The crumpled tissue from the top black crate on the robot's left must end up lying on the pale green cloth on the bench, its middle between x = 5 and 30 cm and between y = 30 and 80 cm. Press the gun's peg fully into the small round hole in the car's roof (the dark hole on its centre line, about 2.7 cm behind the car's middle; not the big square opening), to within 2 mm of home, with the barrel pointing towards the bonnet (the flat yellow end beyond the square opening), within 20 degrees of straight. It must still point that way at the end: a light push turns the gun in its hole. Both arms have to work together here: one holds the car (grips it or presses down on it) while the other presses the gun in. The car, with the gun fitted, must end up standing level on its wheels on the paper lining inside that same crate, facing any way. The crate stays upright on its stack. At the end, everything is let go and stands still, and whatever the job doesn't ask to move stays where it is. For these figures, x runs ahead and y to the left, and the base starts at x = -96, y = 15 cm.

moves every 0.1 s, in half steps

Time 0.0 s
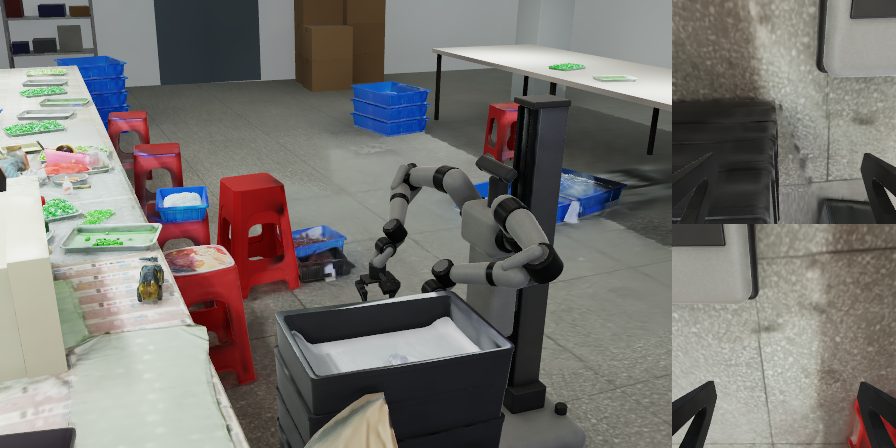C520 R533768789503600500405503468089e563679858 L561767704502600502595497531089e628679668

R497482497496494499488 L496476499 B500500502
R490464492492488497488 L492452497498502499500
R487436489489480494493 L486414493494502500500
R481420489485476495500 L480392491491502501500
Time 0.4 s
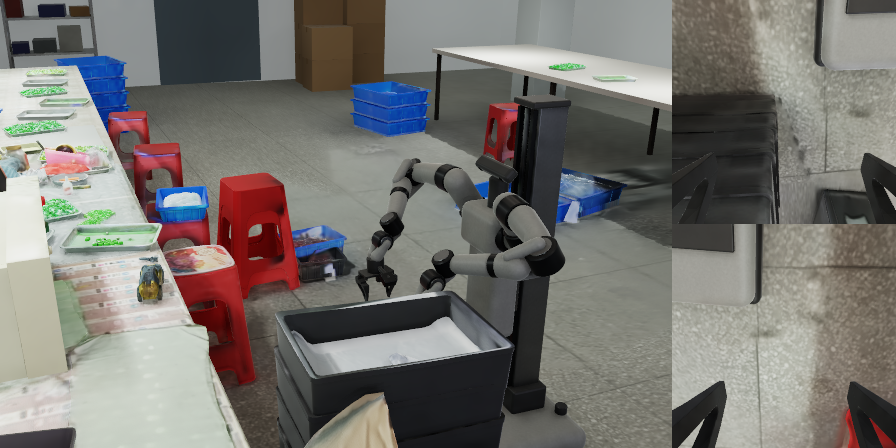C520 R532761787507600495409505458077e566674859 L560756703504600500595497531089e629673669

R482414490485474495500e538434507 L477382492491502501500e508422524
R483416494486476493500e535440502 L480384491492502499500e511422529
R477414492485476495500 L475382487491502501500
R476412490484476497500 L474380489490504503500
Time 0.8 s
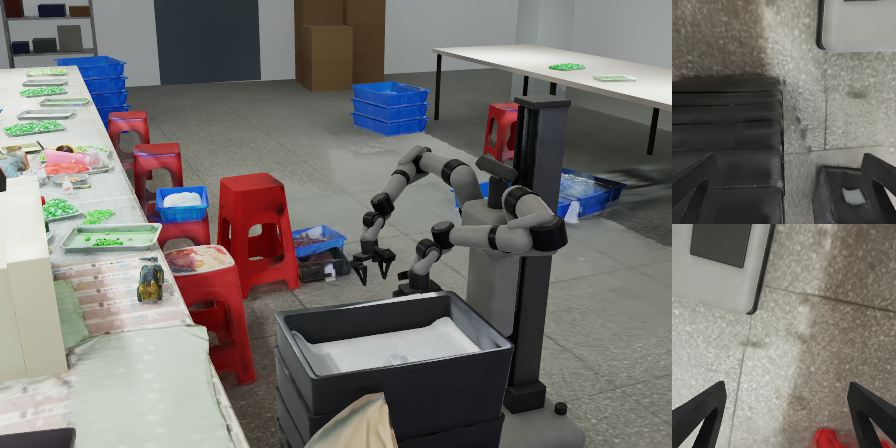C520 R529744784515598485418503442077e572664860 L556734701504600494595498531089e631660674

R484418492486476493500 L477384492491504501500
R484418492486474493500 L480386491492502499500
R482418491485474495500 L476384490492502499500e506444536
R482418491486474493500 L476386490491504501500e507442541
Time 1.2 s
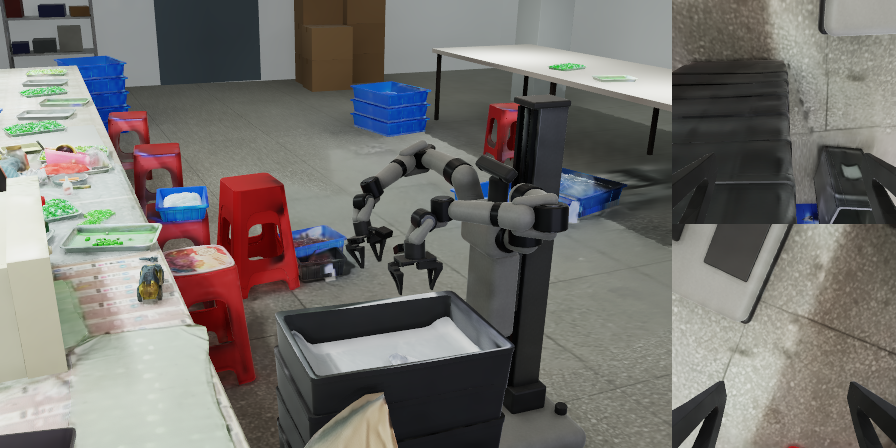C520 R526730782522595478428501430077e574661860 L553714699505599490595498531089e633652678

R484418492486474493500 L479382493491504501500
R483418488486474493500 L479382495491504501500
R488418485486474493500 L479396482492504499500
R486418485485474495500 L481408474492504499500
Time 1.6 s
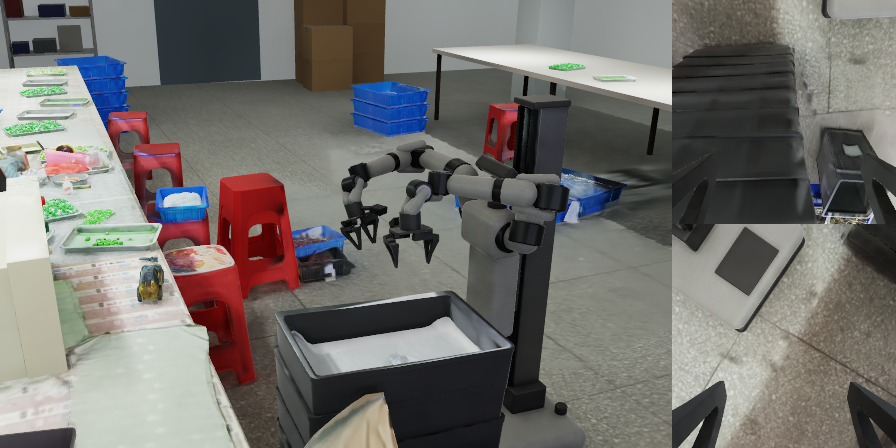C520 R523712781533590472442496418077e571661858 L549692695506599485595498530089e634642687

R488418485483472494500 L482422460492502499500
R488418485484472492500 L481432451489504500500
R489428488486474493500e497436435 L485462440492504499500
R492430487489476496500 L486480436492502497500
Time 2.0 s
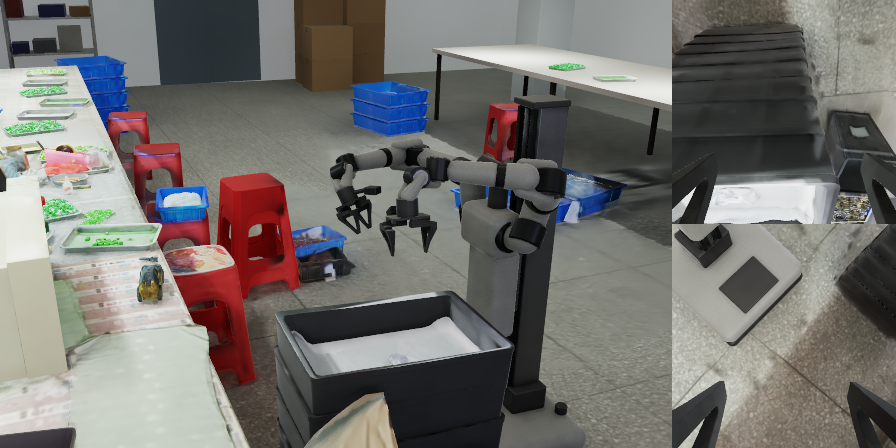C520 R521700779545583468455491411077e567656852 L546680684505598480596501528089e634635695

R489426488490478503500e515368402 L489492441494500498500e489462502
R484402486490478509500e512366398 L491500435495502496500e485448499
R485400482488484515500 L490492433494504498500
R493430483496482505500 L486480461
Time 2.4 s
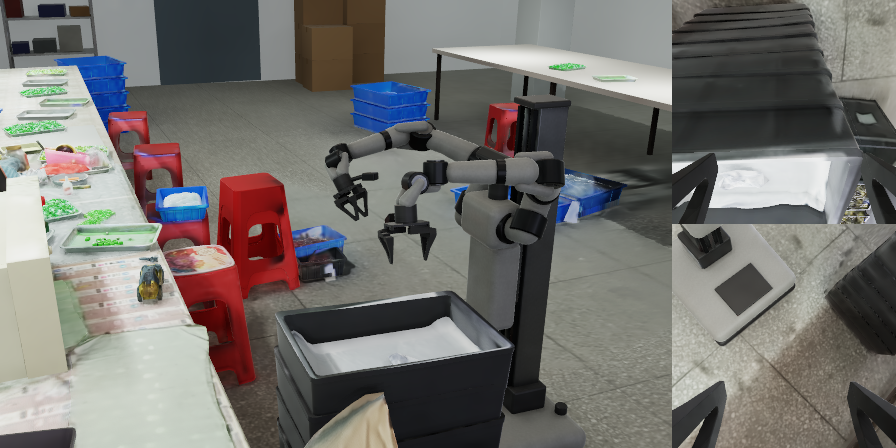C520 R519687777546582466464482409077e569637837 L544681672506597476596501528089e632629694

R498450487495486502500 L491492454
R498474499499490497500 L497498467
R497476501500490494500 L500496481e486442497
R497486501502494494500 L501494496e490444505
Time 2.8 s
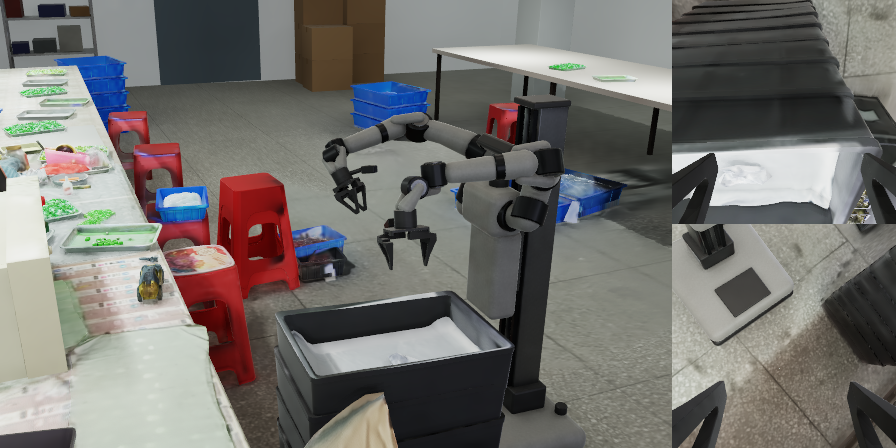C520 R518683777549581467469481407077e565629835 L544683667508597476596499528089e630621692

R499476497499490496500 L493490472496502499500
R497464497497488497500 L483482445494502500500
R498460495496490501500 L489496424494500498500
R497468497497490497500 L496502452
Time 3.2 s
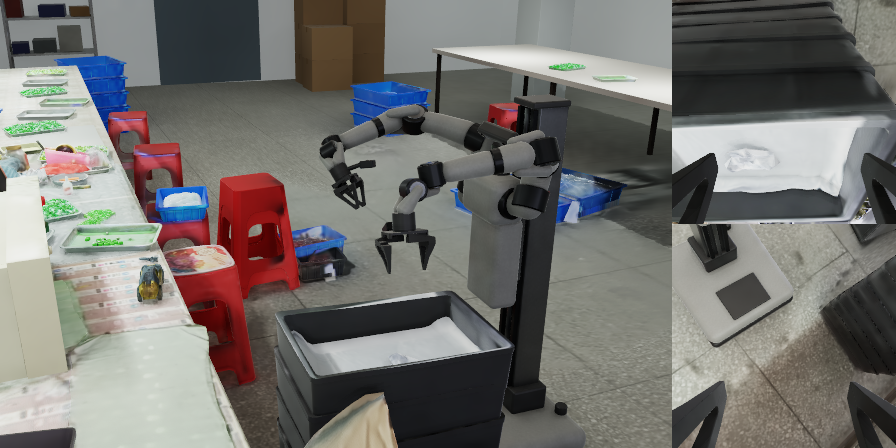C520 R517679776551580467473479406077e562623833 L542681658507596473596501528089e627615691

R498482499499494496500 L498498487
R500490500 L493494472499504497500
R500494500 L488502443495504496500
R500496500 L489508422494502498500
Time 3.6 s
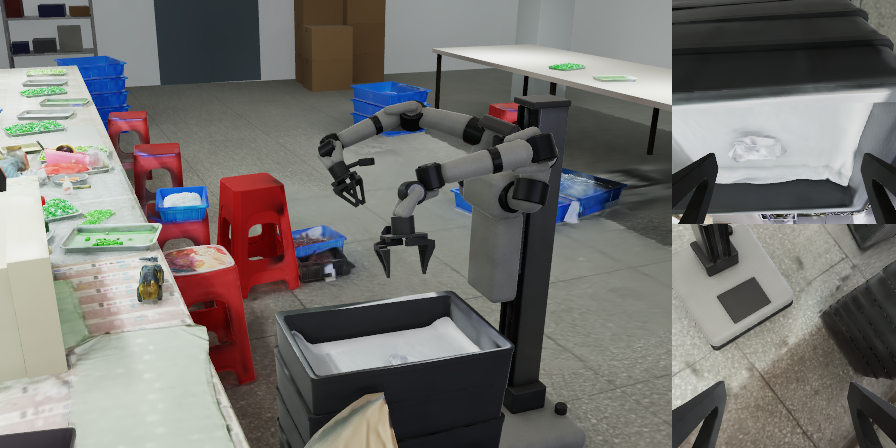C520 R517678776553578467473479406077e560620832 L541680650507595471596501527089e624612689

R500496500 L494510456
R500496500 L489506460498502499500
L485504446496504499500
L487506423494502498500
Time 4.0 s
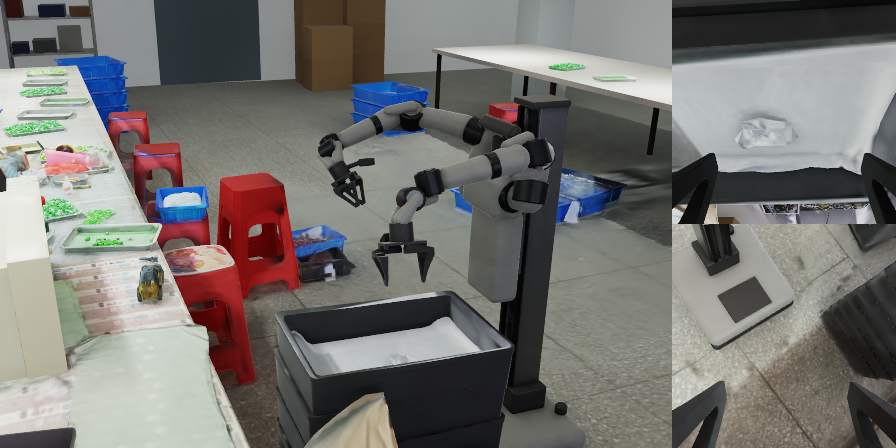C520 R517678776553579468474479406077e560620832 L540681637508595468596501527089e619615687

L495510454
L491510461497502497500
L486508457
L490508445496502499500
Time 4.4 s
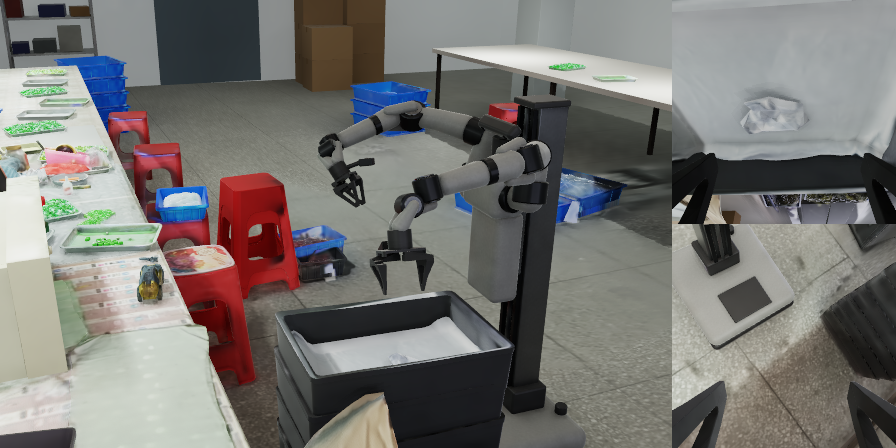C520 R517678776553579468474479406077e560620832 L538682627508594466596501527089e614618685

L494512456
L492510474
L491506482499502497500
R500496500 L494506481
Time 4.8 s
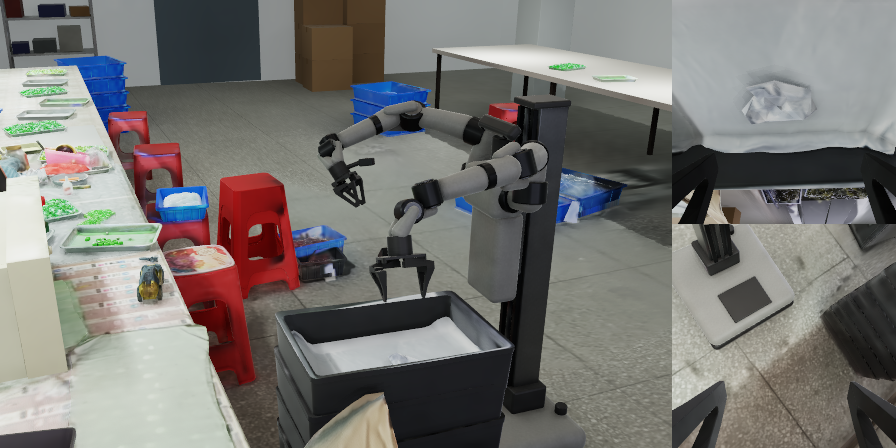C520 R517678776553579468474479406077e560620832 L538682621509593465596501527089e611621685

L494506481
L497506484
L496506488499502497500
L496506492
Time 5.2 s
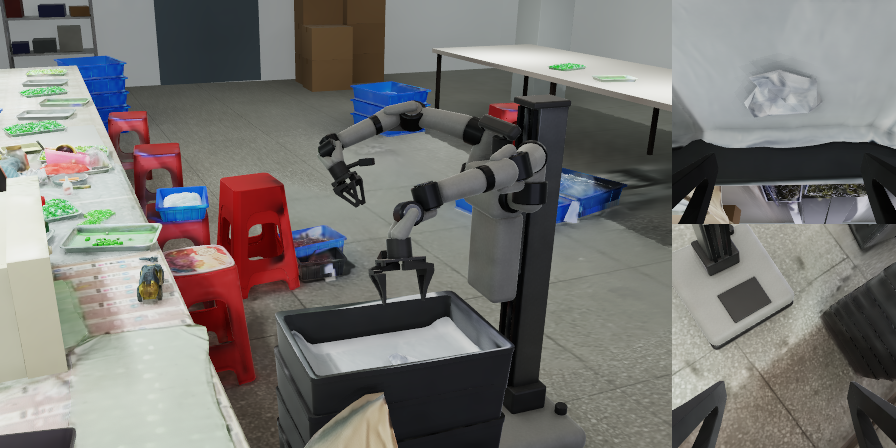C520 R517678776553579468474479406077e560620832 L537682617509593464596501527089e608623685

L496506492
L496504492
L497504490
L496506494
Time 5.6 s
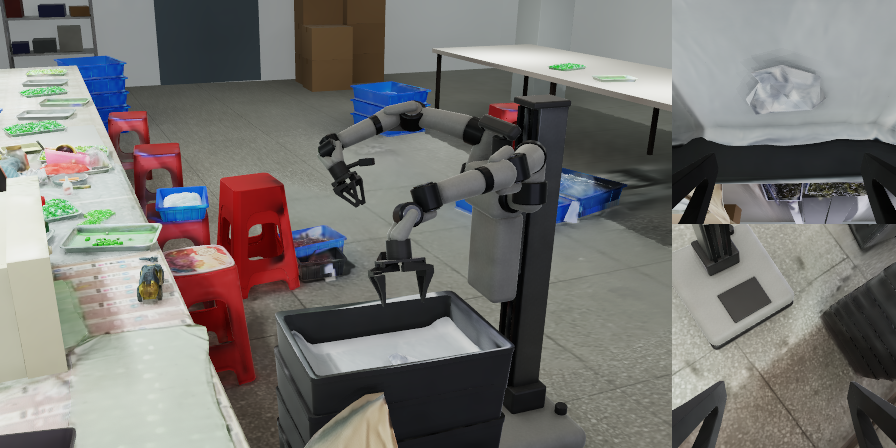C520 R517678776553579468474479406077e560620832 L537682616509593464596501527089e607623685

L497506497
L497504501
hold
hold
hold
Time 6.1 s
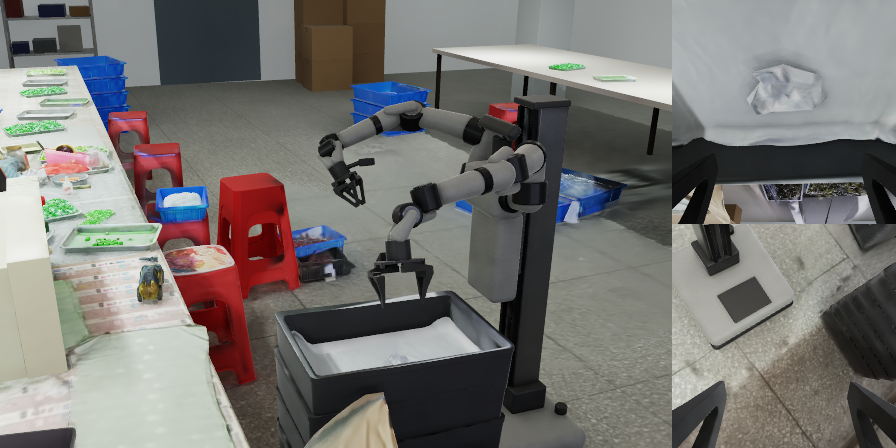C520 R517678776553579468474479406077e560620832 L536683615509593464596501526089e606624684

L507516475498508499500
L516528448498514499500
L522532444500510500500
L519546458501506498500
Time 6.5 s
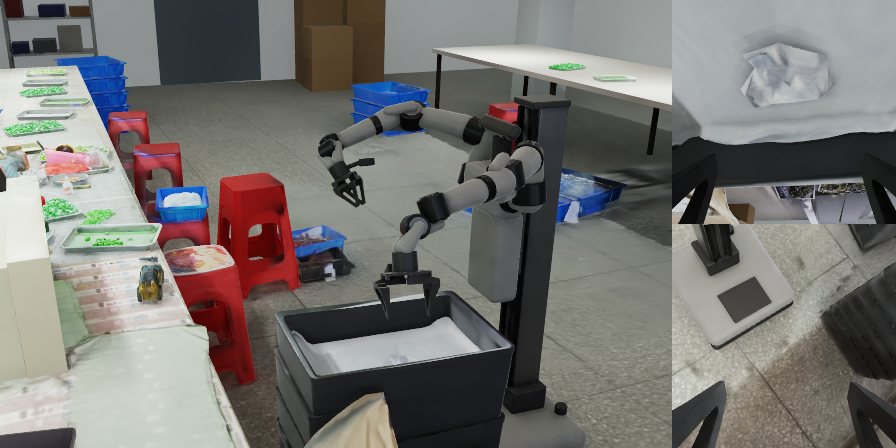C520 R517678776553579468474479406077e560620832 L539687607507592463598501520089e604628683

L505554472
L503554480
L505546487
L503536492
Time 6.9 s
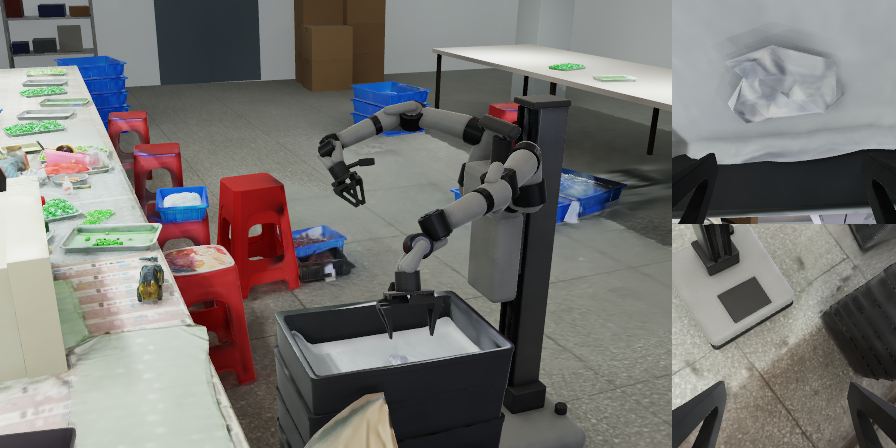C520 R517678776553579468474479406077e560620832 L540697603506593463598500518089e600633682

L500530494
L500522494
L501518496
L501514496
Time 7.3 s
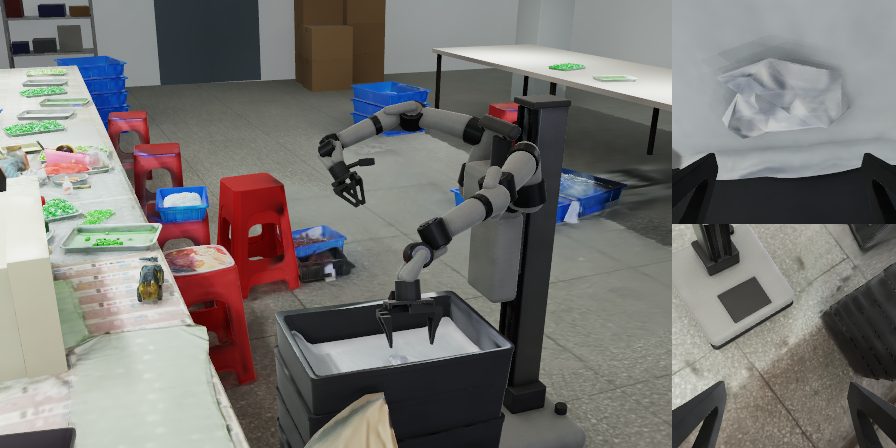C520 R517678776553579468474479406077e560620832 L541701602506593463598500518089e599635681

L501510496
L501510496
L499508497
L499510496
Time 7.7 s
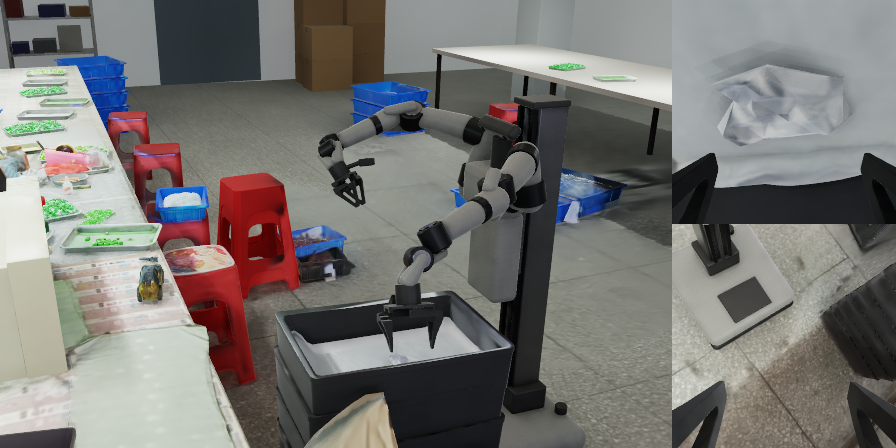C520 R517678776553579468474479406077e560620832 L541704601507593463598500518089e599636681

L499510496
L501506498
Le508498494
hold
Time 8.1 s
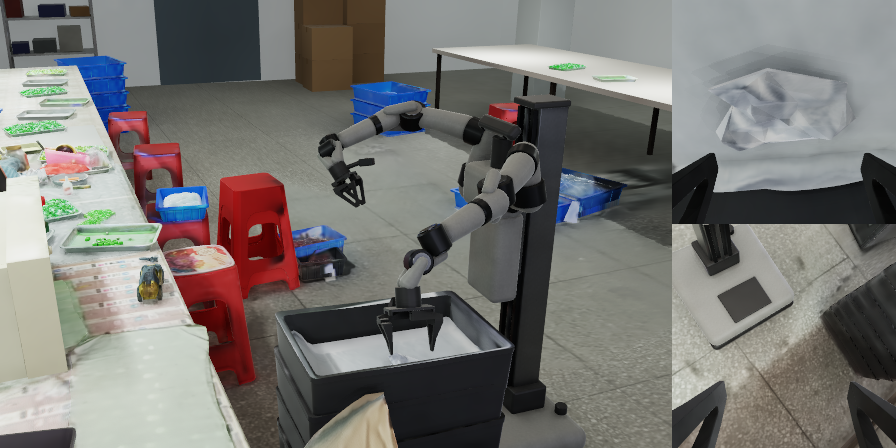C520 R517678776553579468474479406077e560620832 L540705601506593463598501517089e599637681

hold
L503498497
hold
hold
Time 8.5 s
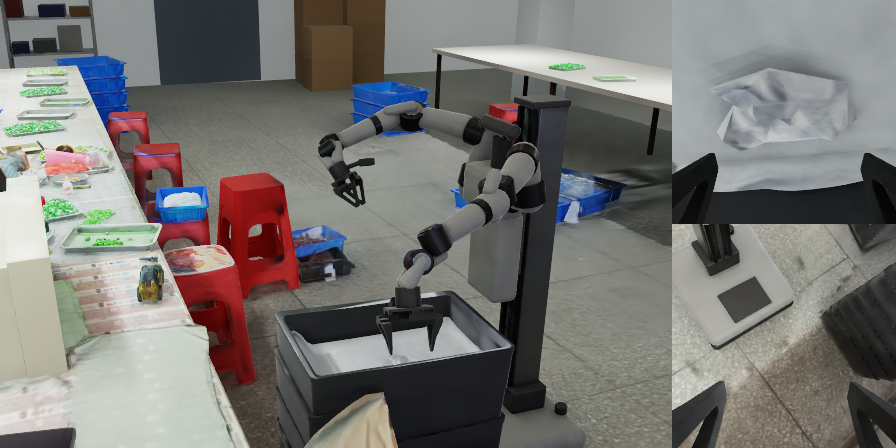C520 R517678776553579468474479406077e560620832 L541705601506593463598501517089e599637681

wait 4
L500502500
L498506499
L498508499
L498508499
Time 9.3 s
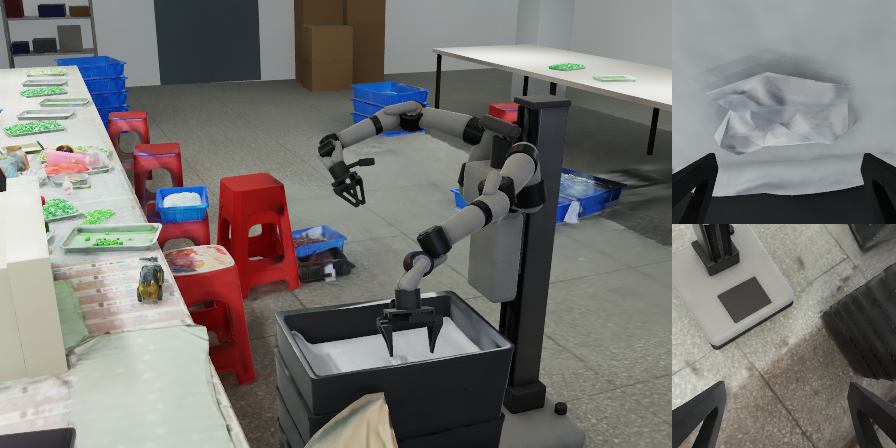C520 R517678776553579468474479406077e560620832 L541706601507593463598500518089e599638680

L498508499
L497508497
L497508497
L496508499
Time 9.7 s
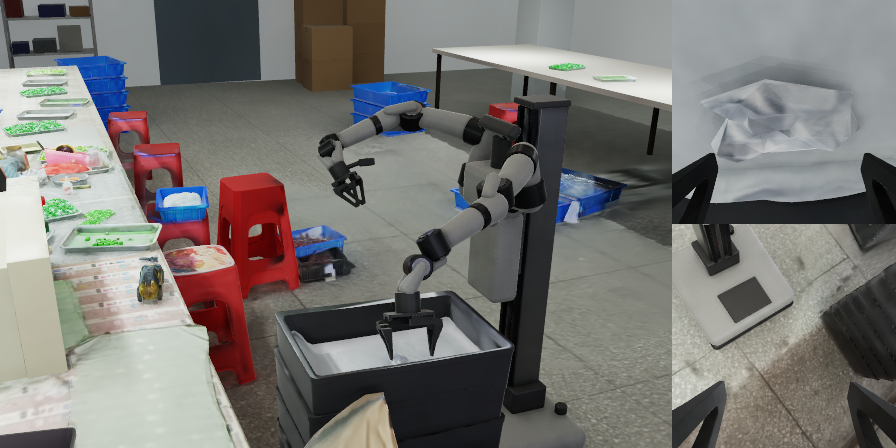C520 R517678776553579468474479406077e560620832 L541708600507592463598500518089e598639680

L498510499
L498510499
L498510499
L498508499
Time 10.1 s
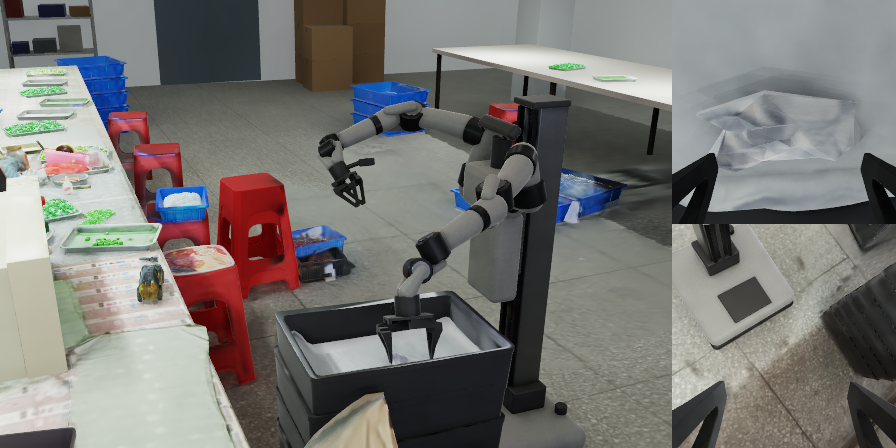C520 R517678776553579468474479406077e560620832 L541710600507593463598500518089e597640680

L498510499
L500512500
L500512500
L500512500
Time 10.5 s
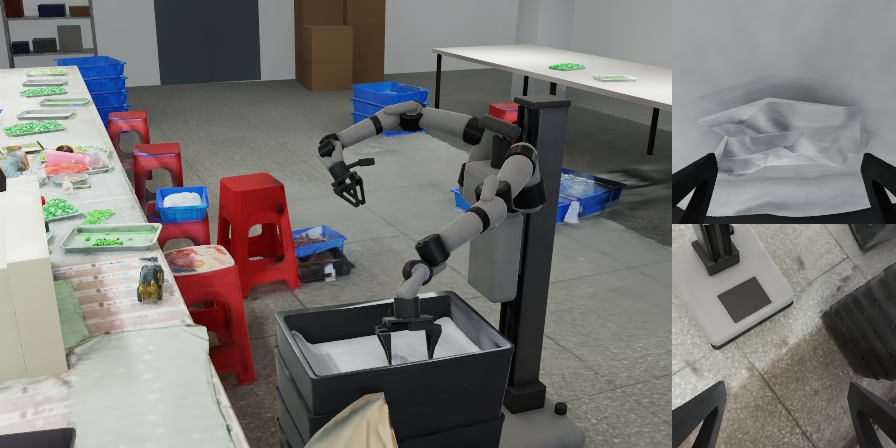C520 R517678776553579468474479406077e560620832 L540711600506593463598501518089e597641680

L502514501
L502516501
L502518501
L504520501
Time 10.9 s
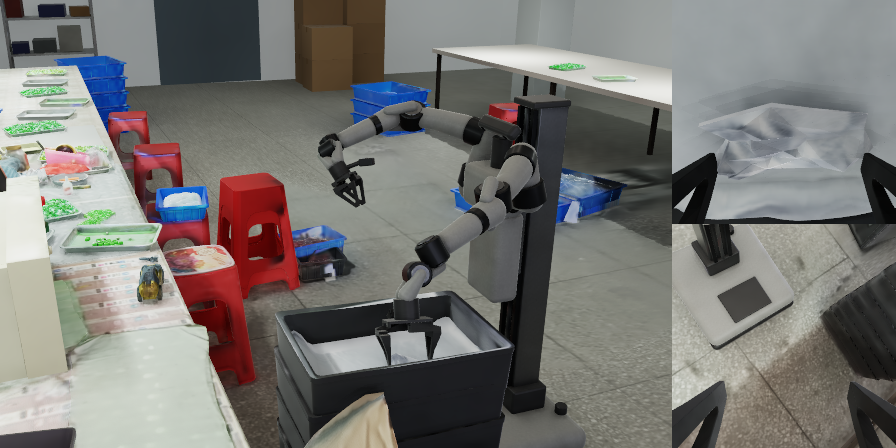C520 R517678776553579468474479406077e560620832 L540712600506592462598501518089e597641680

L503522503
L503524503
L500500500500500500500
L500500500
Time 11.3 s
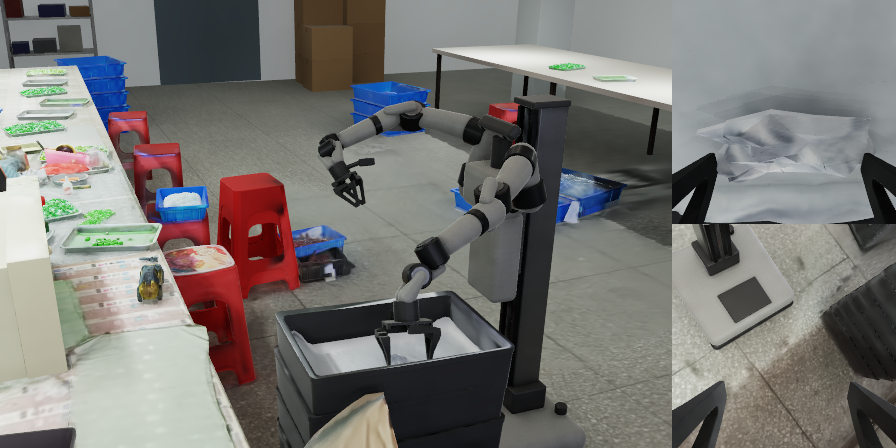C520 R517678776553579468474479406077e560620832 L539713600505592462598502518089e597642680

hold
hold
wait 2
L502502501500500500460
L502502501500500500460
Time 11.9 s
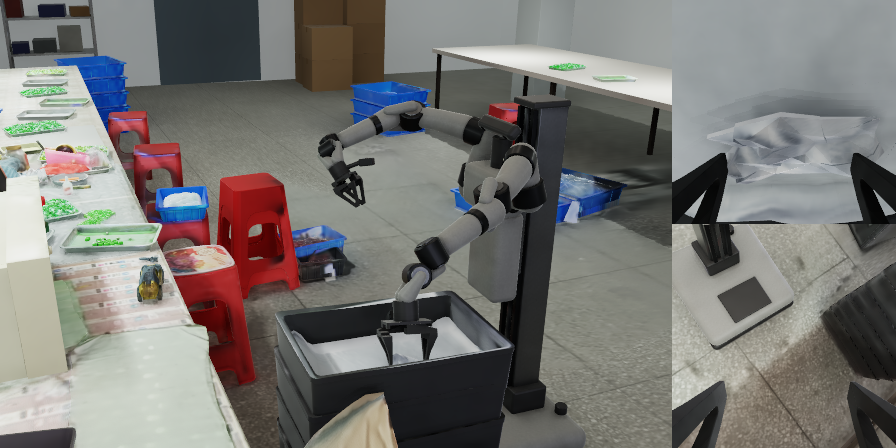C520 R517678776553579468474479406077e560620832 L539712600504592462598503518069e596642680

L504500501501500498460
L504504501501500498460
L504504501501500498460
L504502501501500498460
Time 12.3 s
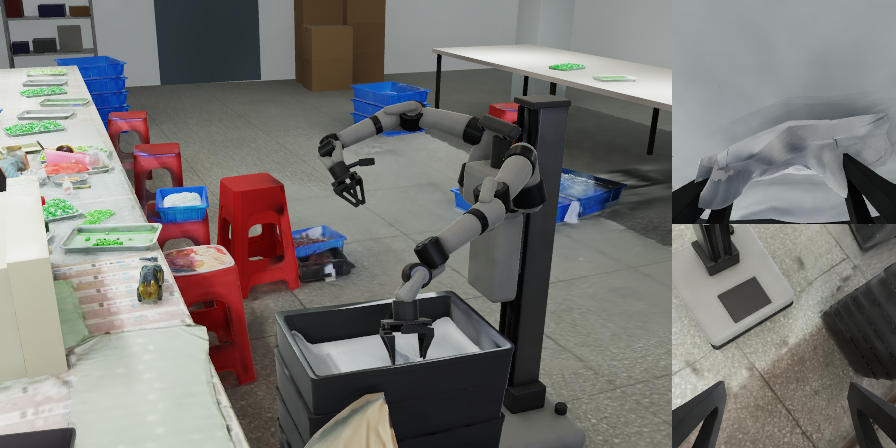C520 R517678776553579468474479406077e560620832 L539712600504592461598503518062e596641680

L506482500
L511460500
L516424497
L512396496
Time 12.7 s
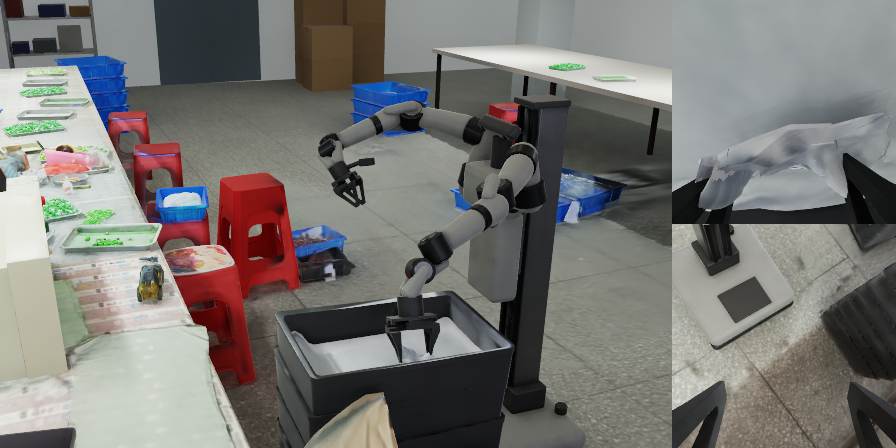C520 R517678776553579468474479406077e560620832 L543707600508593463598499518062e599638680

L506374494497500508490
L508378496498502506490
L518392496
L527400495499500504490
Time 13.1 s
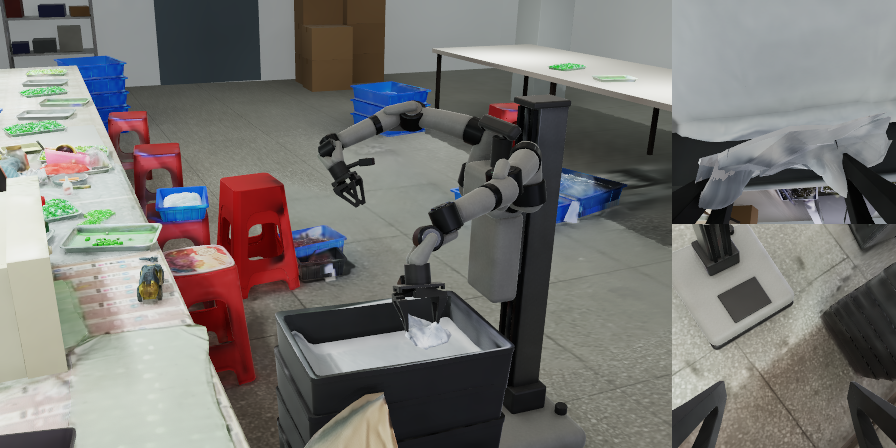C520 R517678776553579468474479406077e560620832 L545690600507593463598500518062e603631681

L544422490501494504490e549464492
L543444492502494505490e550472490
L536462494502496505490
L530466494501496503490
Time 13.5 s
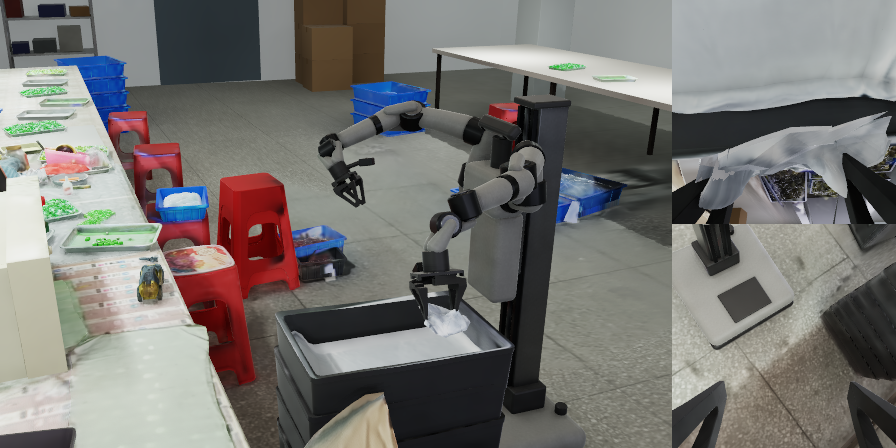C520 R517678776553579468474479406077e560620832 L555682598508593465598500522062e611626680

L513470498
L508474501
L508478501501500504490
L511476500
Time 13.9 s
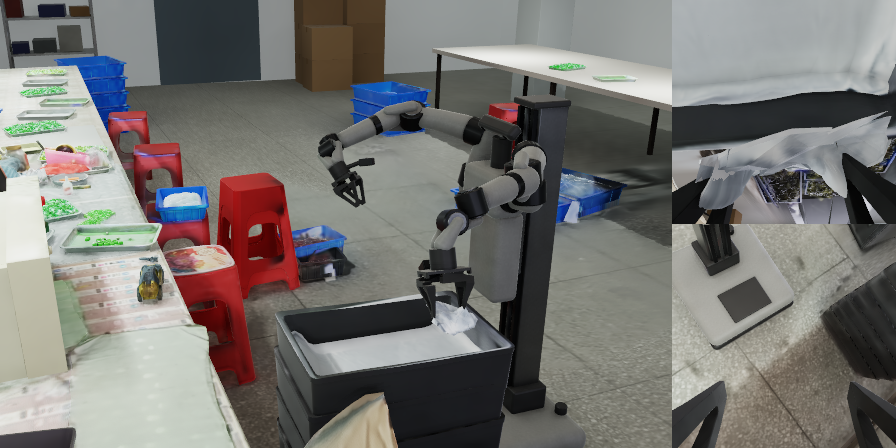C520 R517678776553579468474479406077e560620832 L559680597509594467597499524062e614625679

L509476499
L504476499
L502478501499500504490
L501478503
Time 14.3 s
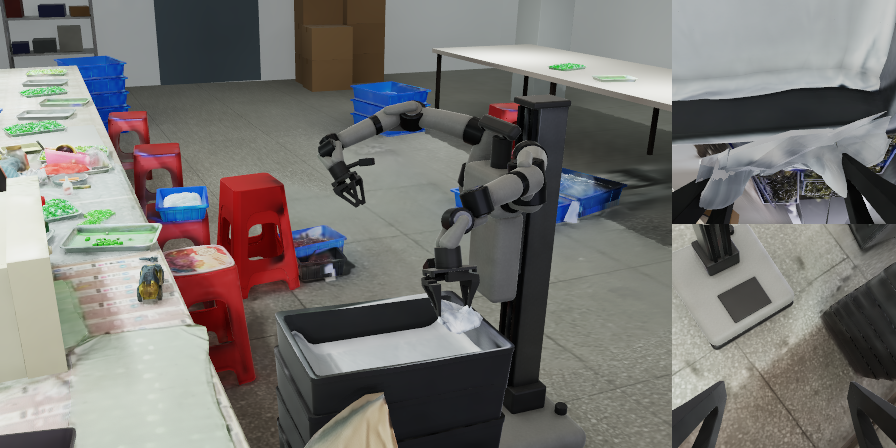C520 R517678776553579468474479406077e560620832 L562679597509594467597499525062e616625679

L504478501
L503478499
L500480500
L495482502
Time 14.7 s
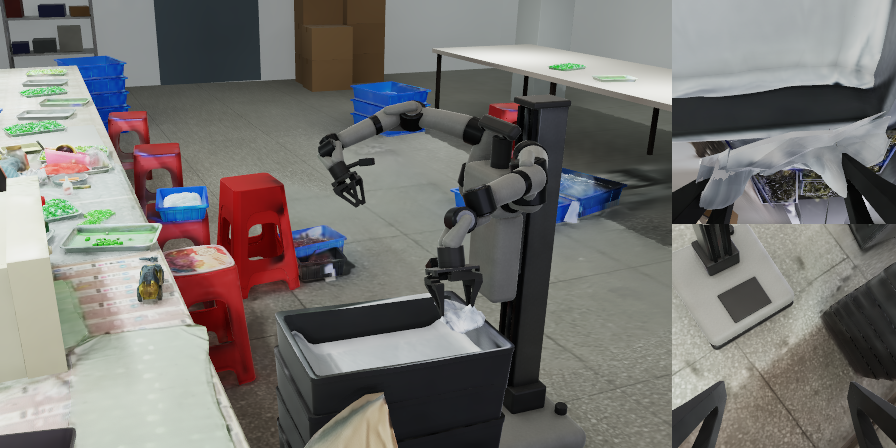C520 R517678776553579468474479406077e560620832 L563679596509594467597499525062e617624679

L493482502
L491482501
L493482502
L493484502
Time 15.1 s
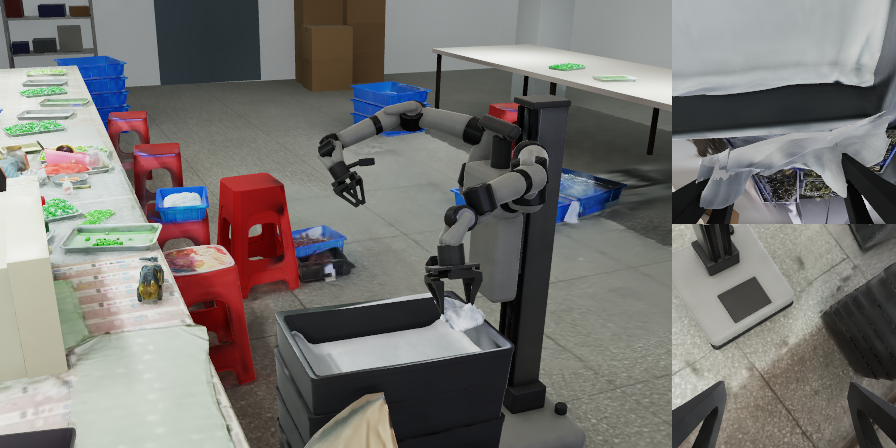C520 R517678776553579468474479406077e560620832 L563678597509594467597500525061e617624679

L495490502
L498496499
hold
hold
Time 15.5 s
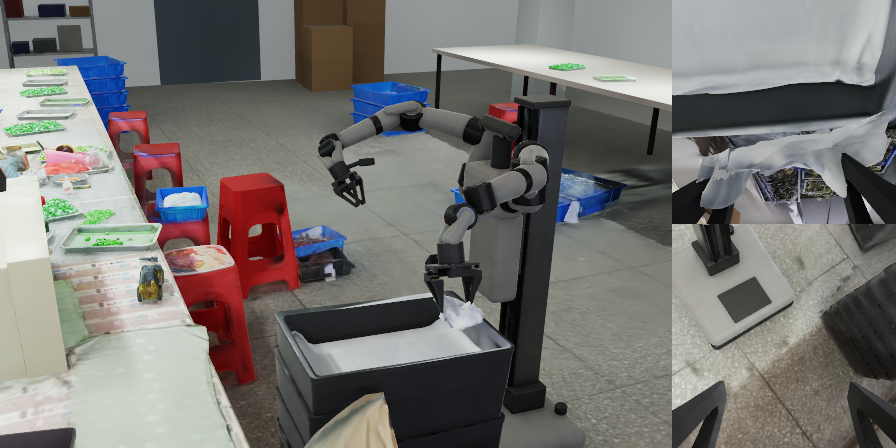C520 R517678776553579468474479406077e560620832 L563677597508594466597500525058e618623679

hold
L500498500500498500460
L500498500500498500466
L500498500500500500485
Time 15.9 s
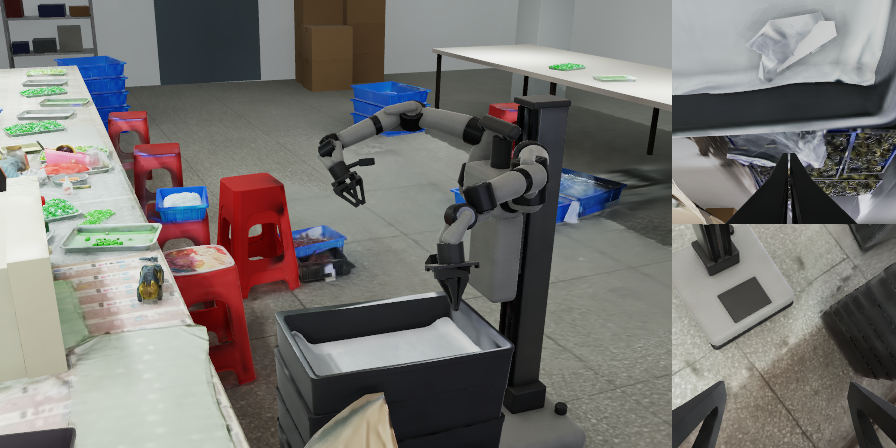C520 R517678776553579468474479406077e560620832 L563677597508594466597500525001e617623679

B505498500
B509496500
B514494500
B517493500
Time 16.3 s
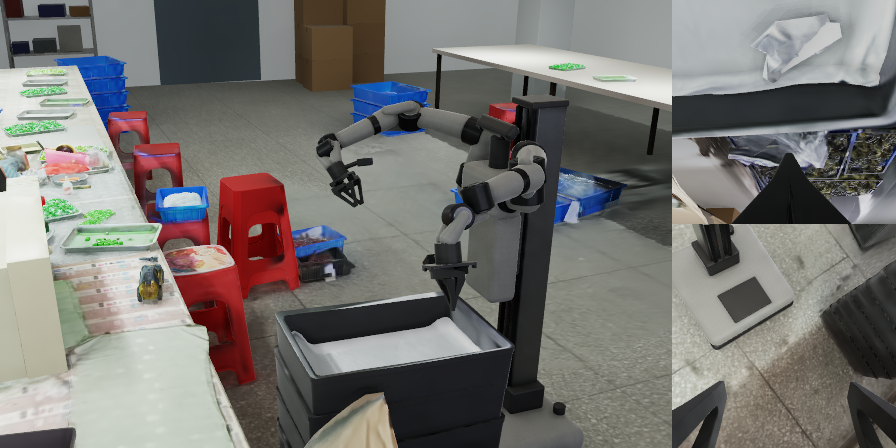C520 R515678776553579468474479406077e558620832 L560677597508594466597500525000e615623679

B518492500
B518492500
B518491500
B517491500
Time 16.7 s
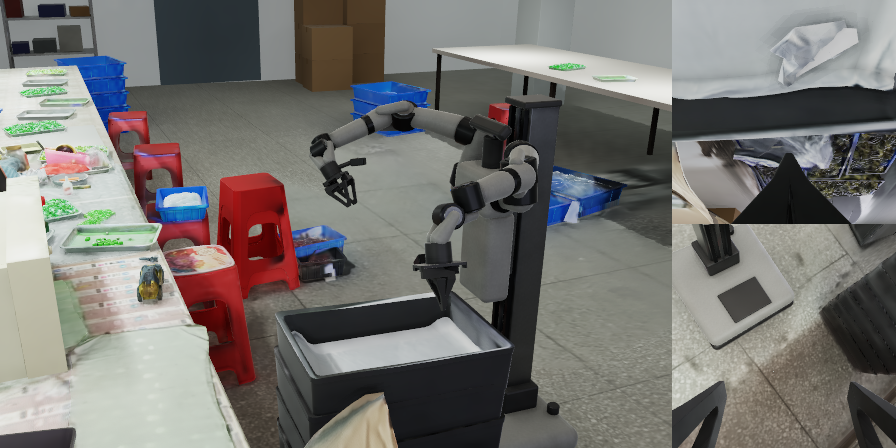C520 R510678776553579468474479406077e553620833 L555677597508594466597500525000e610623680

B517491500
B517492500
B518492499
B518492500
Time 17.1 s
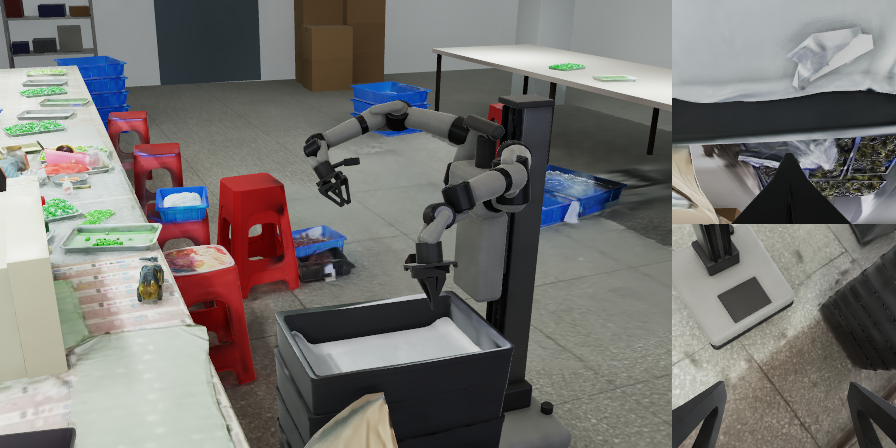C520 R506678777553579468474479406077e549620833 L551677598508594466597500525000e606623680

B518492500
B518492500
B518492500
B518491500
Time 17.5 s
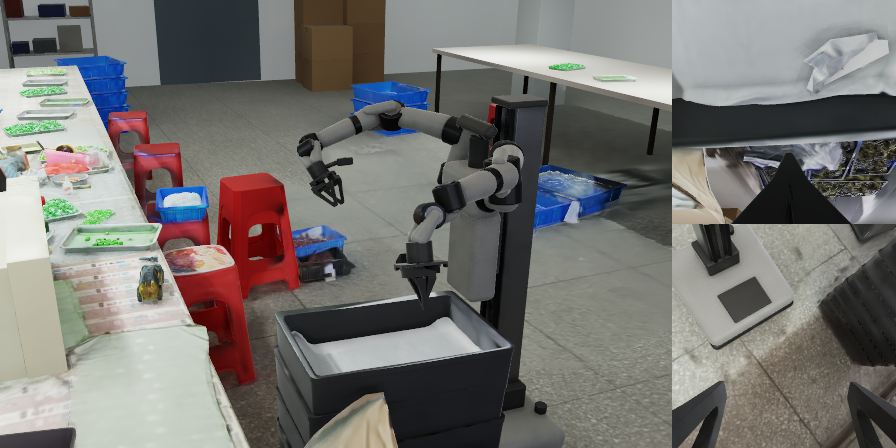C520 R500678777553579468474479406077e543620833 L545677598508594466597500525000e600623680

B518491500
B518491500
B518492500
B518492500
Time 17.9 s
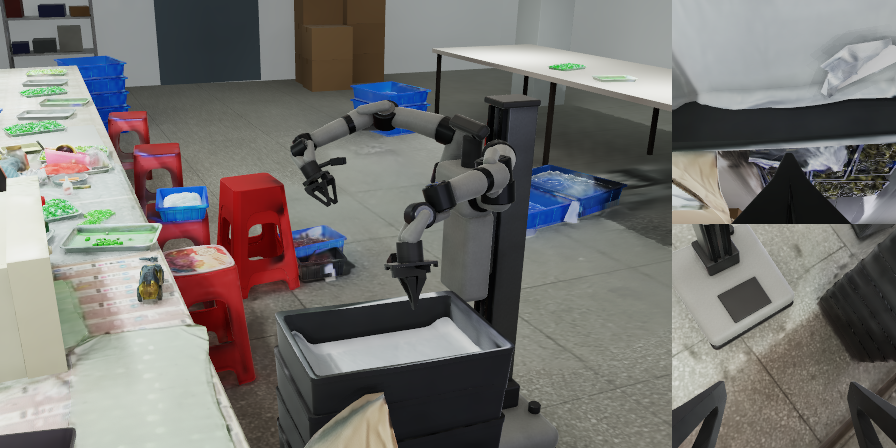C520 R495678778553579468474479406077e538620834 L540677599508594466597500525000e595623681

B517492500
B517492500
B517491500
B518491500
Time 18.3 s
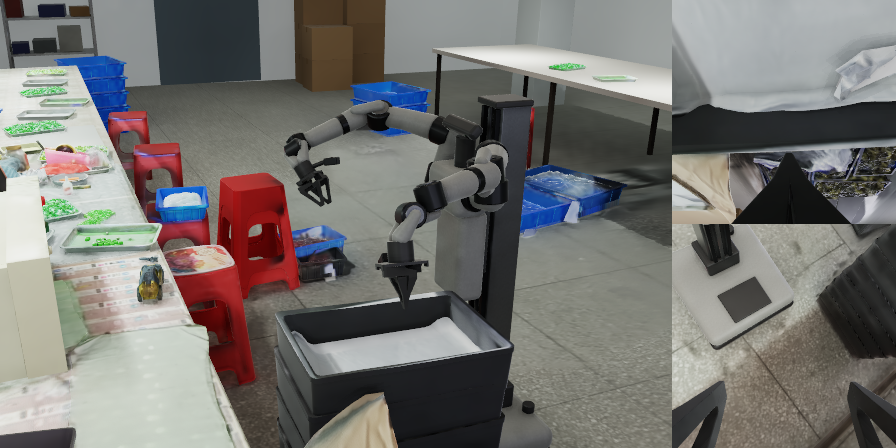C520 R490678778553579468474479406077e533620834 L535677599508594466597500525000e590623681

B518491500
B518492500
B518492500
B518492500
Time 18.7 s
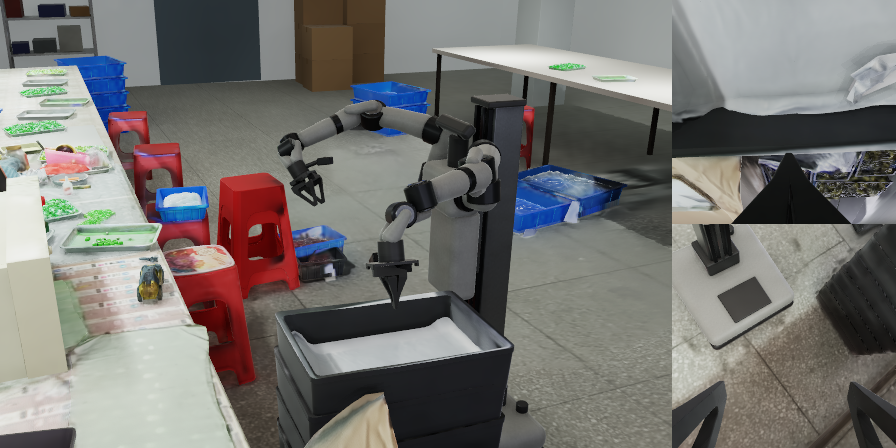C520 R485678779553579468474479406077e528620835 L530677599508594466597500525000e585623682

B518492500
B518491500
B518491500
B517491500
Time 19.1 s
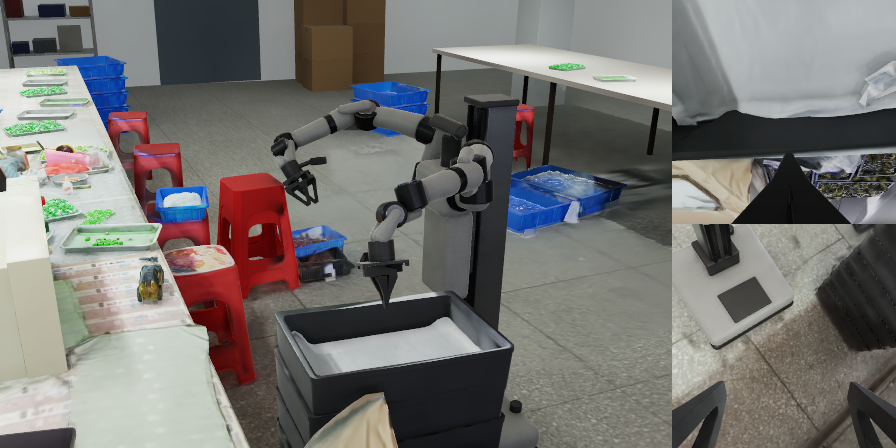C520 R481678779553579468474479406077e524620835 L526677600508594466597500525000e581623682

B517492500
B517492500
B518492500
B518492500
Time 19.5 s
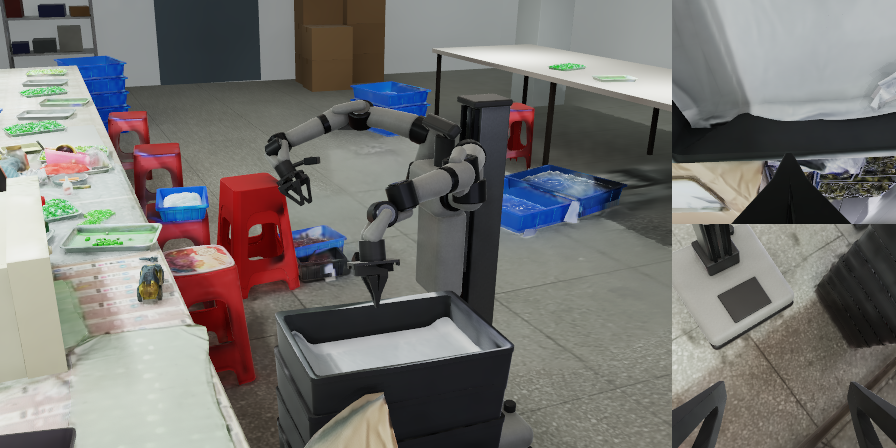C520 R475678779553579468474479406077e518620835 L520677600508594466597500525000e575623683

B518492500
B518492500
B518491500
B518491500
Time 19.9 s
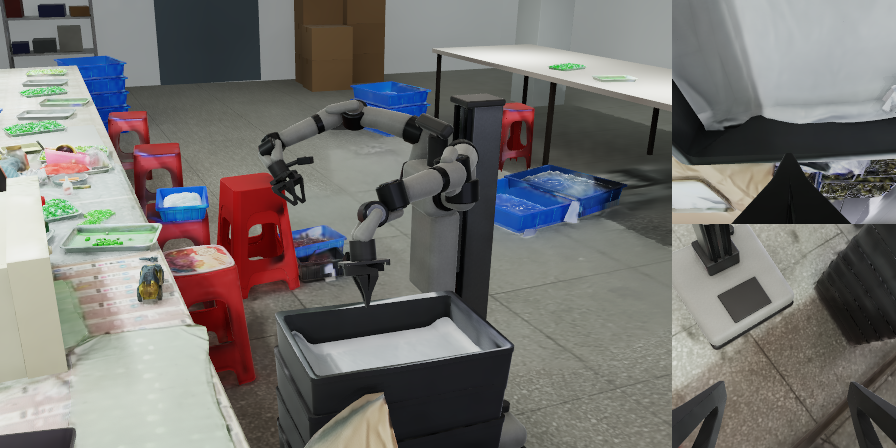C520 R470678780553579468474479406077e513620836 L515677601508594466597500525000e570623683

B518491500
B518492500
B518492500
B518492500
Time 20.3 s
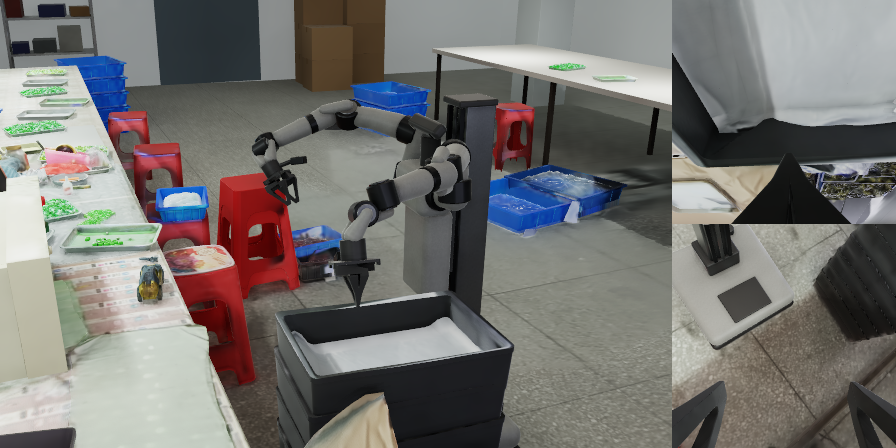C520 R465678780553579468474479406077e508620836 L510677601508594466597500525000e565623683

B517492500
B517491500
B517491500
B518491500
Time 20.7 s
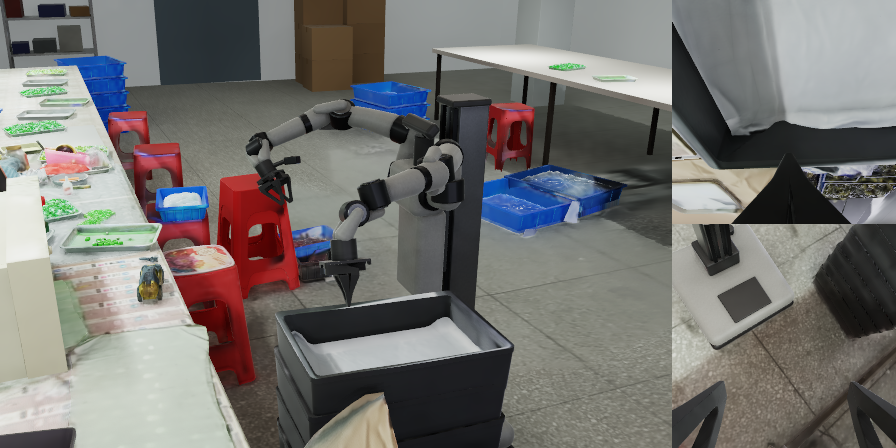C520 R460678781553579468474479406077e503620837 L505677602508594466597500525000e560623684

B518492500
B518492500
B518492500
B518492500
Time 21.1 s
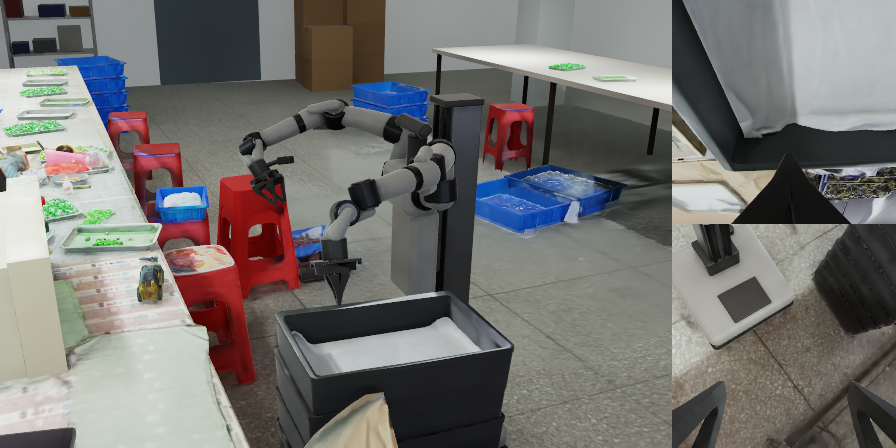C520 R455678781553579468474479406077e498620837 L500677602508594466597500525000e555623684

B518491500
B518491500
B518491500
B518492500
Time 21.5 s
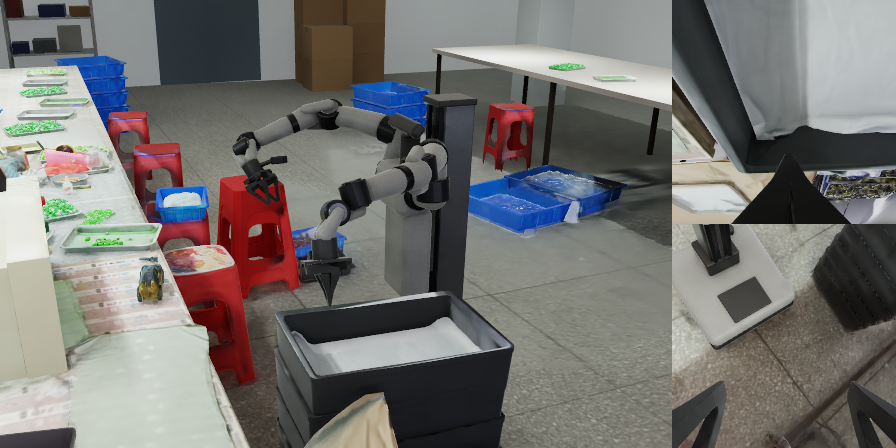C520 R450678782553579468474479406077e493620838 L495677602508594466597500525000e550623685

B518492500
B517492500
B517492500
B517492500
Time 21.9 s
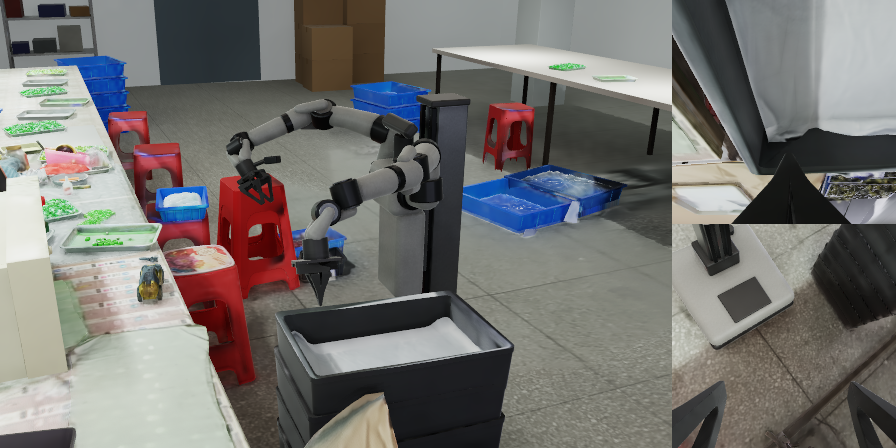C520 R445678782553579468474479406077e488620838 L490677603508594466597500525000e545623685

B518492500
B518492500
B518491500
B518491500
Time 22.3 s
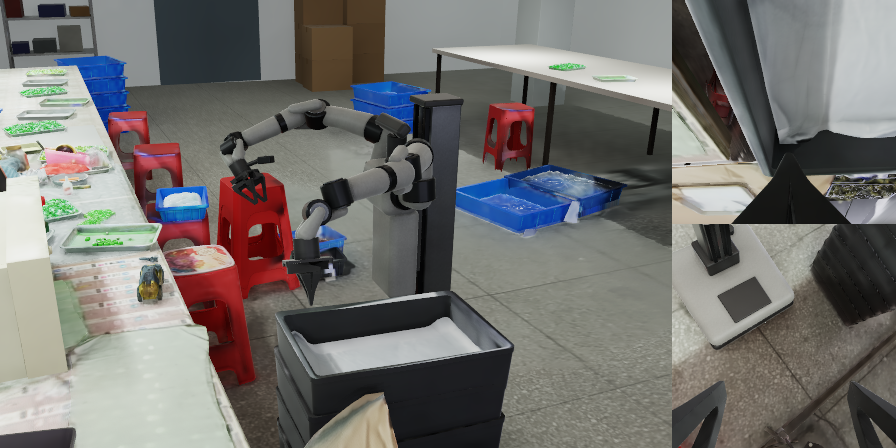C520 R440678782553579468474479406077e483620838 L485677603508594466597500525000e540623686

B518491500
B518491500
B518492500
B518492500
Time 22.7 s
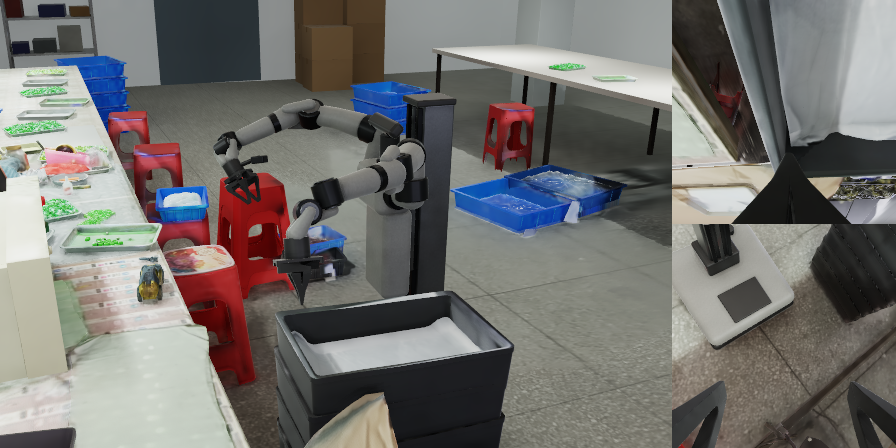C520 R435678783553579468474479406077e478620839 L480677604508594466597500525000e535623686

B518492500
B517492500
B517491500
B517491500
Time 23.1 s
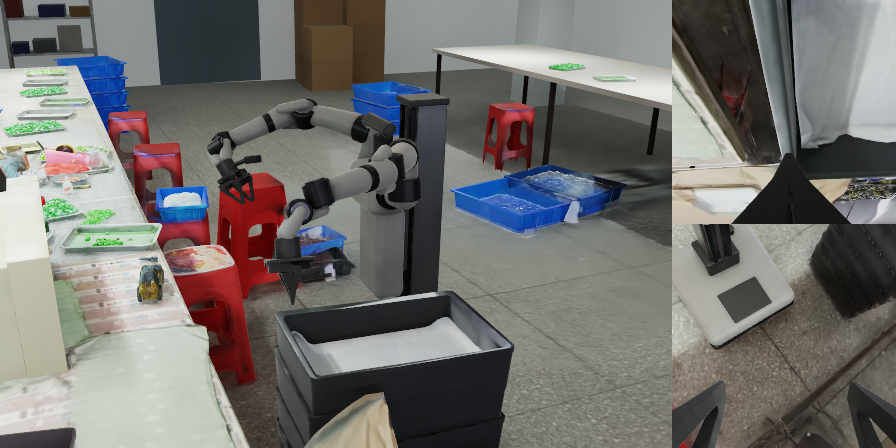C520 R430678783553579468474479406077e473620839 L475677604508594466597500525000e530623686

B518491500
B518492500
B518492500
B518492500
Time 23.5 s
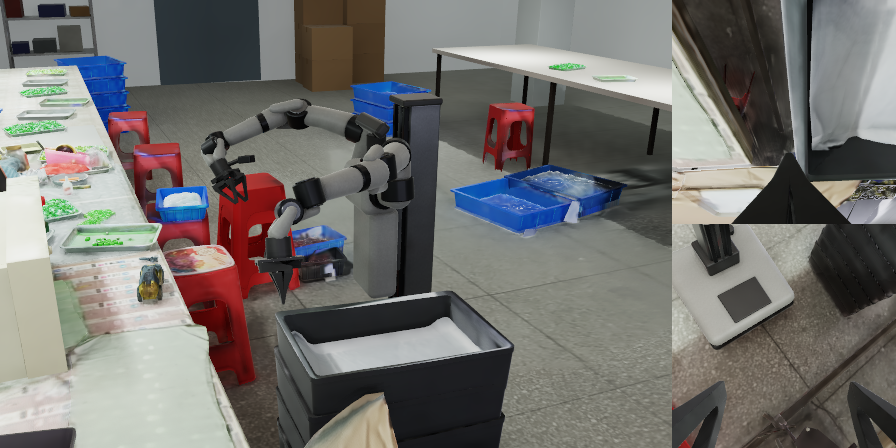C520 R425678784553579468474479406077e468620840 L470677604508594466597500525000e525623687

B518492500
B518492500
B518491500
B518491500
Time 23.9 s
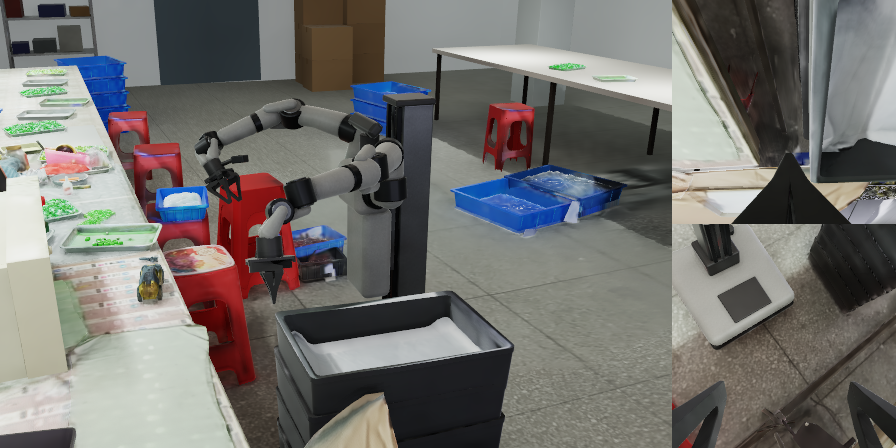C520 R420678784553579468474479406077e463620840 L465677605508594466597500525000e520623687

B518491500
B518492500
B517492500
B517492500
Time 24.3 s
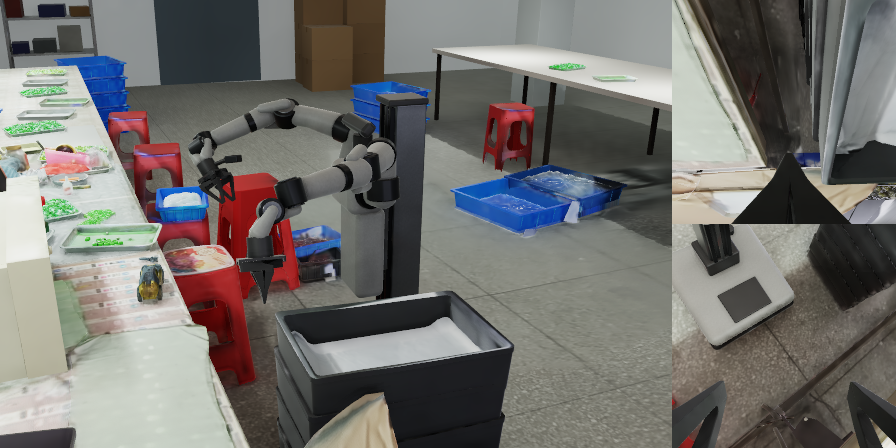C520 R415678784553579468474479406077e457620840 L460677605508594466597500525000e515623688

B517492500
B518492500
B518491500
B518491500
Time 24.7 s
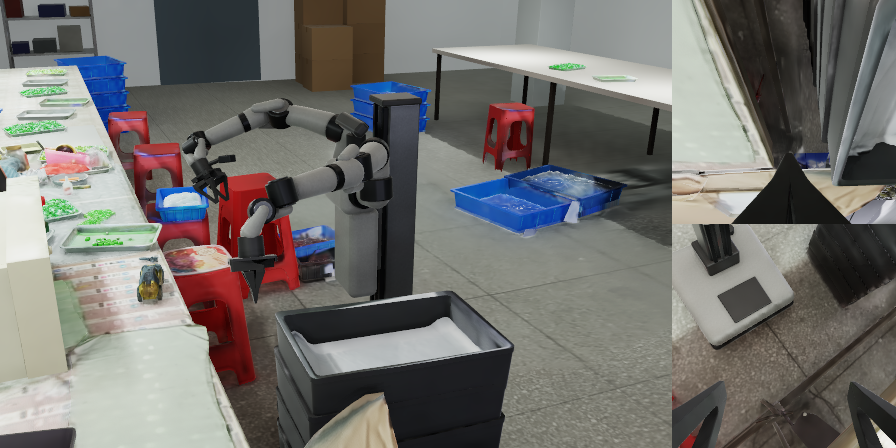C520 R410678785553579468474479406077e453620841 L455677606508594466597500525000e510623688

B518491500
B518492500
B518492500
B518492500
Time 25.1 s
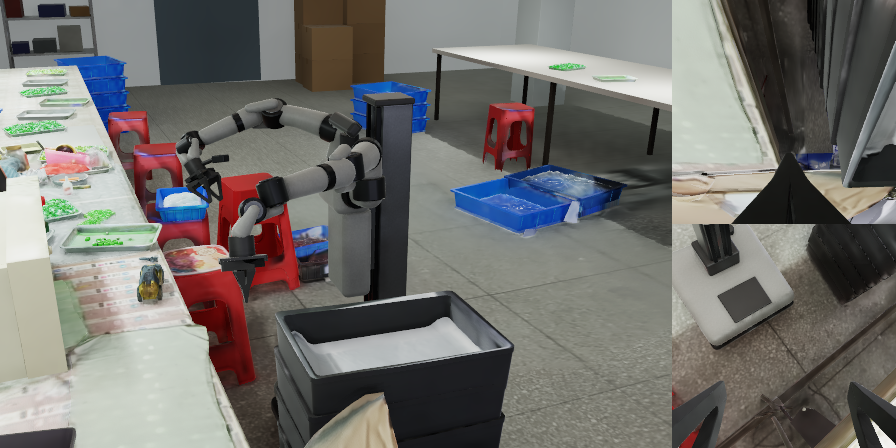C520 R405678785553579468474479406077e448620841 L450677606508594466597500525000e505623688

B518492500
B518491500
B517491500
B517491500
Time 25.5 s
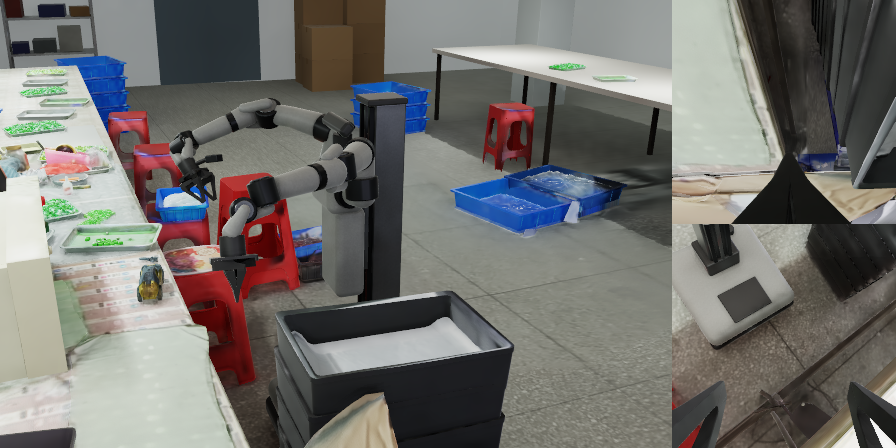C520 R399678786553579468474479406077e442620842 L444677607508594466597500525000e500623689

B517492500
B518492500
B518492500
B518492500
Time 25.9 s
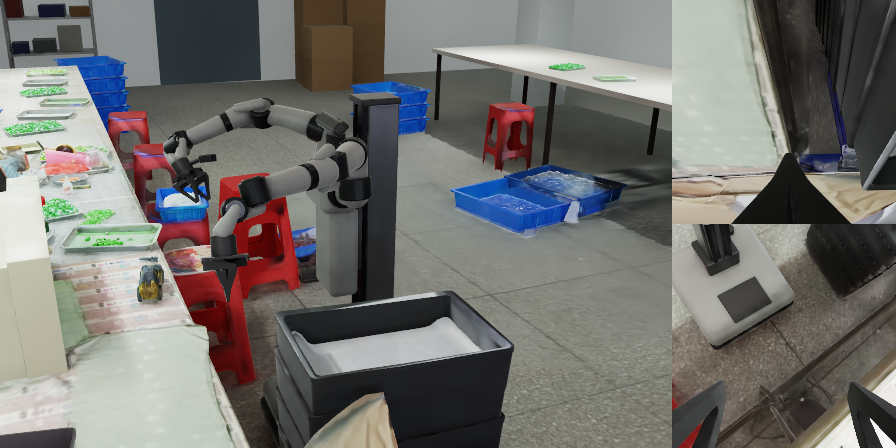C520 R395678786553579468474479406077e438620842 L440677607508594466597500525000e495623689

B518491500
B518491500
B518491500
B518492500
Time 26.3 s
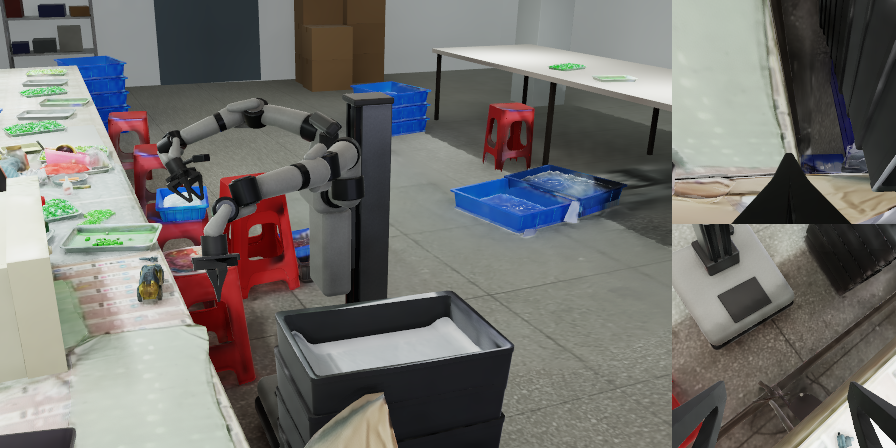C520 R390678787553579468474479406077e433620843 L435677607508594466597500525000e490623690

B518492500
B517492500
B517492500
B517492500
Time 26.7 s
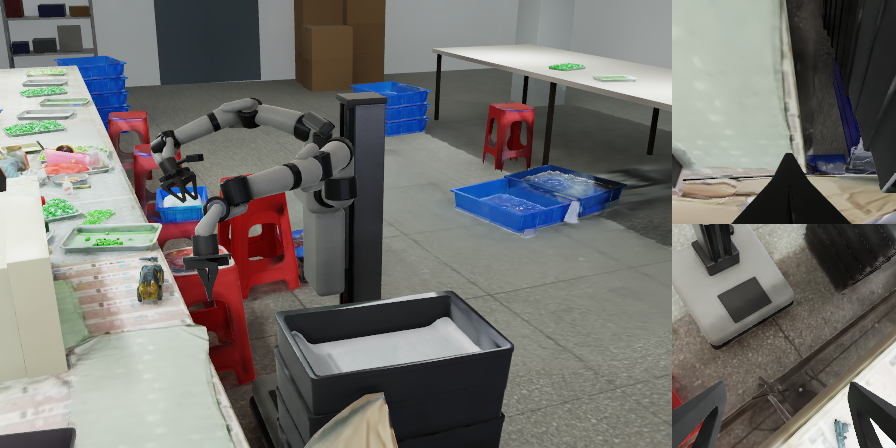C520 R384678787553579468474479406077e427620843 L429677608508594466597500525000e484623690

B518492500
B518491500
B518491500
B518491500
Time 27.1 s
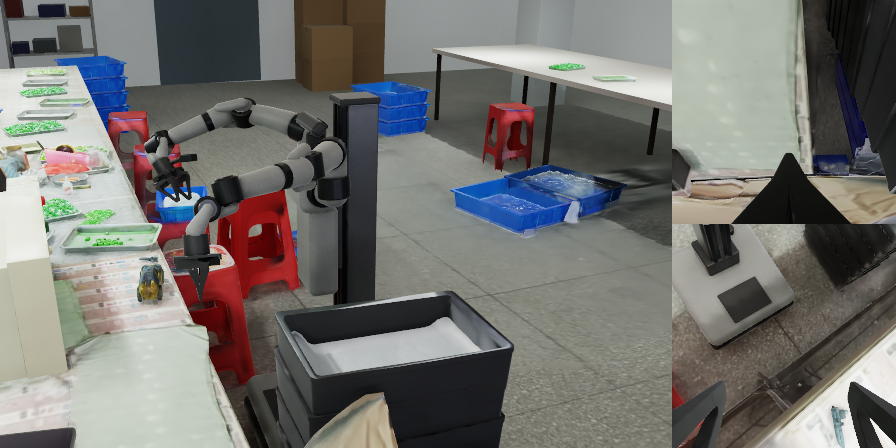C520 R379678787553579468474479406077e422620843 L424677608508594466597500525000e479623691

B518492500
B518492500
B518492500
B518492500
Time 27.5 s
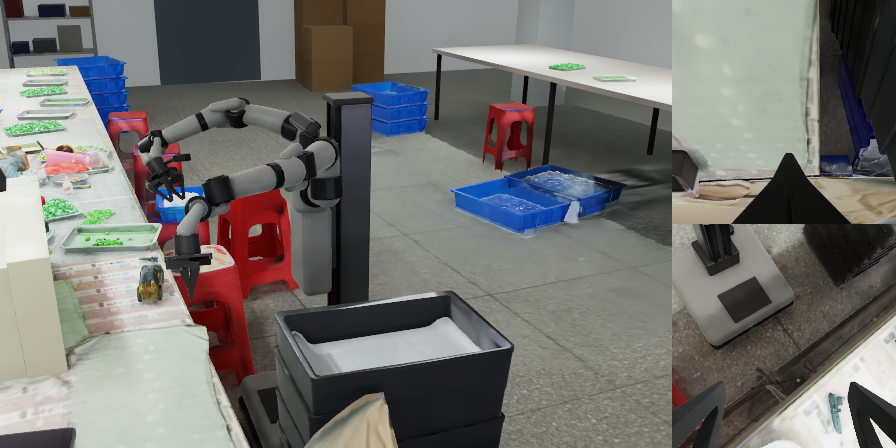C520 R374678788553579468474479406077e417620844 L419677609508594466597500525000e474623691

B518491500
B517491500
B517491500
B517492500
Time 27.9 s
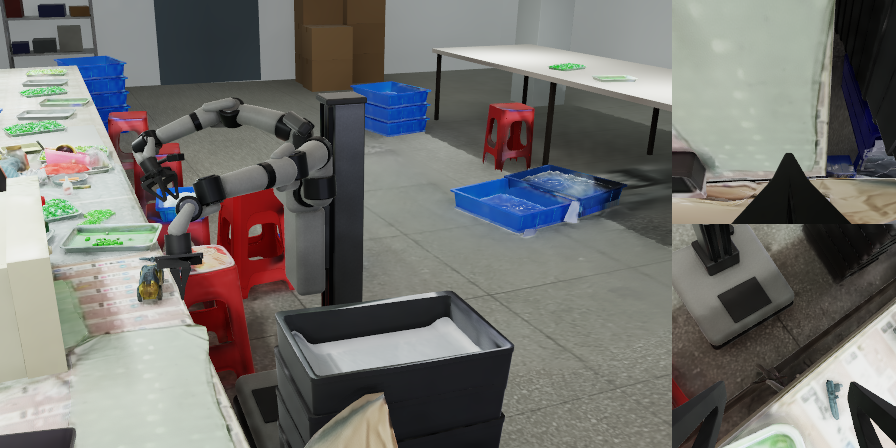C520 R369678788553579468474479406077e412620844 L414677609508594466597500525000e469623692

B518492500
B518492500
B518492500
B518491500
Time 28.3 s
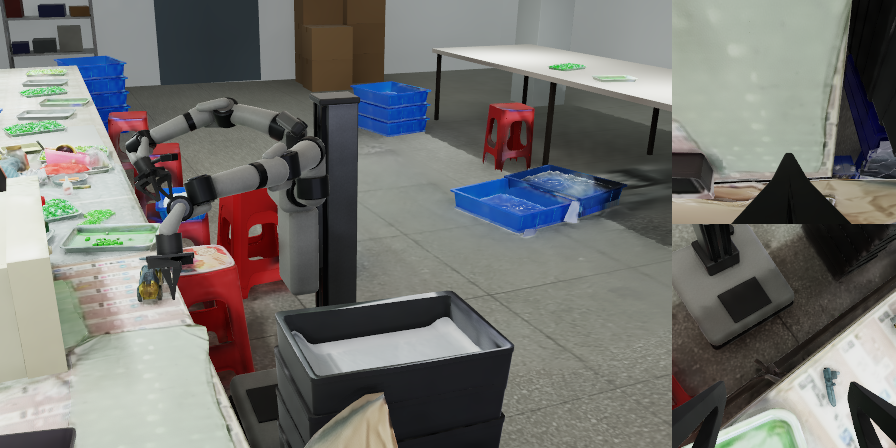C520 R365678789553579468474479406077e408620845 L410677609508594466597500525000e465623692

B518491500
B518491500
B518492500
B518492500
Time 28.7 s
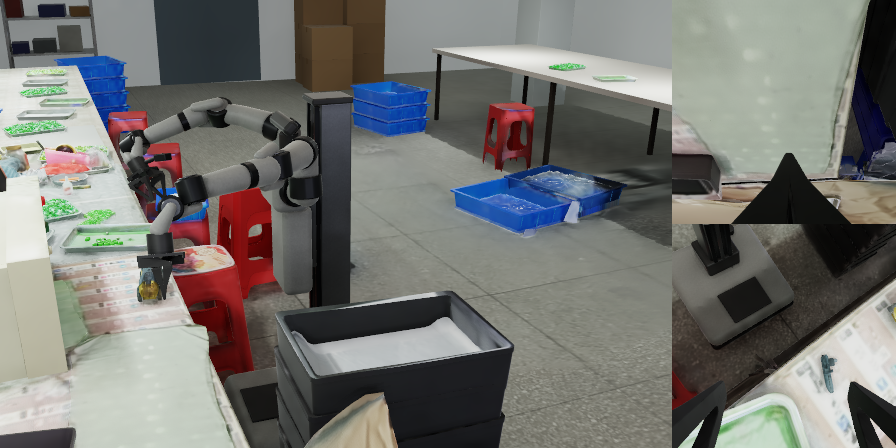C520 R359678789553579468474479406077e402620845 L404677610508594466597500525000e459623692

B518492500
B517492500
B517492500
B517492500
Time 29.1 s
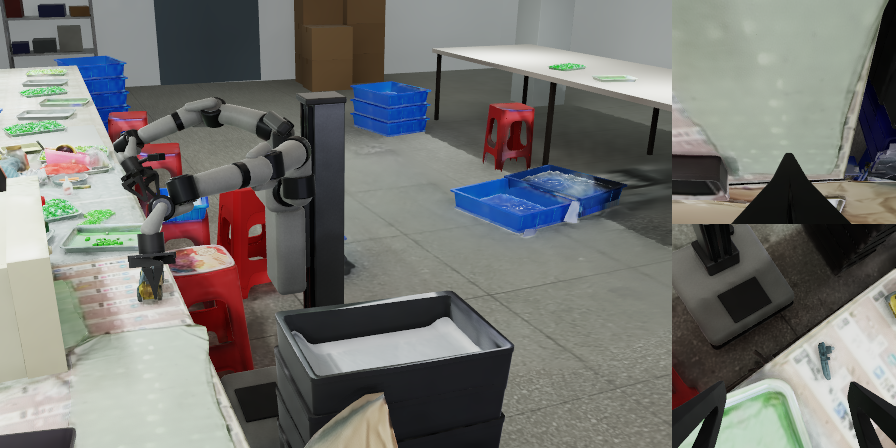C520 R354678789553579468474479406077e397620846 L399677610508594466597500525000e454623693

B518491500
B518491500
B518491500
B518491500
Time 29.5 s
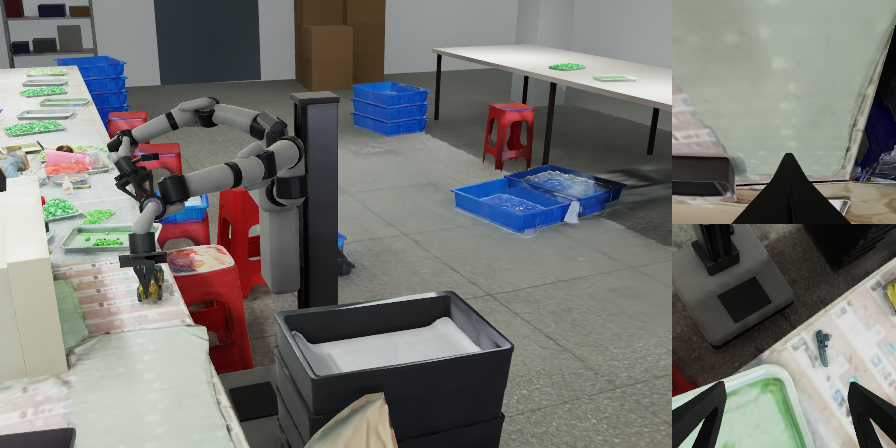C520 R350678790553579468474479406077e393620846 L395677611508594466597500525000e450623693

B518492500
B518492500
B513494500
B509496500
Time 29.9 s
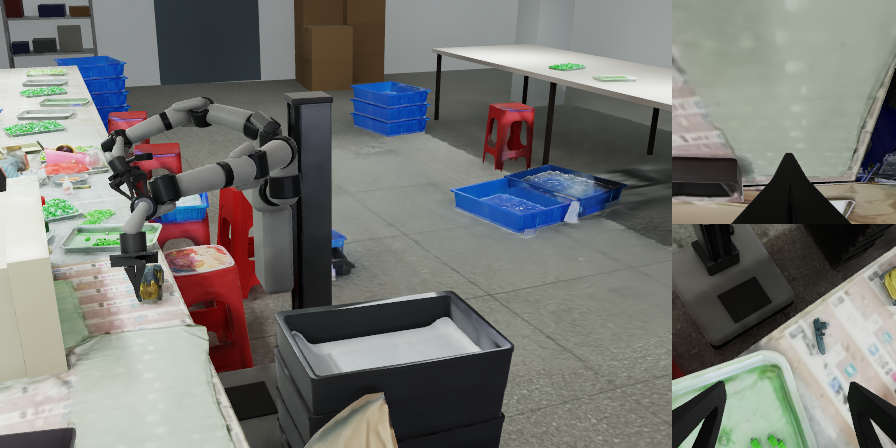C520 R344678790553579468474479406077e387620846 L389677611508594466597500525000e445623693

hold
hold
hold
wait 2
L526498499501494498540
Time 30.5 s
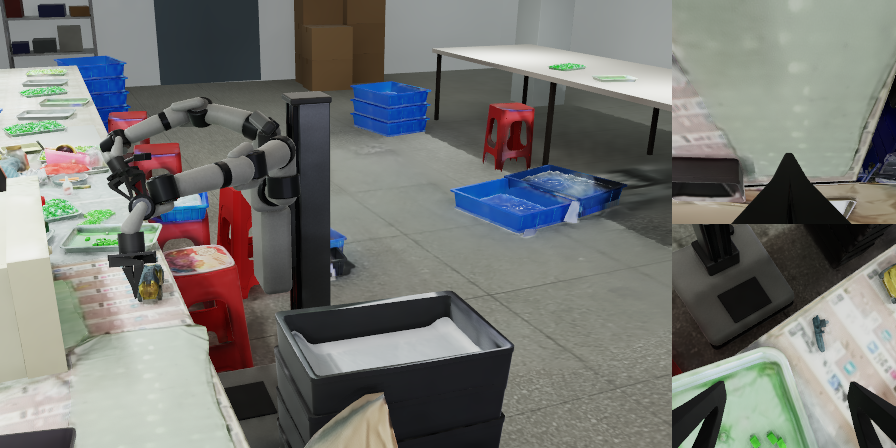C520 R344678790553579468474479406077e387620846 L389677611508594466597500525000e444623694

L552498497501488498540
L574496494498484499540
L584494491498482499540
L580494494498482499540
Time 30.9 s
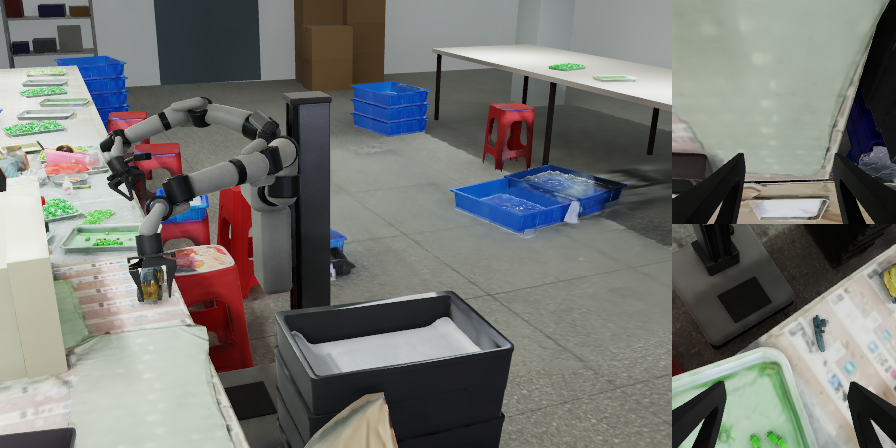C520 R344678790553579468474479406077e387620846 L400677611512594467595499533054e453621694

L550494496497490501536
L549496498498490499519
L562496498498486499507
L577498497498484499500
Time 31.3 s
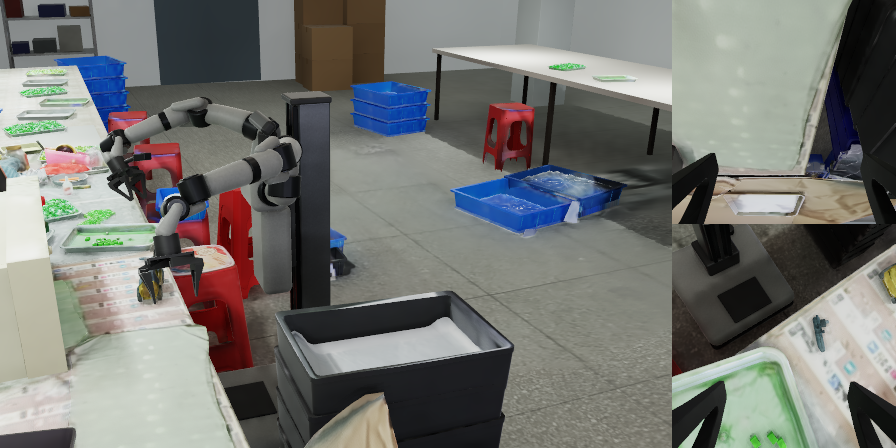C520 R344678790553579468474479406077e387620846 L411677610516593467592499540088e462620695

L554496496500488500500
L552496497500488500500
L561498500500486500500
L581500499499484497500
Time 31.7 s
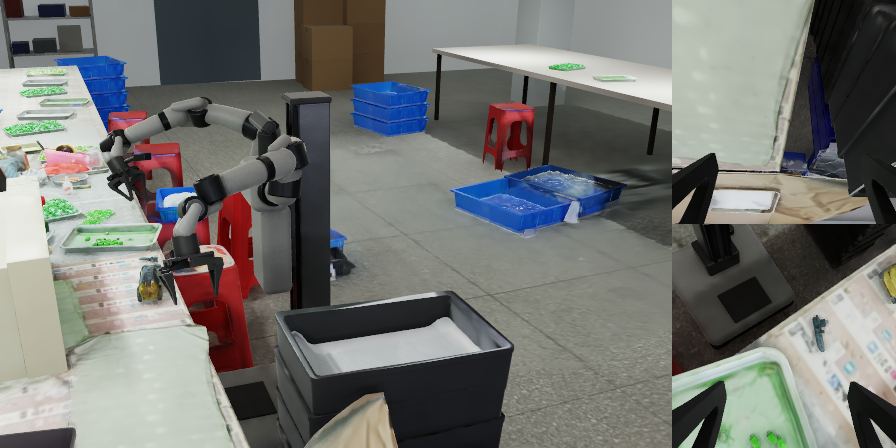C520 R344678790553579468474479406077e386620846 L424677610519593468587499549088e470619696

L556498496498488499500
L551498499498488499500
L561498500499488497500
L582500497499484497500
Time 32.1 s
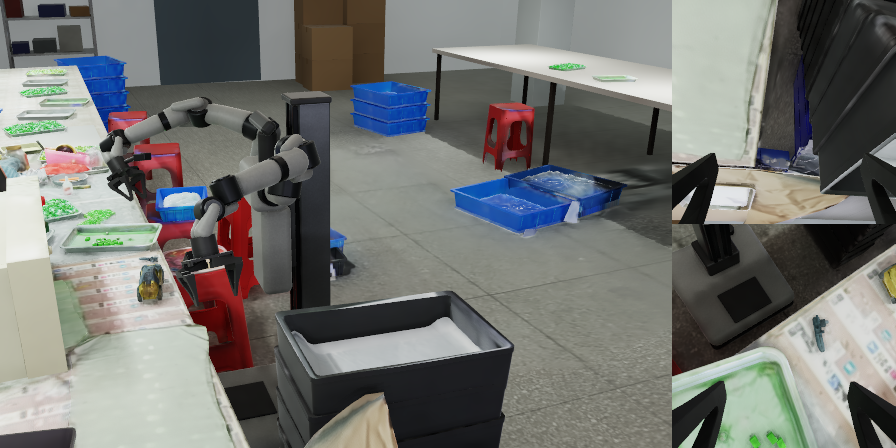C520 R344678790553579468474479406077e386620846 L436678609522592468583499556088e477619698

L559498495498488499500
L553498500499488497500
L561498500499488497500
L579500498499484497500
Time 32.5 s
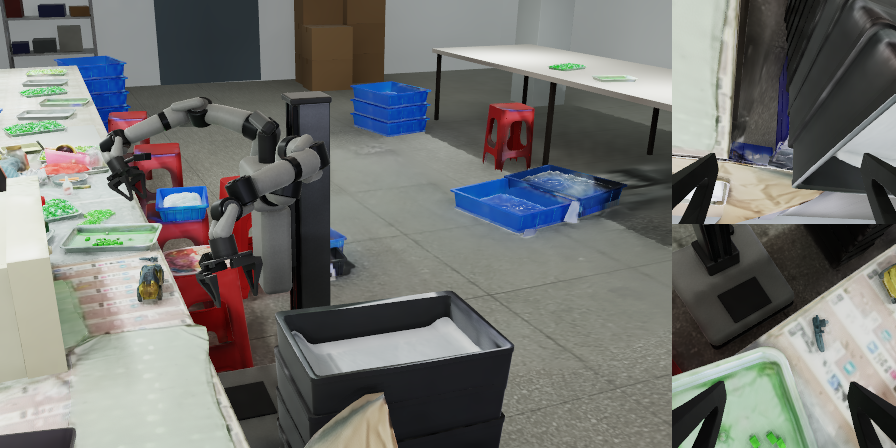C520 R344678790553579468474479406077e386620846 L447677609526592469578499562088e483620700

L558500497499486497500
L553500500499488497500
L559498500499488497500
L581500499499484497500
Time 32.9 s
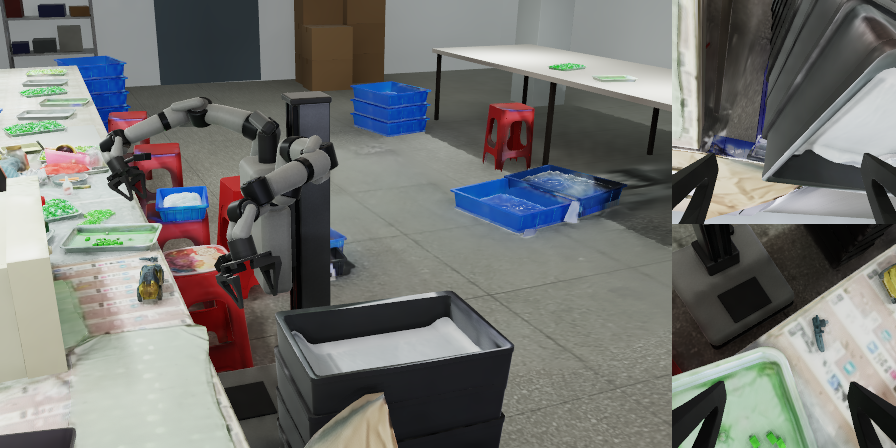C520 R344678790553579468474479406077e386620846 L459678608529591471573499569088e488621702

L559502500498488499500
L556500498498488499500
L562498499499486497500
L579500498499482497500
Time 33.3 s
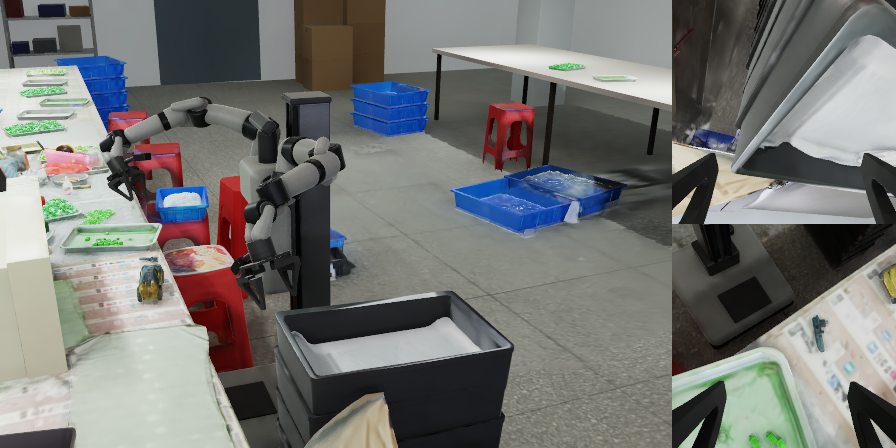C520 R344678790553579468474479406077e386620846 L470678608532591472567499574088e493623704

L559502500501488498500
L562500499499486497500
L568498499499486497500
L585500498499482497500
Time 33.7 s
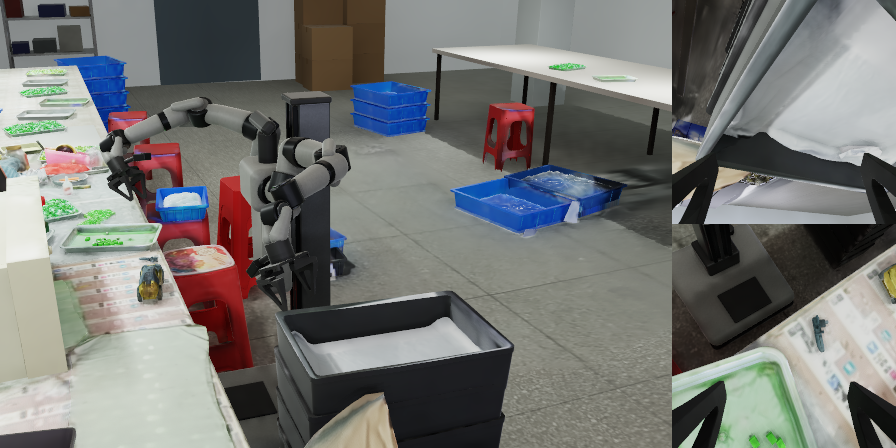C520 R344678790553579468474479406077e386620846 L481678608535590474560499580088e497624705

L564500499499486497500
L559502502499488497500
L564500499499488497500
L584500498499482497500
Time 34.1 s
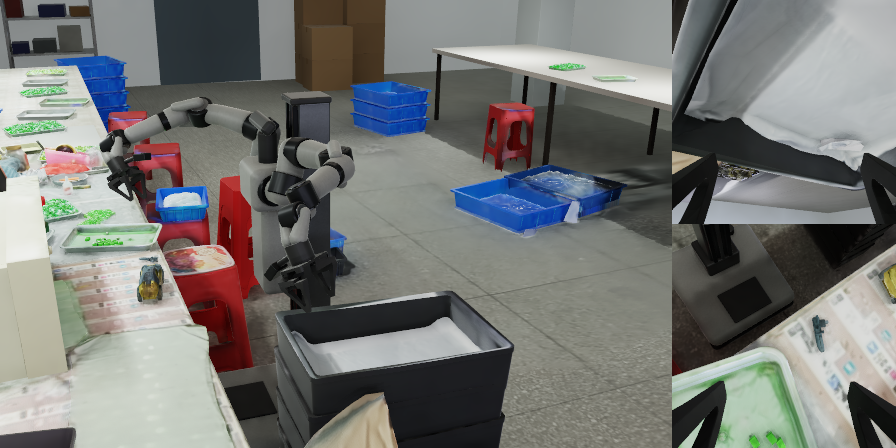C520 R344678790553579468474479406077e386620846 L491678607538589476555499584088e499625707

L561500500500488500500
L555500500501490498500
L558500499499488497500
L563498497499488497500
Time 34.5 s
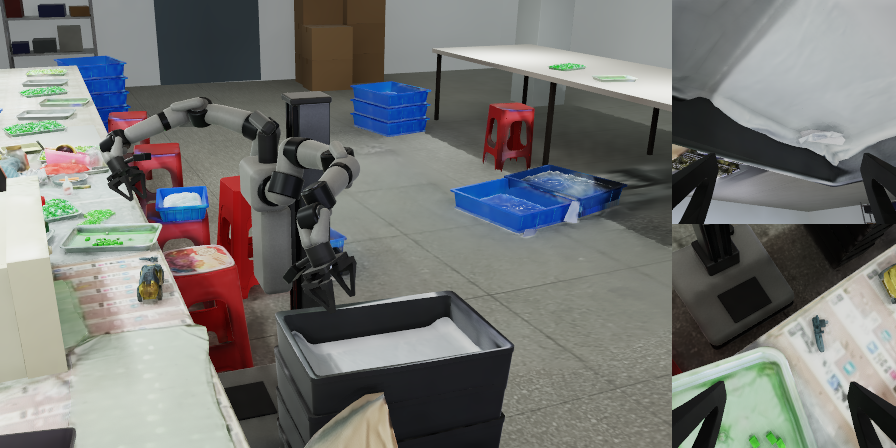C520 R344678790553579468474479406077e386620846 L503678607540589479547499588088e500626707

L551500499499490497500
L534500499498494499500
L528500499498494499500
L530498498498494499500
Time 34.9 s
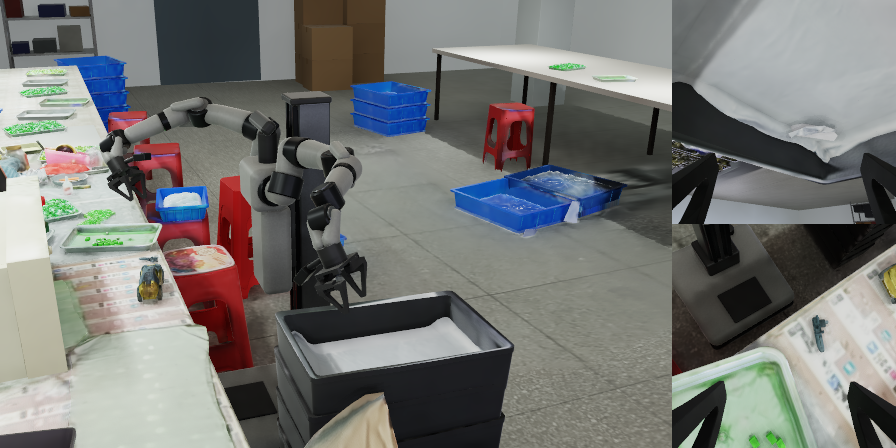C520 R344678790553579468474479406077e386620846 L510678607542589481542500591088e500626707

L530498498501494498500
L523500500
L517500500500498500500
L511498498
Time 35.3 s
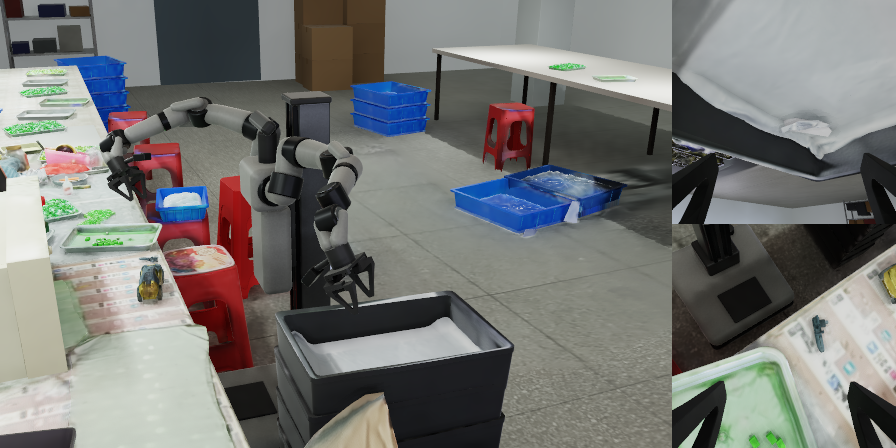C520 R344678790553579468474479406077e386620846 L515678607543589482540500592088e500626707

L513498498500496500500
L513500500
L511498500
L507498498
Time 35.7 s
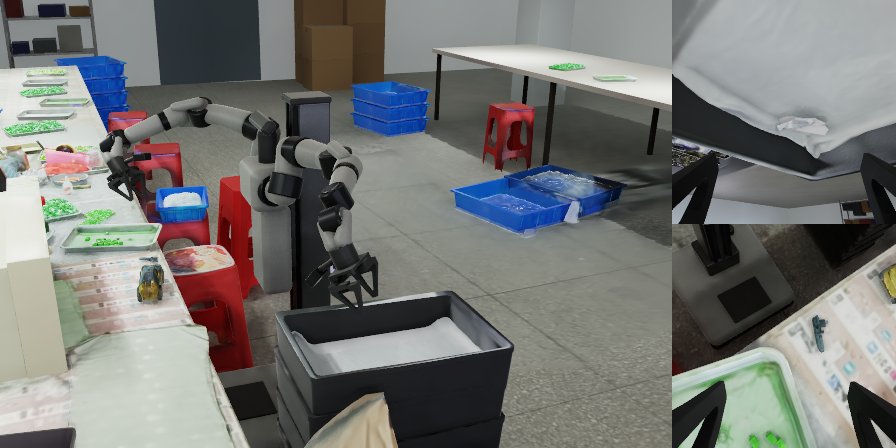C520 R344678790553579468474479406077e386620846 L517679607543589483538500592088e499625706

L505498498
hold
hold
hold
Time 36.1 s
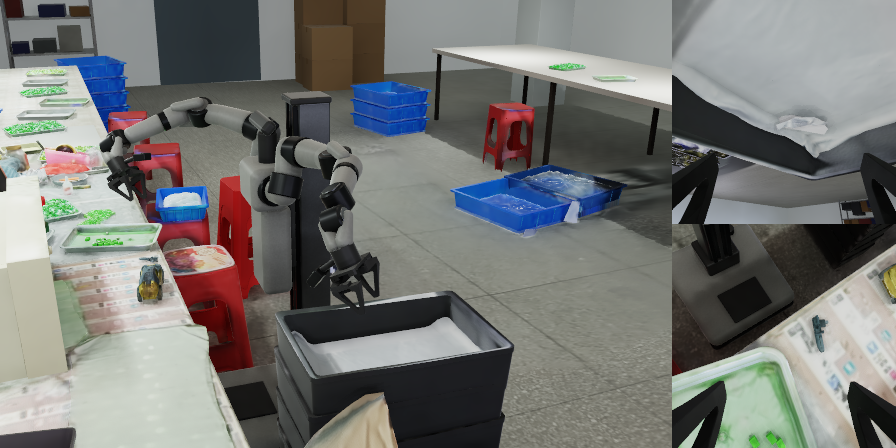C520 R344678790553579468474479406077e386620846 L517679607543588483538500592089e499625706

hold
hold
hold
B496501500
B491503500
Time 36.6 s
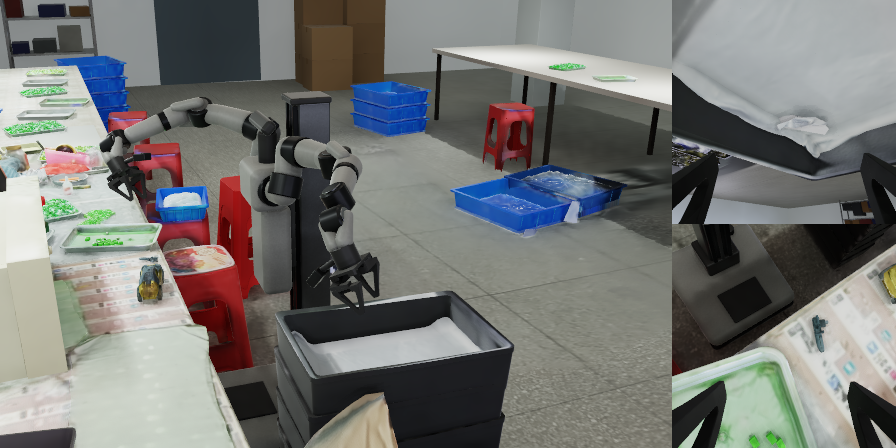C520 R344678790553579468474479406077e387620846 L517679607543589482538500592089e499625706

B486505500
B483507500
B482508500
B482508500
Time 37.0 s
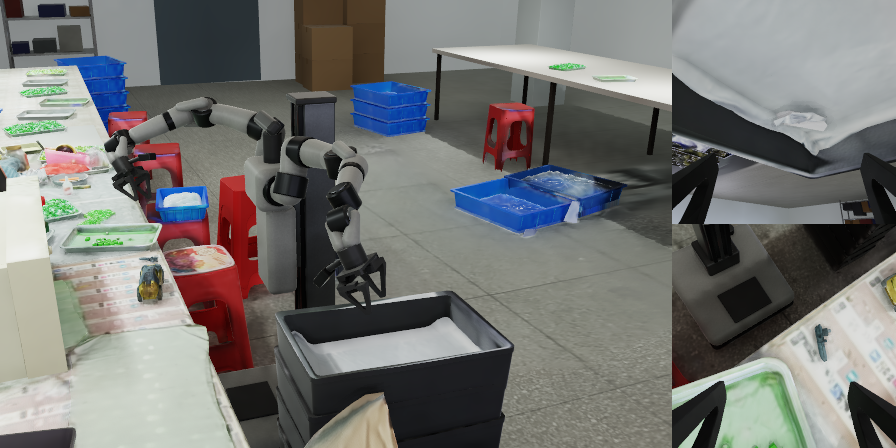C520 R348678790553579468474479406077e391620846 L522679607543589482538500592089e503625706

B482508500
B483508500
B483508500
B483508500
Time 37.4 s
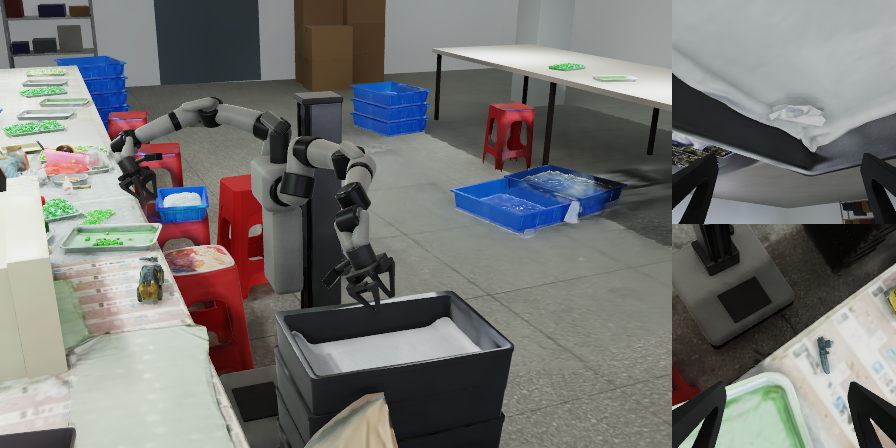C520 R352678790553579468474479406077e395620846 L526679606543589482538500592089e508625706

B482508500
B482508500
B482508500
B482509500
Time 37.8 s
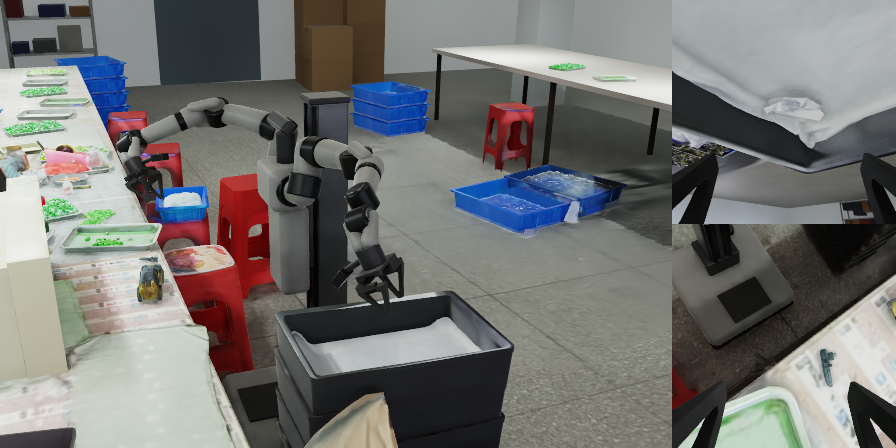C520 R358678789553579468474479406077e401620845 L532679606543589482538500592089e513625705

B482509500
B482509500
B482508500
B482508500
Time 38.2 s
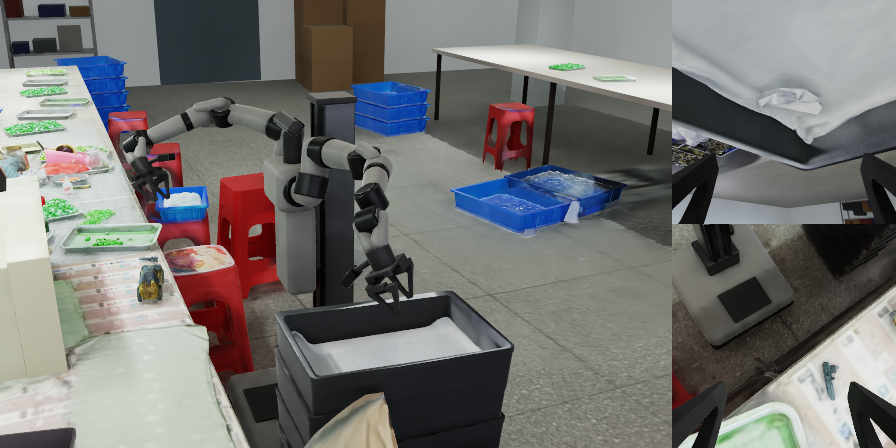C520 R363678789553579468474479406077e405620845 L536679605543589482538500592089e518625705

B482508500
B482508500
B482508500
B482508500
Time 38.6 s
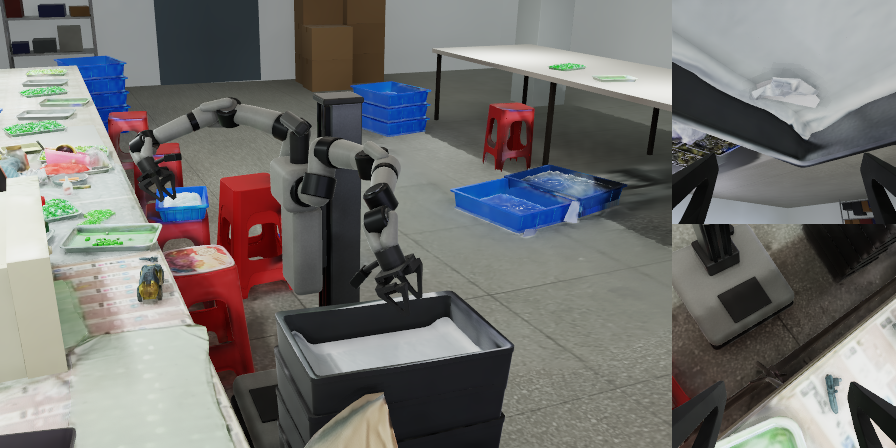C520 R368678789553579468474479406077e411620845 L542679605543589482538500592089e523625705

B483508500
B483508500
B483508500
B482508500
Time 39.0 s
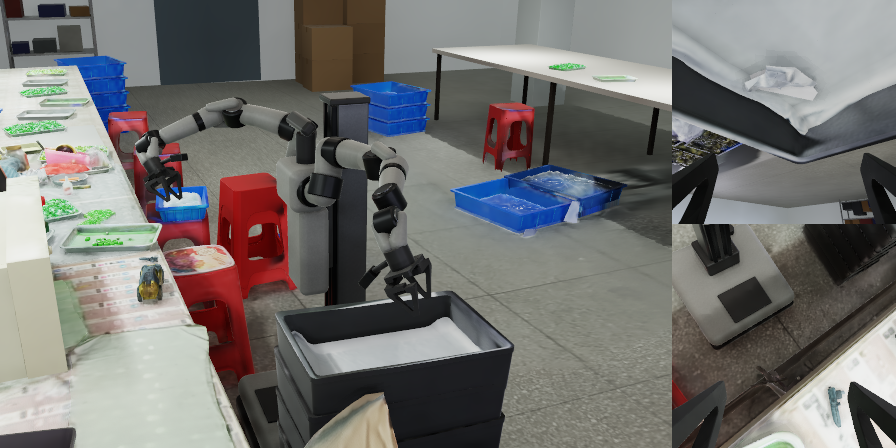C520 R373678788553579468474479406077e416620844 L547679605543589482538500592089e528625704

B482508500
B482508500
B482508500
B482508500
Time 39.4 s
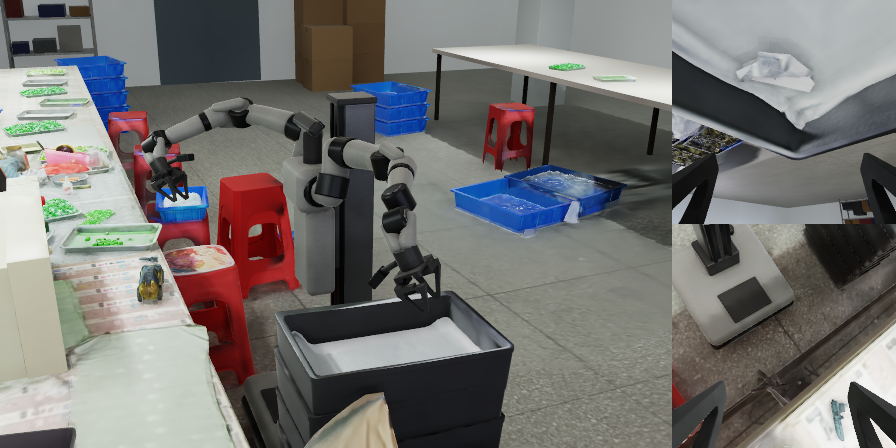C520 R378678788553579468474479406077e421620844 L552679604543589482538500592089e533625704

B482509500
B482509500
B482509500
B482508500
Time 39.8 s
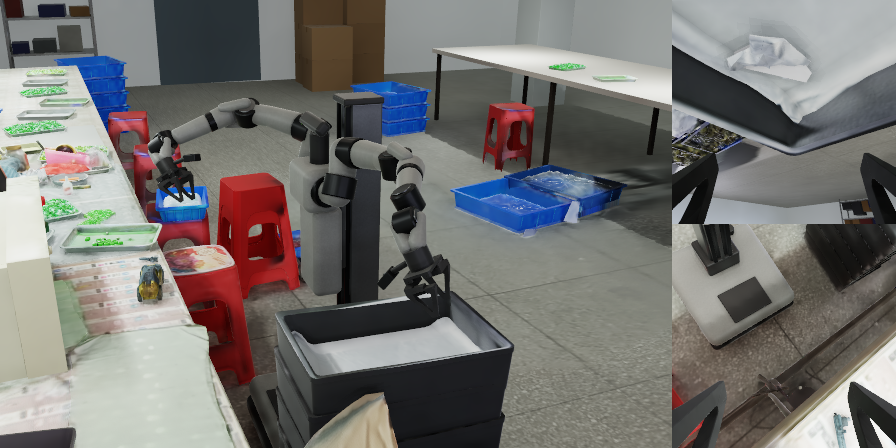C520 R383678787553579468474479406077e426620844 L557679604543589482538500592089e539625703

B482508500
B487506500
B492504500
hold
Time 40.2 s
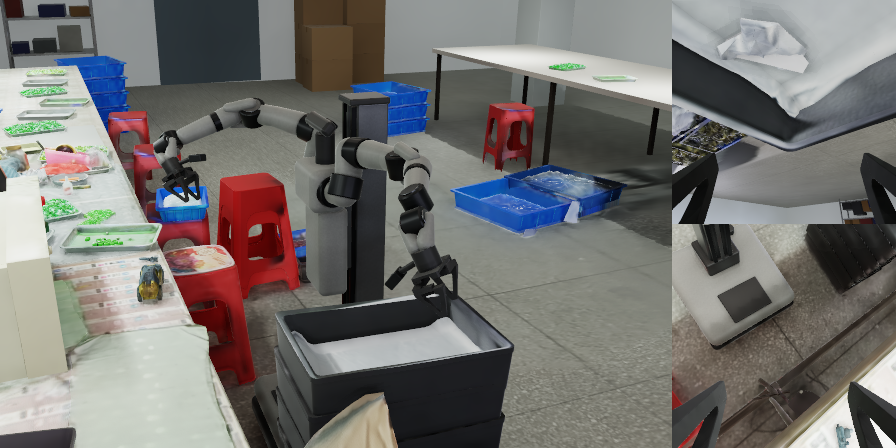C520 R387678787553579468474479406077e430620843 L561679604543589482538500592089e542625703

hold
hold
hold
L499500502497492503488
L501502503494484506488
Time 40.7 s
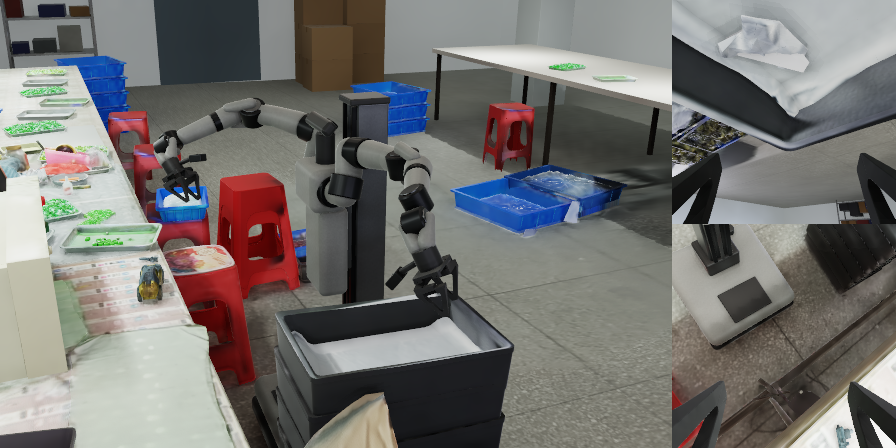C520 R387678787553579468474479406077e430620843 L561679604543589482535502594080e543625703

L501504504489474513493
L500506506488470515500
L499506508488468517500
L499508508488466517500
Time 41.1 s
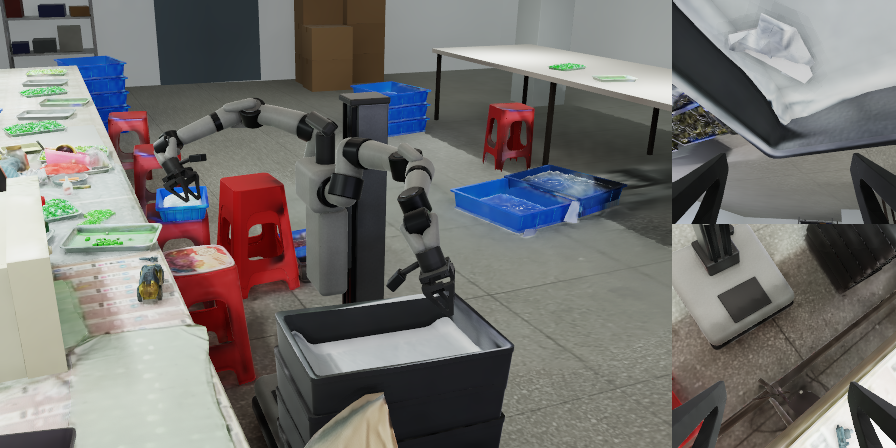C520 R387678787553579468474479406077e430620843 L561680604537591483514513598076e545626705

L499508508488466517500
L499508508486468516500
L498506506486468516500
L498506506486468516500
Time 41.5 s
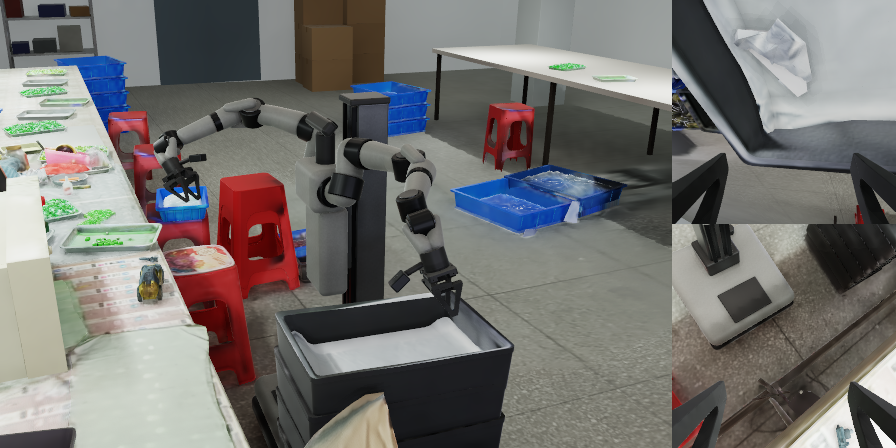C520 R387678787553579468474479406077e430620843 L562681605531593482489522597076e547627706

L499506504486468516500
L496508505485468518500
L498506506486468516500
L498506506488468517500
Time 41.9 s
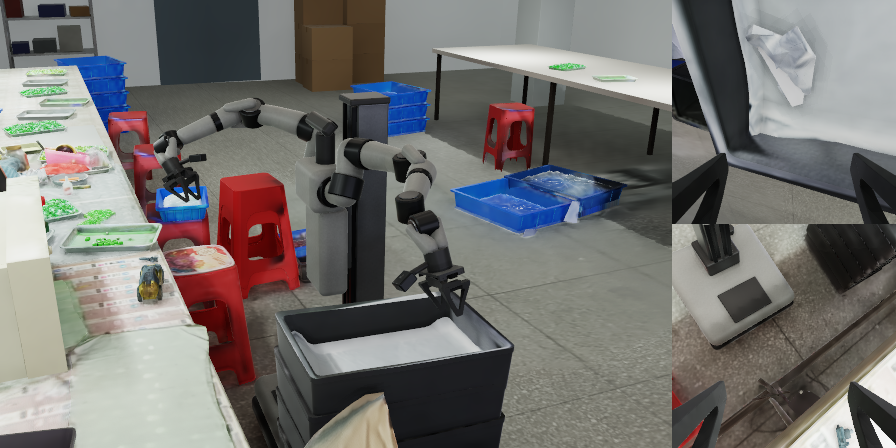C520 R387678787553579468474479406077e430620843 L562683606524595479464529589076e547627706

L496506505488468517500
L501506504486468516500
L501504504486468514500
L501504504486468516500
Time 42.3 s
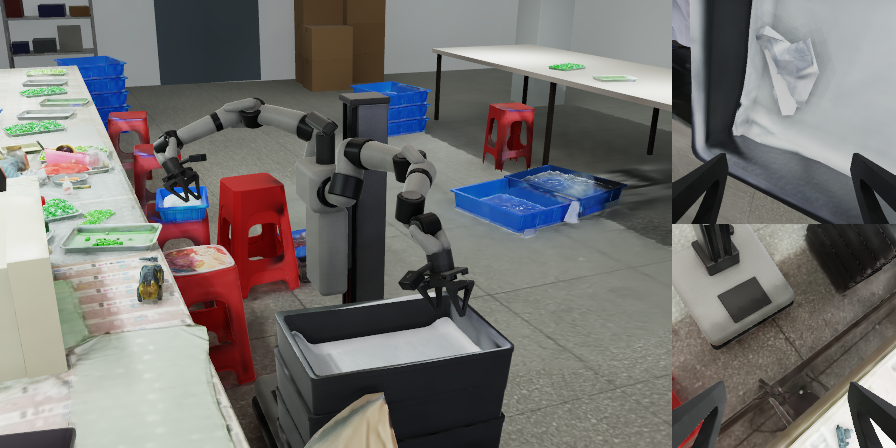C520 R387678787553579468474479406077e430620843 L561685607519595475442531575076e547627706

L499504504489472513500
L501500503490476511500
L502498501496486505500
hold
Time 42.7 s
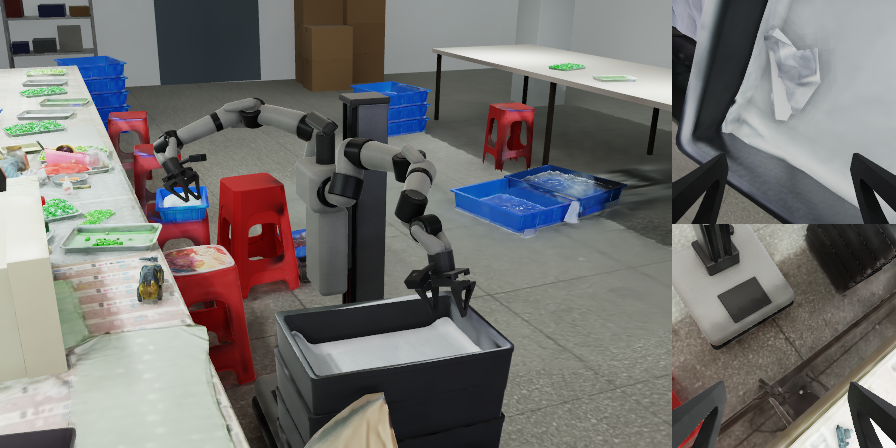C520 R387678787553579468474479406077e430620843 L561686607516595472431531565076e547627706

hold
hold
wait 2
L497526490500498513509
L494550481501496522509
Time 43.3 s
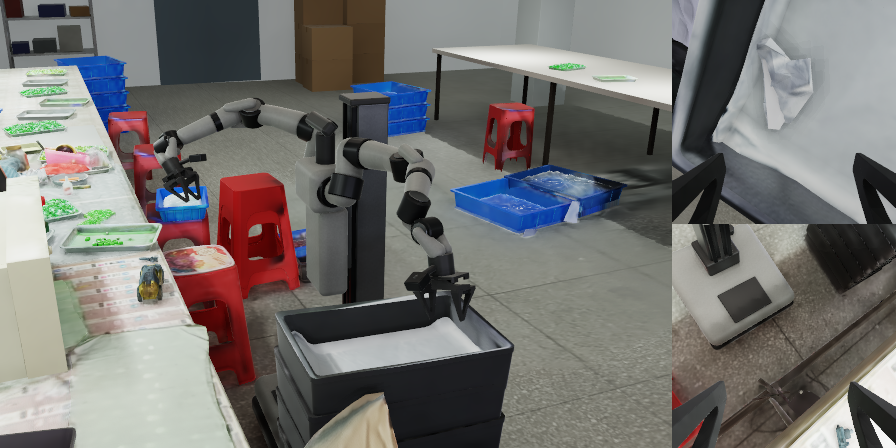C520 R387678787553579468474479406077e430620843 L560689606509596472428526564081e544627704

L503552480500496517505
L501528485499498508500
L500524489500500506500
L500524487499498508500
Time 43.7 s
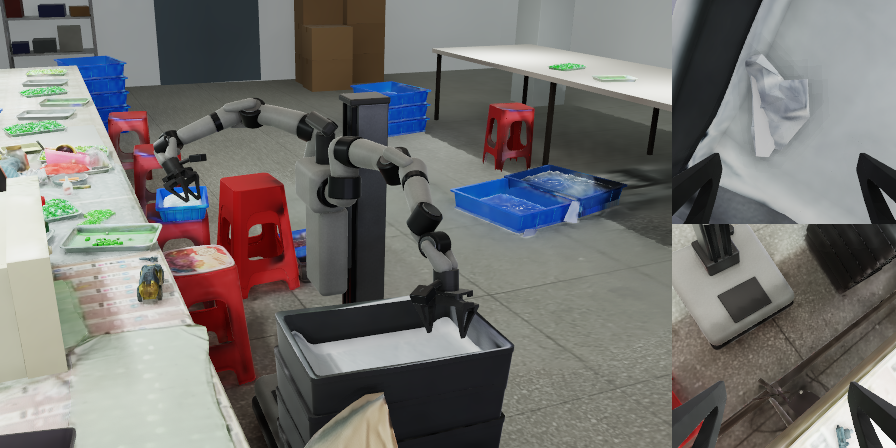C520 R387678787553579468474479406077e430620843 L559696603500596472424518563084e537626699

L504526489501498509500
L503522491500500506500
L502518494501500504500
L501514496501500504500
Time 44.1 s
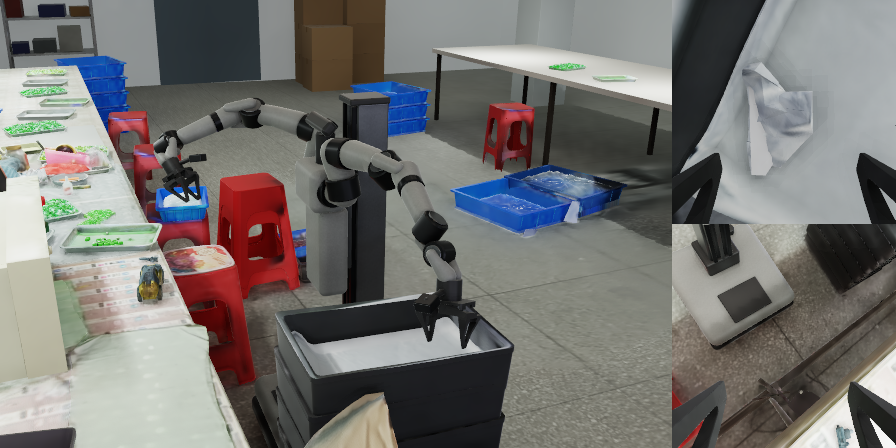C520 R387678787553579468474479406077e430620843 L560700602496596472423515562084e531627695

L501510496
L499508496501500503500
L496508494501500504500
L498508495
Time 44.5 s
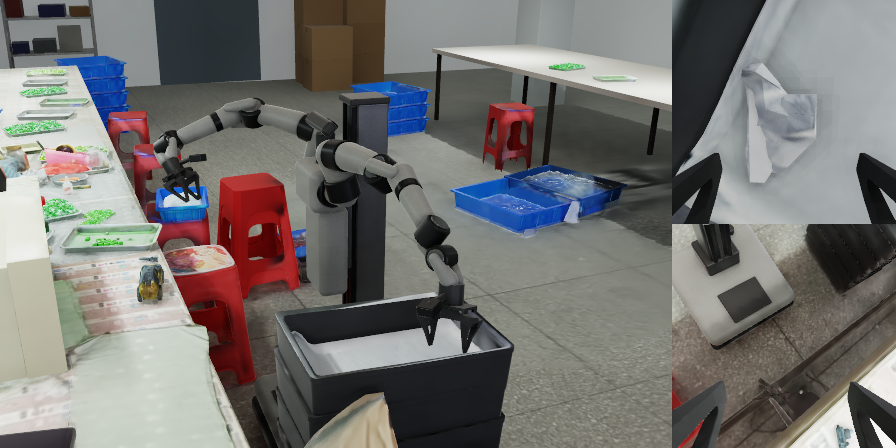C520 R387678787553579468474479406077e430620843 L560703601494596472422513561084e529629693

L496506494501500504500
L496500494
L497498497
L494498498
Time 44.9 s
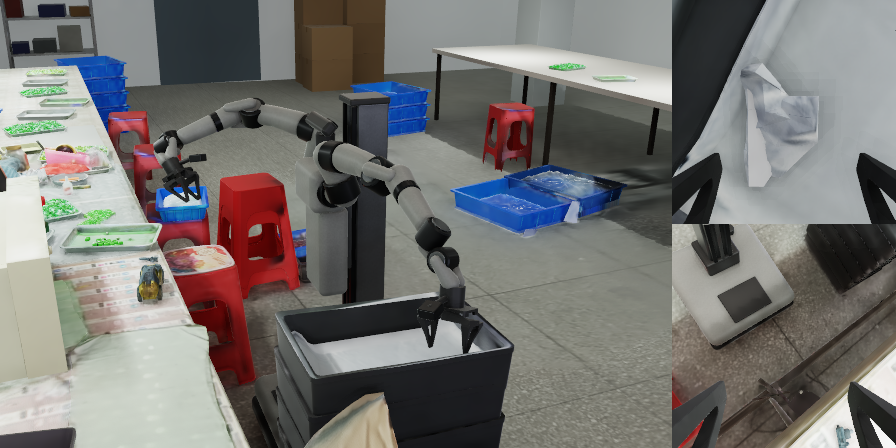C520 R387678787553579468474479406077e430620843 L560703601493596473421512561084e527630691

L494496498
L494496498
L496496499
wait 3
L498502499
L499506497
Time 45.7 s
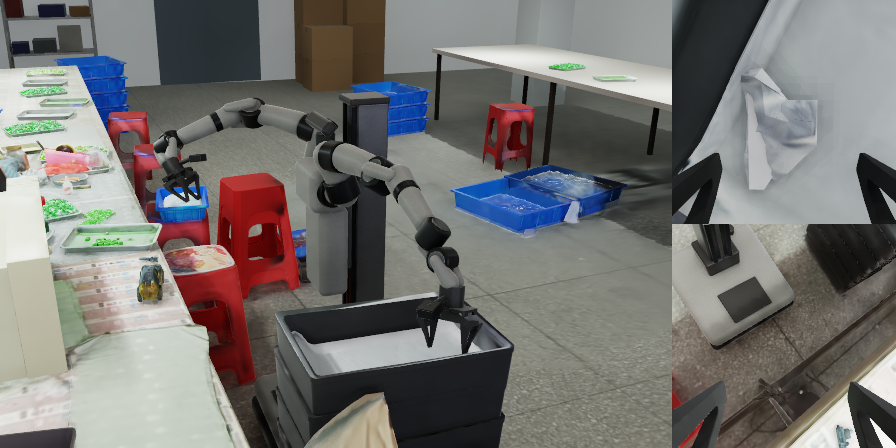C520 R387678787553579468474479406077e430620843 L560703600493596472422512561084e527630691

L497510497
L500510500
L499508497
L501508496
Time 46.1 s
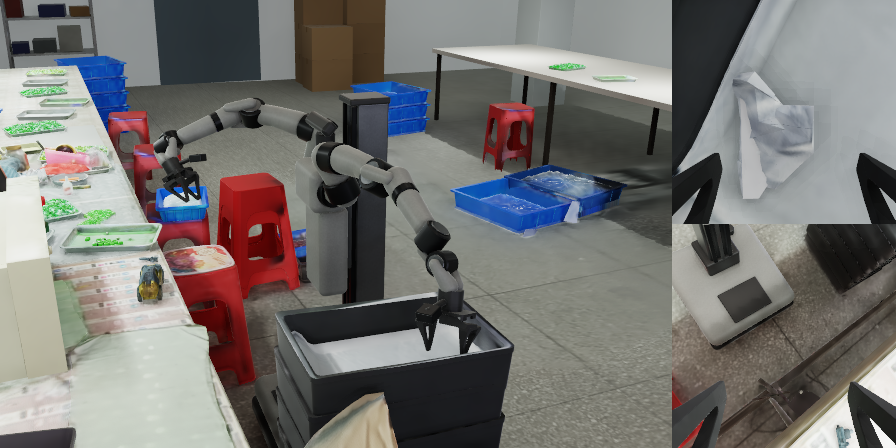C520 R387678787553579468474479406077e430620843 L559706600492596472422511561084e526631690

L501508496
L501506496
L501506496
L503508497
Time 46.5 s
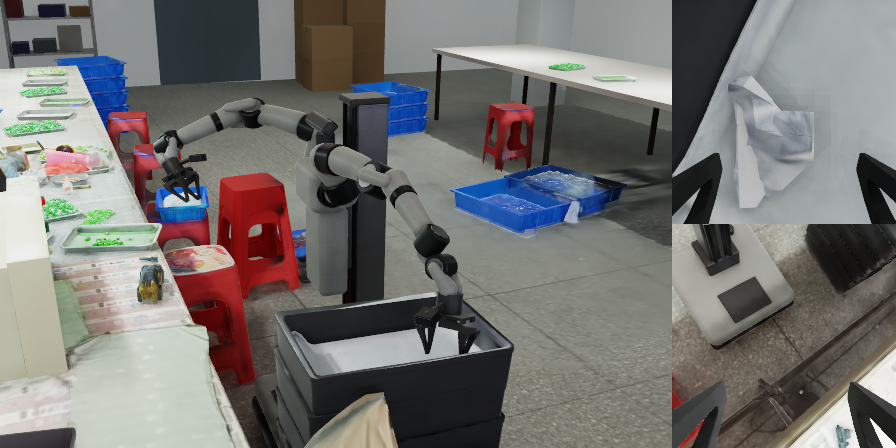C520 R387678787553579468474479406077e430620843 L559707600492596473422511561084e525632689

L503508497
L504506499
L503506499
L503508499
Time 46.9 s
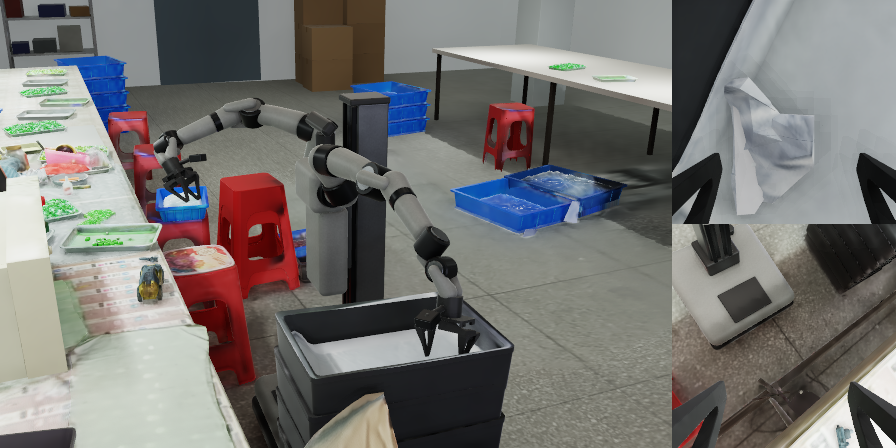C520 R387678787553579468474479406077e430620843 L559709599492596473422511561084e524633689

L504510499
L503510499
L503510499
L501510498
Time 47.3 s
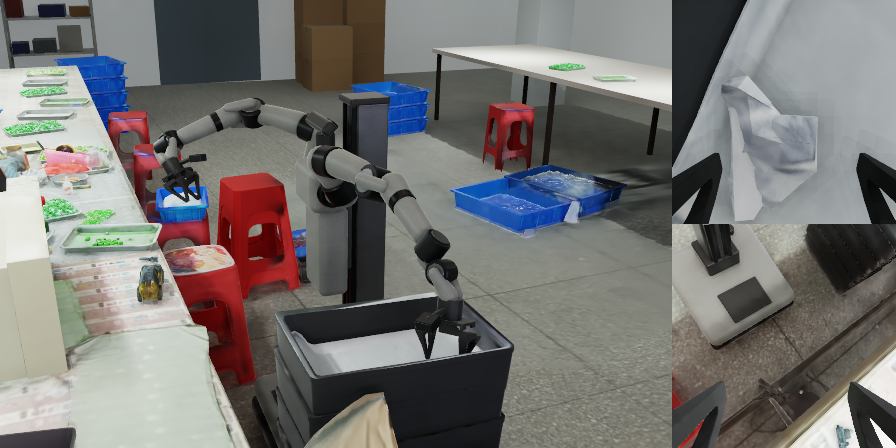C520 R387678787553579468474479406077e430620843 L559711599492596472422511561084e523634688

L503512499
L501510498
L503510499
L501510498
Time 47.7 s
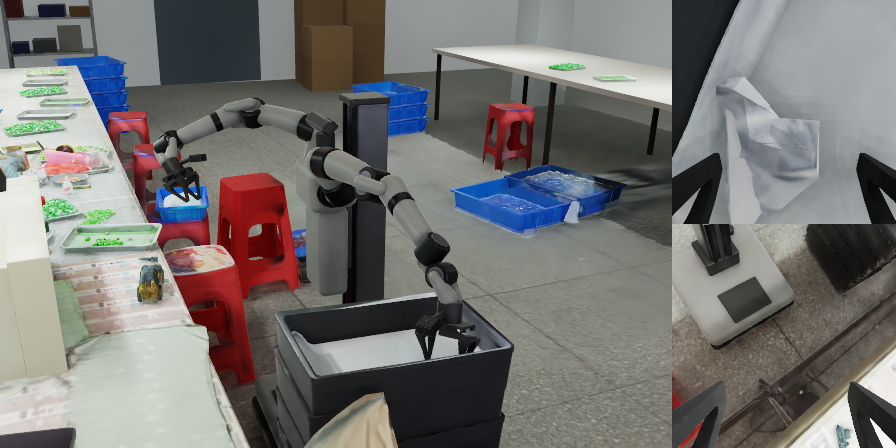C520 R387678787553579468474479406077e430620843 L559712599492596473422511561084e522635687

L502512501
L503510499
L502512501
L500512500
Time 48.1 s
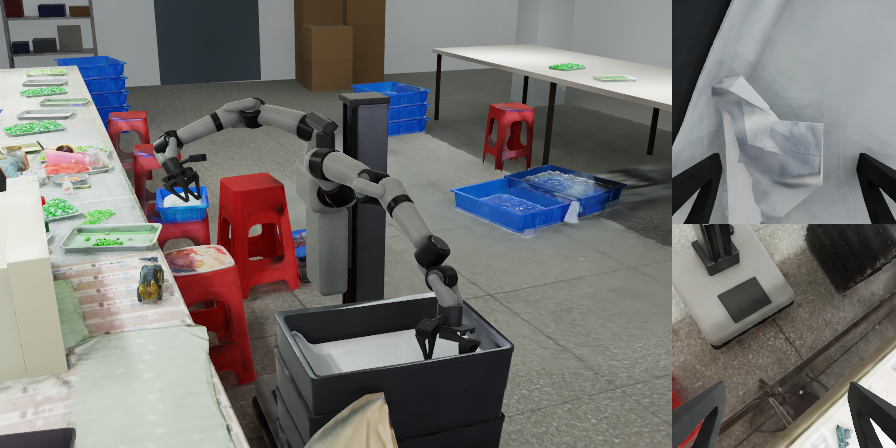C520 R387678787553579468474479406077e430620843 L559714599492596472422511561084e522636687

L500512500
L500514500
L500500500500500500500
L500500500
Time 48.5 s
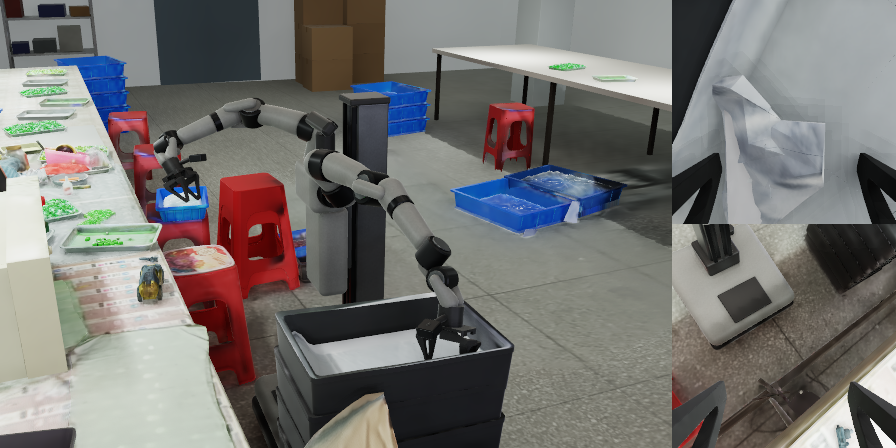C520 R387678787553579468474479406077e430620843 L559714599491595471421511561084e522637686

hold
hold
hold
hold
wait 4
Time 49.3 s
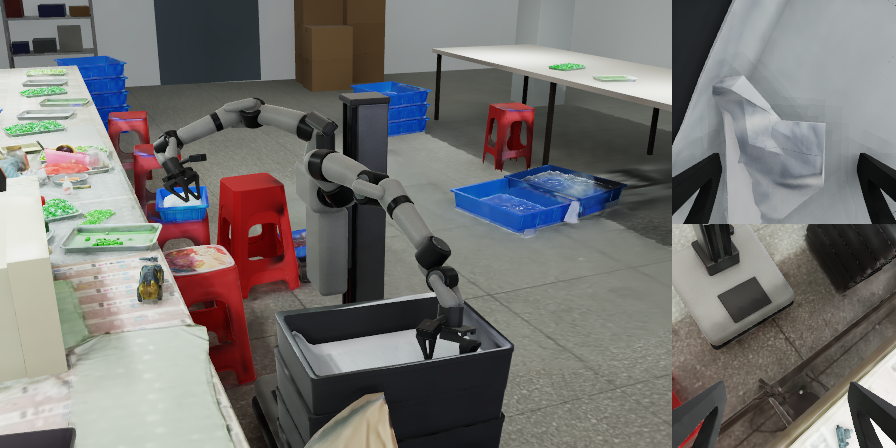C520 R387678787553579468474479406077e430620843 L559714599491595471421511561084e521637686

L500502500500500500460
L500502500500500500460
L502500501501500498460
L504500501501498498460
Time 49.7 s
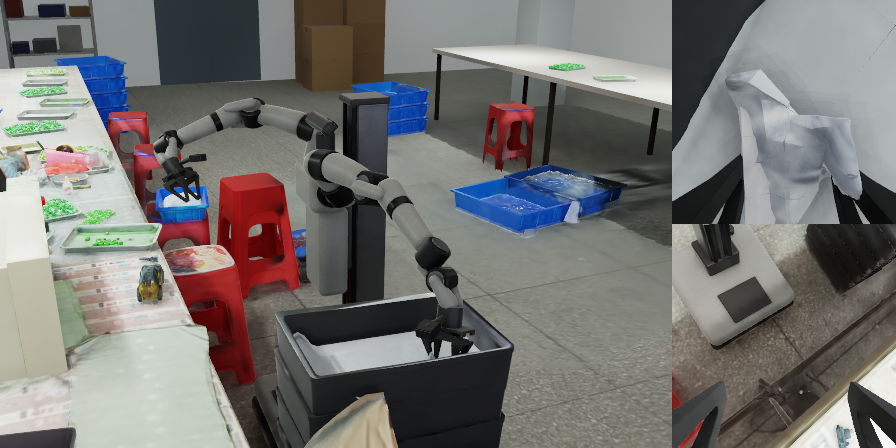C520 R387678787553579468474479406077e430620843 L559715599491595472422510561051e521637686

L502498501500498500460
L502498501498500499460
L504498501498500499460
hold
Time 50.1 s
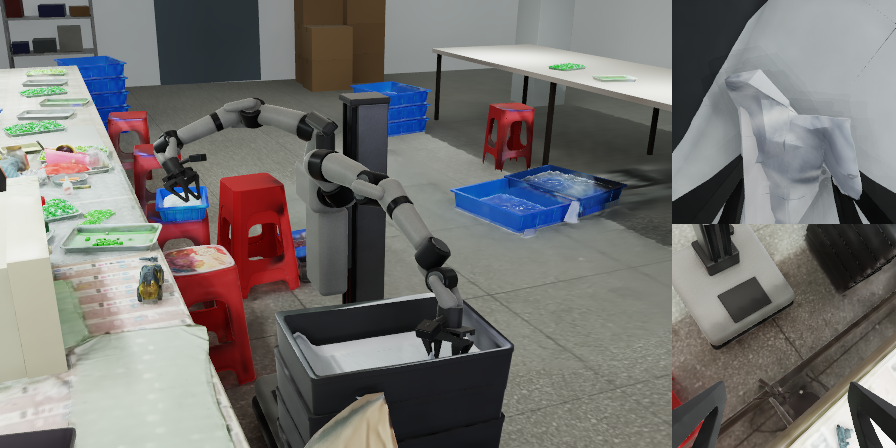C520 R387678787553579468474479406077e430620843 L559715599491595471422511561051e521637686

hold
hold
hold
L501492503503500499506
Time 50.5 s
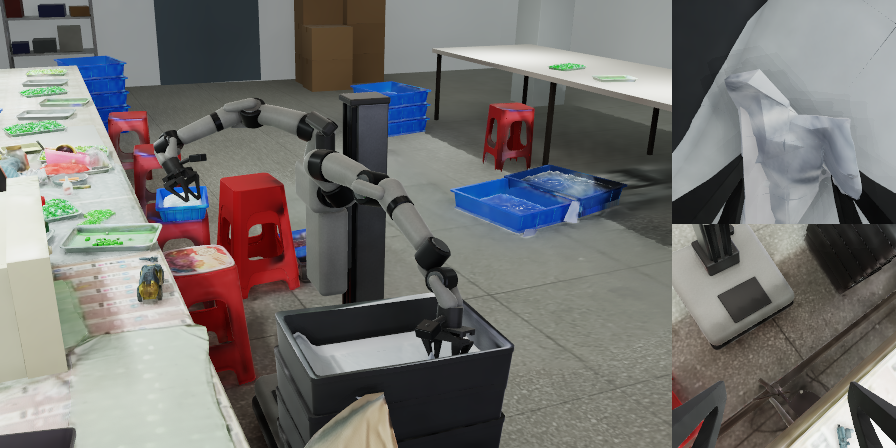C520 R387678787553579468474479406077e430620843 L559715599491595471422512561051e522636687

L499484502
L499470504
L496460505
L497454508
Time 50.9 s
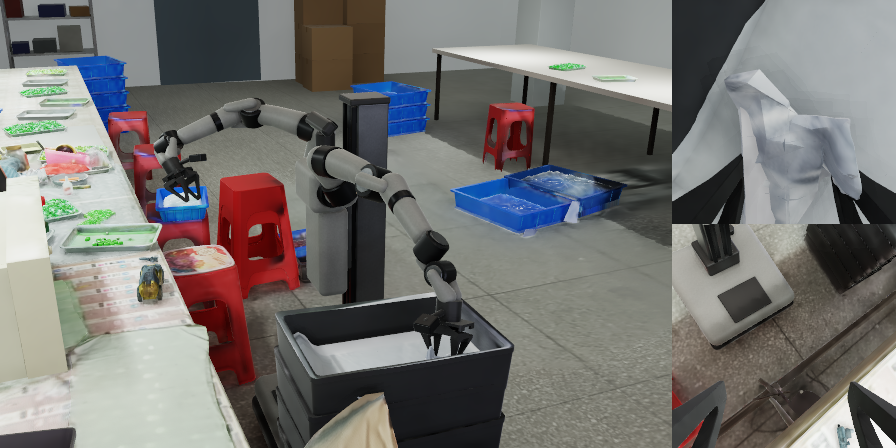C520 R387678787553579468474479406077e430620843 L559710600492596473423512562051e524633688

L499452508
L499466504
L498482499
L498494499
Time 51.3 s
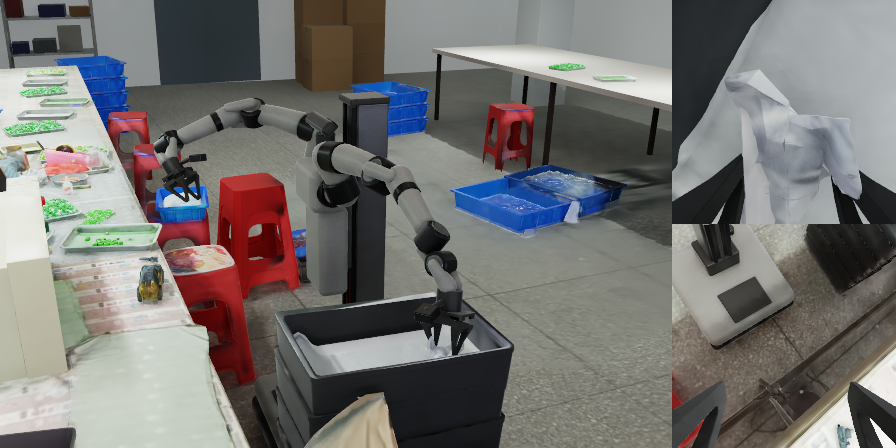C520 R387678787553579468474479406077e430620843 L558706601492596472422511562051e527630691

L500494500
L501492498
L503494499
L503494499
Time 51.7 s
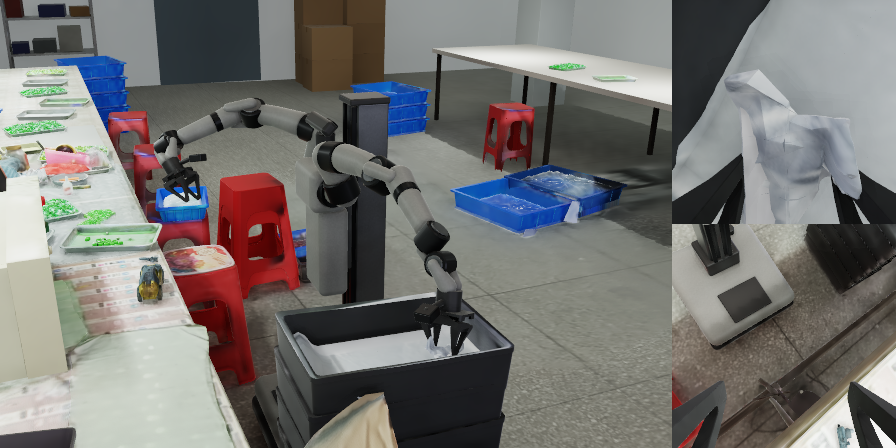C520 R387678787553579468474479406077e430620843 L558706601492596472422511562051e528629692

L501494498
L501496498
L501496498
L501496498
L500496500
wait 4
L495476507499506497500
L493452513500512494500
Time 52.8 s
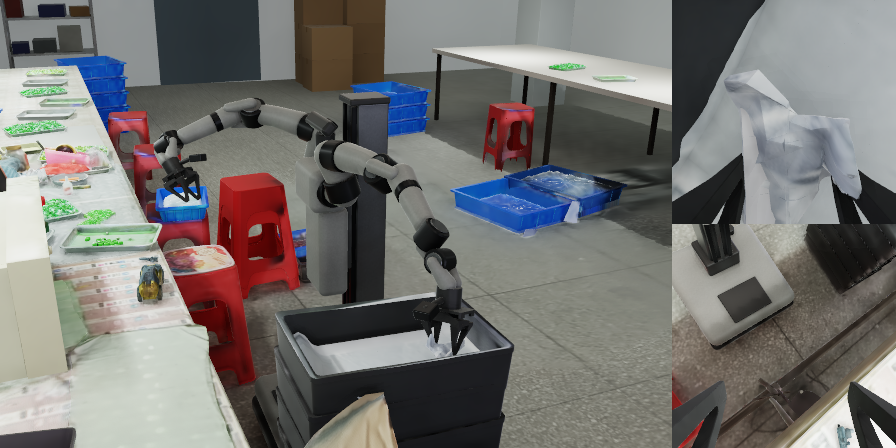C520 R387678787553579468474479406077e430620843 L559705602493596474423512563051e529629693

L483420513498522493500
L473402516499528491500
L456416510498532493500
L454438505498532493500
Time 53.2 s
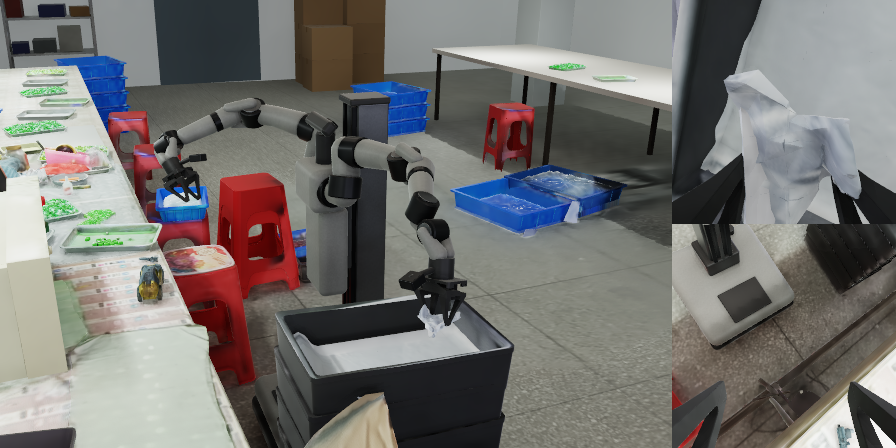C520 R387678787553579468474479406077e430620843 L554688605497597475439518577051e544625704

L456464504502534488500
L458472498502534488500
L455484495503536486500
L451486494503536486500
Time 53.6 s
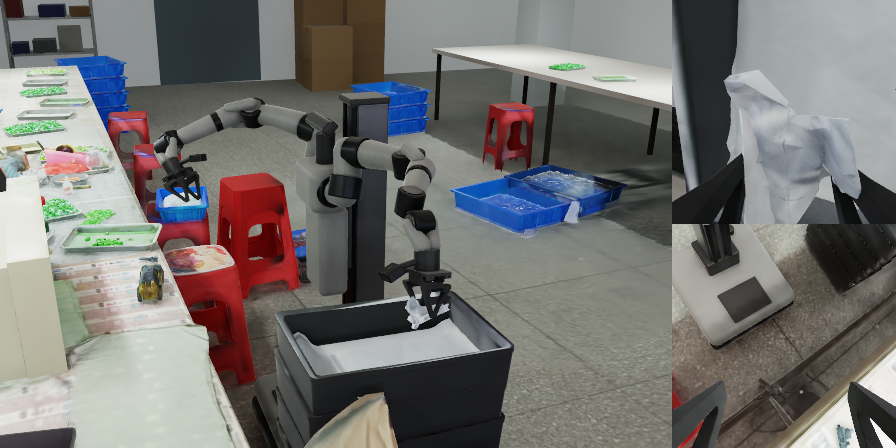C520 R387678787553579468474479406077e430620843 L548684605500597477456521588051e546626706

L446486492503536486500
L440484490501538485500
L440486490502538484500
L444488491503536486500
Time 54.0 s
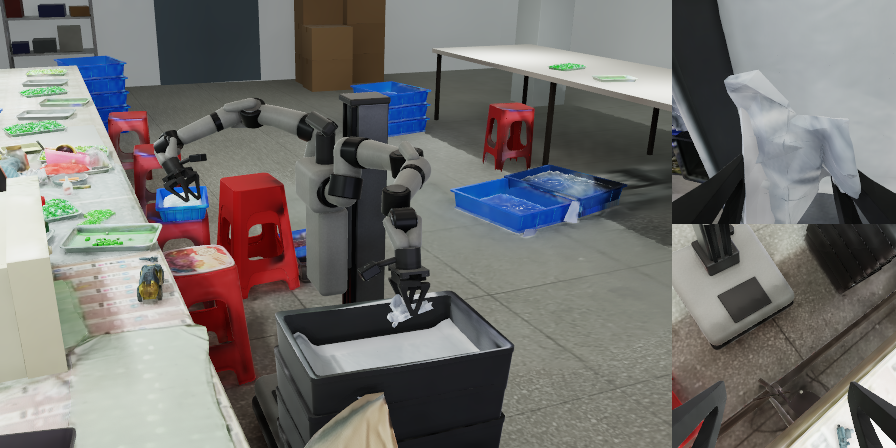C520 R387678787553579468474479406077e430620843 L539682604505597478480522595050e545625705

L460492492501524490500
L468494495501520492500
L470494496503520491500
L469494498503520491500
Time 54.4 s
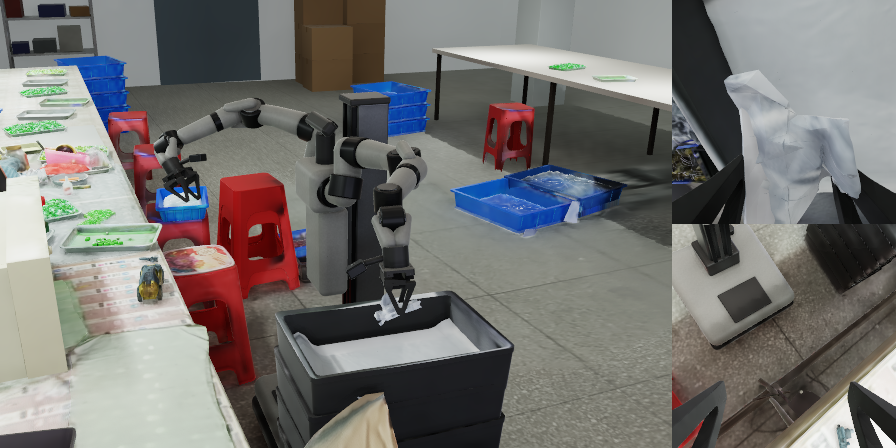C520 R387678787553579468474479406077e430620843 L532680602508597478497522598050e543625703

L470494496501518492500
L482496498499512496500
L484498498501510496500
L484496498501510496500
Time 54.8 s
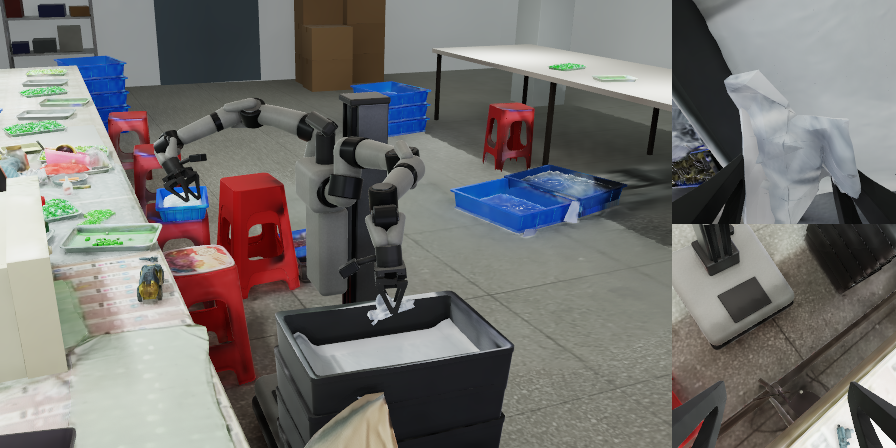C520 R387678787553579468474479406077e430620843 L530680602509597478503522598050e542624703

L482496498502512494500
L484496498501510496500
L485498499501510496500
L488496498499508496500
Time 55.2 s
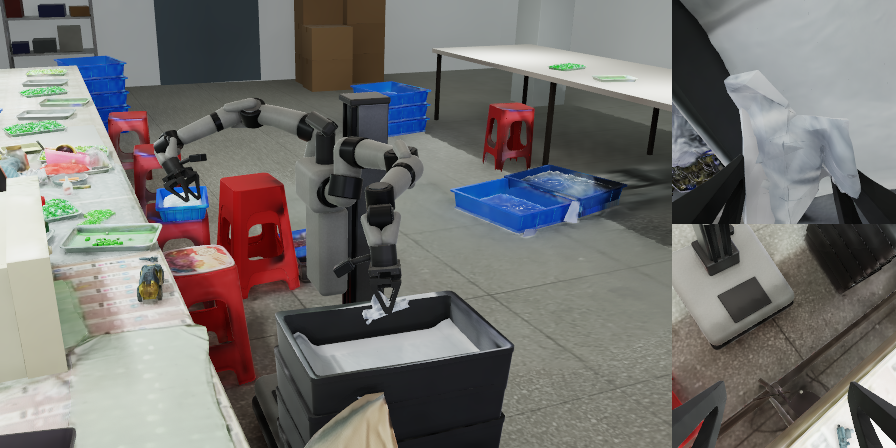C520 R387678787553579468474479406077e430620843 L527679602510597478509521597050e541624702

L490498499501506496500
L494498500
L494500500
hold
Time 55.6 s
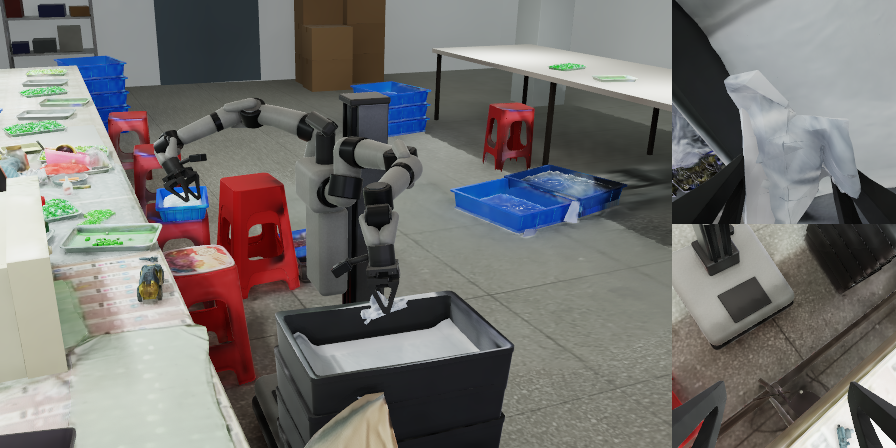C520 R387678787553579468474479406077e430620843 L527679602511597478511521597050e541624702

hold
hold
hold
hold
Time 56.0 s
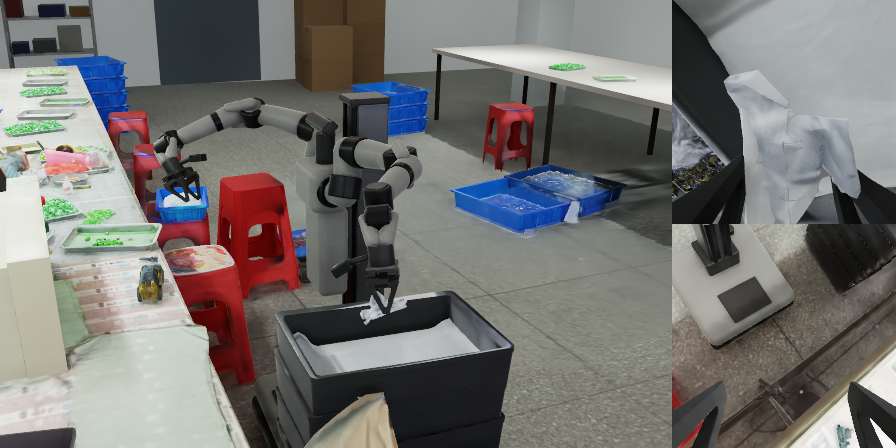C520 R387678787553579468474479406077e430620843 L526679602511597478512521597050e540624702

B503499500
B508497500
B512495500
B516493500
B517492500
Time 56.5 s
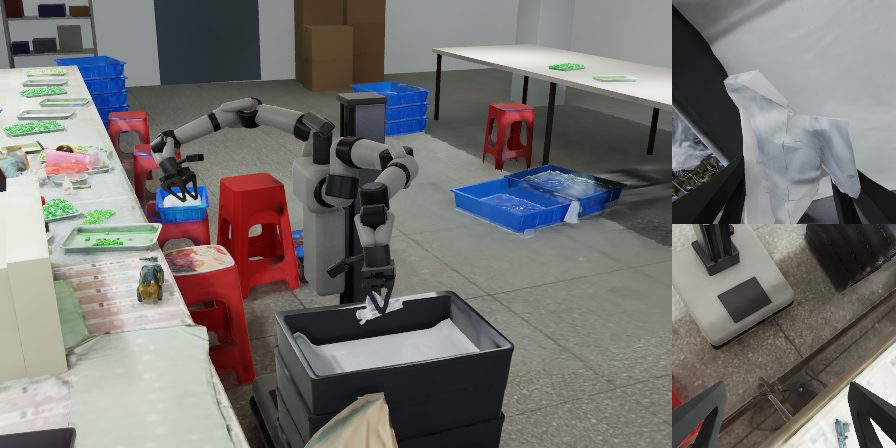C520 R385678787553579468474479406077e428620843 L524679601511597478512521597050e538624702

B517492500
B517492500
B517492500
B518492500
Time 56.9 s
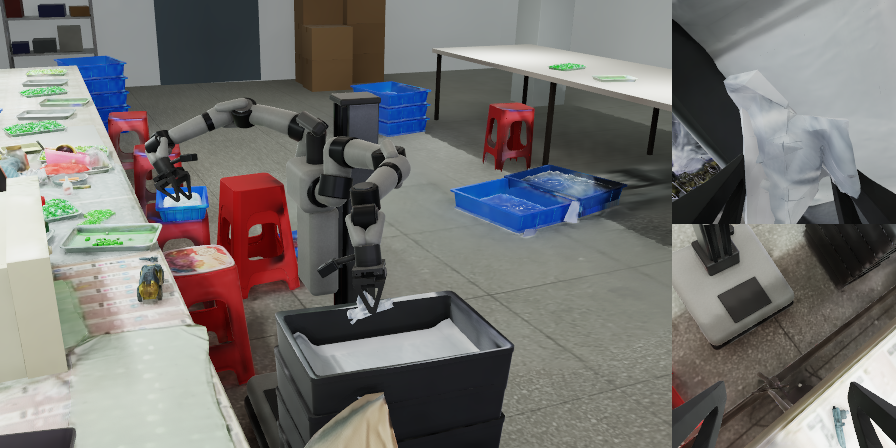C520 R380678788553579468474479406077e422620844 L519679602511597478512521597050e533624702

B518492500
B518492500
B518492500
B517492500
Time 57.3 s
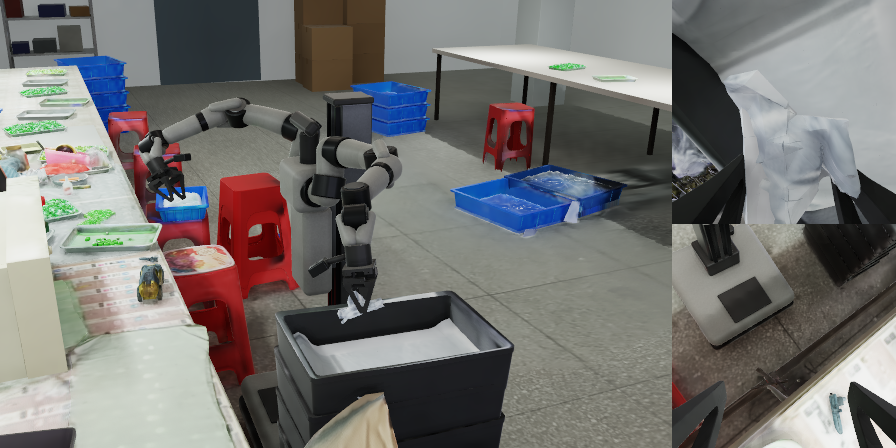C520 R374678788553579468474479406077e417620844 L514679602511597478512521597050e528624703

B517493500
B517493500
B517493500
B517492500
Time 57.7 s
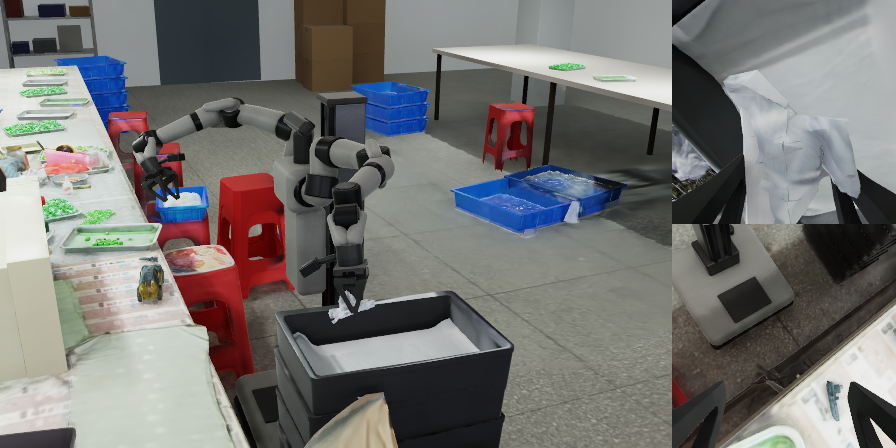C520 R370678788553579468474479406077e413620844 L509679602511597478512521597050e523624703

B518492500
B518492500
B518492500
B518492500
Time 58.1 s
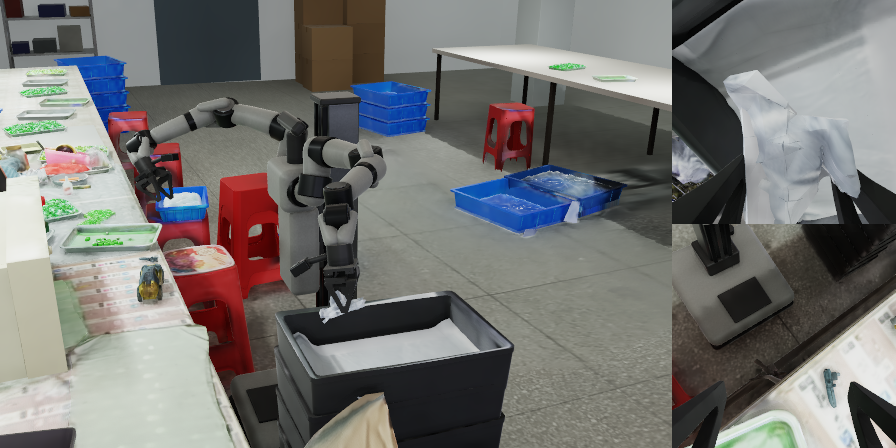C520 R365678789553579468474479406077e408620845 L504679603511597478512521597050e518624703

B517492500
B517492500
B517492500
B517492500
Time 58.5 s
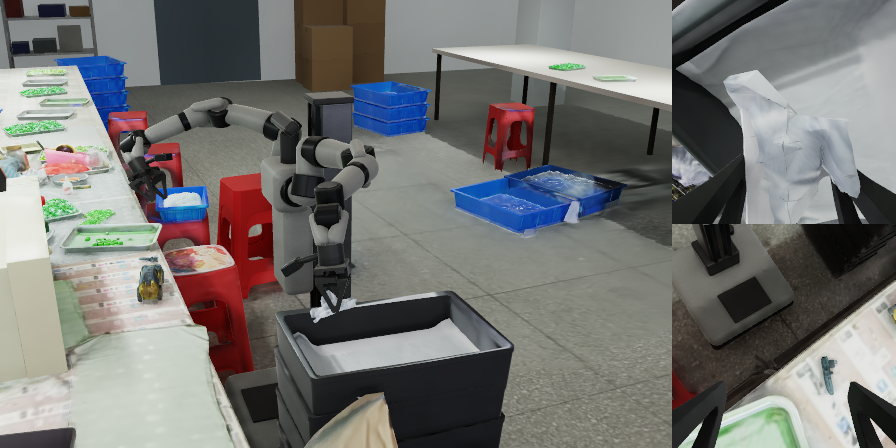C520 R360678789553579468474479406077e403620845 L499679603511597478512521597050e513624703

B518492500
B518492500
B518492500
B518492500
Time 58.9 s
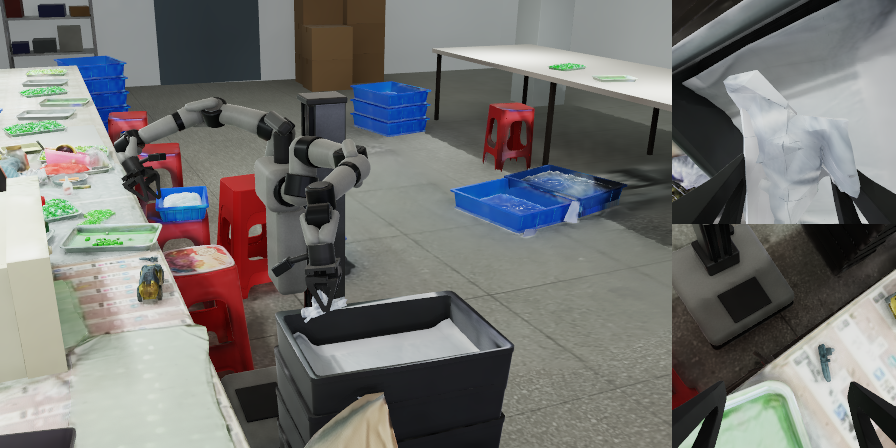C520 R355678789553579468474479406077e398620845 L495679603511597478512521597050e508624704

B517492500
B517492500
B517492500
B517492500
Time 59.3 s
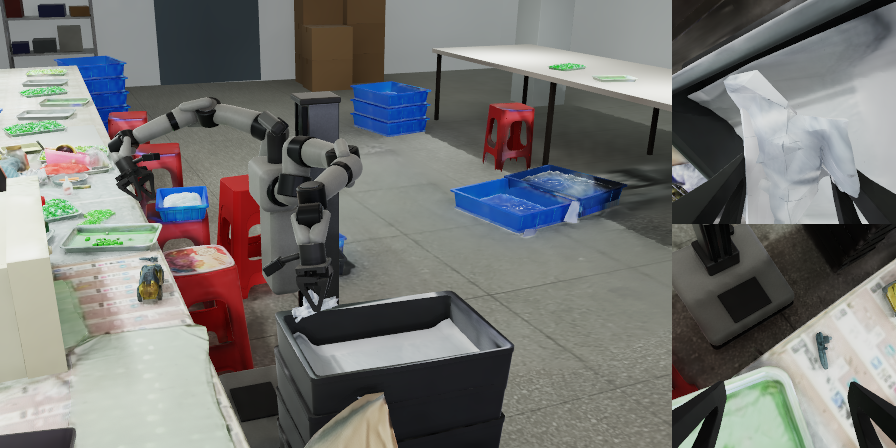C520 R350678790553579468474479406077e393620846 L489679604511597478512521597050e503624704

B517492500
B517492500
B518492500
B513494500
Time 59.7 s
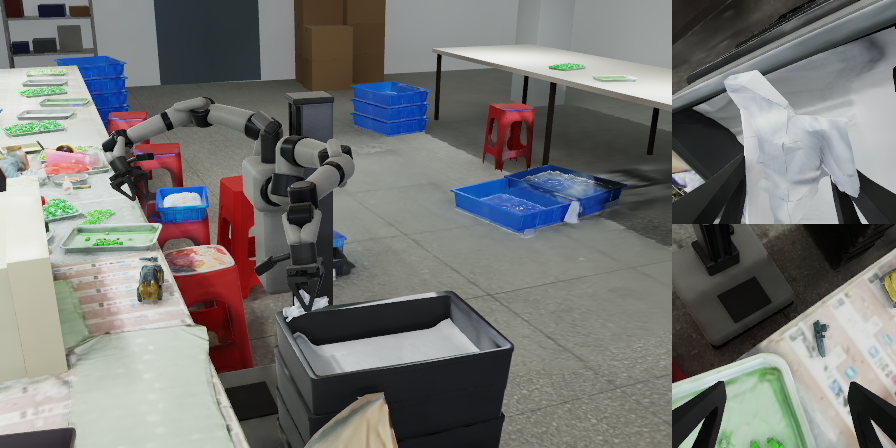C520 R345678790553579468474479406077e388620846 L484679604511597478512521597050e498624704

B509496500
hold
hold
hold
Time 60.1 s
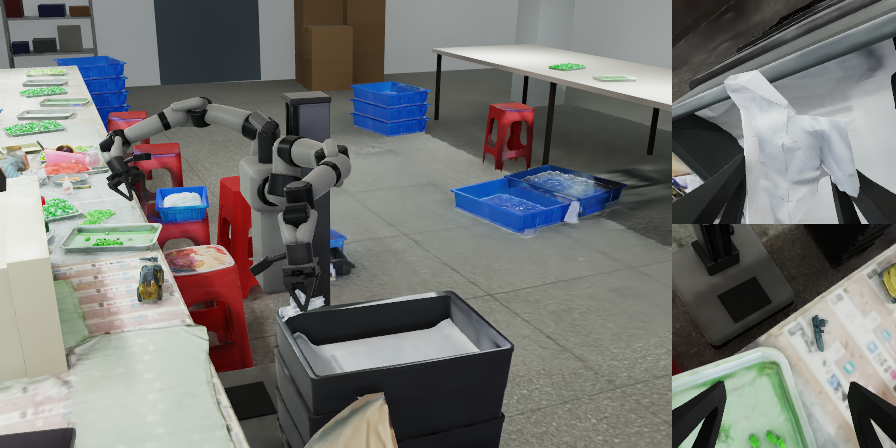C520 R343678790553579468474479406077e386620846 L483679604511597478512521597050e496624704

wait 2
L474498501500508500500
L447498500501518498500
L423496501501526498500
L415496502503528499500
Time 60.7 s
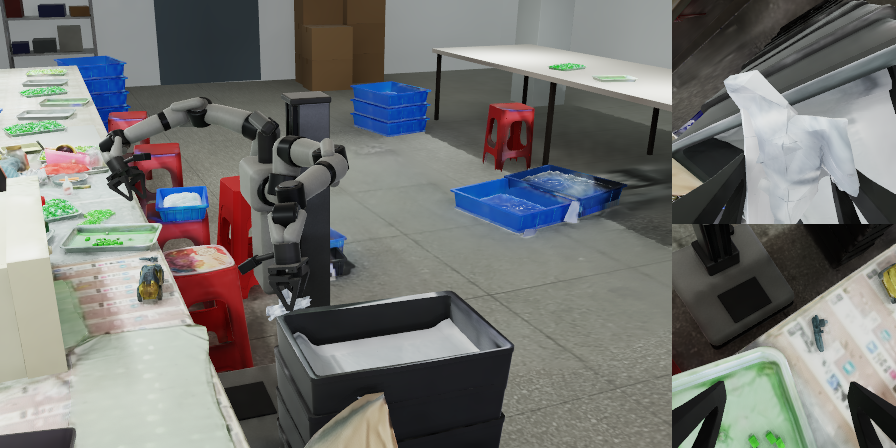C520 R343678790553579468474479406077e386620846 L474679604510597478523520595050e495623703

L416498502502526501500
L442498501502516501500
L444498502500516500500
L432496499500522500500
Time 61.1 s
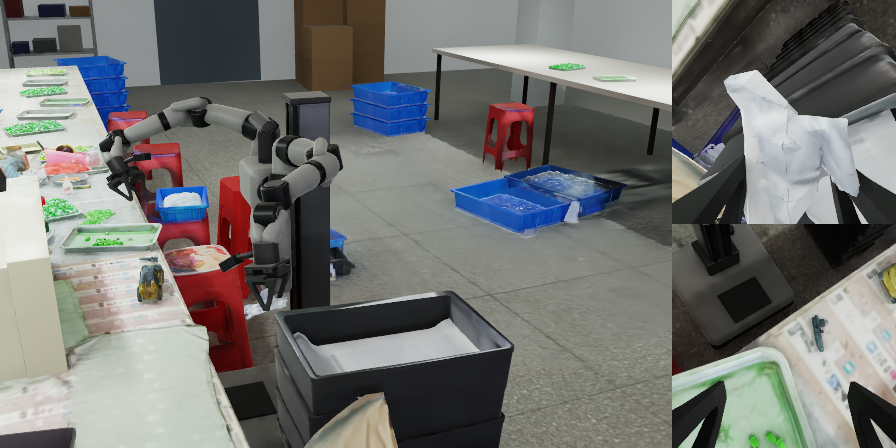C520 R343678790553579468474479406077e386620846 L462679605507597478535518592050e490622701

L417496500502526501500
L439496500502518501500
L448500498500516500500
L444502497500518500500
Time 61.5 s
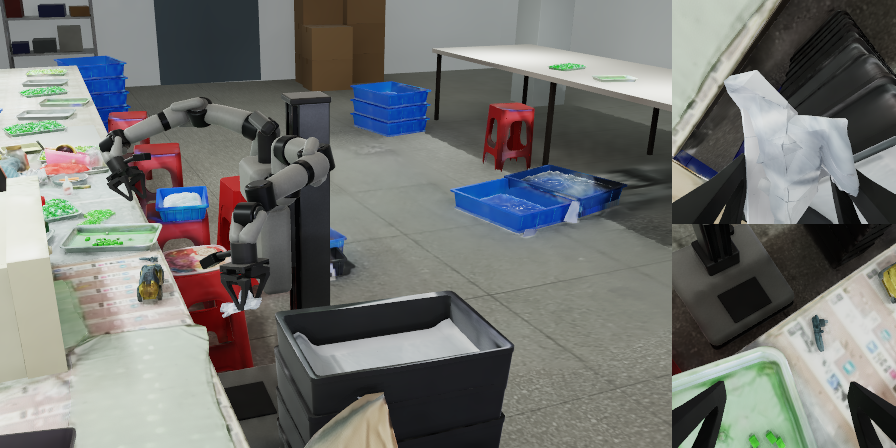C520 R343678790553579468474479406077e386620846 L450680606505598479548516586049e485621699

L422504498502524501500
L443500499501518503500
L448506498500516500500
L444510497500518500500
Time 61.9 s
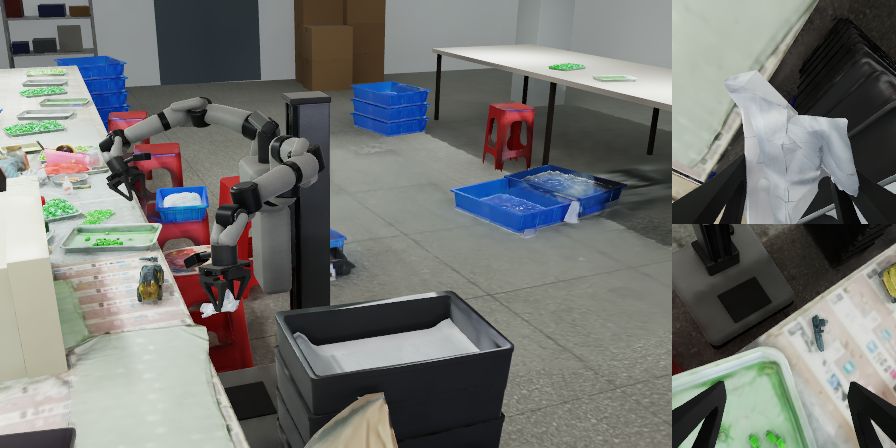C520 R343678790553579468474479406077e386620846 L438681606502598480560515579049e479621696

L422514498500524500500
L445510500502518501500
L449512499502516501500
L444516497502518501500
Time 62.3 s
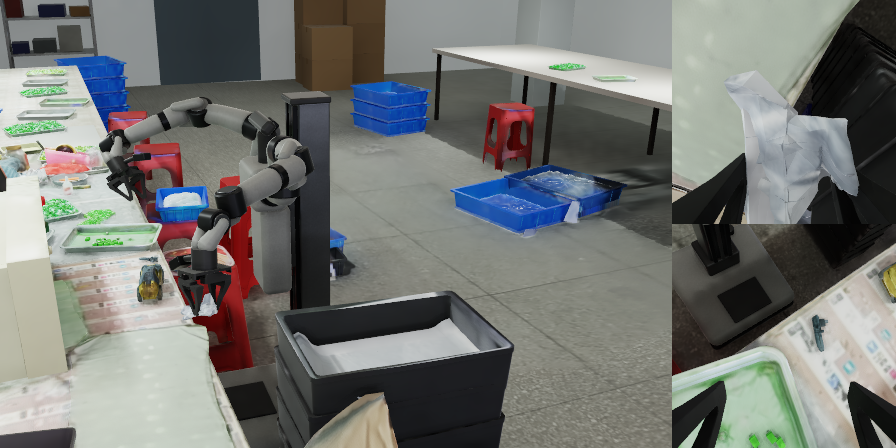C520 R343678790553579468474479406077e386620846 L426683606500598481570514570049e472622694

L426522499500524500500
L444516502500518500500
L449514499500516500500
L445516493500518500500
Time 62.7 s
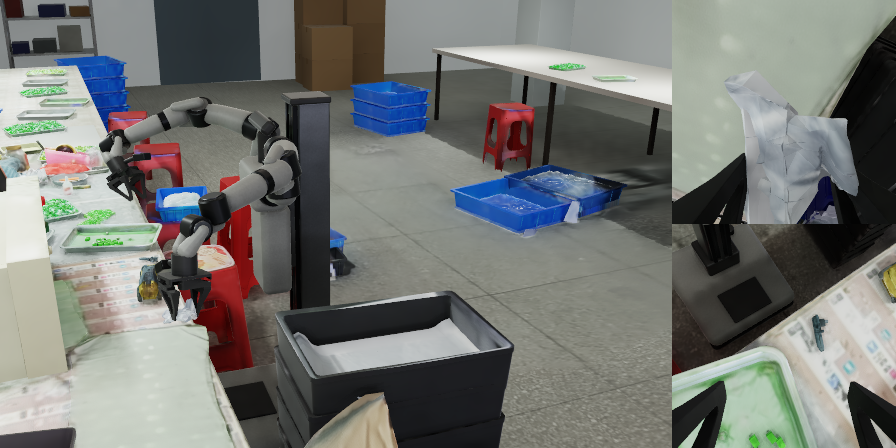C520 R343678790553579468474479406077e386620846 L415687606497598482579513560049e463624691

L429524496500524500500
L446520502503518499500
L451522502503516499500
L448524497500520500500e457526485
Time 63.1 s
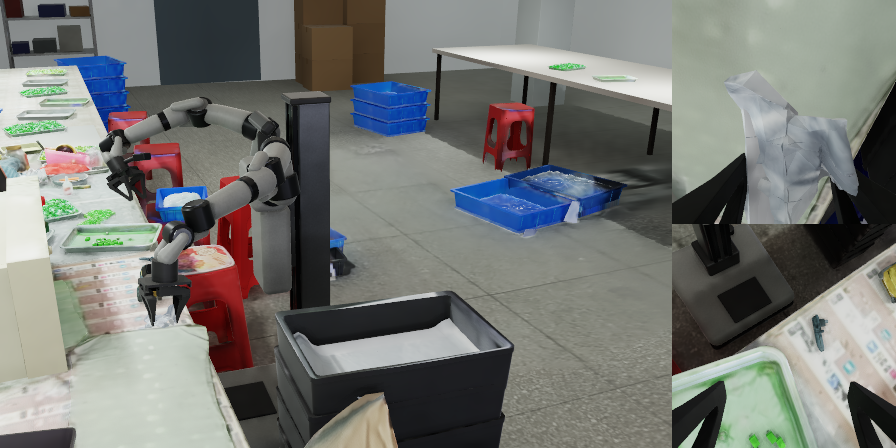C520 R343678790553579468474479406077e386620846 L403690606494598483586513549049e454628688

L434534500501524498500e442536484
L458530506503516497500
L471542505503510497500
L475544498501508498500
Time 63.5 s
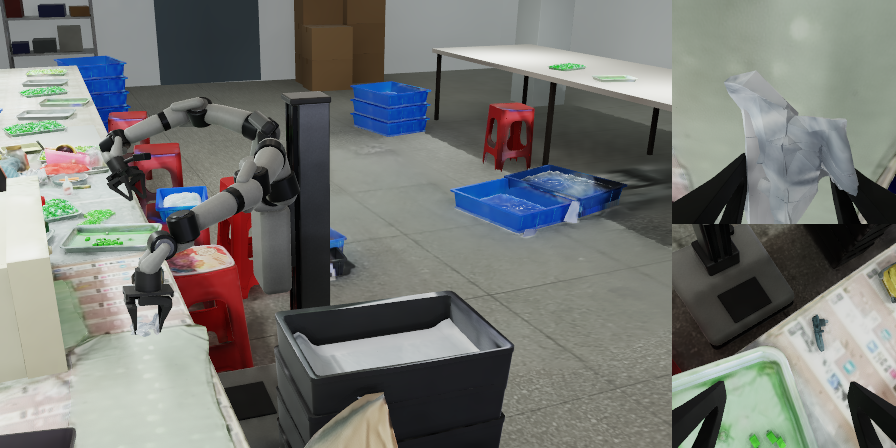C520 R343678790553579468474479406077e386620846 L394696607494599485591512539049e446633687

L471548498500506500500
L469544504502508501500
L480524502
L492520499
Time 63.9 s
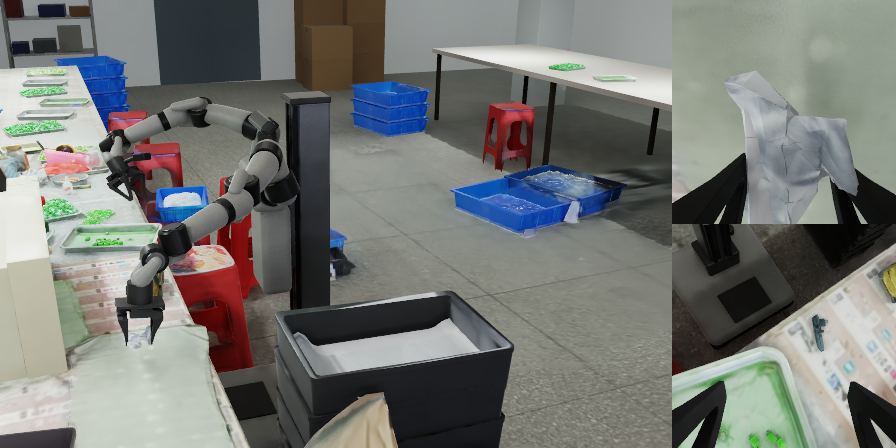C520 R343678790553579468474479406077e386620846 L389703607493599486593512535049e440638686

L494520498500502500500
L492520497
L492518499500502500500
L494514498
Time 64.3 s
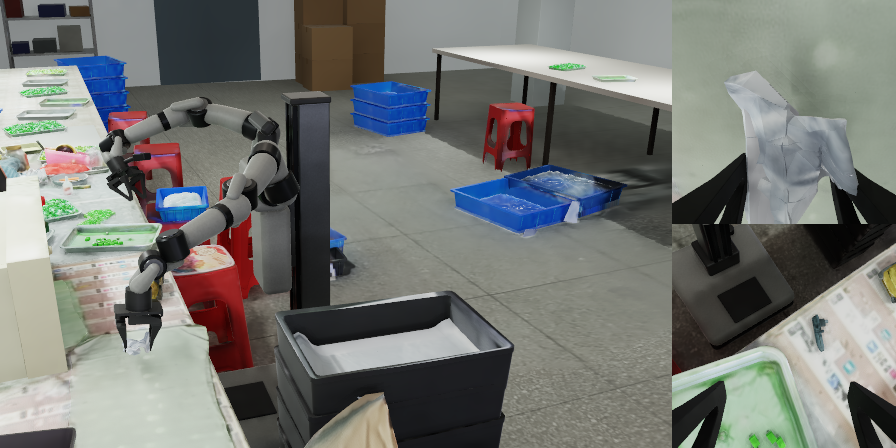C520 R343678790553579468474479406077e386620846 L388707607493599486594511533049e438641685

L494510498
L496510499500502500500
L494508498
L496510499
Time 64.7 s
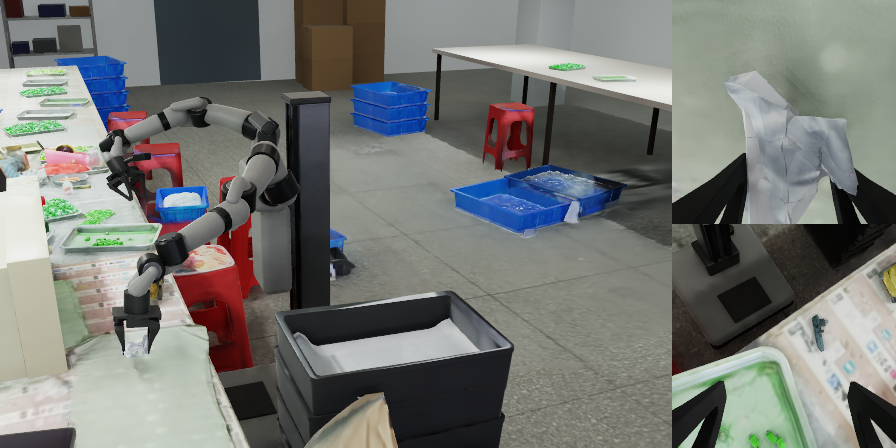C520 R343678790553579468474479406077e386620846 L387708606493599486594511533049e437642685

L496508501
L497504501500502500540
L497498501500502500540
L498498499500500500530
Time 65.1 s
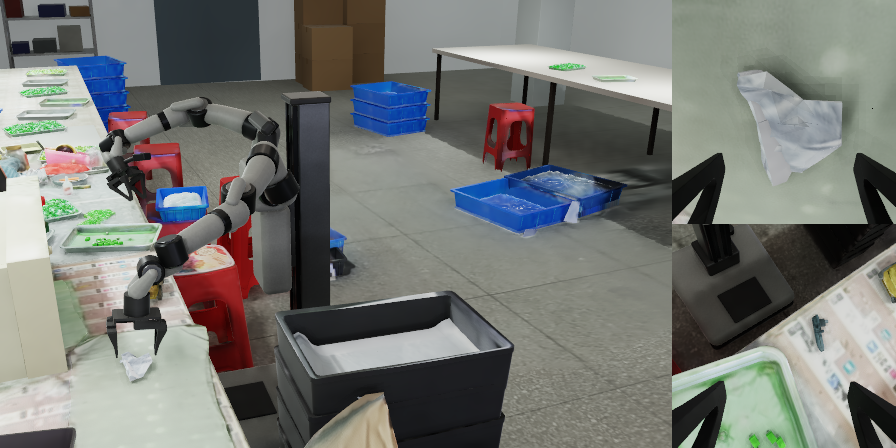C520 R343678790553579468474479406077e386620846 L387710606493599486594511532080e437643685

L498498499499500502510
hold
L498496499
L496492499
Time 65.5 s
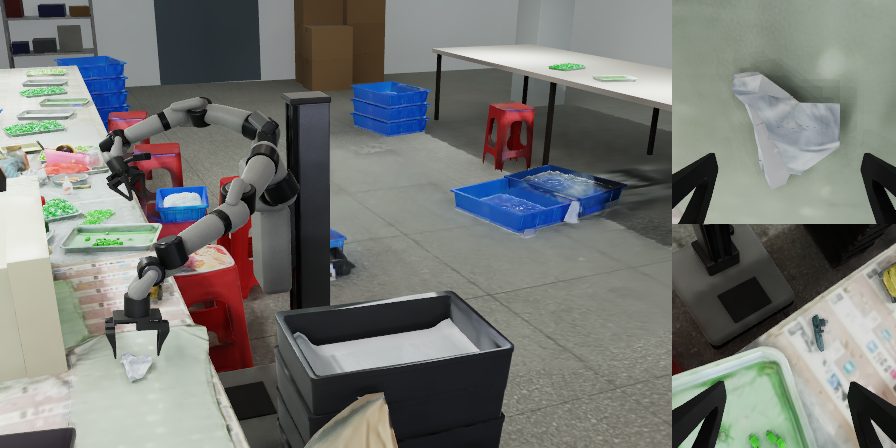C520 R343678790553579468474479406077e386620846 L387711606494599487594511532089e437643685

L499496497
hold
hold
hold
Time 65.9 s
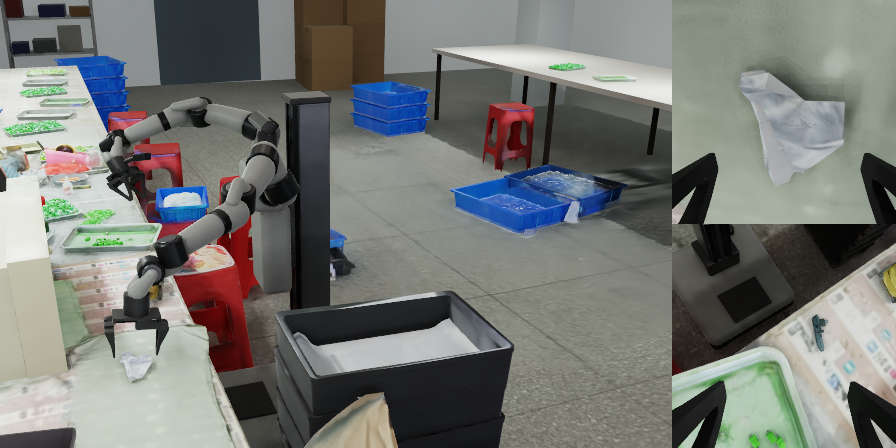C520 R343678790553579468474479406077e386620846 L387710606493599486594512532089e437642685

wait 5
L498472506
L496448511
L489416526497500501500
L490398535
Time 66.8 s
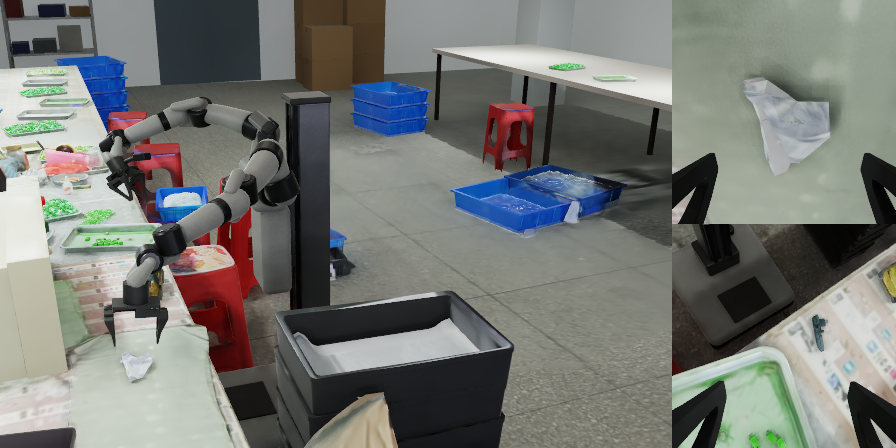C520 R343678790553579468474479406077e386620846 L387703611495599487595509531089e439637687

L485418548493500502500
L478442562493502502500
L484466569492502499500
L488470566492500499500e559462512
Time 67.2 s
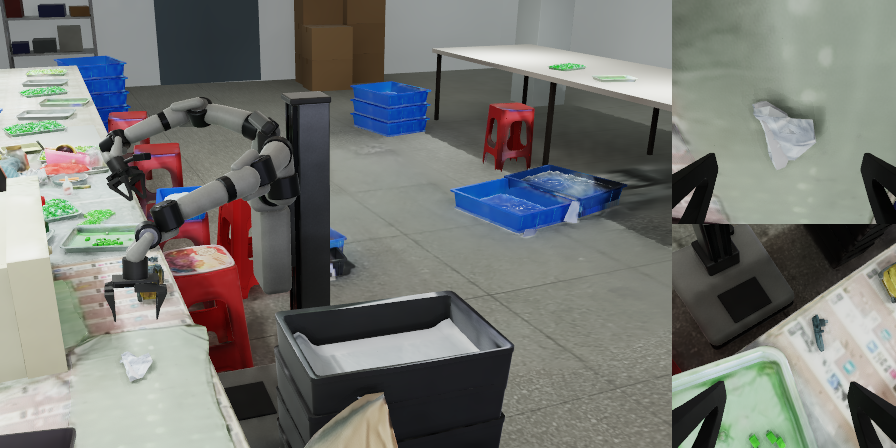C520 R343678790553579468474479406077e386620846 L384695623497598482595508529089e450626691

L485466567491500501500
L489472568492502499500
L496484541
L494480542496500499500
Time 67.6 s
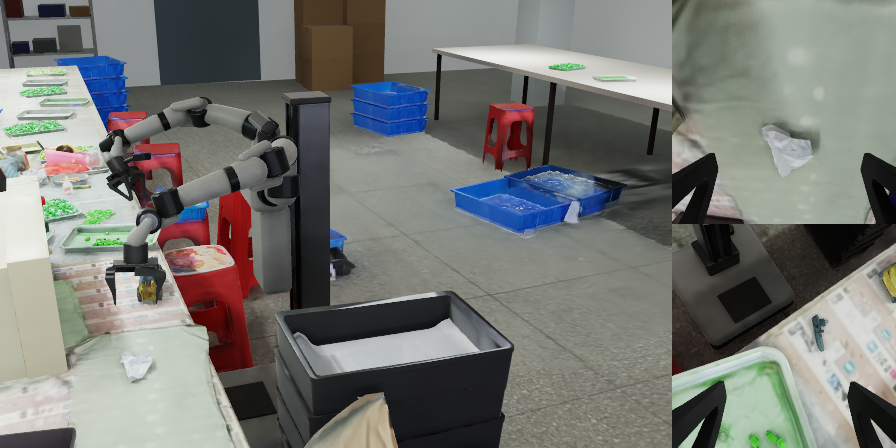C520 R343678790553579468474479406077e386620846 L381691635497597477596509527089e458622693

L494480553494498498500
L487480578493502495500
L489482549
L492482548496500499500
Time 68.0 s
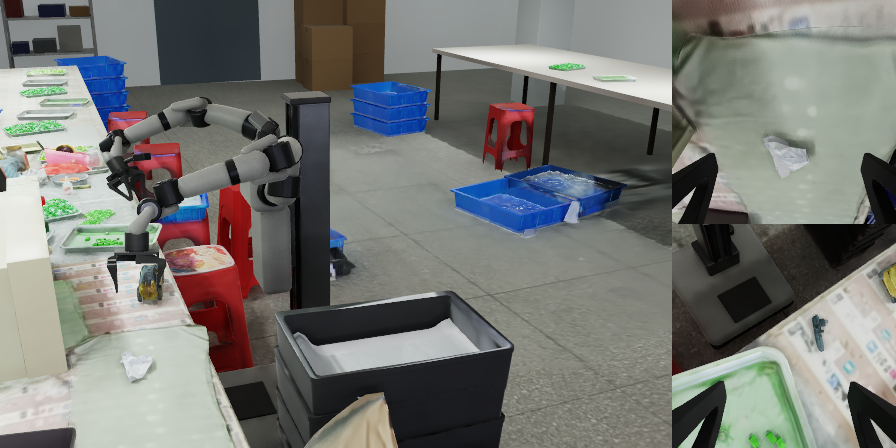C520 R343678790553579468474479406077e386620846 L379689645498596473596509525089e461618696

L493486557495500496500
L489486581496504494500
L488486551
L491490550496502499500
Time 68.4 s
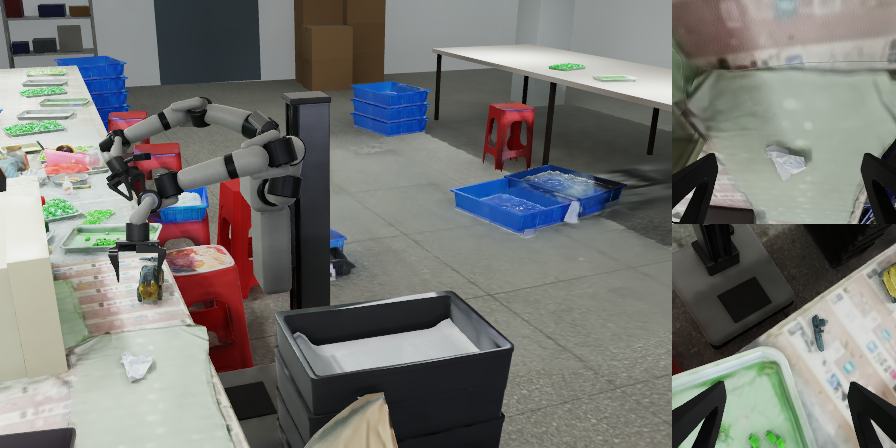C520 R343678790553579468474479406077e386620846 L377687657500595470597508523089e462616698

L494494559493500495500
L489494579493502495500
L488490551
L493496549497500497500
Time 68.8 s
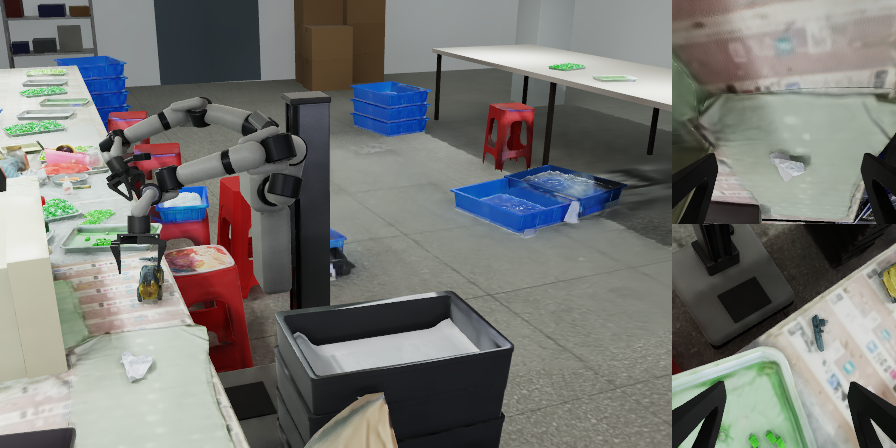C520 R343678790553579468474479406077e386620846 L375687667501594466597507522089e461614700

L496504558496500494500
L488506583494504494500e480494503
L491502556495502496500e485498499
L492500548494502498500
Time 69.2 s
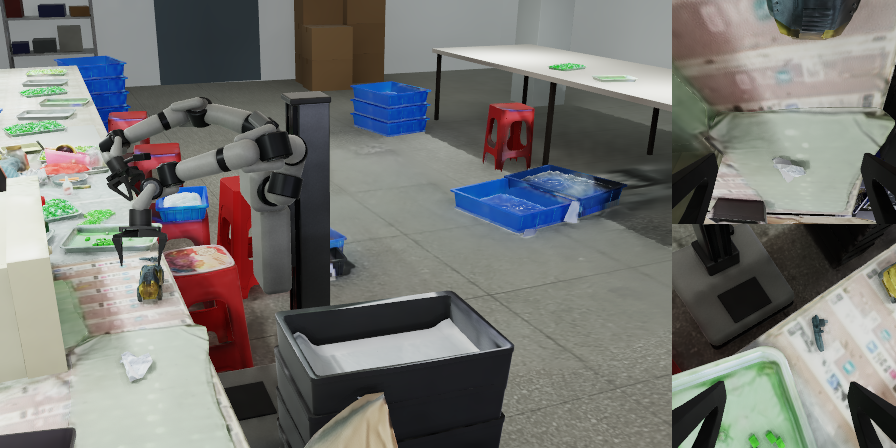C520 R343678790553579468474479406077e386620846 L373687679501593463598506519089e459613700

L495512556496498494500
L491514580494504492500
L493508557498504495500
L495504551497502497500
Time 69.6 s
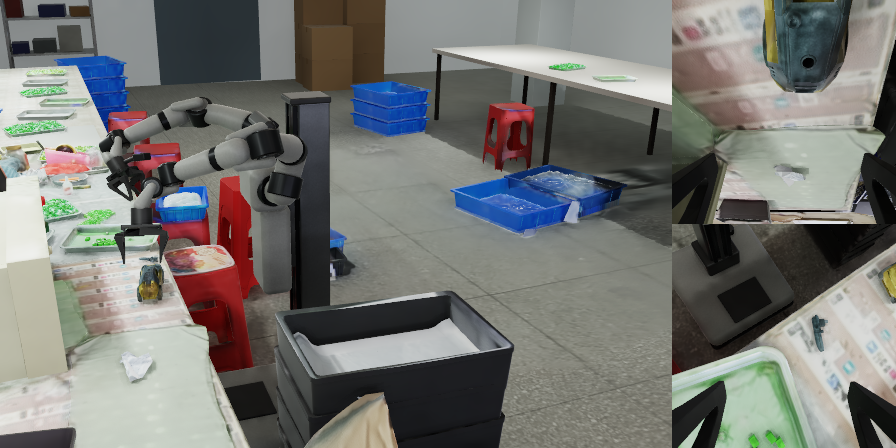C520 R343678790553579468474479406077e386620846 L371689690503591459598504518089e452612702

L495504557495498496500
L490508581494502494500
L495506557496502494500
L494504553495502496500
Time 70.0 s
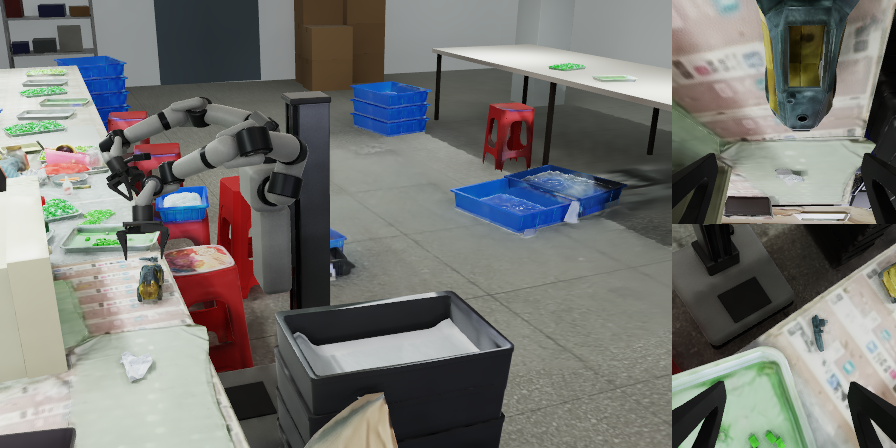C520 R343678790553579468474479406077e386620846 L369691700505589455599503517089e445611705

L494502553494500498500
L494506566495504496500
L496504554
L498500535499500497500
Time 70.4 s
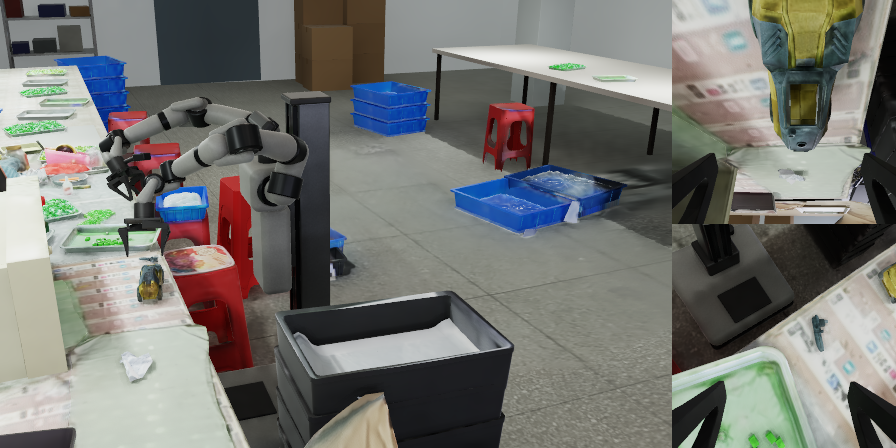C520 R343678790553579468474479406077e386620846 L367692710505588452599502515089e439611708

L501500528499498497500e479490522
L501500526497498497500e479490522
L496498522
L495496513
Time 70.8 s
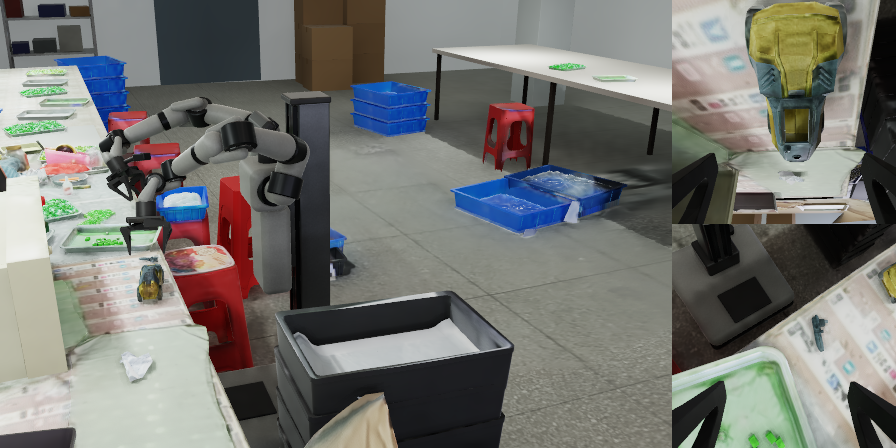C520 R343678790553579468474479406077e386620846 L367693715506587451599501514089e435610711

L497496509
L499496510498498499500
L499496510
L500498511
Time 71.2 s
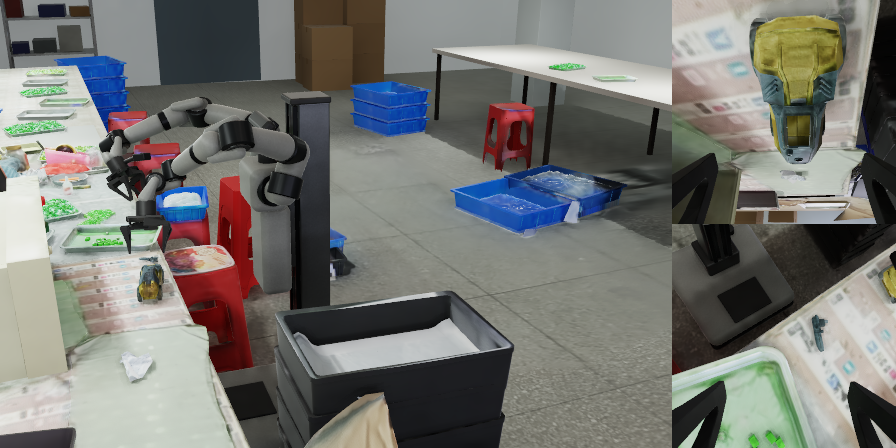C520 R343678790553579468474479406077e386620846 L367694717506587450599501513089e434610712

L499498508
L499496508e494490517
L501496504e497490516
L498494499
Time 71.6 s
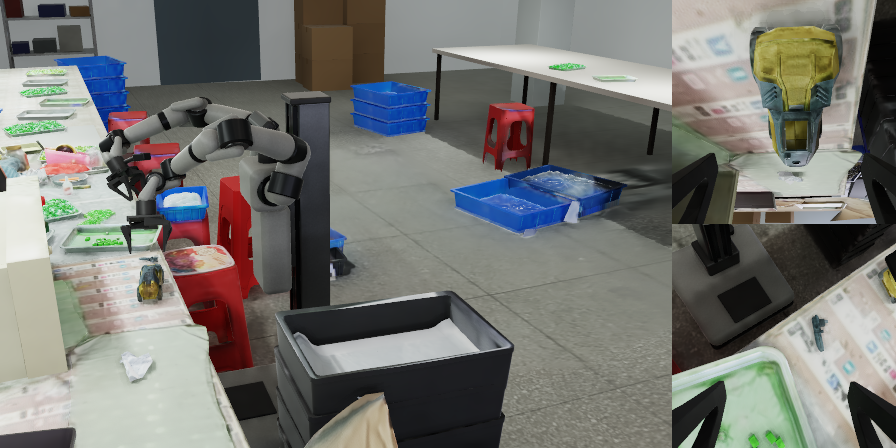C520 R343678790553579468474479406077e386620846 L367694719507587451599500515089e433609714

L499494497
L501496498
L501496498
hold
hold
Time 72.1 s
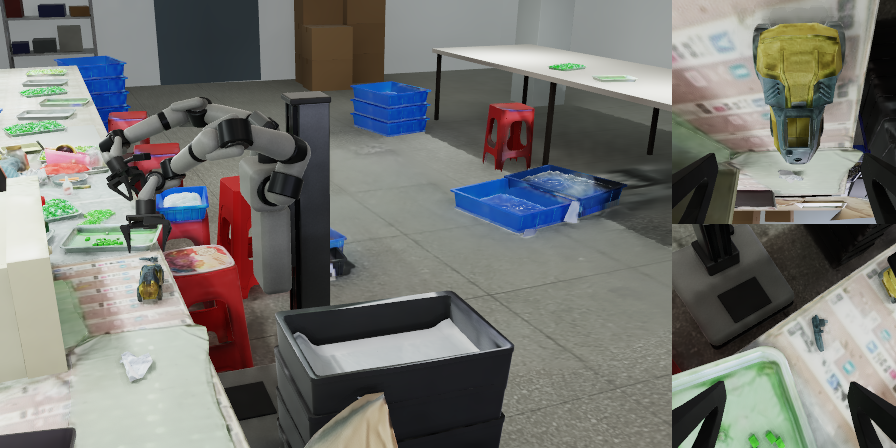C520 R343678790553579468474479406077e386620846 L366693718507587450599501515089e433609715

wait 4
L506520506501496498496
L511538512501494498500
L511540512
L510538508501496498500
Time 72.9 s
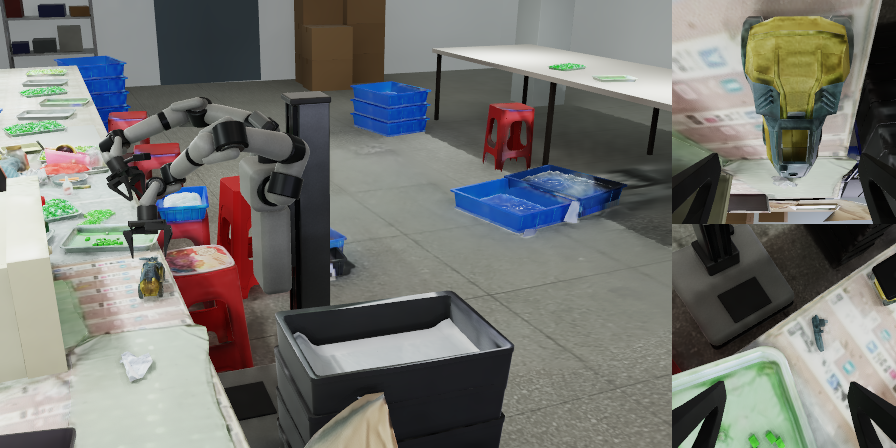C520 R343678790553579468474479406077e386620846 L367698719509586450598501518085e429611715

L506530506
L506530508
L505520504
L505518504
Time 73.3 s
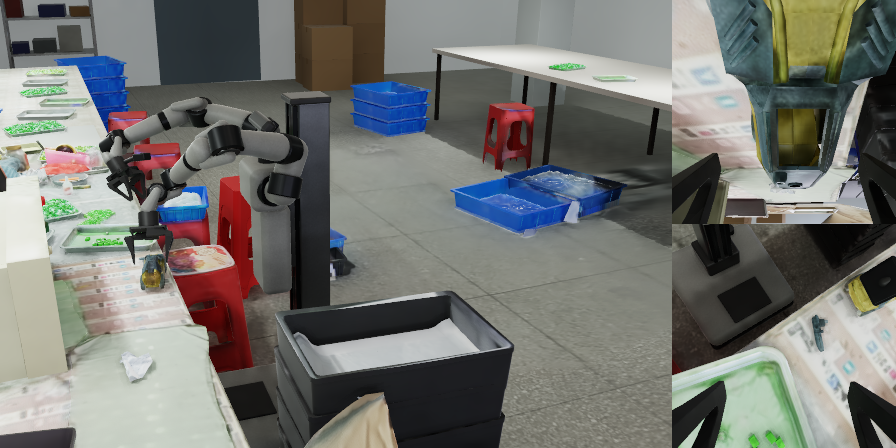C520 R343678790553579468474479406077e386620846 L368702720509586450598500519085e426613714

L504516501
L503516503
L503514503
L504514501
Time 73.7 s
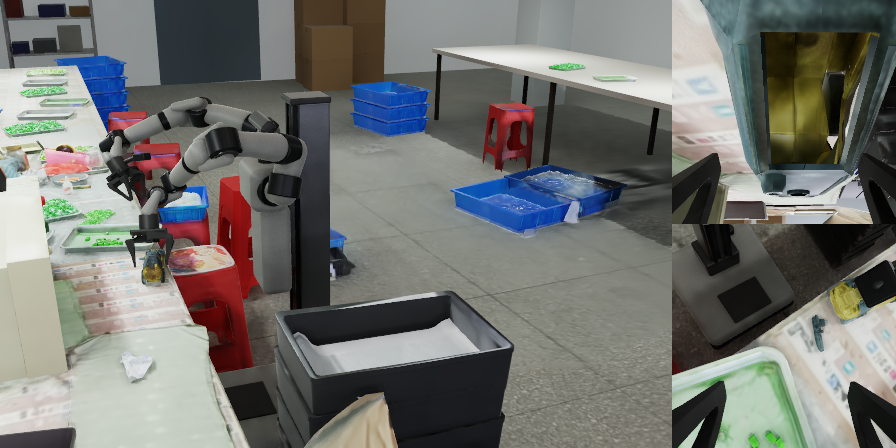C520 R343678790553579468474479406077e386620846 L368705720509586450598500519085e425615714

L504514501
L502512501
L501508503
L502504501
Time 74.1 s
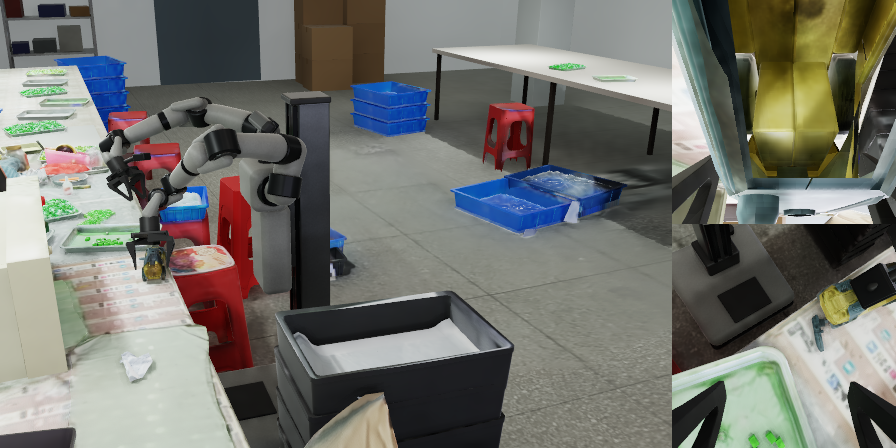C520 R343678790553579468474479406077e386620846 L368707721510586451598500519085e424616713

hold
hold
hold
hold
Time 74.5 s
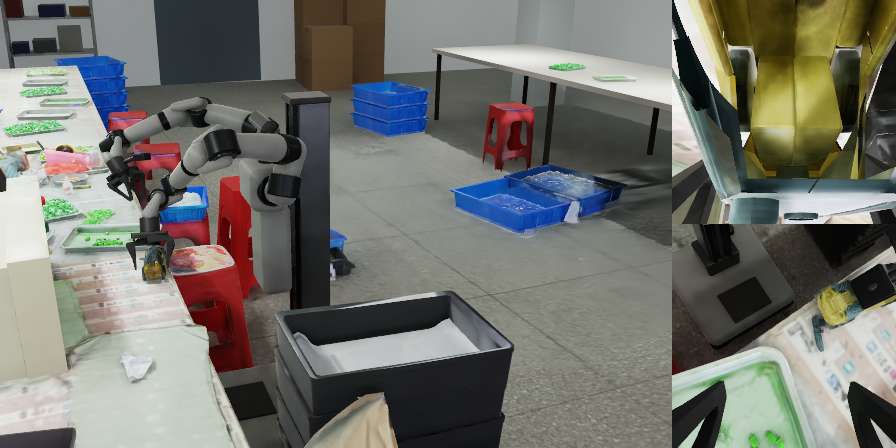C520 R343678790553579468474479406077e386620846 L368707721510586451598500519085e424616713

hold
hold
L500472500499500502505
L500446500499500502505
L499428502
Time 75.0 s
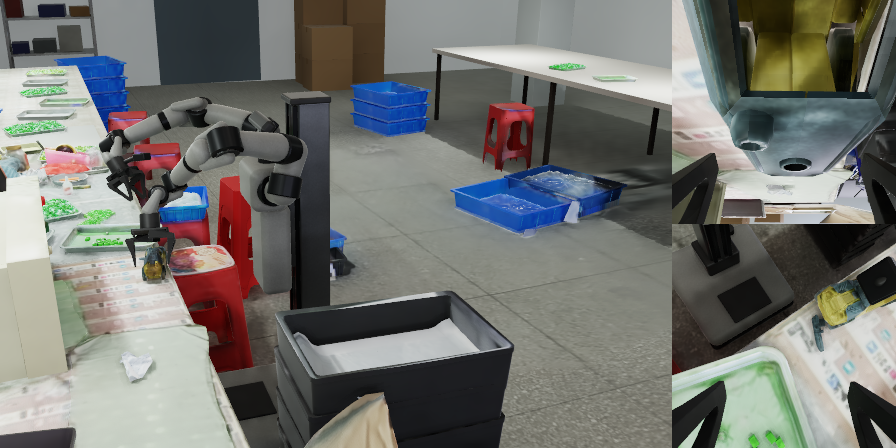C520 R343678790553579468474479406077e386620846 L369702720509586450598501520089e427613714

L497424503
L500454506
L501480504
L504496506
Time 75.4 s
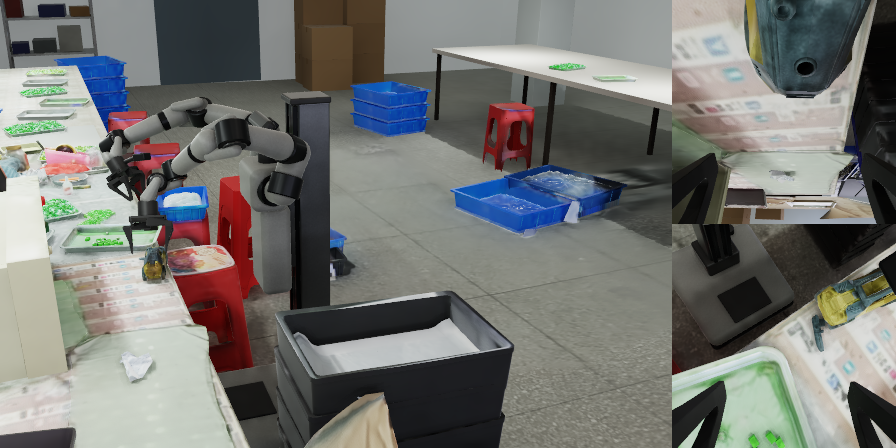C520 R343678790553579468474479406077e386620846 L368694720508586450598502519089e431609716

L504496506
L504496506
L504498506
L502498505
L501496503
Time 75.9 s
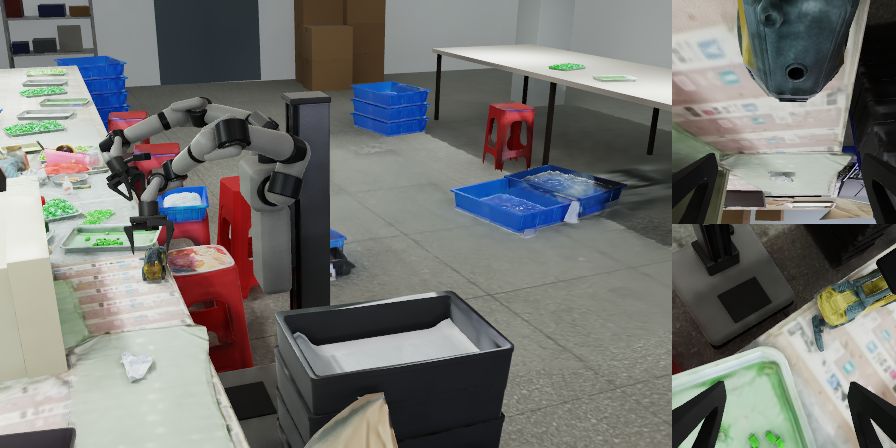C520 R343678790553579468474479406077e386620846 L368695720509586450598501519089e431609716

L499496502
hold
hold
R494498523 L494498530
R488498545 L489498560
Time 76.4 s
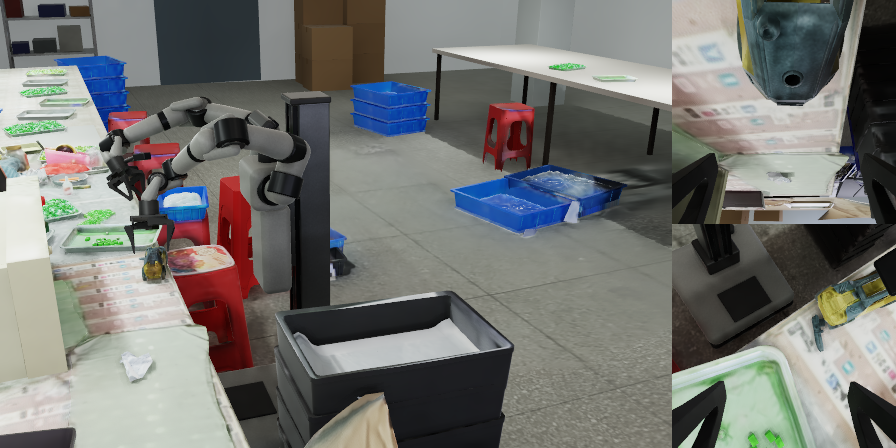C520 R343677790553579468475478406077e386620846 L369695721509586450598501520089e430609716

R485496560 L485496579
R483492566 L484494575
R484488564 L483492571
R486488557 L485492567
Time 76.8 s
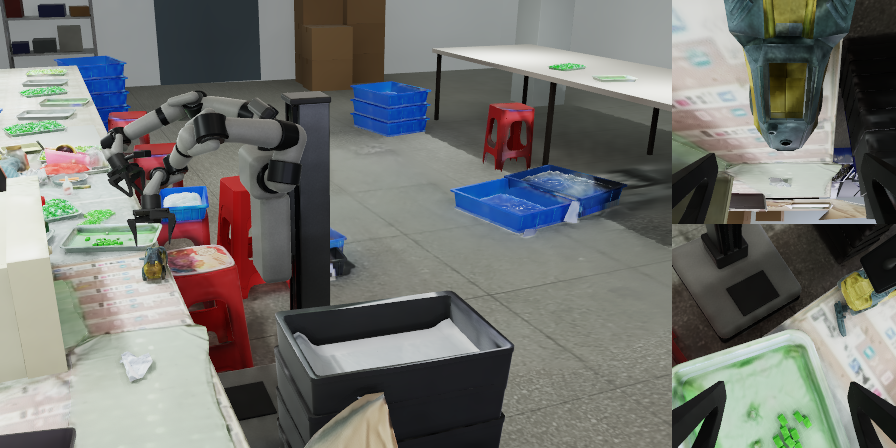C520 R340678803552579468475478406077e383615848 L366695738509586450598500519089e415607722

R490490539 L490492545
R493490531 L490492535
R494490530 L491492533
R495490526 L490492535e463478532
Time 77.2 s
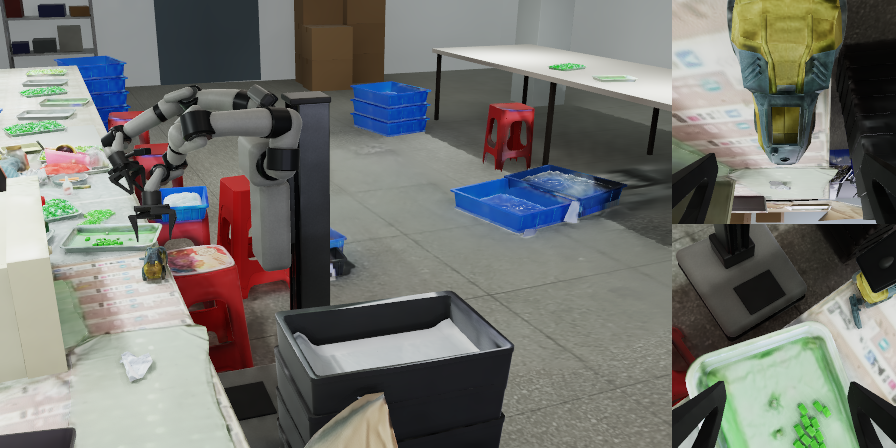C520 R338679810553579468474479406077e380611848 L364695747509587451598500519089e406605727

R495490521 L493492527e477480530
R497488516e493484513 L494490517
R498490512e500492517 L495490513e490488518
R499496515 L495496509
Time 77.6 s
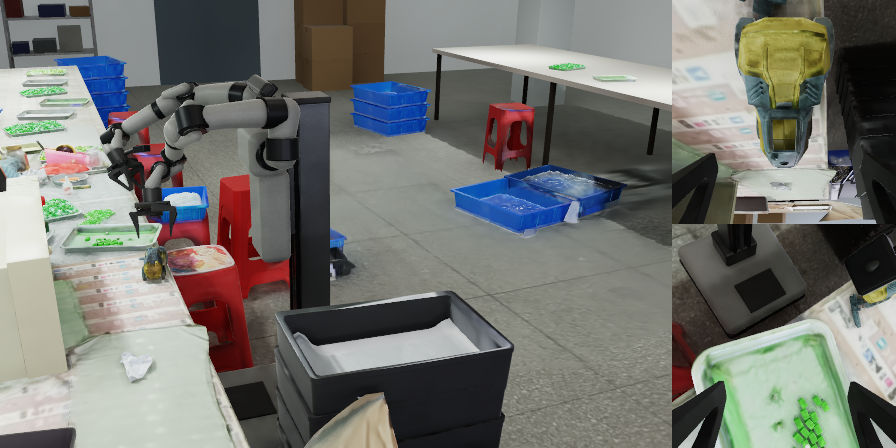C520 R337677812553579468476478406077e378608849 L364695751509587451598500518089e402603731

R500502517 L493498508
R500498513e498494506 L496496505
R497492508 L494494506
R497496509 L492498504
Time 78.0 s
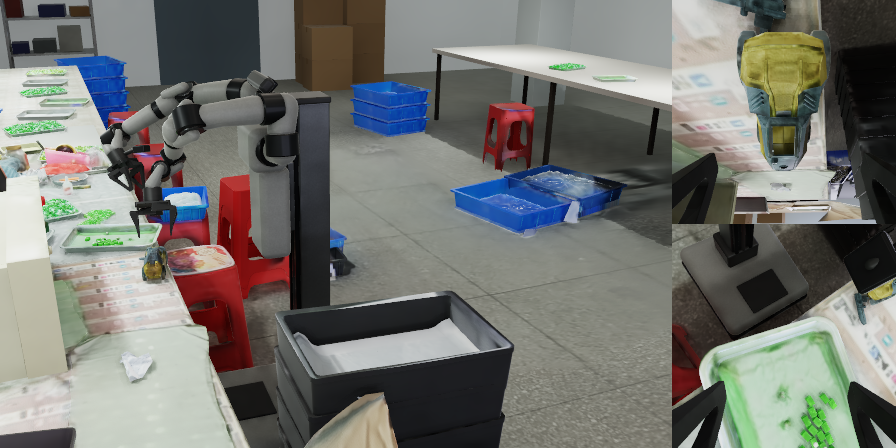C520 R337677814553578468474478406077e377608850 L364695753510587451598499519089e400603733

R500498513e499494504 L492496504e496486518
R500496506e502496505 L494496500e501488515
L495496496
L493496495
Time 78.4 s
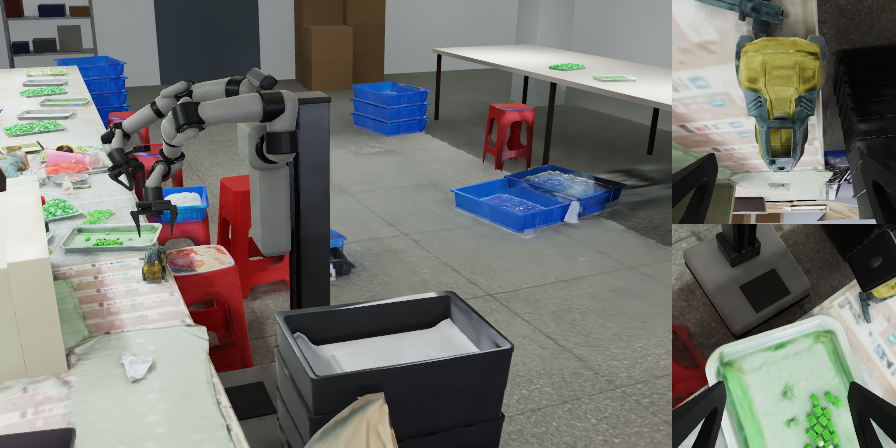C520 R337678815553579468475479406077e377607850 L364695754510587451598499519089e399602735

L493496495
L493498495
L493498495
L493498495
L497498497
L496496499
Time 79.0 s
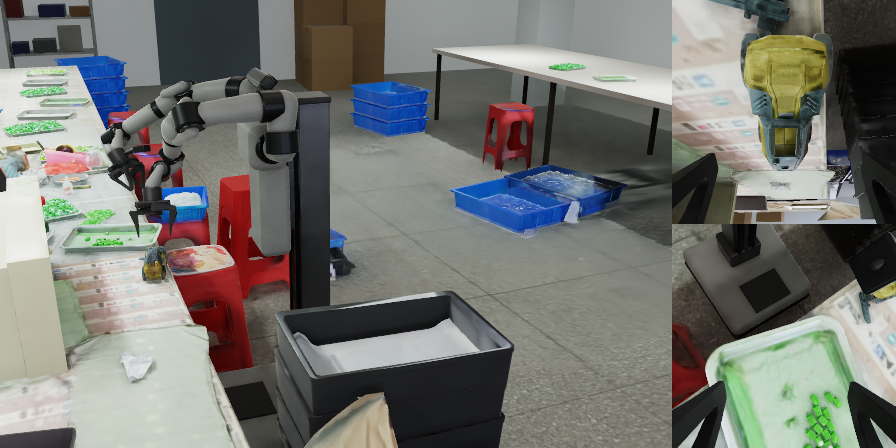C520 R337678815553579468475479406077e377607850 L363695754509586450598500519089e399602735

L498498499
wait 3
L501518503501502498496
L503534503
L505536504
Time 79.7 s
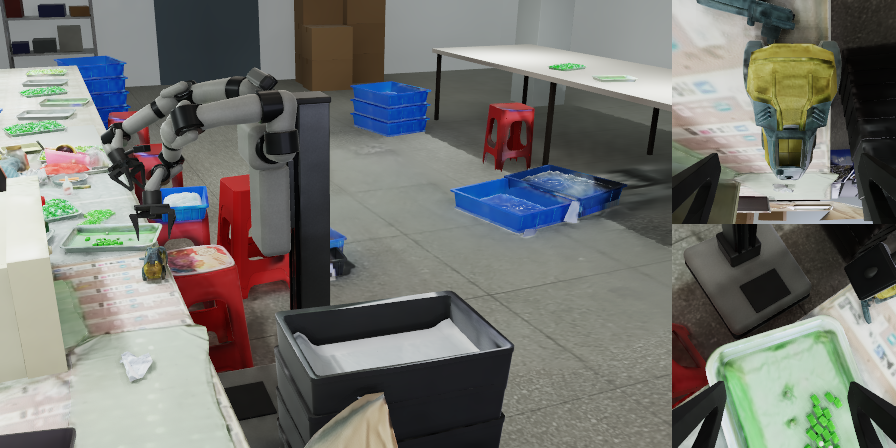C520 R337678815553579469475479406077e377607850 L363698753509586450598500518085e398604735

L507530505
L501524503
L504524501e493510513
L504514501e497500516
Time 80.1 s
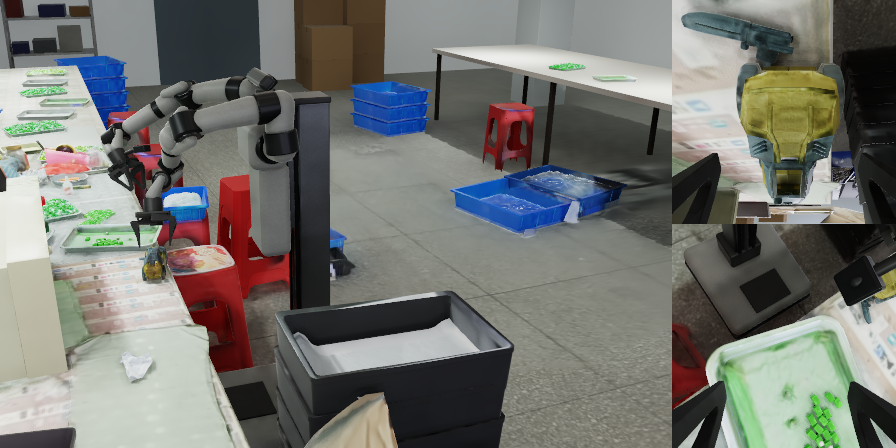C520 R337678815553579469475479406077e377607850 L363704754509586450598500518085e397608736

L503510503
L499506504
L502510501
L504512501
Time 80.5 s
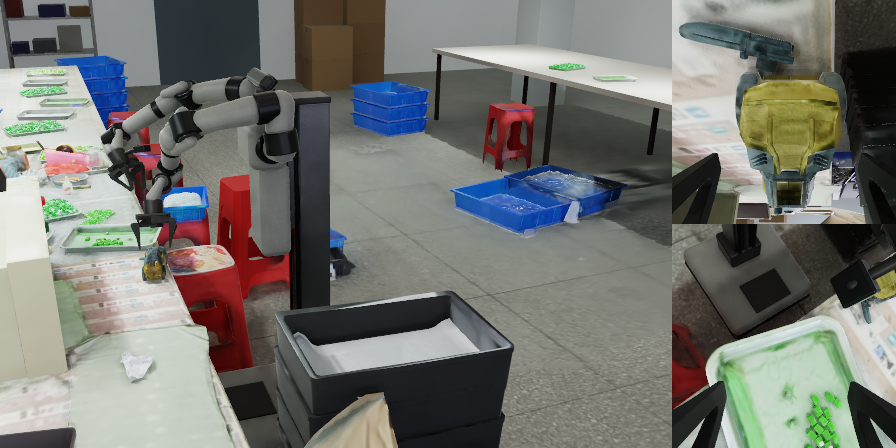C520 R337678815553579469475479406077e377607850 L363705754509586450598501518085e397609737

L504512501e497498514
L504512501e498496516
L503504503
L499498504
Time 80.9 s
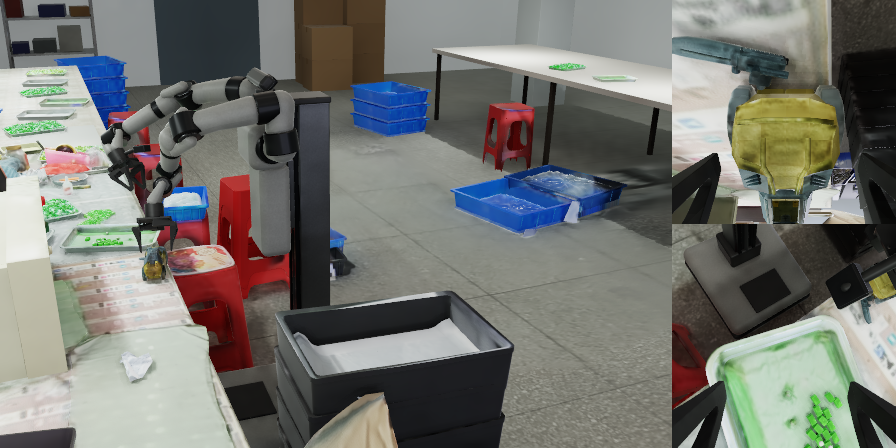C520 R337678815553579469475479406077e377607850 L363708754509586450598500518085e396609738

hold
hold
hold
L502498501500500500460
L500498500500500500460
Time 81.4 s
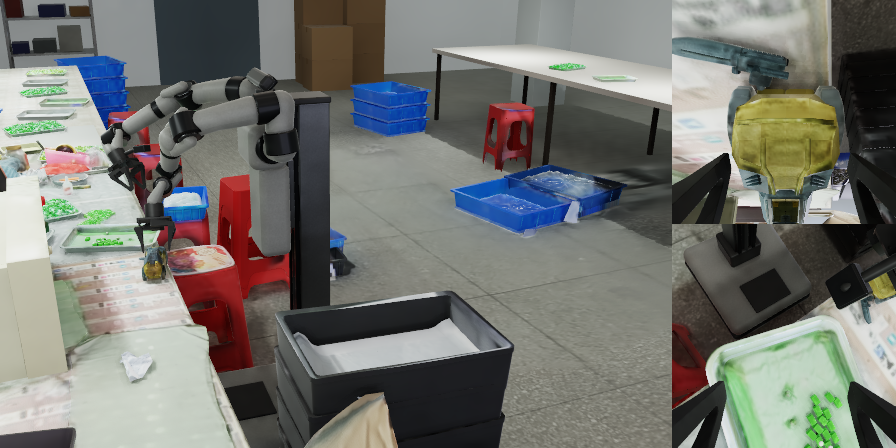C520 R337678815553579468475479406077e377607850 L363708754509586450598500518065e396609738

L500498500500500500460
L502498501500500500460
L502498501500500500460
L500498500500500500460
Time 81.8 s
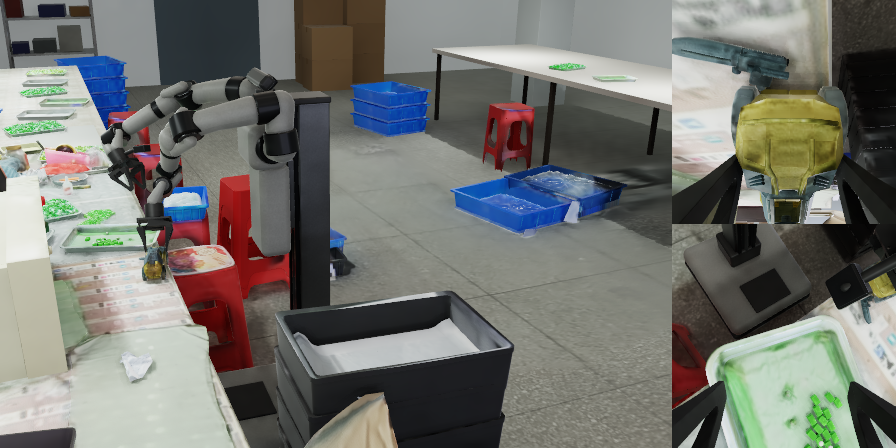C520 R337678815553579468475479406077e377607850 L363708754509586450598500518057e397608738

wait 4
L502488501
L502480501
R504502489499492504500 L503472492500508500490
R507508479497484508500 L505468487500516500490
R511514464496472511500 L509472474500528500490e526438492
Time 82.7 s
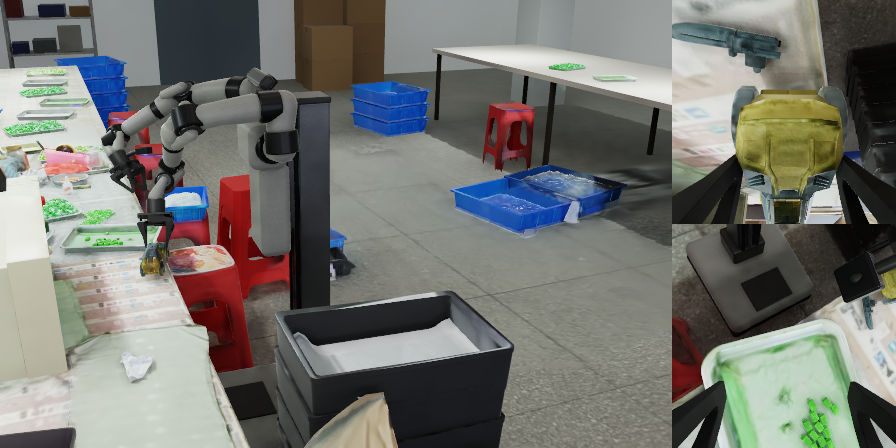C520 R338679813553580471482477404077e376607849 L364704753505587450600500509057e399603737

R511514451495466515500e487502476 L510478461497536501490e532434488
R515516446496462518500e488502481 L511482455497538501490
R515516446494462517500 L506488458499540502490
R516518448495462515500 L507490456499538502490
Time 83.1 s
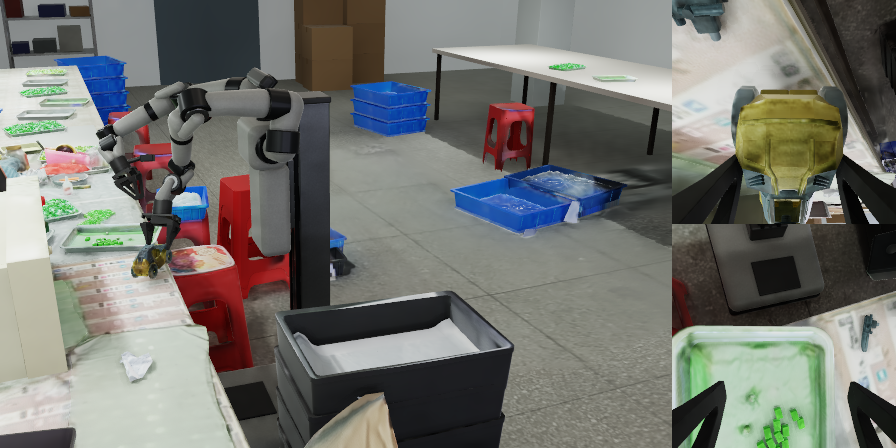C520 R340683804548586483510475404077e374608845 L367702745492586450598499482057e405593734

R516520448493464514500 L510490455499538502490
R520522450493464514500 L509490456501540503490
R518524453495466515500 L507490456501540503490
R515524457497466516500 L506490453499538502490
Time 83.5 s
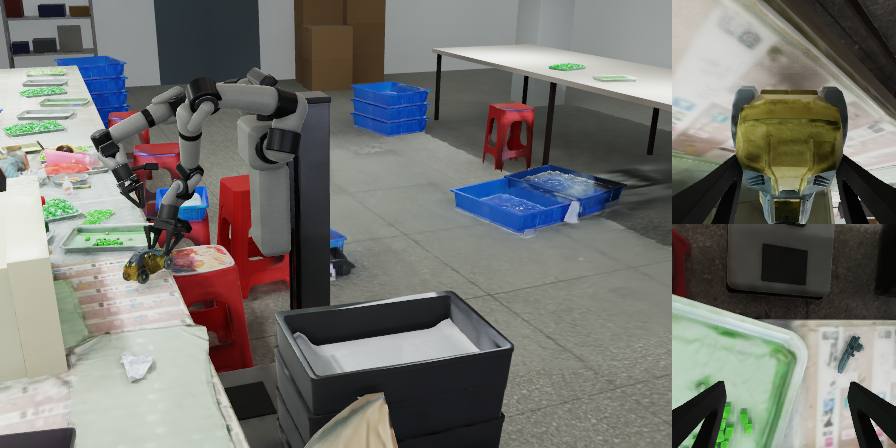C520 R344687794542591491539474412077e372613845 L369702736479587455590499456057e412586730

R514522454495466515500 L506490453499538502490e542472466
R515522450495466515500 L508490454499538502490e543476462
R519522447495464515500 L510492453501538503490
R517524451497462516500 L507492450501538503490
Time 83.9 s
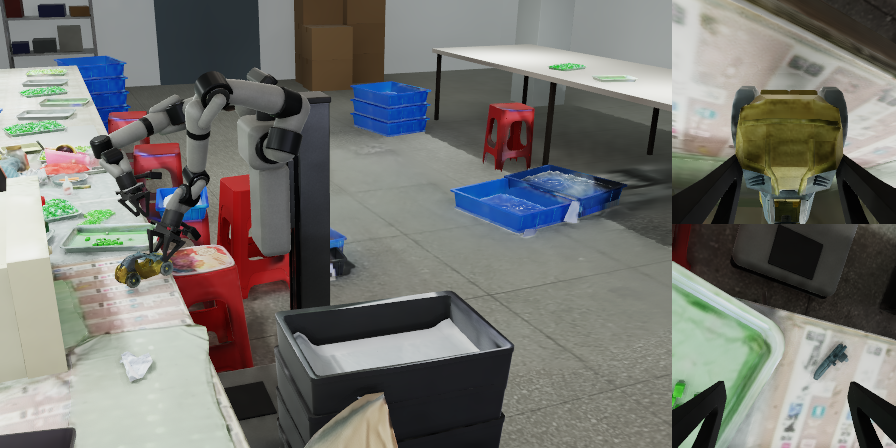C520 R347691785533594497561476425077e369620844 L371702727467586462574499433057e420582723

R515524452496462518500 L504492453501540503490
R515524452496462518500 L502490452499540502490e572506409
R514526454496462518500 L507494445500536500490
R514528454493462514500 L518508443501532496490
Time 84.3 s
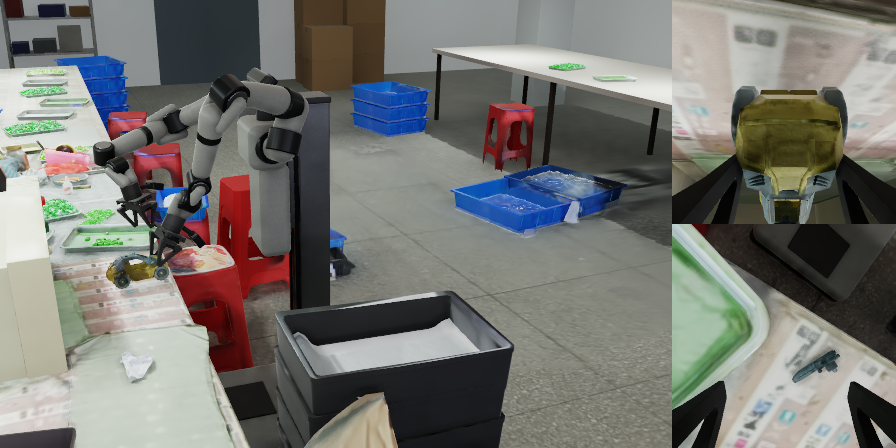C520 R349697778523597502579483441077e367626839 L372701719457586472554499416057e431582712

R512528453493462514500 L509510444503534499490e563524435
R513530458495462515500 L500512447501528503490e544524452
R515534463495464515500 L499512460501520503490
R515524476495478507500 L497506484502512501490
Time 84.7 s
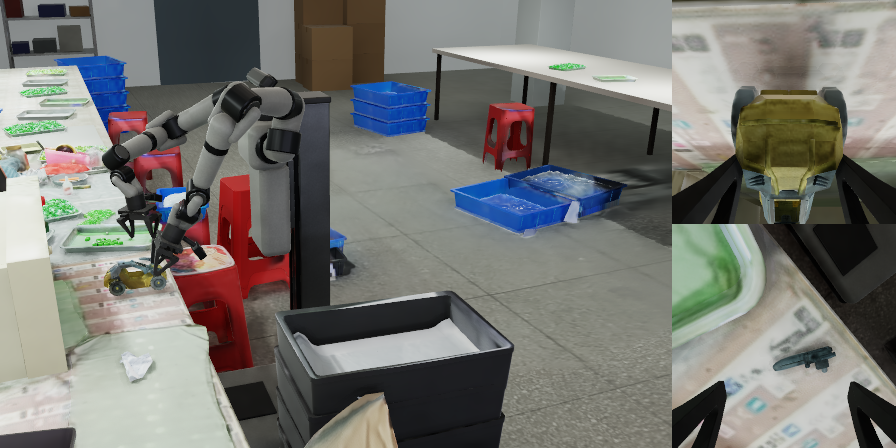C520 R351703769510600502594491467077e366631835 L373704709453586482534500406057e440587702

R511520481496482505500 L500506494
R504520482497482508500 L501508498e519522471
R509518482497480508500 L500510500e523528466
R512516483496484505500 L502508494
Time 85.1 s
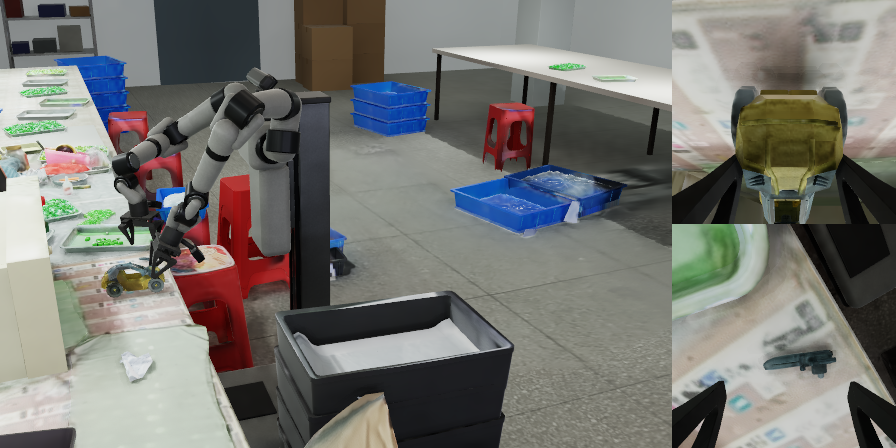C520 R352707766504600501598496478077e367635833 L372705708452586483533500406057e442590699

R506510489497490503500 L508510503
R503508491499492502500e499472491 L501502504
R503506491499492502500e498454489 L497500503e521518478
R495498485496494505500 Le527524471
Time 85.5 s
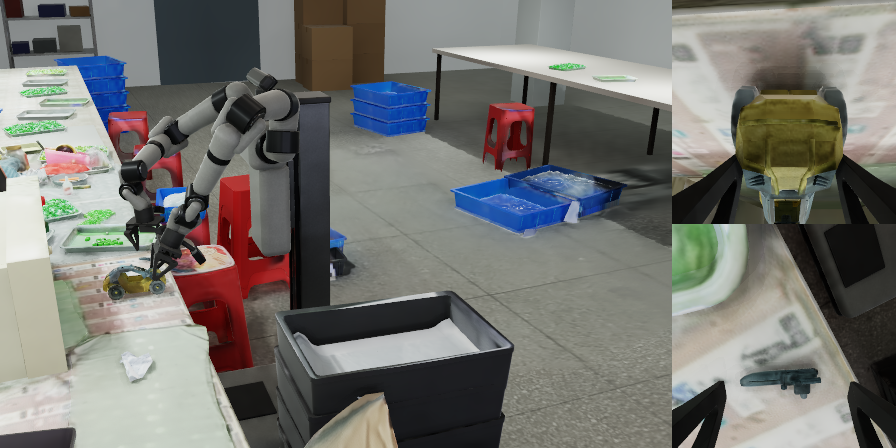C520 R355712766506600503599495485077e367634832 L372707708452586483533500405057e443592697

R484492484495494509500 L504502499
R496502486496494505500e500468489 L511508498
R503506486497492503500e499462485 L503504503
R496496486497496503500 Le519518483
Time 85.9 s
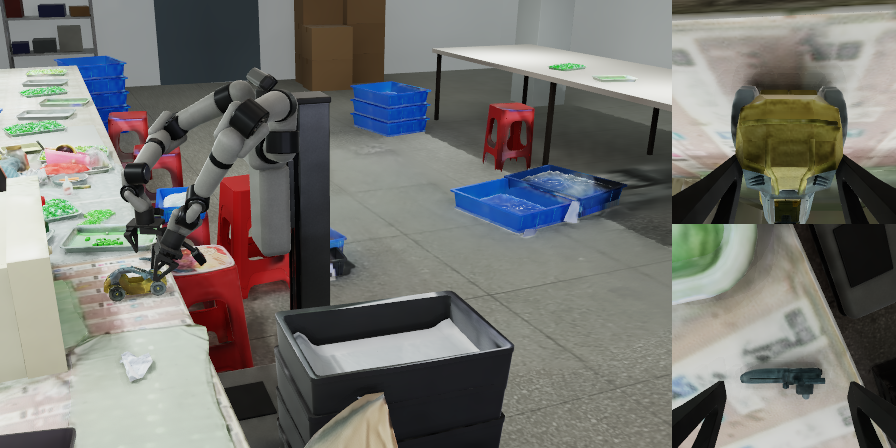C520 R355713765502600502599498489077e367629831 L372707708452586483533500406057e445594694

R489490488 Le519516483
R493494491e499486496 L506500500
R494494494e501486496 L508502501
R496494494 L503498503
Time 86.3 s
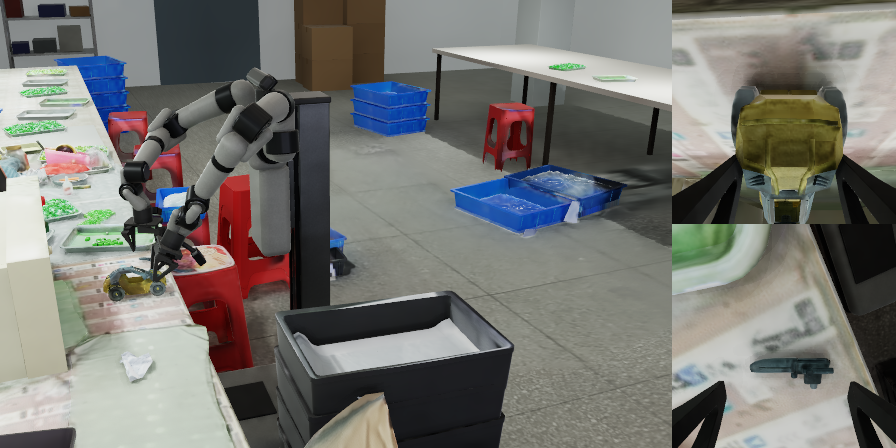C520 R353712764500600501599500489077e366627830 L372708708452586483533500406057e447596693

R498496493
R498496495
R499498496
hold
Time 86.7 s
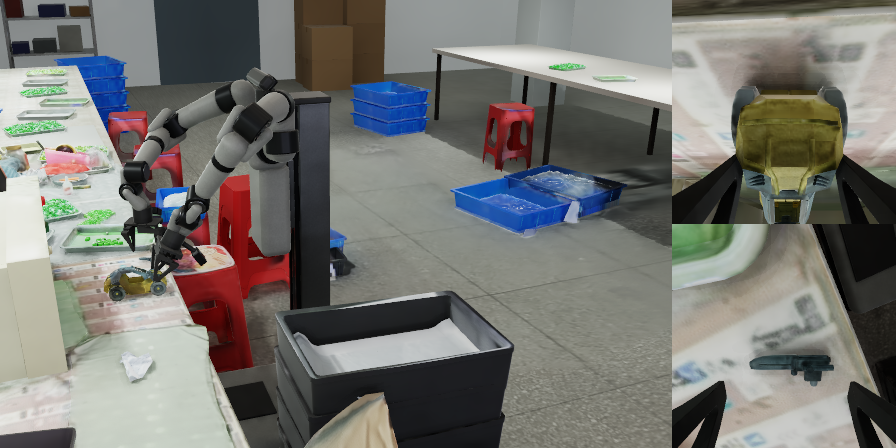C520 R353711763500600500599500489077e366627830 L373708708453586483533500406057e447596693

hold
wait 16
R501500503
R501504503
R503508503
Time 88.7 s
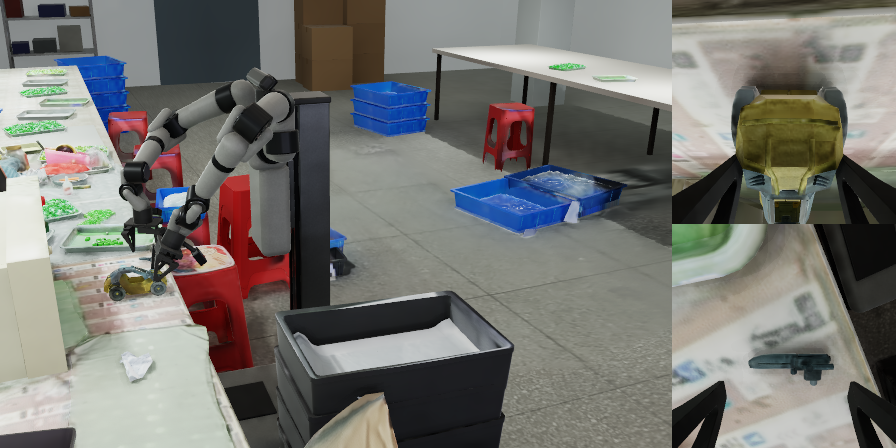C520 R353712763500600500599500489077e367627830 L373708709453586483533500406057e447596693

R503508503e501476492
R503508503e501472490
R499502502
R493498495
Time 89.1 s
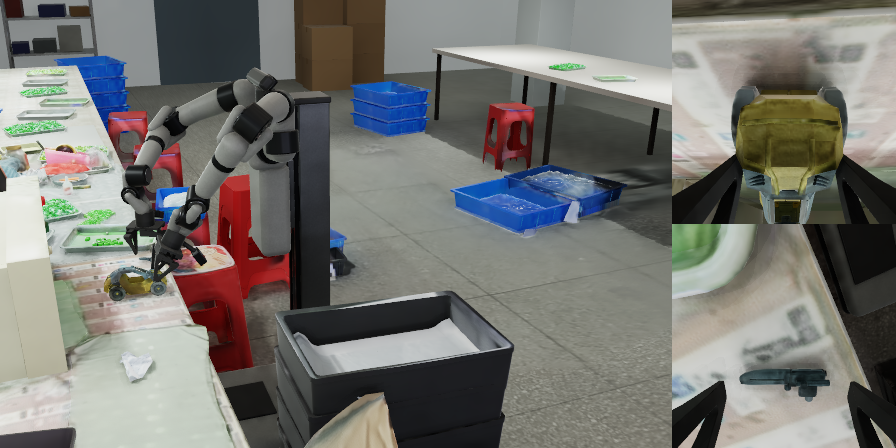C520 R354714764501600501599499489077e367624829 L373708709453586483533500406057e447596693

R500504500
R500504500
R500506500e500490494
R500508500e500490494
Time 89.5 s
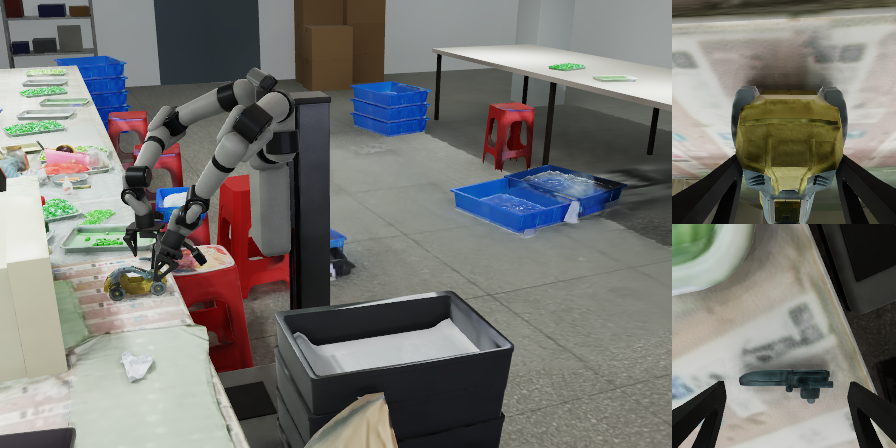C520 R354716764500600500599500489077e367624828 L373708709453586483533500406057e447596693

R502504501
R501500498
R499504497
R498506499
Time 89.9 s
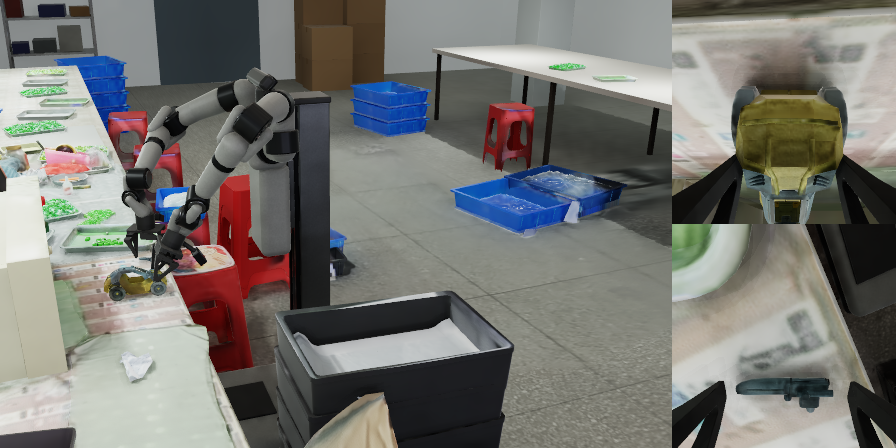C520 R355717764500600500599500489077e367624828 L373708709453586483533500406057e447596693

R501506498
R501508498
R498508499
R499508502
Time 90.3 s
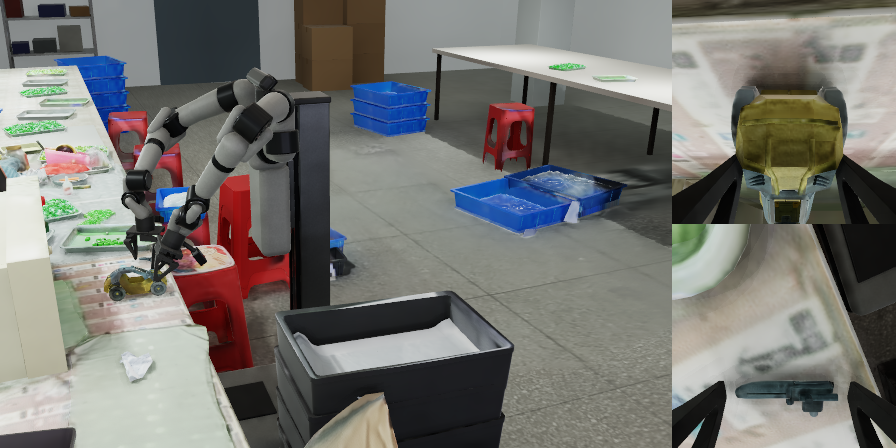C520 R354718764500600500599500489077e367625827 L373708709453586483533500406057e447596693

R502508501
R502508501
R500508500
R499510502
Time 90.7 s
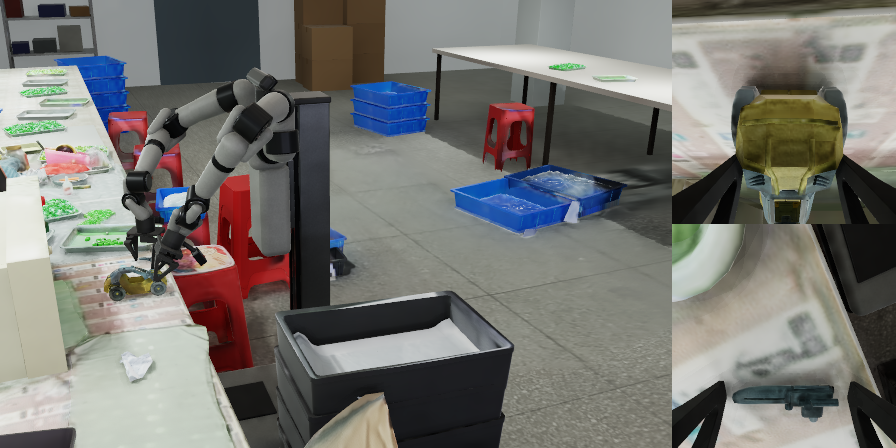C520 R354719764500600500599500489077e367625827 L373708709453586483533500406057e447596693

R500500500
hold
R501498503
hold
R501496503
R501494503
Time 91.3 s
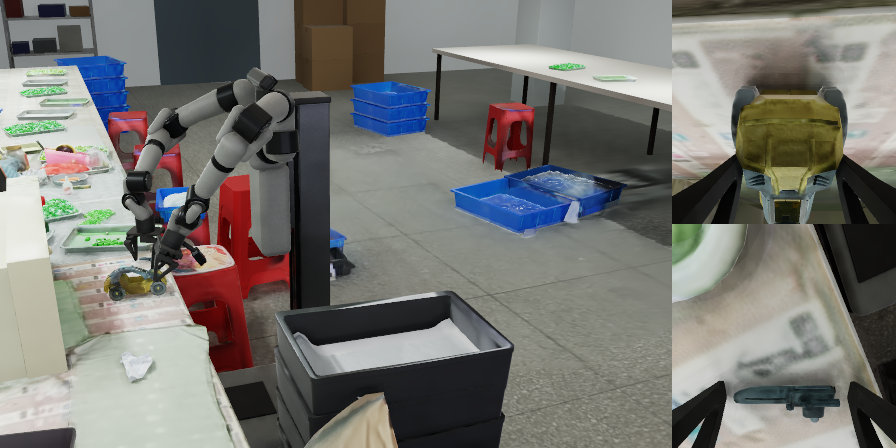C520 R354719764500600500599500489077e367626827 L373708709453586483533500406057e447596693

R503494503
R503496503
R501498504
R501498504
R501498504
R499496504
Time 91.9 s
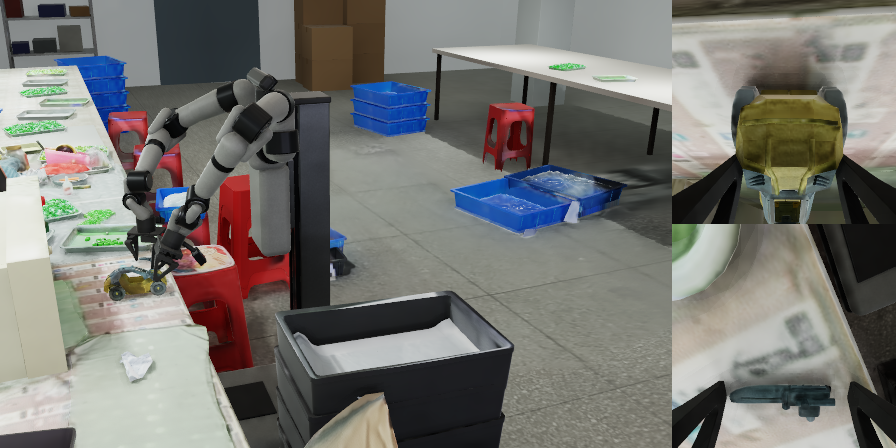C520 R355719764500600499599500489077e367625827 L373708709453586483533500406057e447596693

R500496500
R500496500500500500460
R502496501500500500460
R500498500500500500460
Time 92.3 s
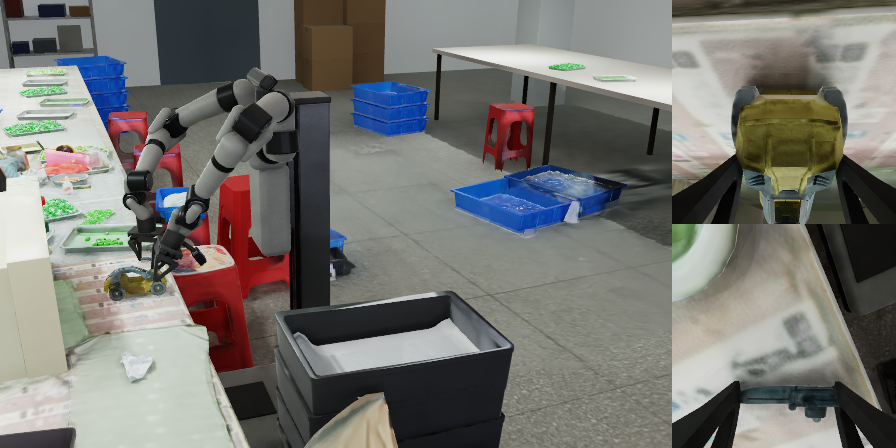C520 R355719764500600499599500489058e367625827 L373708709453586483533500406057e447596693

R499498502500500500460
R497498501500500500460
R500498500500500500460
R500476500500510500490
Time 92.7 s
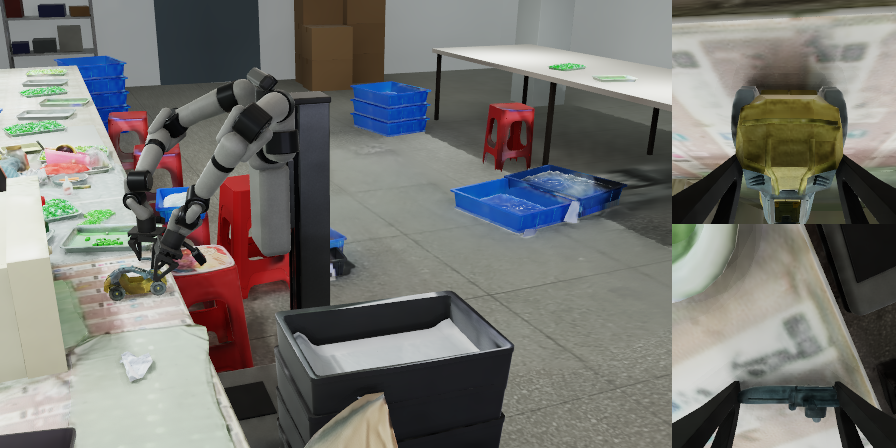C520 R355719764501600500599499488058e367625828 L373708709453586483533500406057e447596693

R500456500501518498490
R494438494500528500490
R493432489502536501490
R493448489505538498490e506440477
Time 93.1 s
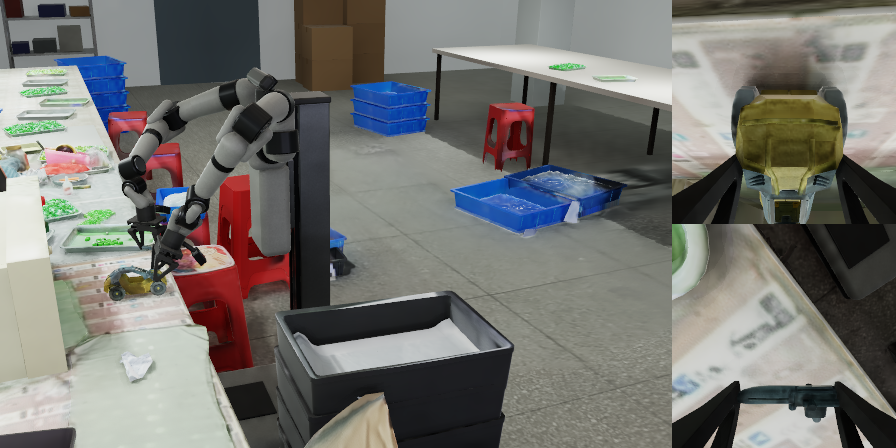C520 R356708763504600500594497467058e367619828 L373708709453586483533500406057e447596693

R488466487508538496490e507446468
R490476481507538498490
R499476474504536495490
R495478477506536496490
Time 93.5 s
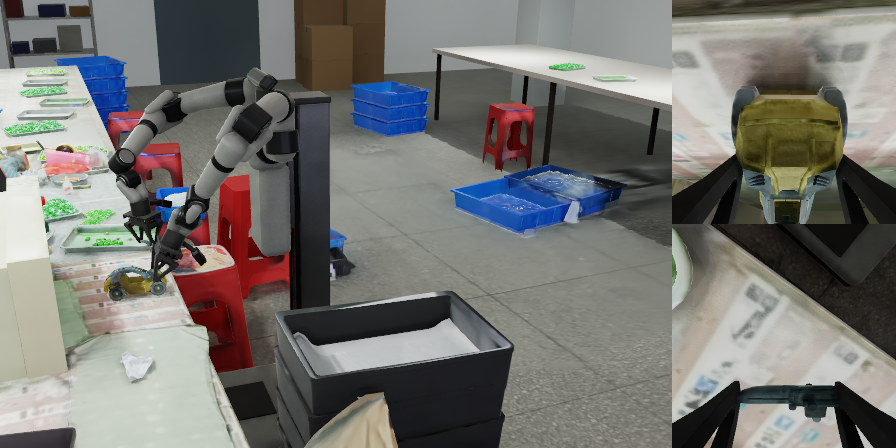C520 R356704761508600503584495445058e368611823 L373708709453586483533500406057e447596693

R493476476505538498490
R498478476506538496490
R496476475506538496490
R493478478508538496490
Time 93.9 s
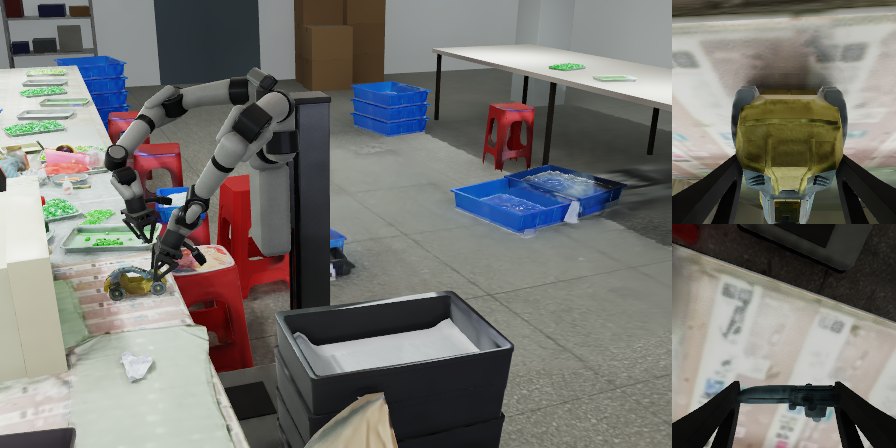C520 R355699756515599505562494422058e370606818 L373708709453586483533500406057e447596693

R495480477508538496490
R495480477508538496490
R497482480506538496490
R497482480506538496490
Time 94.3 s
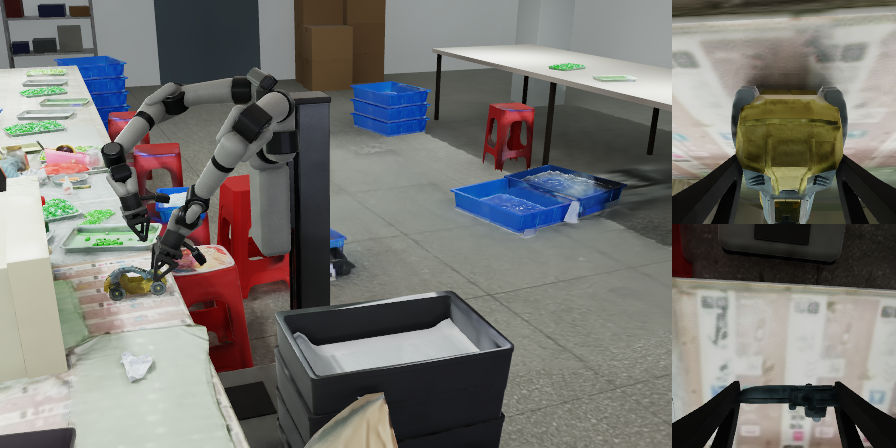C520 R355696752521598504539495408058e372604816 L373708709453586483533500406057e447596693

R494484481508538496490
R495484479508538494490
R497484478506538494490
R497486478503536491490
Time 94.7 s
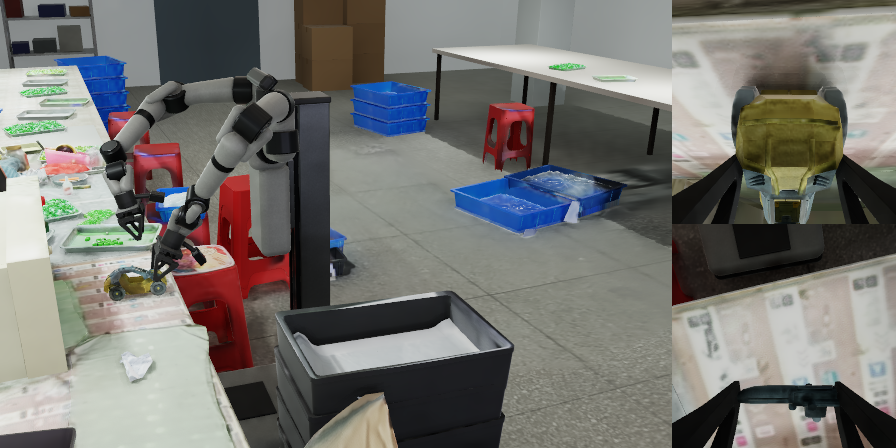C520 R354693747526596501513498401058e372602816 L373708709453586483533500406057e447596693

R500486477502534488490
R501486473498532482490
R497486471493532478490e488524511
R497490471492532476490e486528514
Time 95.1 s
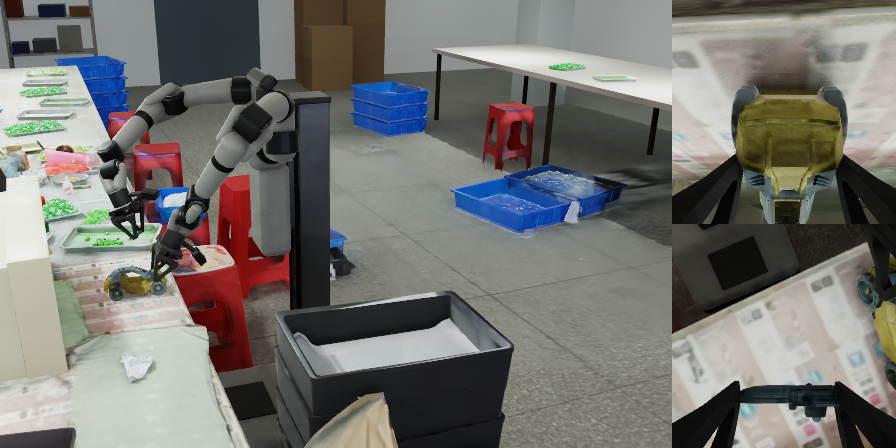C520 R355690741538592491491495401058e371605816 L373708709453586483533500406057e447596693

R496494475492534476490
R497496473492532476490
R496492469492532476490
R497494467492532476490
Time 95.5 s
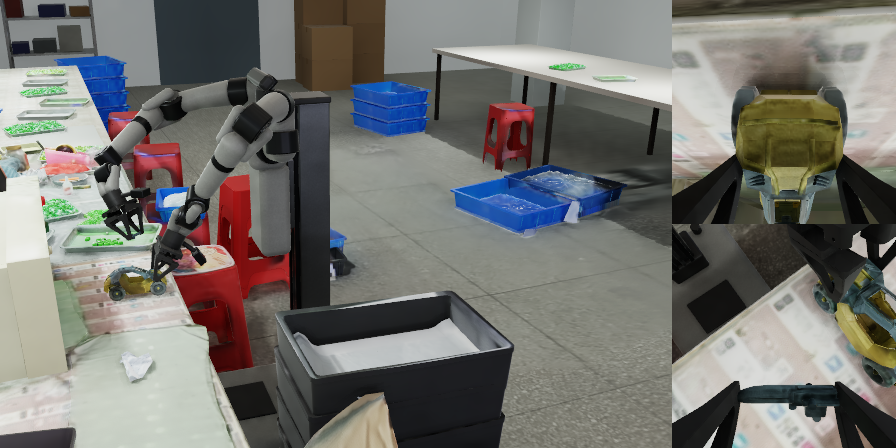C520 R355688736548585479471492405058e369609818 L373708709453586483533500406057e447596693

R496494469492532476490
R495494466491534478490
R493494466491534478490
R495494466491534478490
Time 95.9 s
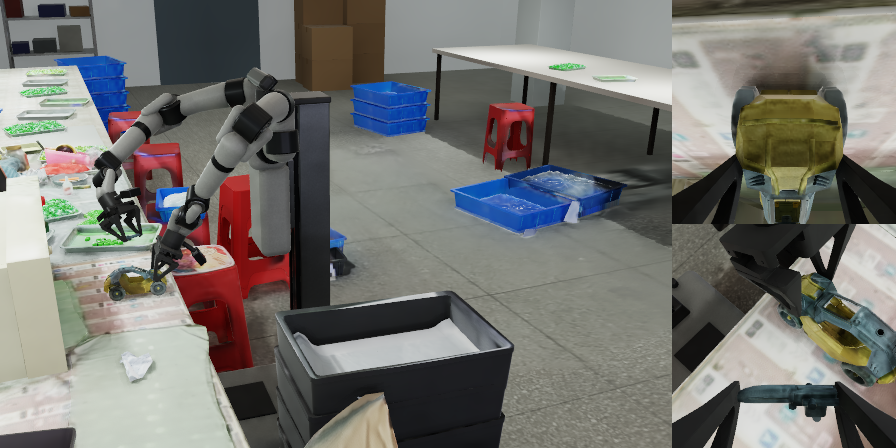C520 R354687729555573461447494415058e368613819 L373708709453586483533500406057e447596693

R497494465489534477490
R499496466489532477490
R501498466490532475490
R503500467487530476490
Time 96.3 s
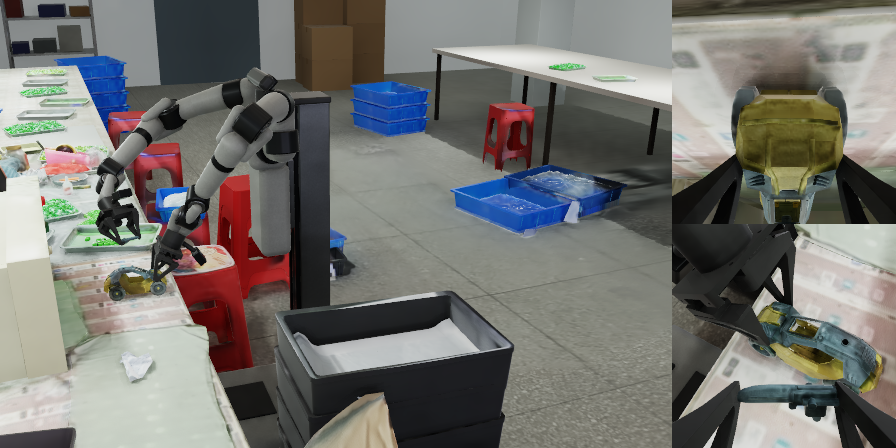C520 R355687722556561443429498429058e367618821 L373708709453586483533500406057e447596693

R504500465485528478490
R504502465478526479490
R506504464472524482490e496558518
R508506465471522481490
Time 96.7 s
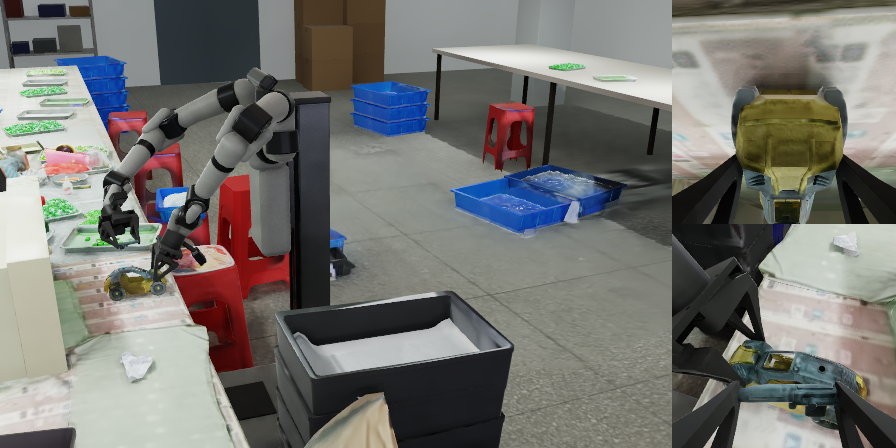C520 R356687715552543426418499443058e367627823 L373708709453586483533500406057e447596693

R509508467471522481490
R511512468470522483490
R512506466470520483490
R509502475481512487490
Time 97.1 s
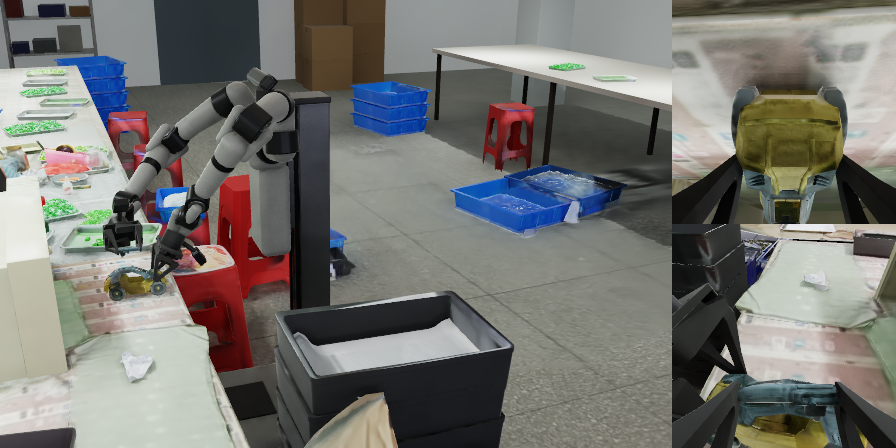C520 R358690709545522413411499454058e367638825 L373708709453586483533500406057e447596693

R508500477484510490490
R501498479484512492490
R504500478484512490490
R506506483488510492490
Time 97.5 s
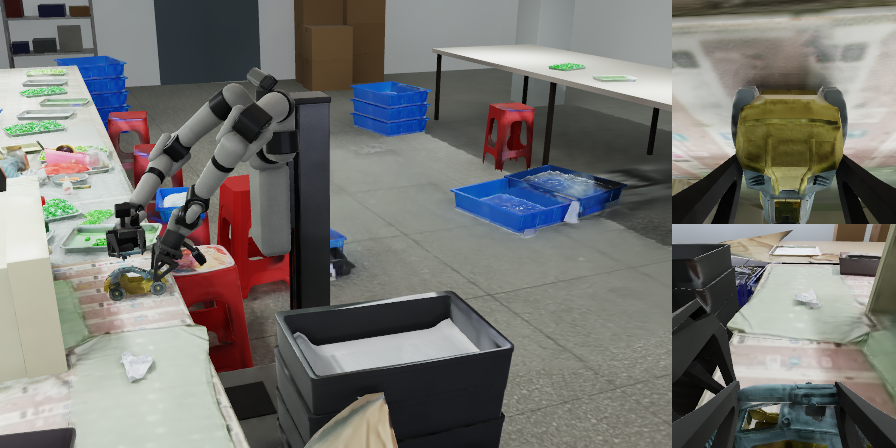C520 R359690706541512409409499459058e368644824 L373708709453586483533500406057e447596693

R500498487491508495490
R498496489491506497490
R498496489491508497490
R502500488491508495490
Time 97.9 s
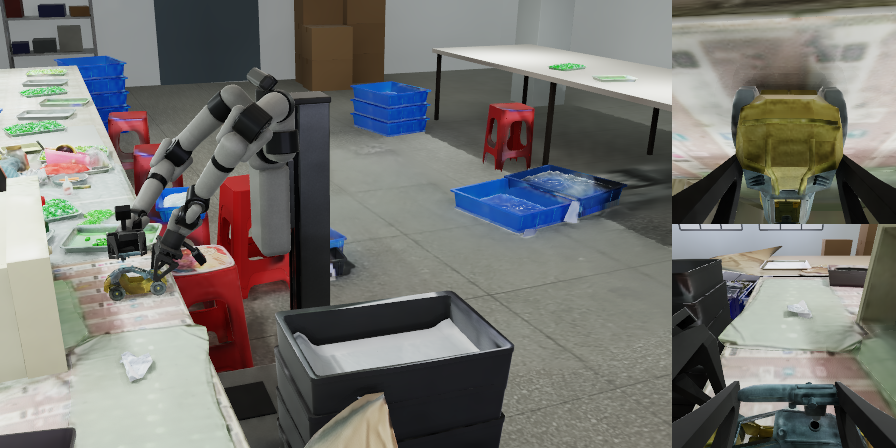C520 R359690704536505407407500464058e370648823 L373708709453586483533500406057e447596693

R505500487491506495490
R502498488493506495490
R498496493
R499496496
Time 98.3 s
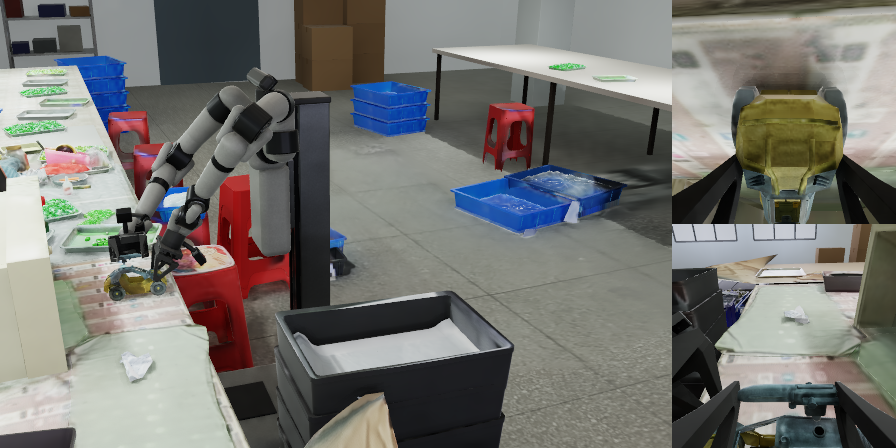C520 R359691703534501406406502466058e370651822 L373708709453586483533500406057e447596693

R499496497
R499494497
R499494497
R499496497
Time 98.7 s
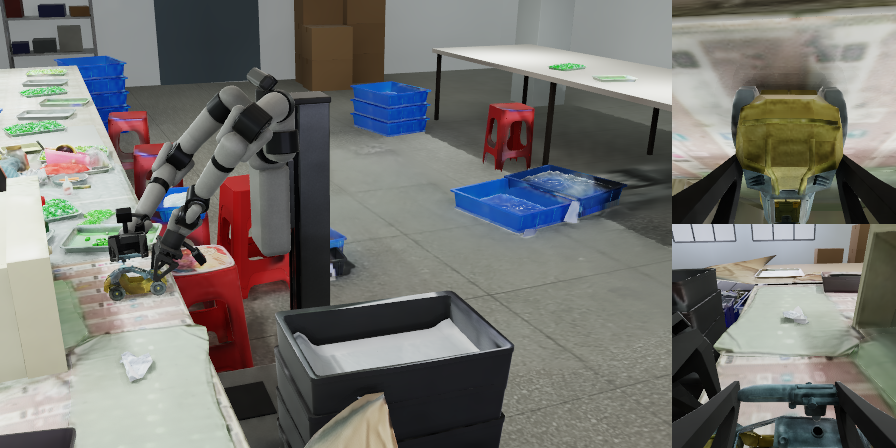C520 R359691703533501406406502467058e370651822 L373708709453586483533500406057e447596693

R499496497
R501496498
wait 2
R497502501
R497506501
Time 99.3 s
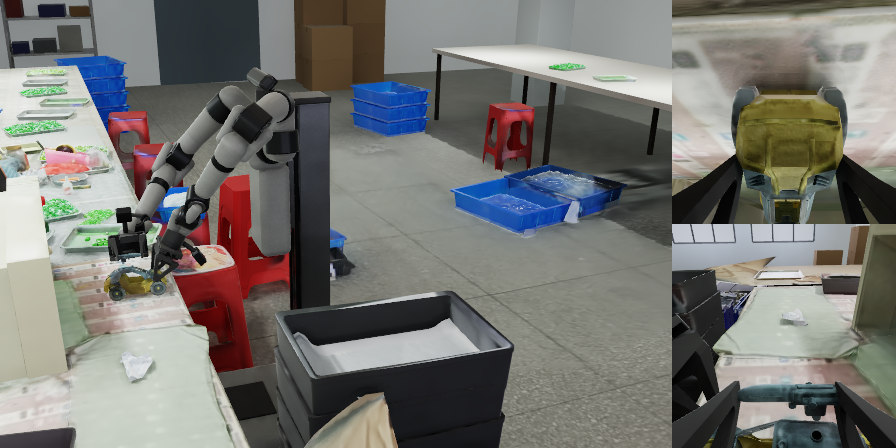C520 R359690703533500406406501467058e370651822 L373708709453586483533500406057e447596693

R497510503
R499506502
hold
R504498499
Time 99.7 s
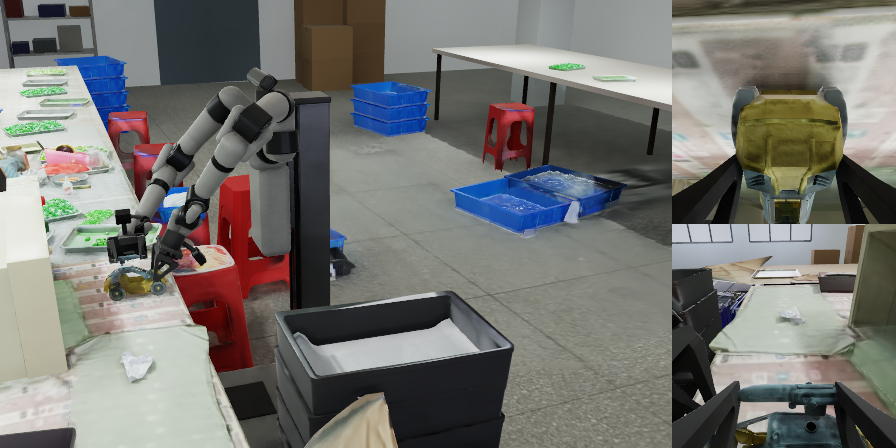C520 R358692703532500405405502468058e371652821 L373708709453586483533500406057e447596693

R504498499
hold
hold
hold
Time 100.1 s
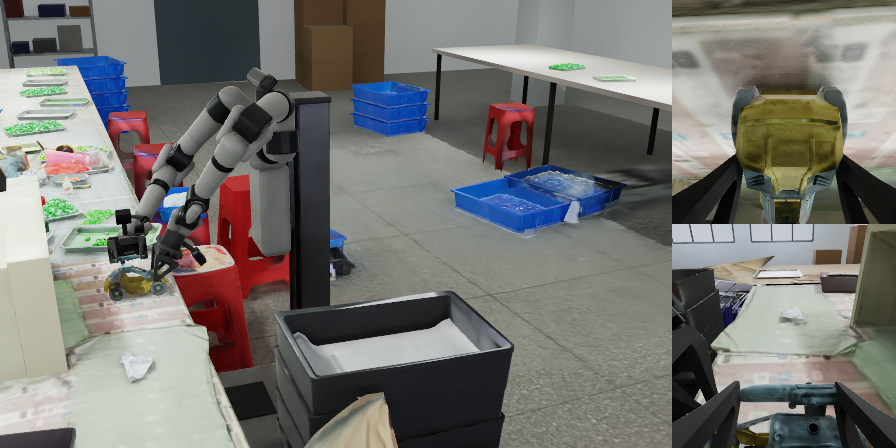C520 R359692703533500405405502467058e371652821 L373708709453586483533500406057e447596693

R502504501
R501510503
R502510501
R502508501
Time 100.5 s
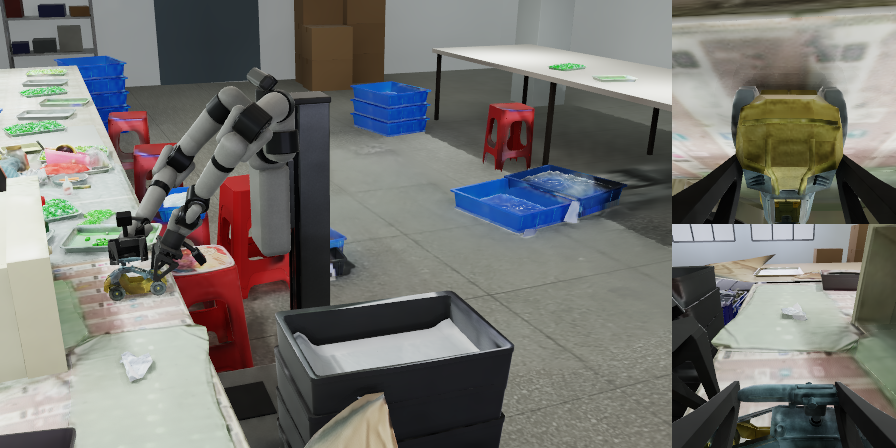C520 R359694703533501406406502467058e371653821 L373708709453586483533500406057e447596693

R500508500
R499508502
R501512503503500499490
R501516504
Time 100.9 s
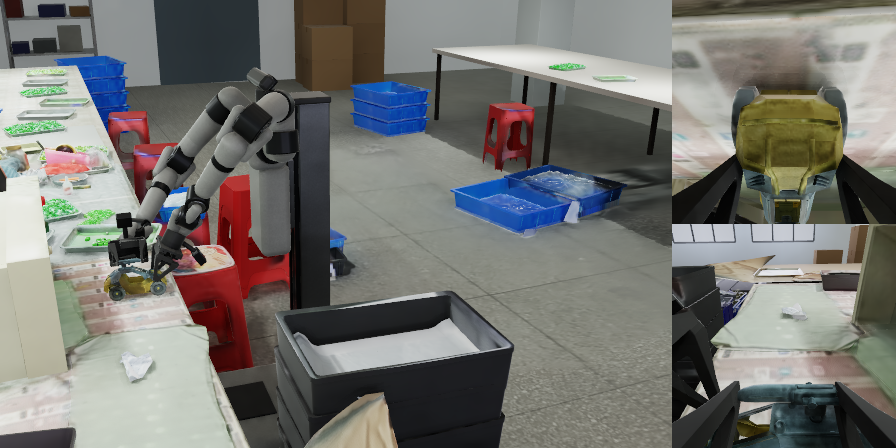C520 R359694703533500406406501467058e371653820 L373708709453586483533500406057e447596693

R500520506504500499490
R501524509507500498490
R499526510507502498490
R499530510507502498490
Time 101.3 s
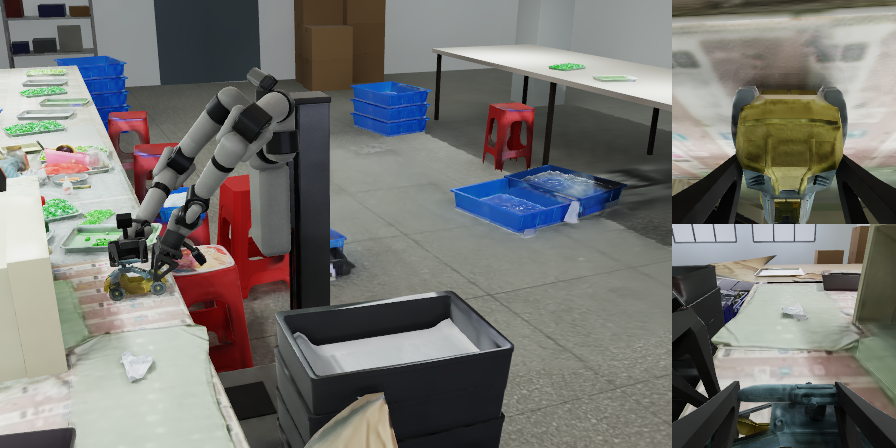C520 R359695703533500406406501467058e371654820 L373708709453586483533500406057e447596693

R500534511510502497490
R500532511510502497490
R500532513510502497490
R502536513510502497490
R501540515510502497490
R501542515511502498490
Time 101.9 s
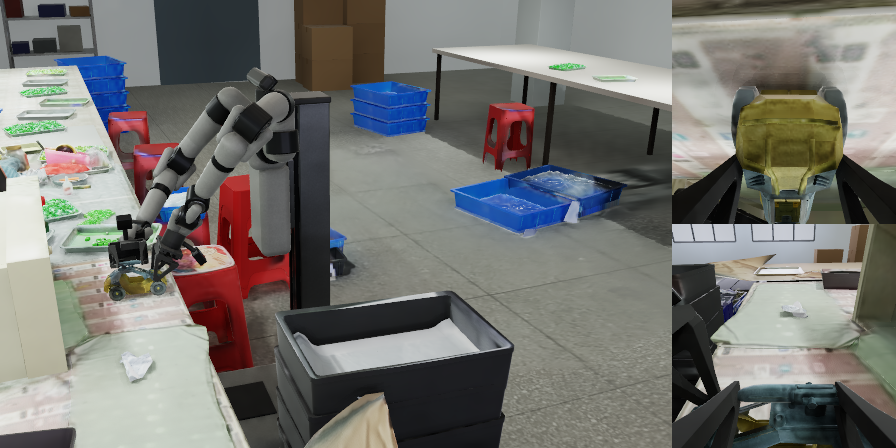C520 R359696703533500406406501467058e372654820 L373708709453586483533500406057e447596693

R501542515511502498490
R501542515511500498490
R501542515511500498490
R501542515511502498490
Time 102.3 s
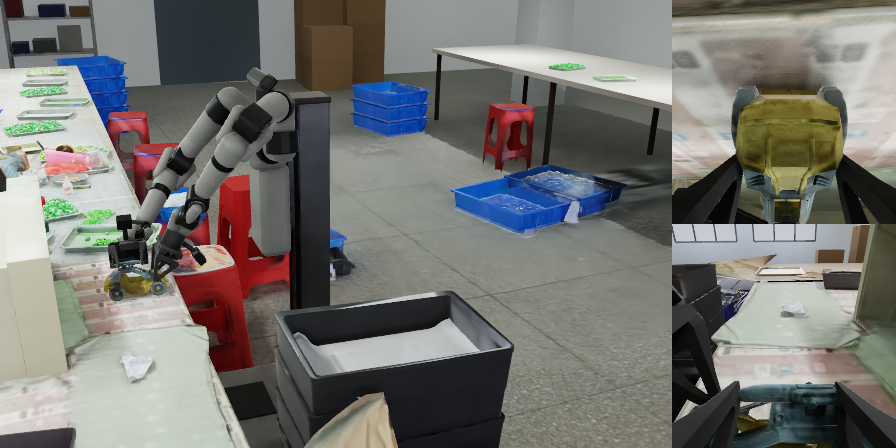C520 R359696703534500406406501466058e372654820 L373708709453586483533500406057e447596693

R501542515512502496490
R501542515511502498490
R501542515511502498490
R501542515511502498490
R503542516512502496490
R502534513510502497490
R502526511507502498490
R501518509505502498490
R502510507503502499490
R502504507500502500490
R501496504498500499490
R501500504500500500515
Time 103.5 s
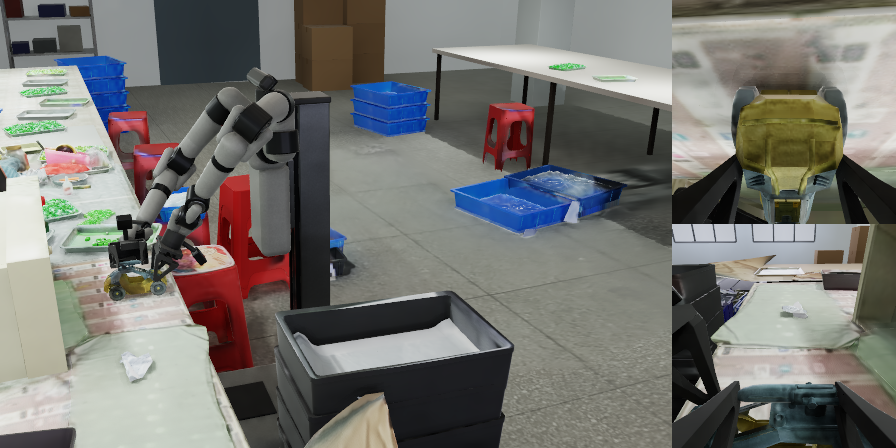C520 R359696703533500406406501467058e372654820 L373708709453586484533500406057e447596693

R499502504500502500515
R501502504500502500514
hold
hold
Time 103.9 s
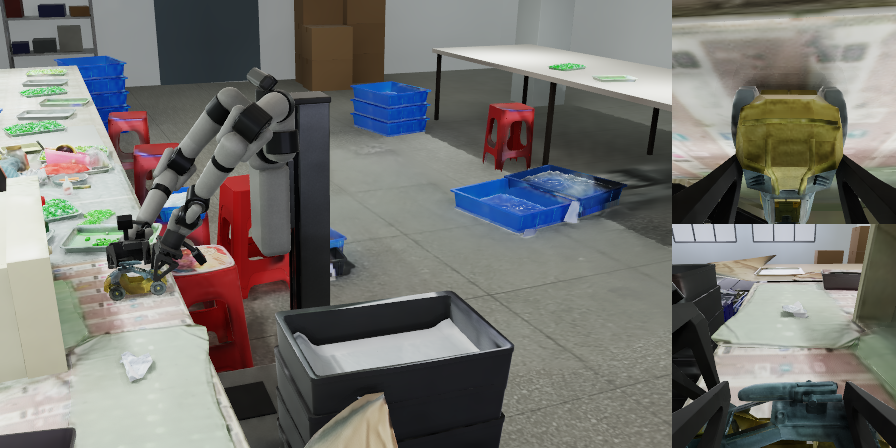C520 R359696703533500406406501467071e372655820 L373708709453586484533500406057e447596693

hold
hold
R499488502
R499476502
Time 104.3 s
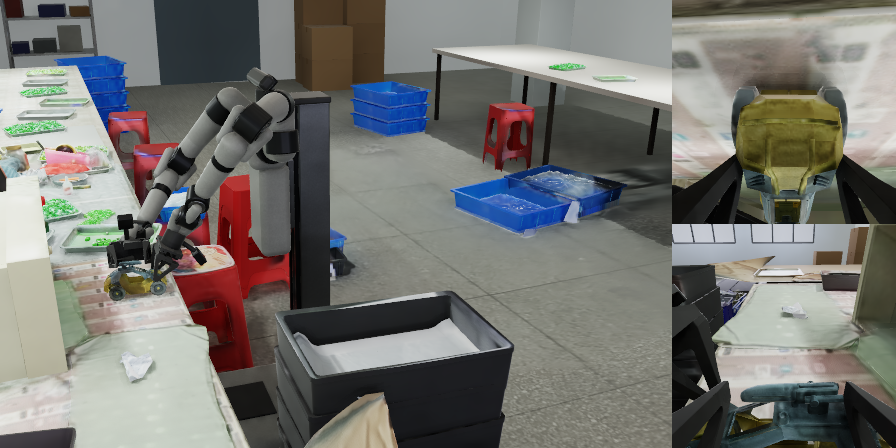C520 R360695704533499406406500467071e372654821 L373708709453586484533500406057e447596693

R495462509
R484452516
R475462540
R470478562
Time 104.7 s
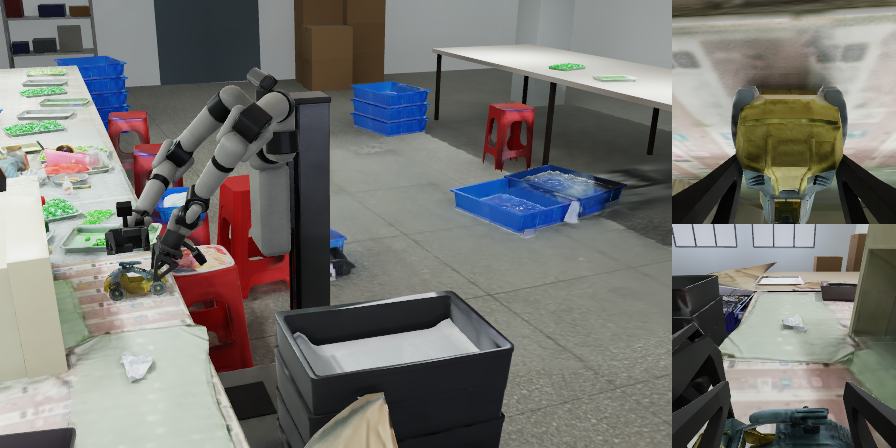C520 R358687707533498406406500467071e370649826 L373708709453586484533500406057e447596693

R466486573
R479492548
R482484545
R486478546
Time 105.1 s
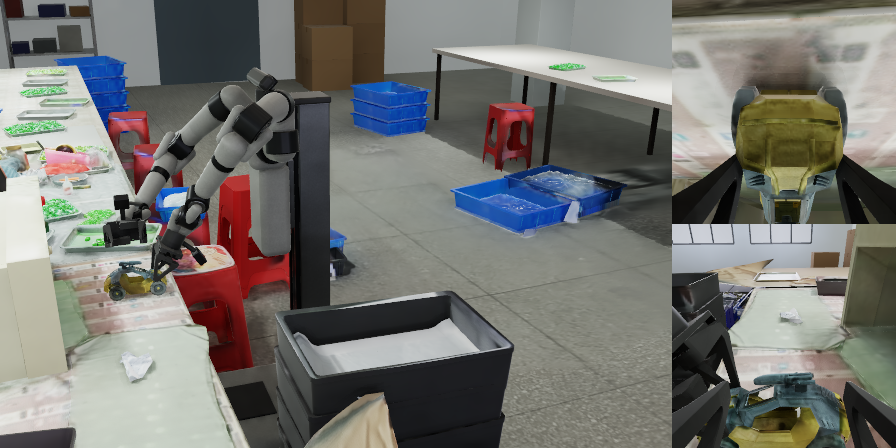C520 R353686717532500405405501468071e370645834 L373708709453586484533500406057e447596693

R479480554
R477486547e506488538
R489488530e505496527
R490490522
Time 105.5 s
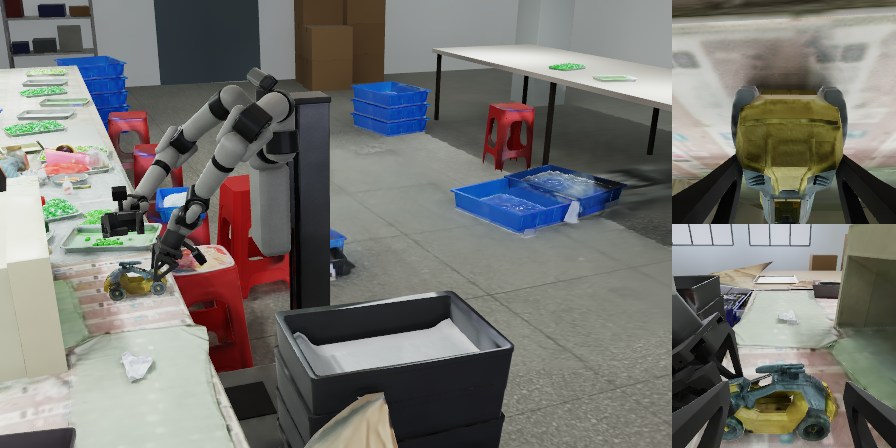C520 R349682727532499405405500468071e371642841 L373708709453586484533500406057e447596693

R495498521
R495496521
R494494517
R495492513
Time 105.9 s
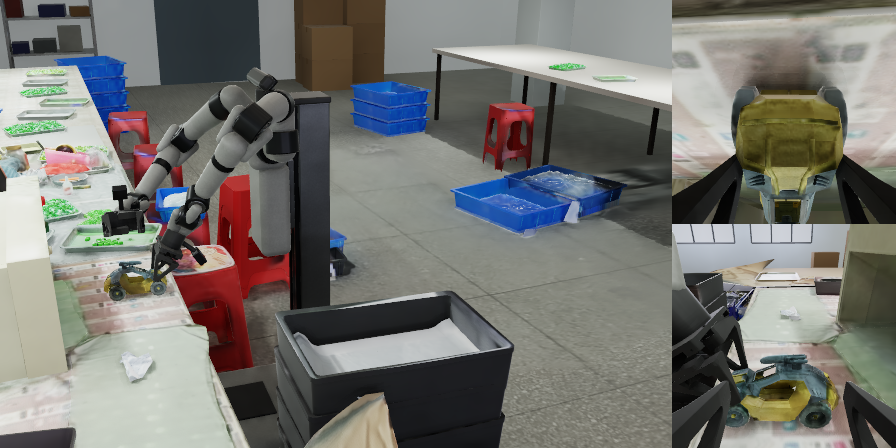C520 R349683730532500405405501468071e371641843 L373708709453586484533500406057e447596693

R497492509
R497492509
R495490509
R495490509
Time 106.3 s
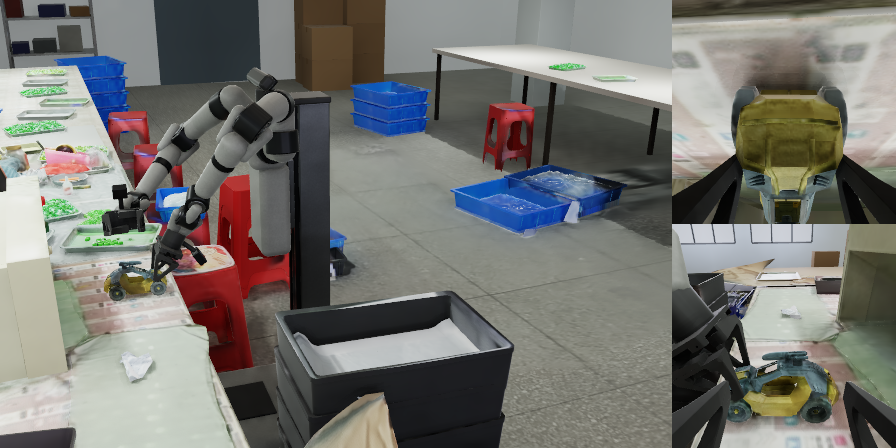C520 R348683732532501405405501468071e372641845 L373708709453586484533500406057e447596693

R495490509
R496490505
R497490501
R498490499
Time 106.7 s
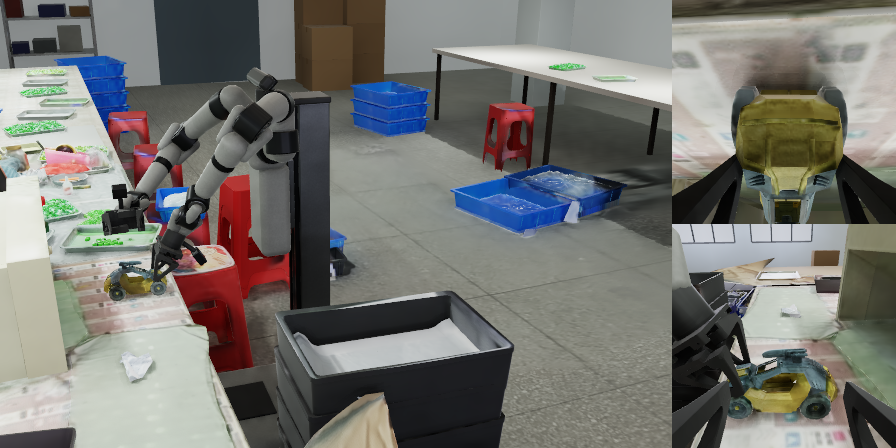C520 R348683733532501405405501468071e372640845 L373708709453586484533500406057e447596693

R498490499
R498492499
R500494500
hold
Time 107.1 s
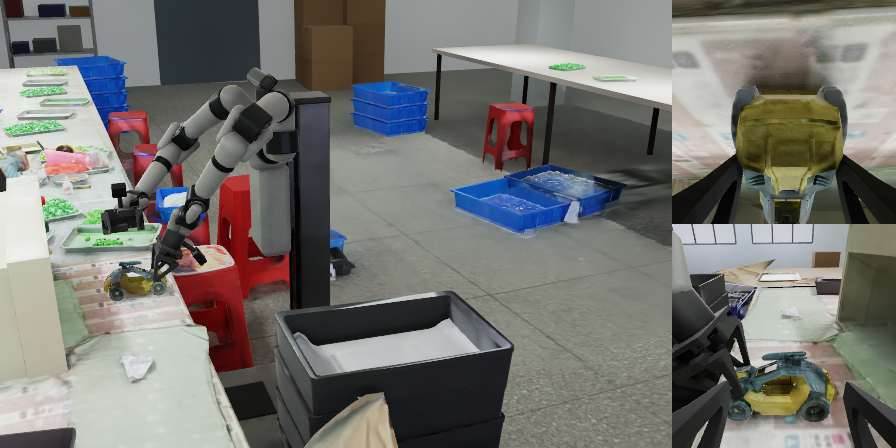C520 R348682733533500406406501467071e372640845 L373708709453586484533500406057e447596693

hold
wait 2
L505474493500494500490
L510448489500488500490
L515412480497480501490
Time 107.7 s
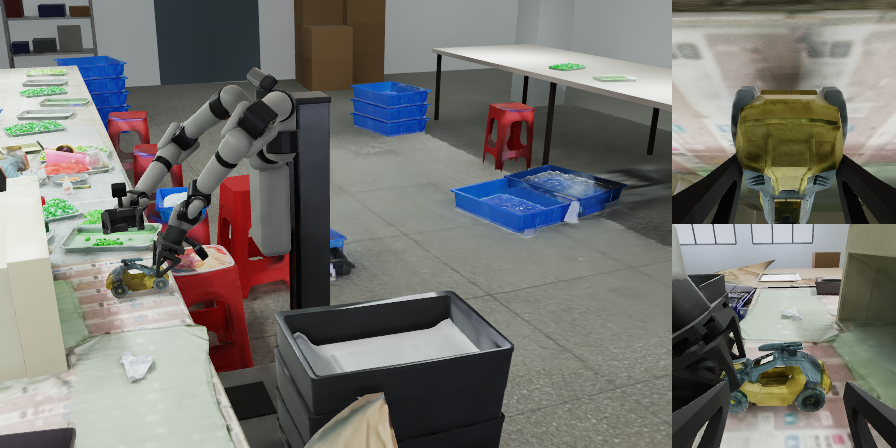C520 R348682733533500406406501467071e372640845 L374704708454587482537500407057e450594693

L516390472497476503490e600464512
L525394460499470504490e608476512
L537414449501466503490
L555450445500466500490
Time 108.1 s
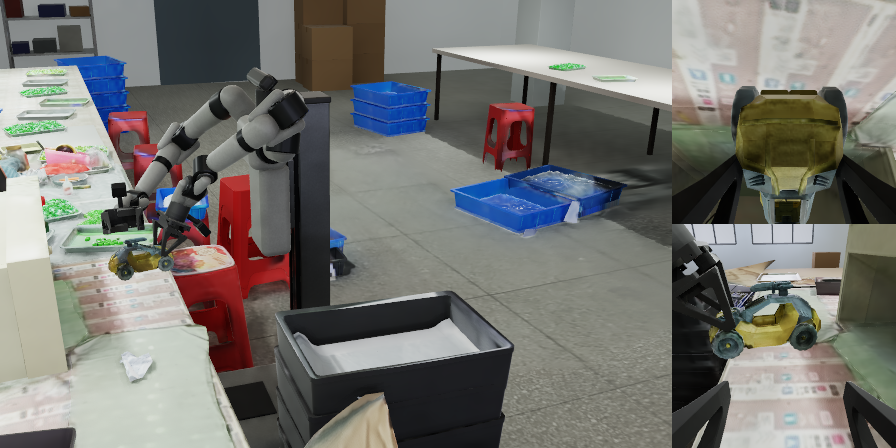C520 R348682733533500406406501467071e372640845 L381685700459587472556500417057e470589696

L550462448499466502490
L541480461500474500490
L540482459499474502490
L547482457499472502490
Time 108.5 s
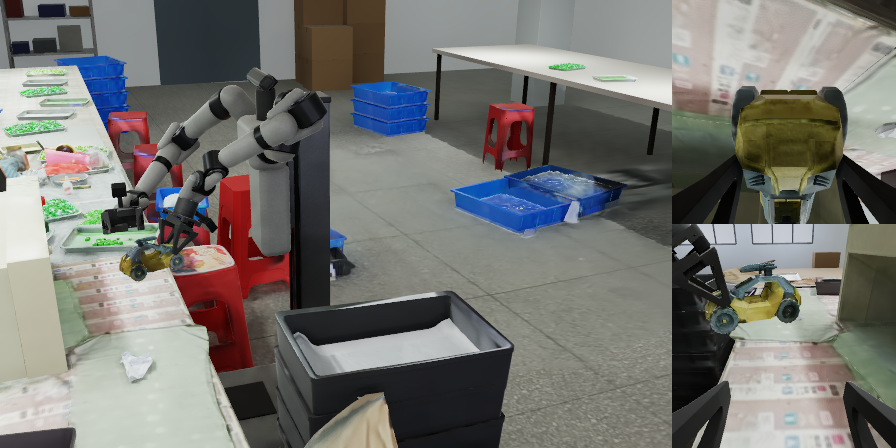C520 R348682733533500406406501467071e372640845 L390682692465587465571500429057e482589699

L546484455500472500490
L542482453499472502490
L547482451499470502490
L546486453499472502490
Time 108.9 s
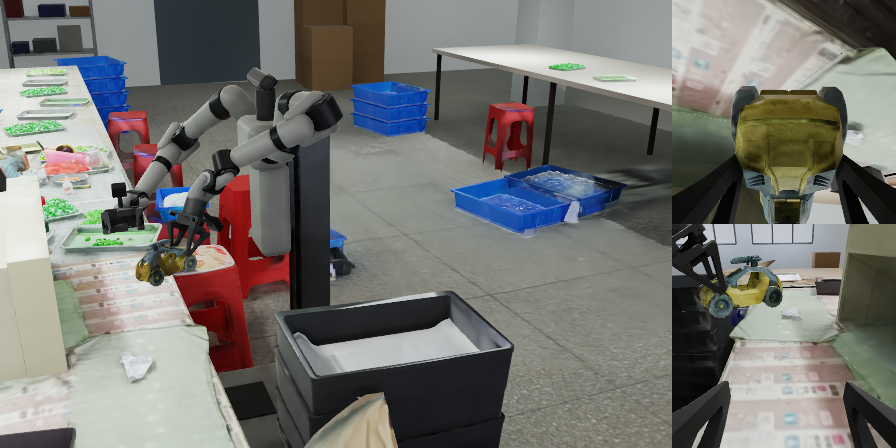C520 R348682733533500406406501467071e372640845 L399679683472587459583500444057e491592703

L544486452499472502490
L548484449499470502490
L548484449499470502490
L548484447499470502490
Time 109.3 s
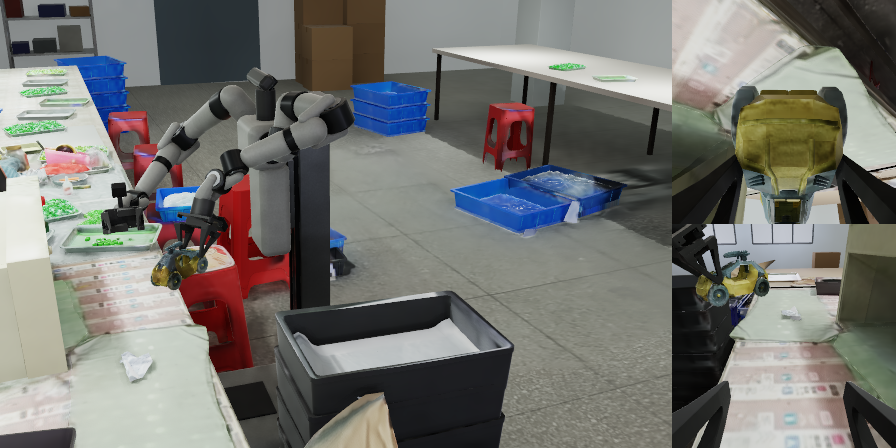C520 R348682733533500406406501467071e372640845 L407678675479587455591500458057e498594706

L551484446500468500490
L548484447500472500490
L544482448497472501490
L546480446497470503490
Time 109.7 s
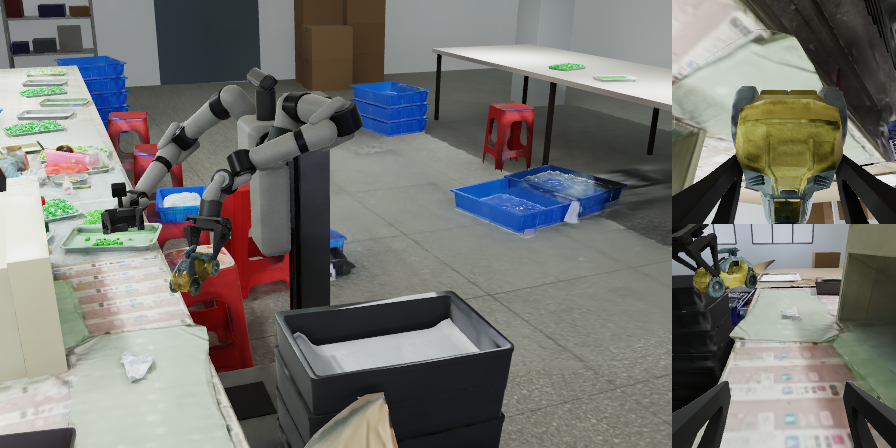C520 R348681733533500406406501467071e372640845 L417676665489587452597499478057e504597709

L545482450499472502490e514494514
L546480446499470502490e512492513
L558494450501468498490
L559506464503472497490
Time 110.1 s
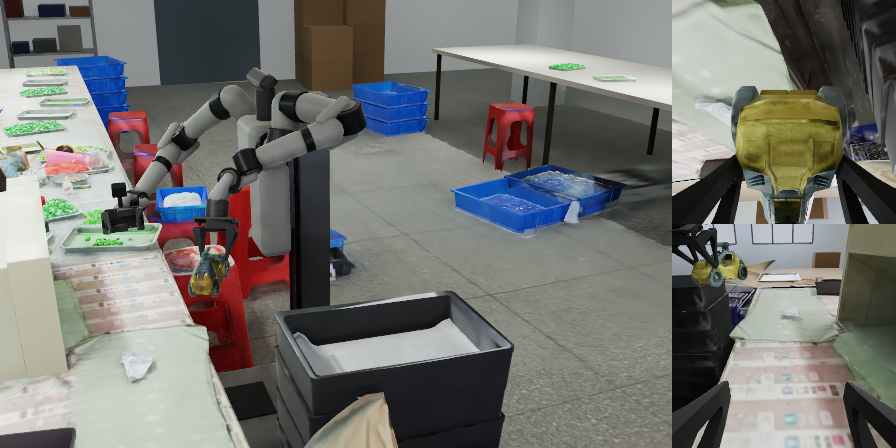C520 R348681733533500406406501467071e372640845 L426673656498587450600500497057e506597711

L555490452497470501490
L555486453499468502490
L553490457500472500490
L556490456498472499490
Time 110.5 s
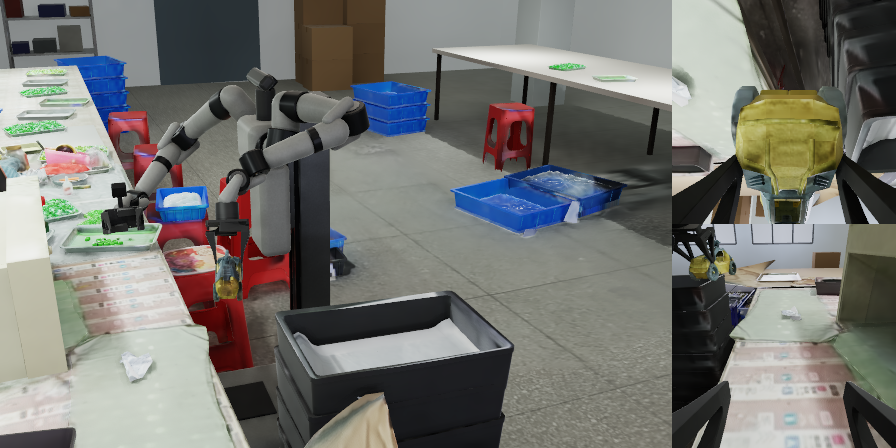C520 R348681733533500406406501467071e372640845 L435672648506587450599501513057e508598713

L561494460500468500490
L558494461500470500490
L561494464500472500490
L564496468500470500490
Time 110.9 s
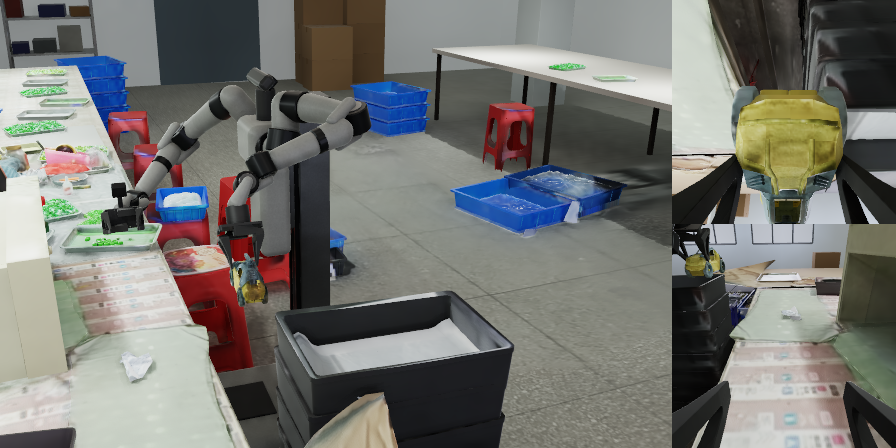C520 R348681733533500406406501467071e372640845 L447671641516587453594501533057e509598714

L564496468500470500490
L564498469500470500490
L566498468500470500490
L564498469498472499490
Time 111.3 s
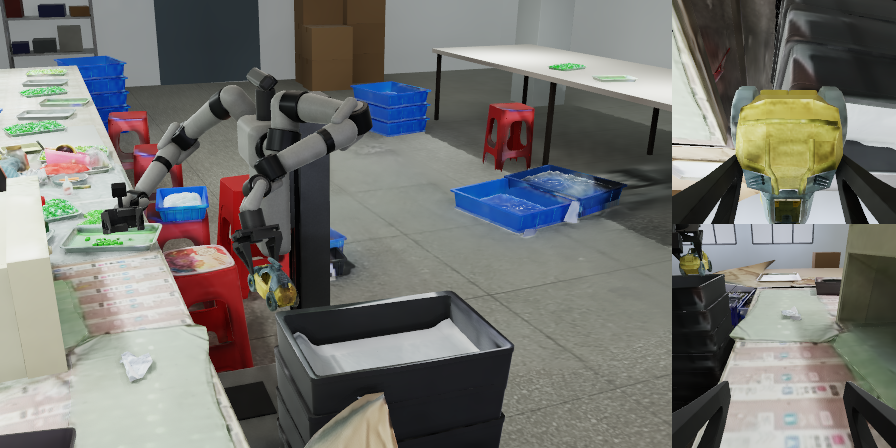C520 R348681733533500406406501467071e372640845 L457671635524587456587501549057e510598715

L564496469498470499490
L566498470500468500490e491484497
L562496469500472500490e489484494
L563500471500472500490
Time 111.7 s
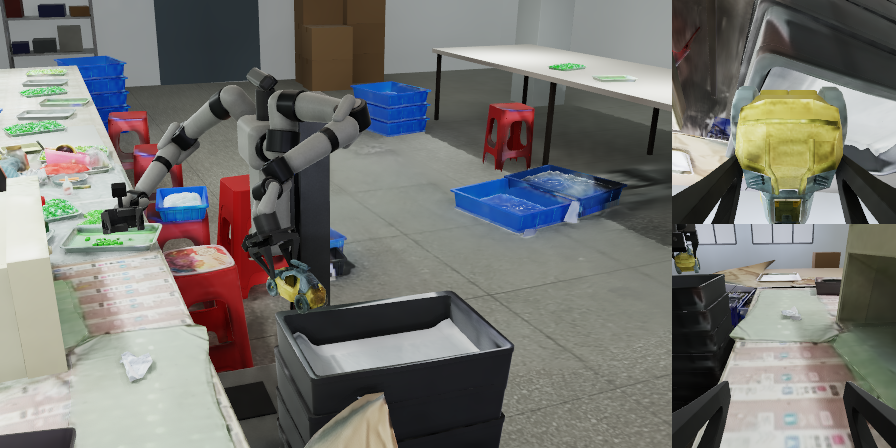C520 R348681733533500406406501467071e372640845 L471671629533587463574501567057e509596714

L568502471500470500490
L561498471498474499490
L555498471500474500490
L558498467500472500490
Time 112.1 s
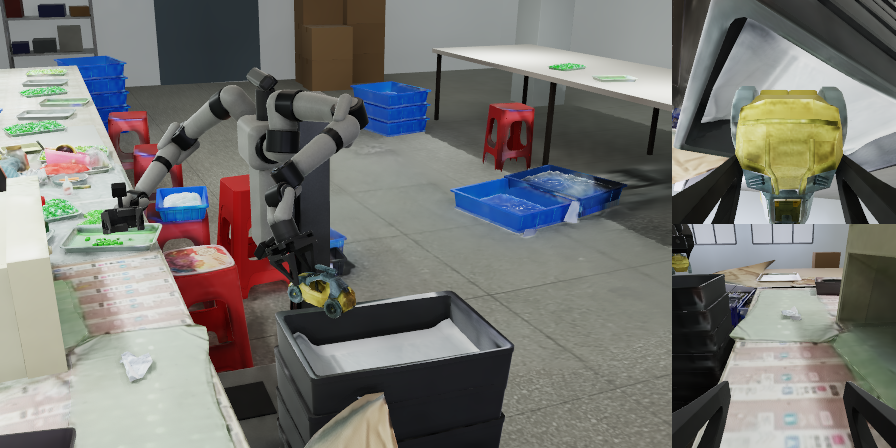C520 R348681733533500406406501467071e372640845 L484672624540587471560500580057e507595713

L556494467498474499490
L554496468498474499490
L557496465497472501490
L554496466498474499490
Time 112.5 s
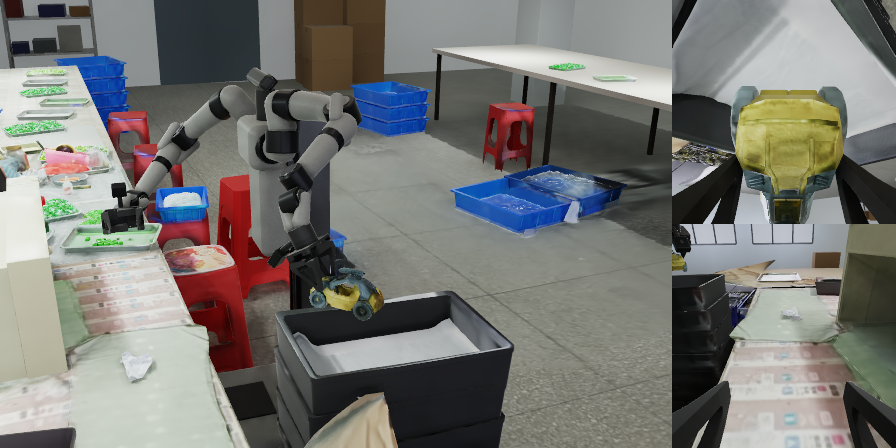C520 R348681733533500406406501467071e372640845 L494672619544587478546500589057e503594709

L556498469498472499490
L556500467498470499490
L551498469498474499490
L547512474498474499490
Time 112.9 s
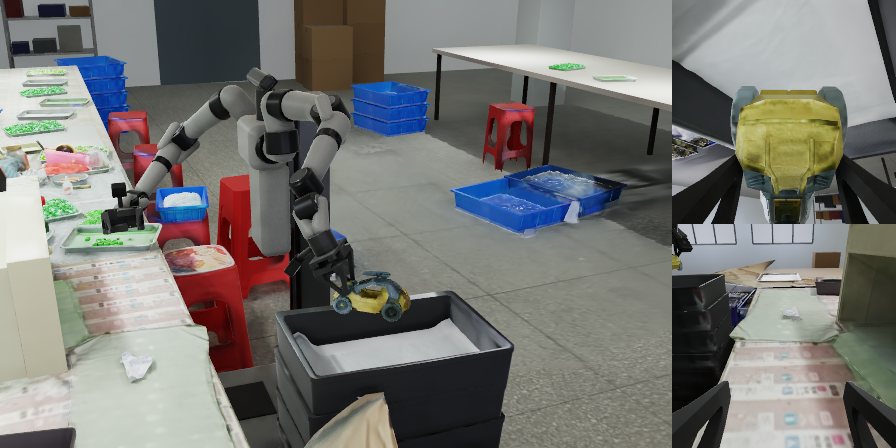C520 R348681733533500406406501467071e372640845 L507673613548587487524501597057e493593702

L545528474500470500490
L540548478501482496490
L527564482
L509550493
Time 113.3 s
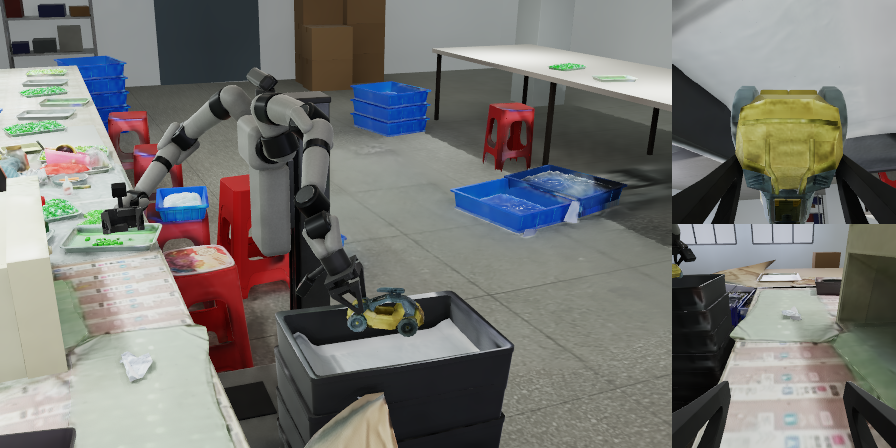C520 R348681733533500406406501467071e372640845 L514682609549587493514500599057e481597693

L508544496
L506544496
L506550500
L498542499
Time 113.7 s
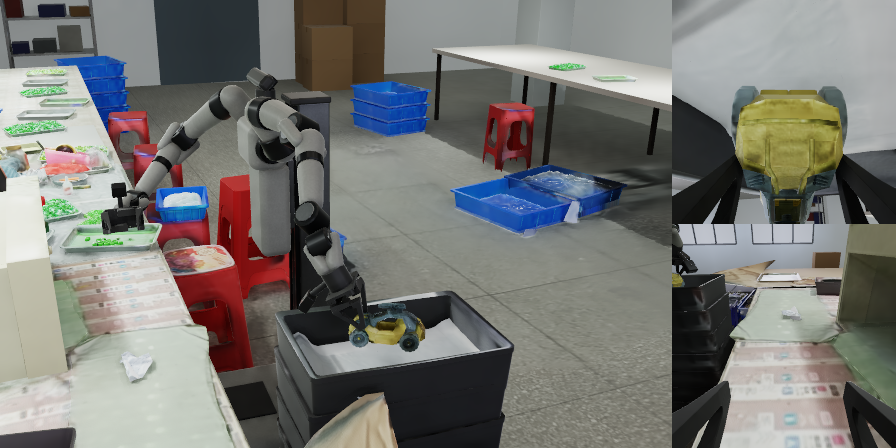C520 R348681733533500406406501467071e372640845 L514691609549587493514500599057e476602689

L499524496
L503518497
L503516497
L501516498
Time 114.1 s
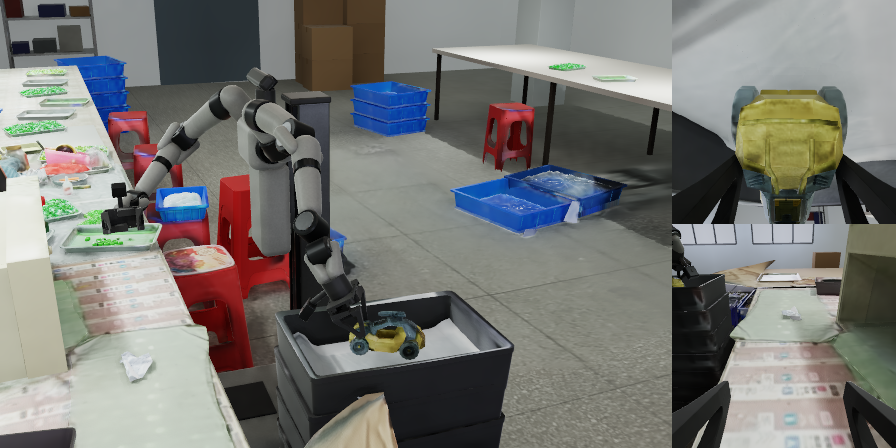C520 R348681733533500406406501467071e372640845 L515695609550586493514500599057e474605688

L499514496
L499510496
L501508496
L501506496
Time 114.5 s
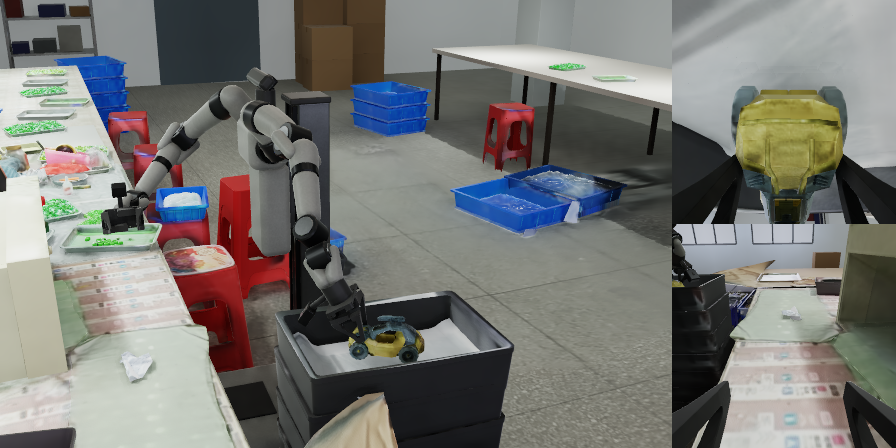C520 R348681733533500406406501467071e372640845 L514698609550586493514500599057e472607686

L499508496
L501508498
L501502496
L501498496
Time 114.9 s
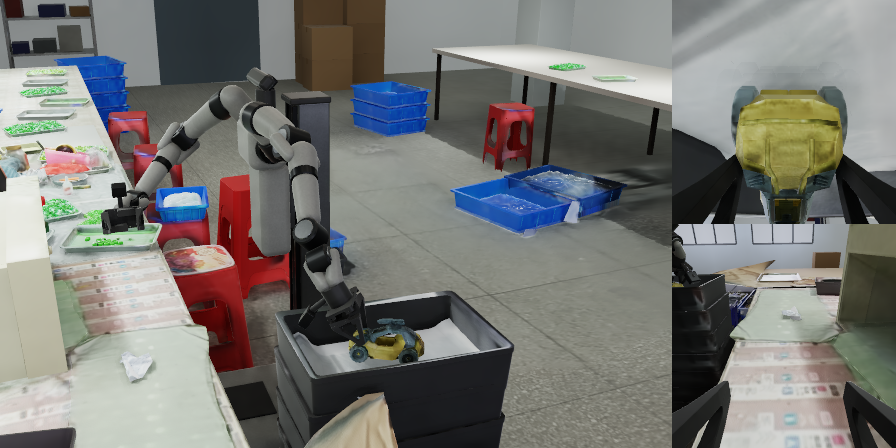C520 R348681733533500406406501467071e372640845 L515700609550586493514500599057e471608686

L499496496
L499496497
L499498497
hold
hold
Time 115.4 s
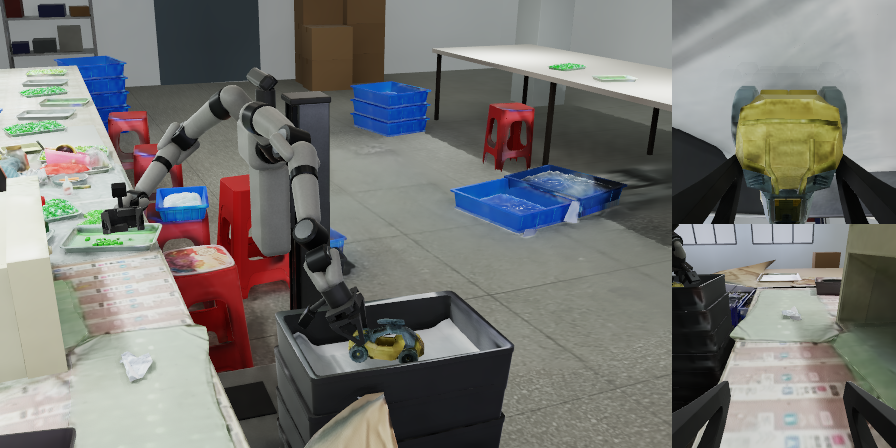C520 R348681733533500406406501467071e372640845 L514700608550586493514500599057e471608686

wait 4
L500502500
L500506500
L500510500
L500508500
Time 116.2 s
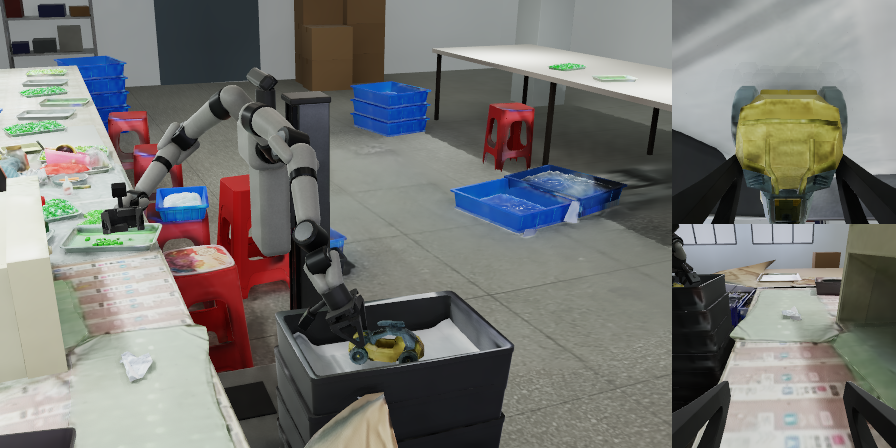C520 R348681733533500406406501467071e372640845 L514701608550586492514501599057e471610685

L500508500
L500508500
L499506502
L499506502
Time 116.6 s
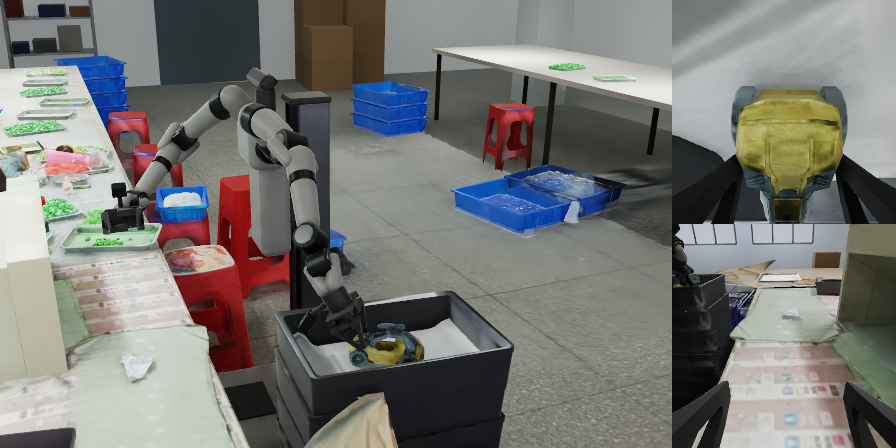C520 R348681733533500406406501467071e372640845 L515702608550586492514501599057e470611685

L499508502
L499510502
L499510502
L499510502
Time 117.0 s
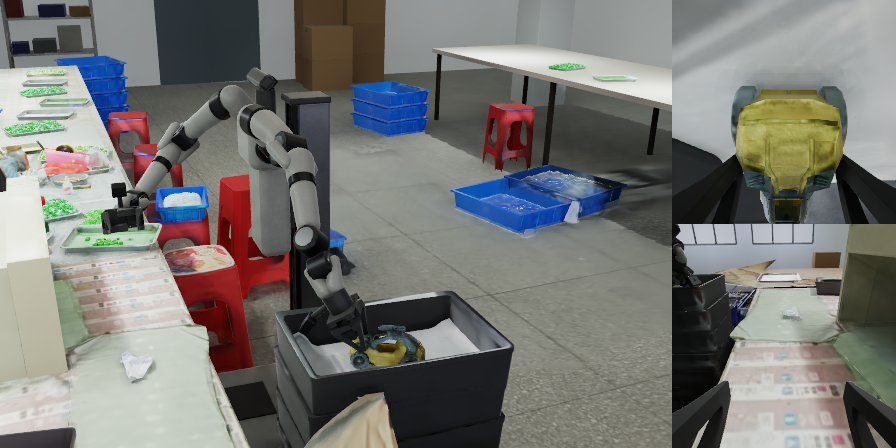C520 R348681733533500406406501467071e372640845 L515704608550586492513501599057e469612685

L495514502
L500500500500500500490
L500500500
hold
hold
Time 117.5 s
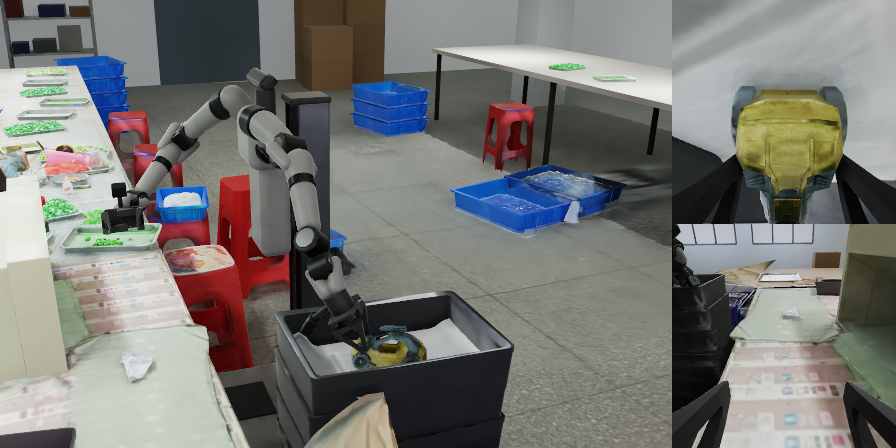C520 R348681733533500406406501467071e372640845 L516704608551586492513502599057e469613684

L497502501500500500525
L497502501500500500525
L497500501500500500523
L499500502502500501506
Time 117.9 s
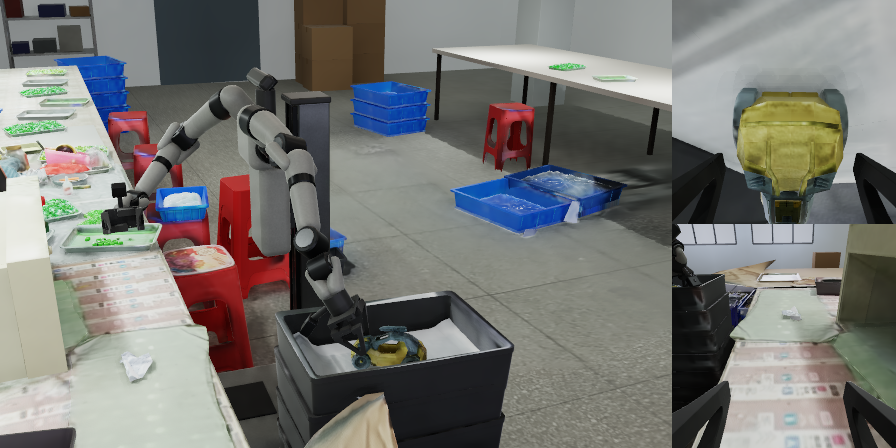C520 R348681733533500406406501467071e372640845 L516704607550586492513502599080e469613684

hold
hold
hold
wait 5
L493454502
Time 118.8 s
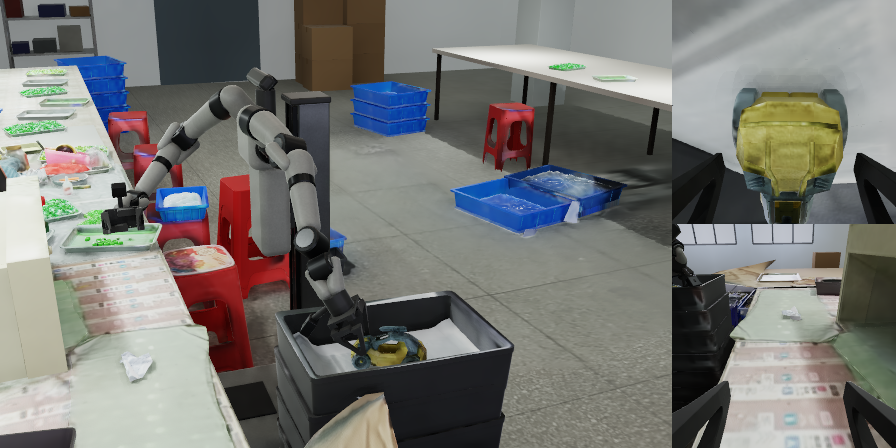C520 R348681733533500406406501467071e372640845 L515703608550586493514501599080e470611685

L489408502
L489376496
L493372495494498500500
L489380500
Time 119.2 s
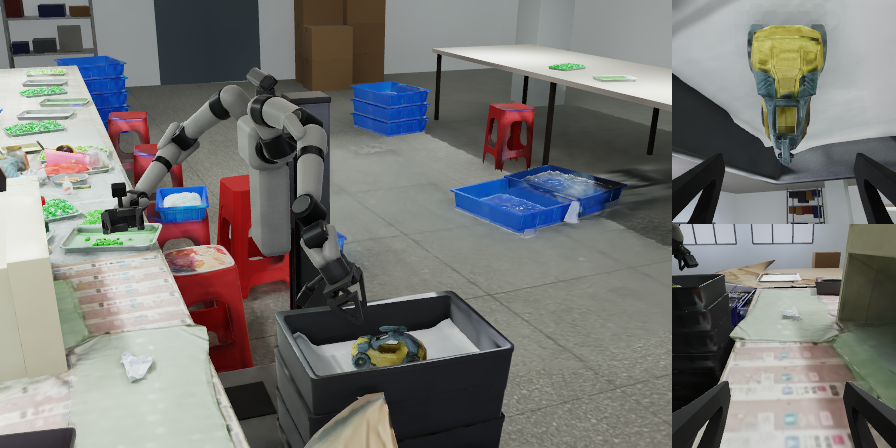C520 R348681733533500406406501467071e372640845 L513682608552585493514500599080e479599692

L483384500
L492428499
L496472499
hold
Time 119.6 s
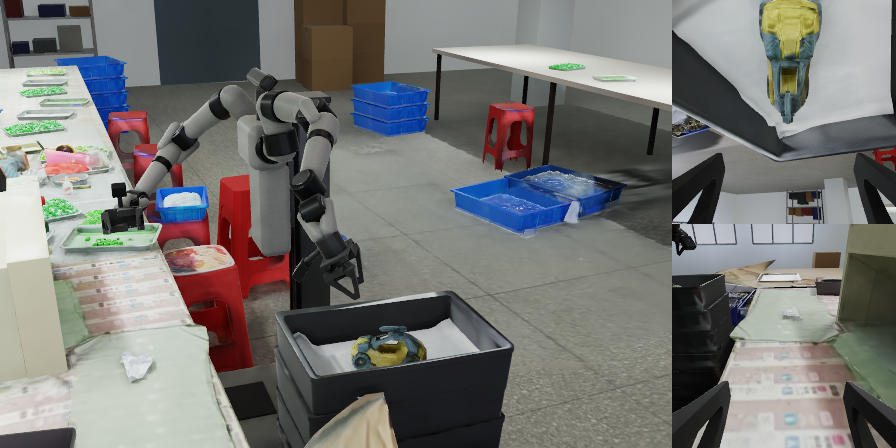C520 R348681733533500406406501467071e372640845 L512670608550586492513502599080e486594697

hold
hold
hold
hold
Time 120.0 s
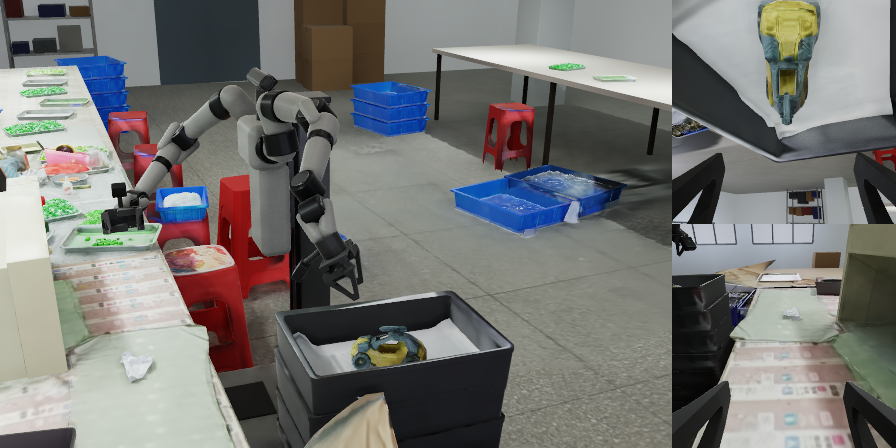C520 R348681733533500406406501467071e372640845 L511671608550586492513501599080e486594697

hold
hold
hold
hold
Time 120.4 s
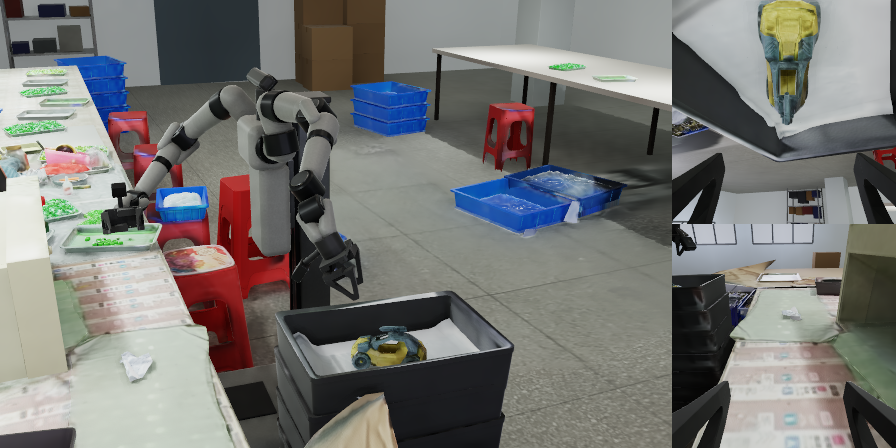C520 R348681733533500406406501467071e372640845 L511671608551586492513501599080e486594697

hold
hold
hold
hold
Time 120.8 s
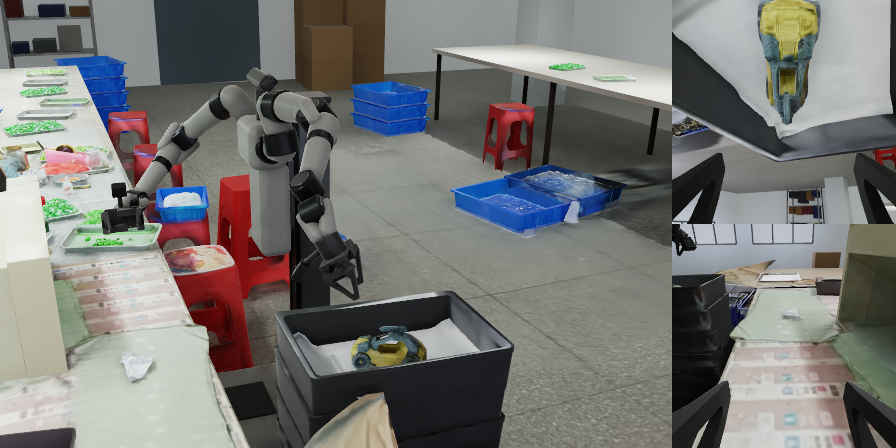C520 R348681733533500406406501467071e372640845 L511671608551586492513501599080e486594697

hold
hold
hold
hold
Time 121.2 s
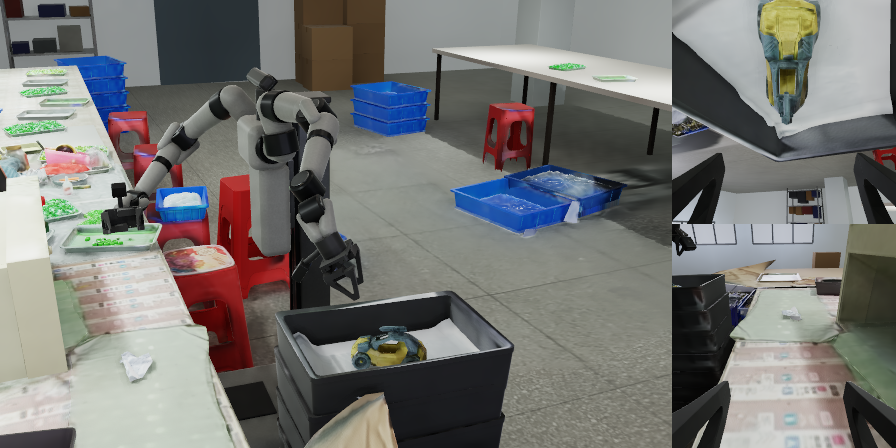C520 R348681733533500406406501467071e372640845 L512671608551586492513501599080e486594697

done
